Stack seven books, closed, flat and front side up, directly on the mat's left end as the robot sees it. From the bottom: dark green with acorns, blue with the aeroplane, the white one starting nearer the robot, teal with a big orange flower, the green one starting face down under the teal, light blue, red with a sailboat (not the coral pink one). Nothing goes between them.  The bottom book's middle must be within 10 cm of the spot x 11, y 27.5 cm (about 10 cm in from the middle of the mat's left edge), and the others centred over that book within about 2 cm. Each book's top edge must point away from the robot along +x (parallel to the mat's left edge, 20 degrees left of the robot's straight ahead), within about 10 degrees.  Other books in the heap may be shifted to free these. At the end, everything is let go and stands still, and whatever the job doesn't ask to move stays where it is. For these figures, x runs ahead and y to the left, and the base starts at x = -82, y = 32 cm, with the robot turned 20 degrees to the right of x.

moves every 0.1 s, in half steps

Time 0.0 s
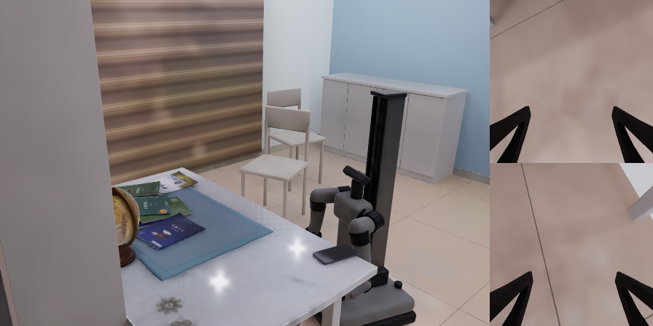C519 R482856761429569483461483590089e593800796 L530852635436566460467524592089e637800686

R508474512497506501500 L527488498502496501500 B500500501
R520450521494510500500 L549474500503494503500
R524438533494514500500 L570476497504492501500
R519468533498512499500 L556496500505494498500
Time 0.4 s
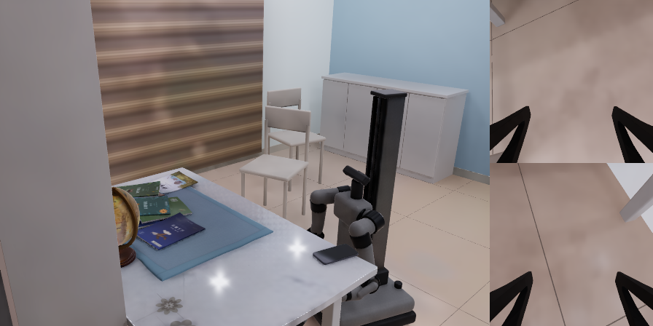C519 R485845763428567482465487593089e597802798 L539847634436564459463521591090e645802687

R521472528496512499500 L551492503504494500500
R526458534494514498500e534516485 L558480501504494501500e545514528
R524440537494516500500e535516482 L570474497504492501500e552514533
R518464515494510500500 L550496504507496498500
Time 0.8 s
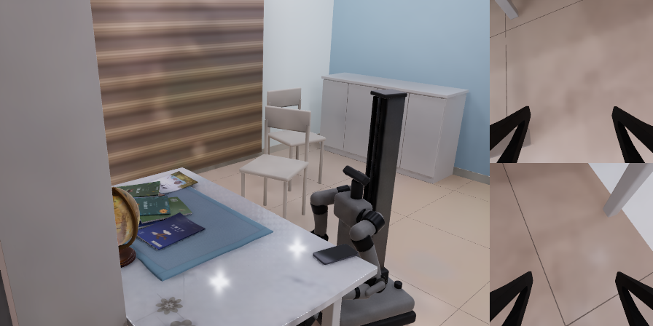C519 R489835770427567488474489596089e603804797 L550841632437564456458520589090e654804692

R519466507492506499500 L545494511506496500500
R524458522491510496500 L553482508507496503500
R523440528492514499500 L566476502506494502500
R514460514494510500500e510506474 L547492506507496498500
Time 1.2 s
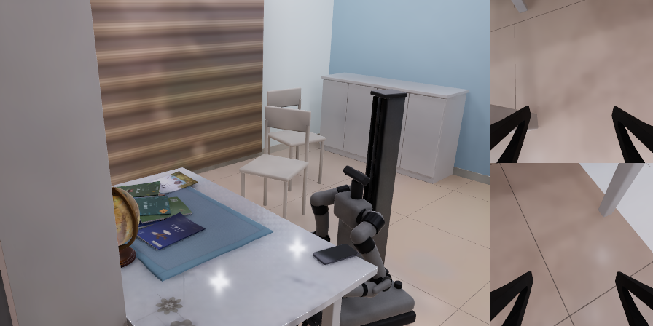C519 R492827773427567488478494597089e605805795 L560837632438564455454518587090e661805695

R514460514494510500500e506506468 L545490507506496500500
R520456521493512495500 L554480504507496503500
R519438518490512498500 L565476504507494503500
R509454510493508502500 L543492510506496500500
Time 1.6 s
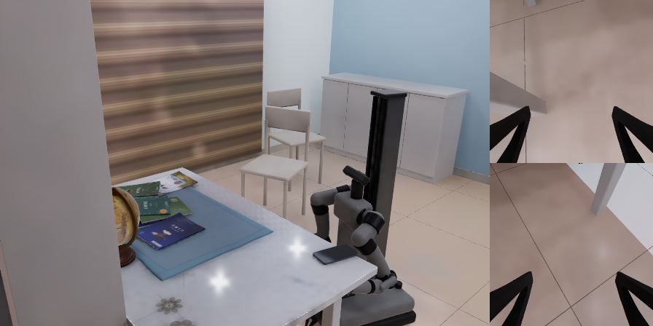C519 R496815777426567491486499599089e605806790 L573832631440565453450515585090e670804699

R509454510497506501500 L542490508506496500500
R515448512 L554480504507494503500
R513430516 L564474501507492505500
R503448508499504504500 L543490506506496500500
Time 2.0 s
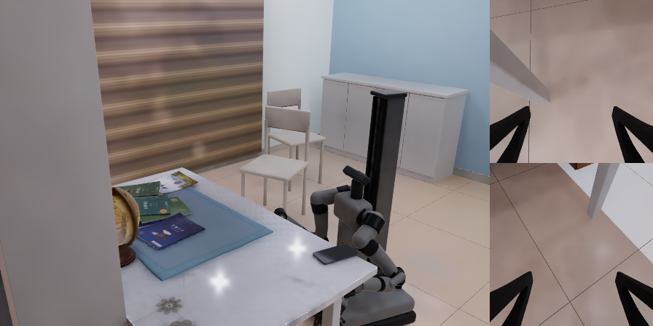C519 R499805779426567492488499599089e603805789 L582827632440565454446509584090e678802699

R506452507 L545488500501498498500
R512448509 L556480500504494501500
R505430519 L572480496503494497500
R503450510503504499500 L540488507506496500500
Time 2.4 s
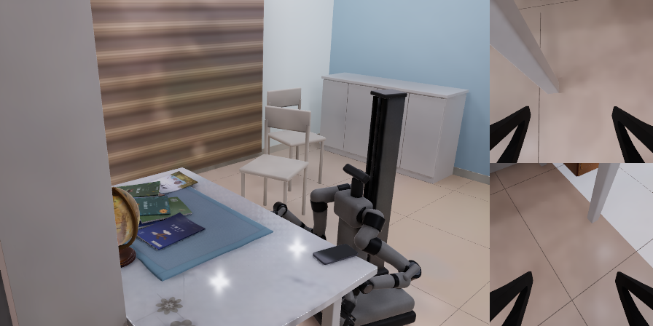C519 R501795779426566490488501599089e600801792 L593824631442566452443509582090e692789693

R503468510 L518488503
R500462511 L525476501504498501500
R507468509 L527482498e503462542
R505454510501504496500 L537476498504494501500e503458559
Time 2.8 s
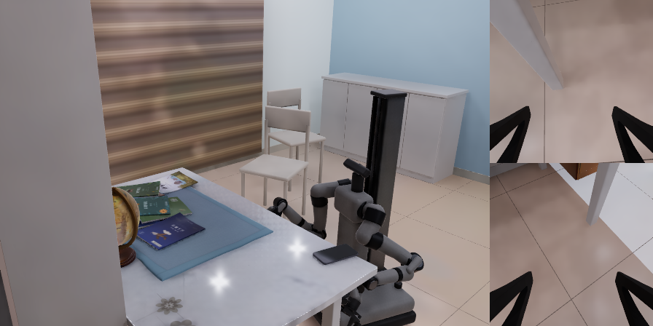C519 R501788779426567491488501599089e600793792 L599821631442566452442508581090e696780698

R509464510501506498500 L525480503505494504500
R503448510501504498500 L537470498504494501500
R509462510502506501500 L525480501506496502500
R506470507 L520486499e488456541
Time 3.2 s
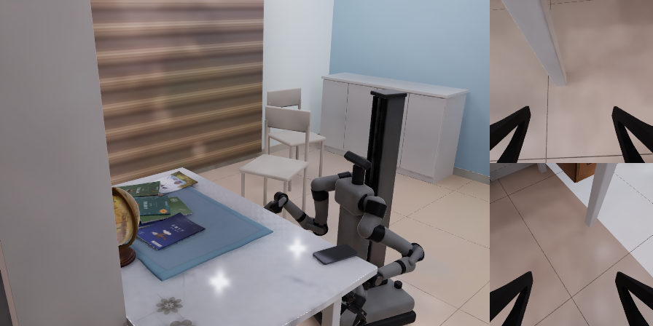C519 R502780779426567491489501599089e602784792 L605817631443566451439507579090e697771704

R505442510500504496500 L537462499506494502500e487458566
R506450511501504496500 L532462500505492504500
R502456507502506507500 L513476499
R506448507501504496500 L530468505507494503500
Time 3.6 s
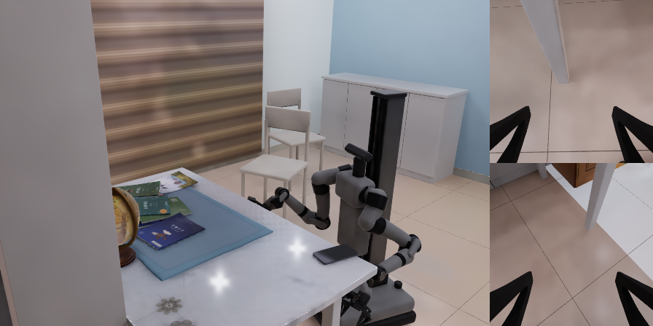C519 R502773779425566491490502599089e604776793 L609814631443566450437504577090e696765711

R510456513502504494500 L531462497504494501500
R500454506502506507500 L516476498503494503500
R509486504502504505500 L500496504
R508458512503504493500 L522456498502496501500
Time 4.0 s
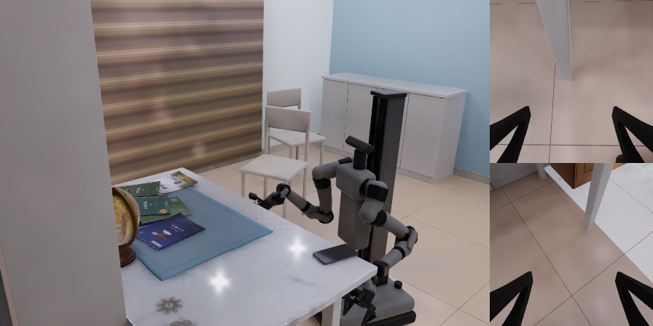C519 R505768780427568492491501600089e608766794 L614809630444567450435502576090e693756718

R504452512501504496500 L517458500
R500454506502506507500 L507474498
R505448509501504496500 L521462502504496501500
R511458511502502494500 L520456499
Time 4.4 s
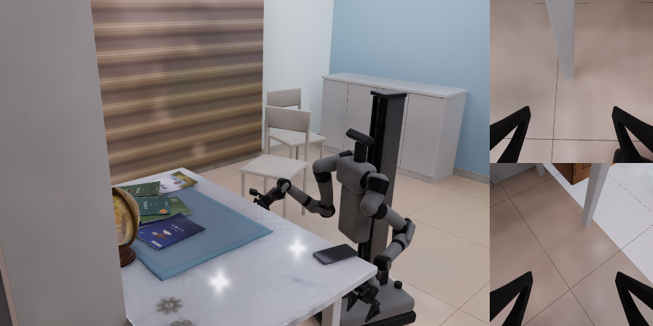C519 R505760781428569493492501600089e609757794 L618803630445567449433502575090e690748723

R503454508502506507500 L507470498
R503446508501504498500 L511456504
R509456510 L509452499e483446517
R505454509502506507500 L500466496
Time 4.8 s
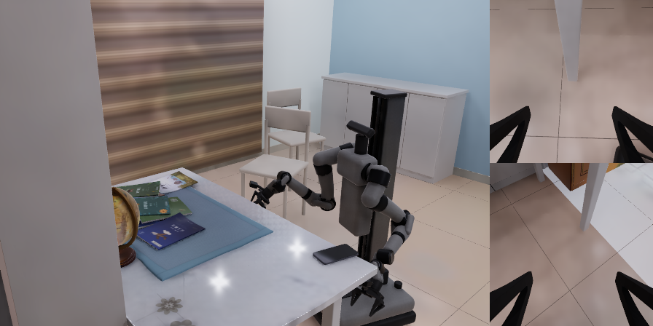C519 R505750782426567494492501600089e610747794 L621797630446567449433503574090e688738726

R502444507501504498500 L509454504504496501500
R512460509502504494500 L506450502
R503454510502506507500 L498466499
R513484505502504505500 L498496506e473462509
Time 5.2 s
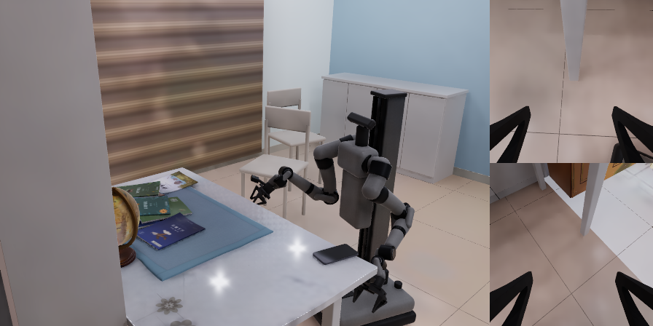C519 R507744781425566494493502600089e613738795 L623792630447568448432503573090e687729726

R508462514502504494500 L499446502e477458519
R505456510501504498500 L492444499
R502460507502506505500 L495466496
R505454510501504496500 L506452502502496501500
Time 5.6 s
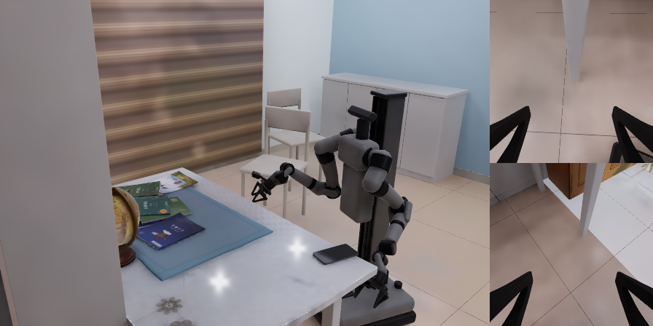C519 R507738782425566495494502600089e616730796 L623786629447567448432502573090e684723728

R508460512501504496500 L497448503e479452515
R501462509502506505500 L494466500e471462512
R504458512509490504500 L499446502
R509470516510492502500 L496446500
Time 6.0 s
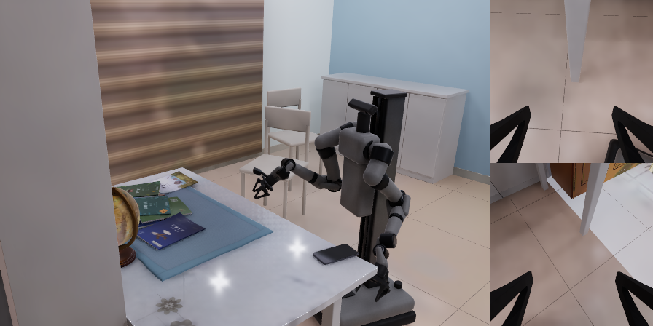C519 R509733782426567493491501600089e618722799 L625779630448568448431502572090e682715730

R497444529516488504500 L493416497499498502500
R504464512508492501500 L499450504e479462515
R499464523514490503500 L496436500e476460518
R498464521513486505500 L501438503
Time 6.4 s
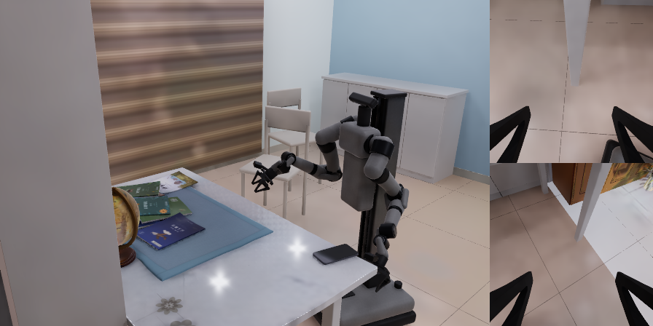C519 R509724785424565493484492598089e618711810 L624767630448567447430502572090e680708733

R500462522514480503500 L501420498501496503500
R496472520512488503500 L494446500
R498474516512488503500 L500454506
R500486506504490501500e492466546 L502470505e495494507
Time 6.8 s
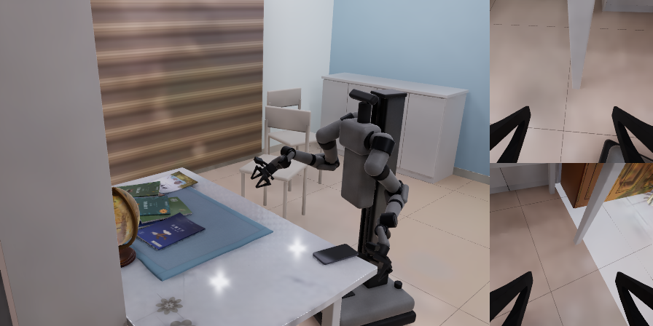C519 R509718787424564487472486595089e617701824 L624754628449567446429503570090e679704734

R496478522511490504500 L497454501e490498509
R498474523514486503500 L499446502504498501500
R493476523513490505500 L496448499
R493468523515484506500 L497442492504500500500
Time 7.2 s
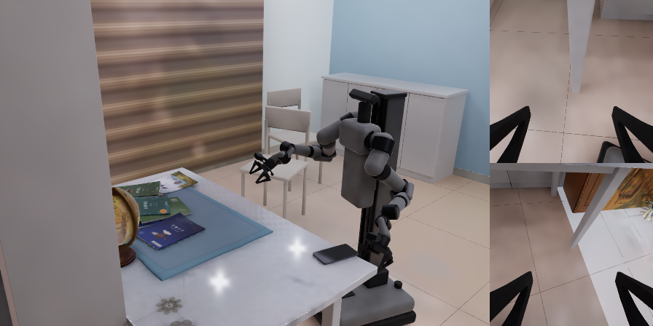C519 R508712790423562484463477590089e614689837 L623742628448566446428500570090e685701730

R500480517510488502500 L504456500503498499500
R496462520514480503500 L503426486499500497500
R500472511508484501500e516434508 L498446506503498503500
R497460525514482503500e518426514 L510424480490510492500
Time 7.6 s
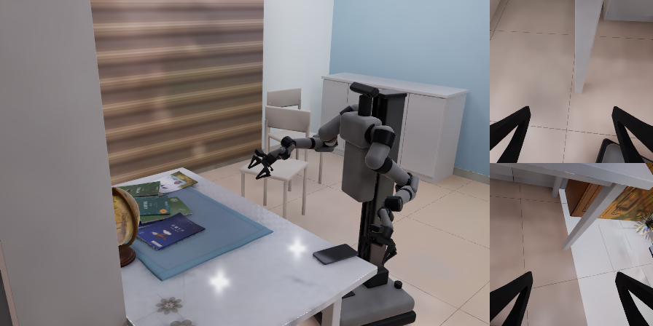C519 R507707794424562481453467582089e616675842 L625732627450567445428503570090e688691727

R503474510504488500500 L501448496493510495500
R496460522514482503500 L511426478487514490500
R499474513508486501500 L501448496495510496500
R499470519510486502500 L511440483488510491500
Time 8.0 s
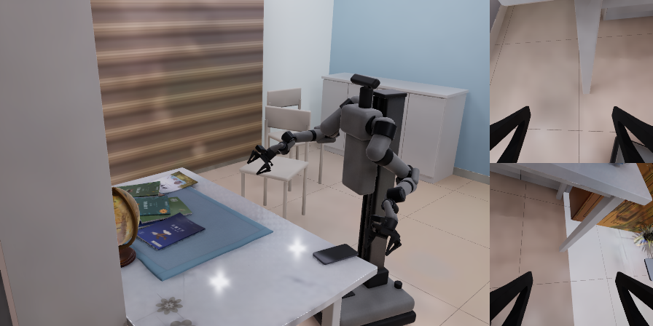C519 R507701796424561477446461575089e618663845 L627721624450566444435513575090e688682728

R503470514512482503500 L507438481488514491500
R500464522516480504500 L515428474487516490500
R500478515508486501500 L509452482492512493500
R503482514507486503500 L504454484492512493500
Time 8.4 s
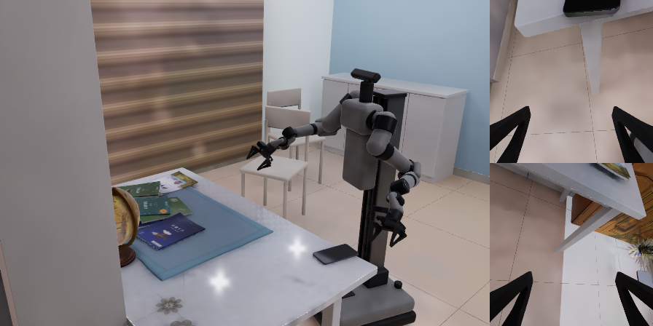C519 R507695798425561473439454565089e620654847 L630710620449565444443523579090e689676727

R503478519509482506500 L507444477487516489500
R502472522510482506500e529486496 L514430471484518487500
R504466523512478509494e535492492 L498430473484522487500
R504462527513476511494 L485430473480524486500
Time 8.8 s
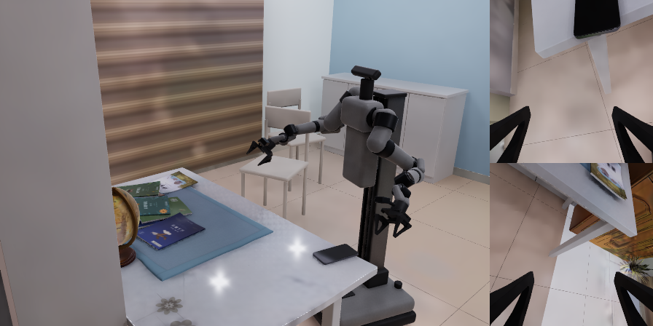C519 R507689800426558465433445550085e625651847 L631697615448563443456537582090e692671723

R507462533516474513493 L464436477479526487494
R509470532515474510500e537510487 L452446481478526489494
R511470532515474510494e534520483 L441454485480528490492
R506462535515476512500 L438458484480528490495
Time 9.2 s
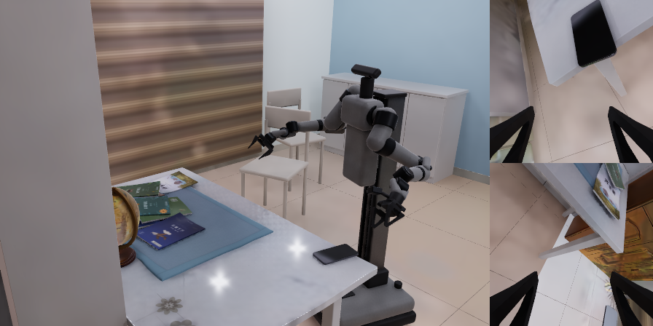C519 R508681805429555457431434529077e631651845 L622687611443559444475553581079e695667715

R502458533516474513494 L436456483478528491493
R507466531516472513500e506518490 L436456481478526491500e481516456
R509472532515474510494e504526484 L438458482480526490493e474520457
R505466532513476511500 L436456483481526493495
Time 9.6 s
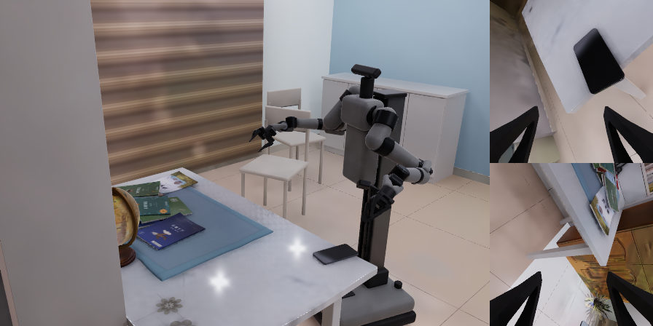C519 R510673809433553448434425508069e632653843 L610678608436555446494566574070e693668706

R505462532516474513494 L438456482480526490492
R505462532518472514500e478514496 L435458485478526489495
R503480519510484506500e484518492 L459474490487516495500e480510469
R497492512 L484492498496506499500e483516493
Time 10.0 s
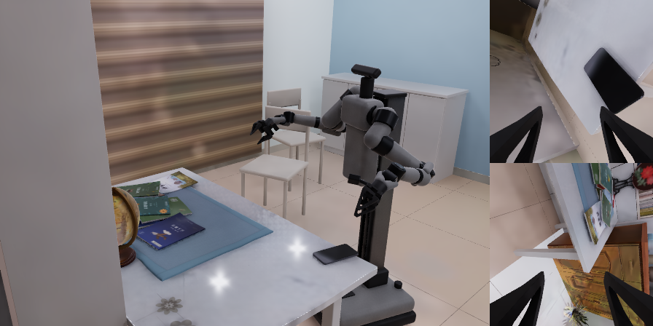C519 R510666813436552443441419492064e628654842 L600671606432552448508575565063e692667697

R503508508 L501504498
R503508508 L501504498
R503508508 L500504500
R503510508 L500504500
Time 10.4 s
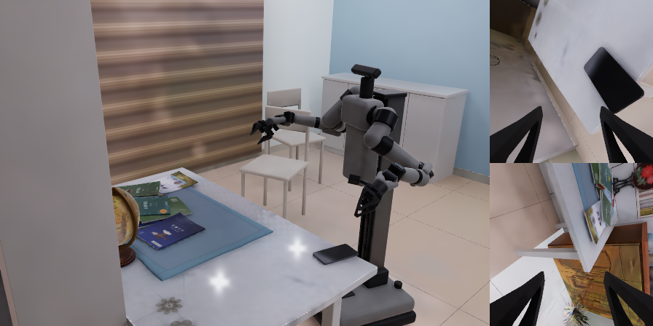C519 R510666814436552443441419492064e628654842 L601671606432552448507575566063e691668697

R502506505
R501504503
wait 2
B504497503
B508495506
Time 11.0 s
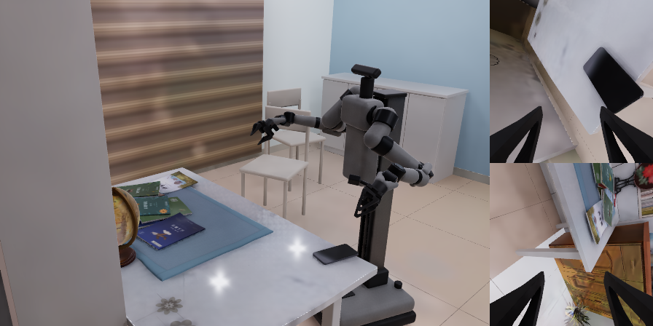C519 R510667814437553443441420492064e628655842 L601671606432552448507575566063e690668698

B512492508
B515490508
B516488508
B516488508
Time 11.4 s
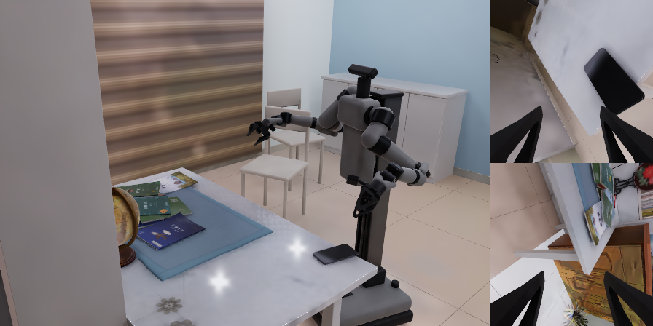C519 R505667812438553442441420491064e623655843 L599671606433552447506575566063e687668699

B516488508
B516488508
B516488509
B516488509
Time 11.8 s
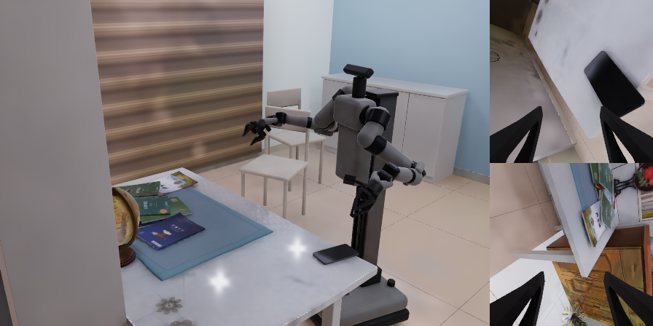C519 R500667811439553441441420490064e617655843 L597671606434552446505575566063e684668701

B516488509
B516489508
B516489508
B516489508
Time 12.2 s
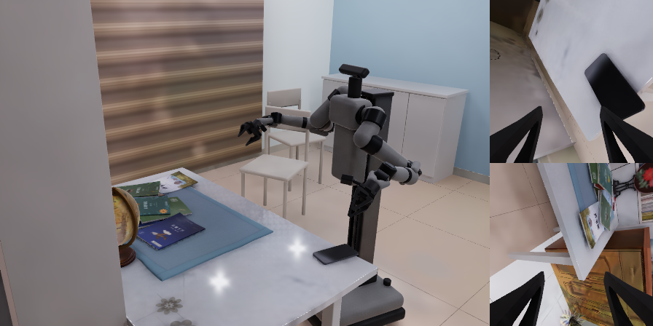C519 R493667809440553440441420489064e610655844 L595671606435552445504575567063e680668703

B516488508
B516488508
B516488509
B516488509
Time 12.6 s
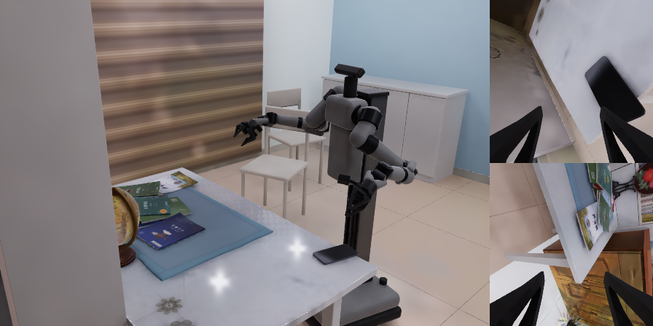C519 R487667808441553439441420488064e603655844 L593671607436552444503575567063e676668705

B516488509
B516488508
B516488508
B516488508
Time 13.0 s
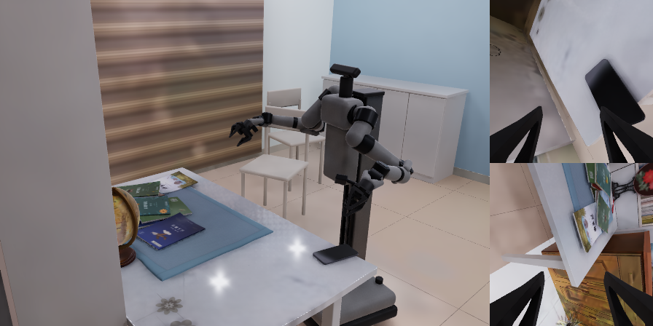C519 R481667806442553438441420487064e597655845 L591671607437552443501575567063e672668707

B515489508
B515489509
B515489509
B516488509
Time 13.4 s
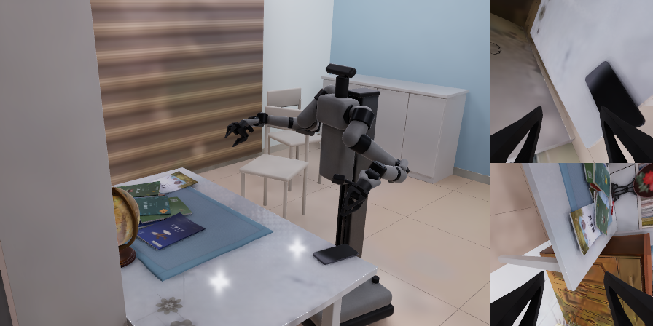C519 R476667804443553437442420486064e591655845 L589671607438552441500575567063e668668708

B516488508
B516488508
B516488508
B516488508
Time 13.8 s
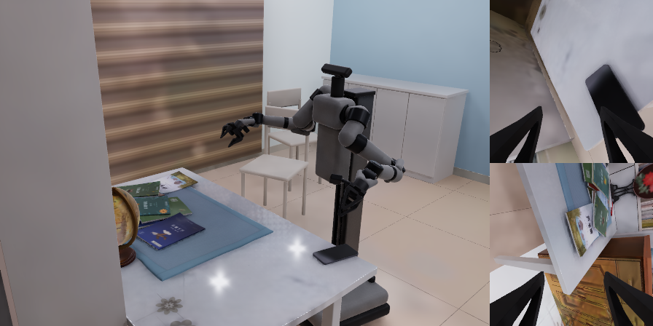C519 R470667802444553436442420485064e584655845 L587671607439552440499575567063e664668710

B516488509
B516488509
B516488509
B516488508
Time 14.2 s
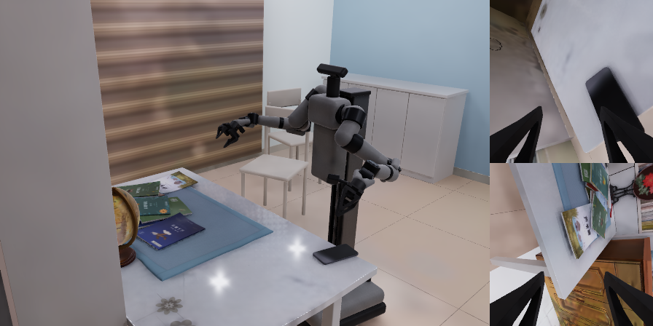C519 R464667800446553435442420484064e577655845 L584671607440552439498575567063e660668711

B515488508
B515489508
B515489508
B516489508
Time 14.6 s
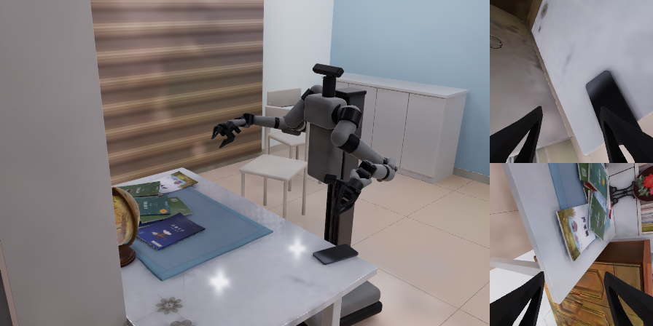C519 R459667798447553434442420483064e571655845 L582671607441552438496575567063e656668713

B516488509
B516488509
B516488509
B516488508
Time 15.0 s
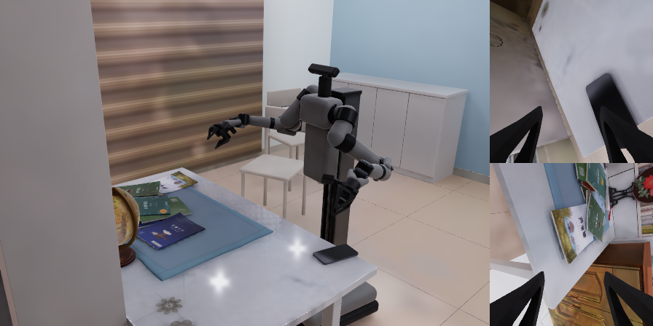C519 R453667796448553433443420482064e565655845 L580671607443552437495575566063e652668714

B516488508
B516488508
B515488508
B515488509
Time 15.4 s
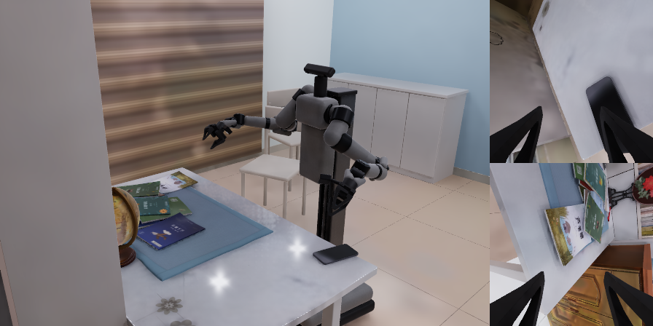C519 R448667794449553432443420481064e559655845 L578671607444552436494575566063e648668715

B515488509
B516488508
B516488508
B516488508
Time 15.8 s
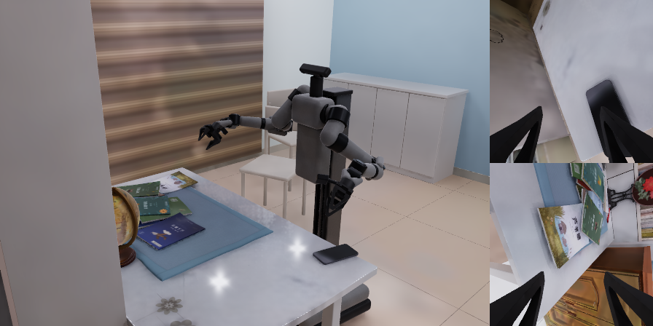C519 R442667791451553431444420480064e552655844 L576671607445552435493575566063e644668717

B516488509
B515489509
B515489509
B515489508
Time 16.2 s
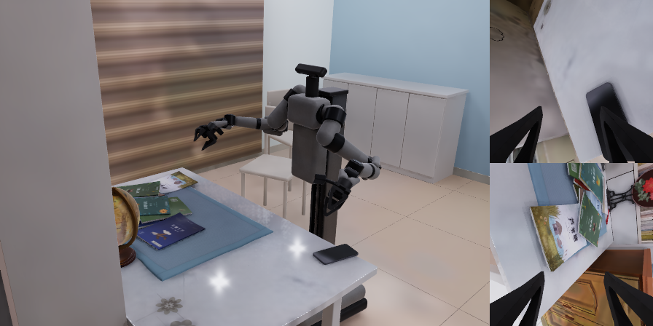C519 R438667789452553430444420479064e546655844 L574671607446552434492575566063e640668718

B516488508
B516488508
B516488508
B516488508
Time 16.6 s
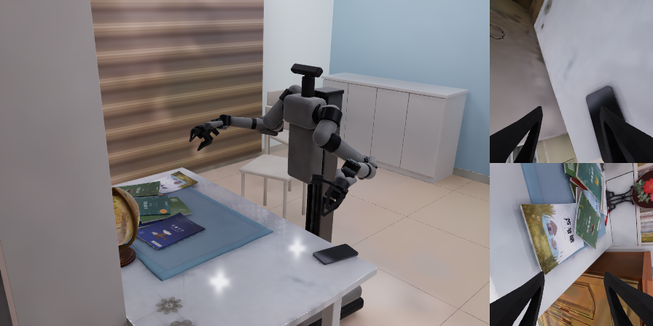C519 R432667786453553429444420477064e539655843 L572671607447552433490575566063e636668719

B516488509
B515488509
B515488509
B515488508
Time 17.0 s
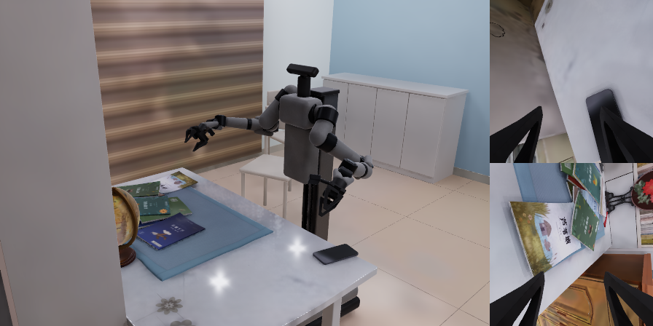C519 R426667783455553428445420476064e533655842 L570671607449552432489575566063e631668720

B515488508
B516488508
B516488508
B516488508
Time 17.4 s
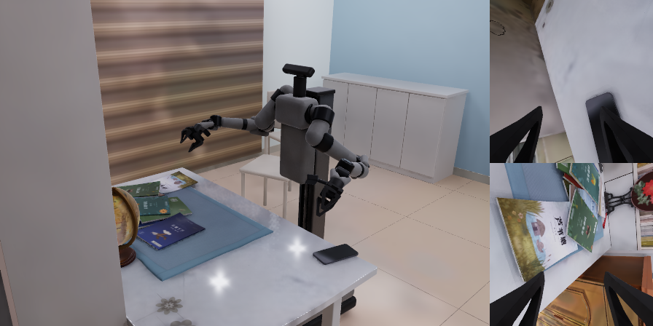C519 R422667781456553427445420476064e527655842 L568671607450552431488575566063e628668721

B516488508
B515488508
B515488509
B515488509
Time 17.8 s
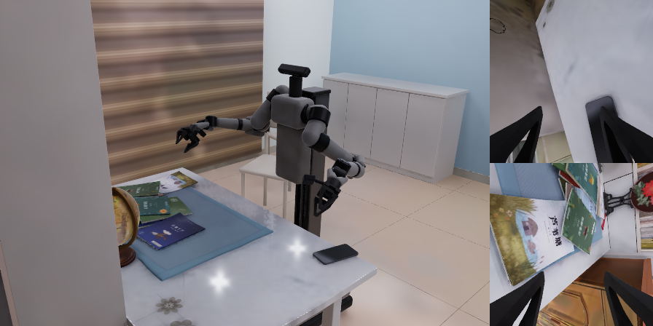C519 R416667777457553427446420474064e520655840 L566671607451552430487575565063e623668722

B515488509
B516488508
B516489508
B516489508
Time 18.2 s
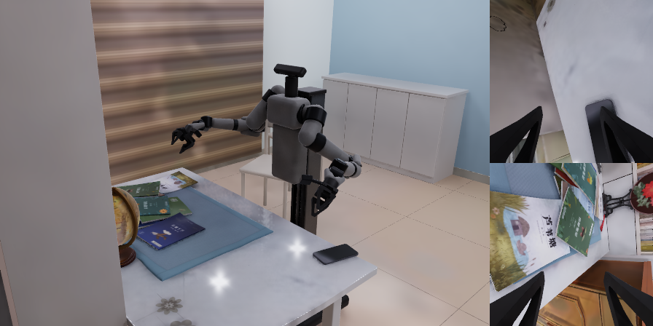C519 R410667774459553426446420473064e514655839 L564671606452552429485575565063e619668723

B516488508
B511491506
B507493503
hold
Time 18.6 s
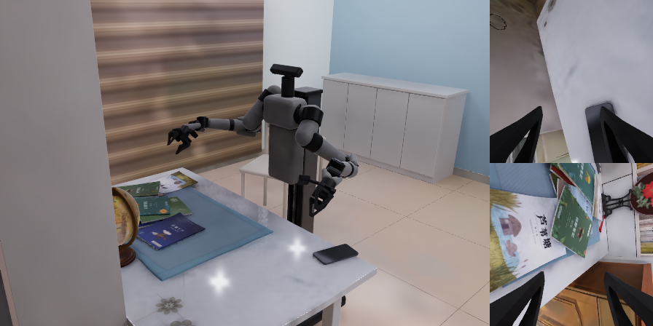C519 R407667772459553425446420473064e509655838 L562671606453552429485575565063e616668723

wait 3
L498500499502500501500e498500499
L494504495503498505500e494502495
L488512489505496510500e488506489
L480518483505496515500e482510484
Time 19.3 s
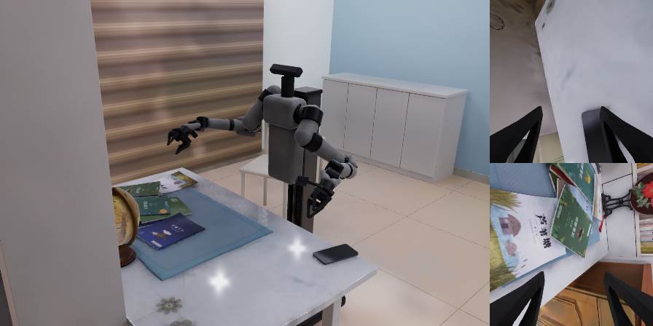C519 R406667772460553425446420473064e509655838 L559674605451552430482572567063e614669721

L474520475505494518500e476514479
L463524473508492521500e468516472
L448526471512492523500e464518468
L437530469512492526500e458518463
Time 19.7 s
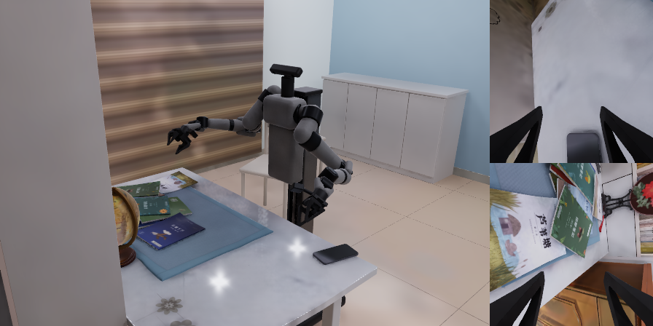C519 R406667772460553425446420473064e509655838 L552679601447551432470564571063e609672717

L423532470513494525500e452516461
L405534478516496524500e446516458
L387530484516498524500e442512454
L369530492517500523500e437508450
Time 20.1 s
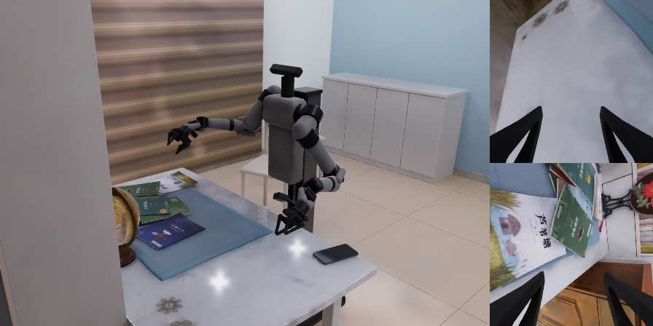C519 R406667772460553425446420473064e509655838 L532689598439549437459548577063e598676709

L353526501520502520500e431504448
L338516515518506516500e427498447
L328506530516510512500e424492447
L323500547515514508500e423486449
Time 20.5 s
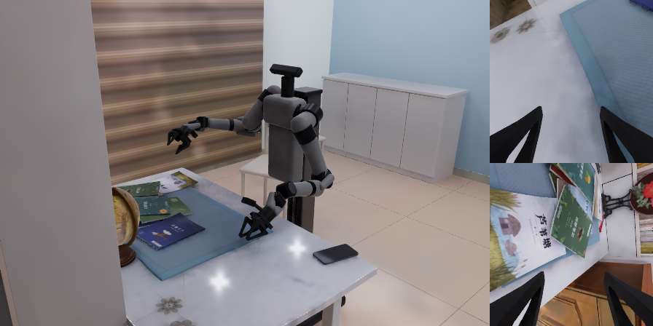C519 R406667772460553425446420473064e509655838 L494696604429551451460529587063e582676697

L322492565511516502500e421478450
L325484581508520497500e421472450
L333478593502522491500e422466453
L350474602495522488500e423460457
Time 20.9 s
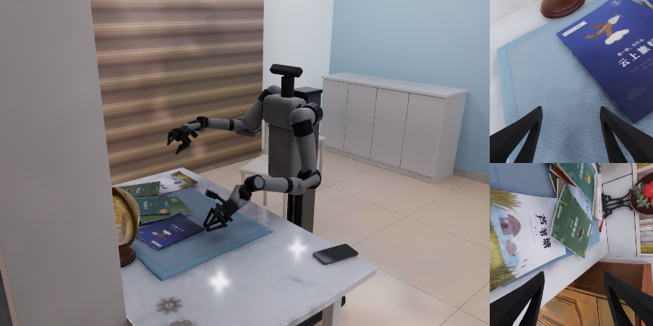C519 R406667772460553425446420473064e509655838 L458696624425557466476525594063e567670688

L366474611490524484500e427456462
L386474613485526481500e430450465
L408476608479524479500e434446469
L427478601473522479500e437444474
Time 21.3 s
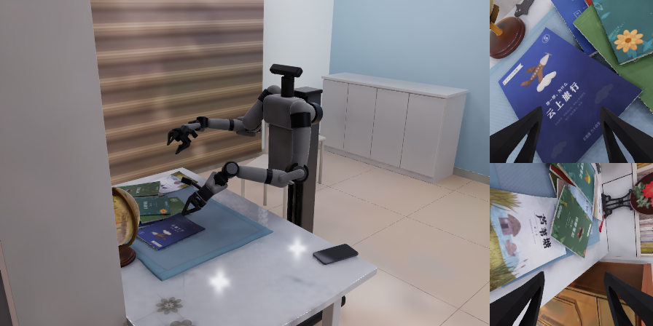C519 R406667772460553425446420473064e509655838 L436694650428565475500536593063e553661682

L445482590467522480500e442444478
L461486578463520478500e446442482
L476488561459518480500e452444485
L486486546456518483500e458444490
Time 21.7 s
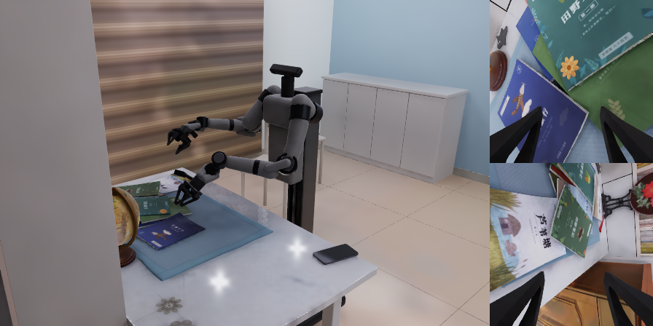C519 R406667772460553425446420473064e509655838 L429693668434569469521556580063e542650679

L495486530455516485500e463446491
L501486517455512485500e467450495
L503482505457510489500e470454498
L502480501460510491500e476458497
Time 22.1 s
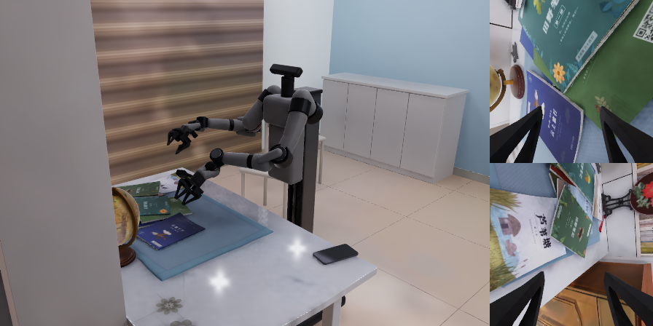C519 R406667772460553425446420473064e509655838 L430692673437565456536574558063e536641678

L505482494464508493500e480462499
L505482491467506495500e484468500
L504482490474504496500e487474499
L502486491481504497500e492480501
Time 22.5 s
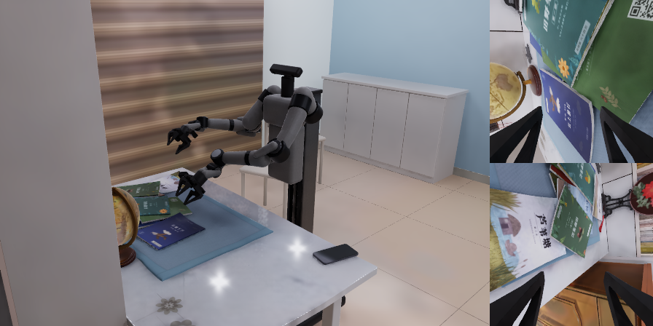C519 R406667772460553425446420473064e509655838 L431691673438558448542581541063e533636678

L501488493489502501500e496488499
L501492493493500502500e498494499
L501496496
hold
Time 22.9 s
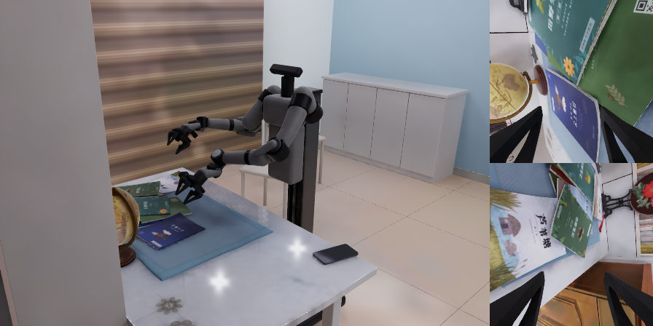C519 R406667772460553425446420473064e509655838 L431689672437556446542583537063e533635677

hold
hold
hold
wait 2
L479506482
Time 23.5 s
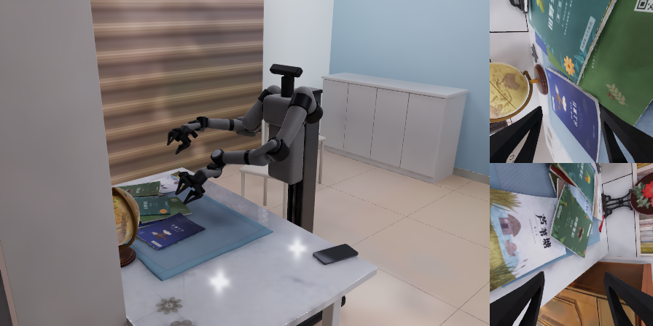C519 R406667772460553425446420473064e509655838 L430690671437556445542583537063e532635678

L458512460
L464506468
L461502474502498501500
L450512472
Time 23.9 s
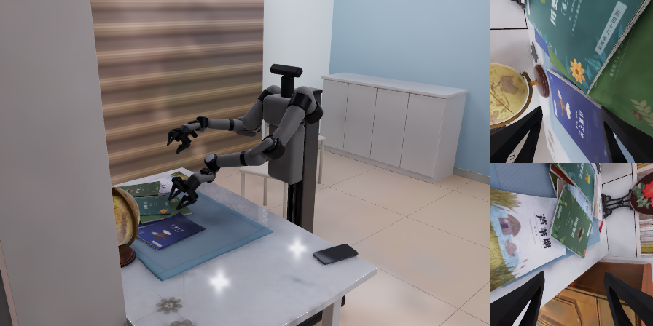C519 R406667772460553425446420473064e508655838 L423692663438555444541583537063e528634681

L466524478
L489534501
L498536511
L499526507
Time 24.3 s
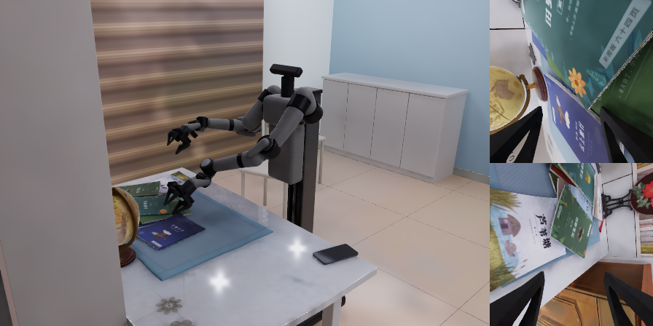C519 R406667772460553425446420473064e508655838 L420696661438554443541584536063e524635685

L504518501
L513518498
L524518491
L538522478
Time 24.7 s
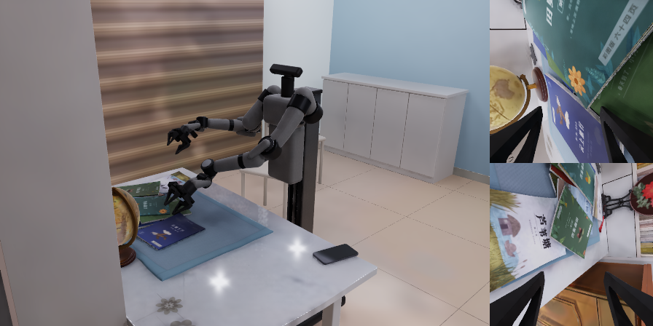C519 R406667772460553425446420473064e508655838 L421697661437554444540584537063e526636684

L543524472
L542522470
L539520470
L539518470
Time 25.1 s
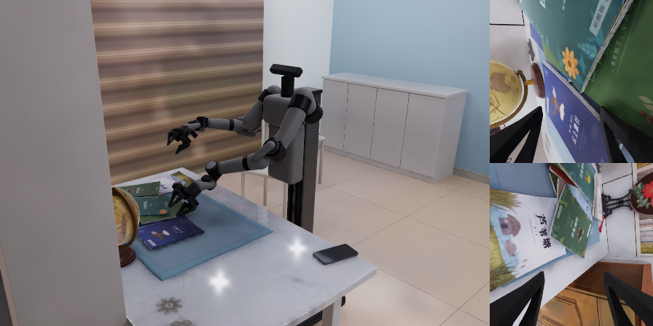C519 R406667772460553425446420473064e508655838 L426698658436554445540584537063e530636680

L528516477
L517512483
L501478498
L495450506
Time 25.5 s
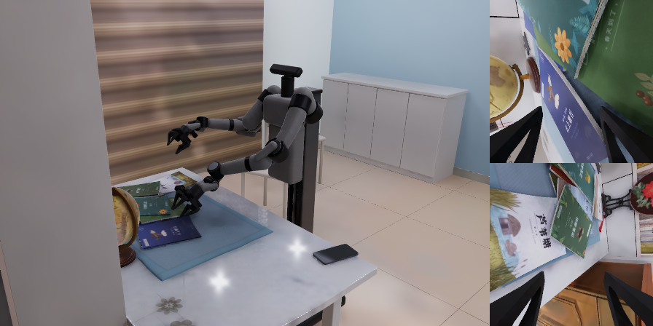C519 R406667772460553425446420473064e509655838 L429697657438555445541583537063e533636677

L515452516493502508500
L541468523486502517500
L572504523483500517500e570558484
L579522519484500515500e576570492
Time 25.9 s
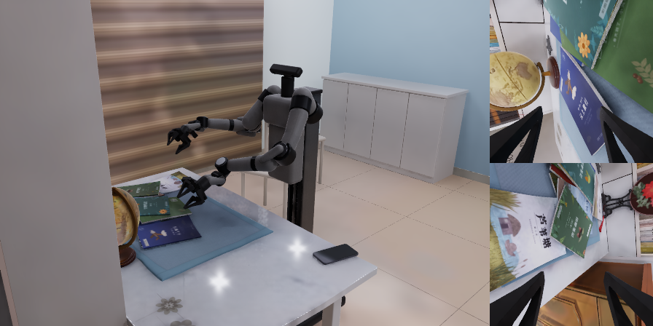C519 R406667772460553425446420473064e509655838 L435690663431541441531591527063e540639674

L563520516488500514500
L547520510489498509500
L536518510489500509500
L532520512492500509500e541548517
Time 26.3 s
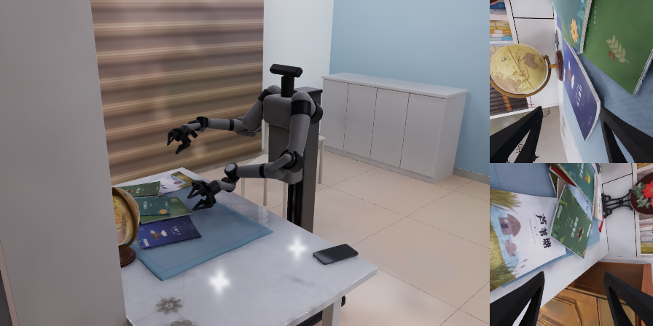C519 R406667772460553425446420473064e509655838 L443692665428530438523595519063e548647675

L526522510496500505500e538546517
L510524498
L496516489
L490508484
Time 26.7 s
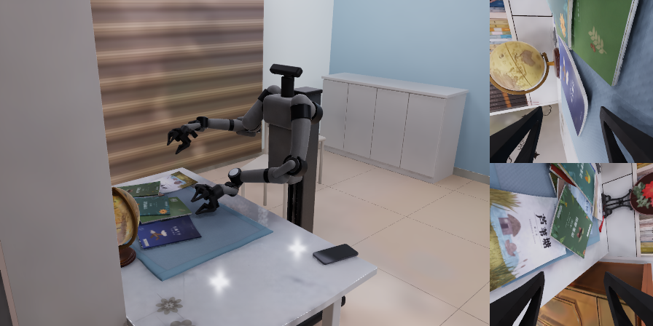C519 R406667772460553425446420473064e509655838 L446696665428529437522596519063e552653678

L491504495e511522515
L488500495e512526516
L493510496
L491510498
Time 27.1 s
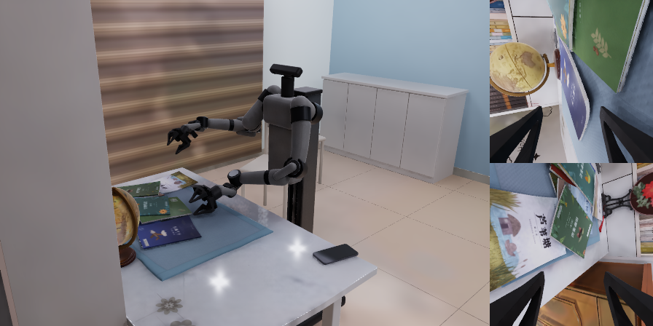C519 R406667772460553425446420473064e509655838 L444696664428528437522596518063e552656679

L489502491
L492500493e506512508
L496498499e509512508
L500504503
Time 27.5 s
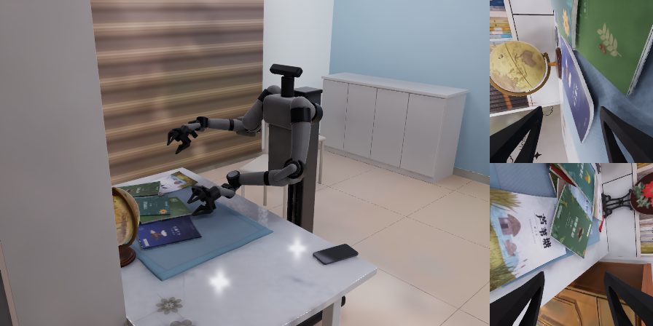C519 R406667772460553425446420473064e509655838 L443696662428528436521596518063e552657680

L500504503
L500504503
L500504503
hold
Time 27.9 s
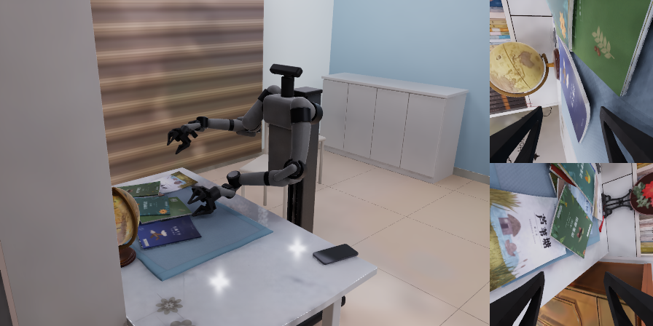C519 R406667772460553425446420473064e509655838 L443697663428529437522596518063e553657681

hold
hold
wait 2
L494502492500510500500
L489504485500520500500
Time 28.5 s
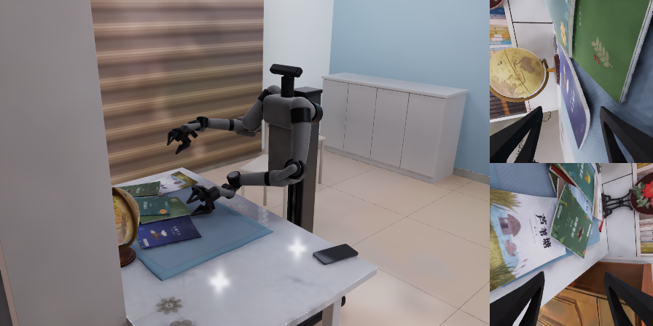C519 R406667772460553425446420473064e509655838 L441697664424529442522596518063e553657680

L494506473498518499500
L494502468498512499500
L488500477e503502500
L487502481e498510509
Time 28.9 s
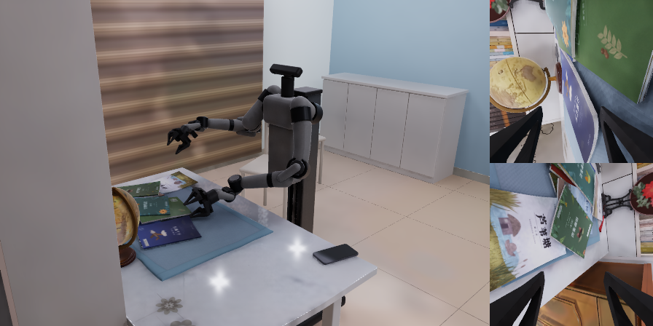C519 R406667772460553425446420473064e509655838 L439697658420528447523596515063e555656678

L485504487
L481506497
L480498493
L481496489
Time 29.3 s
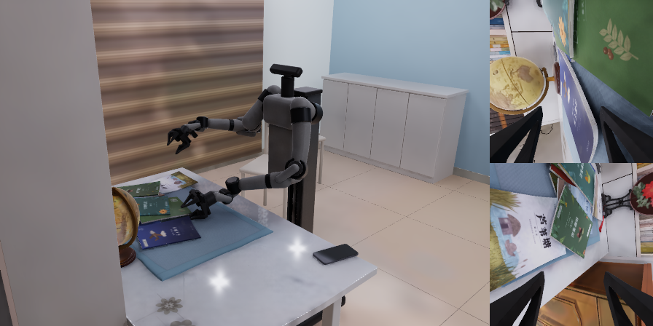C519 R406667772460553425446420473064e509655838 L436699657420529448524596516063e553657679

L490494496499500502486
L497488500497500503486
L502486501496500505479e510512506
L504486501496500505487e513514509
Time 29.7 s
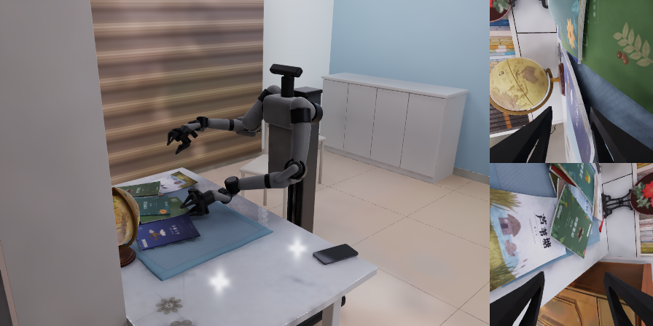C519 R406667772460553425446420473064e509655838 L435696656419526447522596514041e553657680

L506494502497500503479
L507498504497500503487
L507490501496500505482
L506486502495500506489
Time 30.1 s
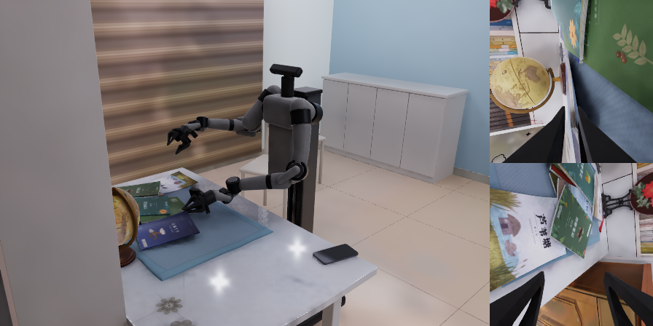C519 R406667772460553425446420473064e509655838 L436695657419524447520597513010e555659681

L506490500496500505494
L504494498e506506505
L504496498e506506505
hold
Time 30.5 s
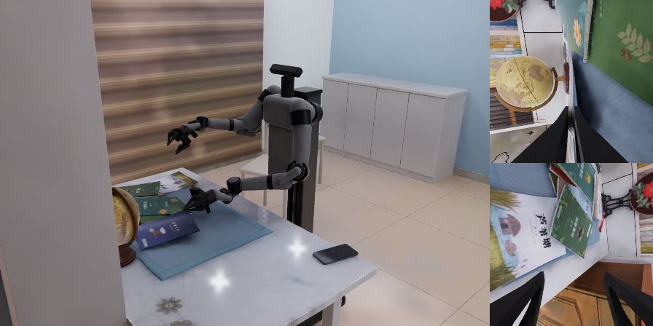C519 R406667772460553425446420473064e509655838 L436695657418522447519597512006e556660681

L501498498499500502508
L501498498499500502490
hold
hold
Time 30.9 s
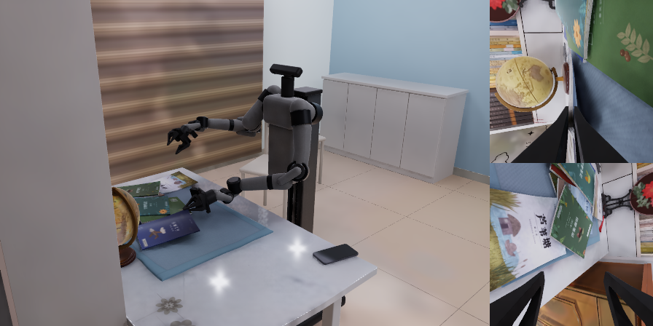C519 R406667772460553425446420473064e509655838 L436695657418522447518598512006e556660681

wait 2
L504466501495500506495
L507434504491500511495
L510416506490498515495
L506410508488500516495
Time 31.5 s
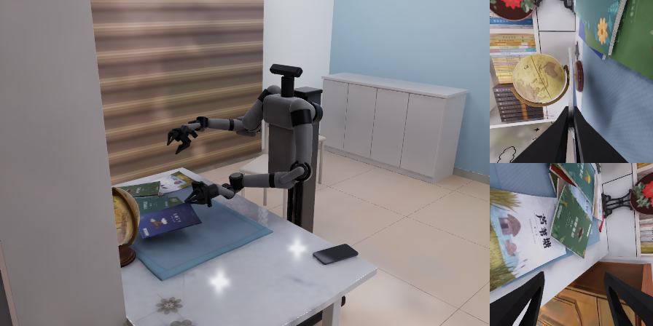C519 R406667772460553425446420473064e509655838 L439684658417514446512599509006e559659679

L502442504491500511495
L500476500
L499494502
L499494502
L499494502
L497492503
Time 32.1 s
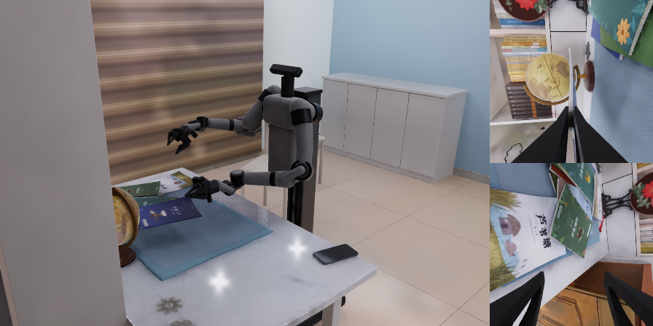C519 R406667772460553425446420473064e509655838 L439680658417511446509599506006e559658678

L499492502
L499494502
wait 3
L501498496503500500495e503500500
L506498484506498502495e509506502
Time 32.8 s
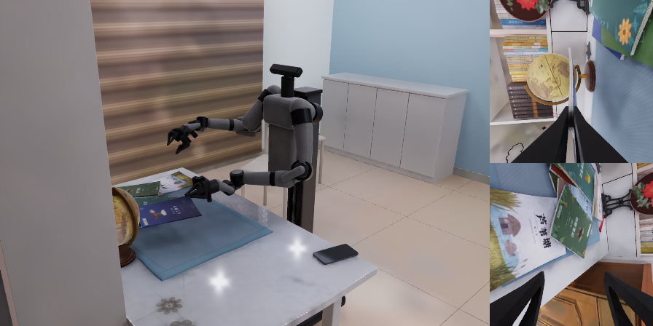C519 R406667772460553425446420473064e509655838 L439679658417510445508600506006e560659678

L512500468510494504495e516514509
L523508449516488506495e524524515
L535516438520486504495e533530520
L550522427522486506495e541534526
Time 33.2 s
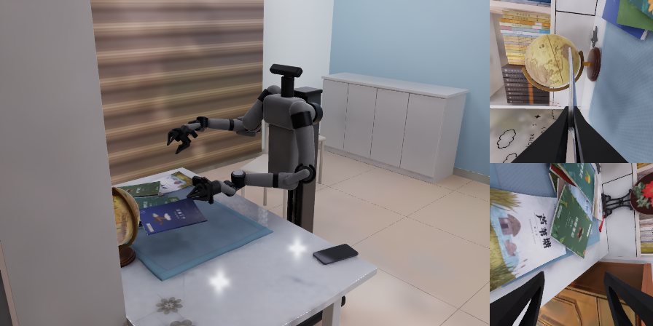C519 R406667772460553425446420473064e509655838 L444677646421509439501599514006e564663681

L565522413520484507495e549536529
L582526407520480507495e553538536
L599530408519480506495e558536540
L614530409514480505495e564534545
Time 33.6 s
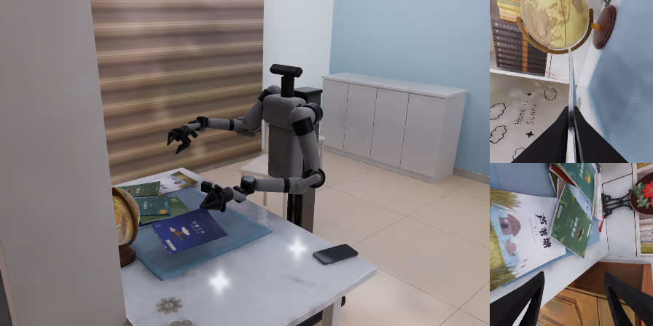C519 R406667772460553425446420473064e509655838 L461678625431510428491597523006e574670688

L630530412509480502495e567530548
L638526424504482498495e569526552
L640522439501486496495e570520553
L640514449498488493495e567514554
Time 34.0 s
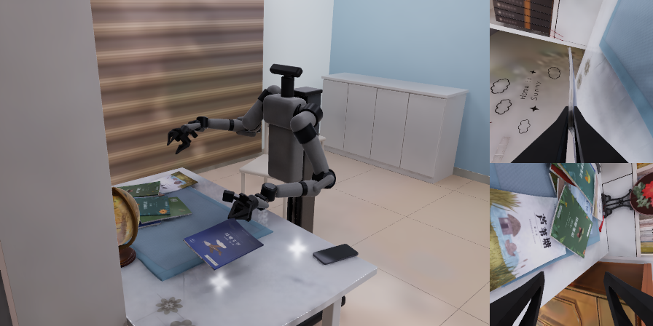C519 R406667772460553425446420473064e509655838 L490679608442509419488597519006e587675697

L634508463497490492495e564508551
L622504479495492490495e560502550
L606500491495494488495e554498545
L586498498496496486495e548496539
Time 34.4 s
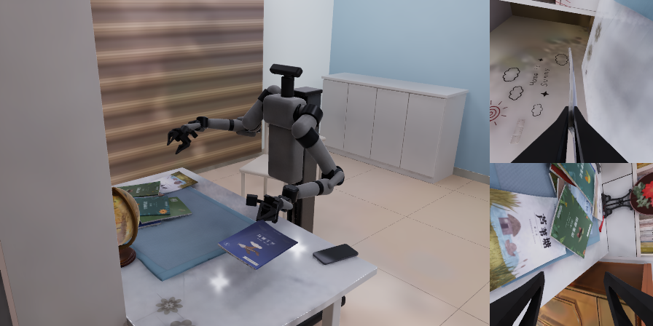C519 R406667772460553425446420473064e509655838 L514677602449507414493599512006e598675706

L565498504496500489495e539494531
L547498507498502490495e529494525
L526500507e518496516
L508504507e508496507
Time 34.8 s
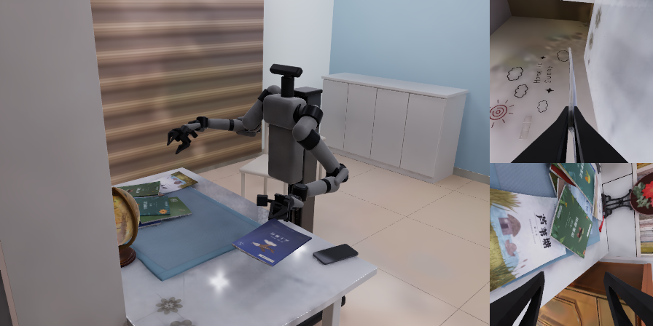C519 R406667772460553425446420473064e508655838 L523676602450507414498600509006e603675711

L499504504
L500504503
L500504503
hold
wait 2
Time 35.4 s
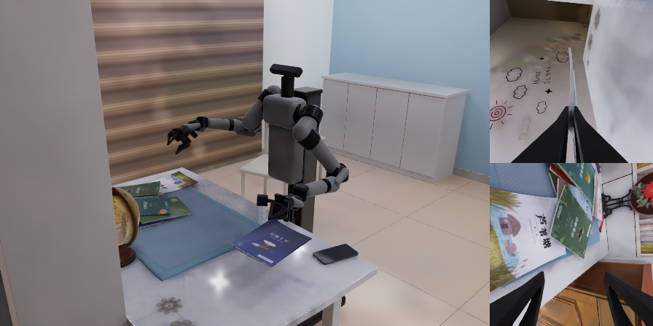C519 R406667772460553425446420473064e508655838 L523676602449508414499599510006e603675710

hold
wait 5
R482520487499500513500
R464540474497502524500
R461544471496502526500e481530470
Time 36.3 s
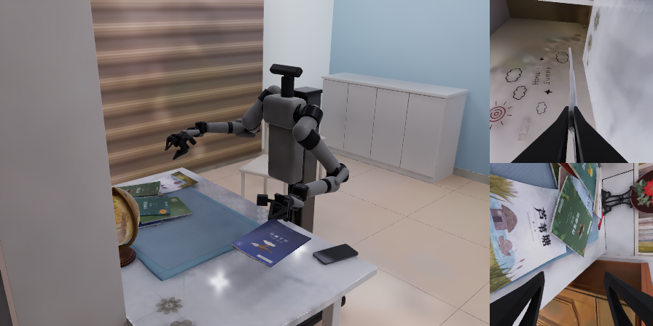C519 R403675769455550426453416472064e507656837 L522676602449508415499599510006e603675710

R471532467498502530500e490538462
R477530459494504534500
R489532464493502526500
R502532462493502523500
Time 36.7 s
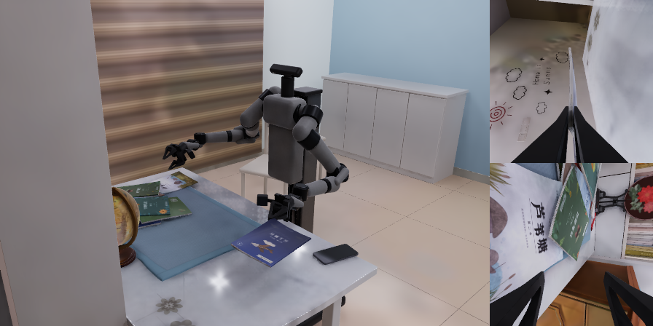C519 R399684762445539426470408474064e506662831 L523676602449508415499599510006e603675710

R504526459495504527500
R511534460495502524500e515530471
R507514477495502514500e511522478
R489506485496502505500
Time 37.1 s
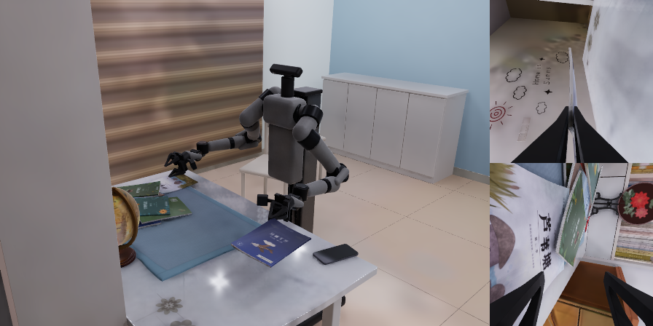C519 R402691756440531426480405476064e508667827 L523676602449508415499599510006e603675710

R482508484
R480516483
R484512488
R488504492
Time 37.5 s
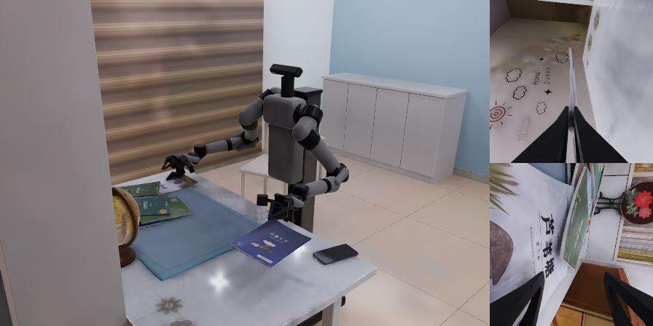C519 R398694753440531426480405476064e504667825 L523676602449508415499599510006e603675710

R489496491
R489496491
R488498489
R486496488
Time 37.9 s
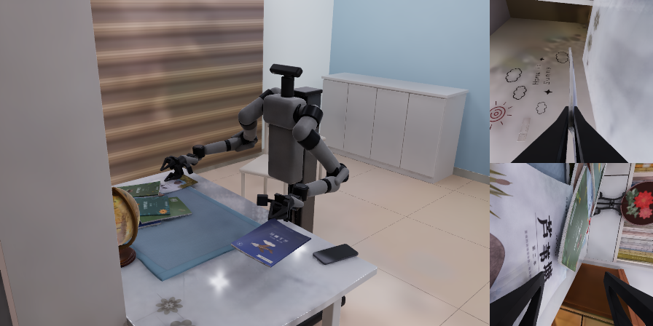C519 R397695751440531426481405476064e502667824 L523676602449508415499599510006e603675710

R486498488
R489496491
R494494498
R497494500
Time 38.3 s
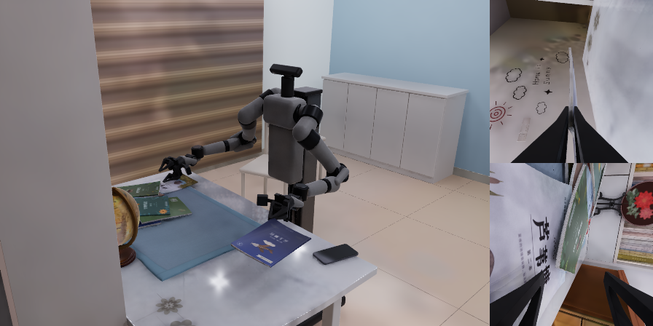C519 R396695749440531426481405476064e501667823 L523676602449508415499599510006e603675710

R497496500
R497496500
R497496500
hold
hold
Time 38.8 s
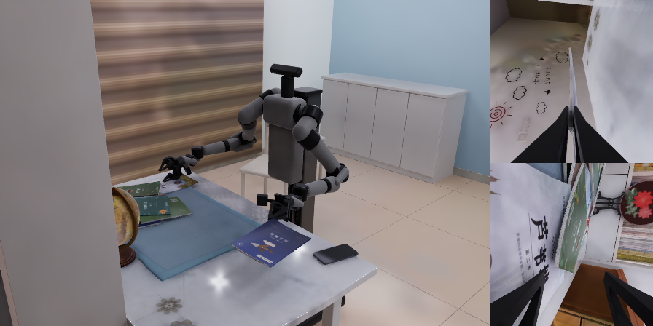C519 R395694750440530426481405477064e500667823 L523676602449508415499599510006e603675710

R495498490
R492502482
R490500478
R487498481
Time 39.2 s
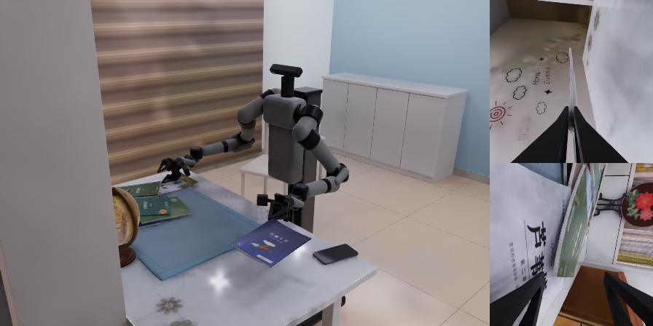C519 R394695746440530426482405476064e498667821 L523676602449508415499599510006e603675710

R486496483
R485496484
R483496483
R483498483
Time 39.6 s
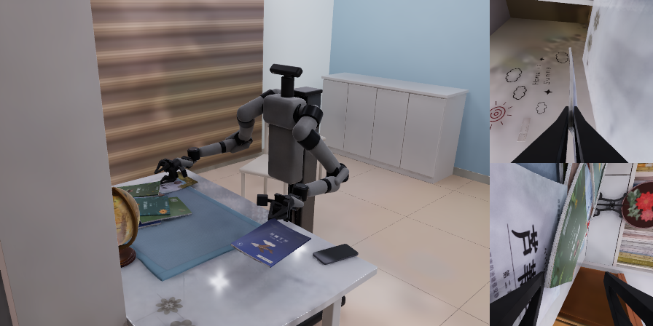C519 R391695743440530426482405476064e495667819 L522676602449508415499599510006e603675710

R486498483
R485496484
R486496483
R486496483
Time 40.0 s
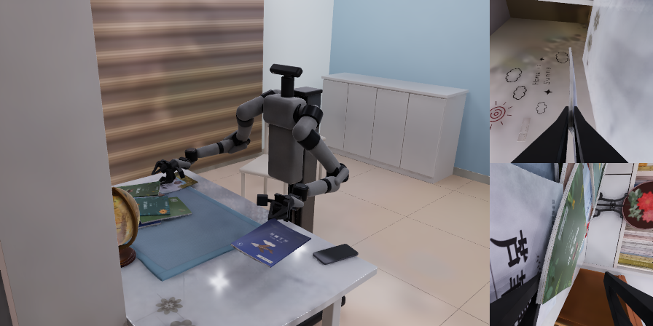C519 R388696740440530426482405476064e492667817 L522676602449508415499599510006e603675710

R492492491496502502485
R498488499495502503485
R503488503495502503479
R505488504495500503487
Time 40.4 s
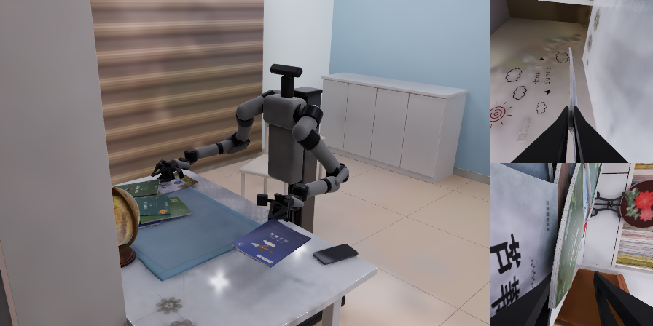C519 R388695739439528426482404478038e492667816 L523676602449508415499599510006e603675710

R503484505495500506479
R502482507495500506486
R505484504495500503481
R506484502495500503489
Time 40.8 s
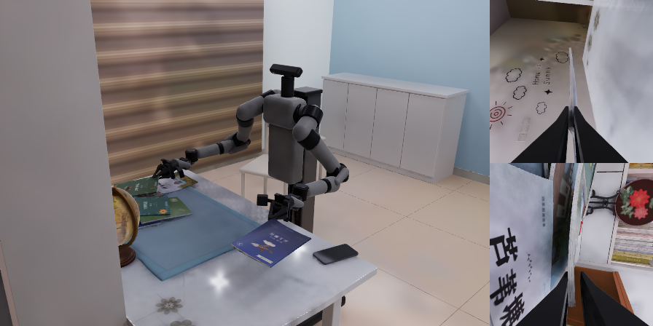C519 R388693740438525426485403480009e493668817 L523676602449508415499599510006e603675710

R504486501495500503494
R503490500
R501490498
R501490498
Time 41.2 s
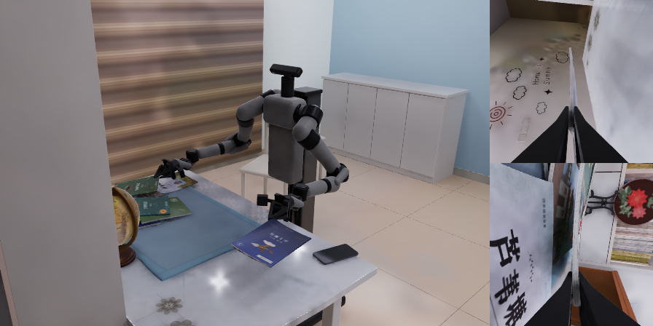C519 R389693741437524426485403481006e494668817 L523676602449508415499599510006e603675710

R501490498499498502508
R500490500499498502490
R500492500
R498494499
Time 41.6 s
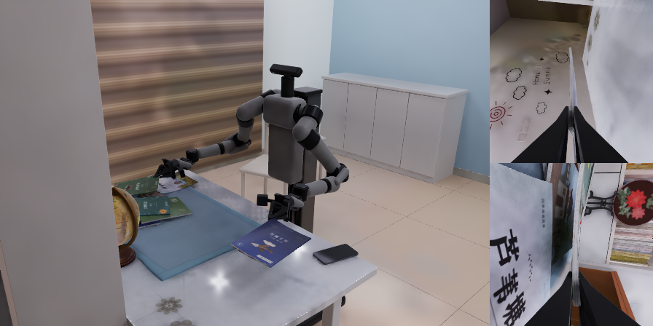C519 R389693741438523425486403481006e494668817 L523676602449508415499599510006e603675710

R498494499
R500494500
R504458498489500509496
R510422498480500517496
R528432474484492512496
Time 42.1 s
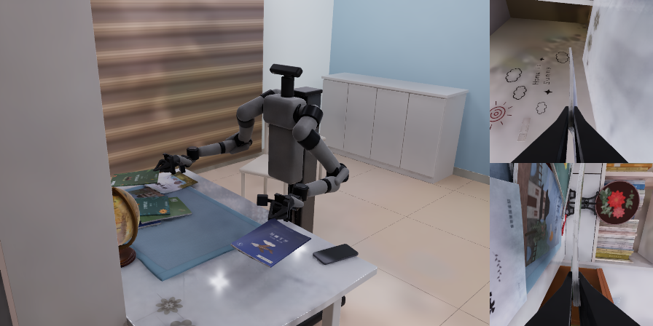C519 R390683740437512423494401489006e495669817 L523676602449508415499599510006e603675710

R542466455493484502496
R541486456500484497496
R541496453503484497496
R545500449504484495496
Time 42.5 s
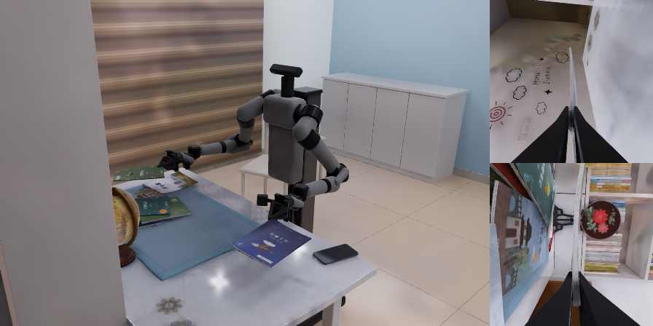C519 R398676731445507417497400493006e496669817 L523676602449508415499599510006e603675710

R547504443505482494496
R546498444505482497496e490490505
R543496445505484497496e486490504
R540494448505484497496
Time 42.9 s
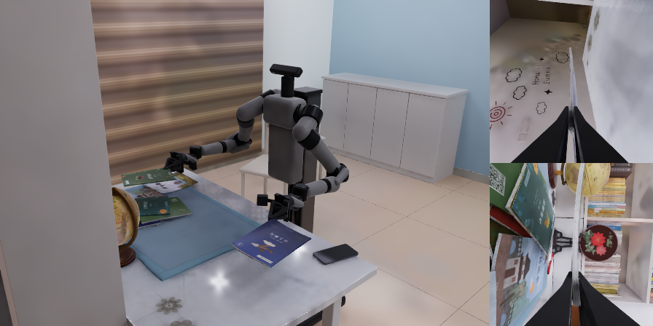C519 R407674720456508411497400493006e494668818 L523676602449508415499599510006e603675710

R522500469505492497496
R517502475505494497496
R522504472505492497496
R523504470504492498496
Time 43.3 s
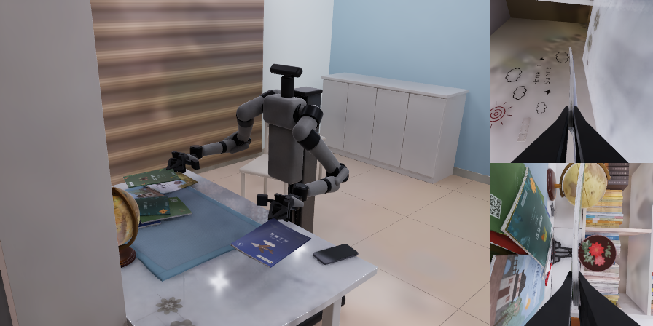C519 R411673715460508409497400493006e493668817 L523676602449508415499599510006e603675710

R517504478504494498496
R514506481505494497496
R513504482505494497496
R514504483505494497496
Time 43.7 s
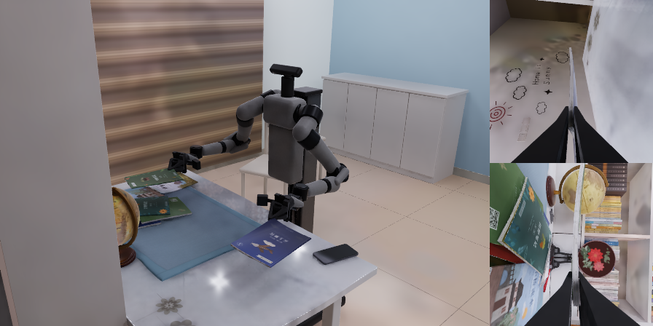C519 R413672712463508407498400492006e492668816 L523676602449508415499599510006e603675710

R514506483504494498496
R514508483505496497496
R512508486505496497496
R507508492504498498496
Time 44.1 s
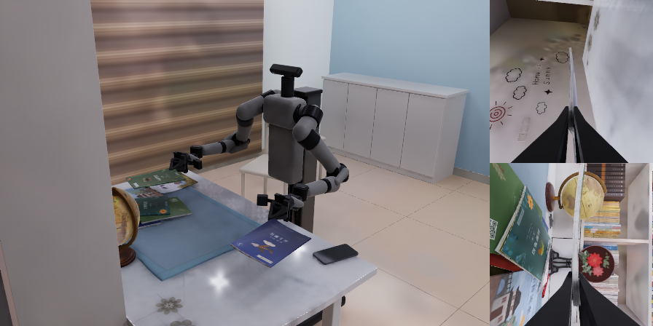C519 R415671710466508406498400492006e492668816 L523676602449508415499599510006e603675710

R502510494
R503512497
R503512497505500497496
R501512498505500497496
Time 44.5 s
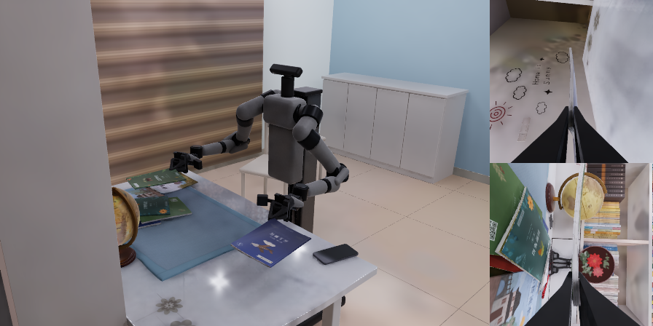C519 R415671710466508406498400492005e492668816 L523676602449508415499599510006e603675710

R501510498
R501510498
R501506498
hold
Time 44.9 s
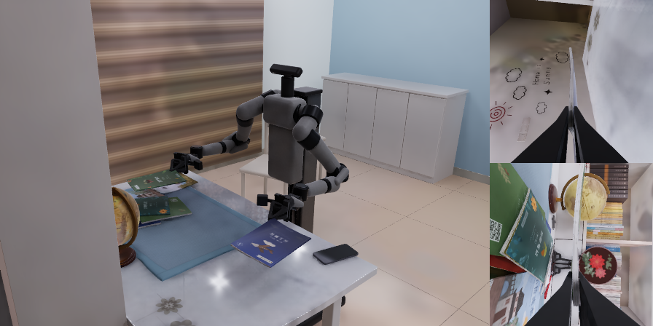C519 R416673709466510406497400491005e492668816 L523676602449508415499599510006e603675710

hold
hold
hold
R498500496e497498497
R497502482497500497496e491500489
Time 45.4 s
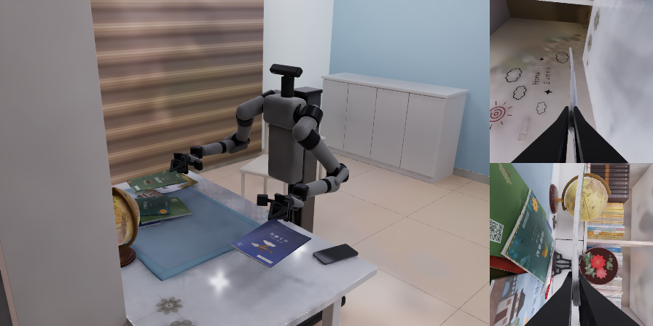C519 R416673708467511406496401490005e491668815 L523676602449508415499599510006e603675710

R498502463494500495496e484500478
R498498445489502491496e478502467
R502496428488502489496e473500458
R511492411487500491496e467498450
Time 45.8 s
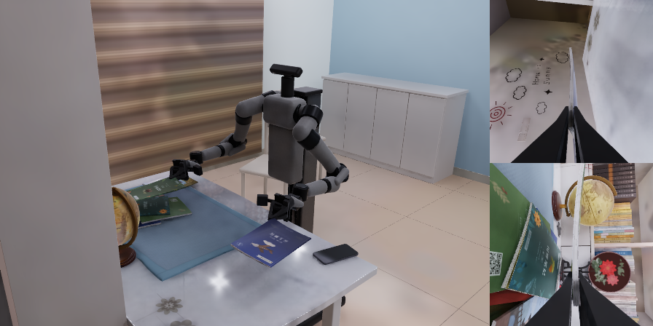C519 R418678696467512406487401492005e487668809 L522676602449508415499599510006e603675710

R523486398485498492496e462494443
R536484388487496494496e462488437
R552484383488494495496e460484433
R566482382493492499496e461478432
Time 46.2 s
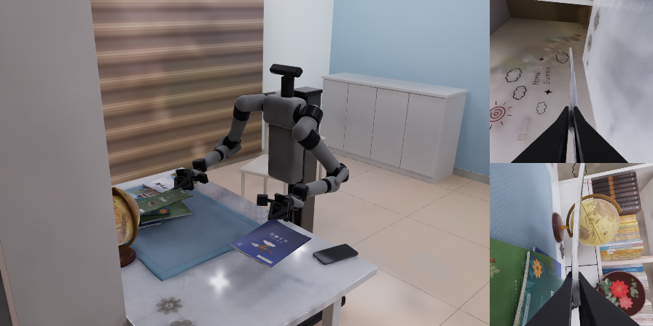C519 R428681673472511405480402495005e479665797 L522676602449508415499599510006e603675710

R577480387496490505496e463472433
R585478396498488509496e464468434
R588482412498488511496e469466438
R586486426500488516496e472464444
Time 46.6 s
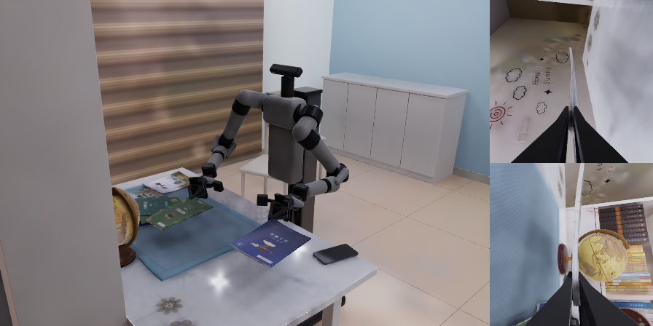C519 R448682654481514403484402489005e473660784 L522676602449508415499599510006e603675710

R580488442501488517496e478466449
R568488456501490517496e482468457
R552488468498492517496e486472464
R538486478495492514496e490478472
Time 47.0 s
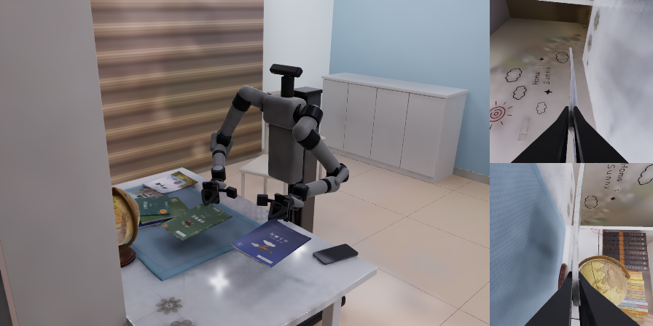C519 R462684646488517402495402483005e470654777 L522676602449508415499599510006e603675710

R520484486495496509496e493486483
R504482493495500506496e497492492
R498484496495500503496
R500486497493500502496
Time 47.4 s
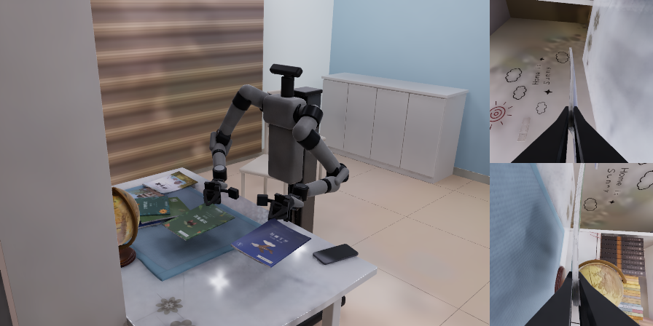C519 R463684645488517402498401483005e469653775 L522676602449508415499599510006e603675710

R500486497494500500496
R501486498494500500496
R500488497
R500490497
R501492498
R500496500
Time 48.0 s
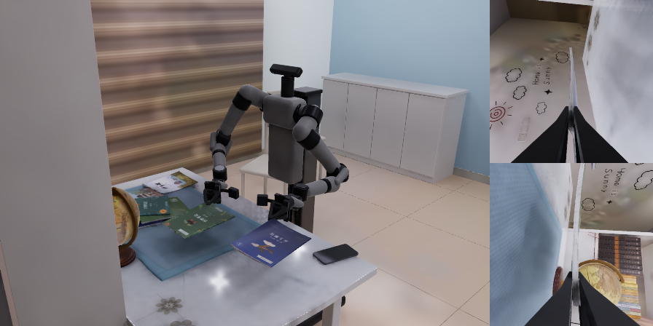C519 R464683645488515402498401485005e469653775 L522676602449508415499599510006e603675710

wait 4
R501528493514500499496
R499558486527502497496
R499560486528502498496
R501542493518502497496
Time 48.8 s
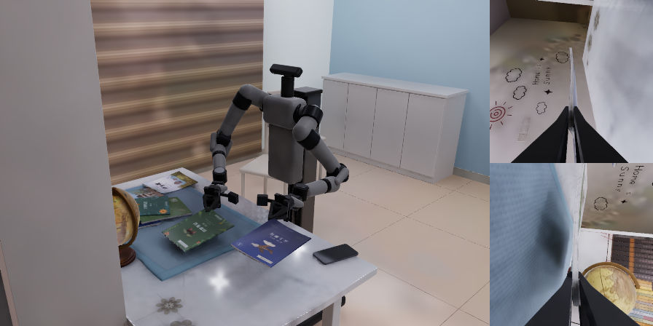C519 R463690643487526404497403474005e470653772 L522676602449508415499599510006e603675710

R501530496510502498496
R501526496507500498496
R501526498506500500496
R503524500510500498514
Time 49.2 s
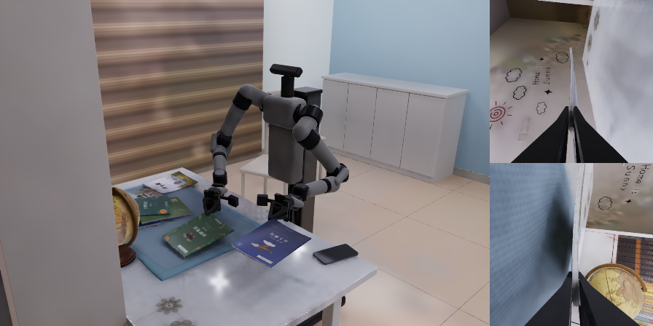C519 R463694642486528405497404472006e470653770 L522676602449508415499599510006e603675710

R503518497514500496508
R502518494517500496518
R501516493517500496512
R500518494518500495520
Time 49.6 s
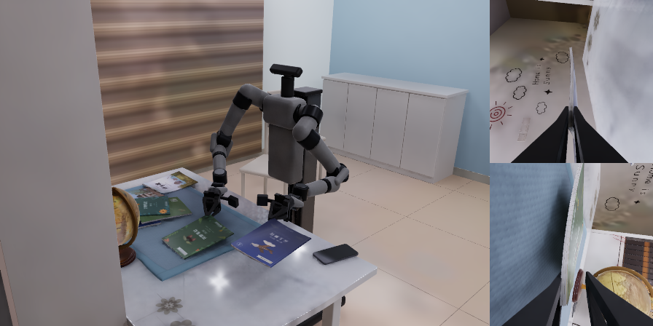C519 R463695641487534407496406466027e470652769 L522676602449508415499599510006e603675710

R500522497520500496514
R500522497520500496520
R501522498520500496514
R503522505513500498507
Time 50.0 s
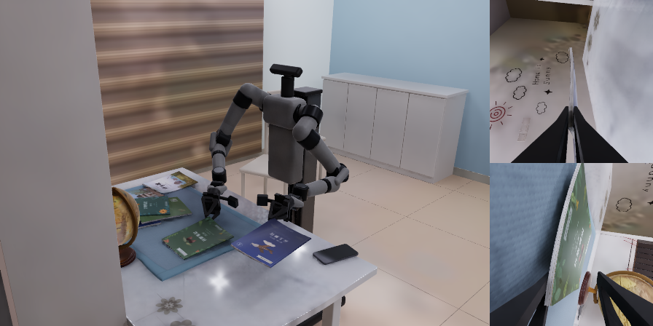C519 R463696640488542410495409458049e469651767 L522676602449508415499599510006e603675710

R501524514508500499500
R504524532507502498500
R505518546507502498500
R505500555507500498507
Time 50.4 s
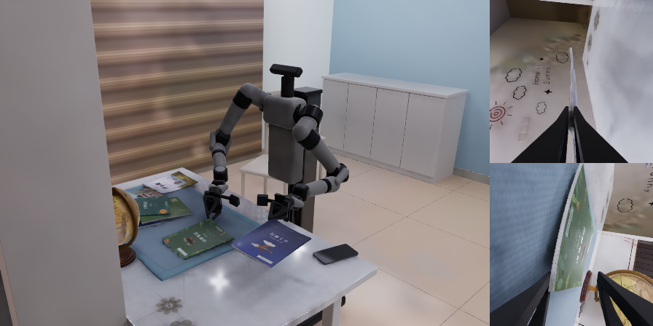C519 R464697643488542410495409458049e469651770 L523676602449508415499599510006e603675710

R502484555507502498507
R491460559507504498512
R480446562507504498509
R452448573504508501505
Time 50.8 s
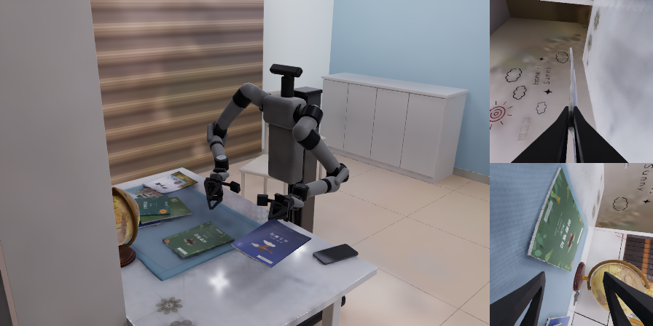C519 R464684654487540409494408460062e463644783 L523676602449508415499599510006e603675710

R435460581504510501500
R425462583504512501500
R423458582502514501500
R452470549499510502500
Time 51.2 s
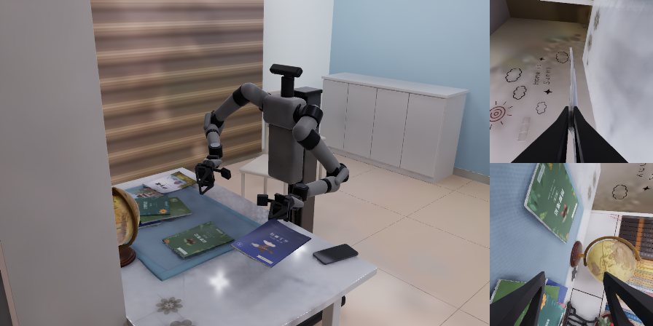C519 R452674669481540410492408461063e459635796 L522676602449508415499599510006e603675710

R479498521
R498510506
R498510506
R496508505
R497510503
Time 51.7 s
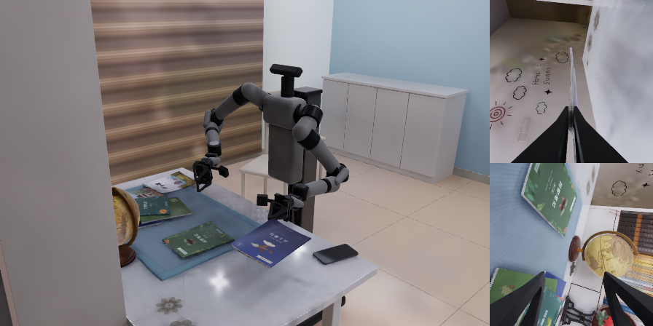C519 R450674670479540411492408461063e459633798 L522676602449508415499599510006e603675710

R500506503
R497504503
R497502503
R500502500
R498502499e500500500
R493502499503500497500e500502500
R489504498502498494500e503508503
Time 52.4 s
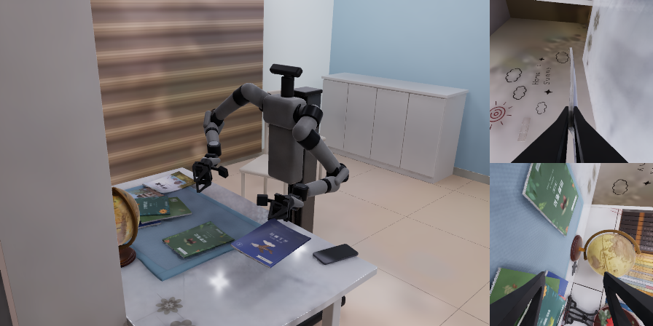C519 R449674670480540411490408461063e459634798 L522676602449508415499599510006e603675710

R483500496501498493500e503512503
R477508499501498490500e506518502
R476510497501496487500e509524505
R467510501501498487500e510528506
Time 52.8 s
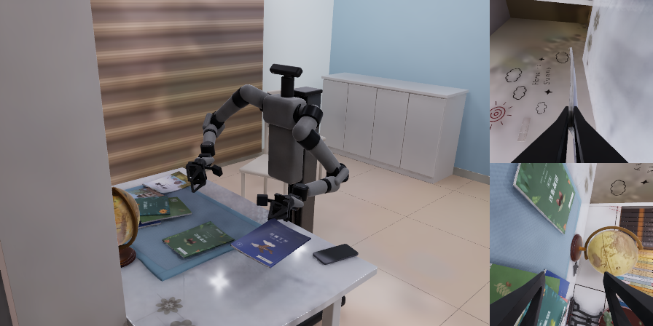C519 R443674670483539410485408463063e460638799 L522676602449508415499599510006e603675710

R464510505501498487500e512532508
R460512513500498484500e516534509
R455514522499498483500e518536513
R451514532498498485500e522538514
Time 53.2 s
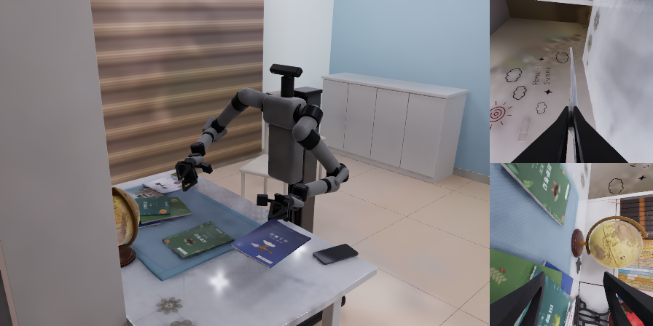C519 R434674672486538409478409465063e463644801 L522676602449508415499599510006e603675710

R448516542498498485500e525540517
R446518553498498485500e528540519
R448518566496498486500e533540520
R449520580496500489500e536538523
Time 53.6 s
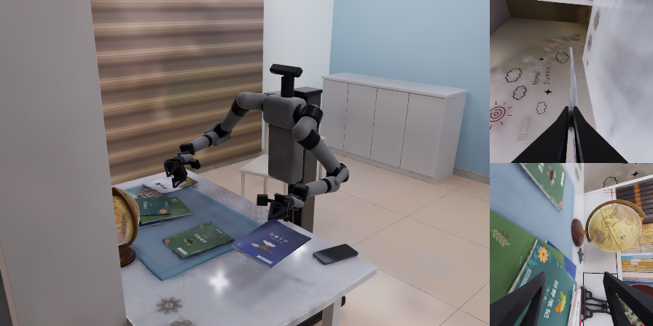C519 R420674685490534406469410471063e469652806 L522676602449508415499599510006e603675710

R451522593495500490500e539538526
R455524607497500492500e543536527
R461524617497502495500e546534529
R472524627498502499500e549530532
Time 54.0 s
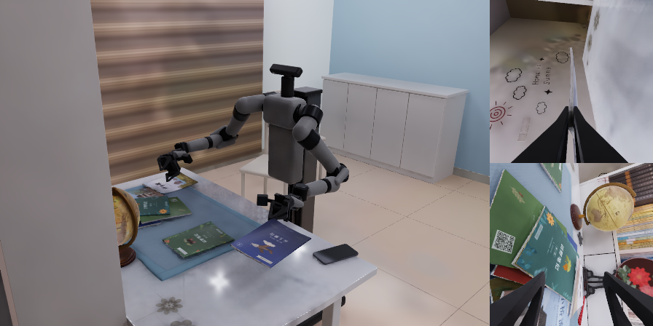C519 R409676704489530405466409475063e476659810 L522676602449508415499599510006e603675710

R482524636499502502500e552526532
R490522642502504504500e553524533
R498522645503504505500e555520532
R511520642505504507500e554516529
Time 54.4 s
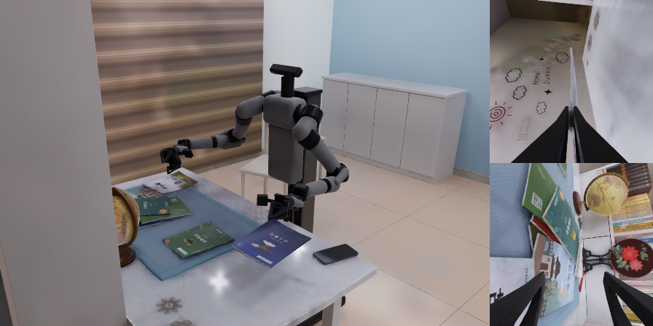C519 R405678737484528405470407478063e487663818 L522676602449508415499599510006e603675710

R520518642508504509500e554512529
R529514637509504511500e554508529
R534512631511504512500e551506526
R539510622511504512500e550502525
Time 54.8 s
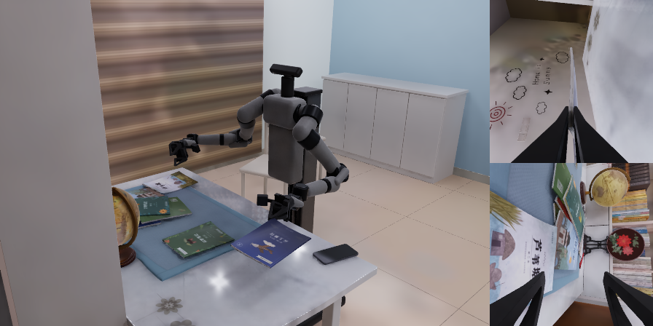C519 R410678765477530407479406475063e497665823 L523676602449508415499599510006e603675710

R542508611514504512500e545500521
R542506598515504510500e542500518
R540502585513502509500e537498516
R536504571512502508500e529496512
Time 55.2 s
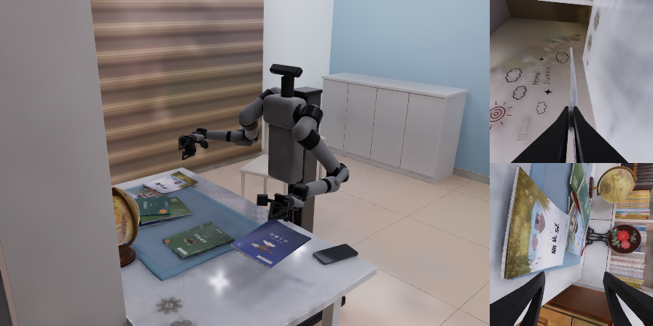C519 R417677784472535410486406468063e505665827 L523676602449508415499599510006e603675710

R529504555510502506500e525496511
R524504539509500505500e518498507
R516502524506500502500e510498504
R506502511e506500500
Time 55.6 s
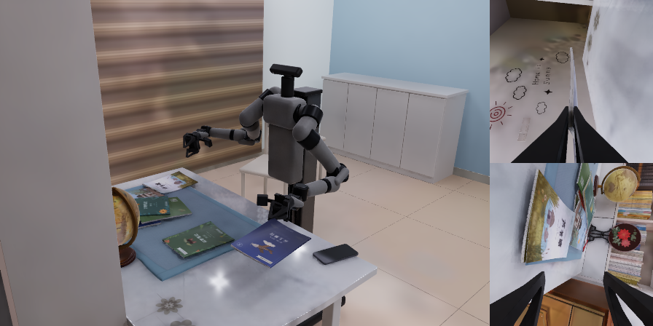C519 R421677791470537412488407465063e508664829 L523676602449508415499599510006e603675710

R504504501
R503504500
R502504501
hold
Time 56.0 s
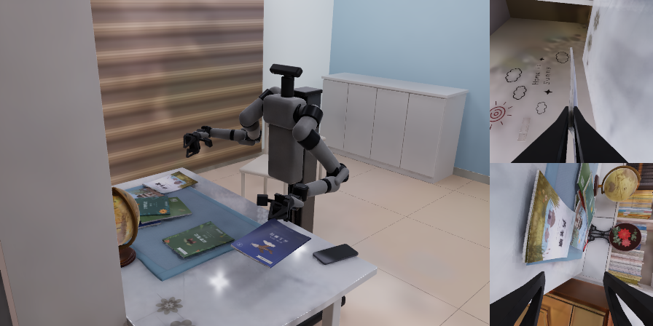C519 R421678791470537412488407465063e509665828 L523676602449508415499599510006e603675710

R503504500
hold
hold
hold
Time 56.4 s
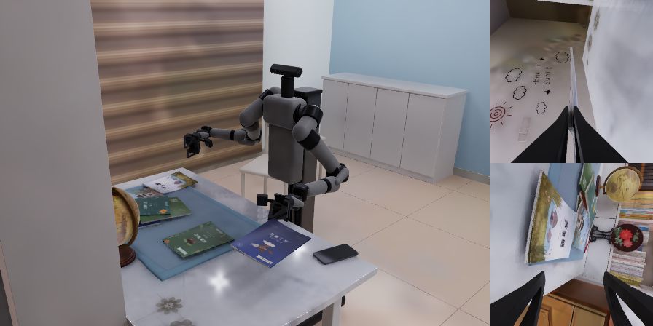C519 R421678791470538412488407464063e509665828 L523676602449508415499599510006e603675710

hold
L494500500e496500499
L478508504502498501495e490502494
L457518510506498502495e479504487
L433520516507500504495e467506480
L416516520507500504495e457506473
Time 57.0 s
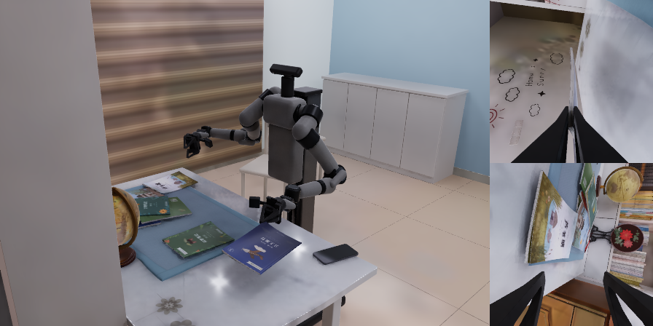C519 R421678791470538412488407464063e509665828 L515681605449512415498599515006e600675709

L396512534509502505495e450506469
L385504546507504504495e447502467
L381496558503506503495e444498464
L380486570500508500495e442496466
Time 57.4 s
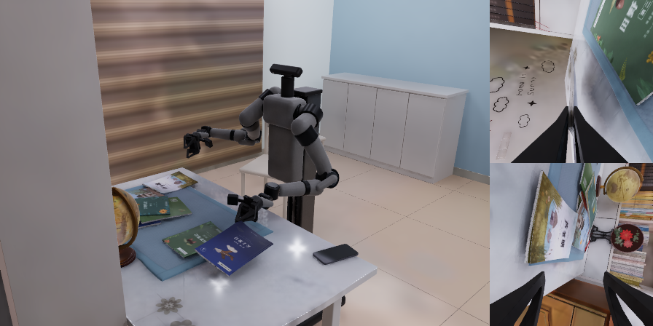C519 R421678791470538412488407464063e509665828 L489686618445518418498597522006e589676702

L386476581497510500495e444492467
L396466585496510502495e447490469
L411464584493510499495e450488472
L426462579492510501495e457486476
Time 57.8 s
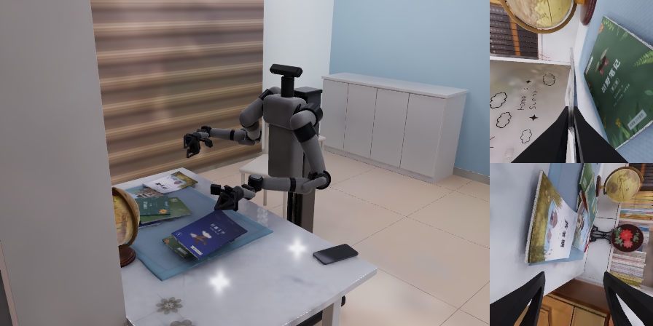C519 R421678791470538412488407464063e509665828 L470683637439517423501598521006e580674696

L442466566492508501495e465488480
L459470549492506501495e473490485
L476476527493504502495e482492490
L489484509e491496495
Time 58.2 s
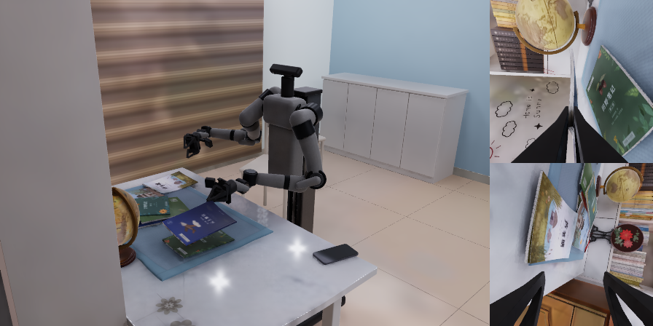C519 R421678791470538412488407464063e509665828 L463679646435515425501598518006e576673694

L497490500
L497490500
L497490500
L497490500
L497490500
L497490500
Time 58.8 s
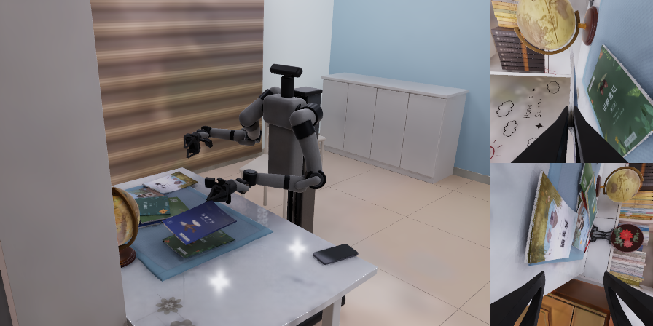C519 R421678791470538412488407464063e509665828 L463679646435514425501598517006e576673694

L497494500
L499496502
hold
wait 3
L497528500505502494495
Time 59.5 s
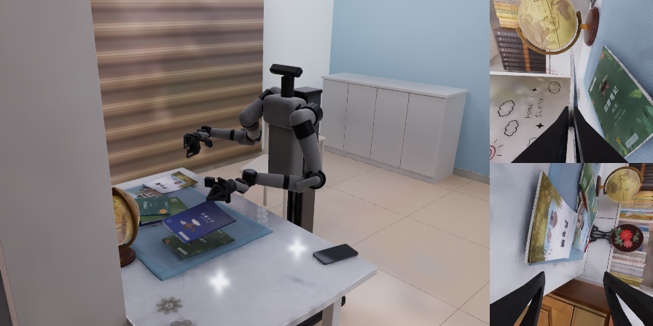C519 R421678791470538412488407464063e509665828 L462679646435514425501599517006e575673694

L496560502511506488495
L496570505515506486495
L499554502511504491495
L500538500508502494495
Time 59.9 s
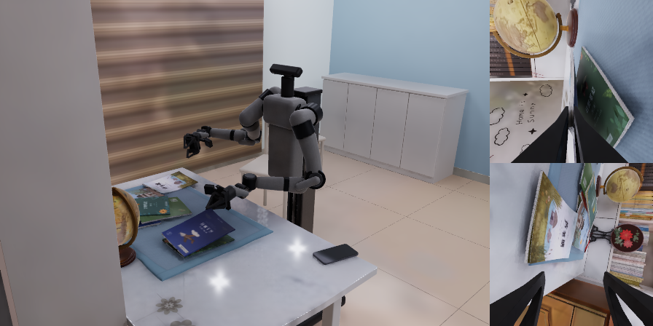C519 R421678791470538412488407464063e509665828 L461689647434522428509597522006e575673694

L502528501505502497495
L502524501
L500520500507502492514
L498520499512502486508
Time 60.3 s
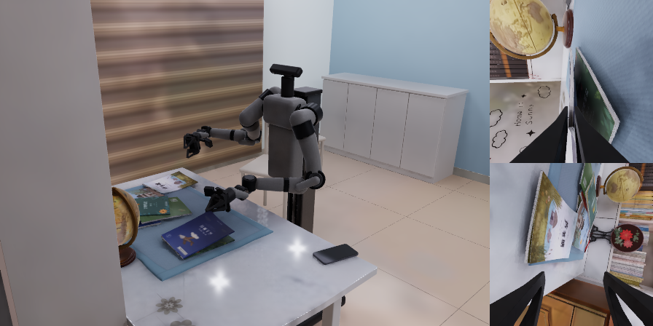C519 R421678791470538412488407464063e509665828 L461692647434525429511596524011e575673694

L497518497512502484518
L498510496509502484511
L498510496509502481519
L500510494509504481513
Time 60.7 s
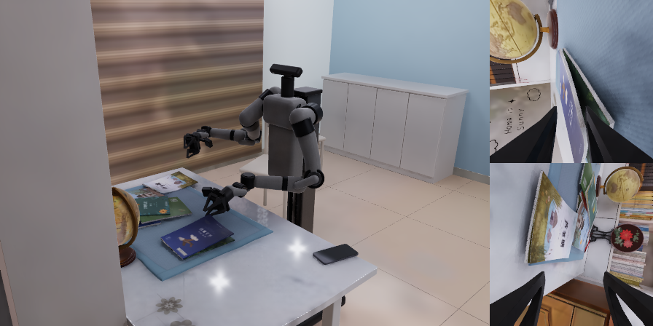C519 R421678791470538412488407464063e509665828 L460693646437537432522593529034e573670690

L500508494507504483519
L502510494509502481513
L506514502506502487507
L510514506
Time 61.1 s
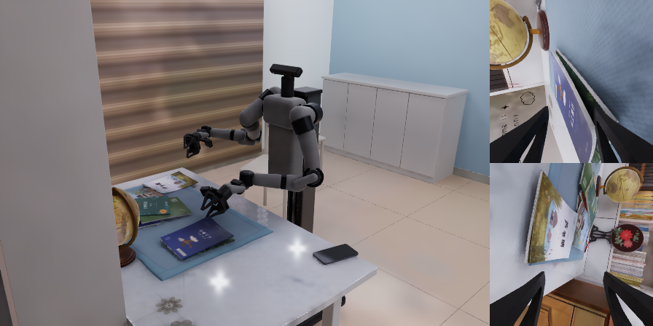C519 R421678791470538412488407464063e509665828 L459693645439544434530590532049e572668686

L524518521
L533512532
L538500536503500497505
L539490531503498497505
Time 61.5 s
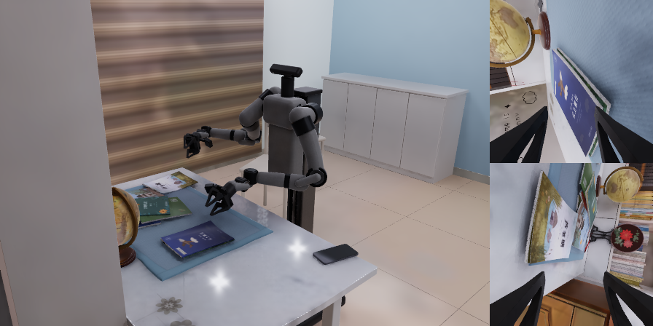C519 R421678791470538412488407464063e509665828 L464691651438542434529591531052e576667686

L534468527504500495513
L533458529504500495510
L522476514501500496506
L510496501
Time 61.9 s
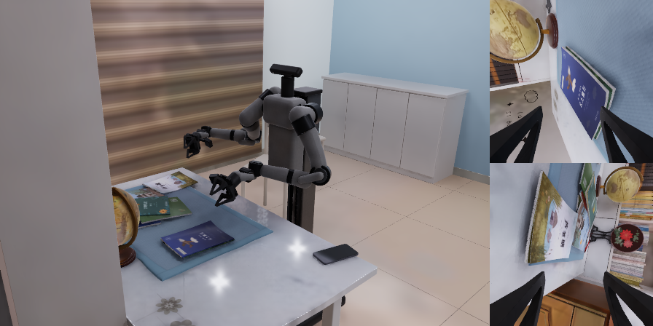C519 R421678791470538412488407464063e509665828 L468683655438542434528591531063e579664683

L507516498504500495500
L507516501505500494500
L507514501504500495500
L507514501504500495500
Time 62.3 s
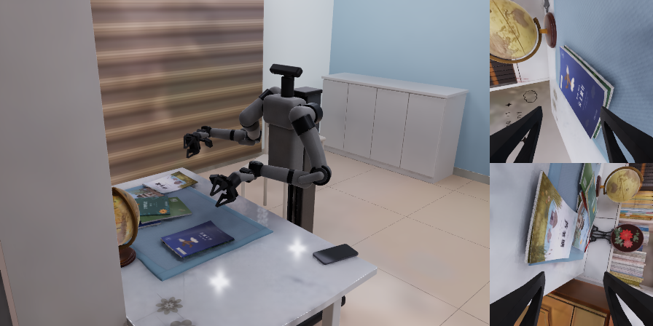C519 R421678791470538412488407464063e509665828 L468683655438543434529590532063e579664683

L504510501
L502508501
L502506501
hold
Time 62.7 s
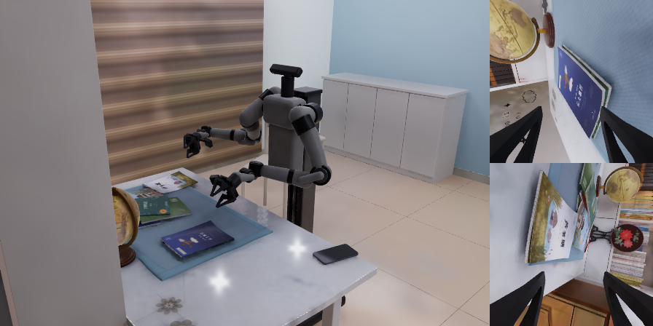C519 R421678791470538412488407464063e508665827 L468684655439544434530590532063e580664683

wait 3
R498522496499500502500 L505496470506494508500
R498544490495500503500 L507494440514488515500
R496548486492502501500 L508488436513486519500
R497544479487502502500 L508492446514488520500
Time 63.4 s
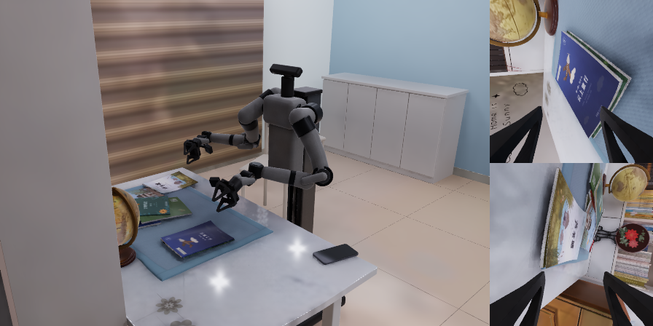C519 R421688791469537413488407464063e507669822 L471684644441545433520588542063e581666685

R496544480486502504500 L510494443516486522500
R497536482489500504500 L509490447513488519500
R497528479489500504500 L511490451514488520500
R494524473489500504500 L516490445517486523500
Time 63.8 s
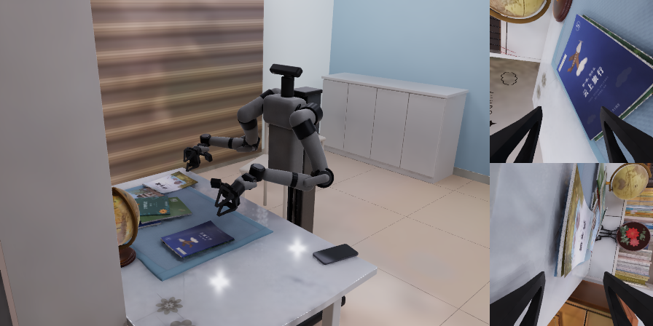C519 R420697788467533412489406469063e506671818 L474684631441545433504585553063e582670689

R495518475490498502500e502498507 L515490452513486519500
R492504472493498502500e507490522 L520490456513486519500
R490496478 L525490447517486523500
R492496482 L525490453513486519500
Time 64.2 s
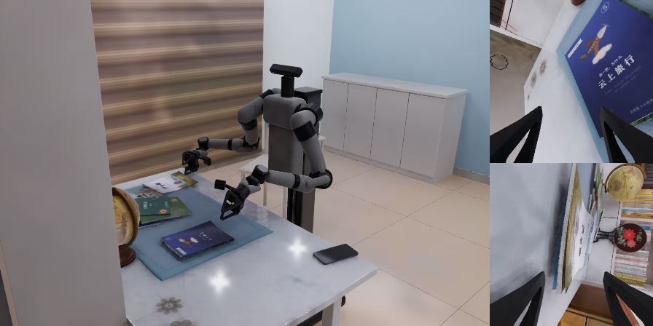C519 R419699783468529410490404472063e506671818 L479682620443545431487578561063e581673693

R498502487e507488525 L524490463513486519500
R497498495e508482533 L531492458517484523500
L531490458511486518500
R500496503 L529490467513488519500
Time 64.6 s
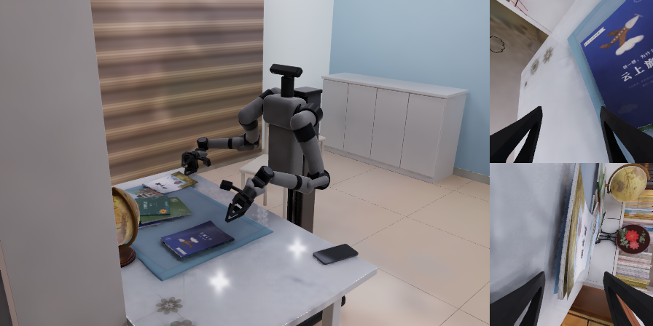C519 R418700782468531410490405471063e506669822 L485681612443544430472569567063e579676697

R497492497 L539492462517486523500
R497492497e504486522 L537492464511486518500
R500494497e505484525 L532494475514488517500
R504498501 L545496470518486521500
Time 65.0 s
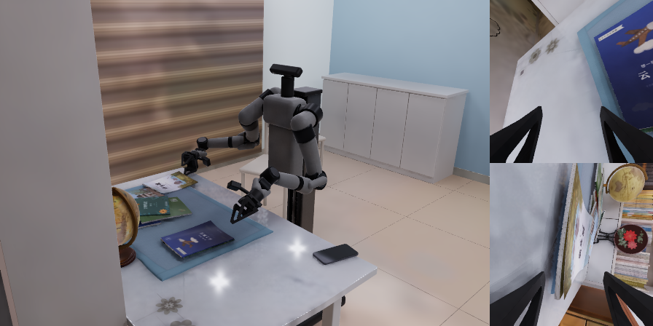C519 R418699782468530410491405472063e507668824 L493680605444544430457557570063e577678701

L546492469514486517500
L542496479514488517500
L552496477517486523500
L552494474514484517500
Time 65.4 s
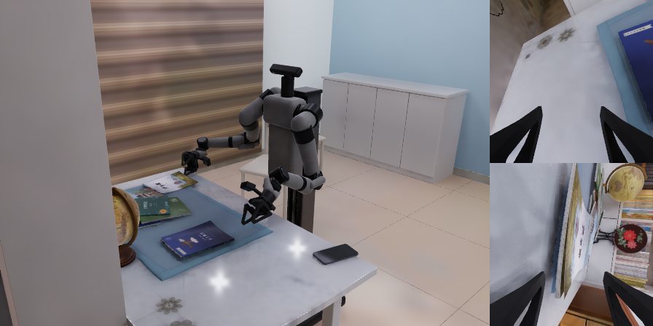C519 R418699782468530410491404472063e507668825 L504678598446544428444544570063e574679704

L546496484514486517500
L551494484517486520500
L558496479514486517500
Re502492510 L540500490512490513500
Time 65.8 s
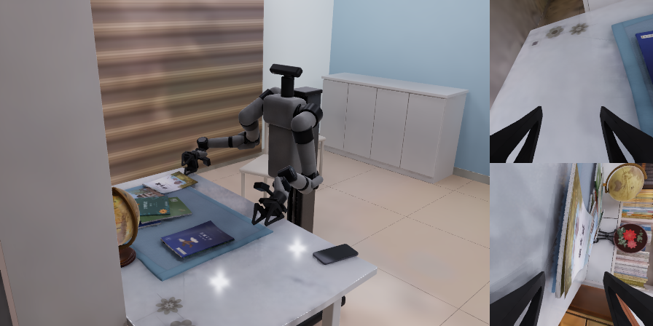C519 R418699782468529410490404472063e507667825 L514677595446544428434530568063e572680706

Re502492510 L535498493509492511500
L532498494508492509500
L521500497506494508500
L517500499505496507500
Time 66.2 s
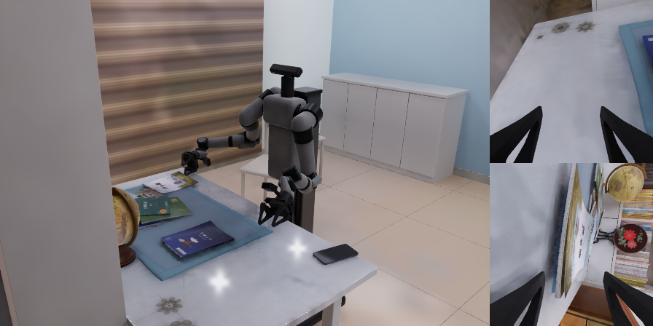C519 R418699782468530410490404472063e507667826 L519677593447544428429523567063e571680707

L518498497506496505500
L520500496505496504500
L515498498503496505500
L515498498503496505500
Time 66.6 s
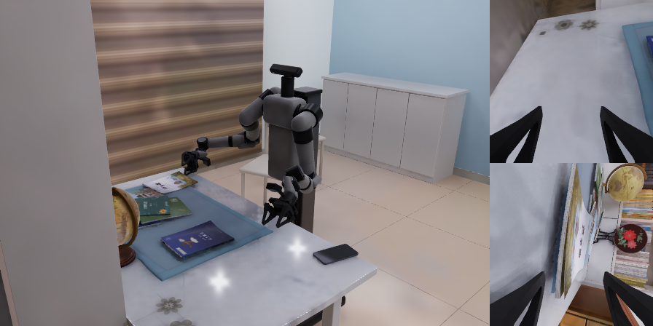C519 R418699782468530410491404472063e507667826 L523677593447545428427520566063e570680707

L514496496503496505500
L513496498505496504500
L506498500
hold
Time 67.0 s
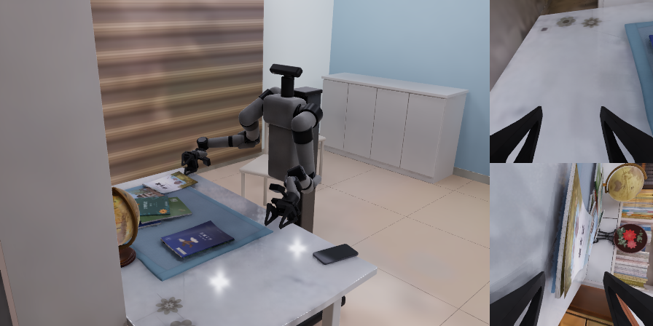C519 R418699782468529410491404472063e507667826 L525678593448546428426517565063e570680707

L500496500
L500496500
L500496500
hold
hold
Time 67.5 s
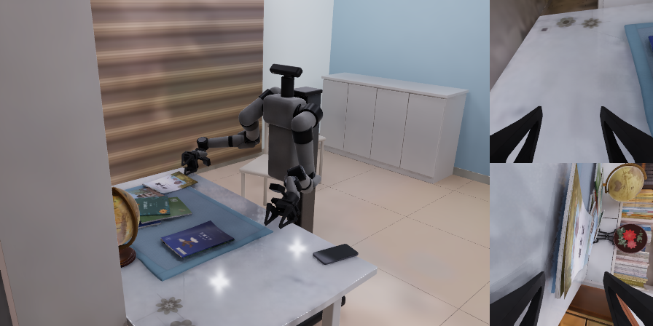C519 R418699782468529410491404472063e507667826 L525678593447546428426517565063e570680708

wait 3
R497498492
R493496483
R493500478
R492502479
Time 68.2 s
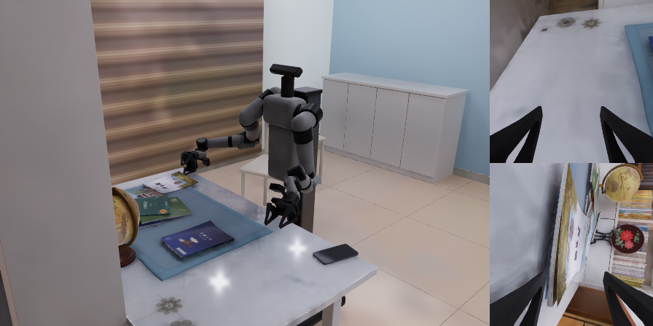C519 R417698779468527409491404474063e506667826 L525678593448546428426517565063e570680708

R490506481
R492508482
R492508482
R492506482
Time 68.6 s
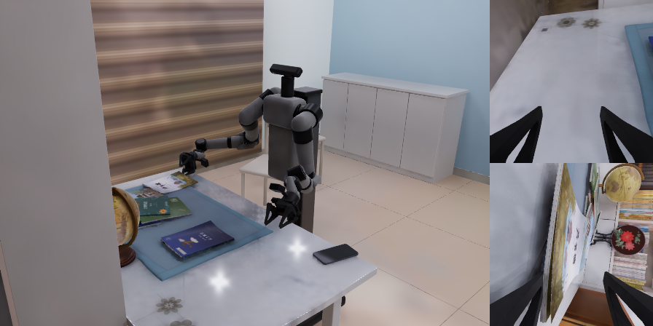C519 R416698775468528409491404474063e505668825 L525678593448546428426517565063e570680708

R492506482
R492506479
R492506479
R492504479
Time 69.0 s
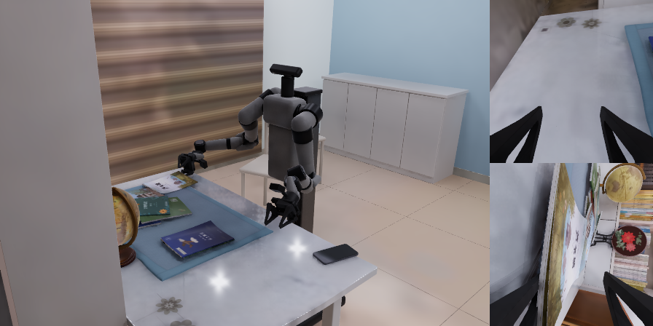C519 R415698771468528409491404474063e505668823 L525678593448546428426517565063e570680708

R494502492502500501486
R497500500500500500486
R500500506499500502479
R500494506496500502487
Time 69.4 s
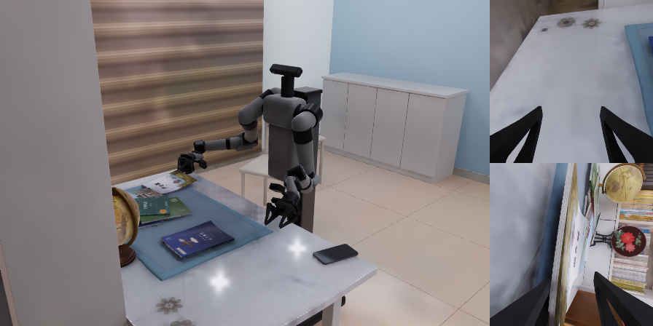C519 R414698771468527409492404474038e504668823 L525678593448546428426517565063e570680708

R502496507496500502479
R502496507496500502486
R502498507494500500481
R502498507494500500489
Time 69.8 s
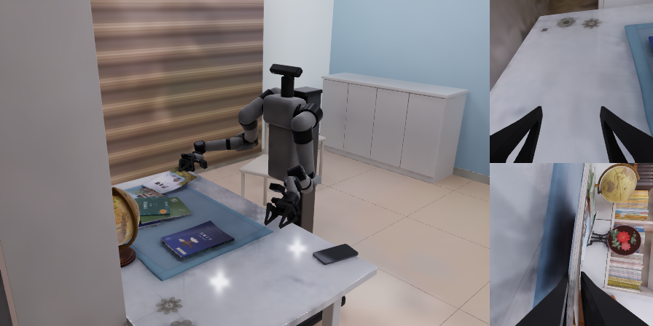C519 R415698772468524408493403478009e504668823 L525678593448546428426517565063e570680708

R500498506497500500494
R500496503
hold
hold
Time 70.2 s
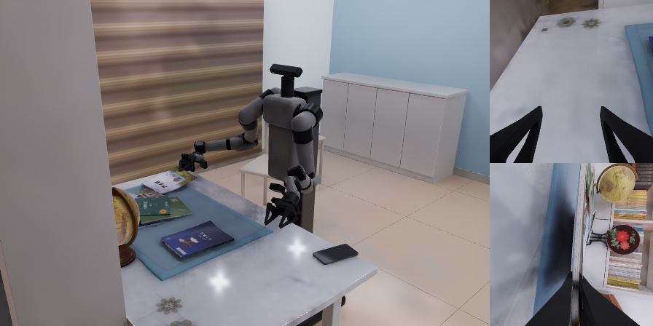C519 R415698772468523408493403478005e504668823 L525678593448546428426517565063e570680708

hold
R500498500500500500496
hold
hold
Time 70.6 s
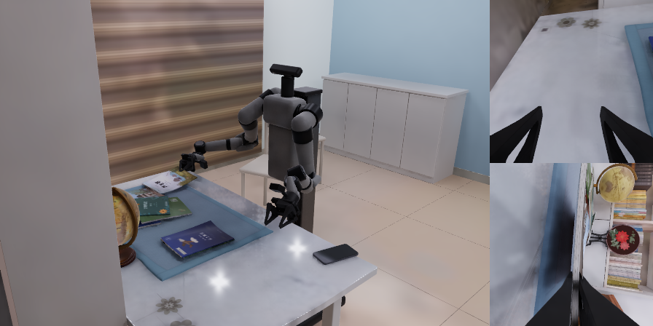C519 R415698772468523408493403479005e505669823 L525678593448546428426517565063e570680708

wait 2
R500460503493500505496
R502420504483500507496
R503416481483500507496
R507440456489498504496
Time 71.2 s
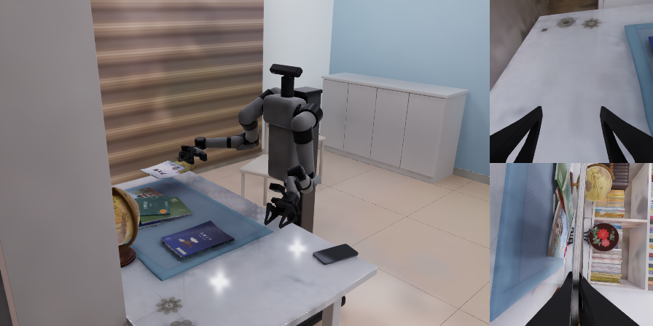C519 R415684772467512406497401488005e506669823 L525678593447546428426517565063e570680708

R504468437
R502488430
R505496425
R500492452
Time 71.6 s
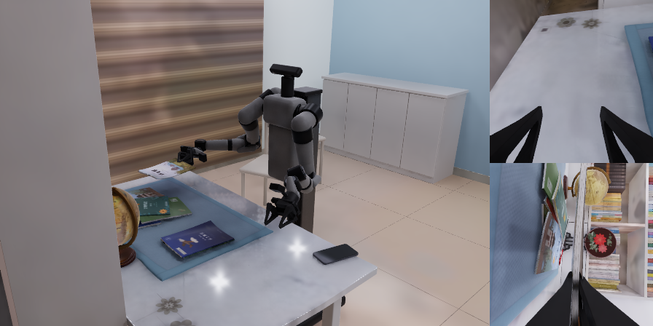C519 R416680757468510406497401490005e507671820 L525678593448546428426517565063e570680708

R498488451
R497492439
R504490419
R499492449
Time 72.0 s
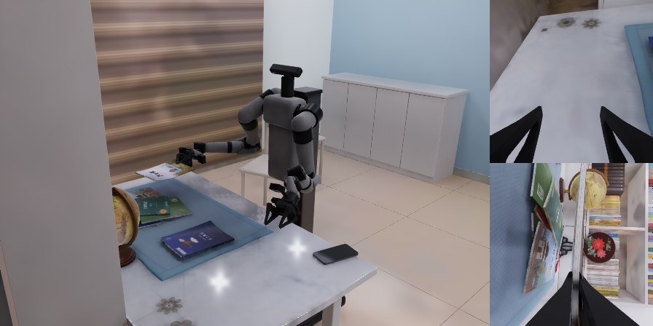C519 R416678746468509406497400491005e507673816 L525678593448546428426517565063e570680708

R498492451
R499494438
R504490419
R501490450
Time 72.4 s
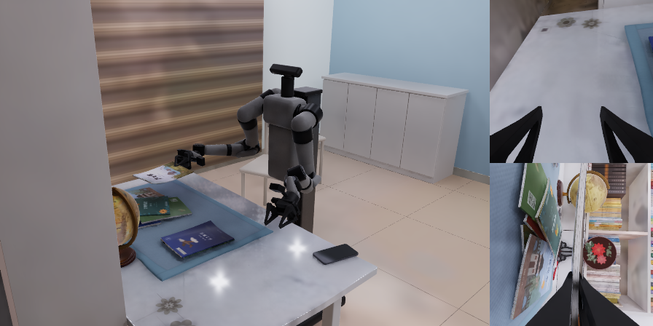C519 R416677734468510406497400491005e506675812 L525678593448546428426517565063e570680708

R497490452
R499494438503504500496
R503488423
R502488449
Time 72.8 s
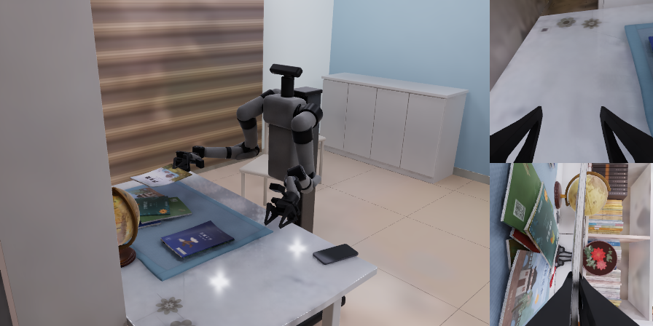C519 R416676724467510406497401490005e505677807 L525678593448546428426517565063e570680708

R497490460
R500496460
R503494457
R499492467
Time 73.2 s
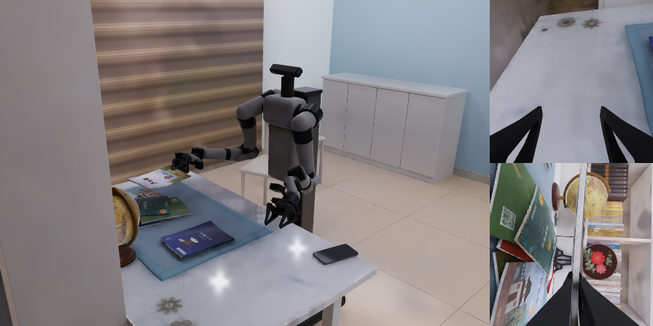C519 R416674716466510406497400491005e504678803 L525678593448546428426517565063e570680708

R498494475
R501496477
R501498480
R501496480
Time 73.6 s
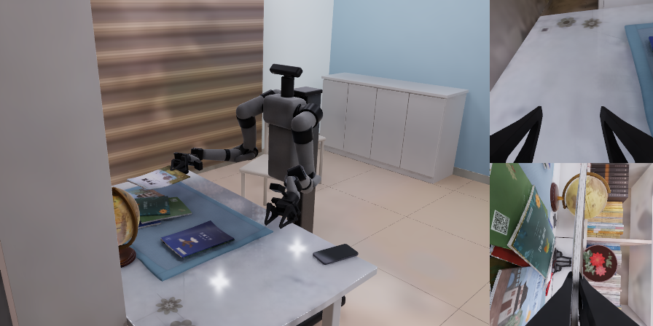C519 R415674712466510406497400491005e503678801 L525678593448546428426517565063e570680708

R501496480
R501496480
R502498486
R502498491
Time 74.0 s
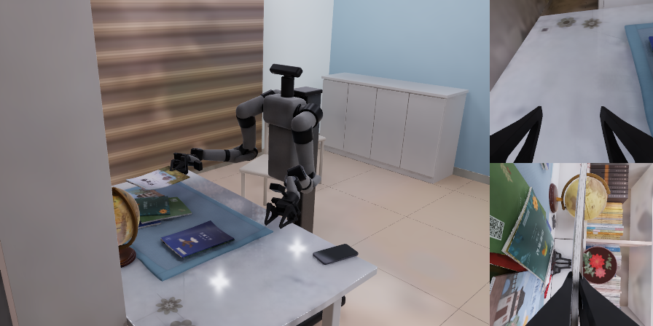C519 R415673710466510406498400491005e502678800 L525678593448546428426517565063e570680708

R501500496
R501500496
R501500496
R501500496
R503500497
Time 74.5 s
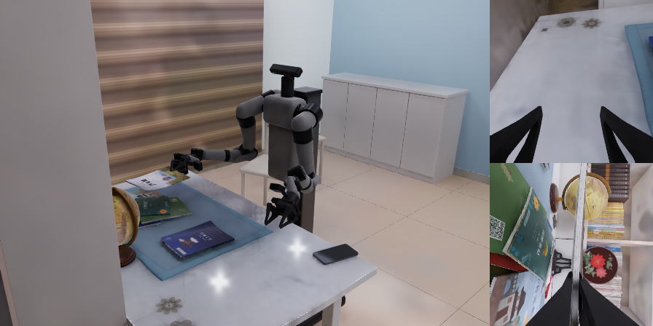C519 R416673710466510406497401490005e502678800 L525678593448546428426517565063e570680708

hold
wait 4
R500500494500500497496e498498499
R499500480497500495496e494498492
R496500462492502493496e488498484
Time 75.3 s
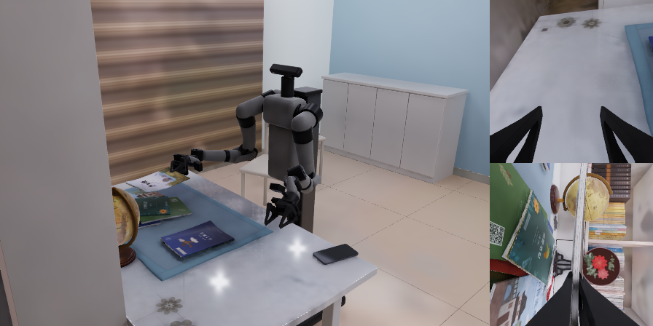C519 R416674707466511407495401491005e502678799 L525677593448546428426517565063e570680708

R495498442489504491496e481498476
R496498425489504488496e477496472
R501494411485502487496e472494465
R509492399485502487496e469490460
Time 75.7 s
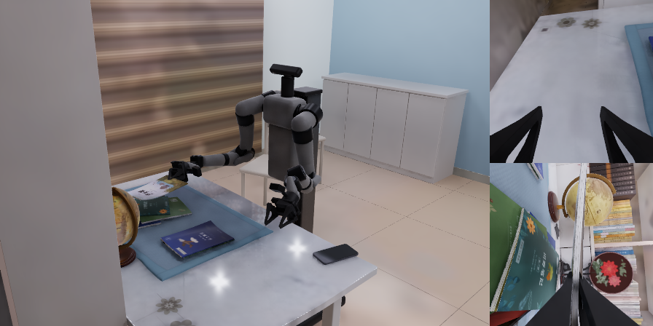C519 R416677693466510407485401495005e498678794 L525677593448546428426517565063e570680708

R519492390488504489496e467488458
R536494383491504492496e467486455
R549496383495502493496e467482453
R562498387498500496496e468480451
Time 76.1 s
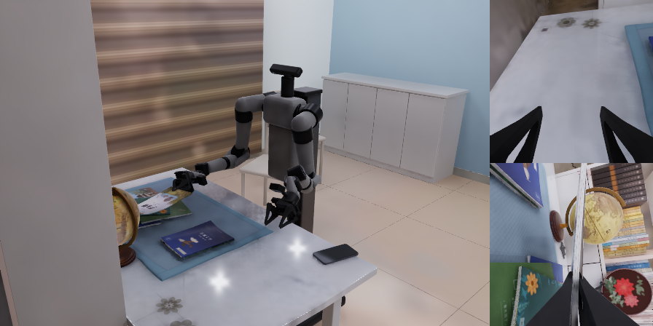C519 R427680665465512407474403497005e491675784 L525677593448546428426517565063e570680708

R569498393500500500496e470476452
R579498404502500507496e471474454
R584498419504500511496e473472458
R582498433505500515496e476472461
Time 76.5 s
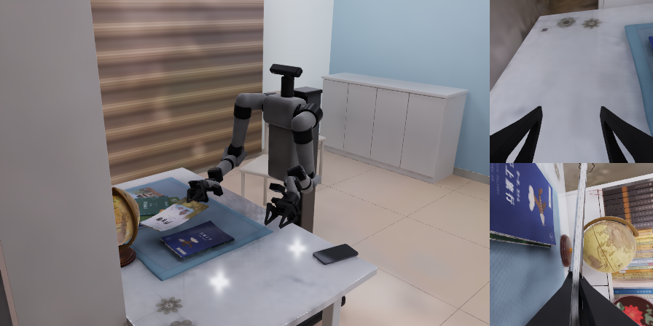C519 R443683648466516407475403492005e486671776 L525677593448546428426517565063e570680708

R579498449504500520496e478472465
R571494461503498521496e481474467
R562494475502498523496e484476473
R550492482502500523496e486478477
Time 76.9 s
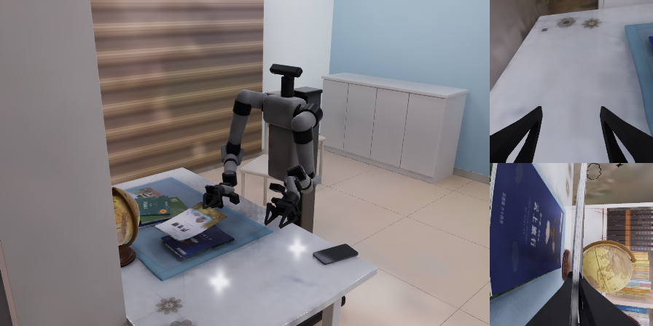C519 R462686639466519408489402484005e483666769 L525677593448546428426517565063e570680708

R540492490499500520496e489480482
R527490494497500516496e491486486
R510488498495500512496e494490492
R498488499496500507496e497494497
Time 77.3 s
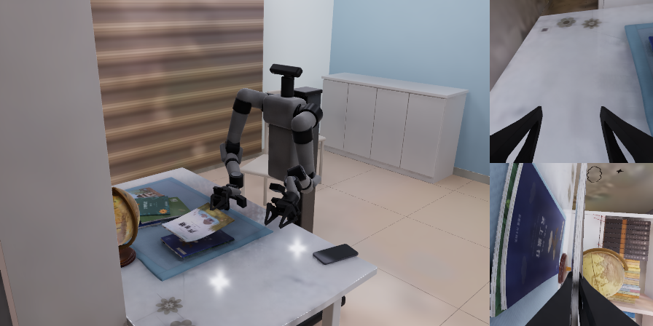C519 R467686638465517408496402483005e481663767 L525677593448546428426517565063e570680708

R496488499496500505496
R496490499
R497492500
R497490500
R497492500
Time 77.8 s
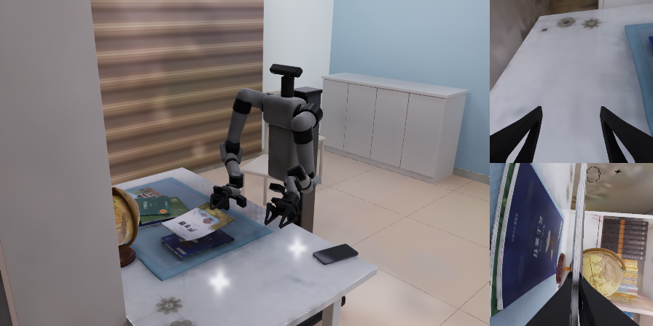C519 R467686638465516408497401483005e481663767 L525677593448546428426517565063e570680708

R497494500
hold
hold
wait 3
R501530493511504496496
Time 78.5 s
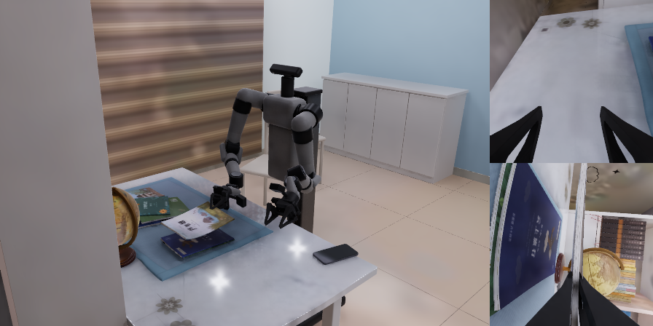C519 R467685638465515408498401485005e481663767 L525677593448546428426517565063e570680708

R501560487521506492496
R502550489518506492496
R504534495509502492496
R503526500504500495496
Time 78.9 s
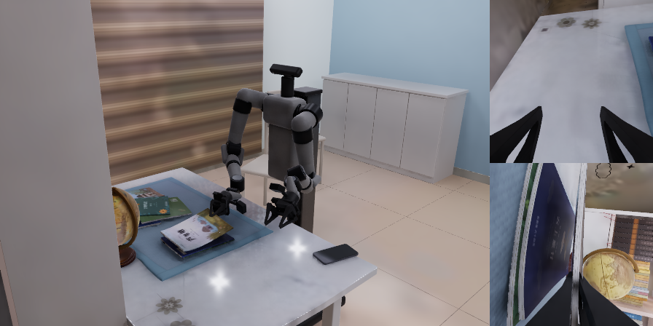C519 R467692636462523410495403478005e483663763 L525677593448546428426517565063e570680707

R504520498509500492514
R498508496514502491509
R498502493518502489519
R497502495518502489512
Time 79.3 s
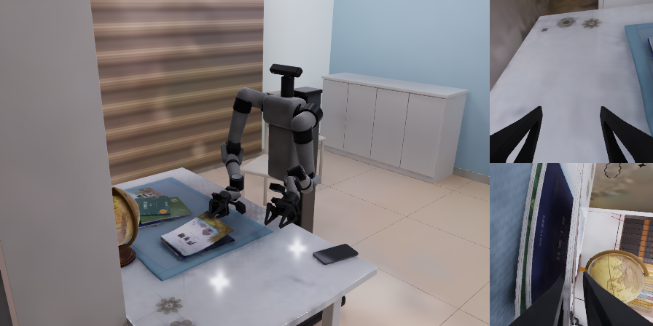C519 R466694636463530412491405471021e482662762 L525677593448546428426517565063e570680707

R501504496519502487519
R504508495519500487514
R504506495519500487520
R503506497519500487514
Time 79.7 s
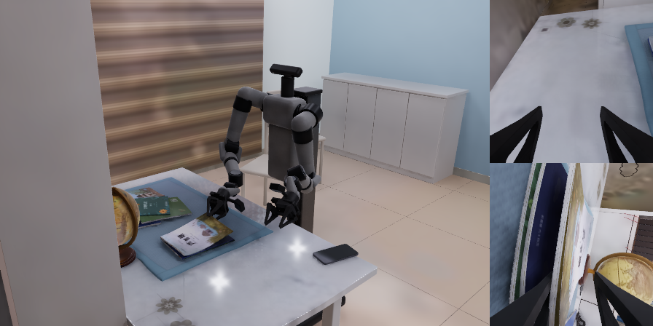C519 R465694634464541416486409461045e481660761 L525677593448546428426517565063e570680707

R506510502511502491507
R509516511507502495500
R518518529507500495500
R524516542505498494500
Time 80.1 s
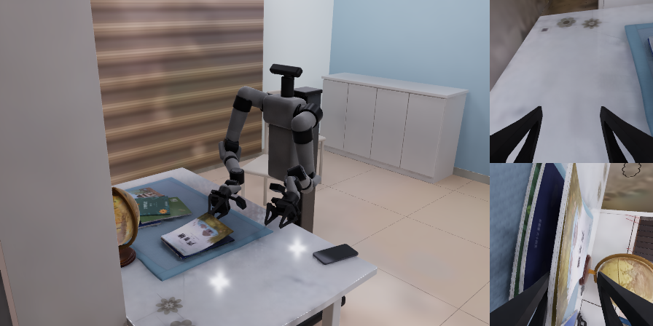C519 R468691636465542416484409461049e480660762 L525677593448546428426517565063e570680708

R518506550507500495506
R512498550508502497506
R516472543508500497512
R514458542508500497510
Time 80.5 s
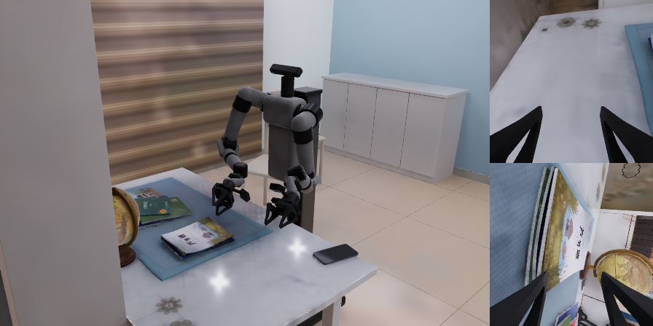C519 R471686644466543416483410461060e477659769 L525677593448546428426517565063e570680708

R506476527507502498506
R501504514507502498500
R501524508508500497500
R503524508510500495500
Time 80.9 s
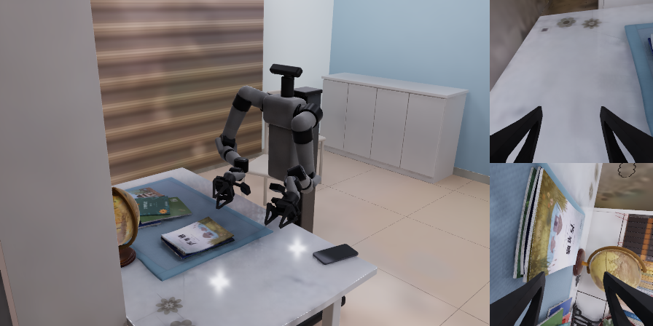C519 R471681645465541416484409462062e475658771 L525677593448546428426517565063e570680708

R502522510510500495500
R503522508508500497500
R503514505
R503508503
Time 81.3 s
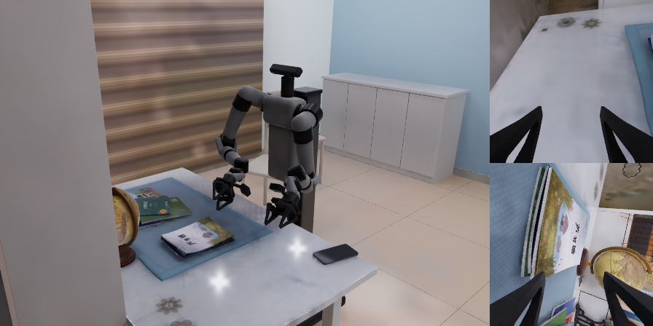C519 R471683646465544417483410459062e475658771 L525677593448546428426517565063e570680708

R500504503
hold
hold
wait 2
R472490505500510500500
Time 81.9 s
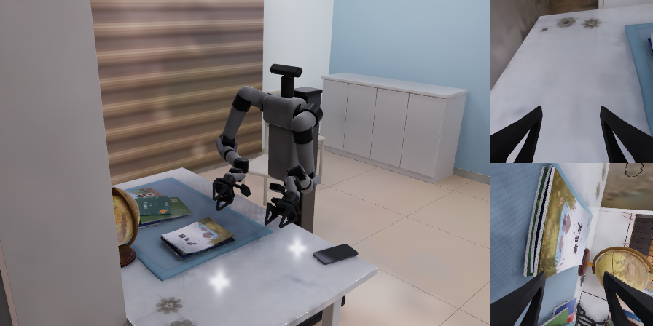C519 R471684646465545418483411458062e475658771 L525677593448546428426517565063e570680708

R444480509498522499500
R424472511497528500500
R449474503499518502500
R452480503499516502500
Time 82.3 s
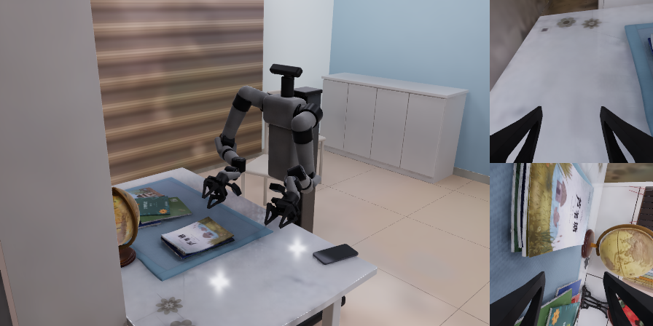C519 R461683649455547424476412460062e474657771 L525677593448546428426517565063e570680708

R437480506496522502500
R417484510497528503500
R421490511499528502500
R426492509499528502500
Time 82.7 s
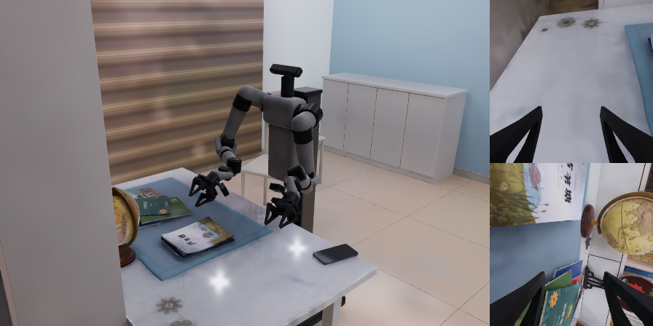C519 R446682652441546434469411466062e474657768 L525677593448546428426517565063e570680708

R424490508497528503500
R430496508497526503500
R439496506497522503500
R452496503496518505500
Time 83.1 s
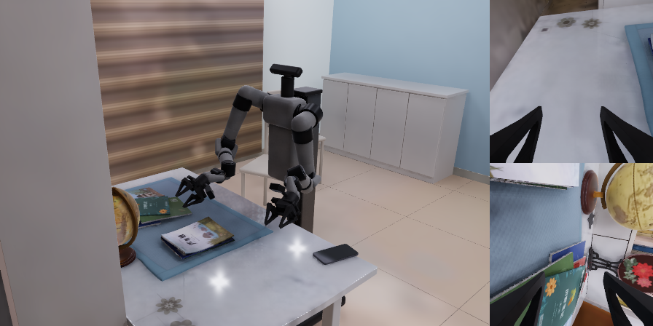C519 R434684654432547444464412470062e476657764 L525677593448546428426517565063e570680708

R460492503495514503500
R465486501493512505500
R479488500496508505500
R484492500496506505500
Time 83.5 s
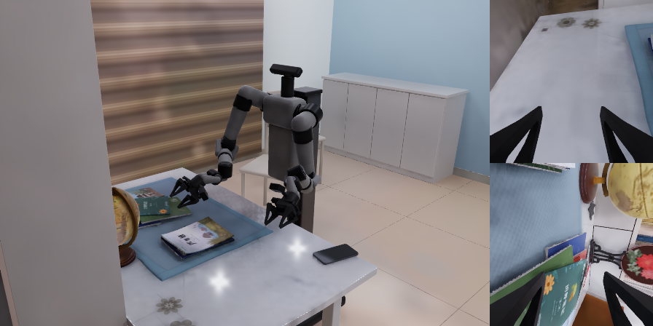C519 R428685655428547449462412473062e477657761 L525677593448546428426517565063e570680707

R483492498496506505500
R479492500495506506500
R480492499495506506500
R482492500496506505500
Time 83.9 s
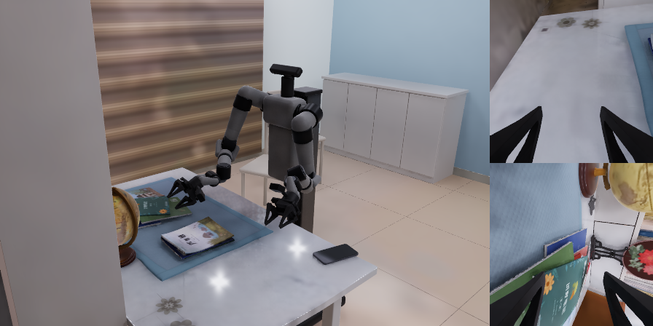C519 R425686655426546452461411474062e477658760 L525677593448546428426517565063e570680707

R483492498496506505500
R486488498496504505500
R490488499496502505500
R494486498496502505500
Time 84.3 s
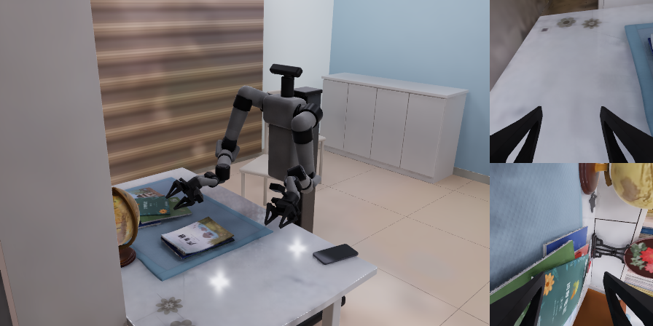C519 R423686655425547453460412475062e478658759 L525677593448546428426517565063e570680707

R494486498496502505500
R494486498496500505500
R493486499496500505500
R496490499
R498494499
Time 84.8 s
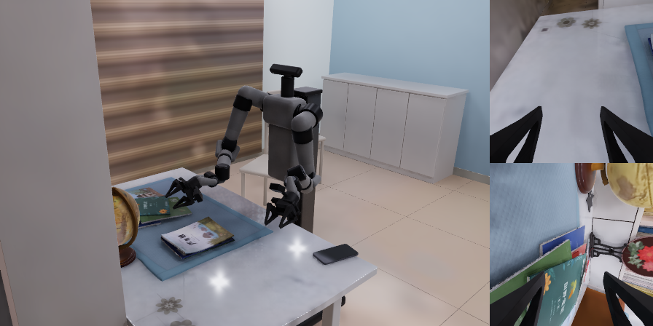C519 R423685655424545453462411476062e478658759 L525677593448546428426517565063e570680707

R498496499
hold
hold
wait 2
R476512487500502500500
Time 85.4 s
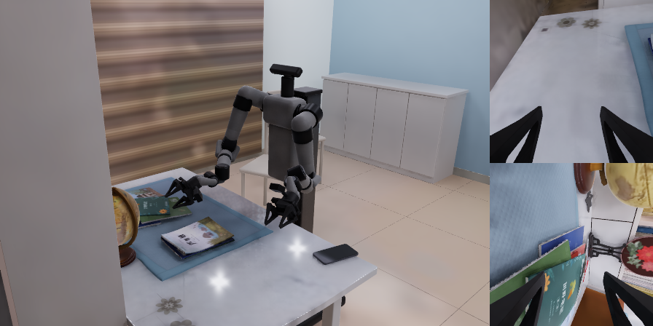C519 R423685655424545453462411477062e478658759 L525677593448546428426517565063e570680707

R453524475
R465522480
R483518480
R484520476
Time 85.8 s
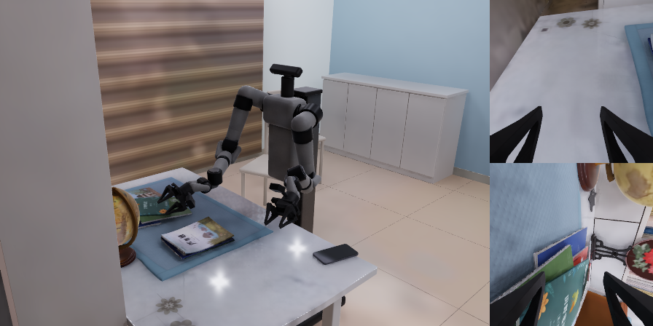C519 R414691651423544453462410477062e480657753 L525677593448546428426517565063e570680707

R486526488
R500526494
R505518494
R504516495
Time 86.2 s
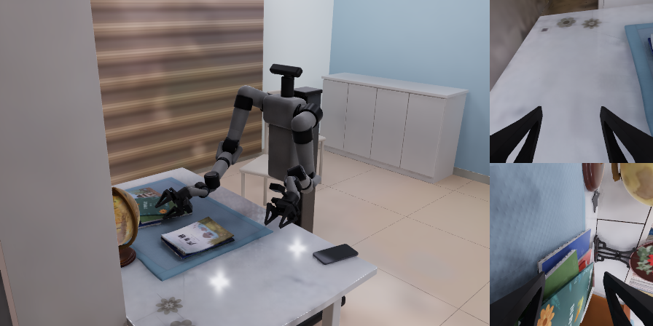C519 R413695650423544453463410477062e481656749 L525677593448546428426517565063e570680707

R500510506
R501504511
R502502525
R500506540
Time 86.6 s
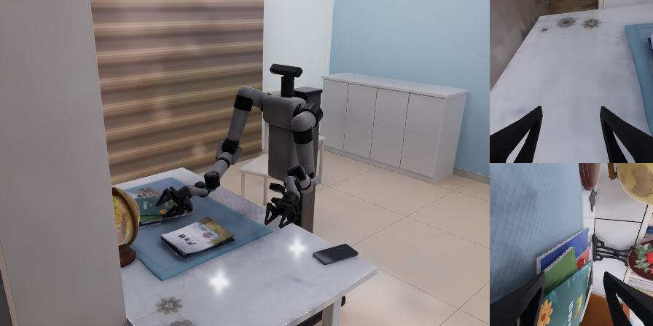C519 R413693652423542452464409479062e481657752 L525677593448546428426517565063e570680707

R497510546
R498516548505502497500
R499516544505502497500
R499520544505502494500
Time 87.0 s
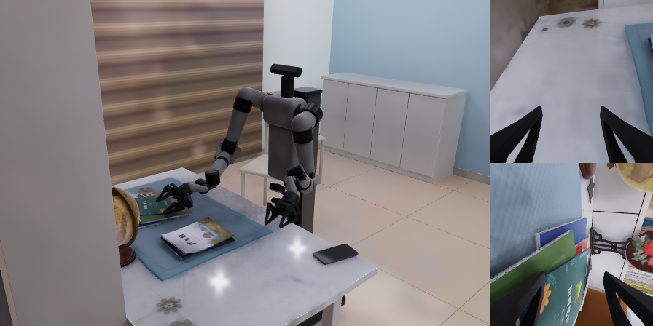C519 R412693659422540452466408480062e479660760 L525677593448546428426517565063e570680707

R502520531505502494500
R501522520505502494500
R506492502505502494500
R507466495505502494500
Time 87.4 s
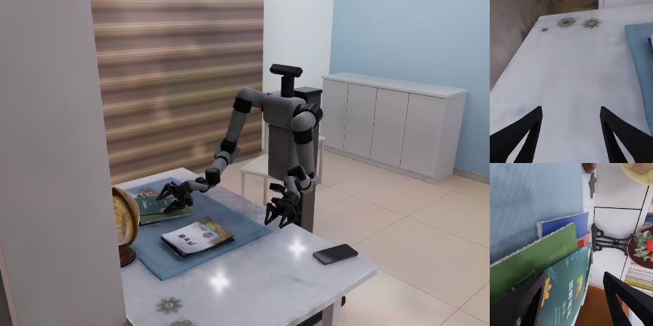C519 R412692662422542453464409479062e478660764 L525677593448546428426517565063e570680708

R504468522503496497500
R499476552499490502500
R494508583503490503500
R499534589506492500500
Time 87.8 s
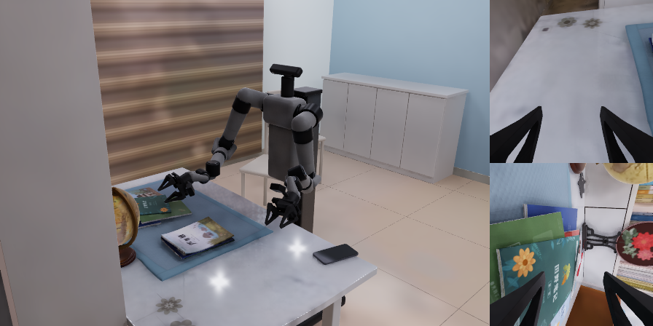C519 R412684668424538447468408480062e474660774 L525677593448546428426517565063e570680708

R502526568503494500500
R498506560497492503500
R499498565496490505500
R495502560499494504500
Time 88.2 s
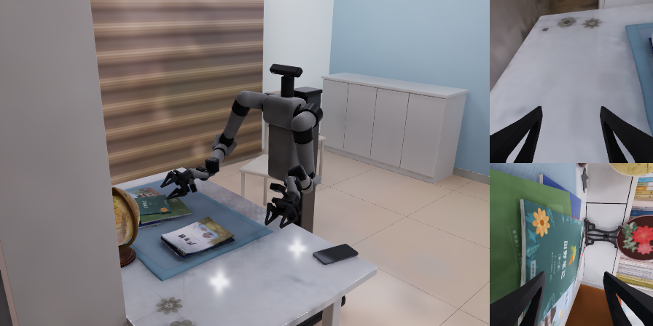C519 R412687683427536442471407479062e474660792 L525677593448546428426517565063e570680708

R499514565500494503500
R503508566497490503500
R500504558499492504500
R497510564502494504500
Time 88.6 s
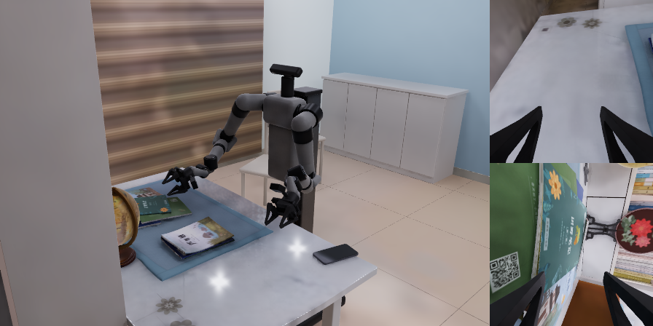C519 R411688695429533438475406479062e474658805 L525677593448546428426517565063e570680708

R504506562497490503500
R501506559499492504500
R500520548502496501500
R507524535500494500500
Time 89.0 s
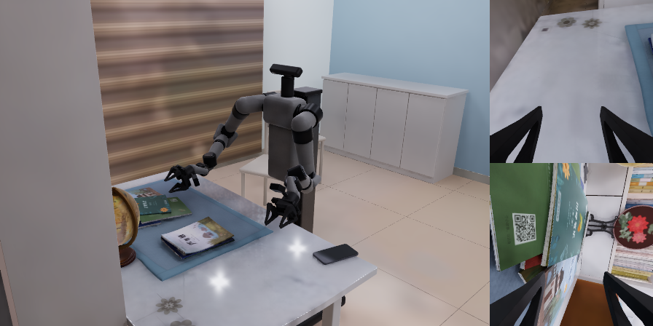C519 R411689705431530434478405479062e475654814 L525677593448546428426517565063e570680708

R502520528
R500514521
R496510505
R490508494
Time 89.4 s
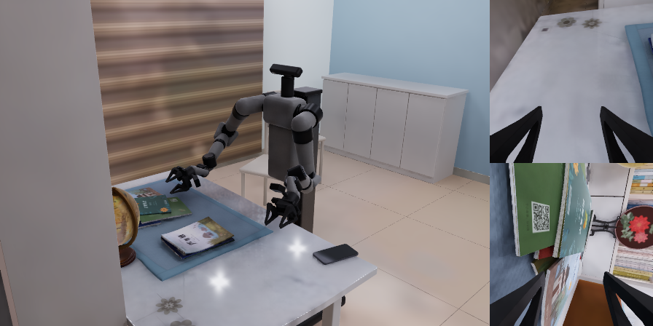C519 R411692709432530433478405479062e476653816 L525677593448546428426517565063e570680708

R487506491
R491500486
R491498486
R489502488
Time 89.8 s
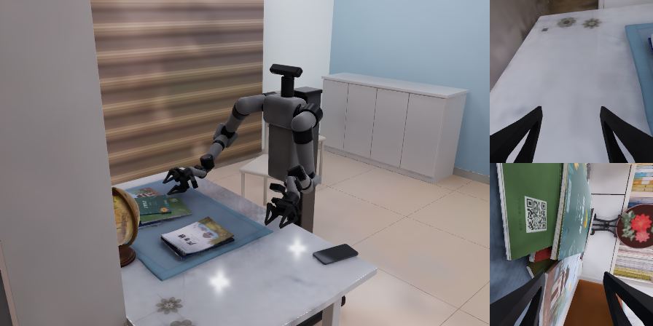C519 R408693707432530433479404479062e475654814 L525677593448546428426517565063e570680708

R494504489
R499502492
R504504495
R505506497
R505506497
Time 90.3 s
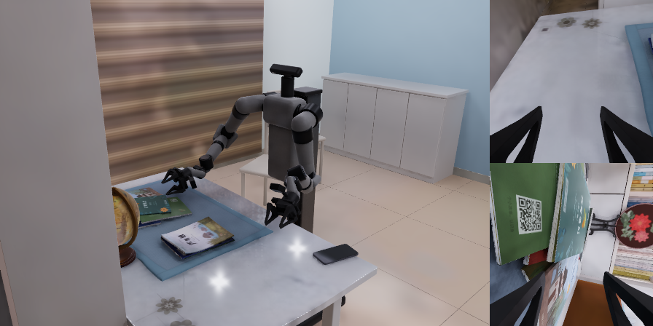C519 R407692706431529433479404480062e475655813 L525677593448546428426517565063e570680708

R505506497
hold
hold
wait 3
R502504491500508500500
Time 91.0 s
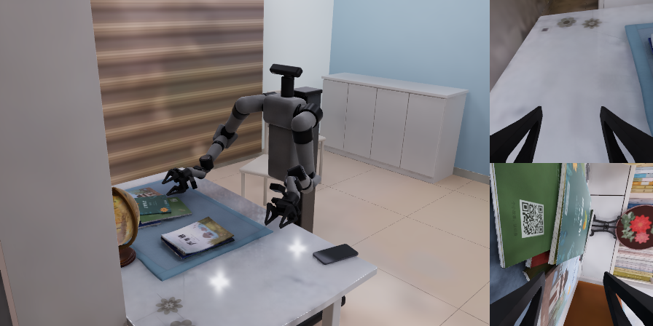C519 R408693706431529434479404479062e475655812 L525677593448546428426517565063e570680708

R505504483500516500500
R504504477498514499500
R497500479498512499500
R483496486500508500500
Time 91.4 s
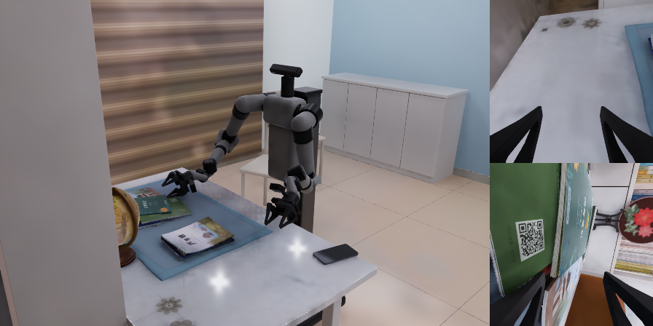C519 R408694702426529440477404481062e477659807 L525677593448546428426517565063e570680708

R483496483
R479498487
R481498486
R482498484
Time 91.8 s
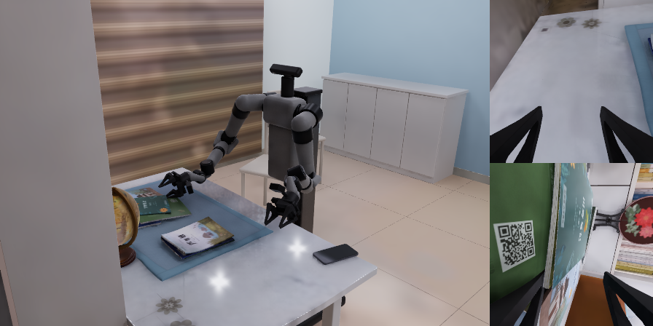C519 R405694699425529440477404481062e476660803 L525677593448546428426517565063e570680708

R481498486
R488500492499500502487
R496500502497502503487
R502496504496502505478
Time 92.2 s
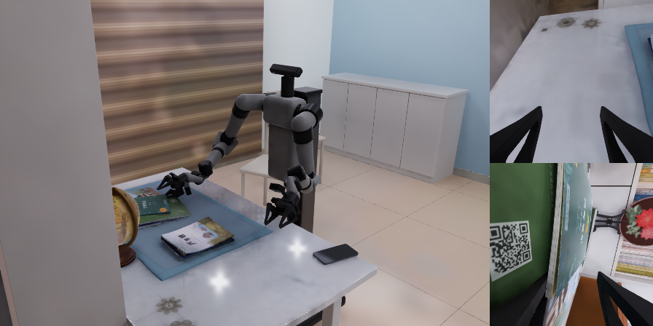C519 R403695697425530440477404481049e475661801 L525677593448546428426517565063e570680708

R502492504495500506486
R500490506493500508479
R499488507492500509486
R499488507492502509481
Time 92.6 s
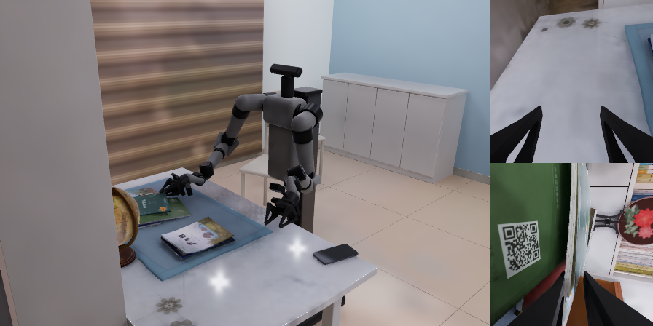C519 R405696698425527440479404483016e477662801 L525677593448546428426517565063e570680708

R499488504493502508489
R497488503495502506495
R496490505496500505500
R496490505
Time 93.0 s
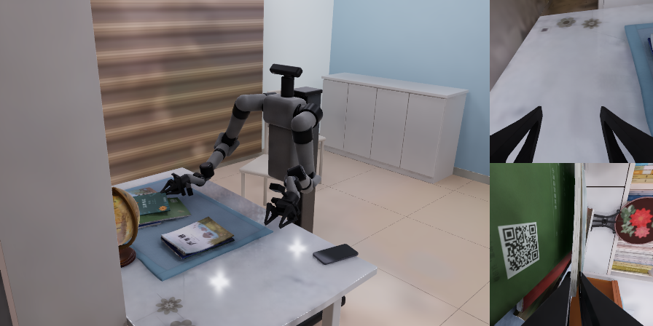C519 R405695698425525439481403485008e477662801 L525677593448546428426517565063e570680708

R496492505
R496492505
R497494503497502503493
R497496503499502502493
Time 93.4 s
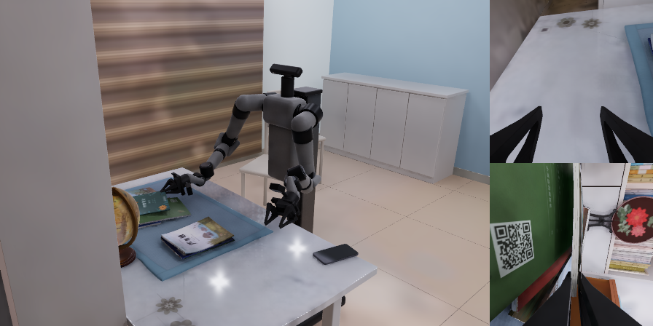C519 R405694698424522439482403486007e477662802 L525677593448546428426517565063e570680708

R500500503500500500494
hold
hold
R524494518499500502495
R546488535496500505495
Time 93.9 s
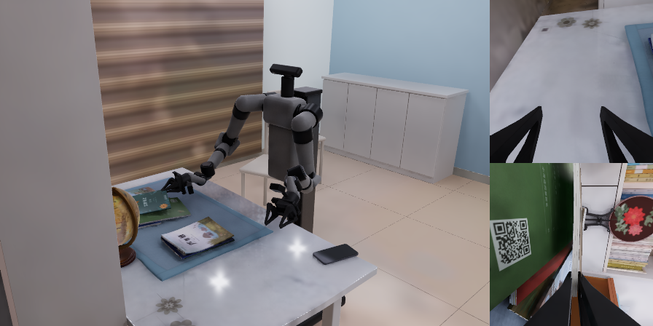C519 R405693699424521439483402487006e478662803 L525677593448546428426517565063e570680708

R547470541496500507495
R538454533496500507496
R523422520494500510496
R515400510491498513496e498482530
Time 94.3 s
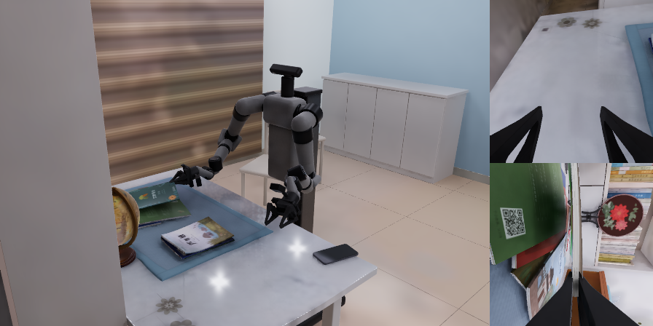C519 R414682706423514438488401492005e480660812 L525677593448546428426517565063e570680708

R504428501494498510496e500490516
R500474500
R500504500
hold
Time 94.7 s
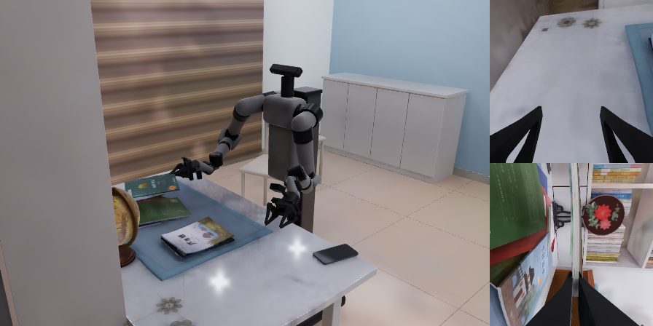C519 R414676706422509438492400495005e480659814 L525677593448546428426517565063e570680708

hold
hold
R500496497
R498496499
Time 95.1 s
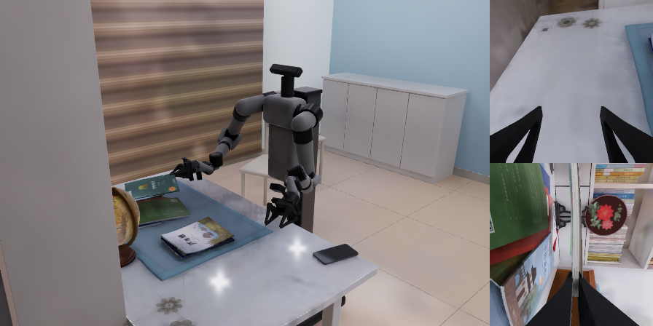C519 R414676706422511438491401494005e480659814 L525677593448546428426517565063e570680708

hold
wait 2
R502504489e498502490
R513520461498498493496e496512468
R531538416498494487496e494524434
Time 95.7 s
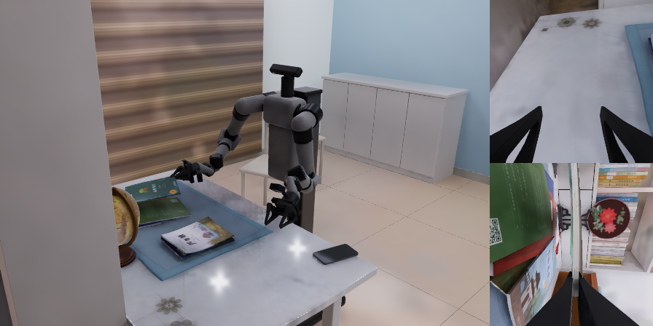C519 R415678704423512437490401493005e479659812 L525677593448546428426517565063e570680708

R562540368496486486496e492526400
R597522325495476488496e489520376
R628492301494468495496e488506362
R648468300495462503496e489490358
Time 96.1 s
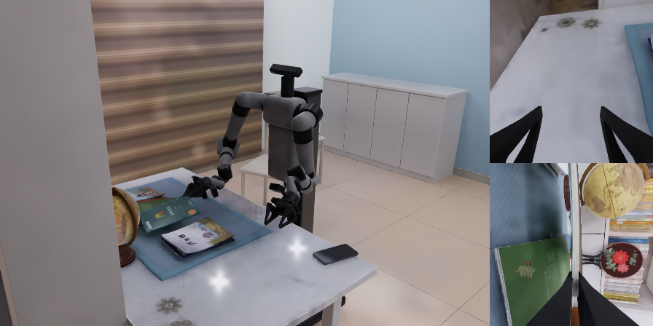C519 R438688668438519424483402489005e477663787 L525677593448546428426517565063e570680708

R652458325496462510496e494478373
R626452368497468513497e499474398
R580460421495480512497e500480436
R532476467498492506497e500490473
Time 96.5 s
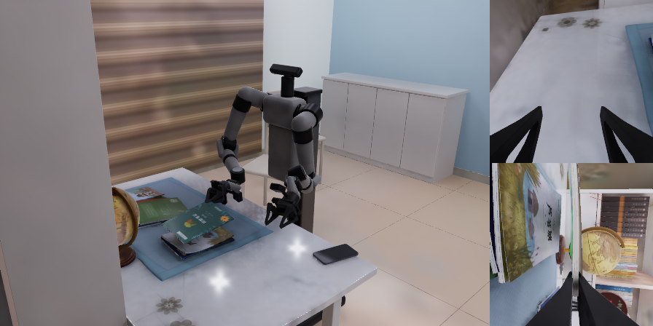C519 R462681645453515413492401487005e477659769 L525677593448546428426517565063e570680708

R504492493
hold
hold
hold
hold
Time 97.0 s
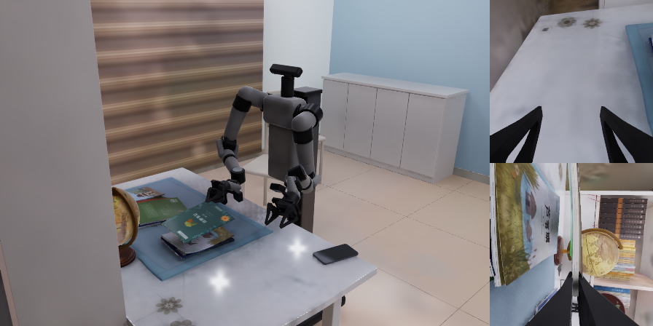C519 R462681645453515413493401487005e476659768 L525677593448546428426517565063e570680708

hold
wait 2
R491502489510498495497
R484506478522494490497
R486506482514494493497
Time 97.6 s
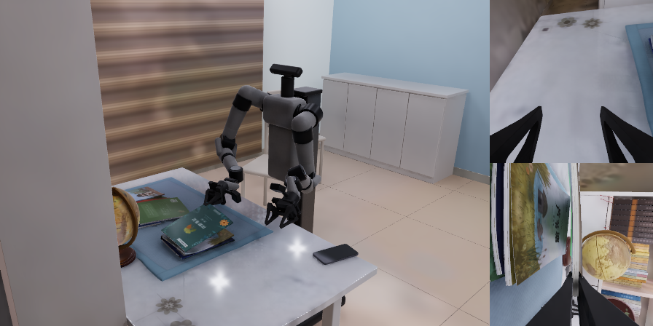C519 R460683643455524414490403478005e475657767 L525677593448546428426517565063e570680708

R494506489
R503520497505500497514
R508518494509498492509
R505514491514498491519
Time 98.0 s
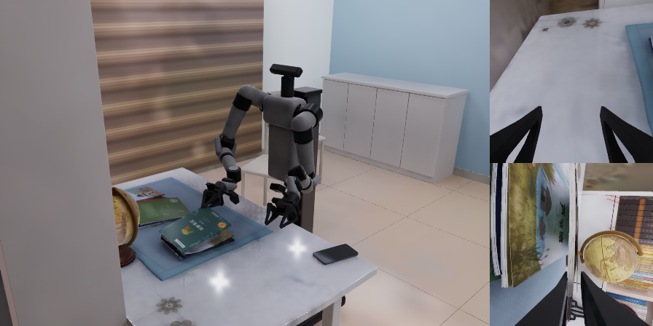C519 R458686642456529415487404474016e474656766 L525677593448546428426517565063e570680708

R502512491515498492512
R504512490515498492520
R505514491515498492514
R507514492514500491520
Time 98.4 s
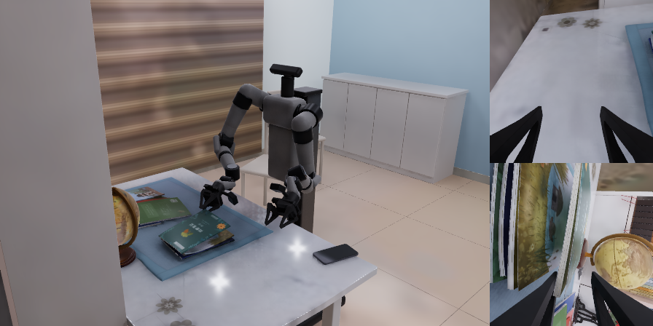C519 R458688641458539418483408465036e473654764 L525677593448546428426517565063e570680708

R507514492514500491514
R508514499508498494507
R509510508
R519510524
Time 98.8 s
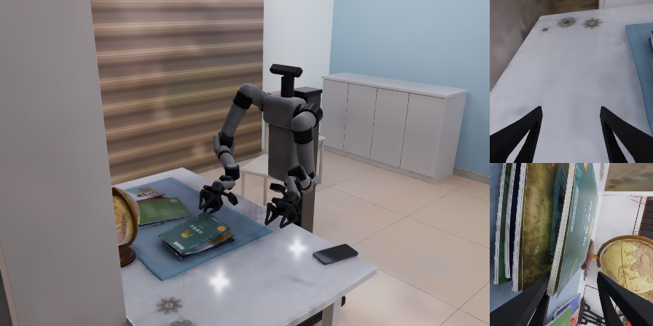C519 R458689641459544420480410460049e472653764 L525677593448546428426517565063e570680708

R526506537
R527488542501500498507
R523470544503500500507
R512450547503500500512
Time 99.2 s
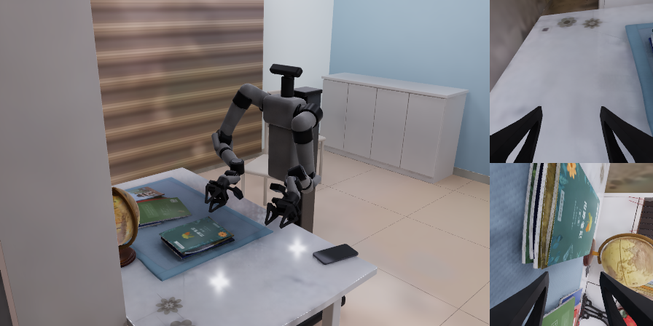C519 R464685649460545420479411460056e470652770 L525677593448546428426517565063e570680708

R495436551499502502509
R472454556499506502505
R462478555500506503500
R461492551502506501500
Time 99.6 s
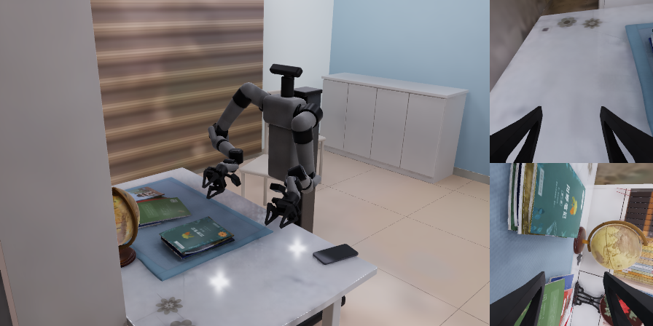C519 R459676659457543421480410463062e465646779 L525677593448546428426517565063e570680708

R471496533
R479490524497504500500
R485490524
R482488524497504500500
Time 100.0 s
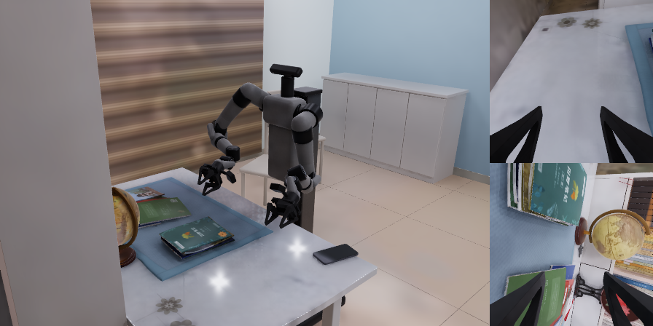C519 R454674664454543422479410463062e463644784 L525677593448546428426517565063e570680708

R482492521
R487492515
R489492512
R492492512496502502500
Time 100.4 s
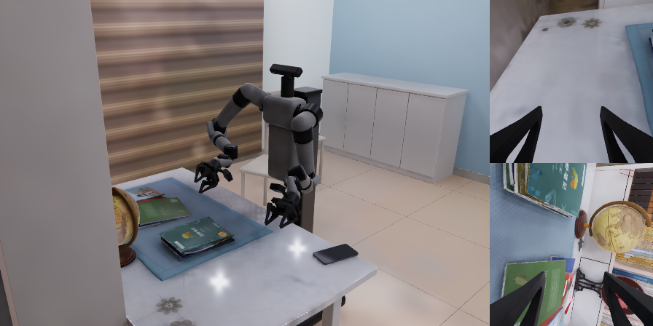C519 R451673667453543423478410463062e462643787 L525677593448546428426517565063e570680708

R496492510
R495492509
R492492509
R496492505
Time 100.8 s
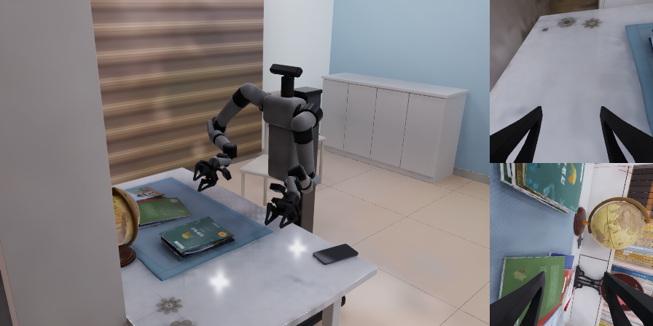C519 R449672669452542423478409464062e462642789 L525677593448546428426517565063e570680708

R503496500
R504496498
R504496498
R504496498
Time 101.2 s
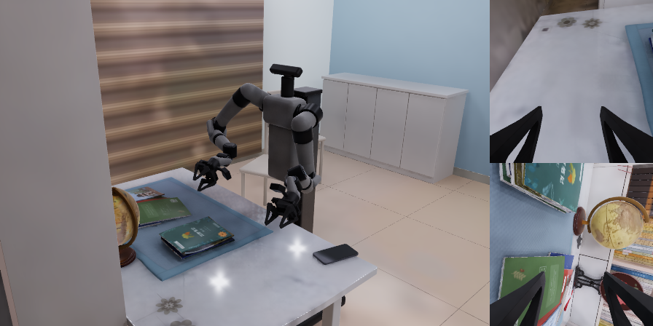C519 R449672669452542423478409464062e462642789 L525677593448546428426517565063e570680708

R504498498
hold
hold
hold
R498498499e501502498
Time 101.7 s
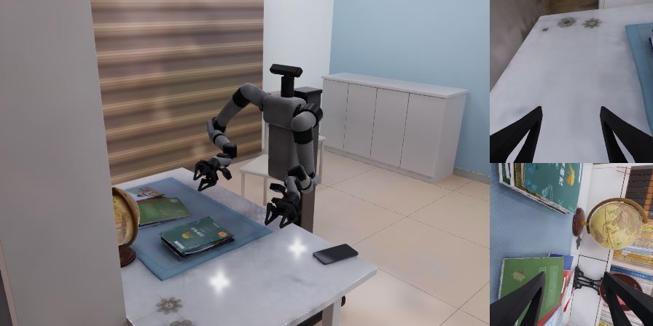C519 R450672669452541423478409465062e462642789 L525677593448546428426517565063e570680708

R491498495497500500500e503506503
R478496492496500499500e505512504
R467494487493498499500e508518507
R457498489493498499500e511522509
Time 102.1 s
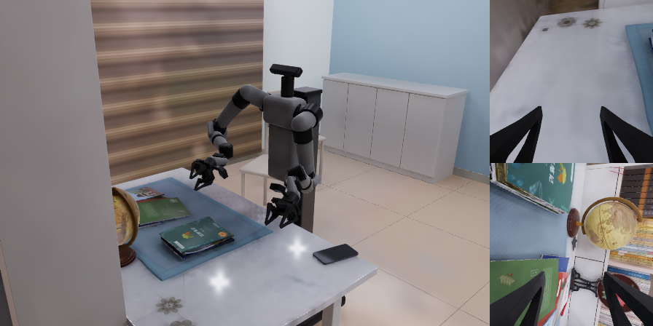C519 R445670667453538420479407469062e463645791 L525677593448546428426517565063e570680708

R447504494493498499500e514528512
R439506500491498498500e517532515
R428510509491498498500e521534518
R425516519491498498500e524536521
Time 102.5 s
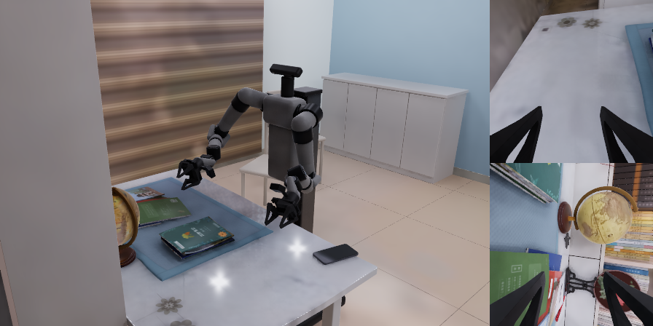C519 R433669667455533417480406474062e466650793 L525677593448546428426517565063e570680708

R420524534493498499500e527538524
R420530549494498500500e532538528
R419534565496500499500e535538530
R424542580496500499500e537536530
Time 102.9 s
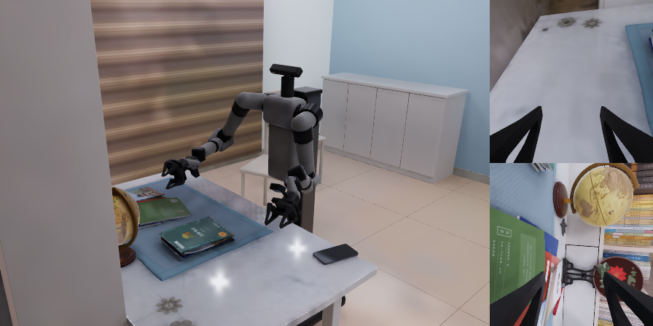C519 R413672678456527414482404479062e472658799 L525677593448546428426517565063e570680708

R431546594e540534533
R439550606500500500500e542530534
R449550615502500501500e543526533
R460550622503500500500e545524534
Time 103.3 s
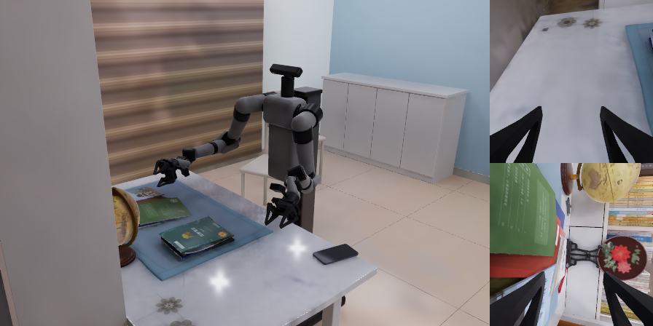C519 R400679700456525414485403480062e480664807 L525677593448546428426517565063e570680708

R473548622506500500500e543520533
R484544619e543516530
R493538614504498501500e540512527
R498534605e537510525
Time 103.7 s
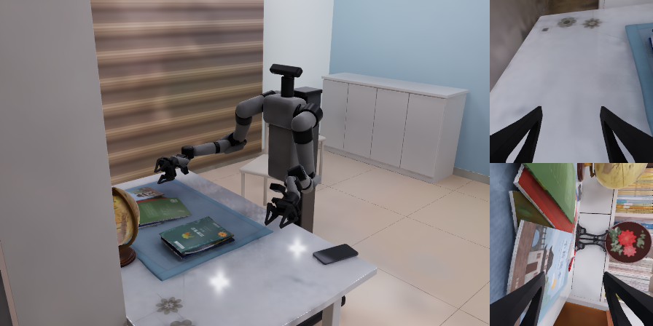C519 R396686724457527414487404476062e488667813 L525677593448546428426517565063e570680708

R502528592506500500500e533506521
R508522573e528504517
R506516553e521504513
R505512531501500498500e513502506
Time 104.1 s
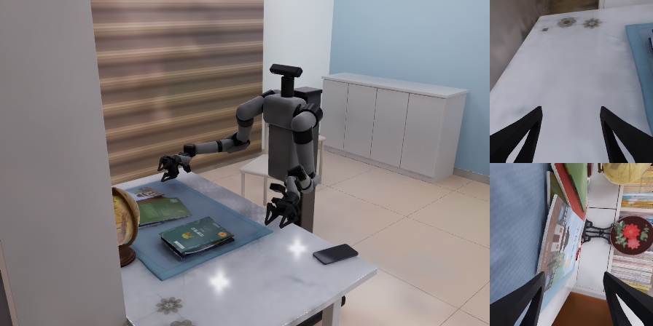C519 R397689738457529414488404474062e492668816 L525677593448546428426517565063e570680708

R502506513e506502502
R499502504
hold
hold
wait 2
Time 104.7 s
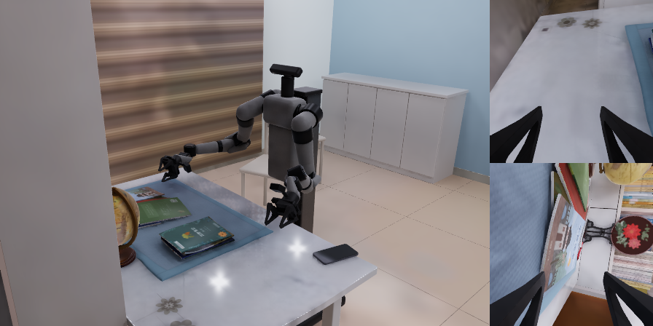C519 R398690739457529414487404474062e493668816 L525677593448546428426517565063e570680708

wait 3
L494496500499502502500e500498500
L473490503496506505500e498498499
L445480508495514509500e497498495
L416470514492520515500e496496489
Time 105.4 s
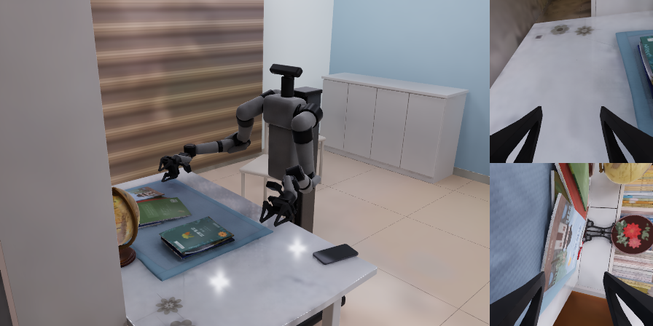C519 R397690739457529414487404474062e493668816 L518675594441542431429515569063e569680707

L395458522491526519500e495494485
L380448533490530523500e497494482
L367436546489532528500e497492479
L359428560489536530500e496490478
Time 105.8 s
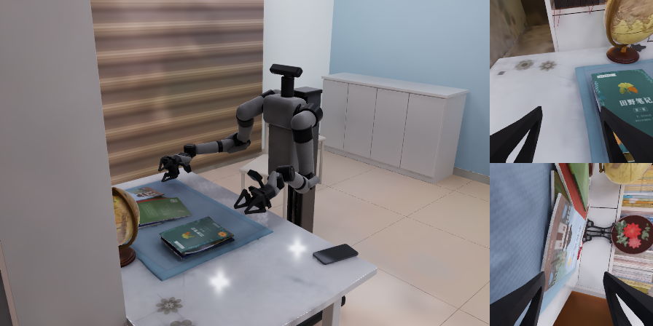C519 R397690739457529414487404474062e493668816 L496666601424527442441508581063e568679704

L359422576492538536500e494490476
L366416590494538540500e496488475
L371412605500538543500e496488475
L384410614506538545500e495486472
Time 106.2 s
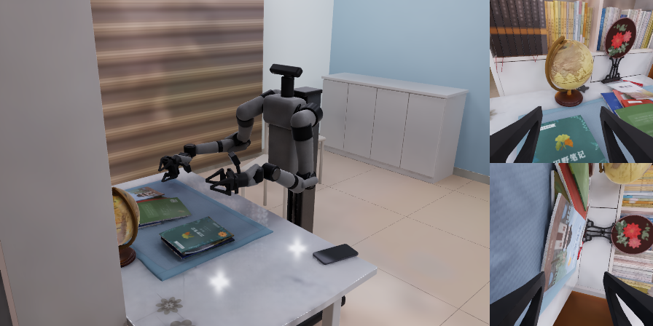C519 R397690739457529414487404474062e493668816 L463647623405497469469495595063e566677699

L401410618511536545500e495484472
L418420617518534543500e495484472
L434430615525534541500e497482470
L447442605535532536500e498482472
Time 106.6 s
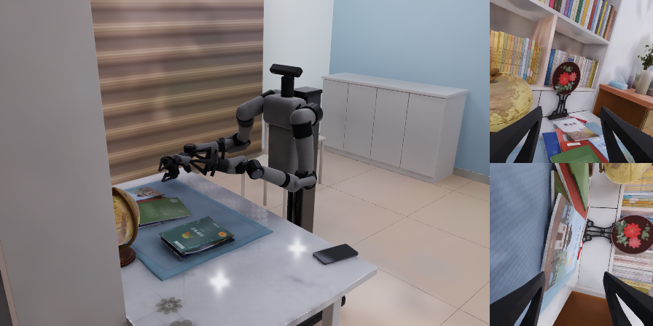C519 R397690739457529414487404474062e493668816 L447631648406468491500473596063e565674694

L457458595542528528500e497480473
L464476583547524522500e498480475
L469498571551520515500e501480474
L473522558554516505500e501480474
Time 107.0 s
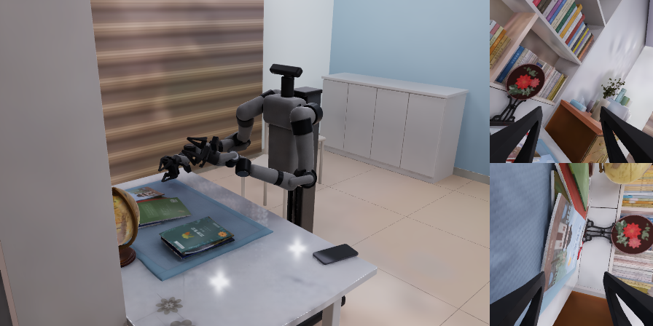C519 R397690739457529414487404474062e493668816 L439626666411456493523443579063e564670689

L474542551556514496500e503478476
L476562543557512489500e503478476
L479584540557510481500e504480477
L485600535552506474500e504480480
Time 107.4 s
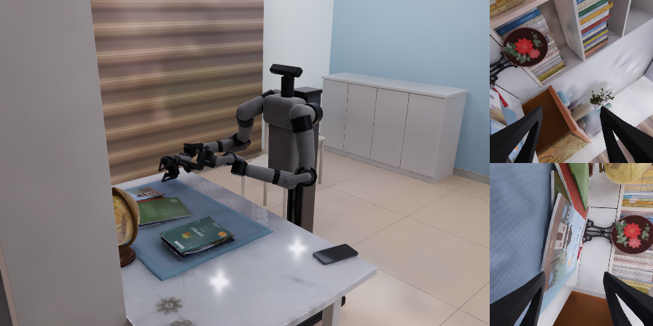C519 R397690739457529414487404474062e493668816 L434637675408465486524417550063e564667686

L492612536549502468500e506480481
L502620534544500464500e506480481
L511622533539500462500e507482483
L519622527534498461500e506482484
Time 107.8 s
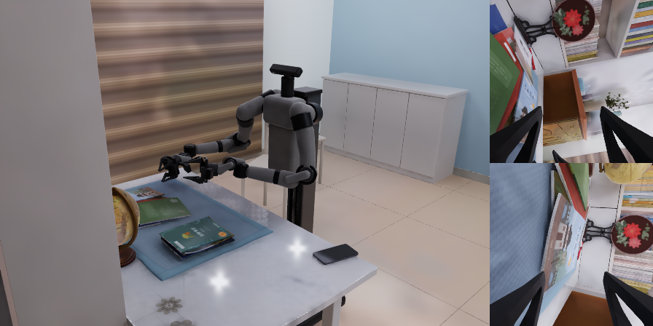C519 R397690739457529414487404474062e493668816 L434663685402497480500401515063e565664682

L524616527530498463500e506484487
L530604524525498466500e506486487
L531592519519498469500e506486490
L531574514514496475500e505488491
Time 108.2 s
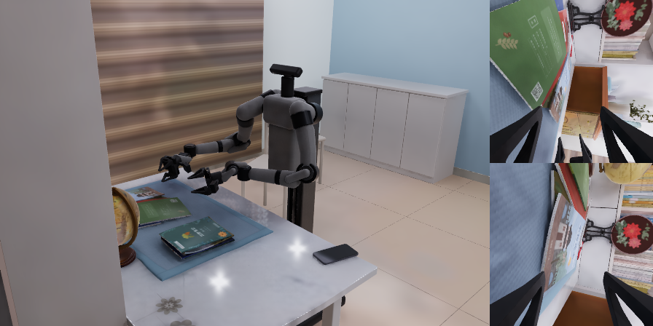C519 R397690739457529414487404474062e493668816 L439683691404522481478402498063e565661681

L525556508509496481500e504492493
L517534505506498487500e504494495
L510516498502500494500e503496497
L505508497
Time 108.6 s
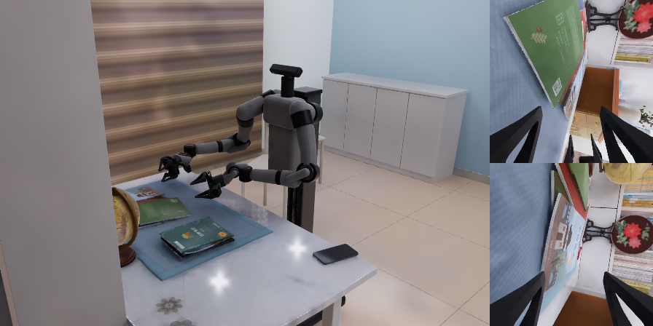C519 R397690739457529414487404474062e493668816 L442688692406528481472404494063e566661680

L505506497
L504504498
L504506498
L504504498
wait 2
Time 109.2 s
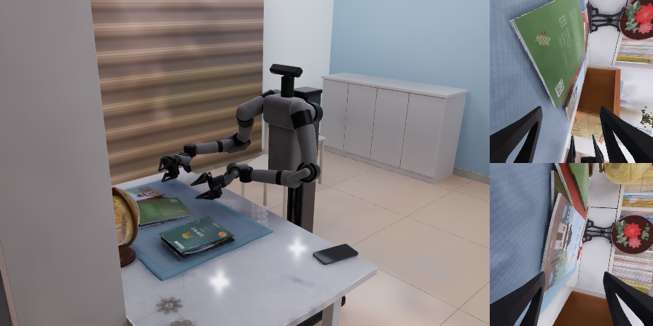C519 R397690739457529414487404474062e493668816 L442689692406529480471404494063e566660680

hold
hold
L487516502
L476530503
L471530506
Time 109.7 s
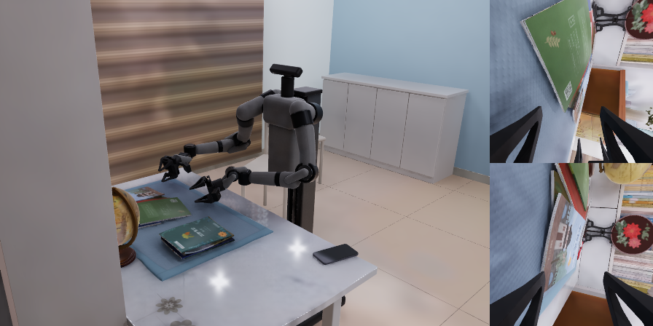C519 R397690739457529414487404474062e493668816 L440694692407530480470405495063e564661681

L474514509e467490501
L476506503e468484494
L477498496
L474490496
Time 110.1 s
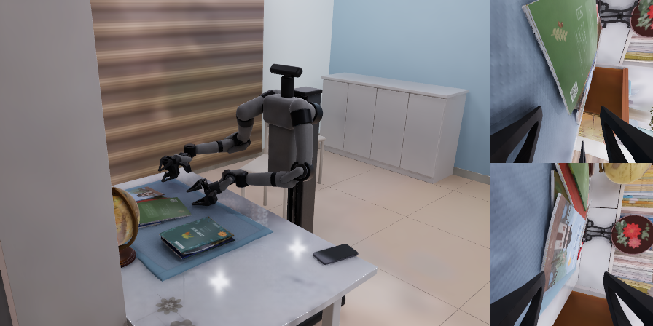C519 R397690739457529414487404474062e493668816 L437697693407531481470405494063e560660681

L483492498
L483492495
L480492496
L477490496
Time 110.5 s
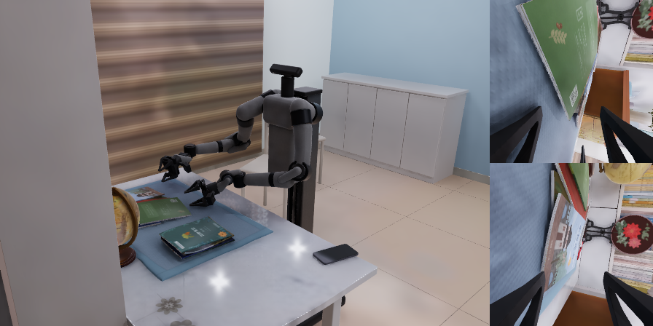C519 R397690739457529414487404474062e493668816 L434698692407531481470405494063e558660681

L481490497
L487490497
L493490499
L493490499
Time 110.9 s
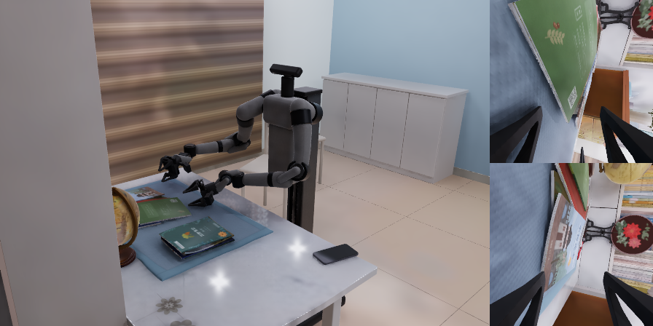C519 R397690739457529414487404474062e493668816 L433698692407531481470405494063e557660682

L493490499
L493490499
L494492500
L497496500
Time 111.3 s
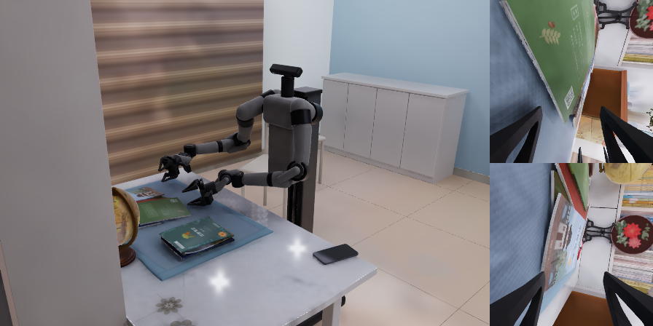C519 R397690739457529414487404474062e493668816 L433697692406530481471405494063e556660682

hold
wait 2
L491502498
L484504494
L481502494
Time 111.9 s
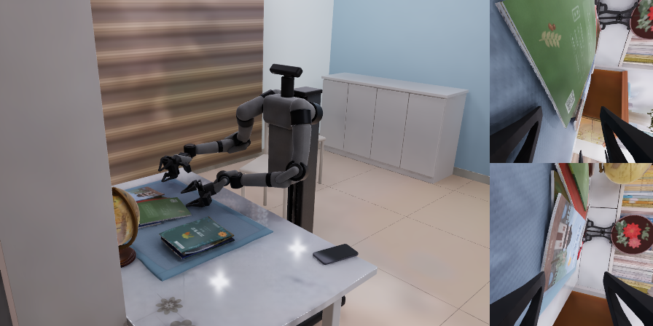C519 R397690739457529414487404474062e493668816 L431698691407530481471405494063e554660683

L479500497
L477498499
L479498497
L479496497
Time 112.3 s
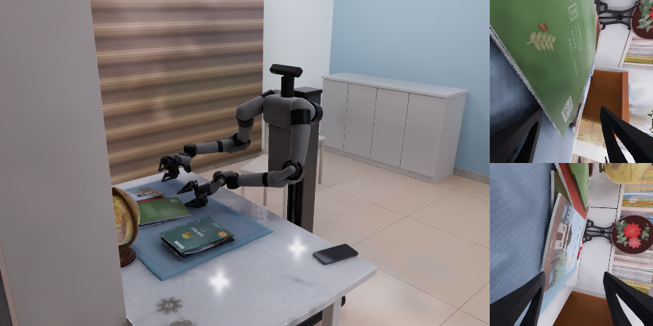C519 R397690739457529414487404474062e493668816 L426698690406530481471405494063e551660684

L479498497
L479498497
L479496497
L489492498499498502486
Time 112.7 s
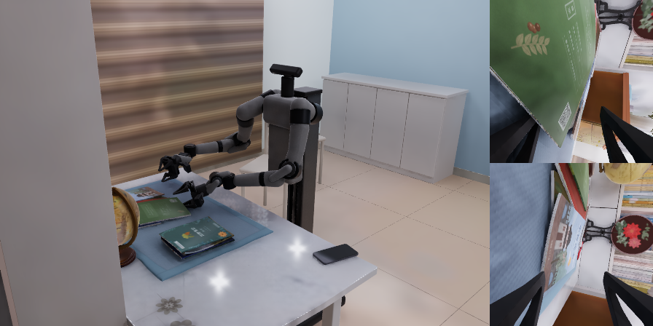C519 R397690739457529414487404474062e493668816 L423699689407530481471405494060e547659685

L499490502500498503486
L504490501499500504478
L507490501498500506487
L511494499498500506479
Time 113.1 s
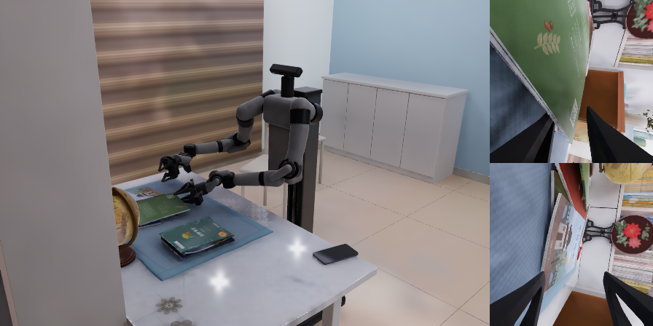C519 R397690739457529414487404474062e493668816 L422696690406527481474404494033e547659685

L511496499497498503487
L511498499497498503481
L510496501497500503489
L510500501497500503495
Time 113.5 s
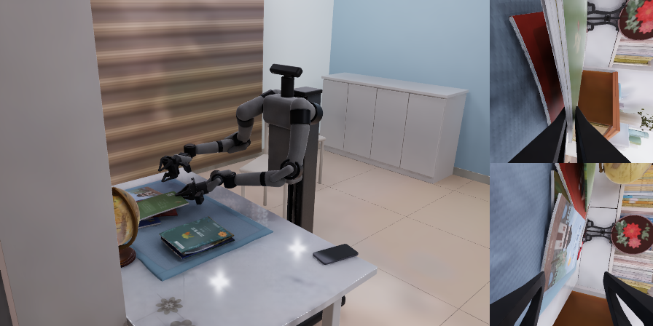C519 R397690739457529414487404474062e493668816 L423694689405523480477403495008e549659684

L509506502
L509508502
L509508502
L509508502
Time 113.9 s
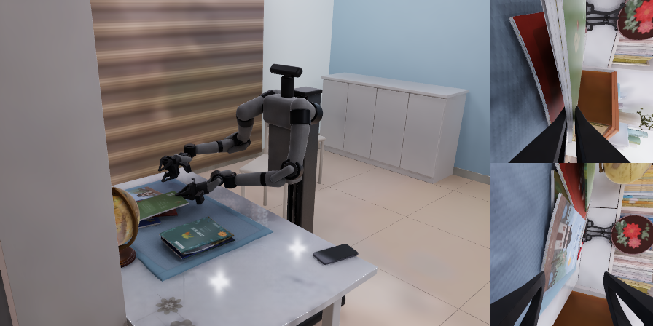C519 R397690739457529414487404474062e493668816 L423694689405522480478403495008e549660684

L507506501498500499493
L506506502500500497493
L504506501500500497494
L503506500
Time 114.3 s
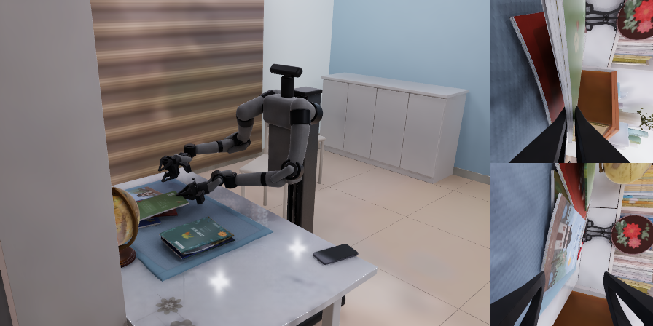C519 R397690739457529414487404474062e493668816 L423694689405522480478402495007e550660684

L503504500
L511464502498500514494
L519426503493500529494
L521420497483502522494
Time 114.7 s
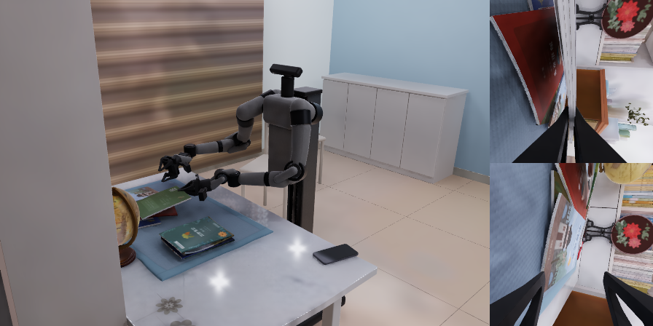C519 R397690739457529414487404474062e493668816 L427687690403512480488401498005e554660683

L518428489474502509500
L515426483469502502500
L511416478468502504500
L511420481468502504496
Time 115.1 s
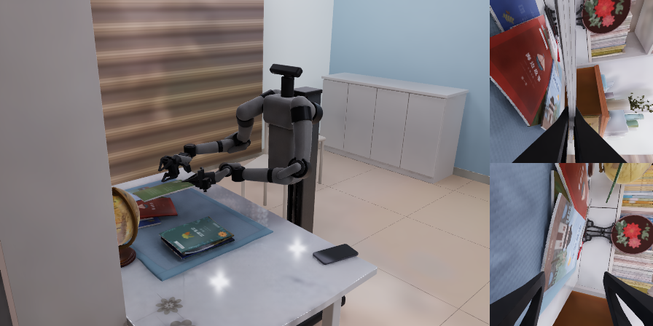C519 R397690739457529414487404474062e493668816 L431676688402508479488402518005e557654677

L511426481468502504496
L503448487480500504496
L497468492492500503496e493474486
L496484499e492484493
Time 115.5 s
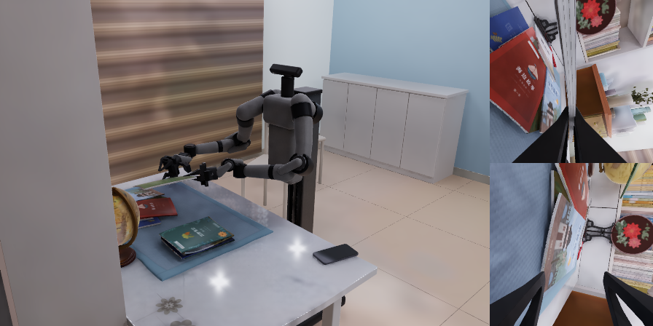C519 R397690739457529414487404474062e493668816 L433670687402506479488405529005e557649673

L494484498
L494482495
L494482495
L494486495
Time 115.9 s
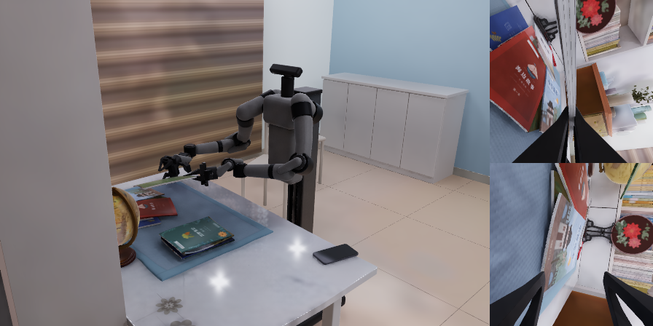C519 R397690739457529414487404474062e493668816 L433669687402506480488405529005e557648672

L495488496
L497492497
L498494499
L498496499
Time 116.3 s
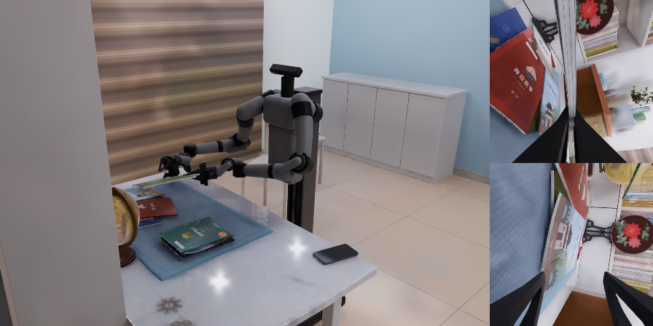C519 R397690739457529414487404474062e493668816 L433669686402505479489405529005e557648672

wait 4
L499498502e500502503
L499494504497502503496e500502503
L498490509496504505496e500504503
L497484516492506506496e502506504
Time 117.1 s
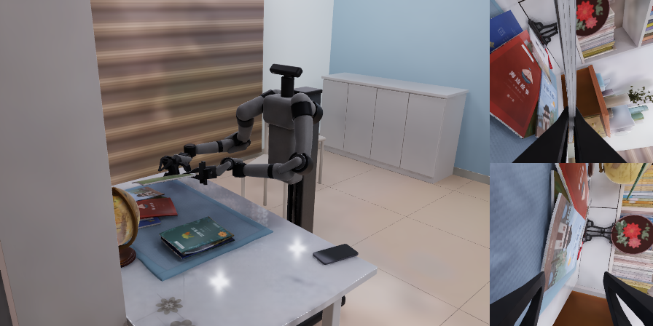C519 R397690739457529414487404474062e493668816 L432666686402502480491406532005e557648672

L497478519489506509496e502508504
L496474526488508511496e502510507
L495468530484512512496e503512508
L495464533482512514496e503514508
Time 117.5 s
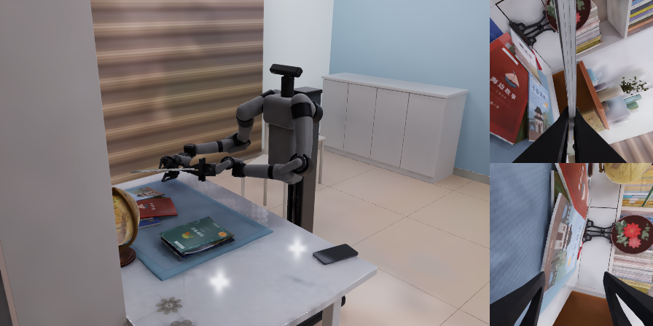C519 R397690739457529414487404474062e493668816 L431662689401495485499409541005e557649673

L497464534480512514496e503514508
L500464540477512514496e504516511
L500462540476512516496e505516512
L501466541474512514496e505518512
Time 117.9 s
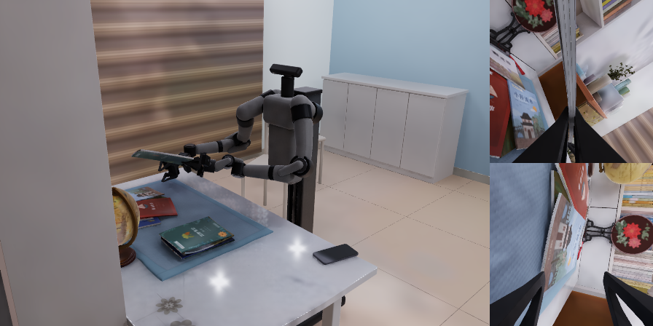C519 R397690739457529414487404474062e493668816 L431655694402483494511417555005e558652674

L503468542470512513496e507518514
L506472545467512514496e507520514
L507476543467512514496e508520515
L508484542464510511496e508520515
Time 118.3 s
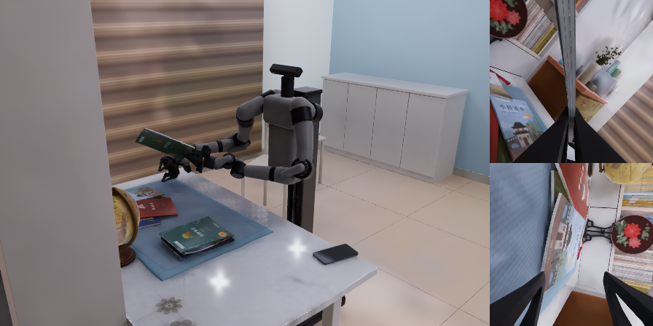C519 R397690739457529414487404474062e493668816 L432648703404473509525437574005e560656677

L508490539462508510496e508520515
L505496539461506508496e508522518
L505504534458504508496e507522519
L503512530456504504496e510522519
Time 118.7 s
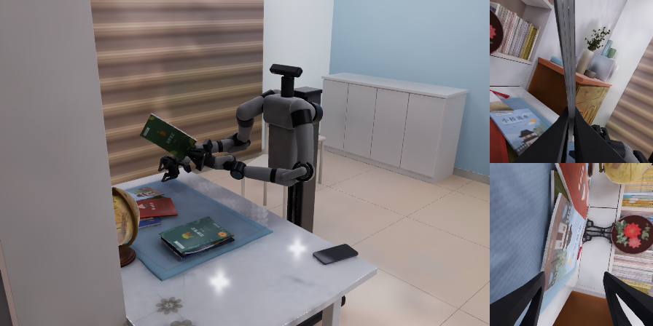C519 R397690739457529414487404474062e493668816 L433649709406473522531465588005e561660679

L503520524456502501496e511522521
L502524515455498500496e511522521
L501534508453494499496e511522521
L497540497453492496496e510520522
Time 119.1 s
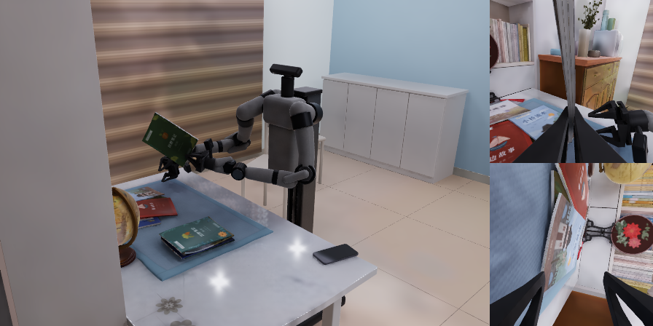C519 R397690739457529414487404474062e493668816 L433655711406482528529498596005e563664683

L498544487454490492496e511522523
L497546476454486492496e511520523
L498550466455484490496e511520523
L499554456455482487496e513520525
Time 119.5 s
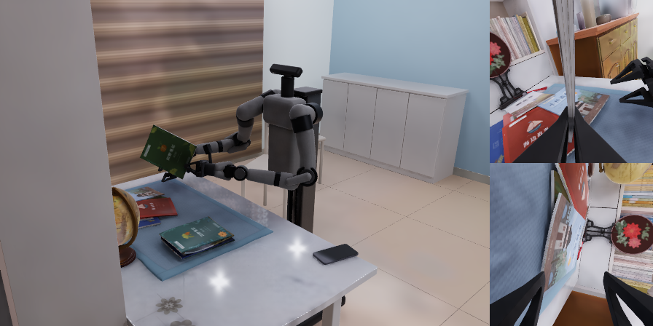C519 R397690739457529414487404474062e493668816 L432666704403499522521529593005e566667687

L501550445457480486496e513520525
L507548437457476486496e513518525
L512546428458474484496e513518525
L516546421459472483496e513516525
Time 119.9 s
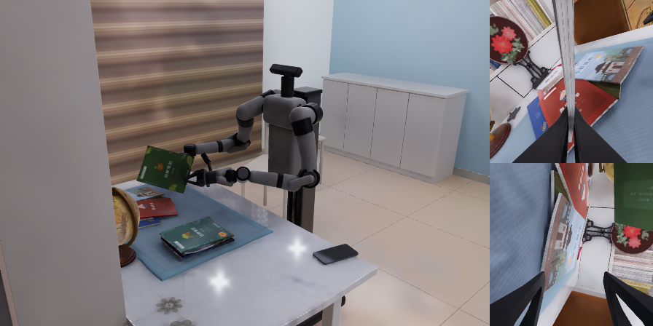C519 R397690739457529414487404474062e493668816 L433676690401515503512557581005e568671691

L520540414462470483496e513516525
L527532412464470484496e513516525
L534526410464468484496e513514525
L542522409466468484496e513514525
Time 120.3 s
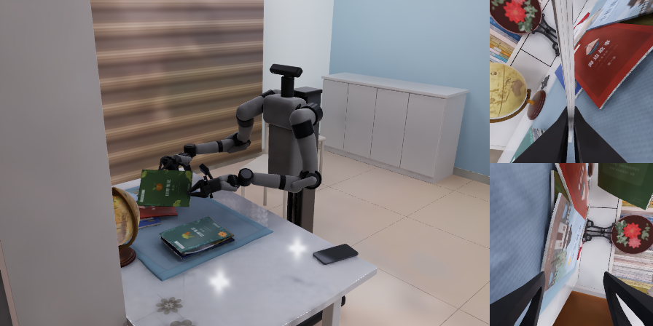C519 R397690739457529414487404474062e493668816 L439684670406526476505577564005e571673695

L548516412468468485496e513512525
L552508413468466485496e513512525
L556504418471468485496e511510523
L560498422472468486496e511510523
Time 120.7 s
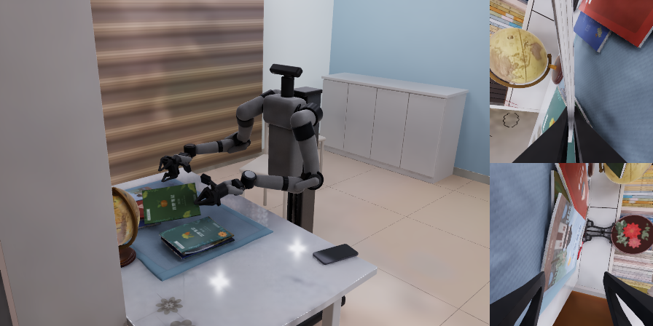C519 R397690739457529414487404474062e493668816 L450686652418528450503589546005e573676699

L562492426472468489496e511508521
L561490436475470489496e511508521
L561486442477472490496e510508519
L562482448478474492496e510506519
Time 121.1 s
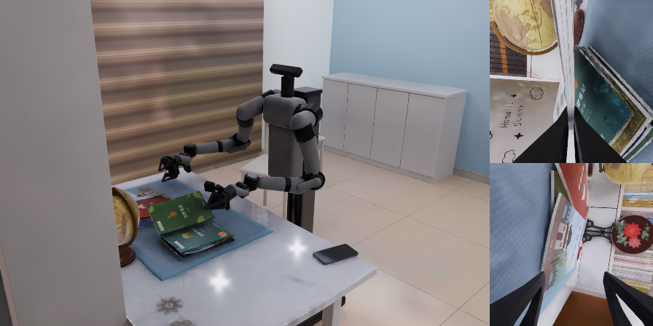C519 R397690739457529414487404474062e493668816 L463684638433524430503595530005e575677702

L558480455478476492496e508506518
L553480464480476493496e507504517
L548480470483480495496e505504515
L542482476486482495496e507504514
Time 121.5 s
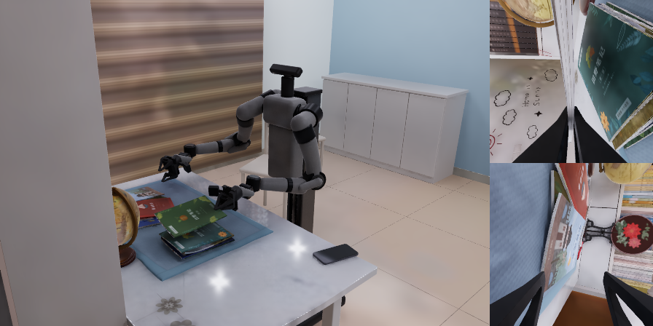C519 R397690739457529414487404474062e493668816 L473681630445518418506598518005e577678704

L538482480487484497496e506502511
L529484488490488499496e505502510
L524486491493492499496e503502508
L515490495494494500496e502502507
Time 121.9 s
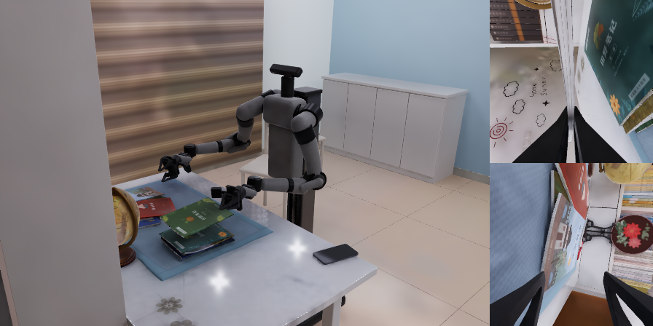C519 R397690739457529414487404474062e493668816 L477680627451515414507599513005e577679705

L508492499e502500504
L504494501
L504494501
L504496501
L503496503
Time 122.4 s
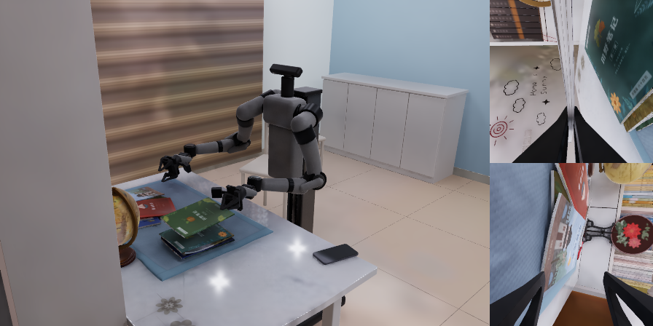C519 R397690739457529414487404474062e493668816 L478680627452514413507599513005e577679706

L503494503
L502496501
L500496500
L499496502
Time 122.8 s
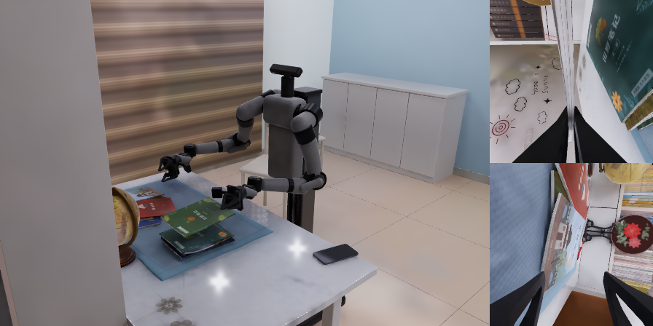C519 R397690739457529414487404474062e493668816 L478679627452513413506599512005e577679706

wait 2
L497526503511502494496
L493556508521502489496
L495558506518502489496
L495542506510502495496
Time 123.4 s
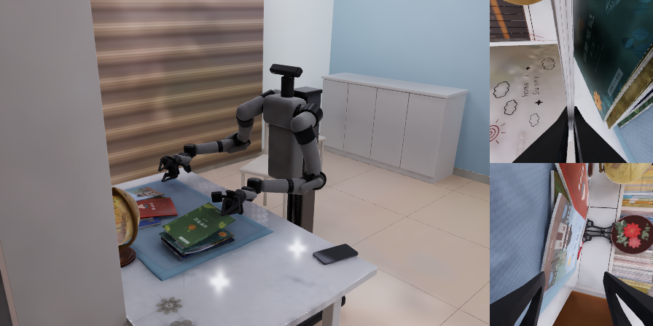C519 R397690739457529414487404474062e493668816 L478687627453522414511597519005e577679706

L496518502511502496514
L496506499514502493509
L494502498516502490519
L492496493514502491511
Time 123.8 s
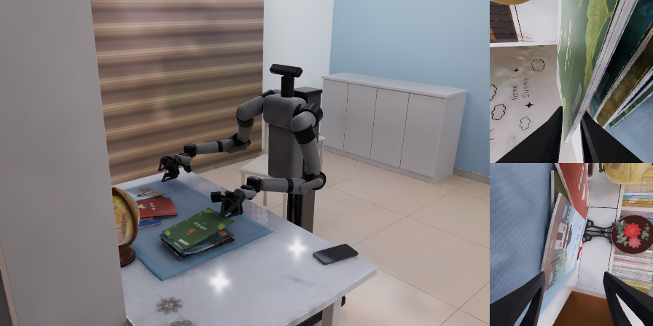C519 R397690739457529414487404474062e493668816 L478688627454532417515595528021e577678705

L494496495514502491519
L495496496514502491513
L495496496515502489520
L495498496515502489513
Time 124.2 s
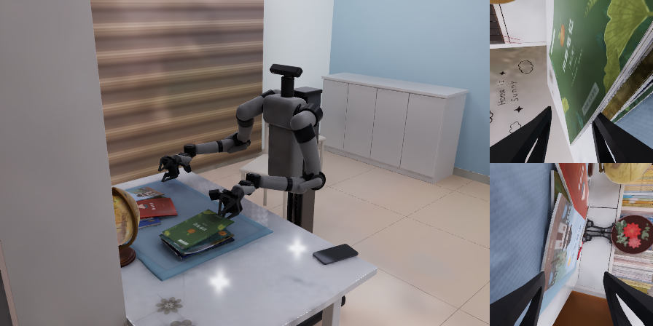C519 R397690739457529414487404474062e493668816 L477687626456542421520591537046e576677702

L500500503508500494507
L505508510
L512514526
L521510537
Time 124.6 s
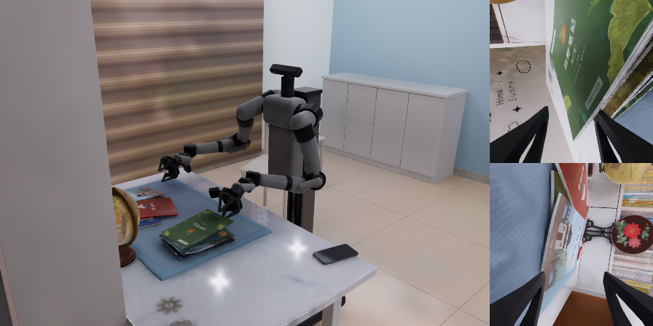C519 R397690739457529414487404474062e493668816 L478686628456543421520590538049e576677702

L524498542503502497505
L524488540504502495505
L522466535504502495512
L522454535504502495510
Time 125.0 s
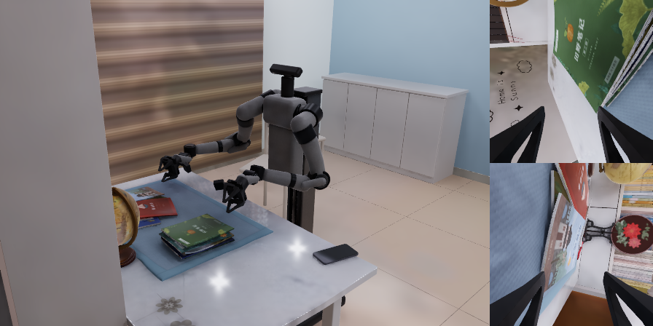C519 R397690739457529414487404474062e493668816 L482679636456543421521590538060e581677703

L513474522503502497506
L505504510
L503520505504500495500
L502516504
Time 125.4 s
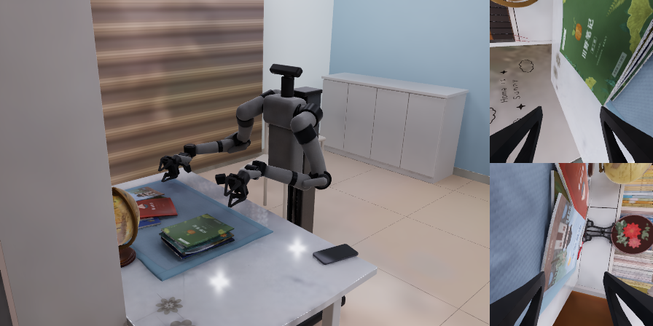C519 R397690739457529414487404474062e493668816 L483675637456542421520591537063e582677703

L500514506
L500512506
L500510503
L502508501
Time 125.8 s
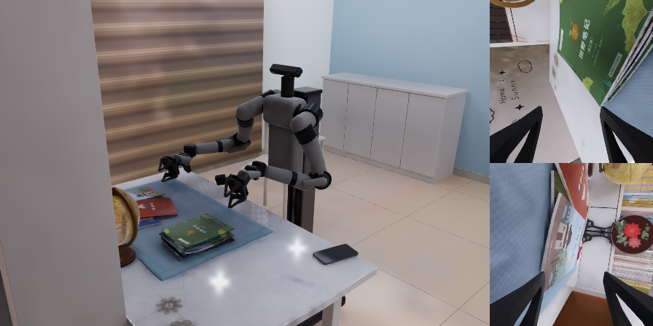C519 R397690739457529414487404474062e493668816 L483676637456544421521590538063e582677703

L502504501
hold
hold
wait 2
R496514489500502500500 L504500471502500501500
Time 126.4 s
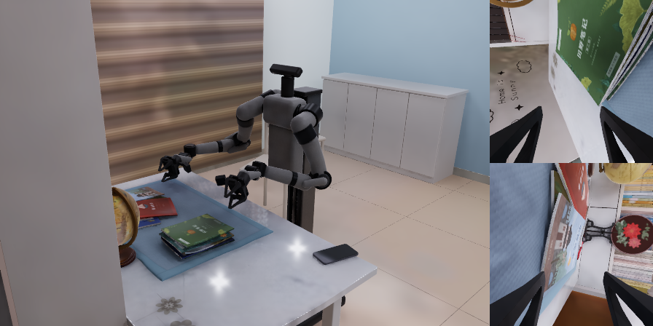C519 R397690739457529414487404474062e493668816 L483677637456544422521590538063e583677703

R493530478500504500500 L509500441503500505500
R491538468498506499500 L513490421501498508500
R492518479 L504488450
R489500485 L508488451500500506500
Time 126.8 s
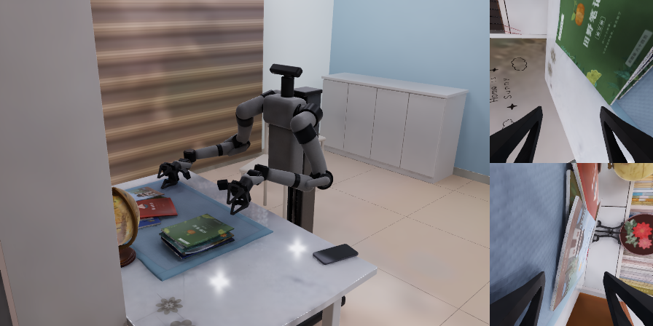C519 R396697735455531416485405473062e492669812 L486679626455546424518588543063e584676700

R488496487 L516490439503502508500
R490500481 L527488423501498508500
R495500485 L513490455500500506500
R492498488 L518492458502500507500
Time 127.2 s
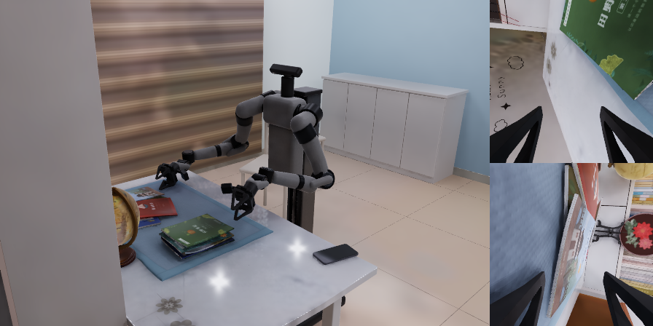C519 R395698732455531416485405473062e490669811 L490679615454547425514588546063e585675697

R491496486 L530488447502502510500
R490496484 L547488434499498510500
R493496486 L527500463
R495496493 L535502469503500505500
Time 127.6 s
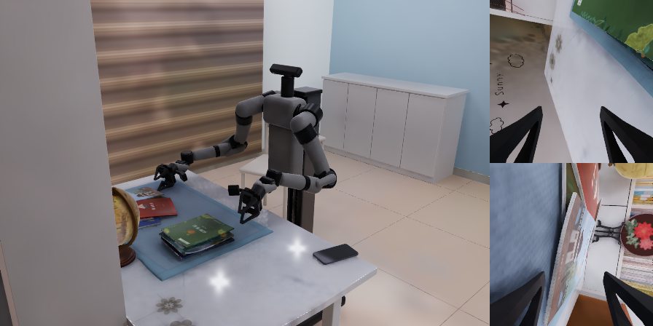C519 R393698730455530416486405473062e489669809 L497677605451546426509587548063e587674697

R498496496 L546494463505500510500
L563492452503496508500
L535496475502500507500
L542498479502500507500
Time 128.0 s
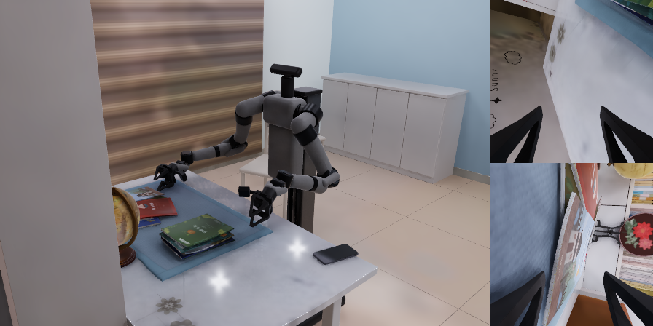C519 R393698730455530416486405474062e489669809 L506677599449546427505586551063e591674698

L551498478502500507500
L561494473502498507500
L543498484502500507500
L525498490
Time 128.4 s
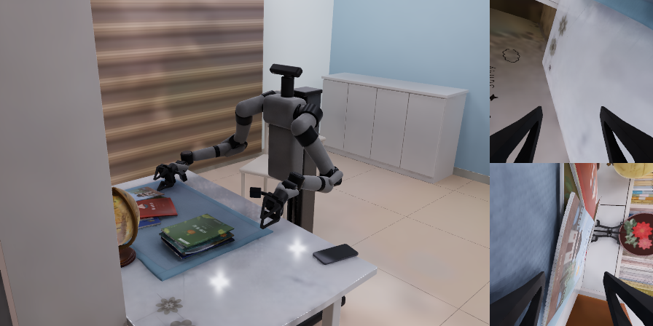C519 R393698730454530416486404474062e489669809 L516677595448545428501585553063e594674700

L519498493
L522494493500500503500
L526496491
L520498496500500503500
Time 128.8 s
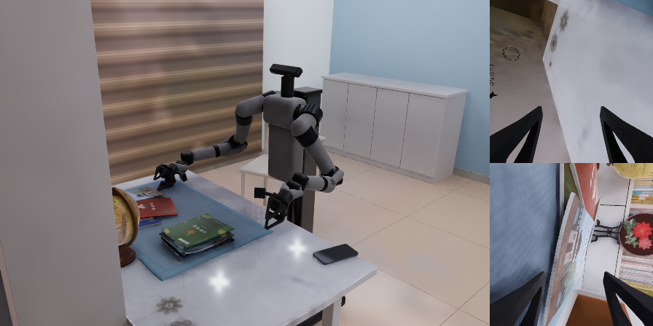C519 R393698730454530416486404474062e489669809 L519676594448545428500585553063e595674701

L517498496
L517498496500500503500
L515498495
L518498495500500503500
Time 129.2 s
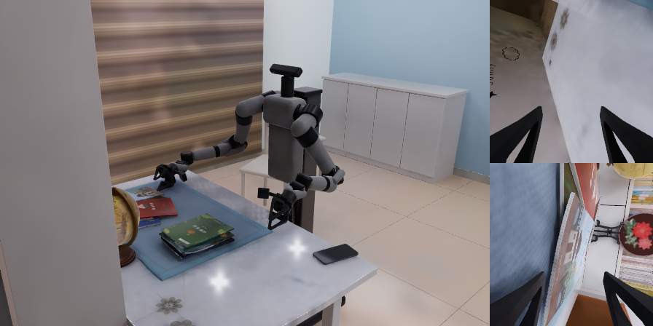C519 R393698730454530416486404474062e489669809 L522677593447545428499585553063e596674702

L514496496
L507496498
hold
hold
L501496498
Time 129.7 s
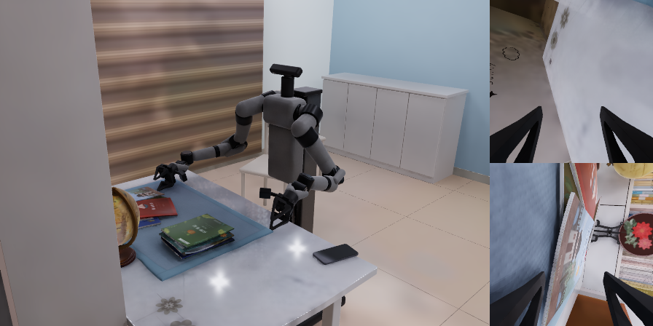C519 R393698730454530416486404474062e489669809 L524677593447545428499585553063e597674703

hold
hold
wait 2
R502500491
R503502481
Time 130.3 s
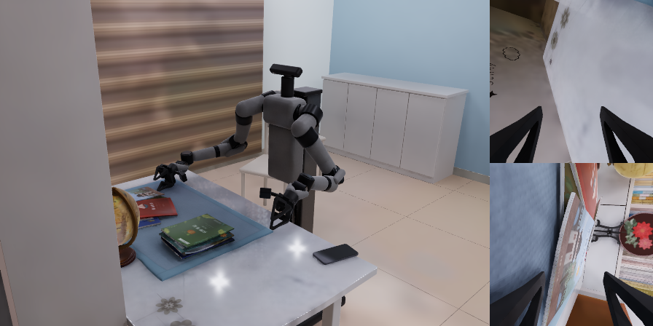C519 R393698729454530416486405474062e489669808 L524676593447545428499585553063e597674703

R504502474
R504500474
R500500479
R497500479
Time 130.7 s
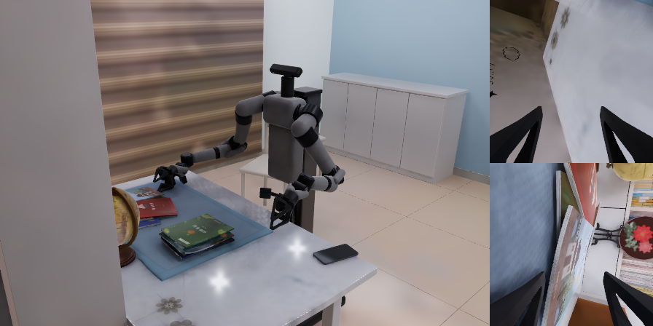C519 R394699724454529416486404474062e488670806 L524676593447545428499585553063e597674703

R493500481
R492502482
R491502486
R492502485
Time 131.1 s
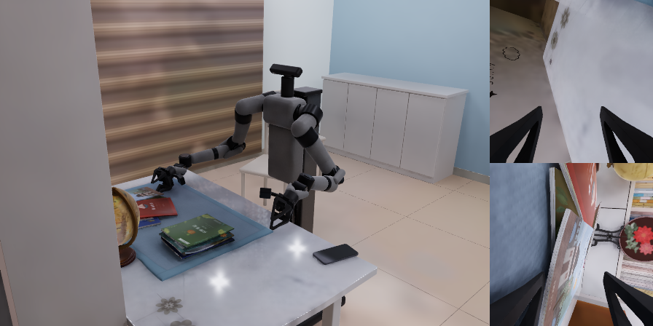C519 R392699721454529416486404474062e486669803 L524676593447545428499585553063e597674703

R492502482
R493502481
R498498490499500502487
R503494500497500503487
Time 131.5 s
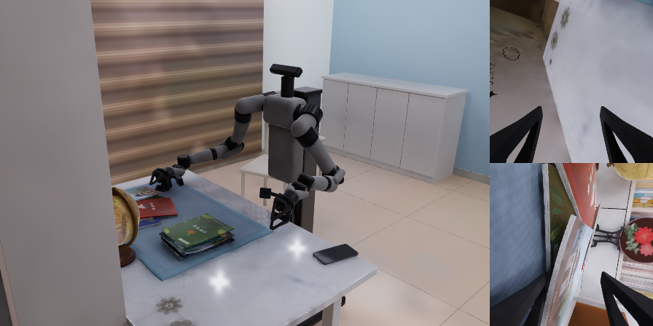C519 R390699719454529416487404475053e484669801 L524676593447545428499585553063e597674703

R505488504496500502478
R502486507496500502486
R501484508495500503479
R499482507495500503487
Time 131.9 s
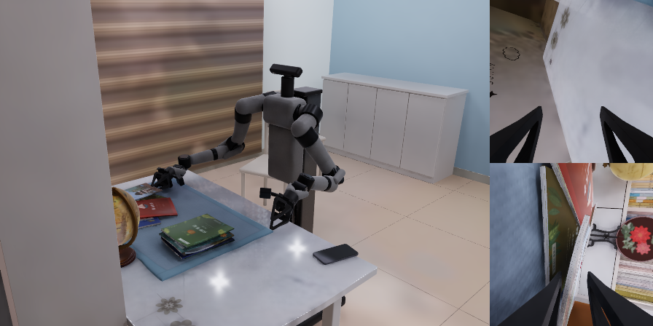C519 R391698719453526416488404477024e485669802 L524676593447545428499585553063e597674703

R502480507495500503481
R503480505493500505488
R502486504495500503494
R502496504
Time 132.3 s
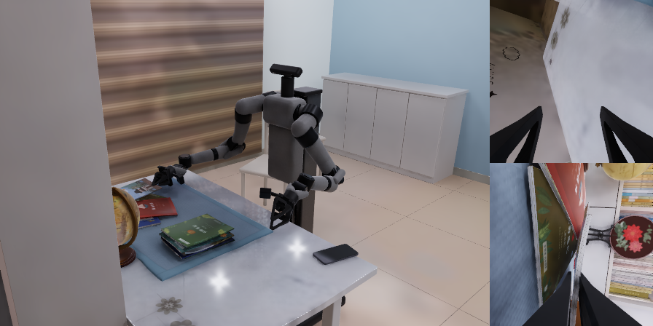C519 R391695720453522415490403480007e486670802 L524676593447545428499585553063e597674703

R502496504
R502498504
R502498504501500498507
R500500503501500498490
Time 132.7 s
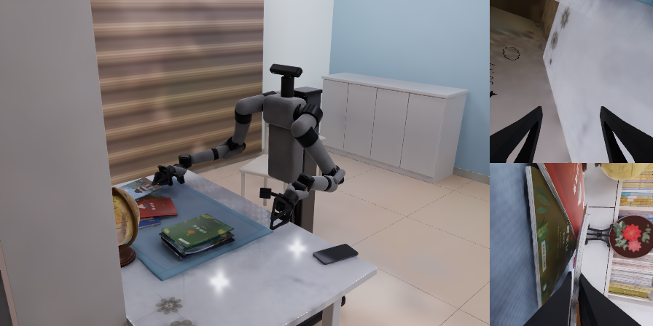C519 R391695720453522415490402481006e486670803 L524676593447545428499585553063e597674703

hold
hold
hold
hold
R515496526499500502496
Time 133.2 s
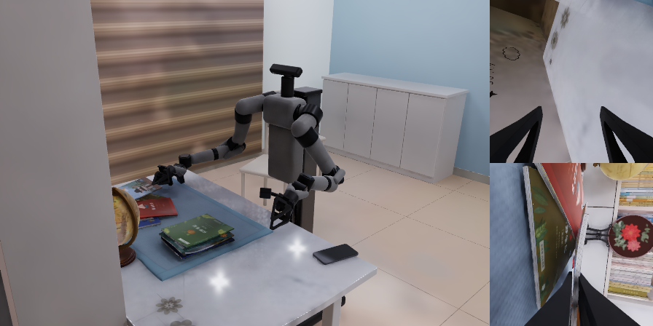C519 R392694721453521414490402481005e487670804 L524676593447545428499585553063e597674703

R529492552
R535486560496500502496
R533478553493498502496
R526450522488498505496
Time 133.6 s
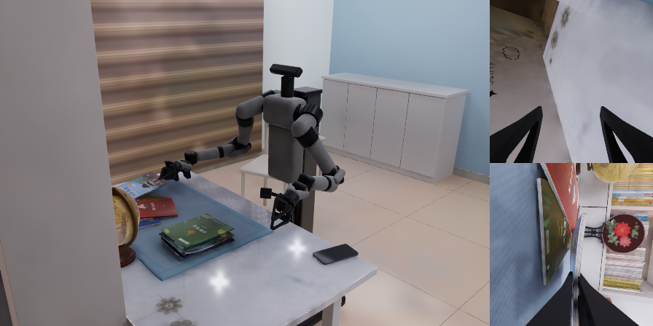C519 R398691731453518414491402485004e494671810 L524676593447545428499585553063e597674703

R518422497485498508497
R526426464488494508497
R534454452495492503497
R530480457498492499497
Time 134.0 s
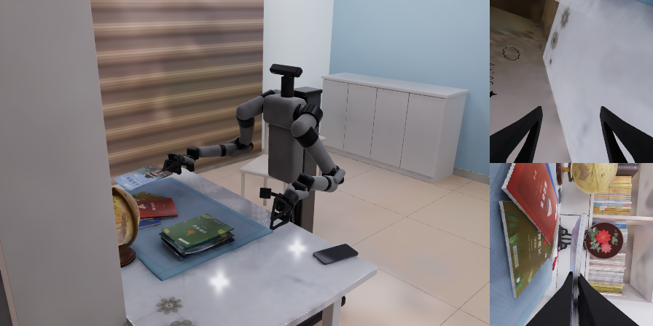C519 R404679725457510410497401490004e497672811 L524676593447545428499585553063e597674703

R532482454498492499497
R531480455498494499497
R532476451497492500497
R515484473
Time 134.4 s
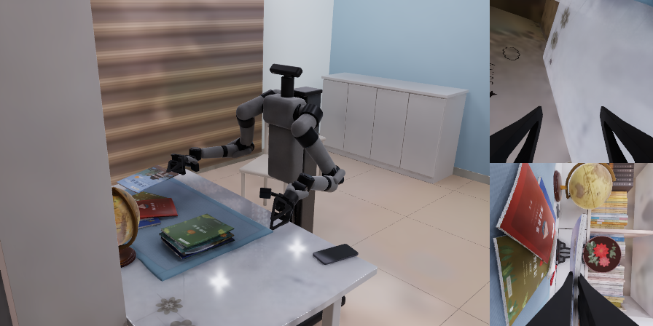C519 R411677717462510408496401490004e498673810 L524676593447545428499585553063e597674703

R510486479500498500497
R511482475
R514482472499496502497
R511486478
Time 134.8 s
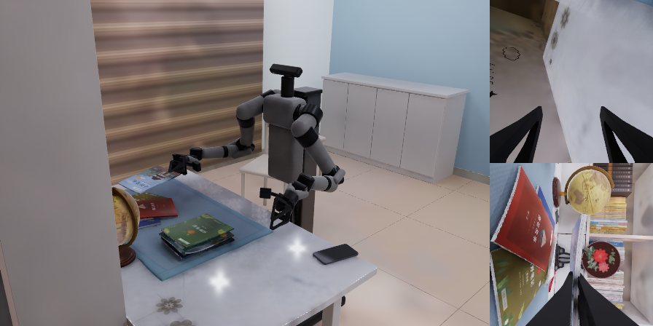C519 R413676714464511407496401490004e498674809 L524676593447545428499585553063e597674703

R506486484
R507486482500498500497
R506490484
R506488484
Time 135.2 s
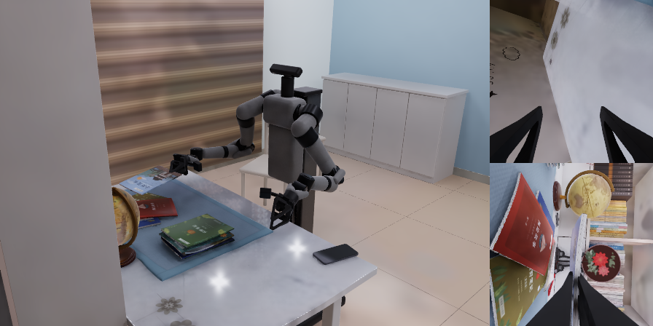C519 R415675711465511407497401489004e498674809 L524676593447545428499585553063e597674703

R507484482497498500497
R505488488
R500490494
R498492496
R498492496
R498492496
R498492496
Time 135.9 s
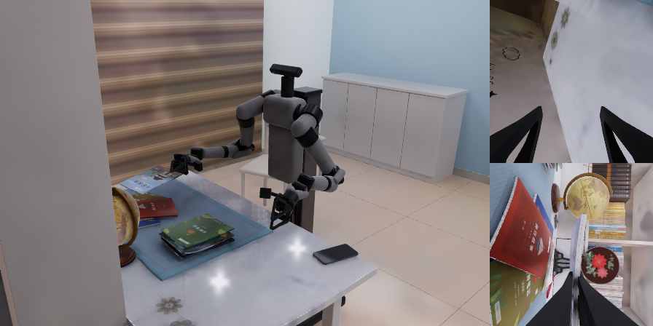C519 R416674710466511407497401490004e498674809 L524676593447545428499585553063e597674703

R500494497
R500496497
R500496497
R498496499
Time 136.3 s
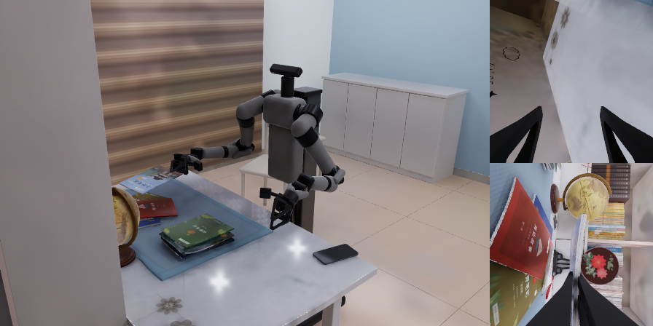C519 R416674709466511406497401490004e498674808 L524676593447545428499585553063e597674703

hold
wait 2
R498500496e498500499
R496502483498504496497e497500492
R492508464497506492497e492504479
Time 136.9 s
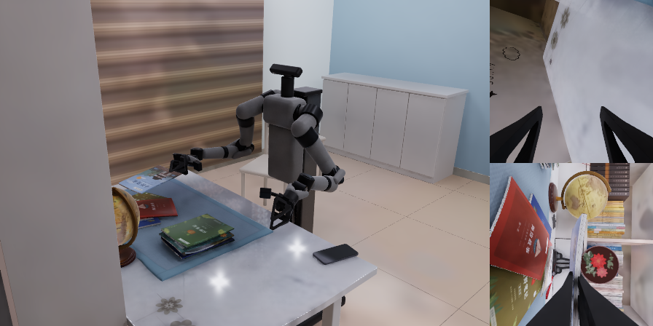C519 R415673707465510407495400492004e497674807 L524676593447545428499585553063e597674703

R492512445495508488497e489504467
R491512428493510486497e484504457
R498512411493510483497e481502449
R509508396495510482497e479500442
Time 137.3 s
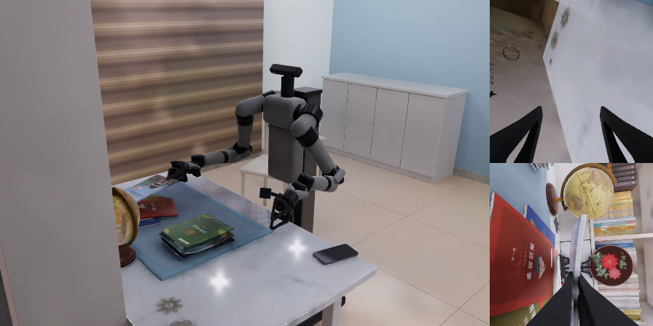C519 R415677694460510409484401496004e494675800 L524676593447545428499585553063e597674703

R520502382496510483497e477498435
R538496371499508486497e477492429
R558490367501504490497e477488426
R575480366501502493497e476484424
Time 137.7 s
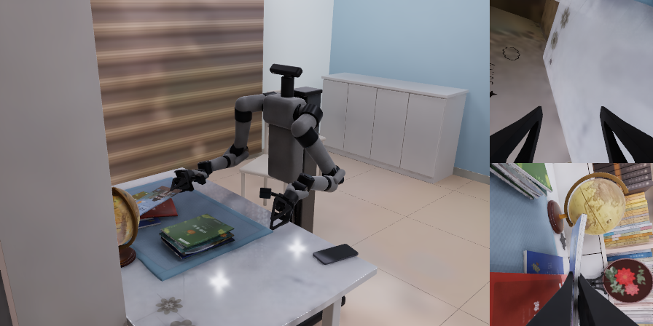C519 R425678665457516411470404498004e490673784 L524676593447545428499585553063e597674703

R586472374504502495497e479478423
R600460383504500501497e481474425
R608454395506498508497e484470427
R609454412505498512497e487468433
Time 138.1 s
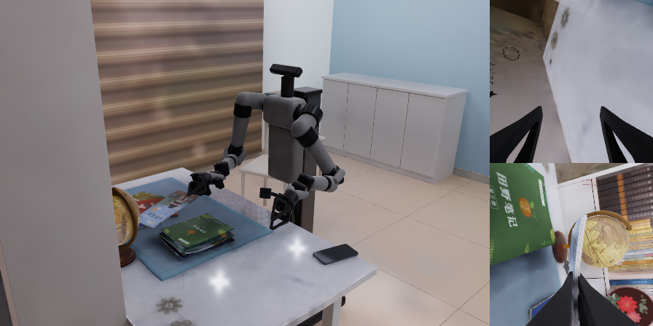C519 R447672642457520412470405493004e486669770 L524676593447545428499585553063e597674703

R609456430504498514497e489468440
R603454446504498517497e491468447
R591454460501498520497e494470452
R577460472500498518497e496472459
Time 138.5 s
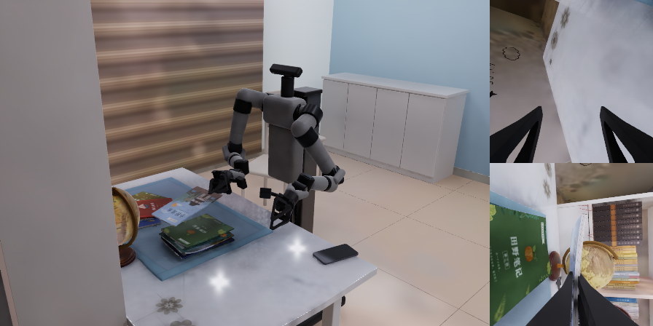C519 R469665632457518412480403490004e485663760 L524676593447545428499585553063e597674703

R563468483500500516497e498476469
R543476490499500513497e498482477
R522484496499500510497e499488486
R505492497499502507497e500494494
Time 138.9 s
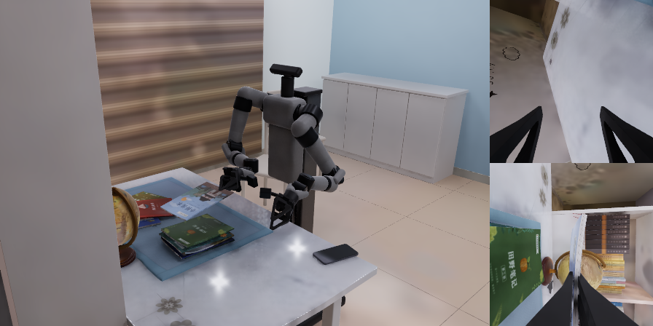C519 R477661630456515411486401490004e484660755 L524676593447545428499585553063e597674703

hold
hold
hold
R502496501
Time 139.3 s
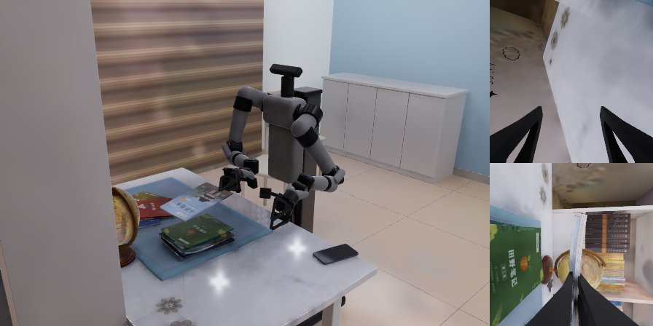C519 R477662630455515412487401490004e484660755 L524676593447545428499585553063e597674703

hold
hold
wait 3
R501530496505502497497
R501560490508504494497
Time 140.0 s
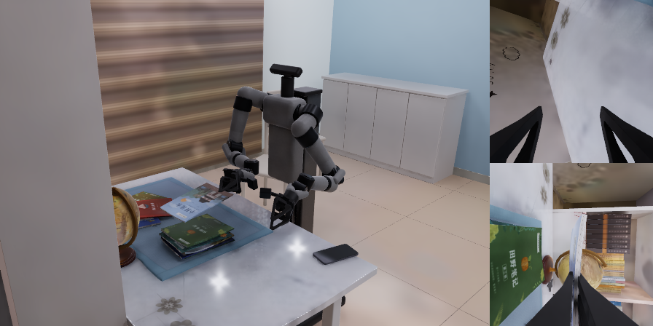C519 R477662629455515412488401489004e485660755 L524676593447545428499585553063e597674702

R501566490508504494497
R499562492505504494497
R499558489505504494497
R501540487502504494497
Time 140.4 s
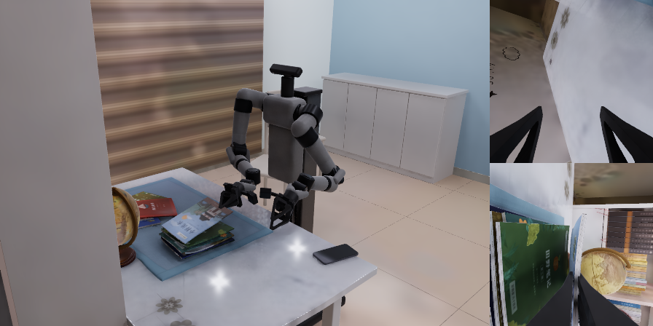C519 R477680628452525416483403481004e490662752 L524676593447545428499585553063e597674702

R502520491
R501508496
R500510497
R498512499
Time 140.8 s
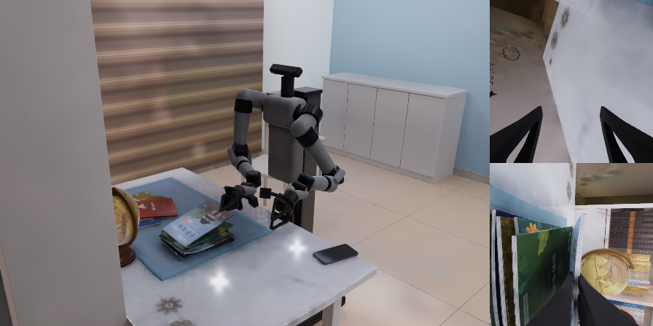C519 R477682627452524416483403482004e492662751 L524676593447545428499585553063e597674702

R497510497505498497514
R495512496512498495509
R497516495518498495519
R497512495518498495512
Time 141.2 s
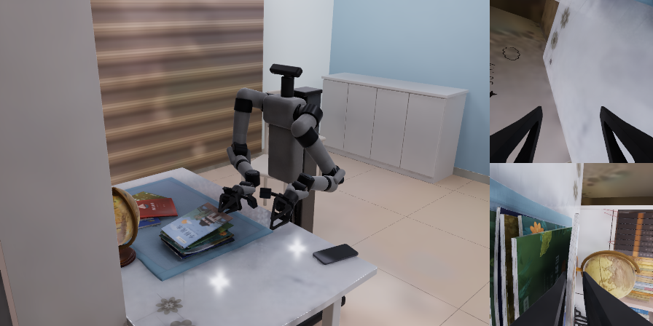C519 R476683626454531417481405475021e491661750 L524676593447545428499585553063e597674702

R498514496518498495520
R498510493518498495514
R497512495518498495520
R498510496518498495514
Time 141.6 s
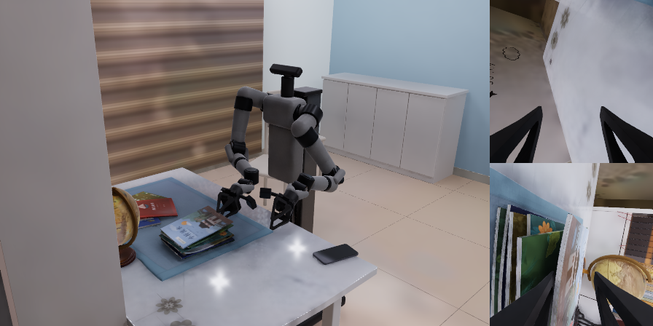C519 R476685625455540420479408465042e489658748 L524676593447545428499585553063e597674702

R503512503512500495508
R508514509505500497500
R516514524
R521510537
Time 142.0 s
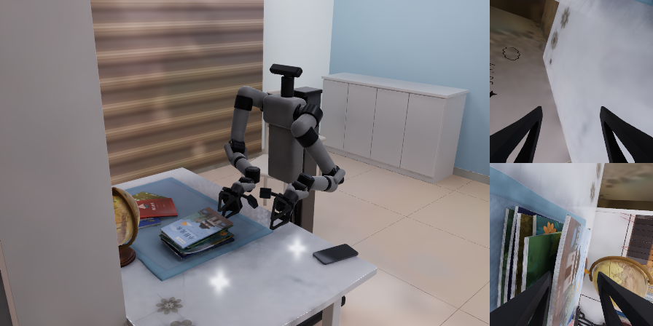C519 R478685627456543421479410462049e487657749 L524676593447545428499585553063e597674702

R521500542504500495505
R516488543504500498505
R514464539504500498512
R511448536504502498510
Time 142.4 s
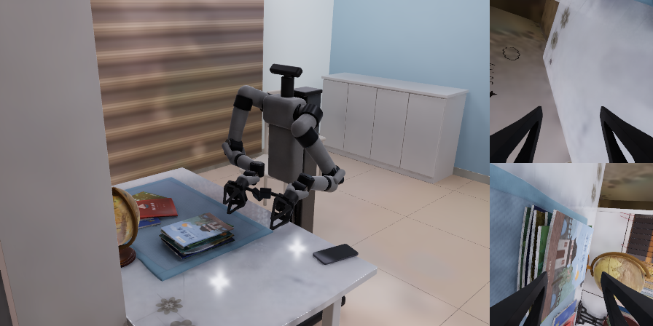C519 R483679635457545422477411461059e484658754 L524676593447545428499585553063e597674702

R504464520503500500506
R499492507
R495514506
R498516506
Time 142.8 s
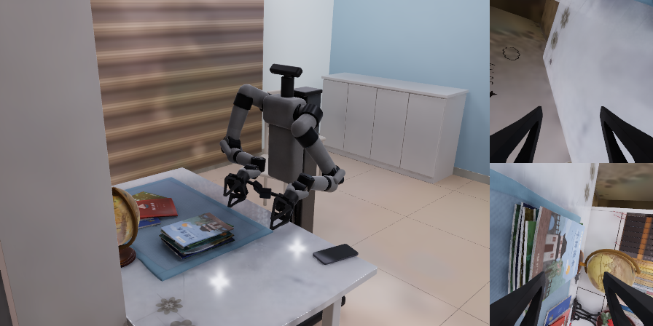C519 R483674636456544421478410462062e481656754 L524676593447545428499585553063e597674702

R500512503
R500512503
R500510503
R500506503
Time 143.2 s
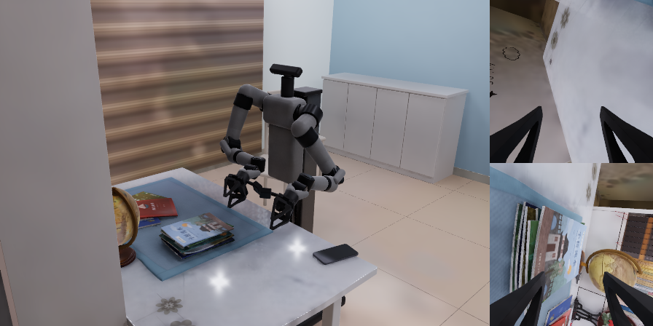C519 R483675636456545422478410461062e481656754 L524676593447545428499585553063e597674702

R499504502
hold
hold
hold
R482504521497504500500
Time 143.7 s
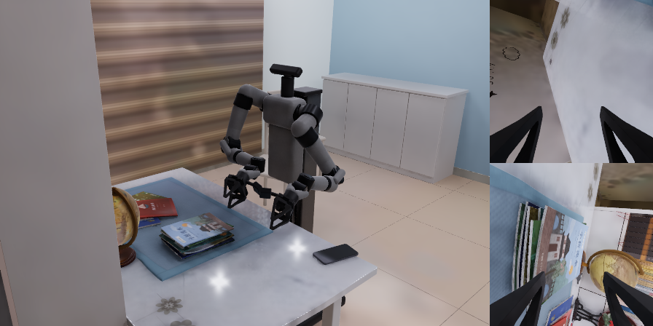C519 R483676637457545422478411460062e481656755 L524676593447545428499585553063e597674703

R462508544496508502500
R446512559496510505500
R456500541493508505500
R457494537492508506500
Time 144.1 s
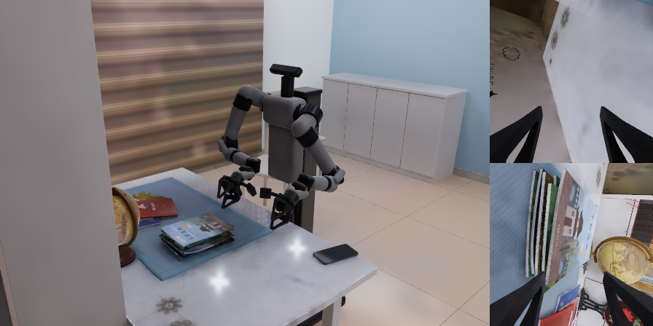C519 R475681646454546424477411460062e478657764 L524676593447545428499585553063e597674703

R453496544490508505500
R444498555490510505500
R456502541495508506500
R461500538495506506500
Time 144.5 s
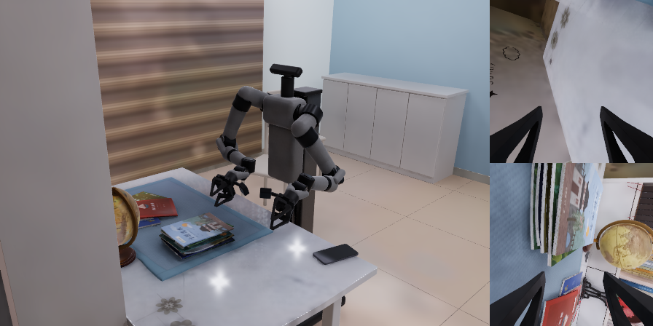C519 R467683655449544426476410463062e475658773 L524676593447545428499585553063e597674703

R456492544490508505500
R444498555490510505500
R462504541496506505500
R464500538495506506500
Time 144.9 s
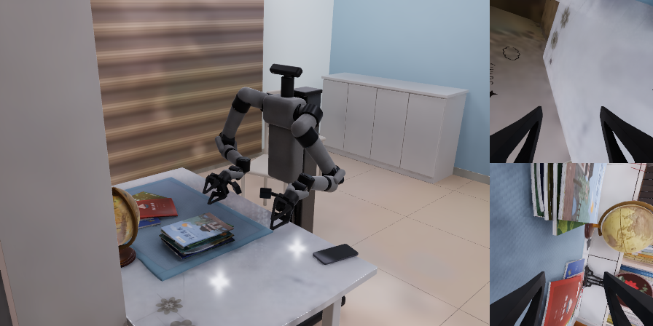C519 R459685664445542428476409466062e474658782 L524676593447545428499585553063e597674703

R457494543492506506500
R448498553492508506500
R462502541495506506500
R466500539493506505500
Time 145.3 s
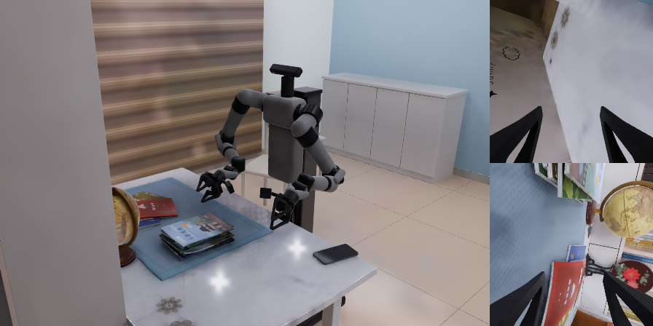C519 R451687673441539429476408469062e473658790 L524676593447545428499585553063e597674703

R459494544490506505500
R447496555491508508500
R464502541495506506500
R469500539496506505500
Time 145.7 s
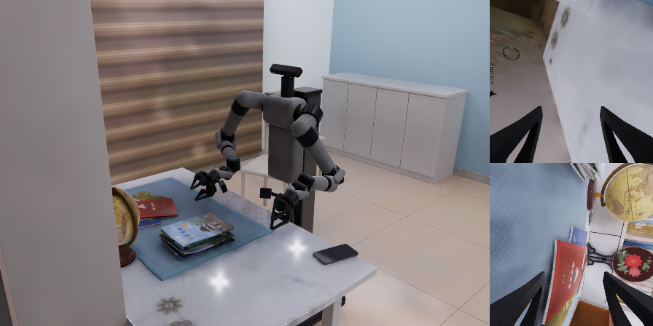C519 R444689682438537431476407472062e473657798 L524676593447545428499585553063e597674703

R459494544492506506500
R445494553492508509500
R466502539495506506500
R471502536493506505500
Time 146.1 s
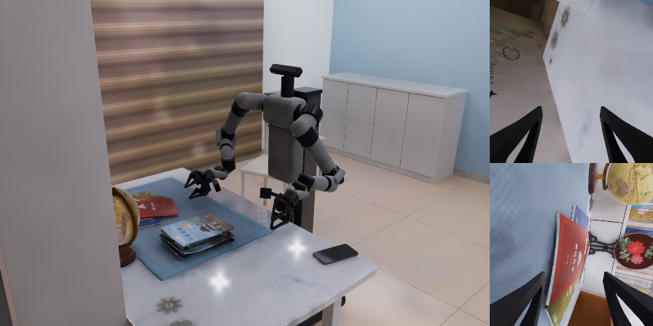C519 R436690691434535434476406475062e474656804 L524676593447545428499585553063e597674703

R459496544492506506500
R450496552493508508500
R468498536495506506500
R482506505495502503500
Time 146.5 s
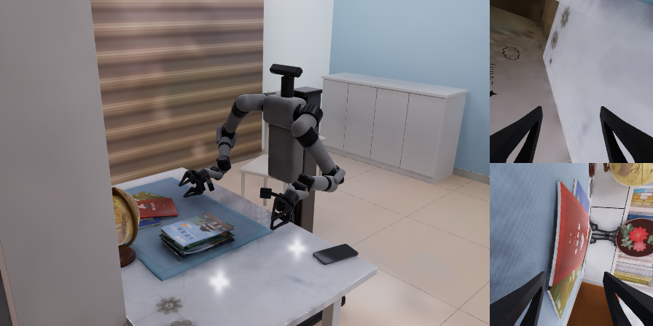C519 R428692699430533436476405477062e474655809 L524676593447545428499585553063e597674703

R481512489495500503500
R475512489495502506500
R481502489495500506500
R483494486493500505500
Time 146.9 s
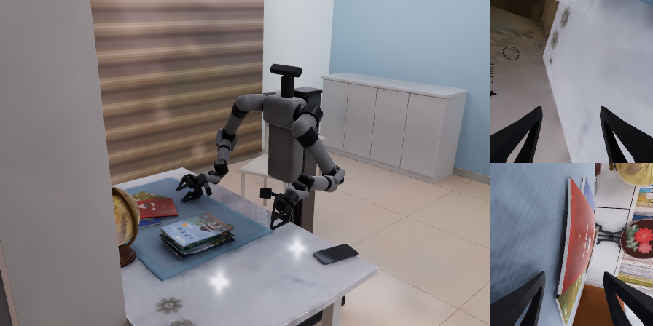C519 R426697698431533436476406477062e475657807 L524676593447545428499585553063e597674703

R483490486495500506500
R485486484495500506500
R485482484495500506500
R483484486493502505500
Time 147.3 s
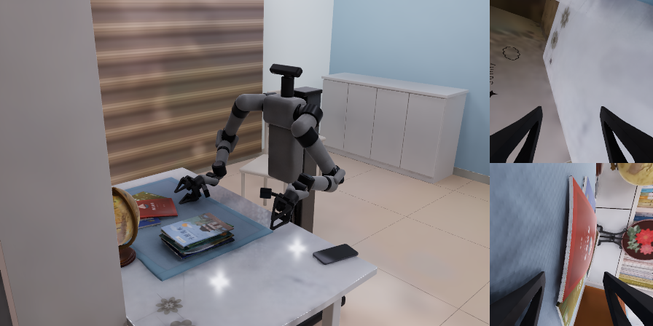C519 R423699696431533436476405477062e475658805 L524676593447545428499585553063e597674703

R483486486496500505500
R488486489496500505500
R492486493
R494486495
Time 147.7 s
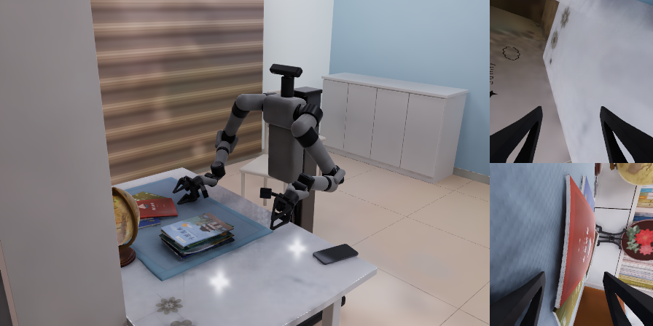C519 R422699694431532435477405478062e475659803 L524676593447545428499585553063e597674703

R495486496
R495486496
R494486498
R494486498
R497490497
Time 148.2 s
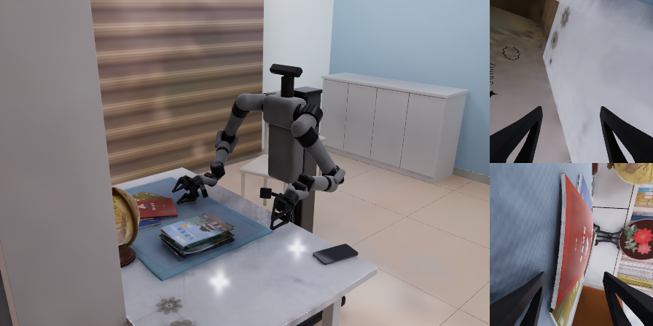C519 R421697694430531435478405479062e475659803 L524676593447545428499585553063e597674703

R500494497
hold
hold
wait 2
R494502492
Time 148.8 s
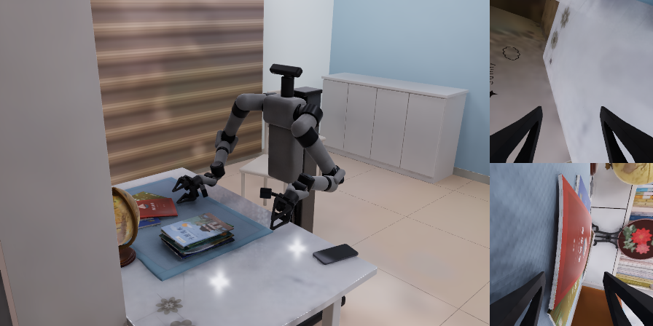C519 R421697694430530435478405479062e475659803 L524676593447545428499585553063e597674703

R489504485500502500500
R486502480
R484498478
R482498481
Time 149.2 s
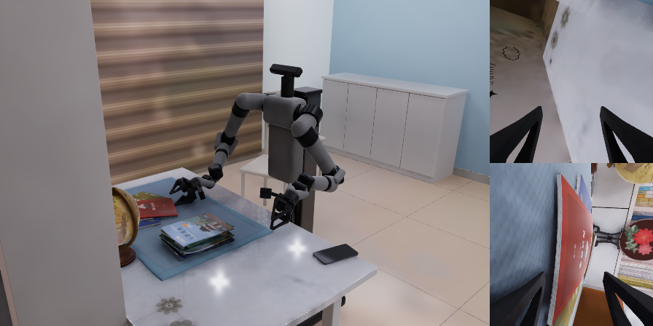C519 R419698691429530436478405480062e475660799 L524676593447545428499585553063e597674703

R483498483
R483498483
R483500483
R483500483
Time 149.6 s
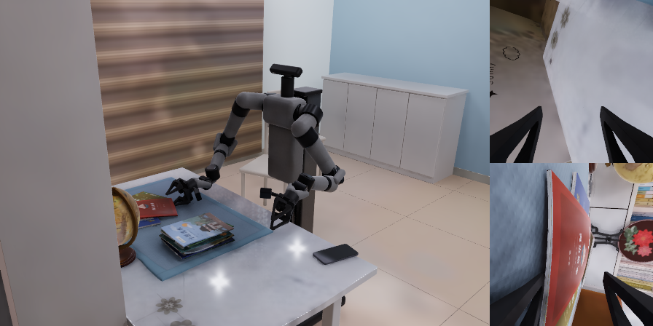C519 R415698688429529436479404480062e474660796 L524676593447545428499585553063e597674703

R485502484
R492496491500502500487
R498492499499502502487
R503494503497500503478
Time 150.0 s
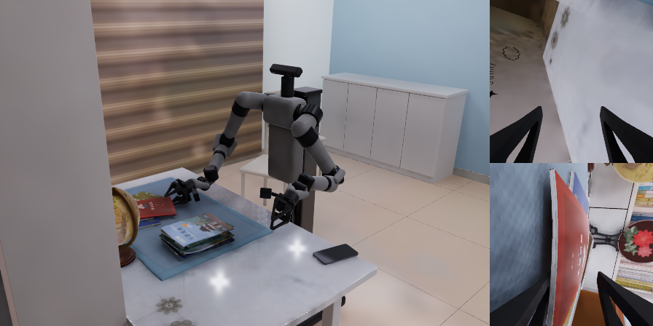C519 R414698686429528436479404481045e474661793 L524676593447545428499585553063e597674703

R503494505497500503486
R503490505496500505479
R505488504496500505487
R503488505498500506481
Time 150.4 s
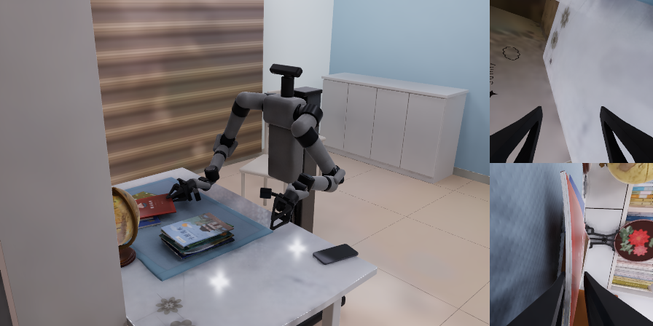C519 R415697686429526435480403483020e475661794 L524676593447545428499585553063e597674703

R502488507498500506488
R502492507497502503494
R500500506e509506505
R499502504
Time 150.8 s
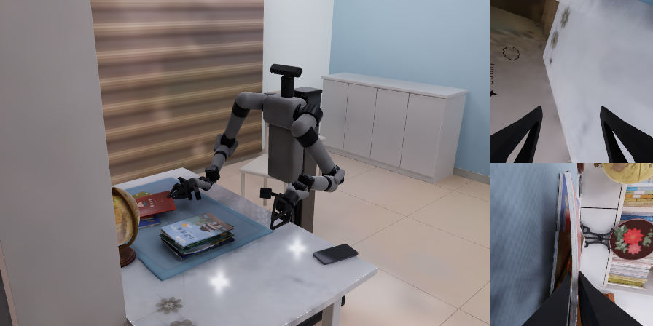C519 R415695686428522435483403485007e476662795 L524676593447545428499585553063e597674703

R499504504
R503504503
R503504503501500498494
R502502501501500498494
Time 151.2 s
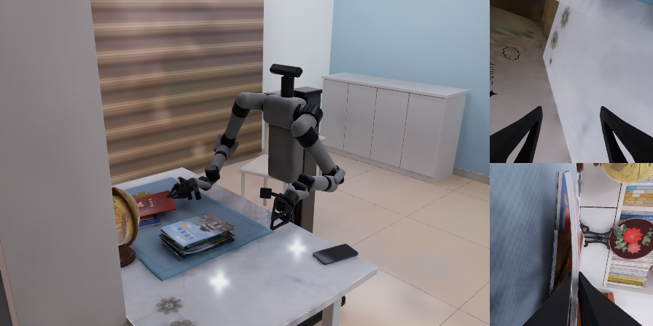C519 R415695687427522435483402485007e476662795 L524676593447545428499585553063e597674703

R502502501501500498494
hold
hold
R523498520499500502494
R544492538
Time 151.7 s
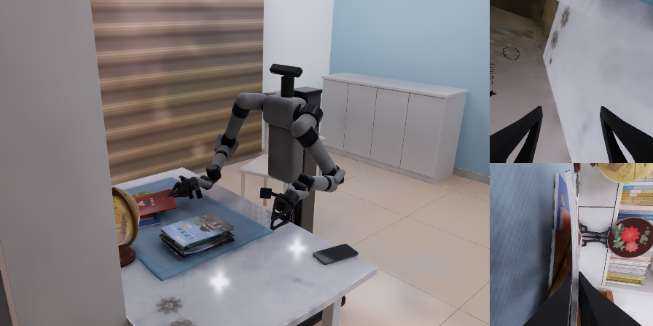C519 R417693688427521435484402487006e477662797 L524676593447545428499585553063e597674703

R551482548498500506495
R547476547496498507495
R532440533492498512496
R520408523490500515496e502486537
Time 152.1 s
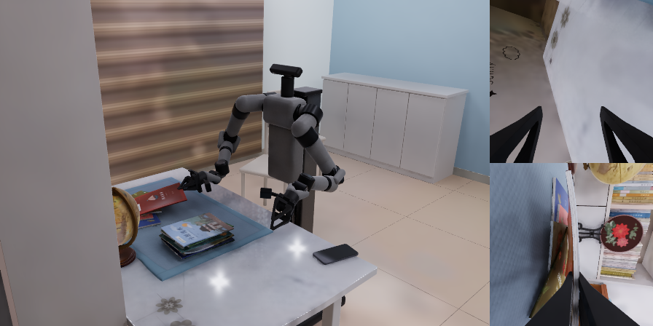C519 R426686696427517434488401489005e478660807 L524676593447545428499585553063e597674703

R508424507489500512496e504496520
R496468502495500506496
R493498502
R496496502
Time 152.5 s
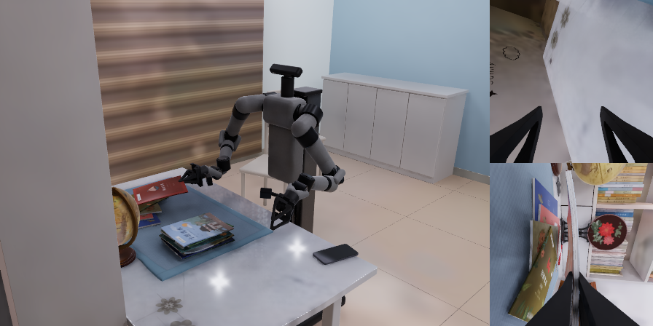C519 R426680697426512433491401492005e479660809 L524676593447545428499585553063e597674703

R496492499
R497488497
R497488497
R497492497
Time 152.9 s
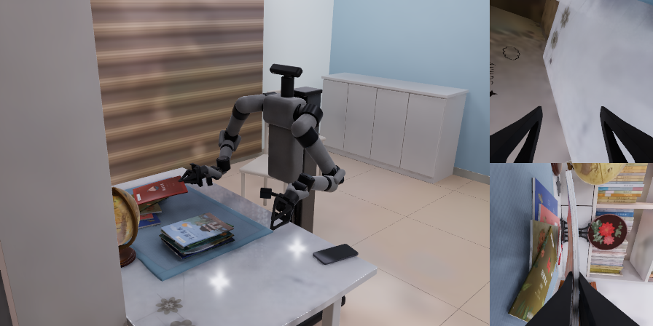C519 R426680697426512433491401492005e479660809 L524676593447545428499585553063e597674703

R498494499
hold
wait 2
R503500487e501504490
R517508454501496496496e499512465
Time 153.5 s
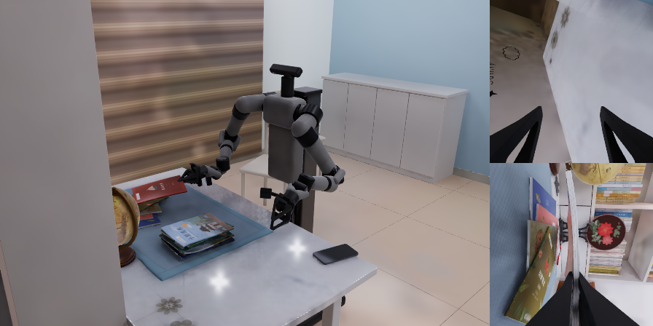C519 R426679697426511433492401493005e478660808 L524676593447545428499585553063e597674703

R542510404499490492496e500522431
R574506358501482487496e500524397
R601484323501474493496e500518372
R628454304500466500496e502504358
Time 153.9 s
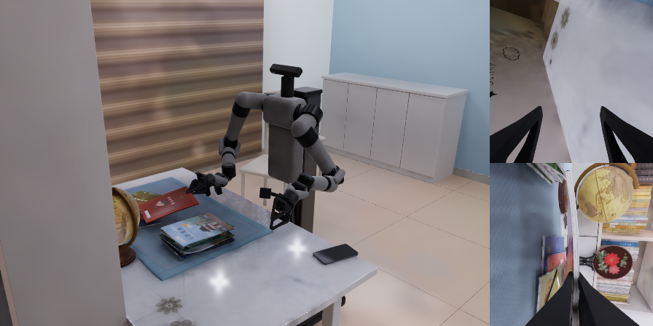C519 R442682668437517424488401488005e478663787 L524676593447545428499585553063e597674703

R645434306500462506496e504488355
R647426331501464508496e508476369
R627432372501472511496e508472396
R586452423501482508496e508480436
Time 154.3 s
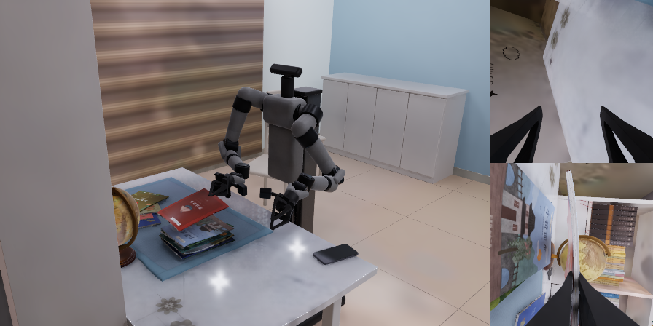C519 R469669637455514412497401486005e479660765 L524676593447545428499585553063e597674703

R536480471502492504496e504490474
R507502495
R502512501
R503508500
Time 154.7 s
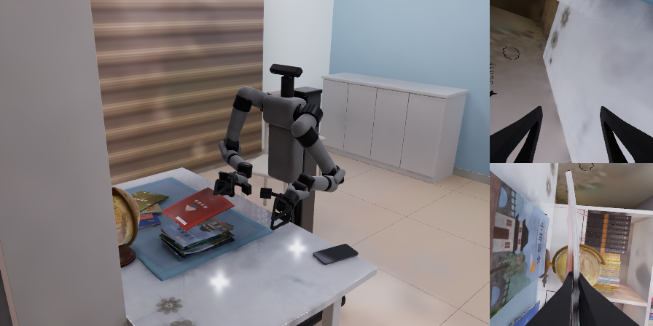C519 R471668635456513411499401486005e480659761 L524676593447545428499585553063e597674703

R503506500
R504506501
R504504501
hold
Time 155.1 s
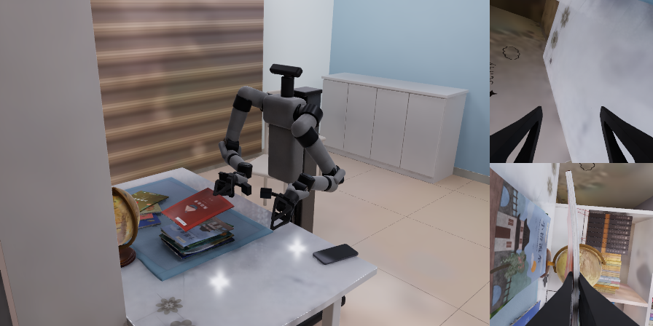C519 R471668635456514411499401485005e480659761 L524676593447545428499585553063e597674703

R501522498511498494496
R501542496522496490496
R498538496517496493496
R498524499
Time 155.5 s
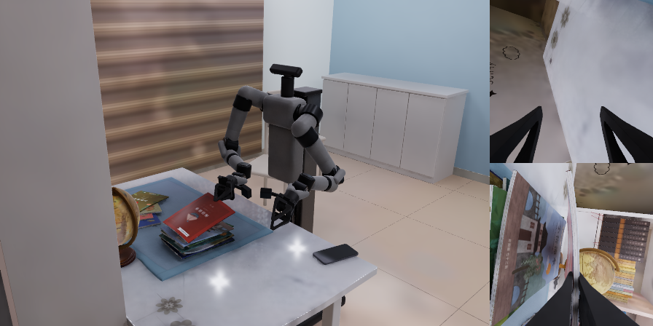C519 R471675634459525412495403475005e479659761 L524676593447545428499585553063e597674703

R498520499504500495514
R498520496508502491509
R497520495512502489519
R495518493513502488512
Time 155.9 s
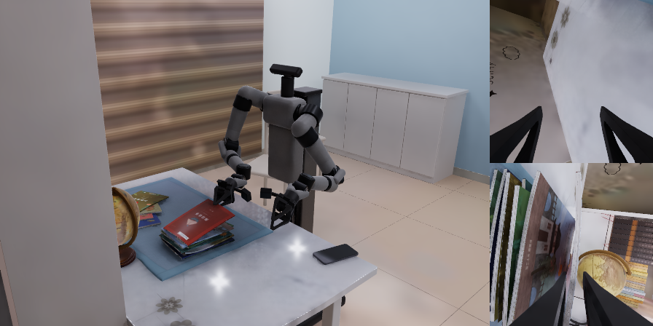C519 R471680634460532414490405469021e480658760 L524676593447545428499585553063e597674703

R494514492513504488519
R491514492513504488514
R495514493512502489520
R492516493512502489514
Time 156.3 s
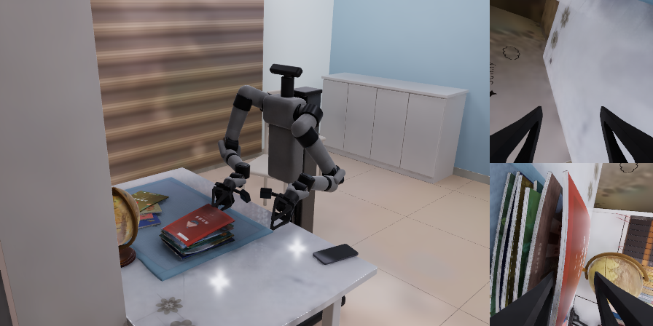C519 R470683633462543418484410461045e479657758 L524676593447545428499585553063e597674703

R497514500508502491508
R503508508
R510508525
R516502536
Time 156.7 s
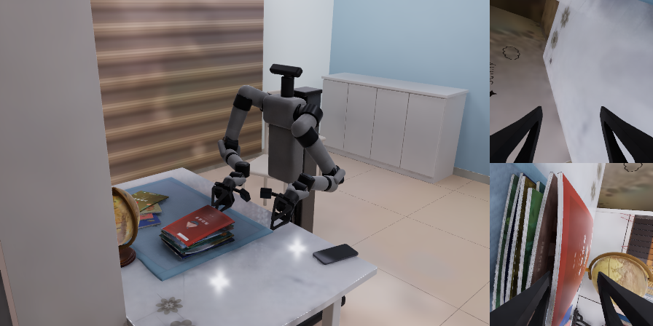C519 R472683634463544419481410460049e479657759 L524676593447545428499585553063e597674703

R520494547501502498506
R517474547501502498506
R509452548500502500512
R496440553502504501509
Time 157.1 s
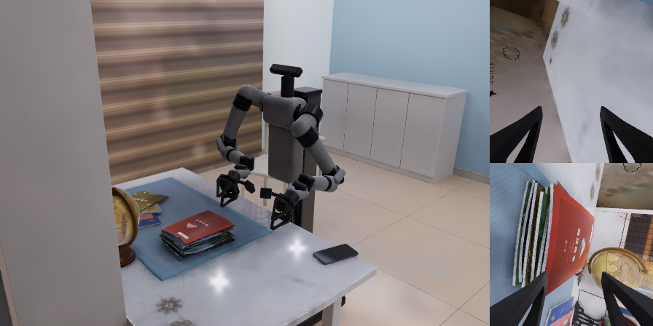C519 R476678642463545419480411460058e476657765 L524676593447545428499585553063e597674703

R480454557499506502505
R469476553497506503500
R468494549499506502500
R478498531
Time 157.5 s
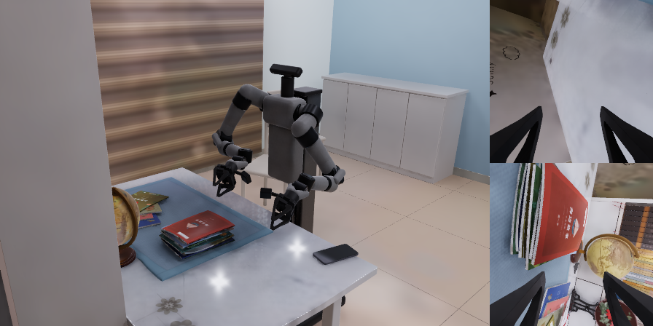C519 R471671652460543419481410461062e470653774 L524676593447545428499585553063e597674703

R486492522497504500500
R485492524
R485490524497504500500
R483494522
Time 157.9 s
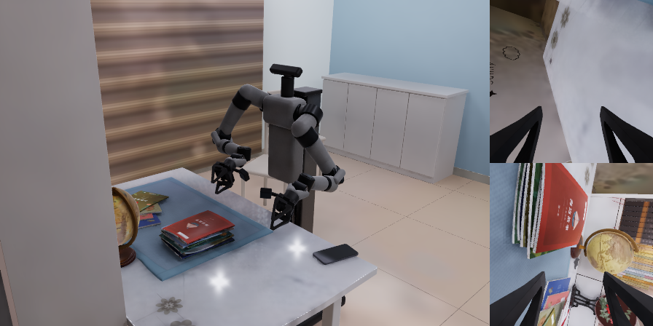C519 R469670657459543420480410462062e469652778 L524676593447545428499585553063e597674703

R485492517497504500500
R487492515
R487492515
R487492515496504502500
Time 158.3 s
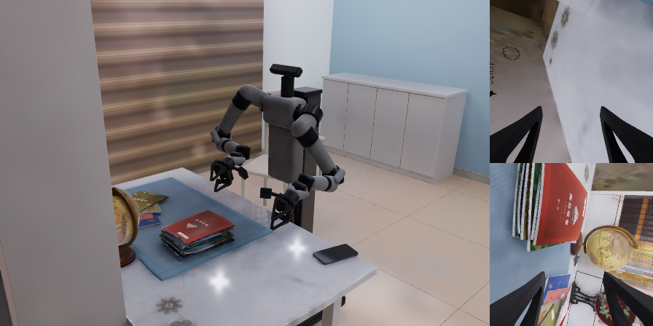C519 R468669660458543420480410462062e468651780 L524676593447545428499585553063e597674703

R487494512496506502500
R491494508
R497494503
R496494502
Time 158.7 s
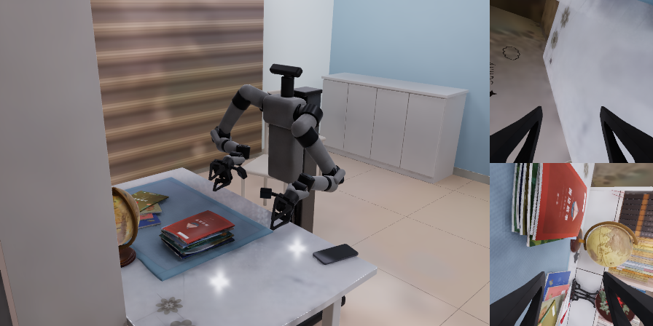C519 R466668661456542421480409463062e468651781 L524676593447545428499585553063e597674703

R496494502
R496496502
R496494502
hold
hold
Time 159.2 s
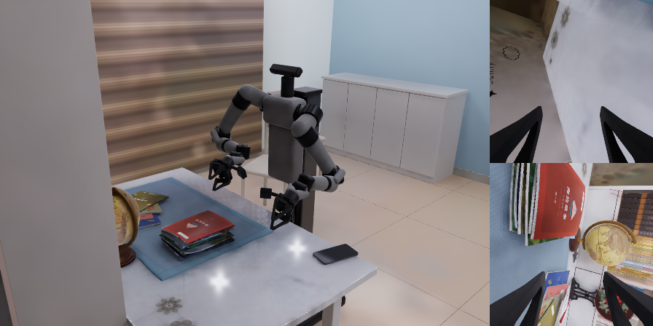C519 R466668661456541420480409464062e468651781 L524676593447545428499585553063e597674703

hold
hold
hold
hold
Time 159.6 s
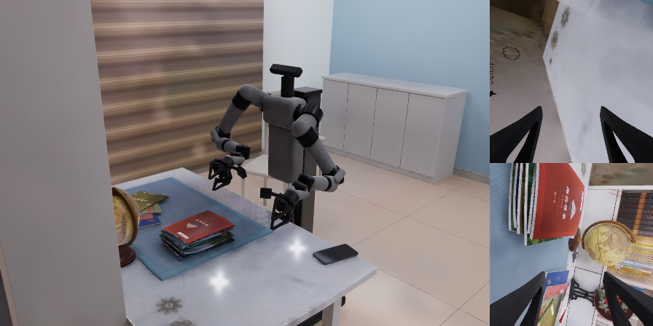C519 R466668661456541420480409464062e468651781 L524676593447545428499585553063e597674703

hold
hold
hold
hold
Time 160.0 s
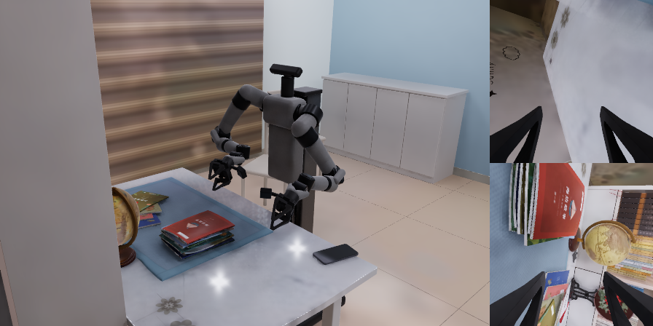C519 R466668661456541420480409464062e468651781 L524676593447545428499585553063e597674703

hold
hold
hold
hold
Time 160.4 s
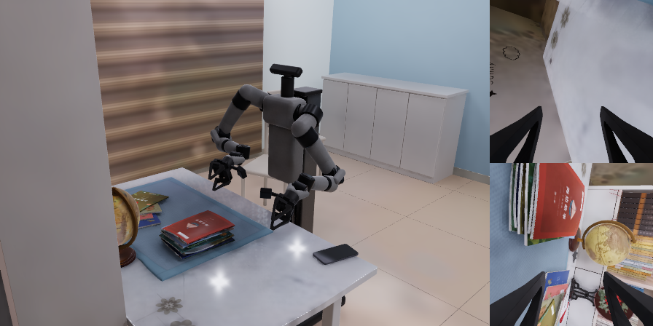C519 R466668661456541420480409464062e468651781 L524676593447545428499585553063e597674703

done
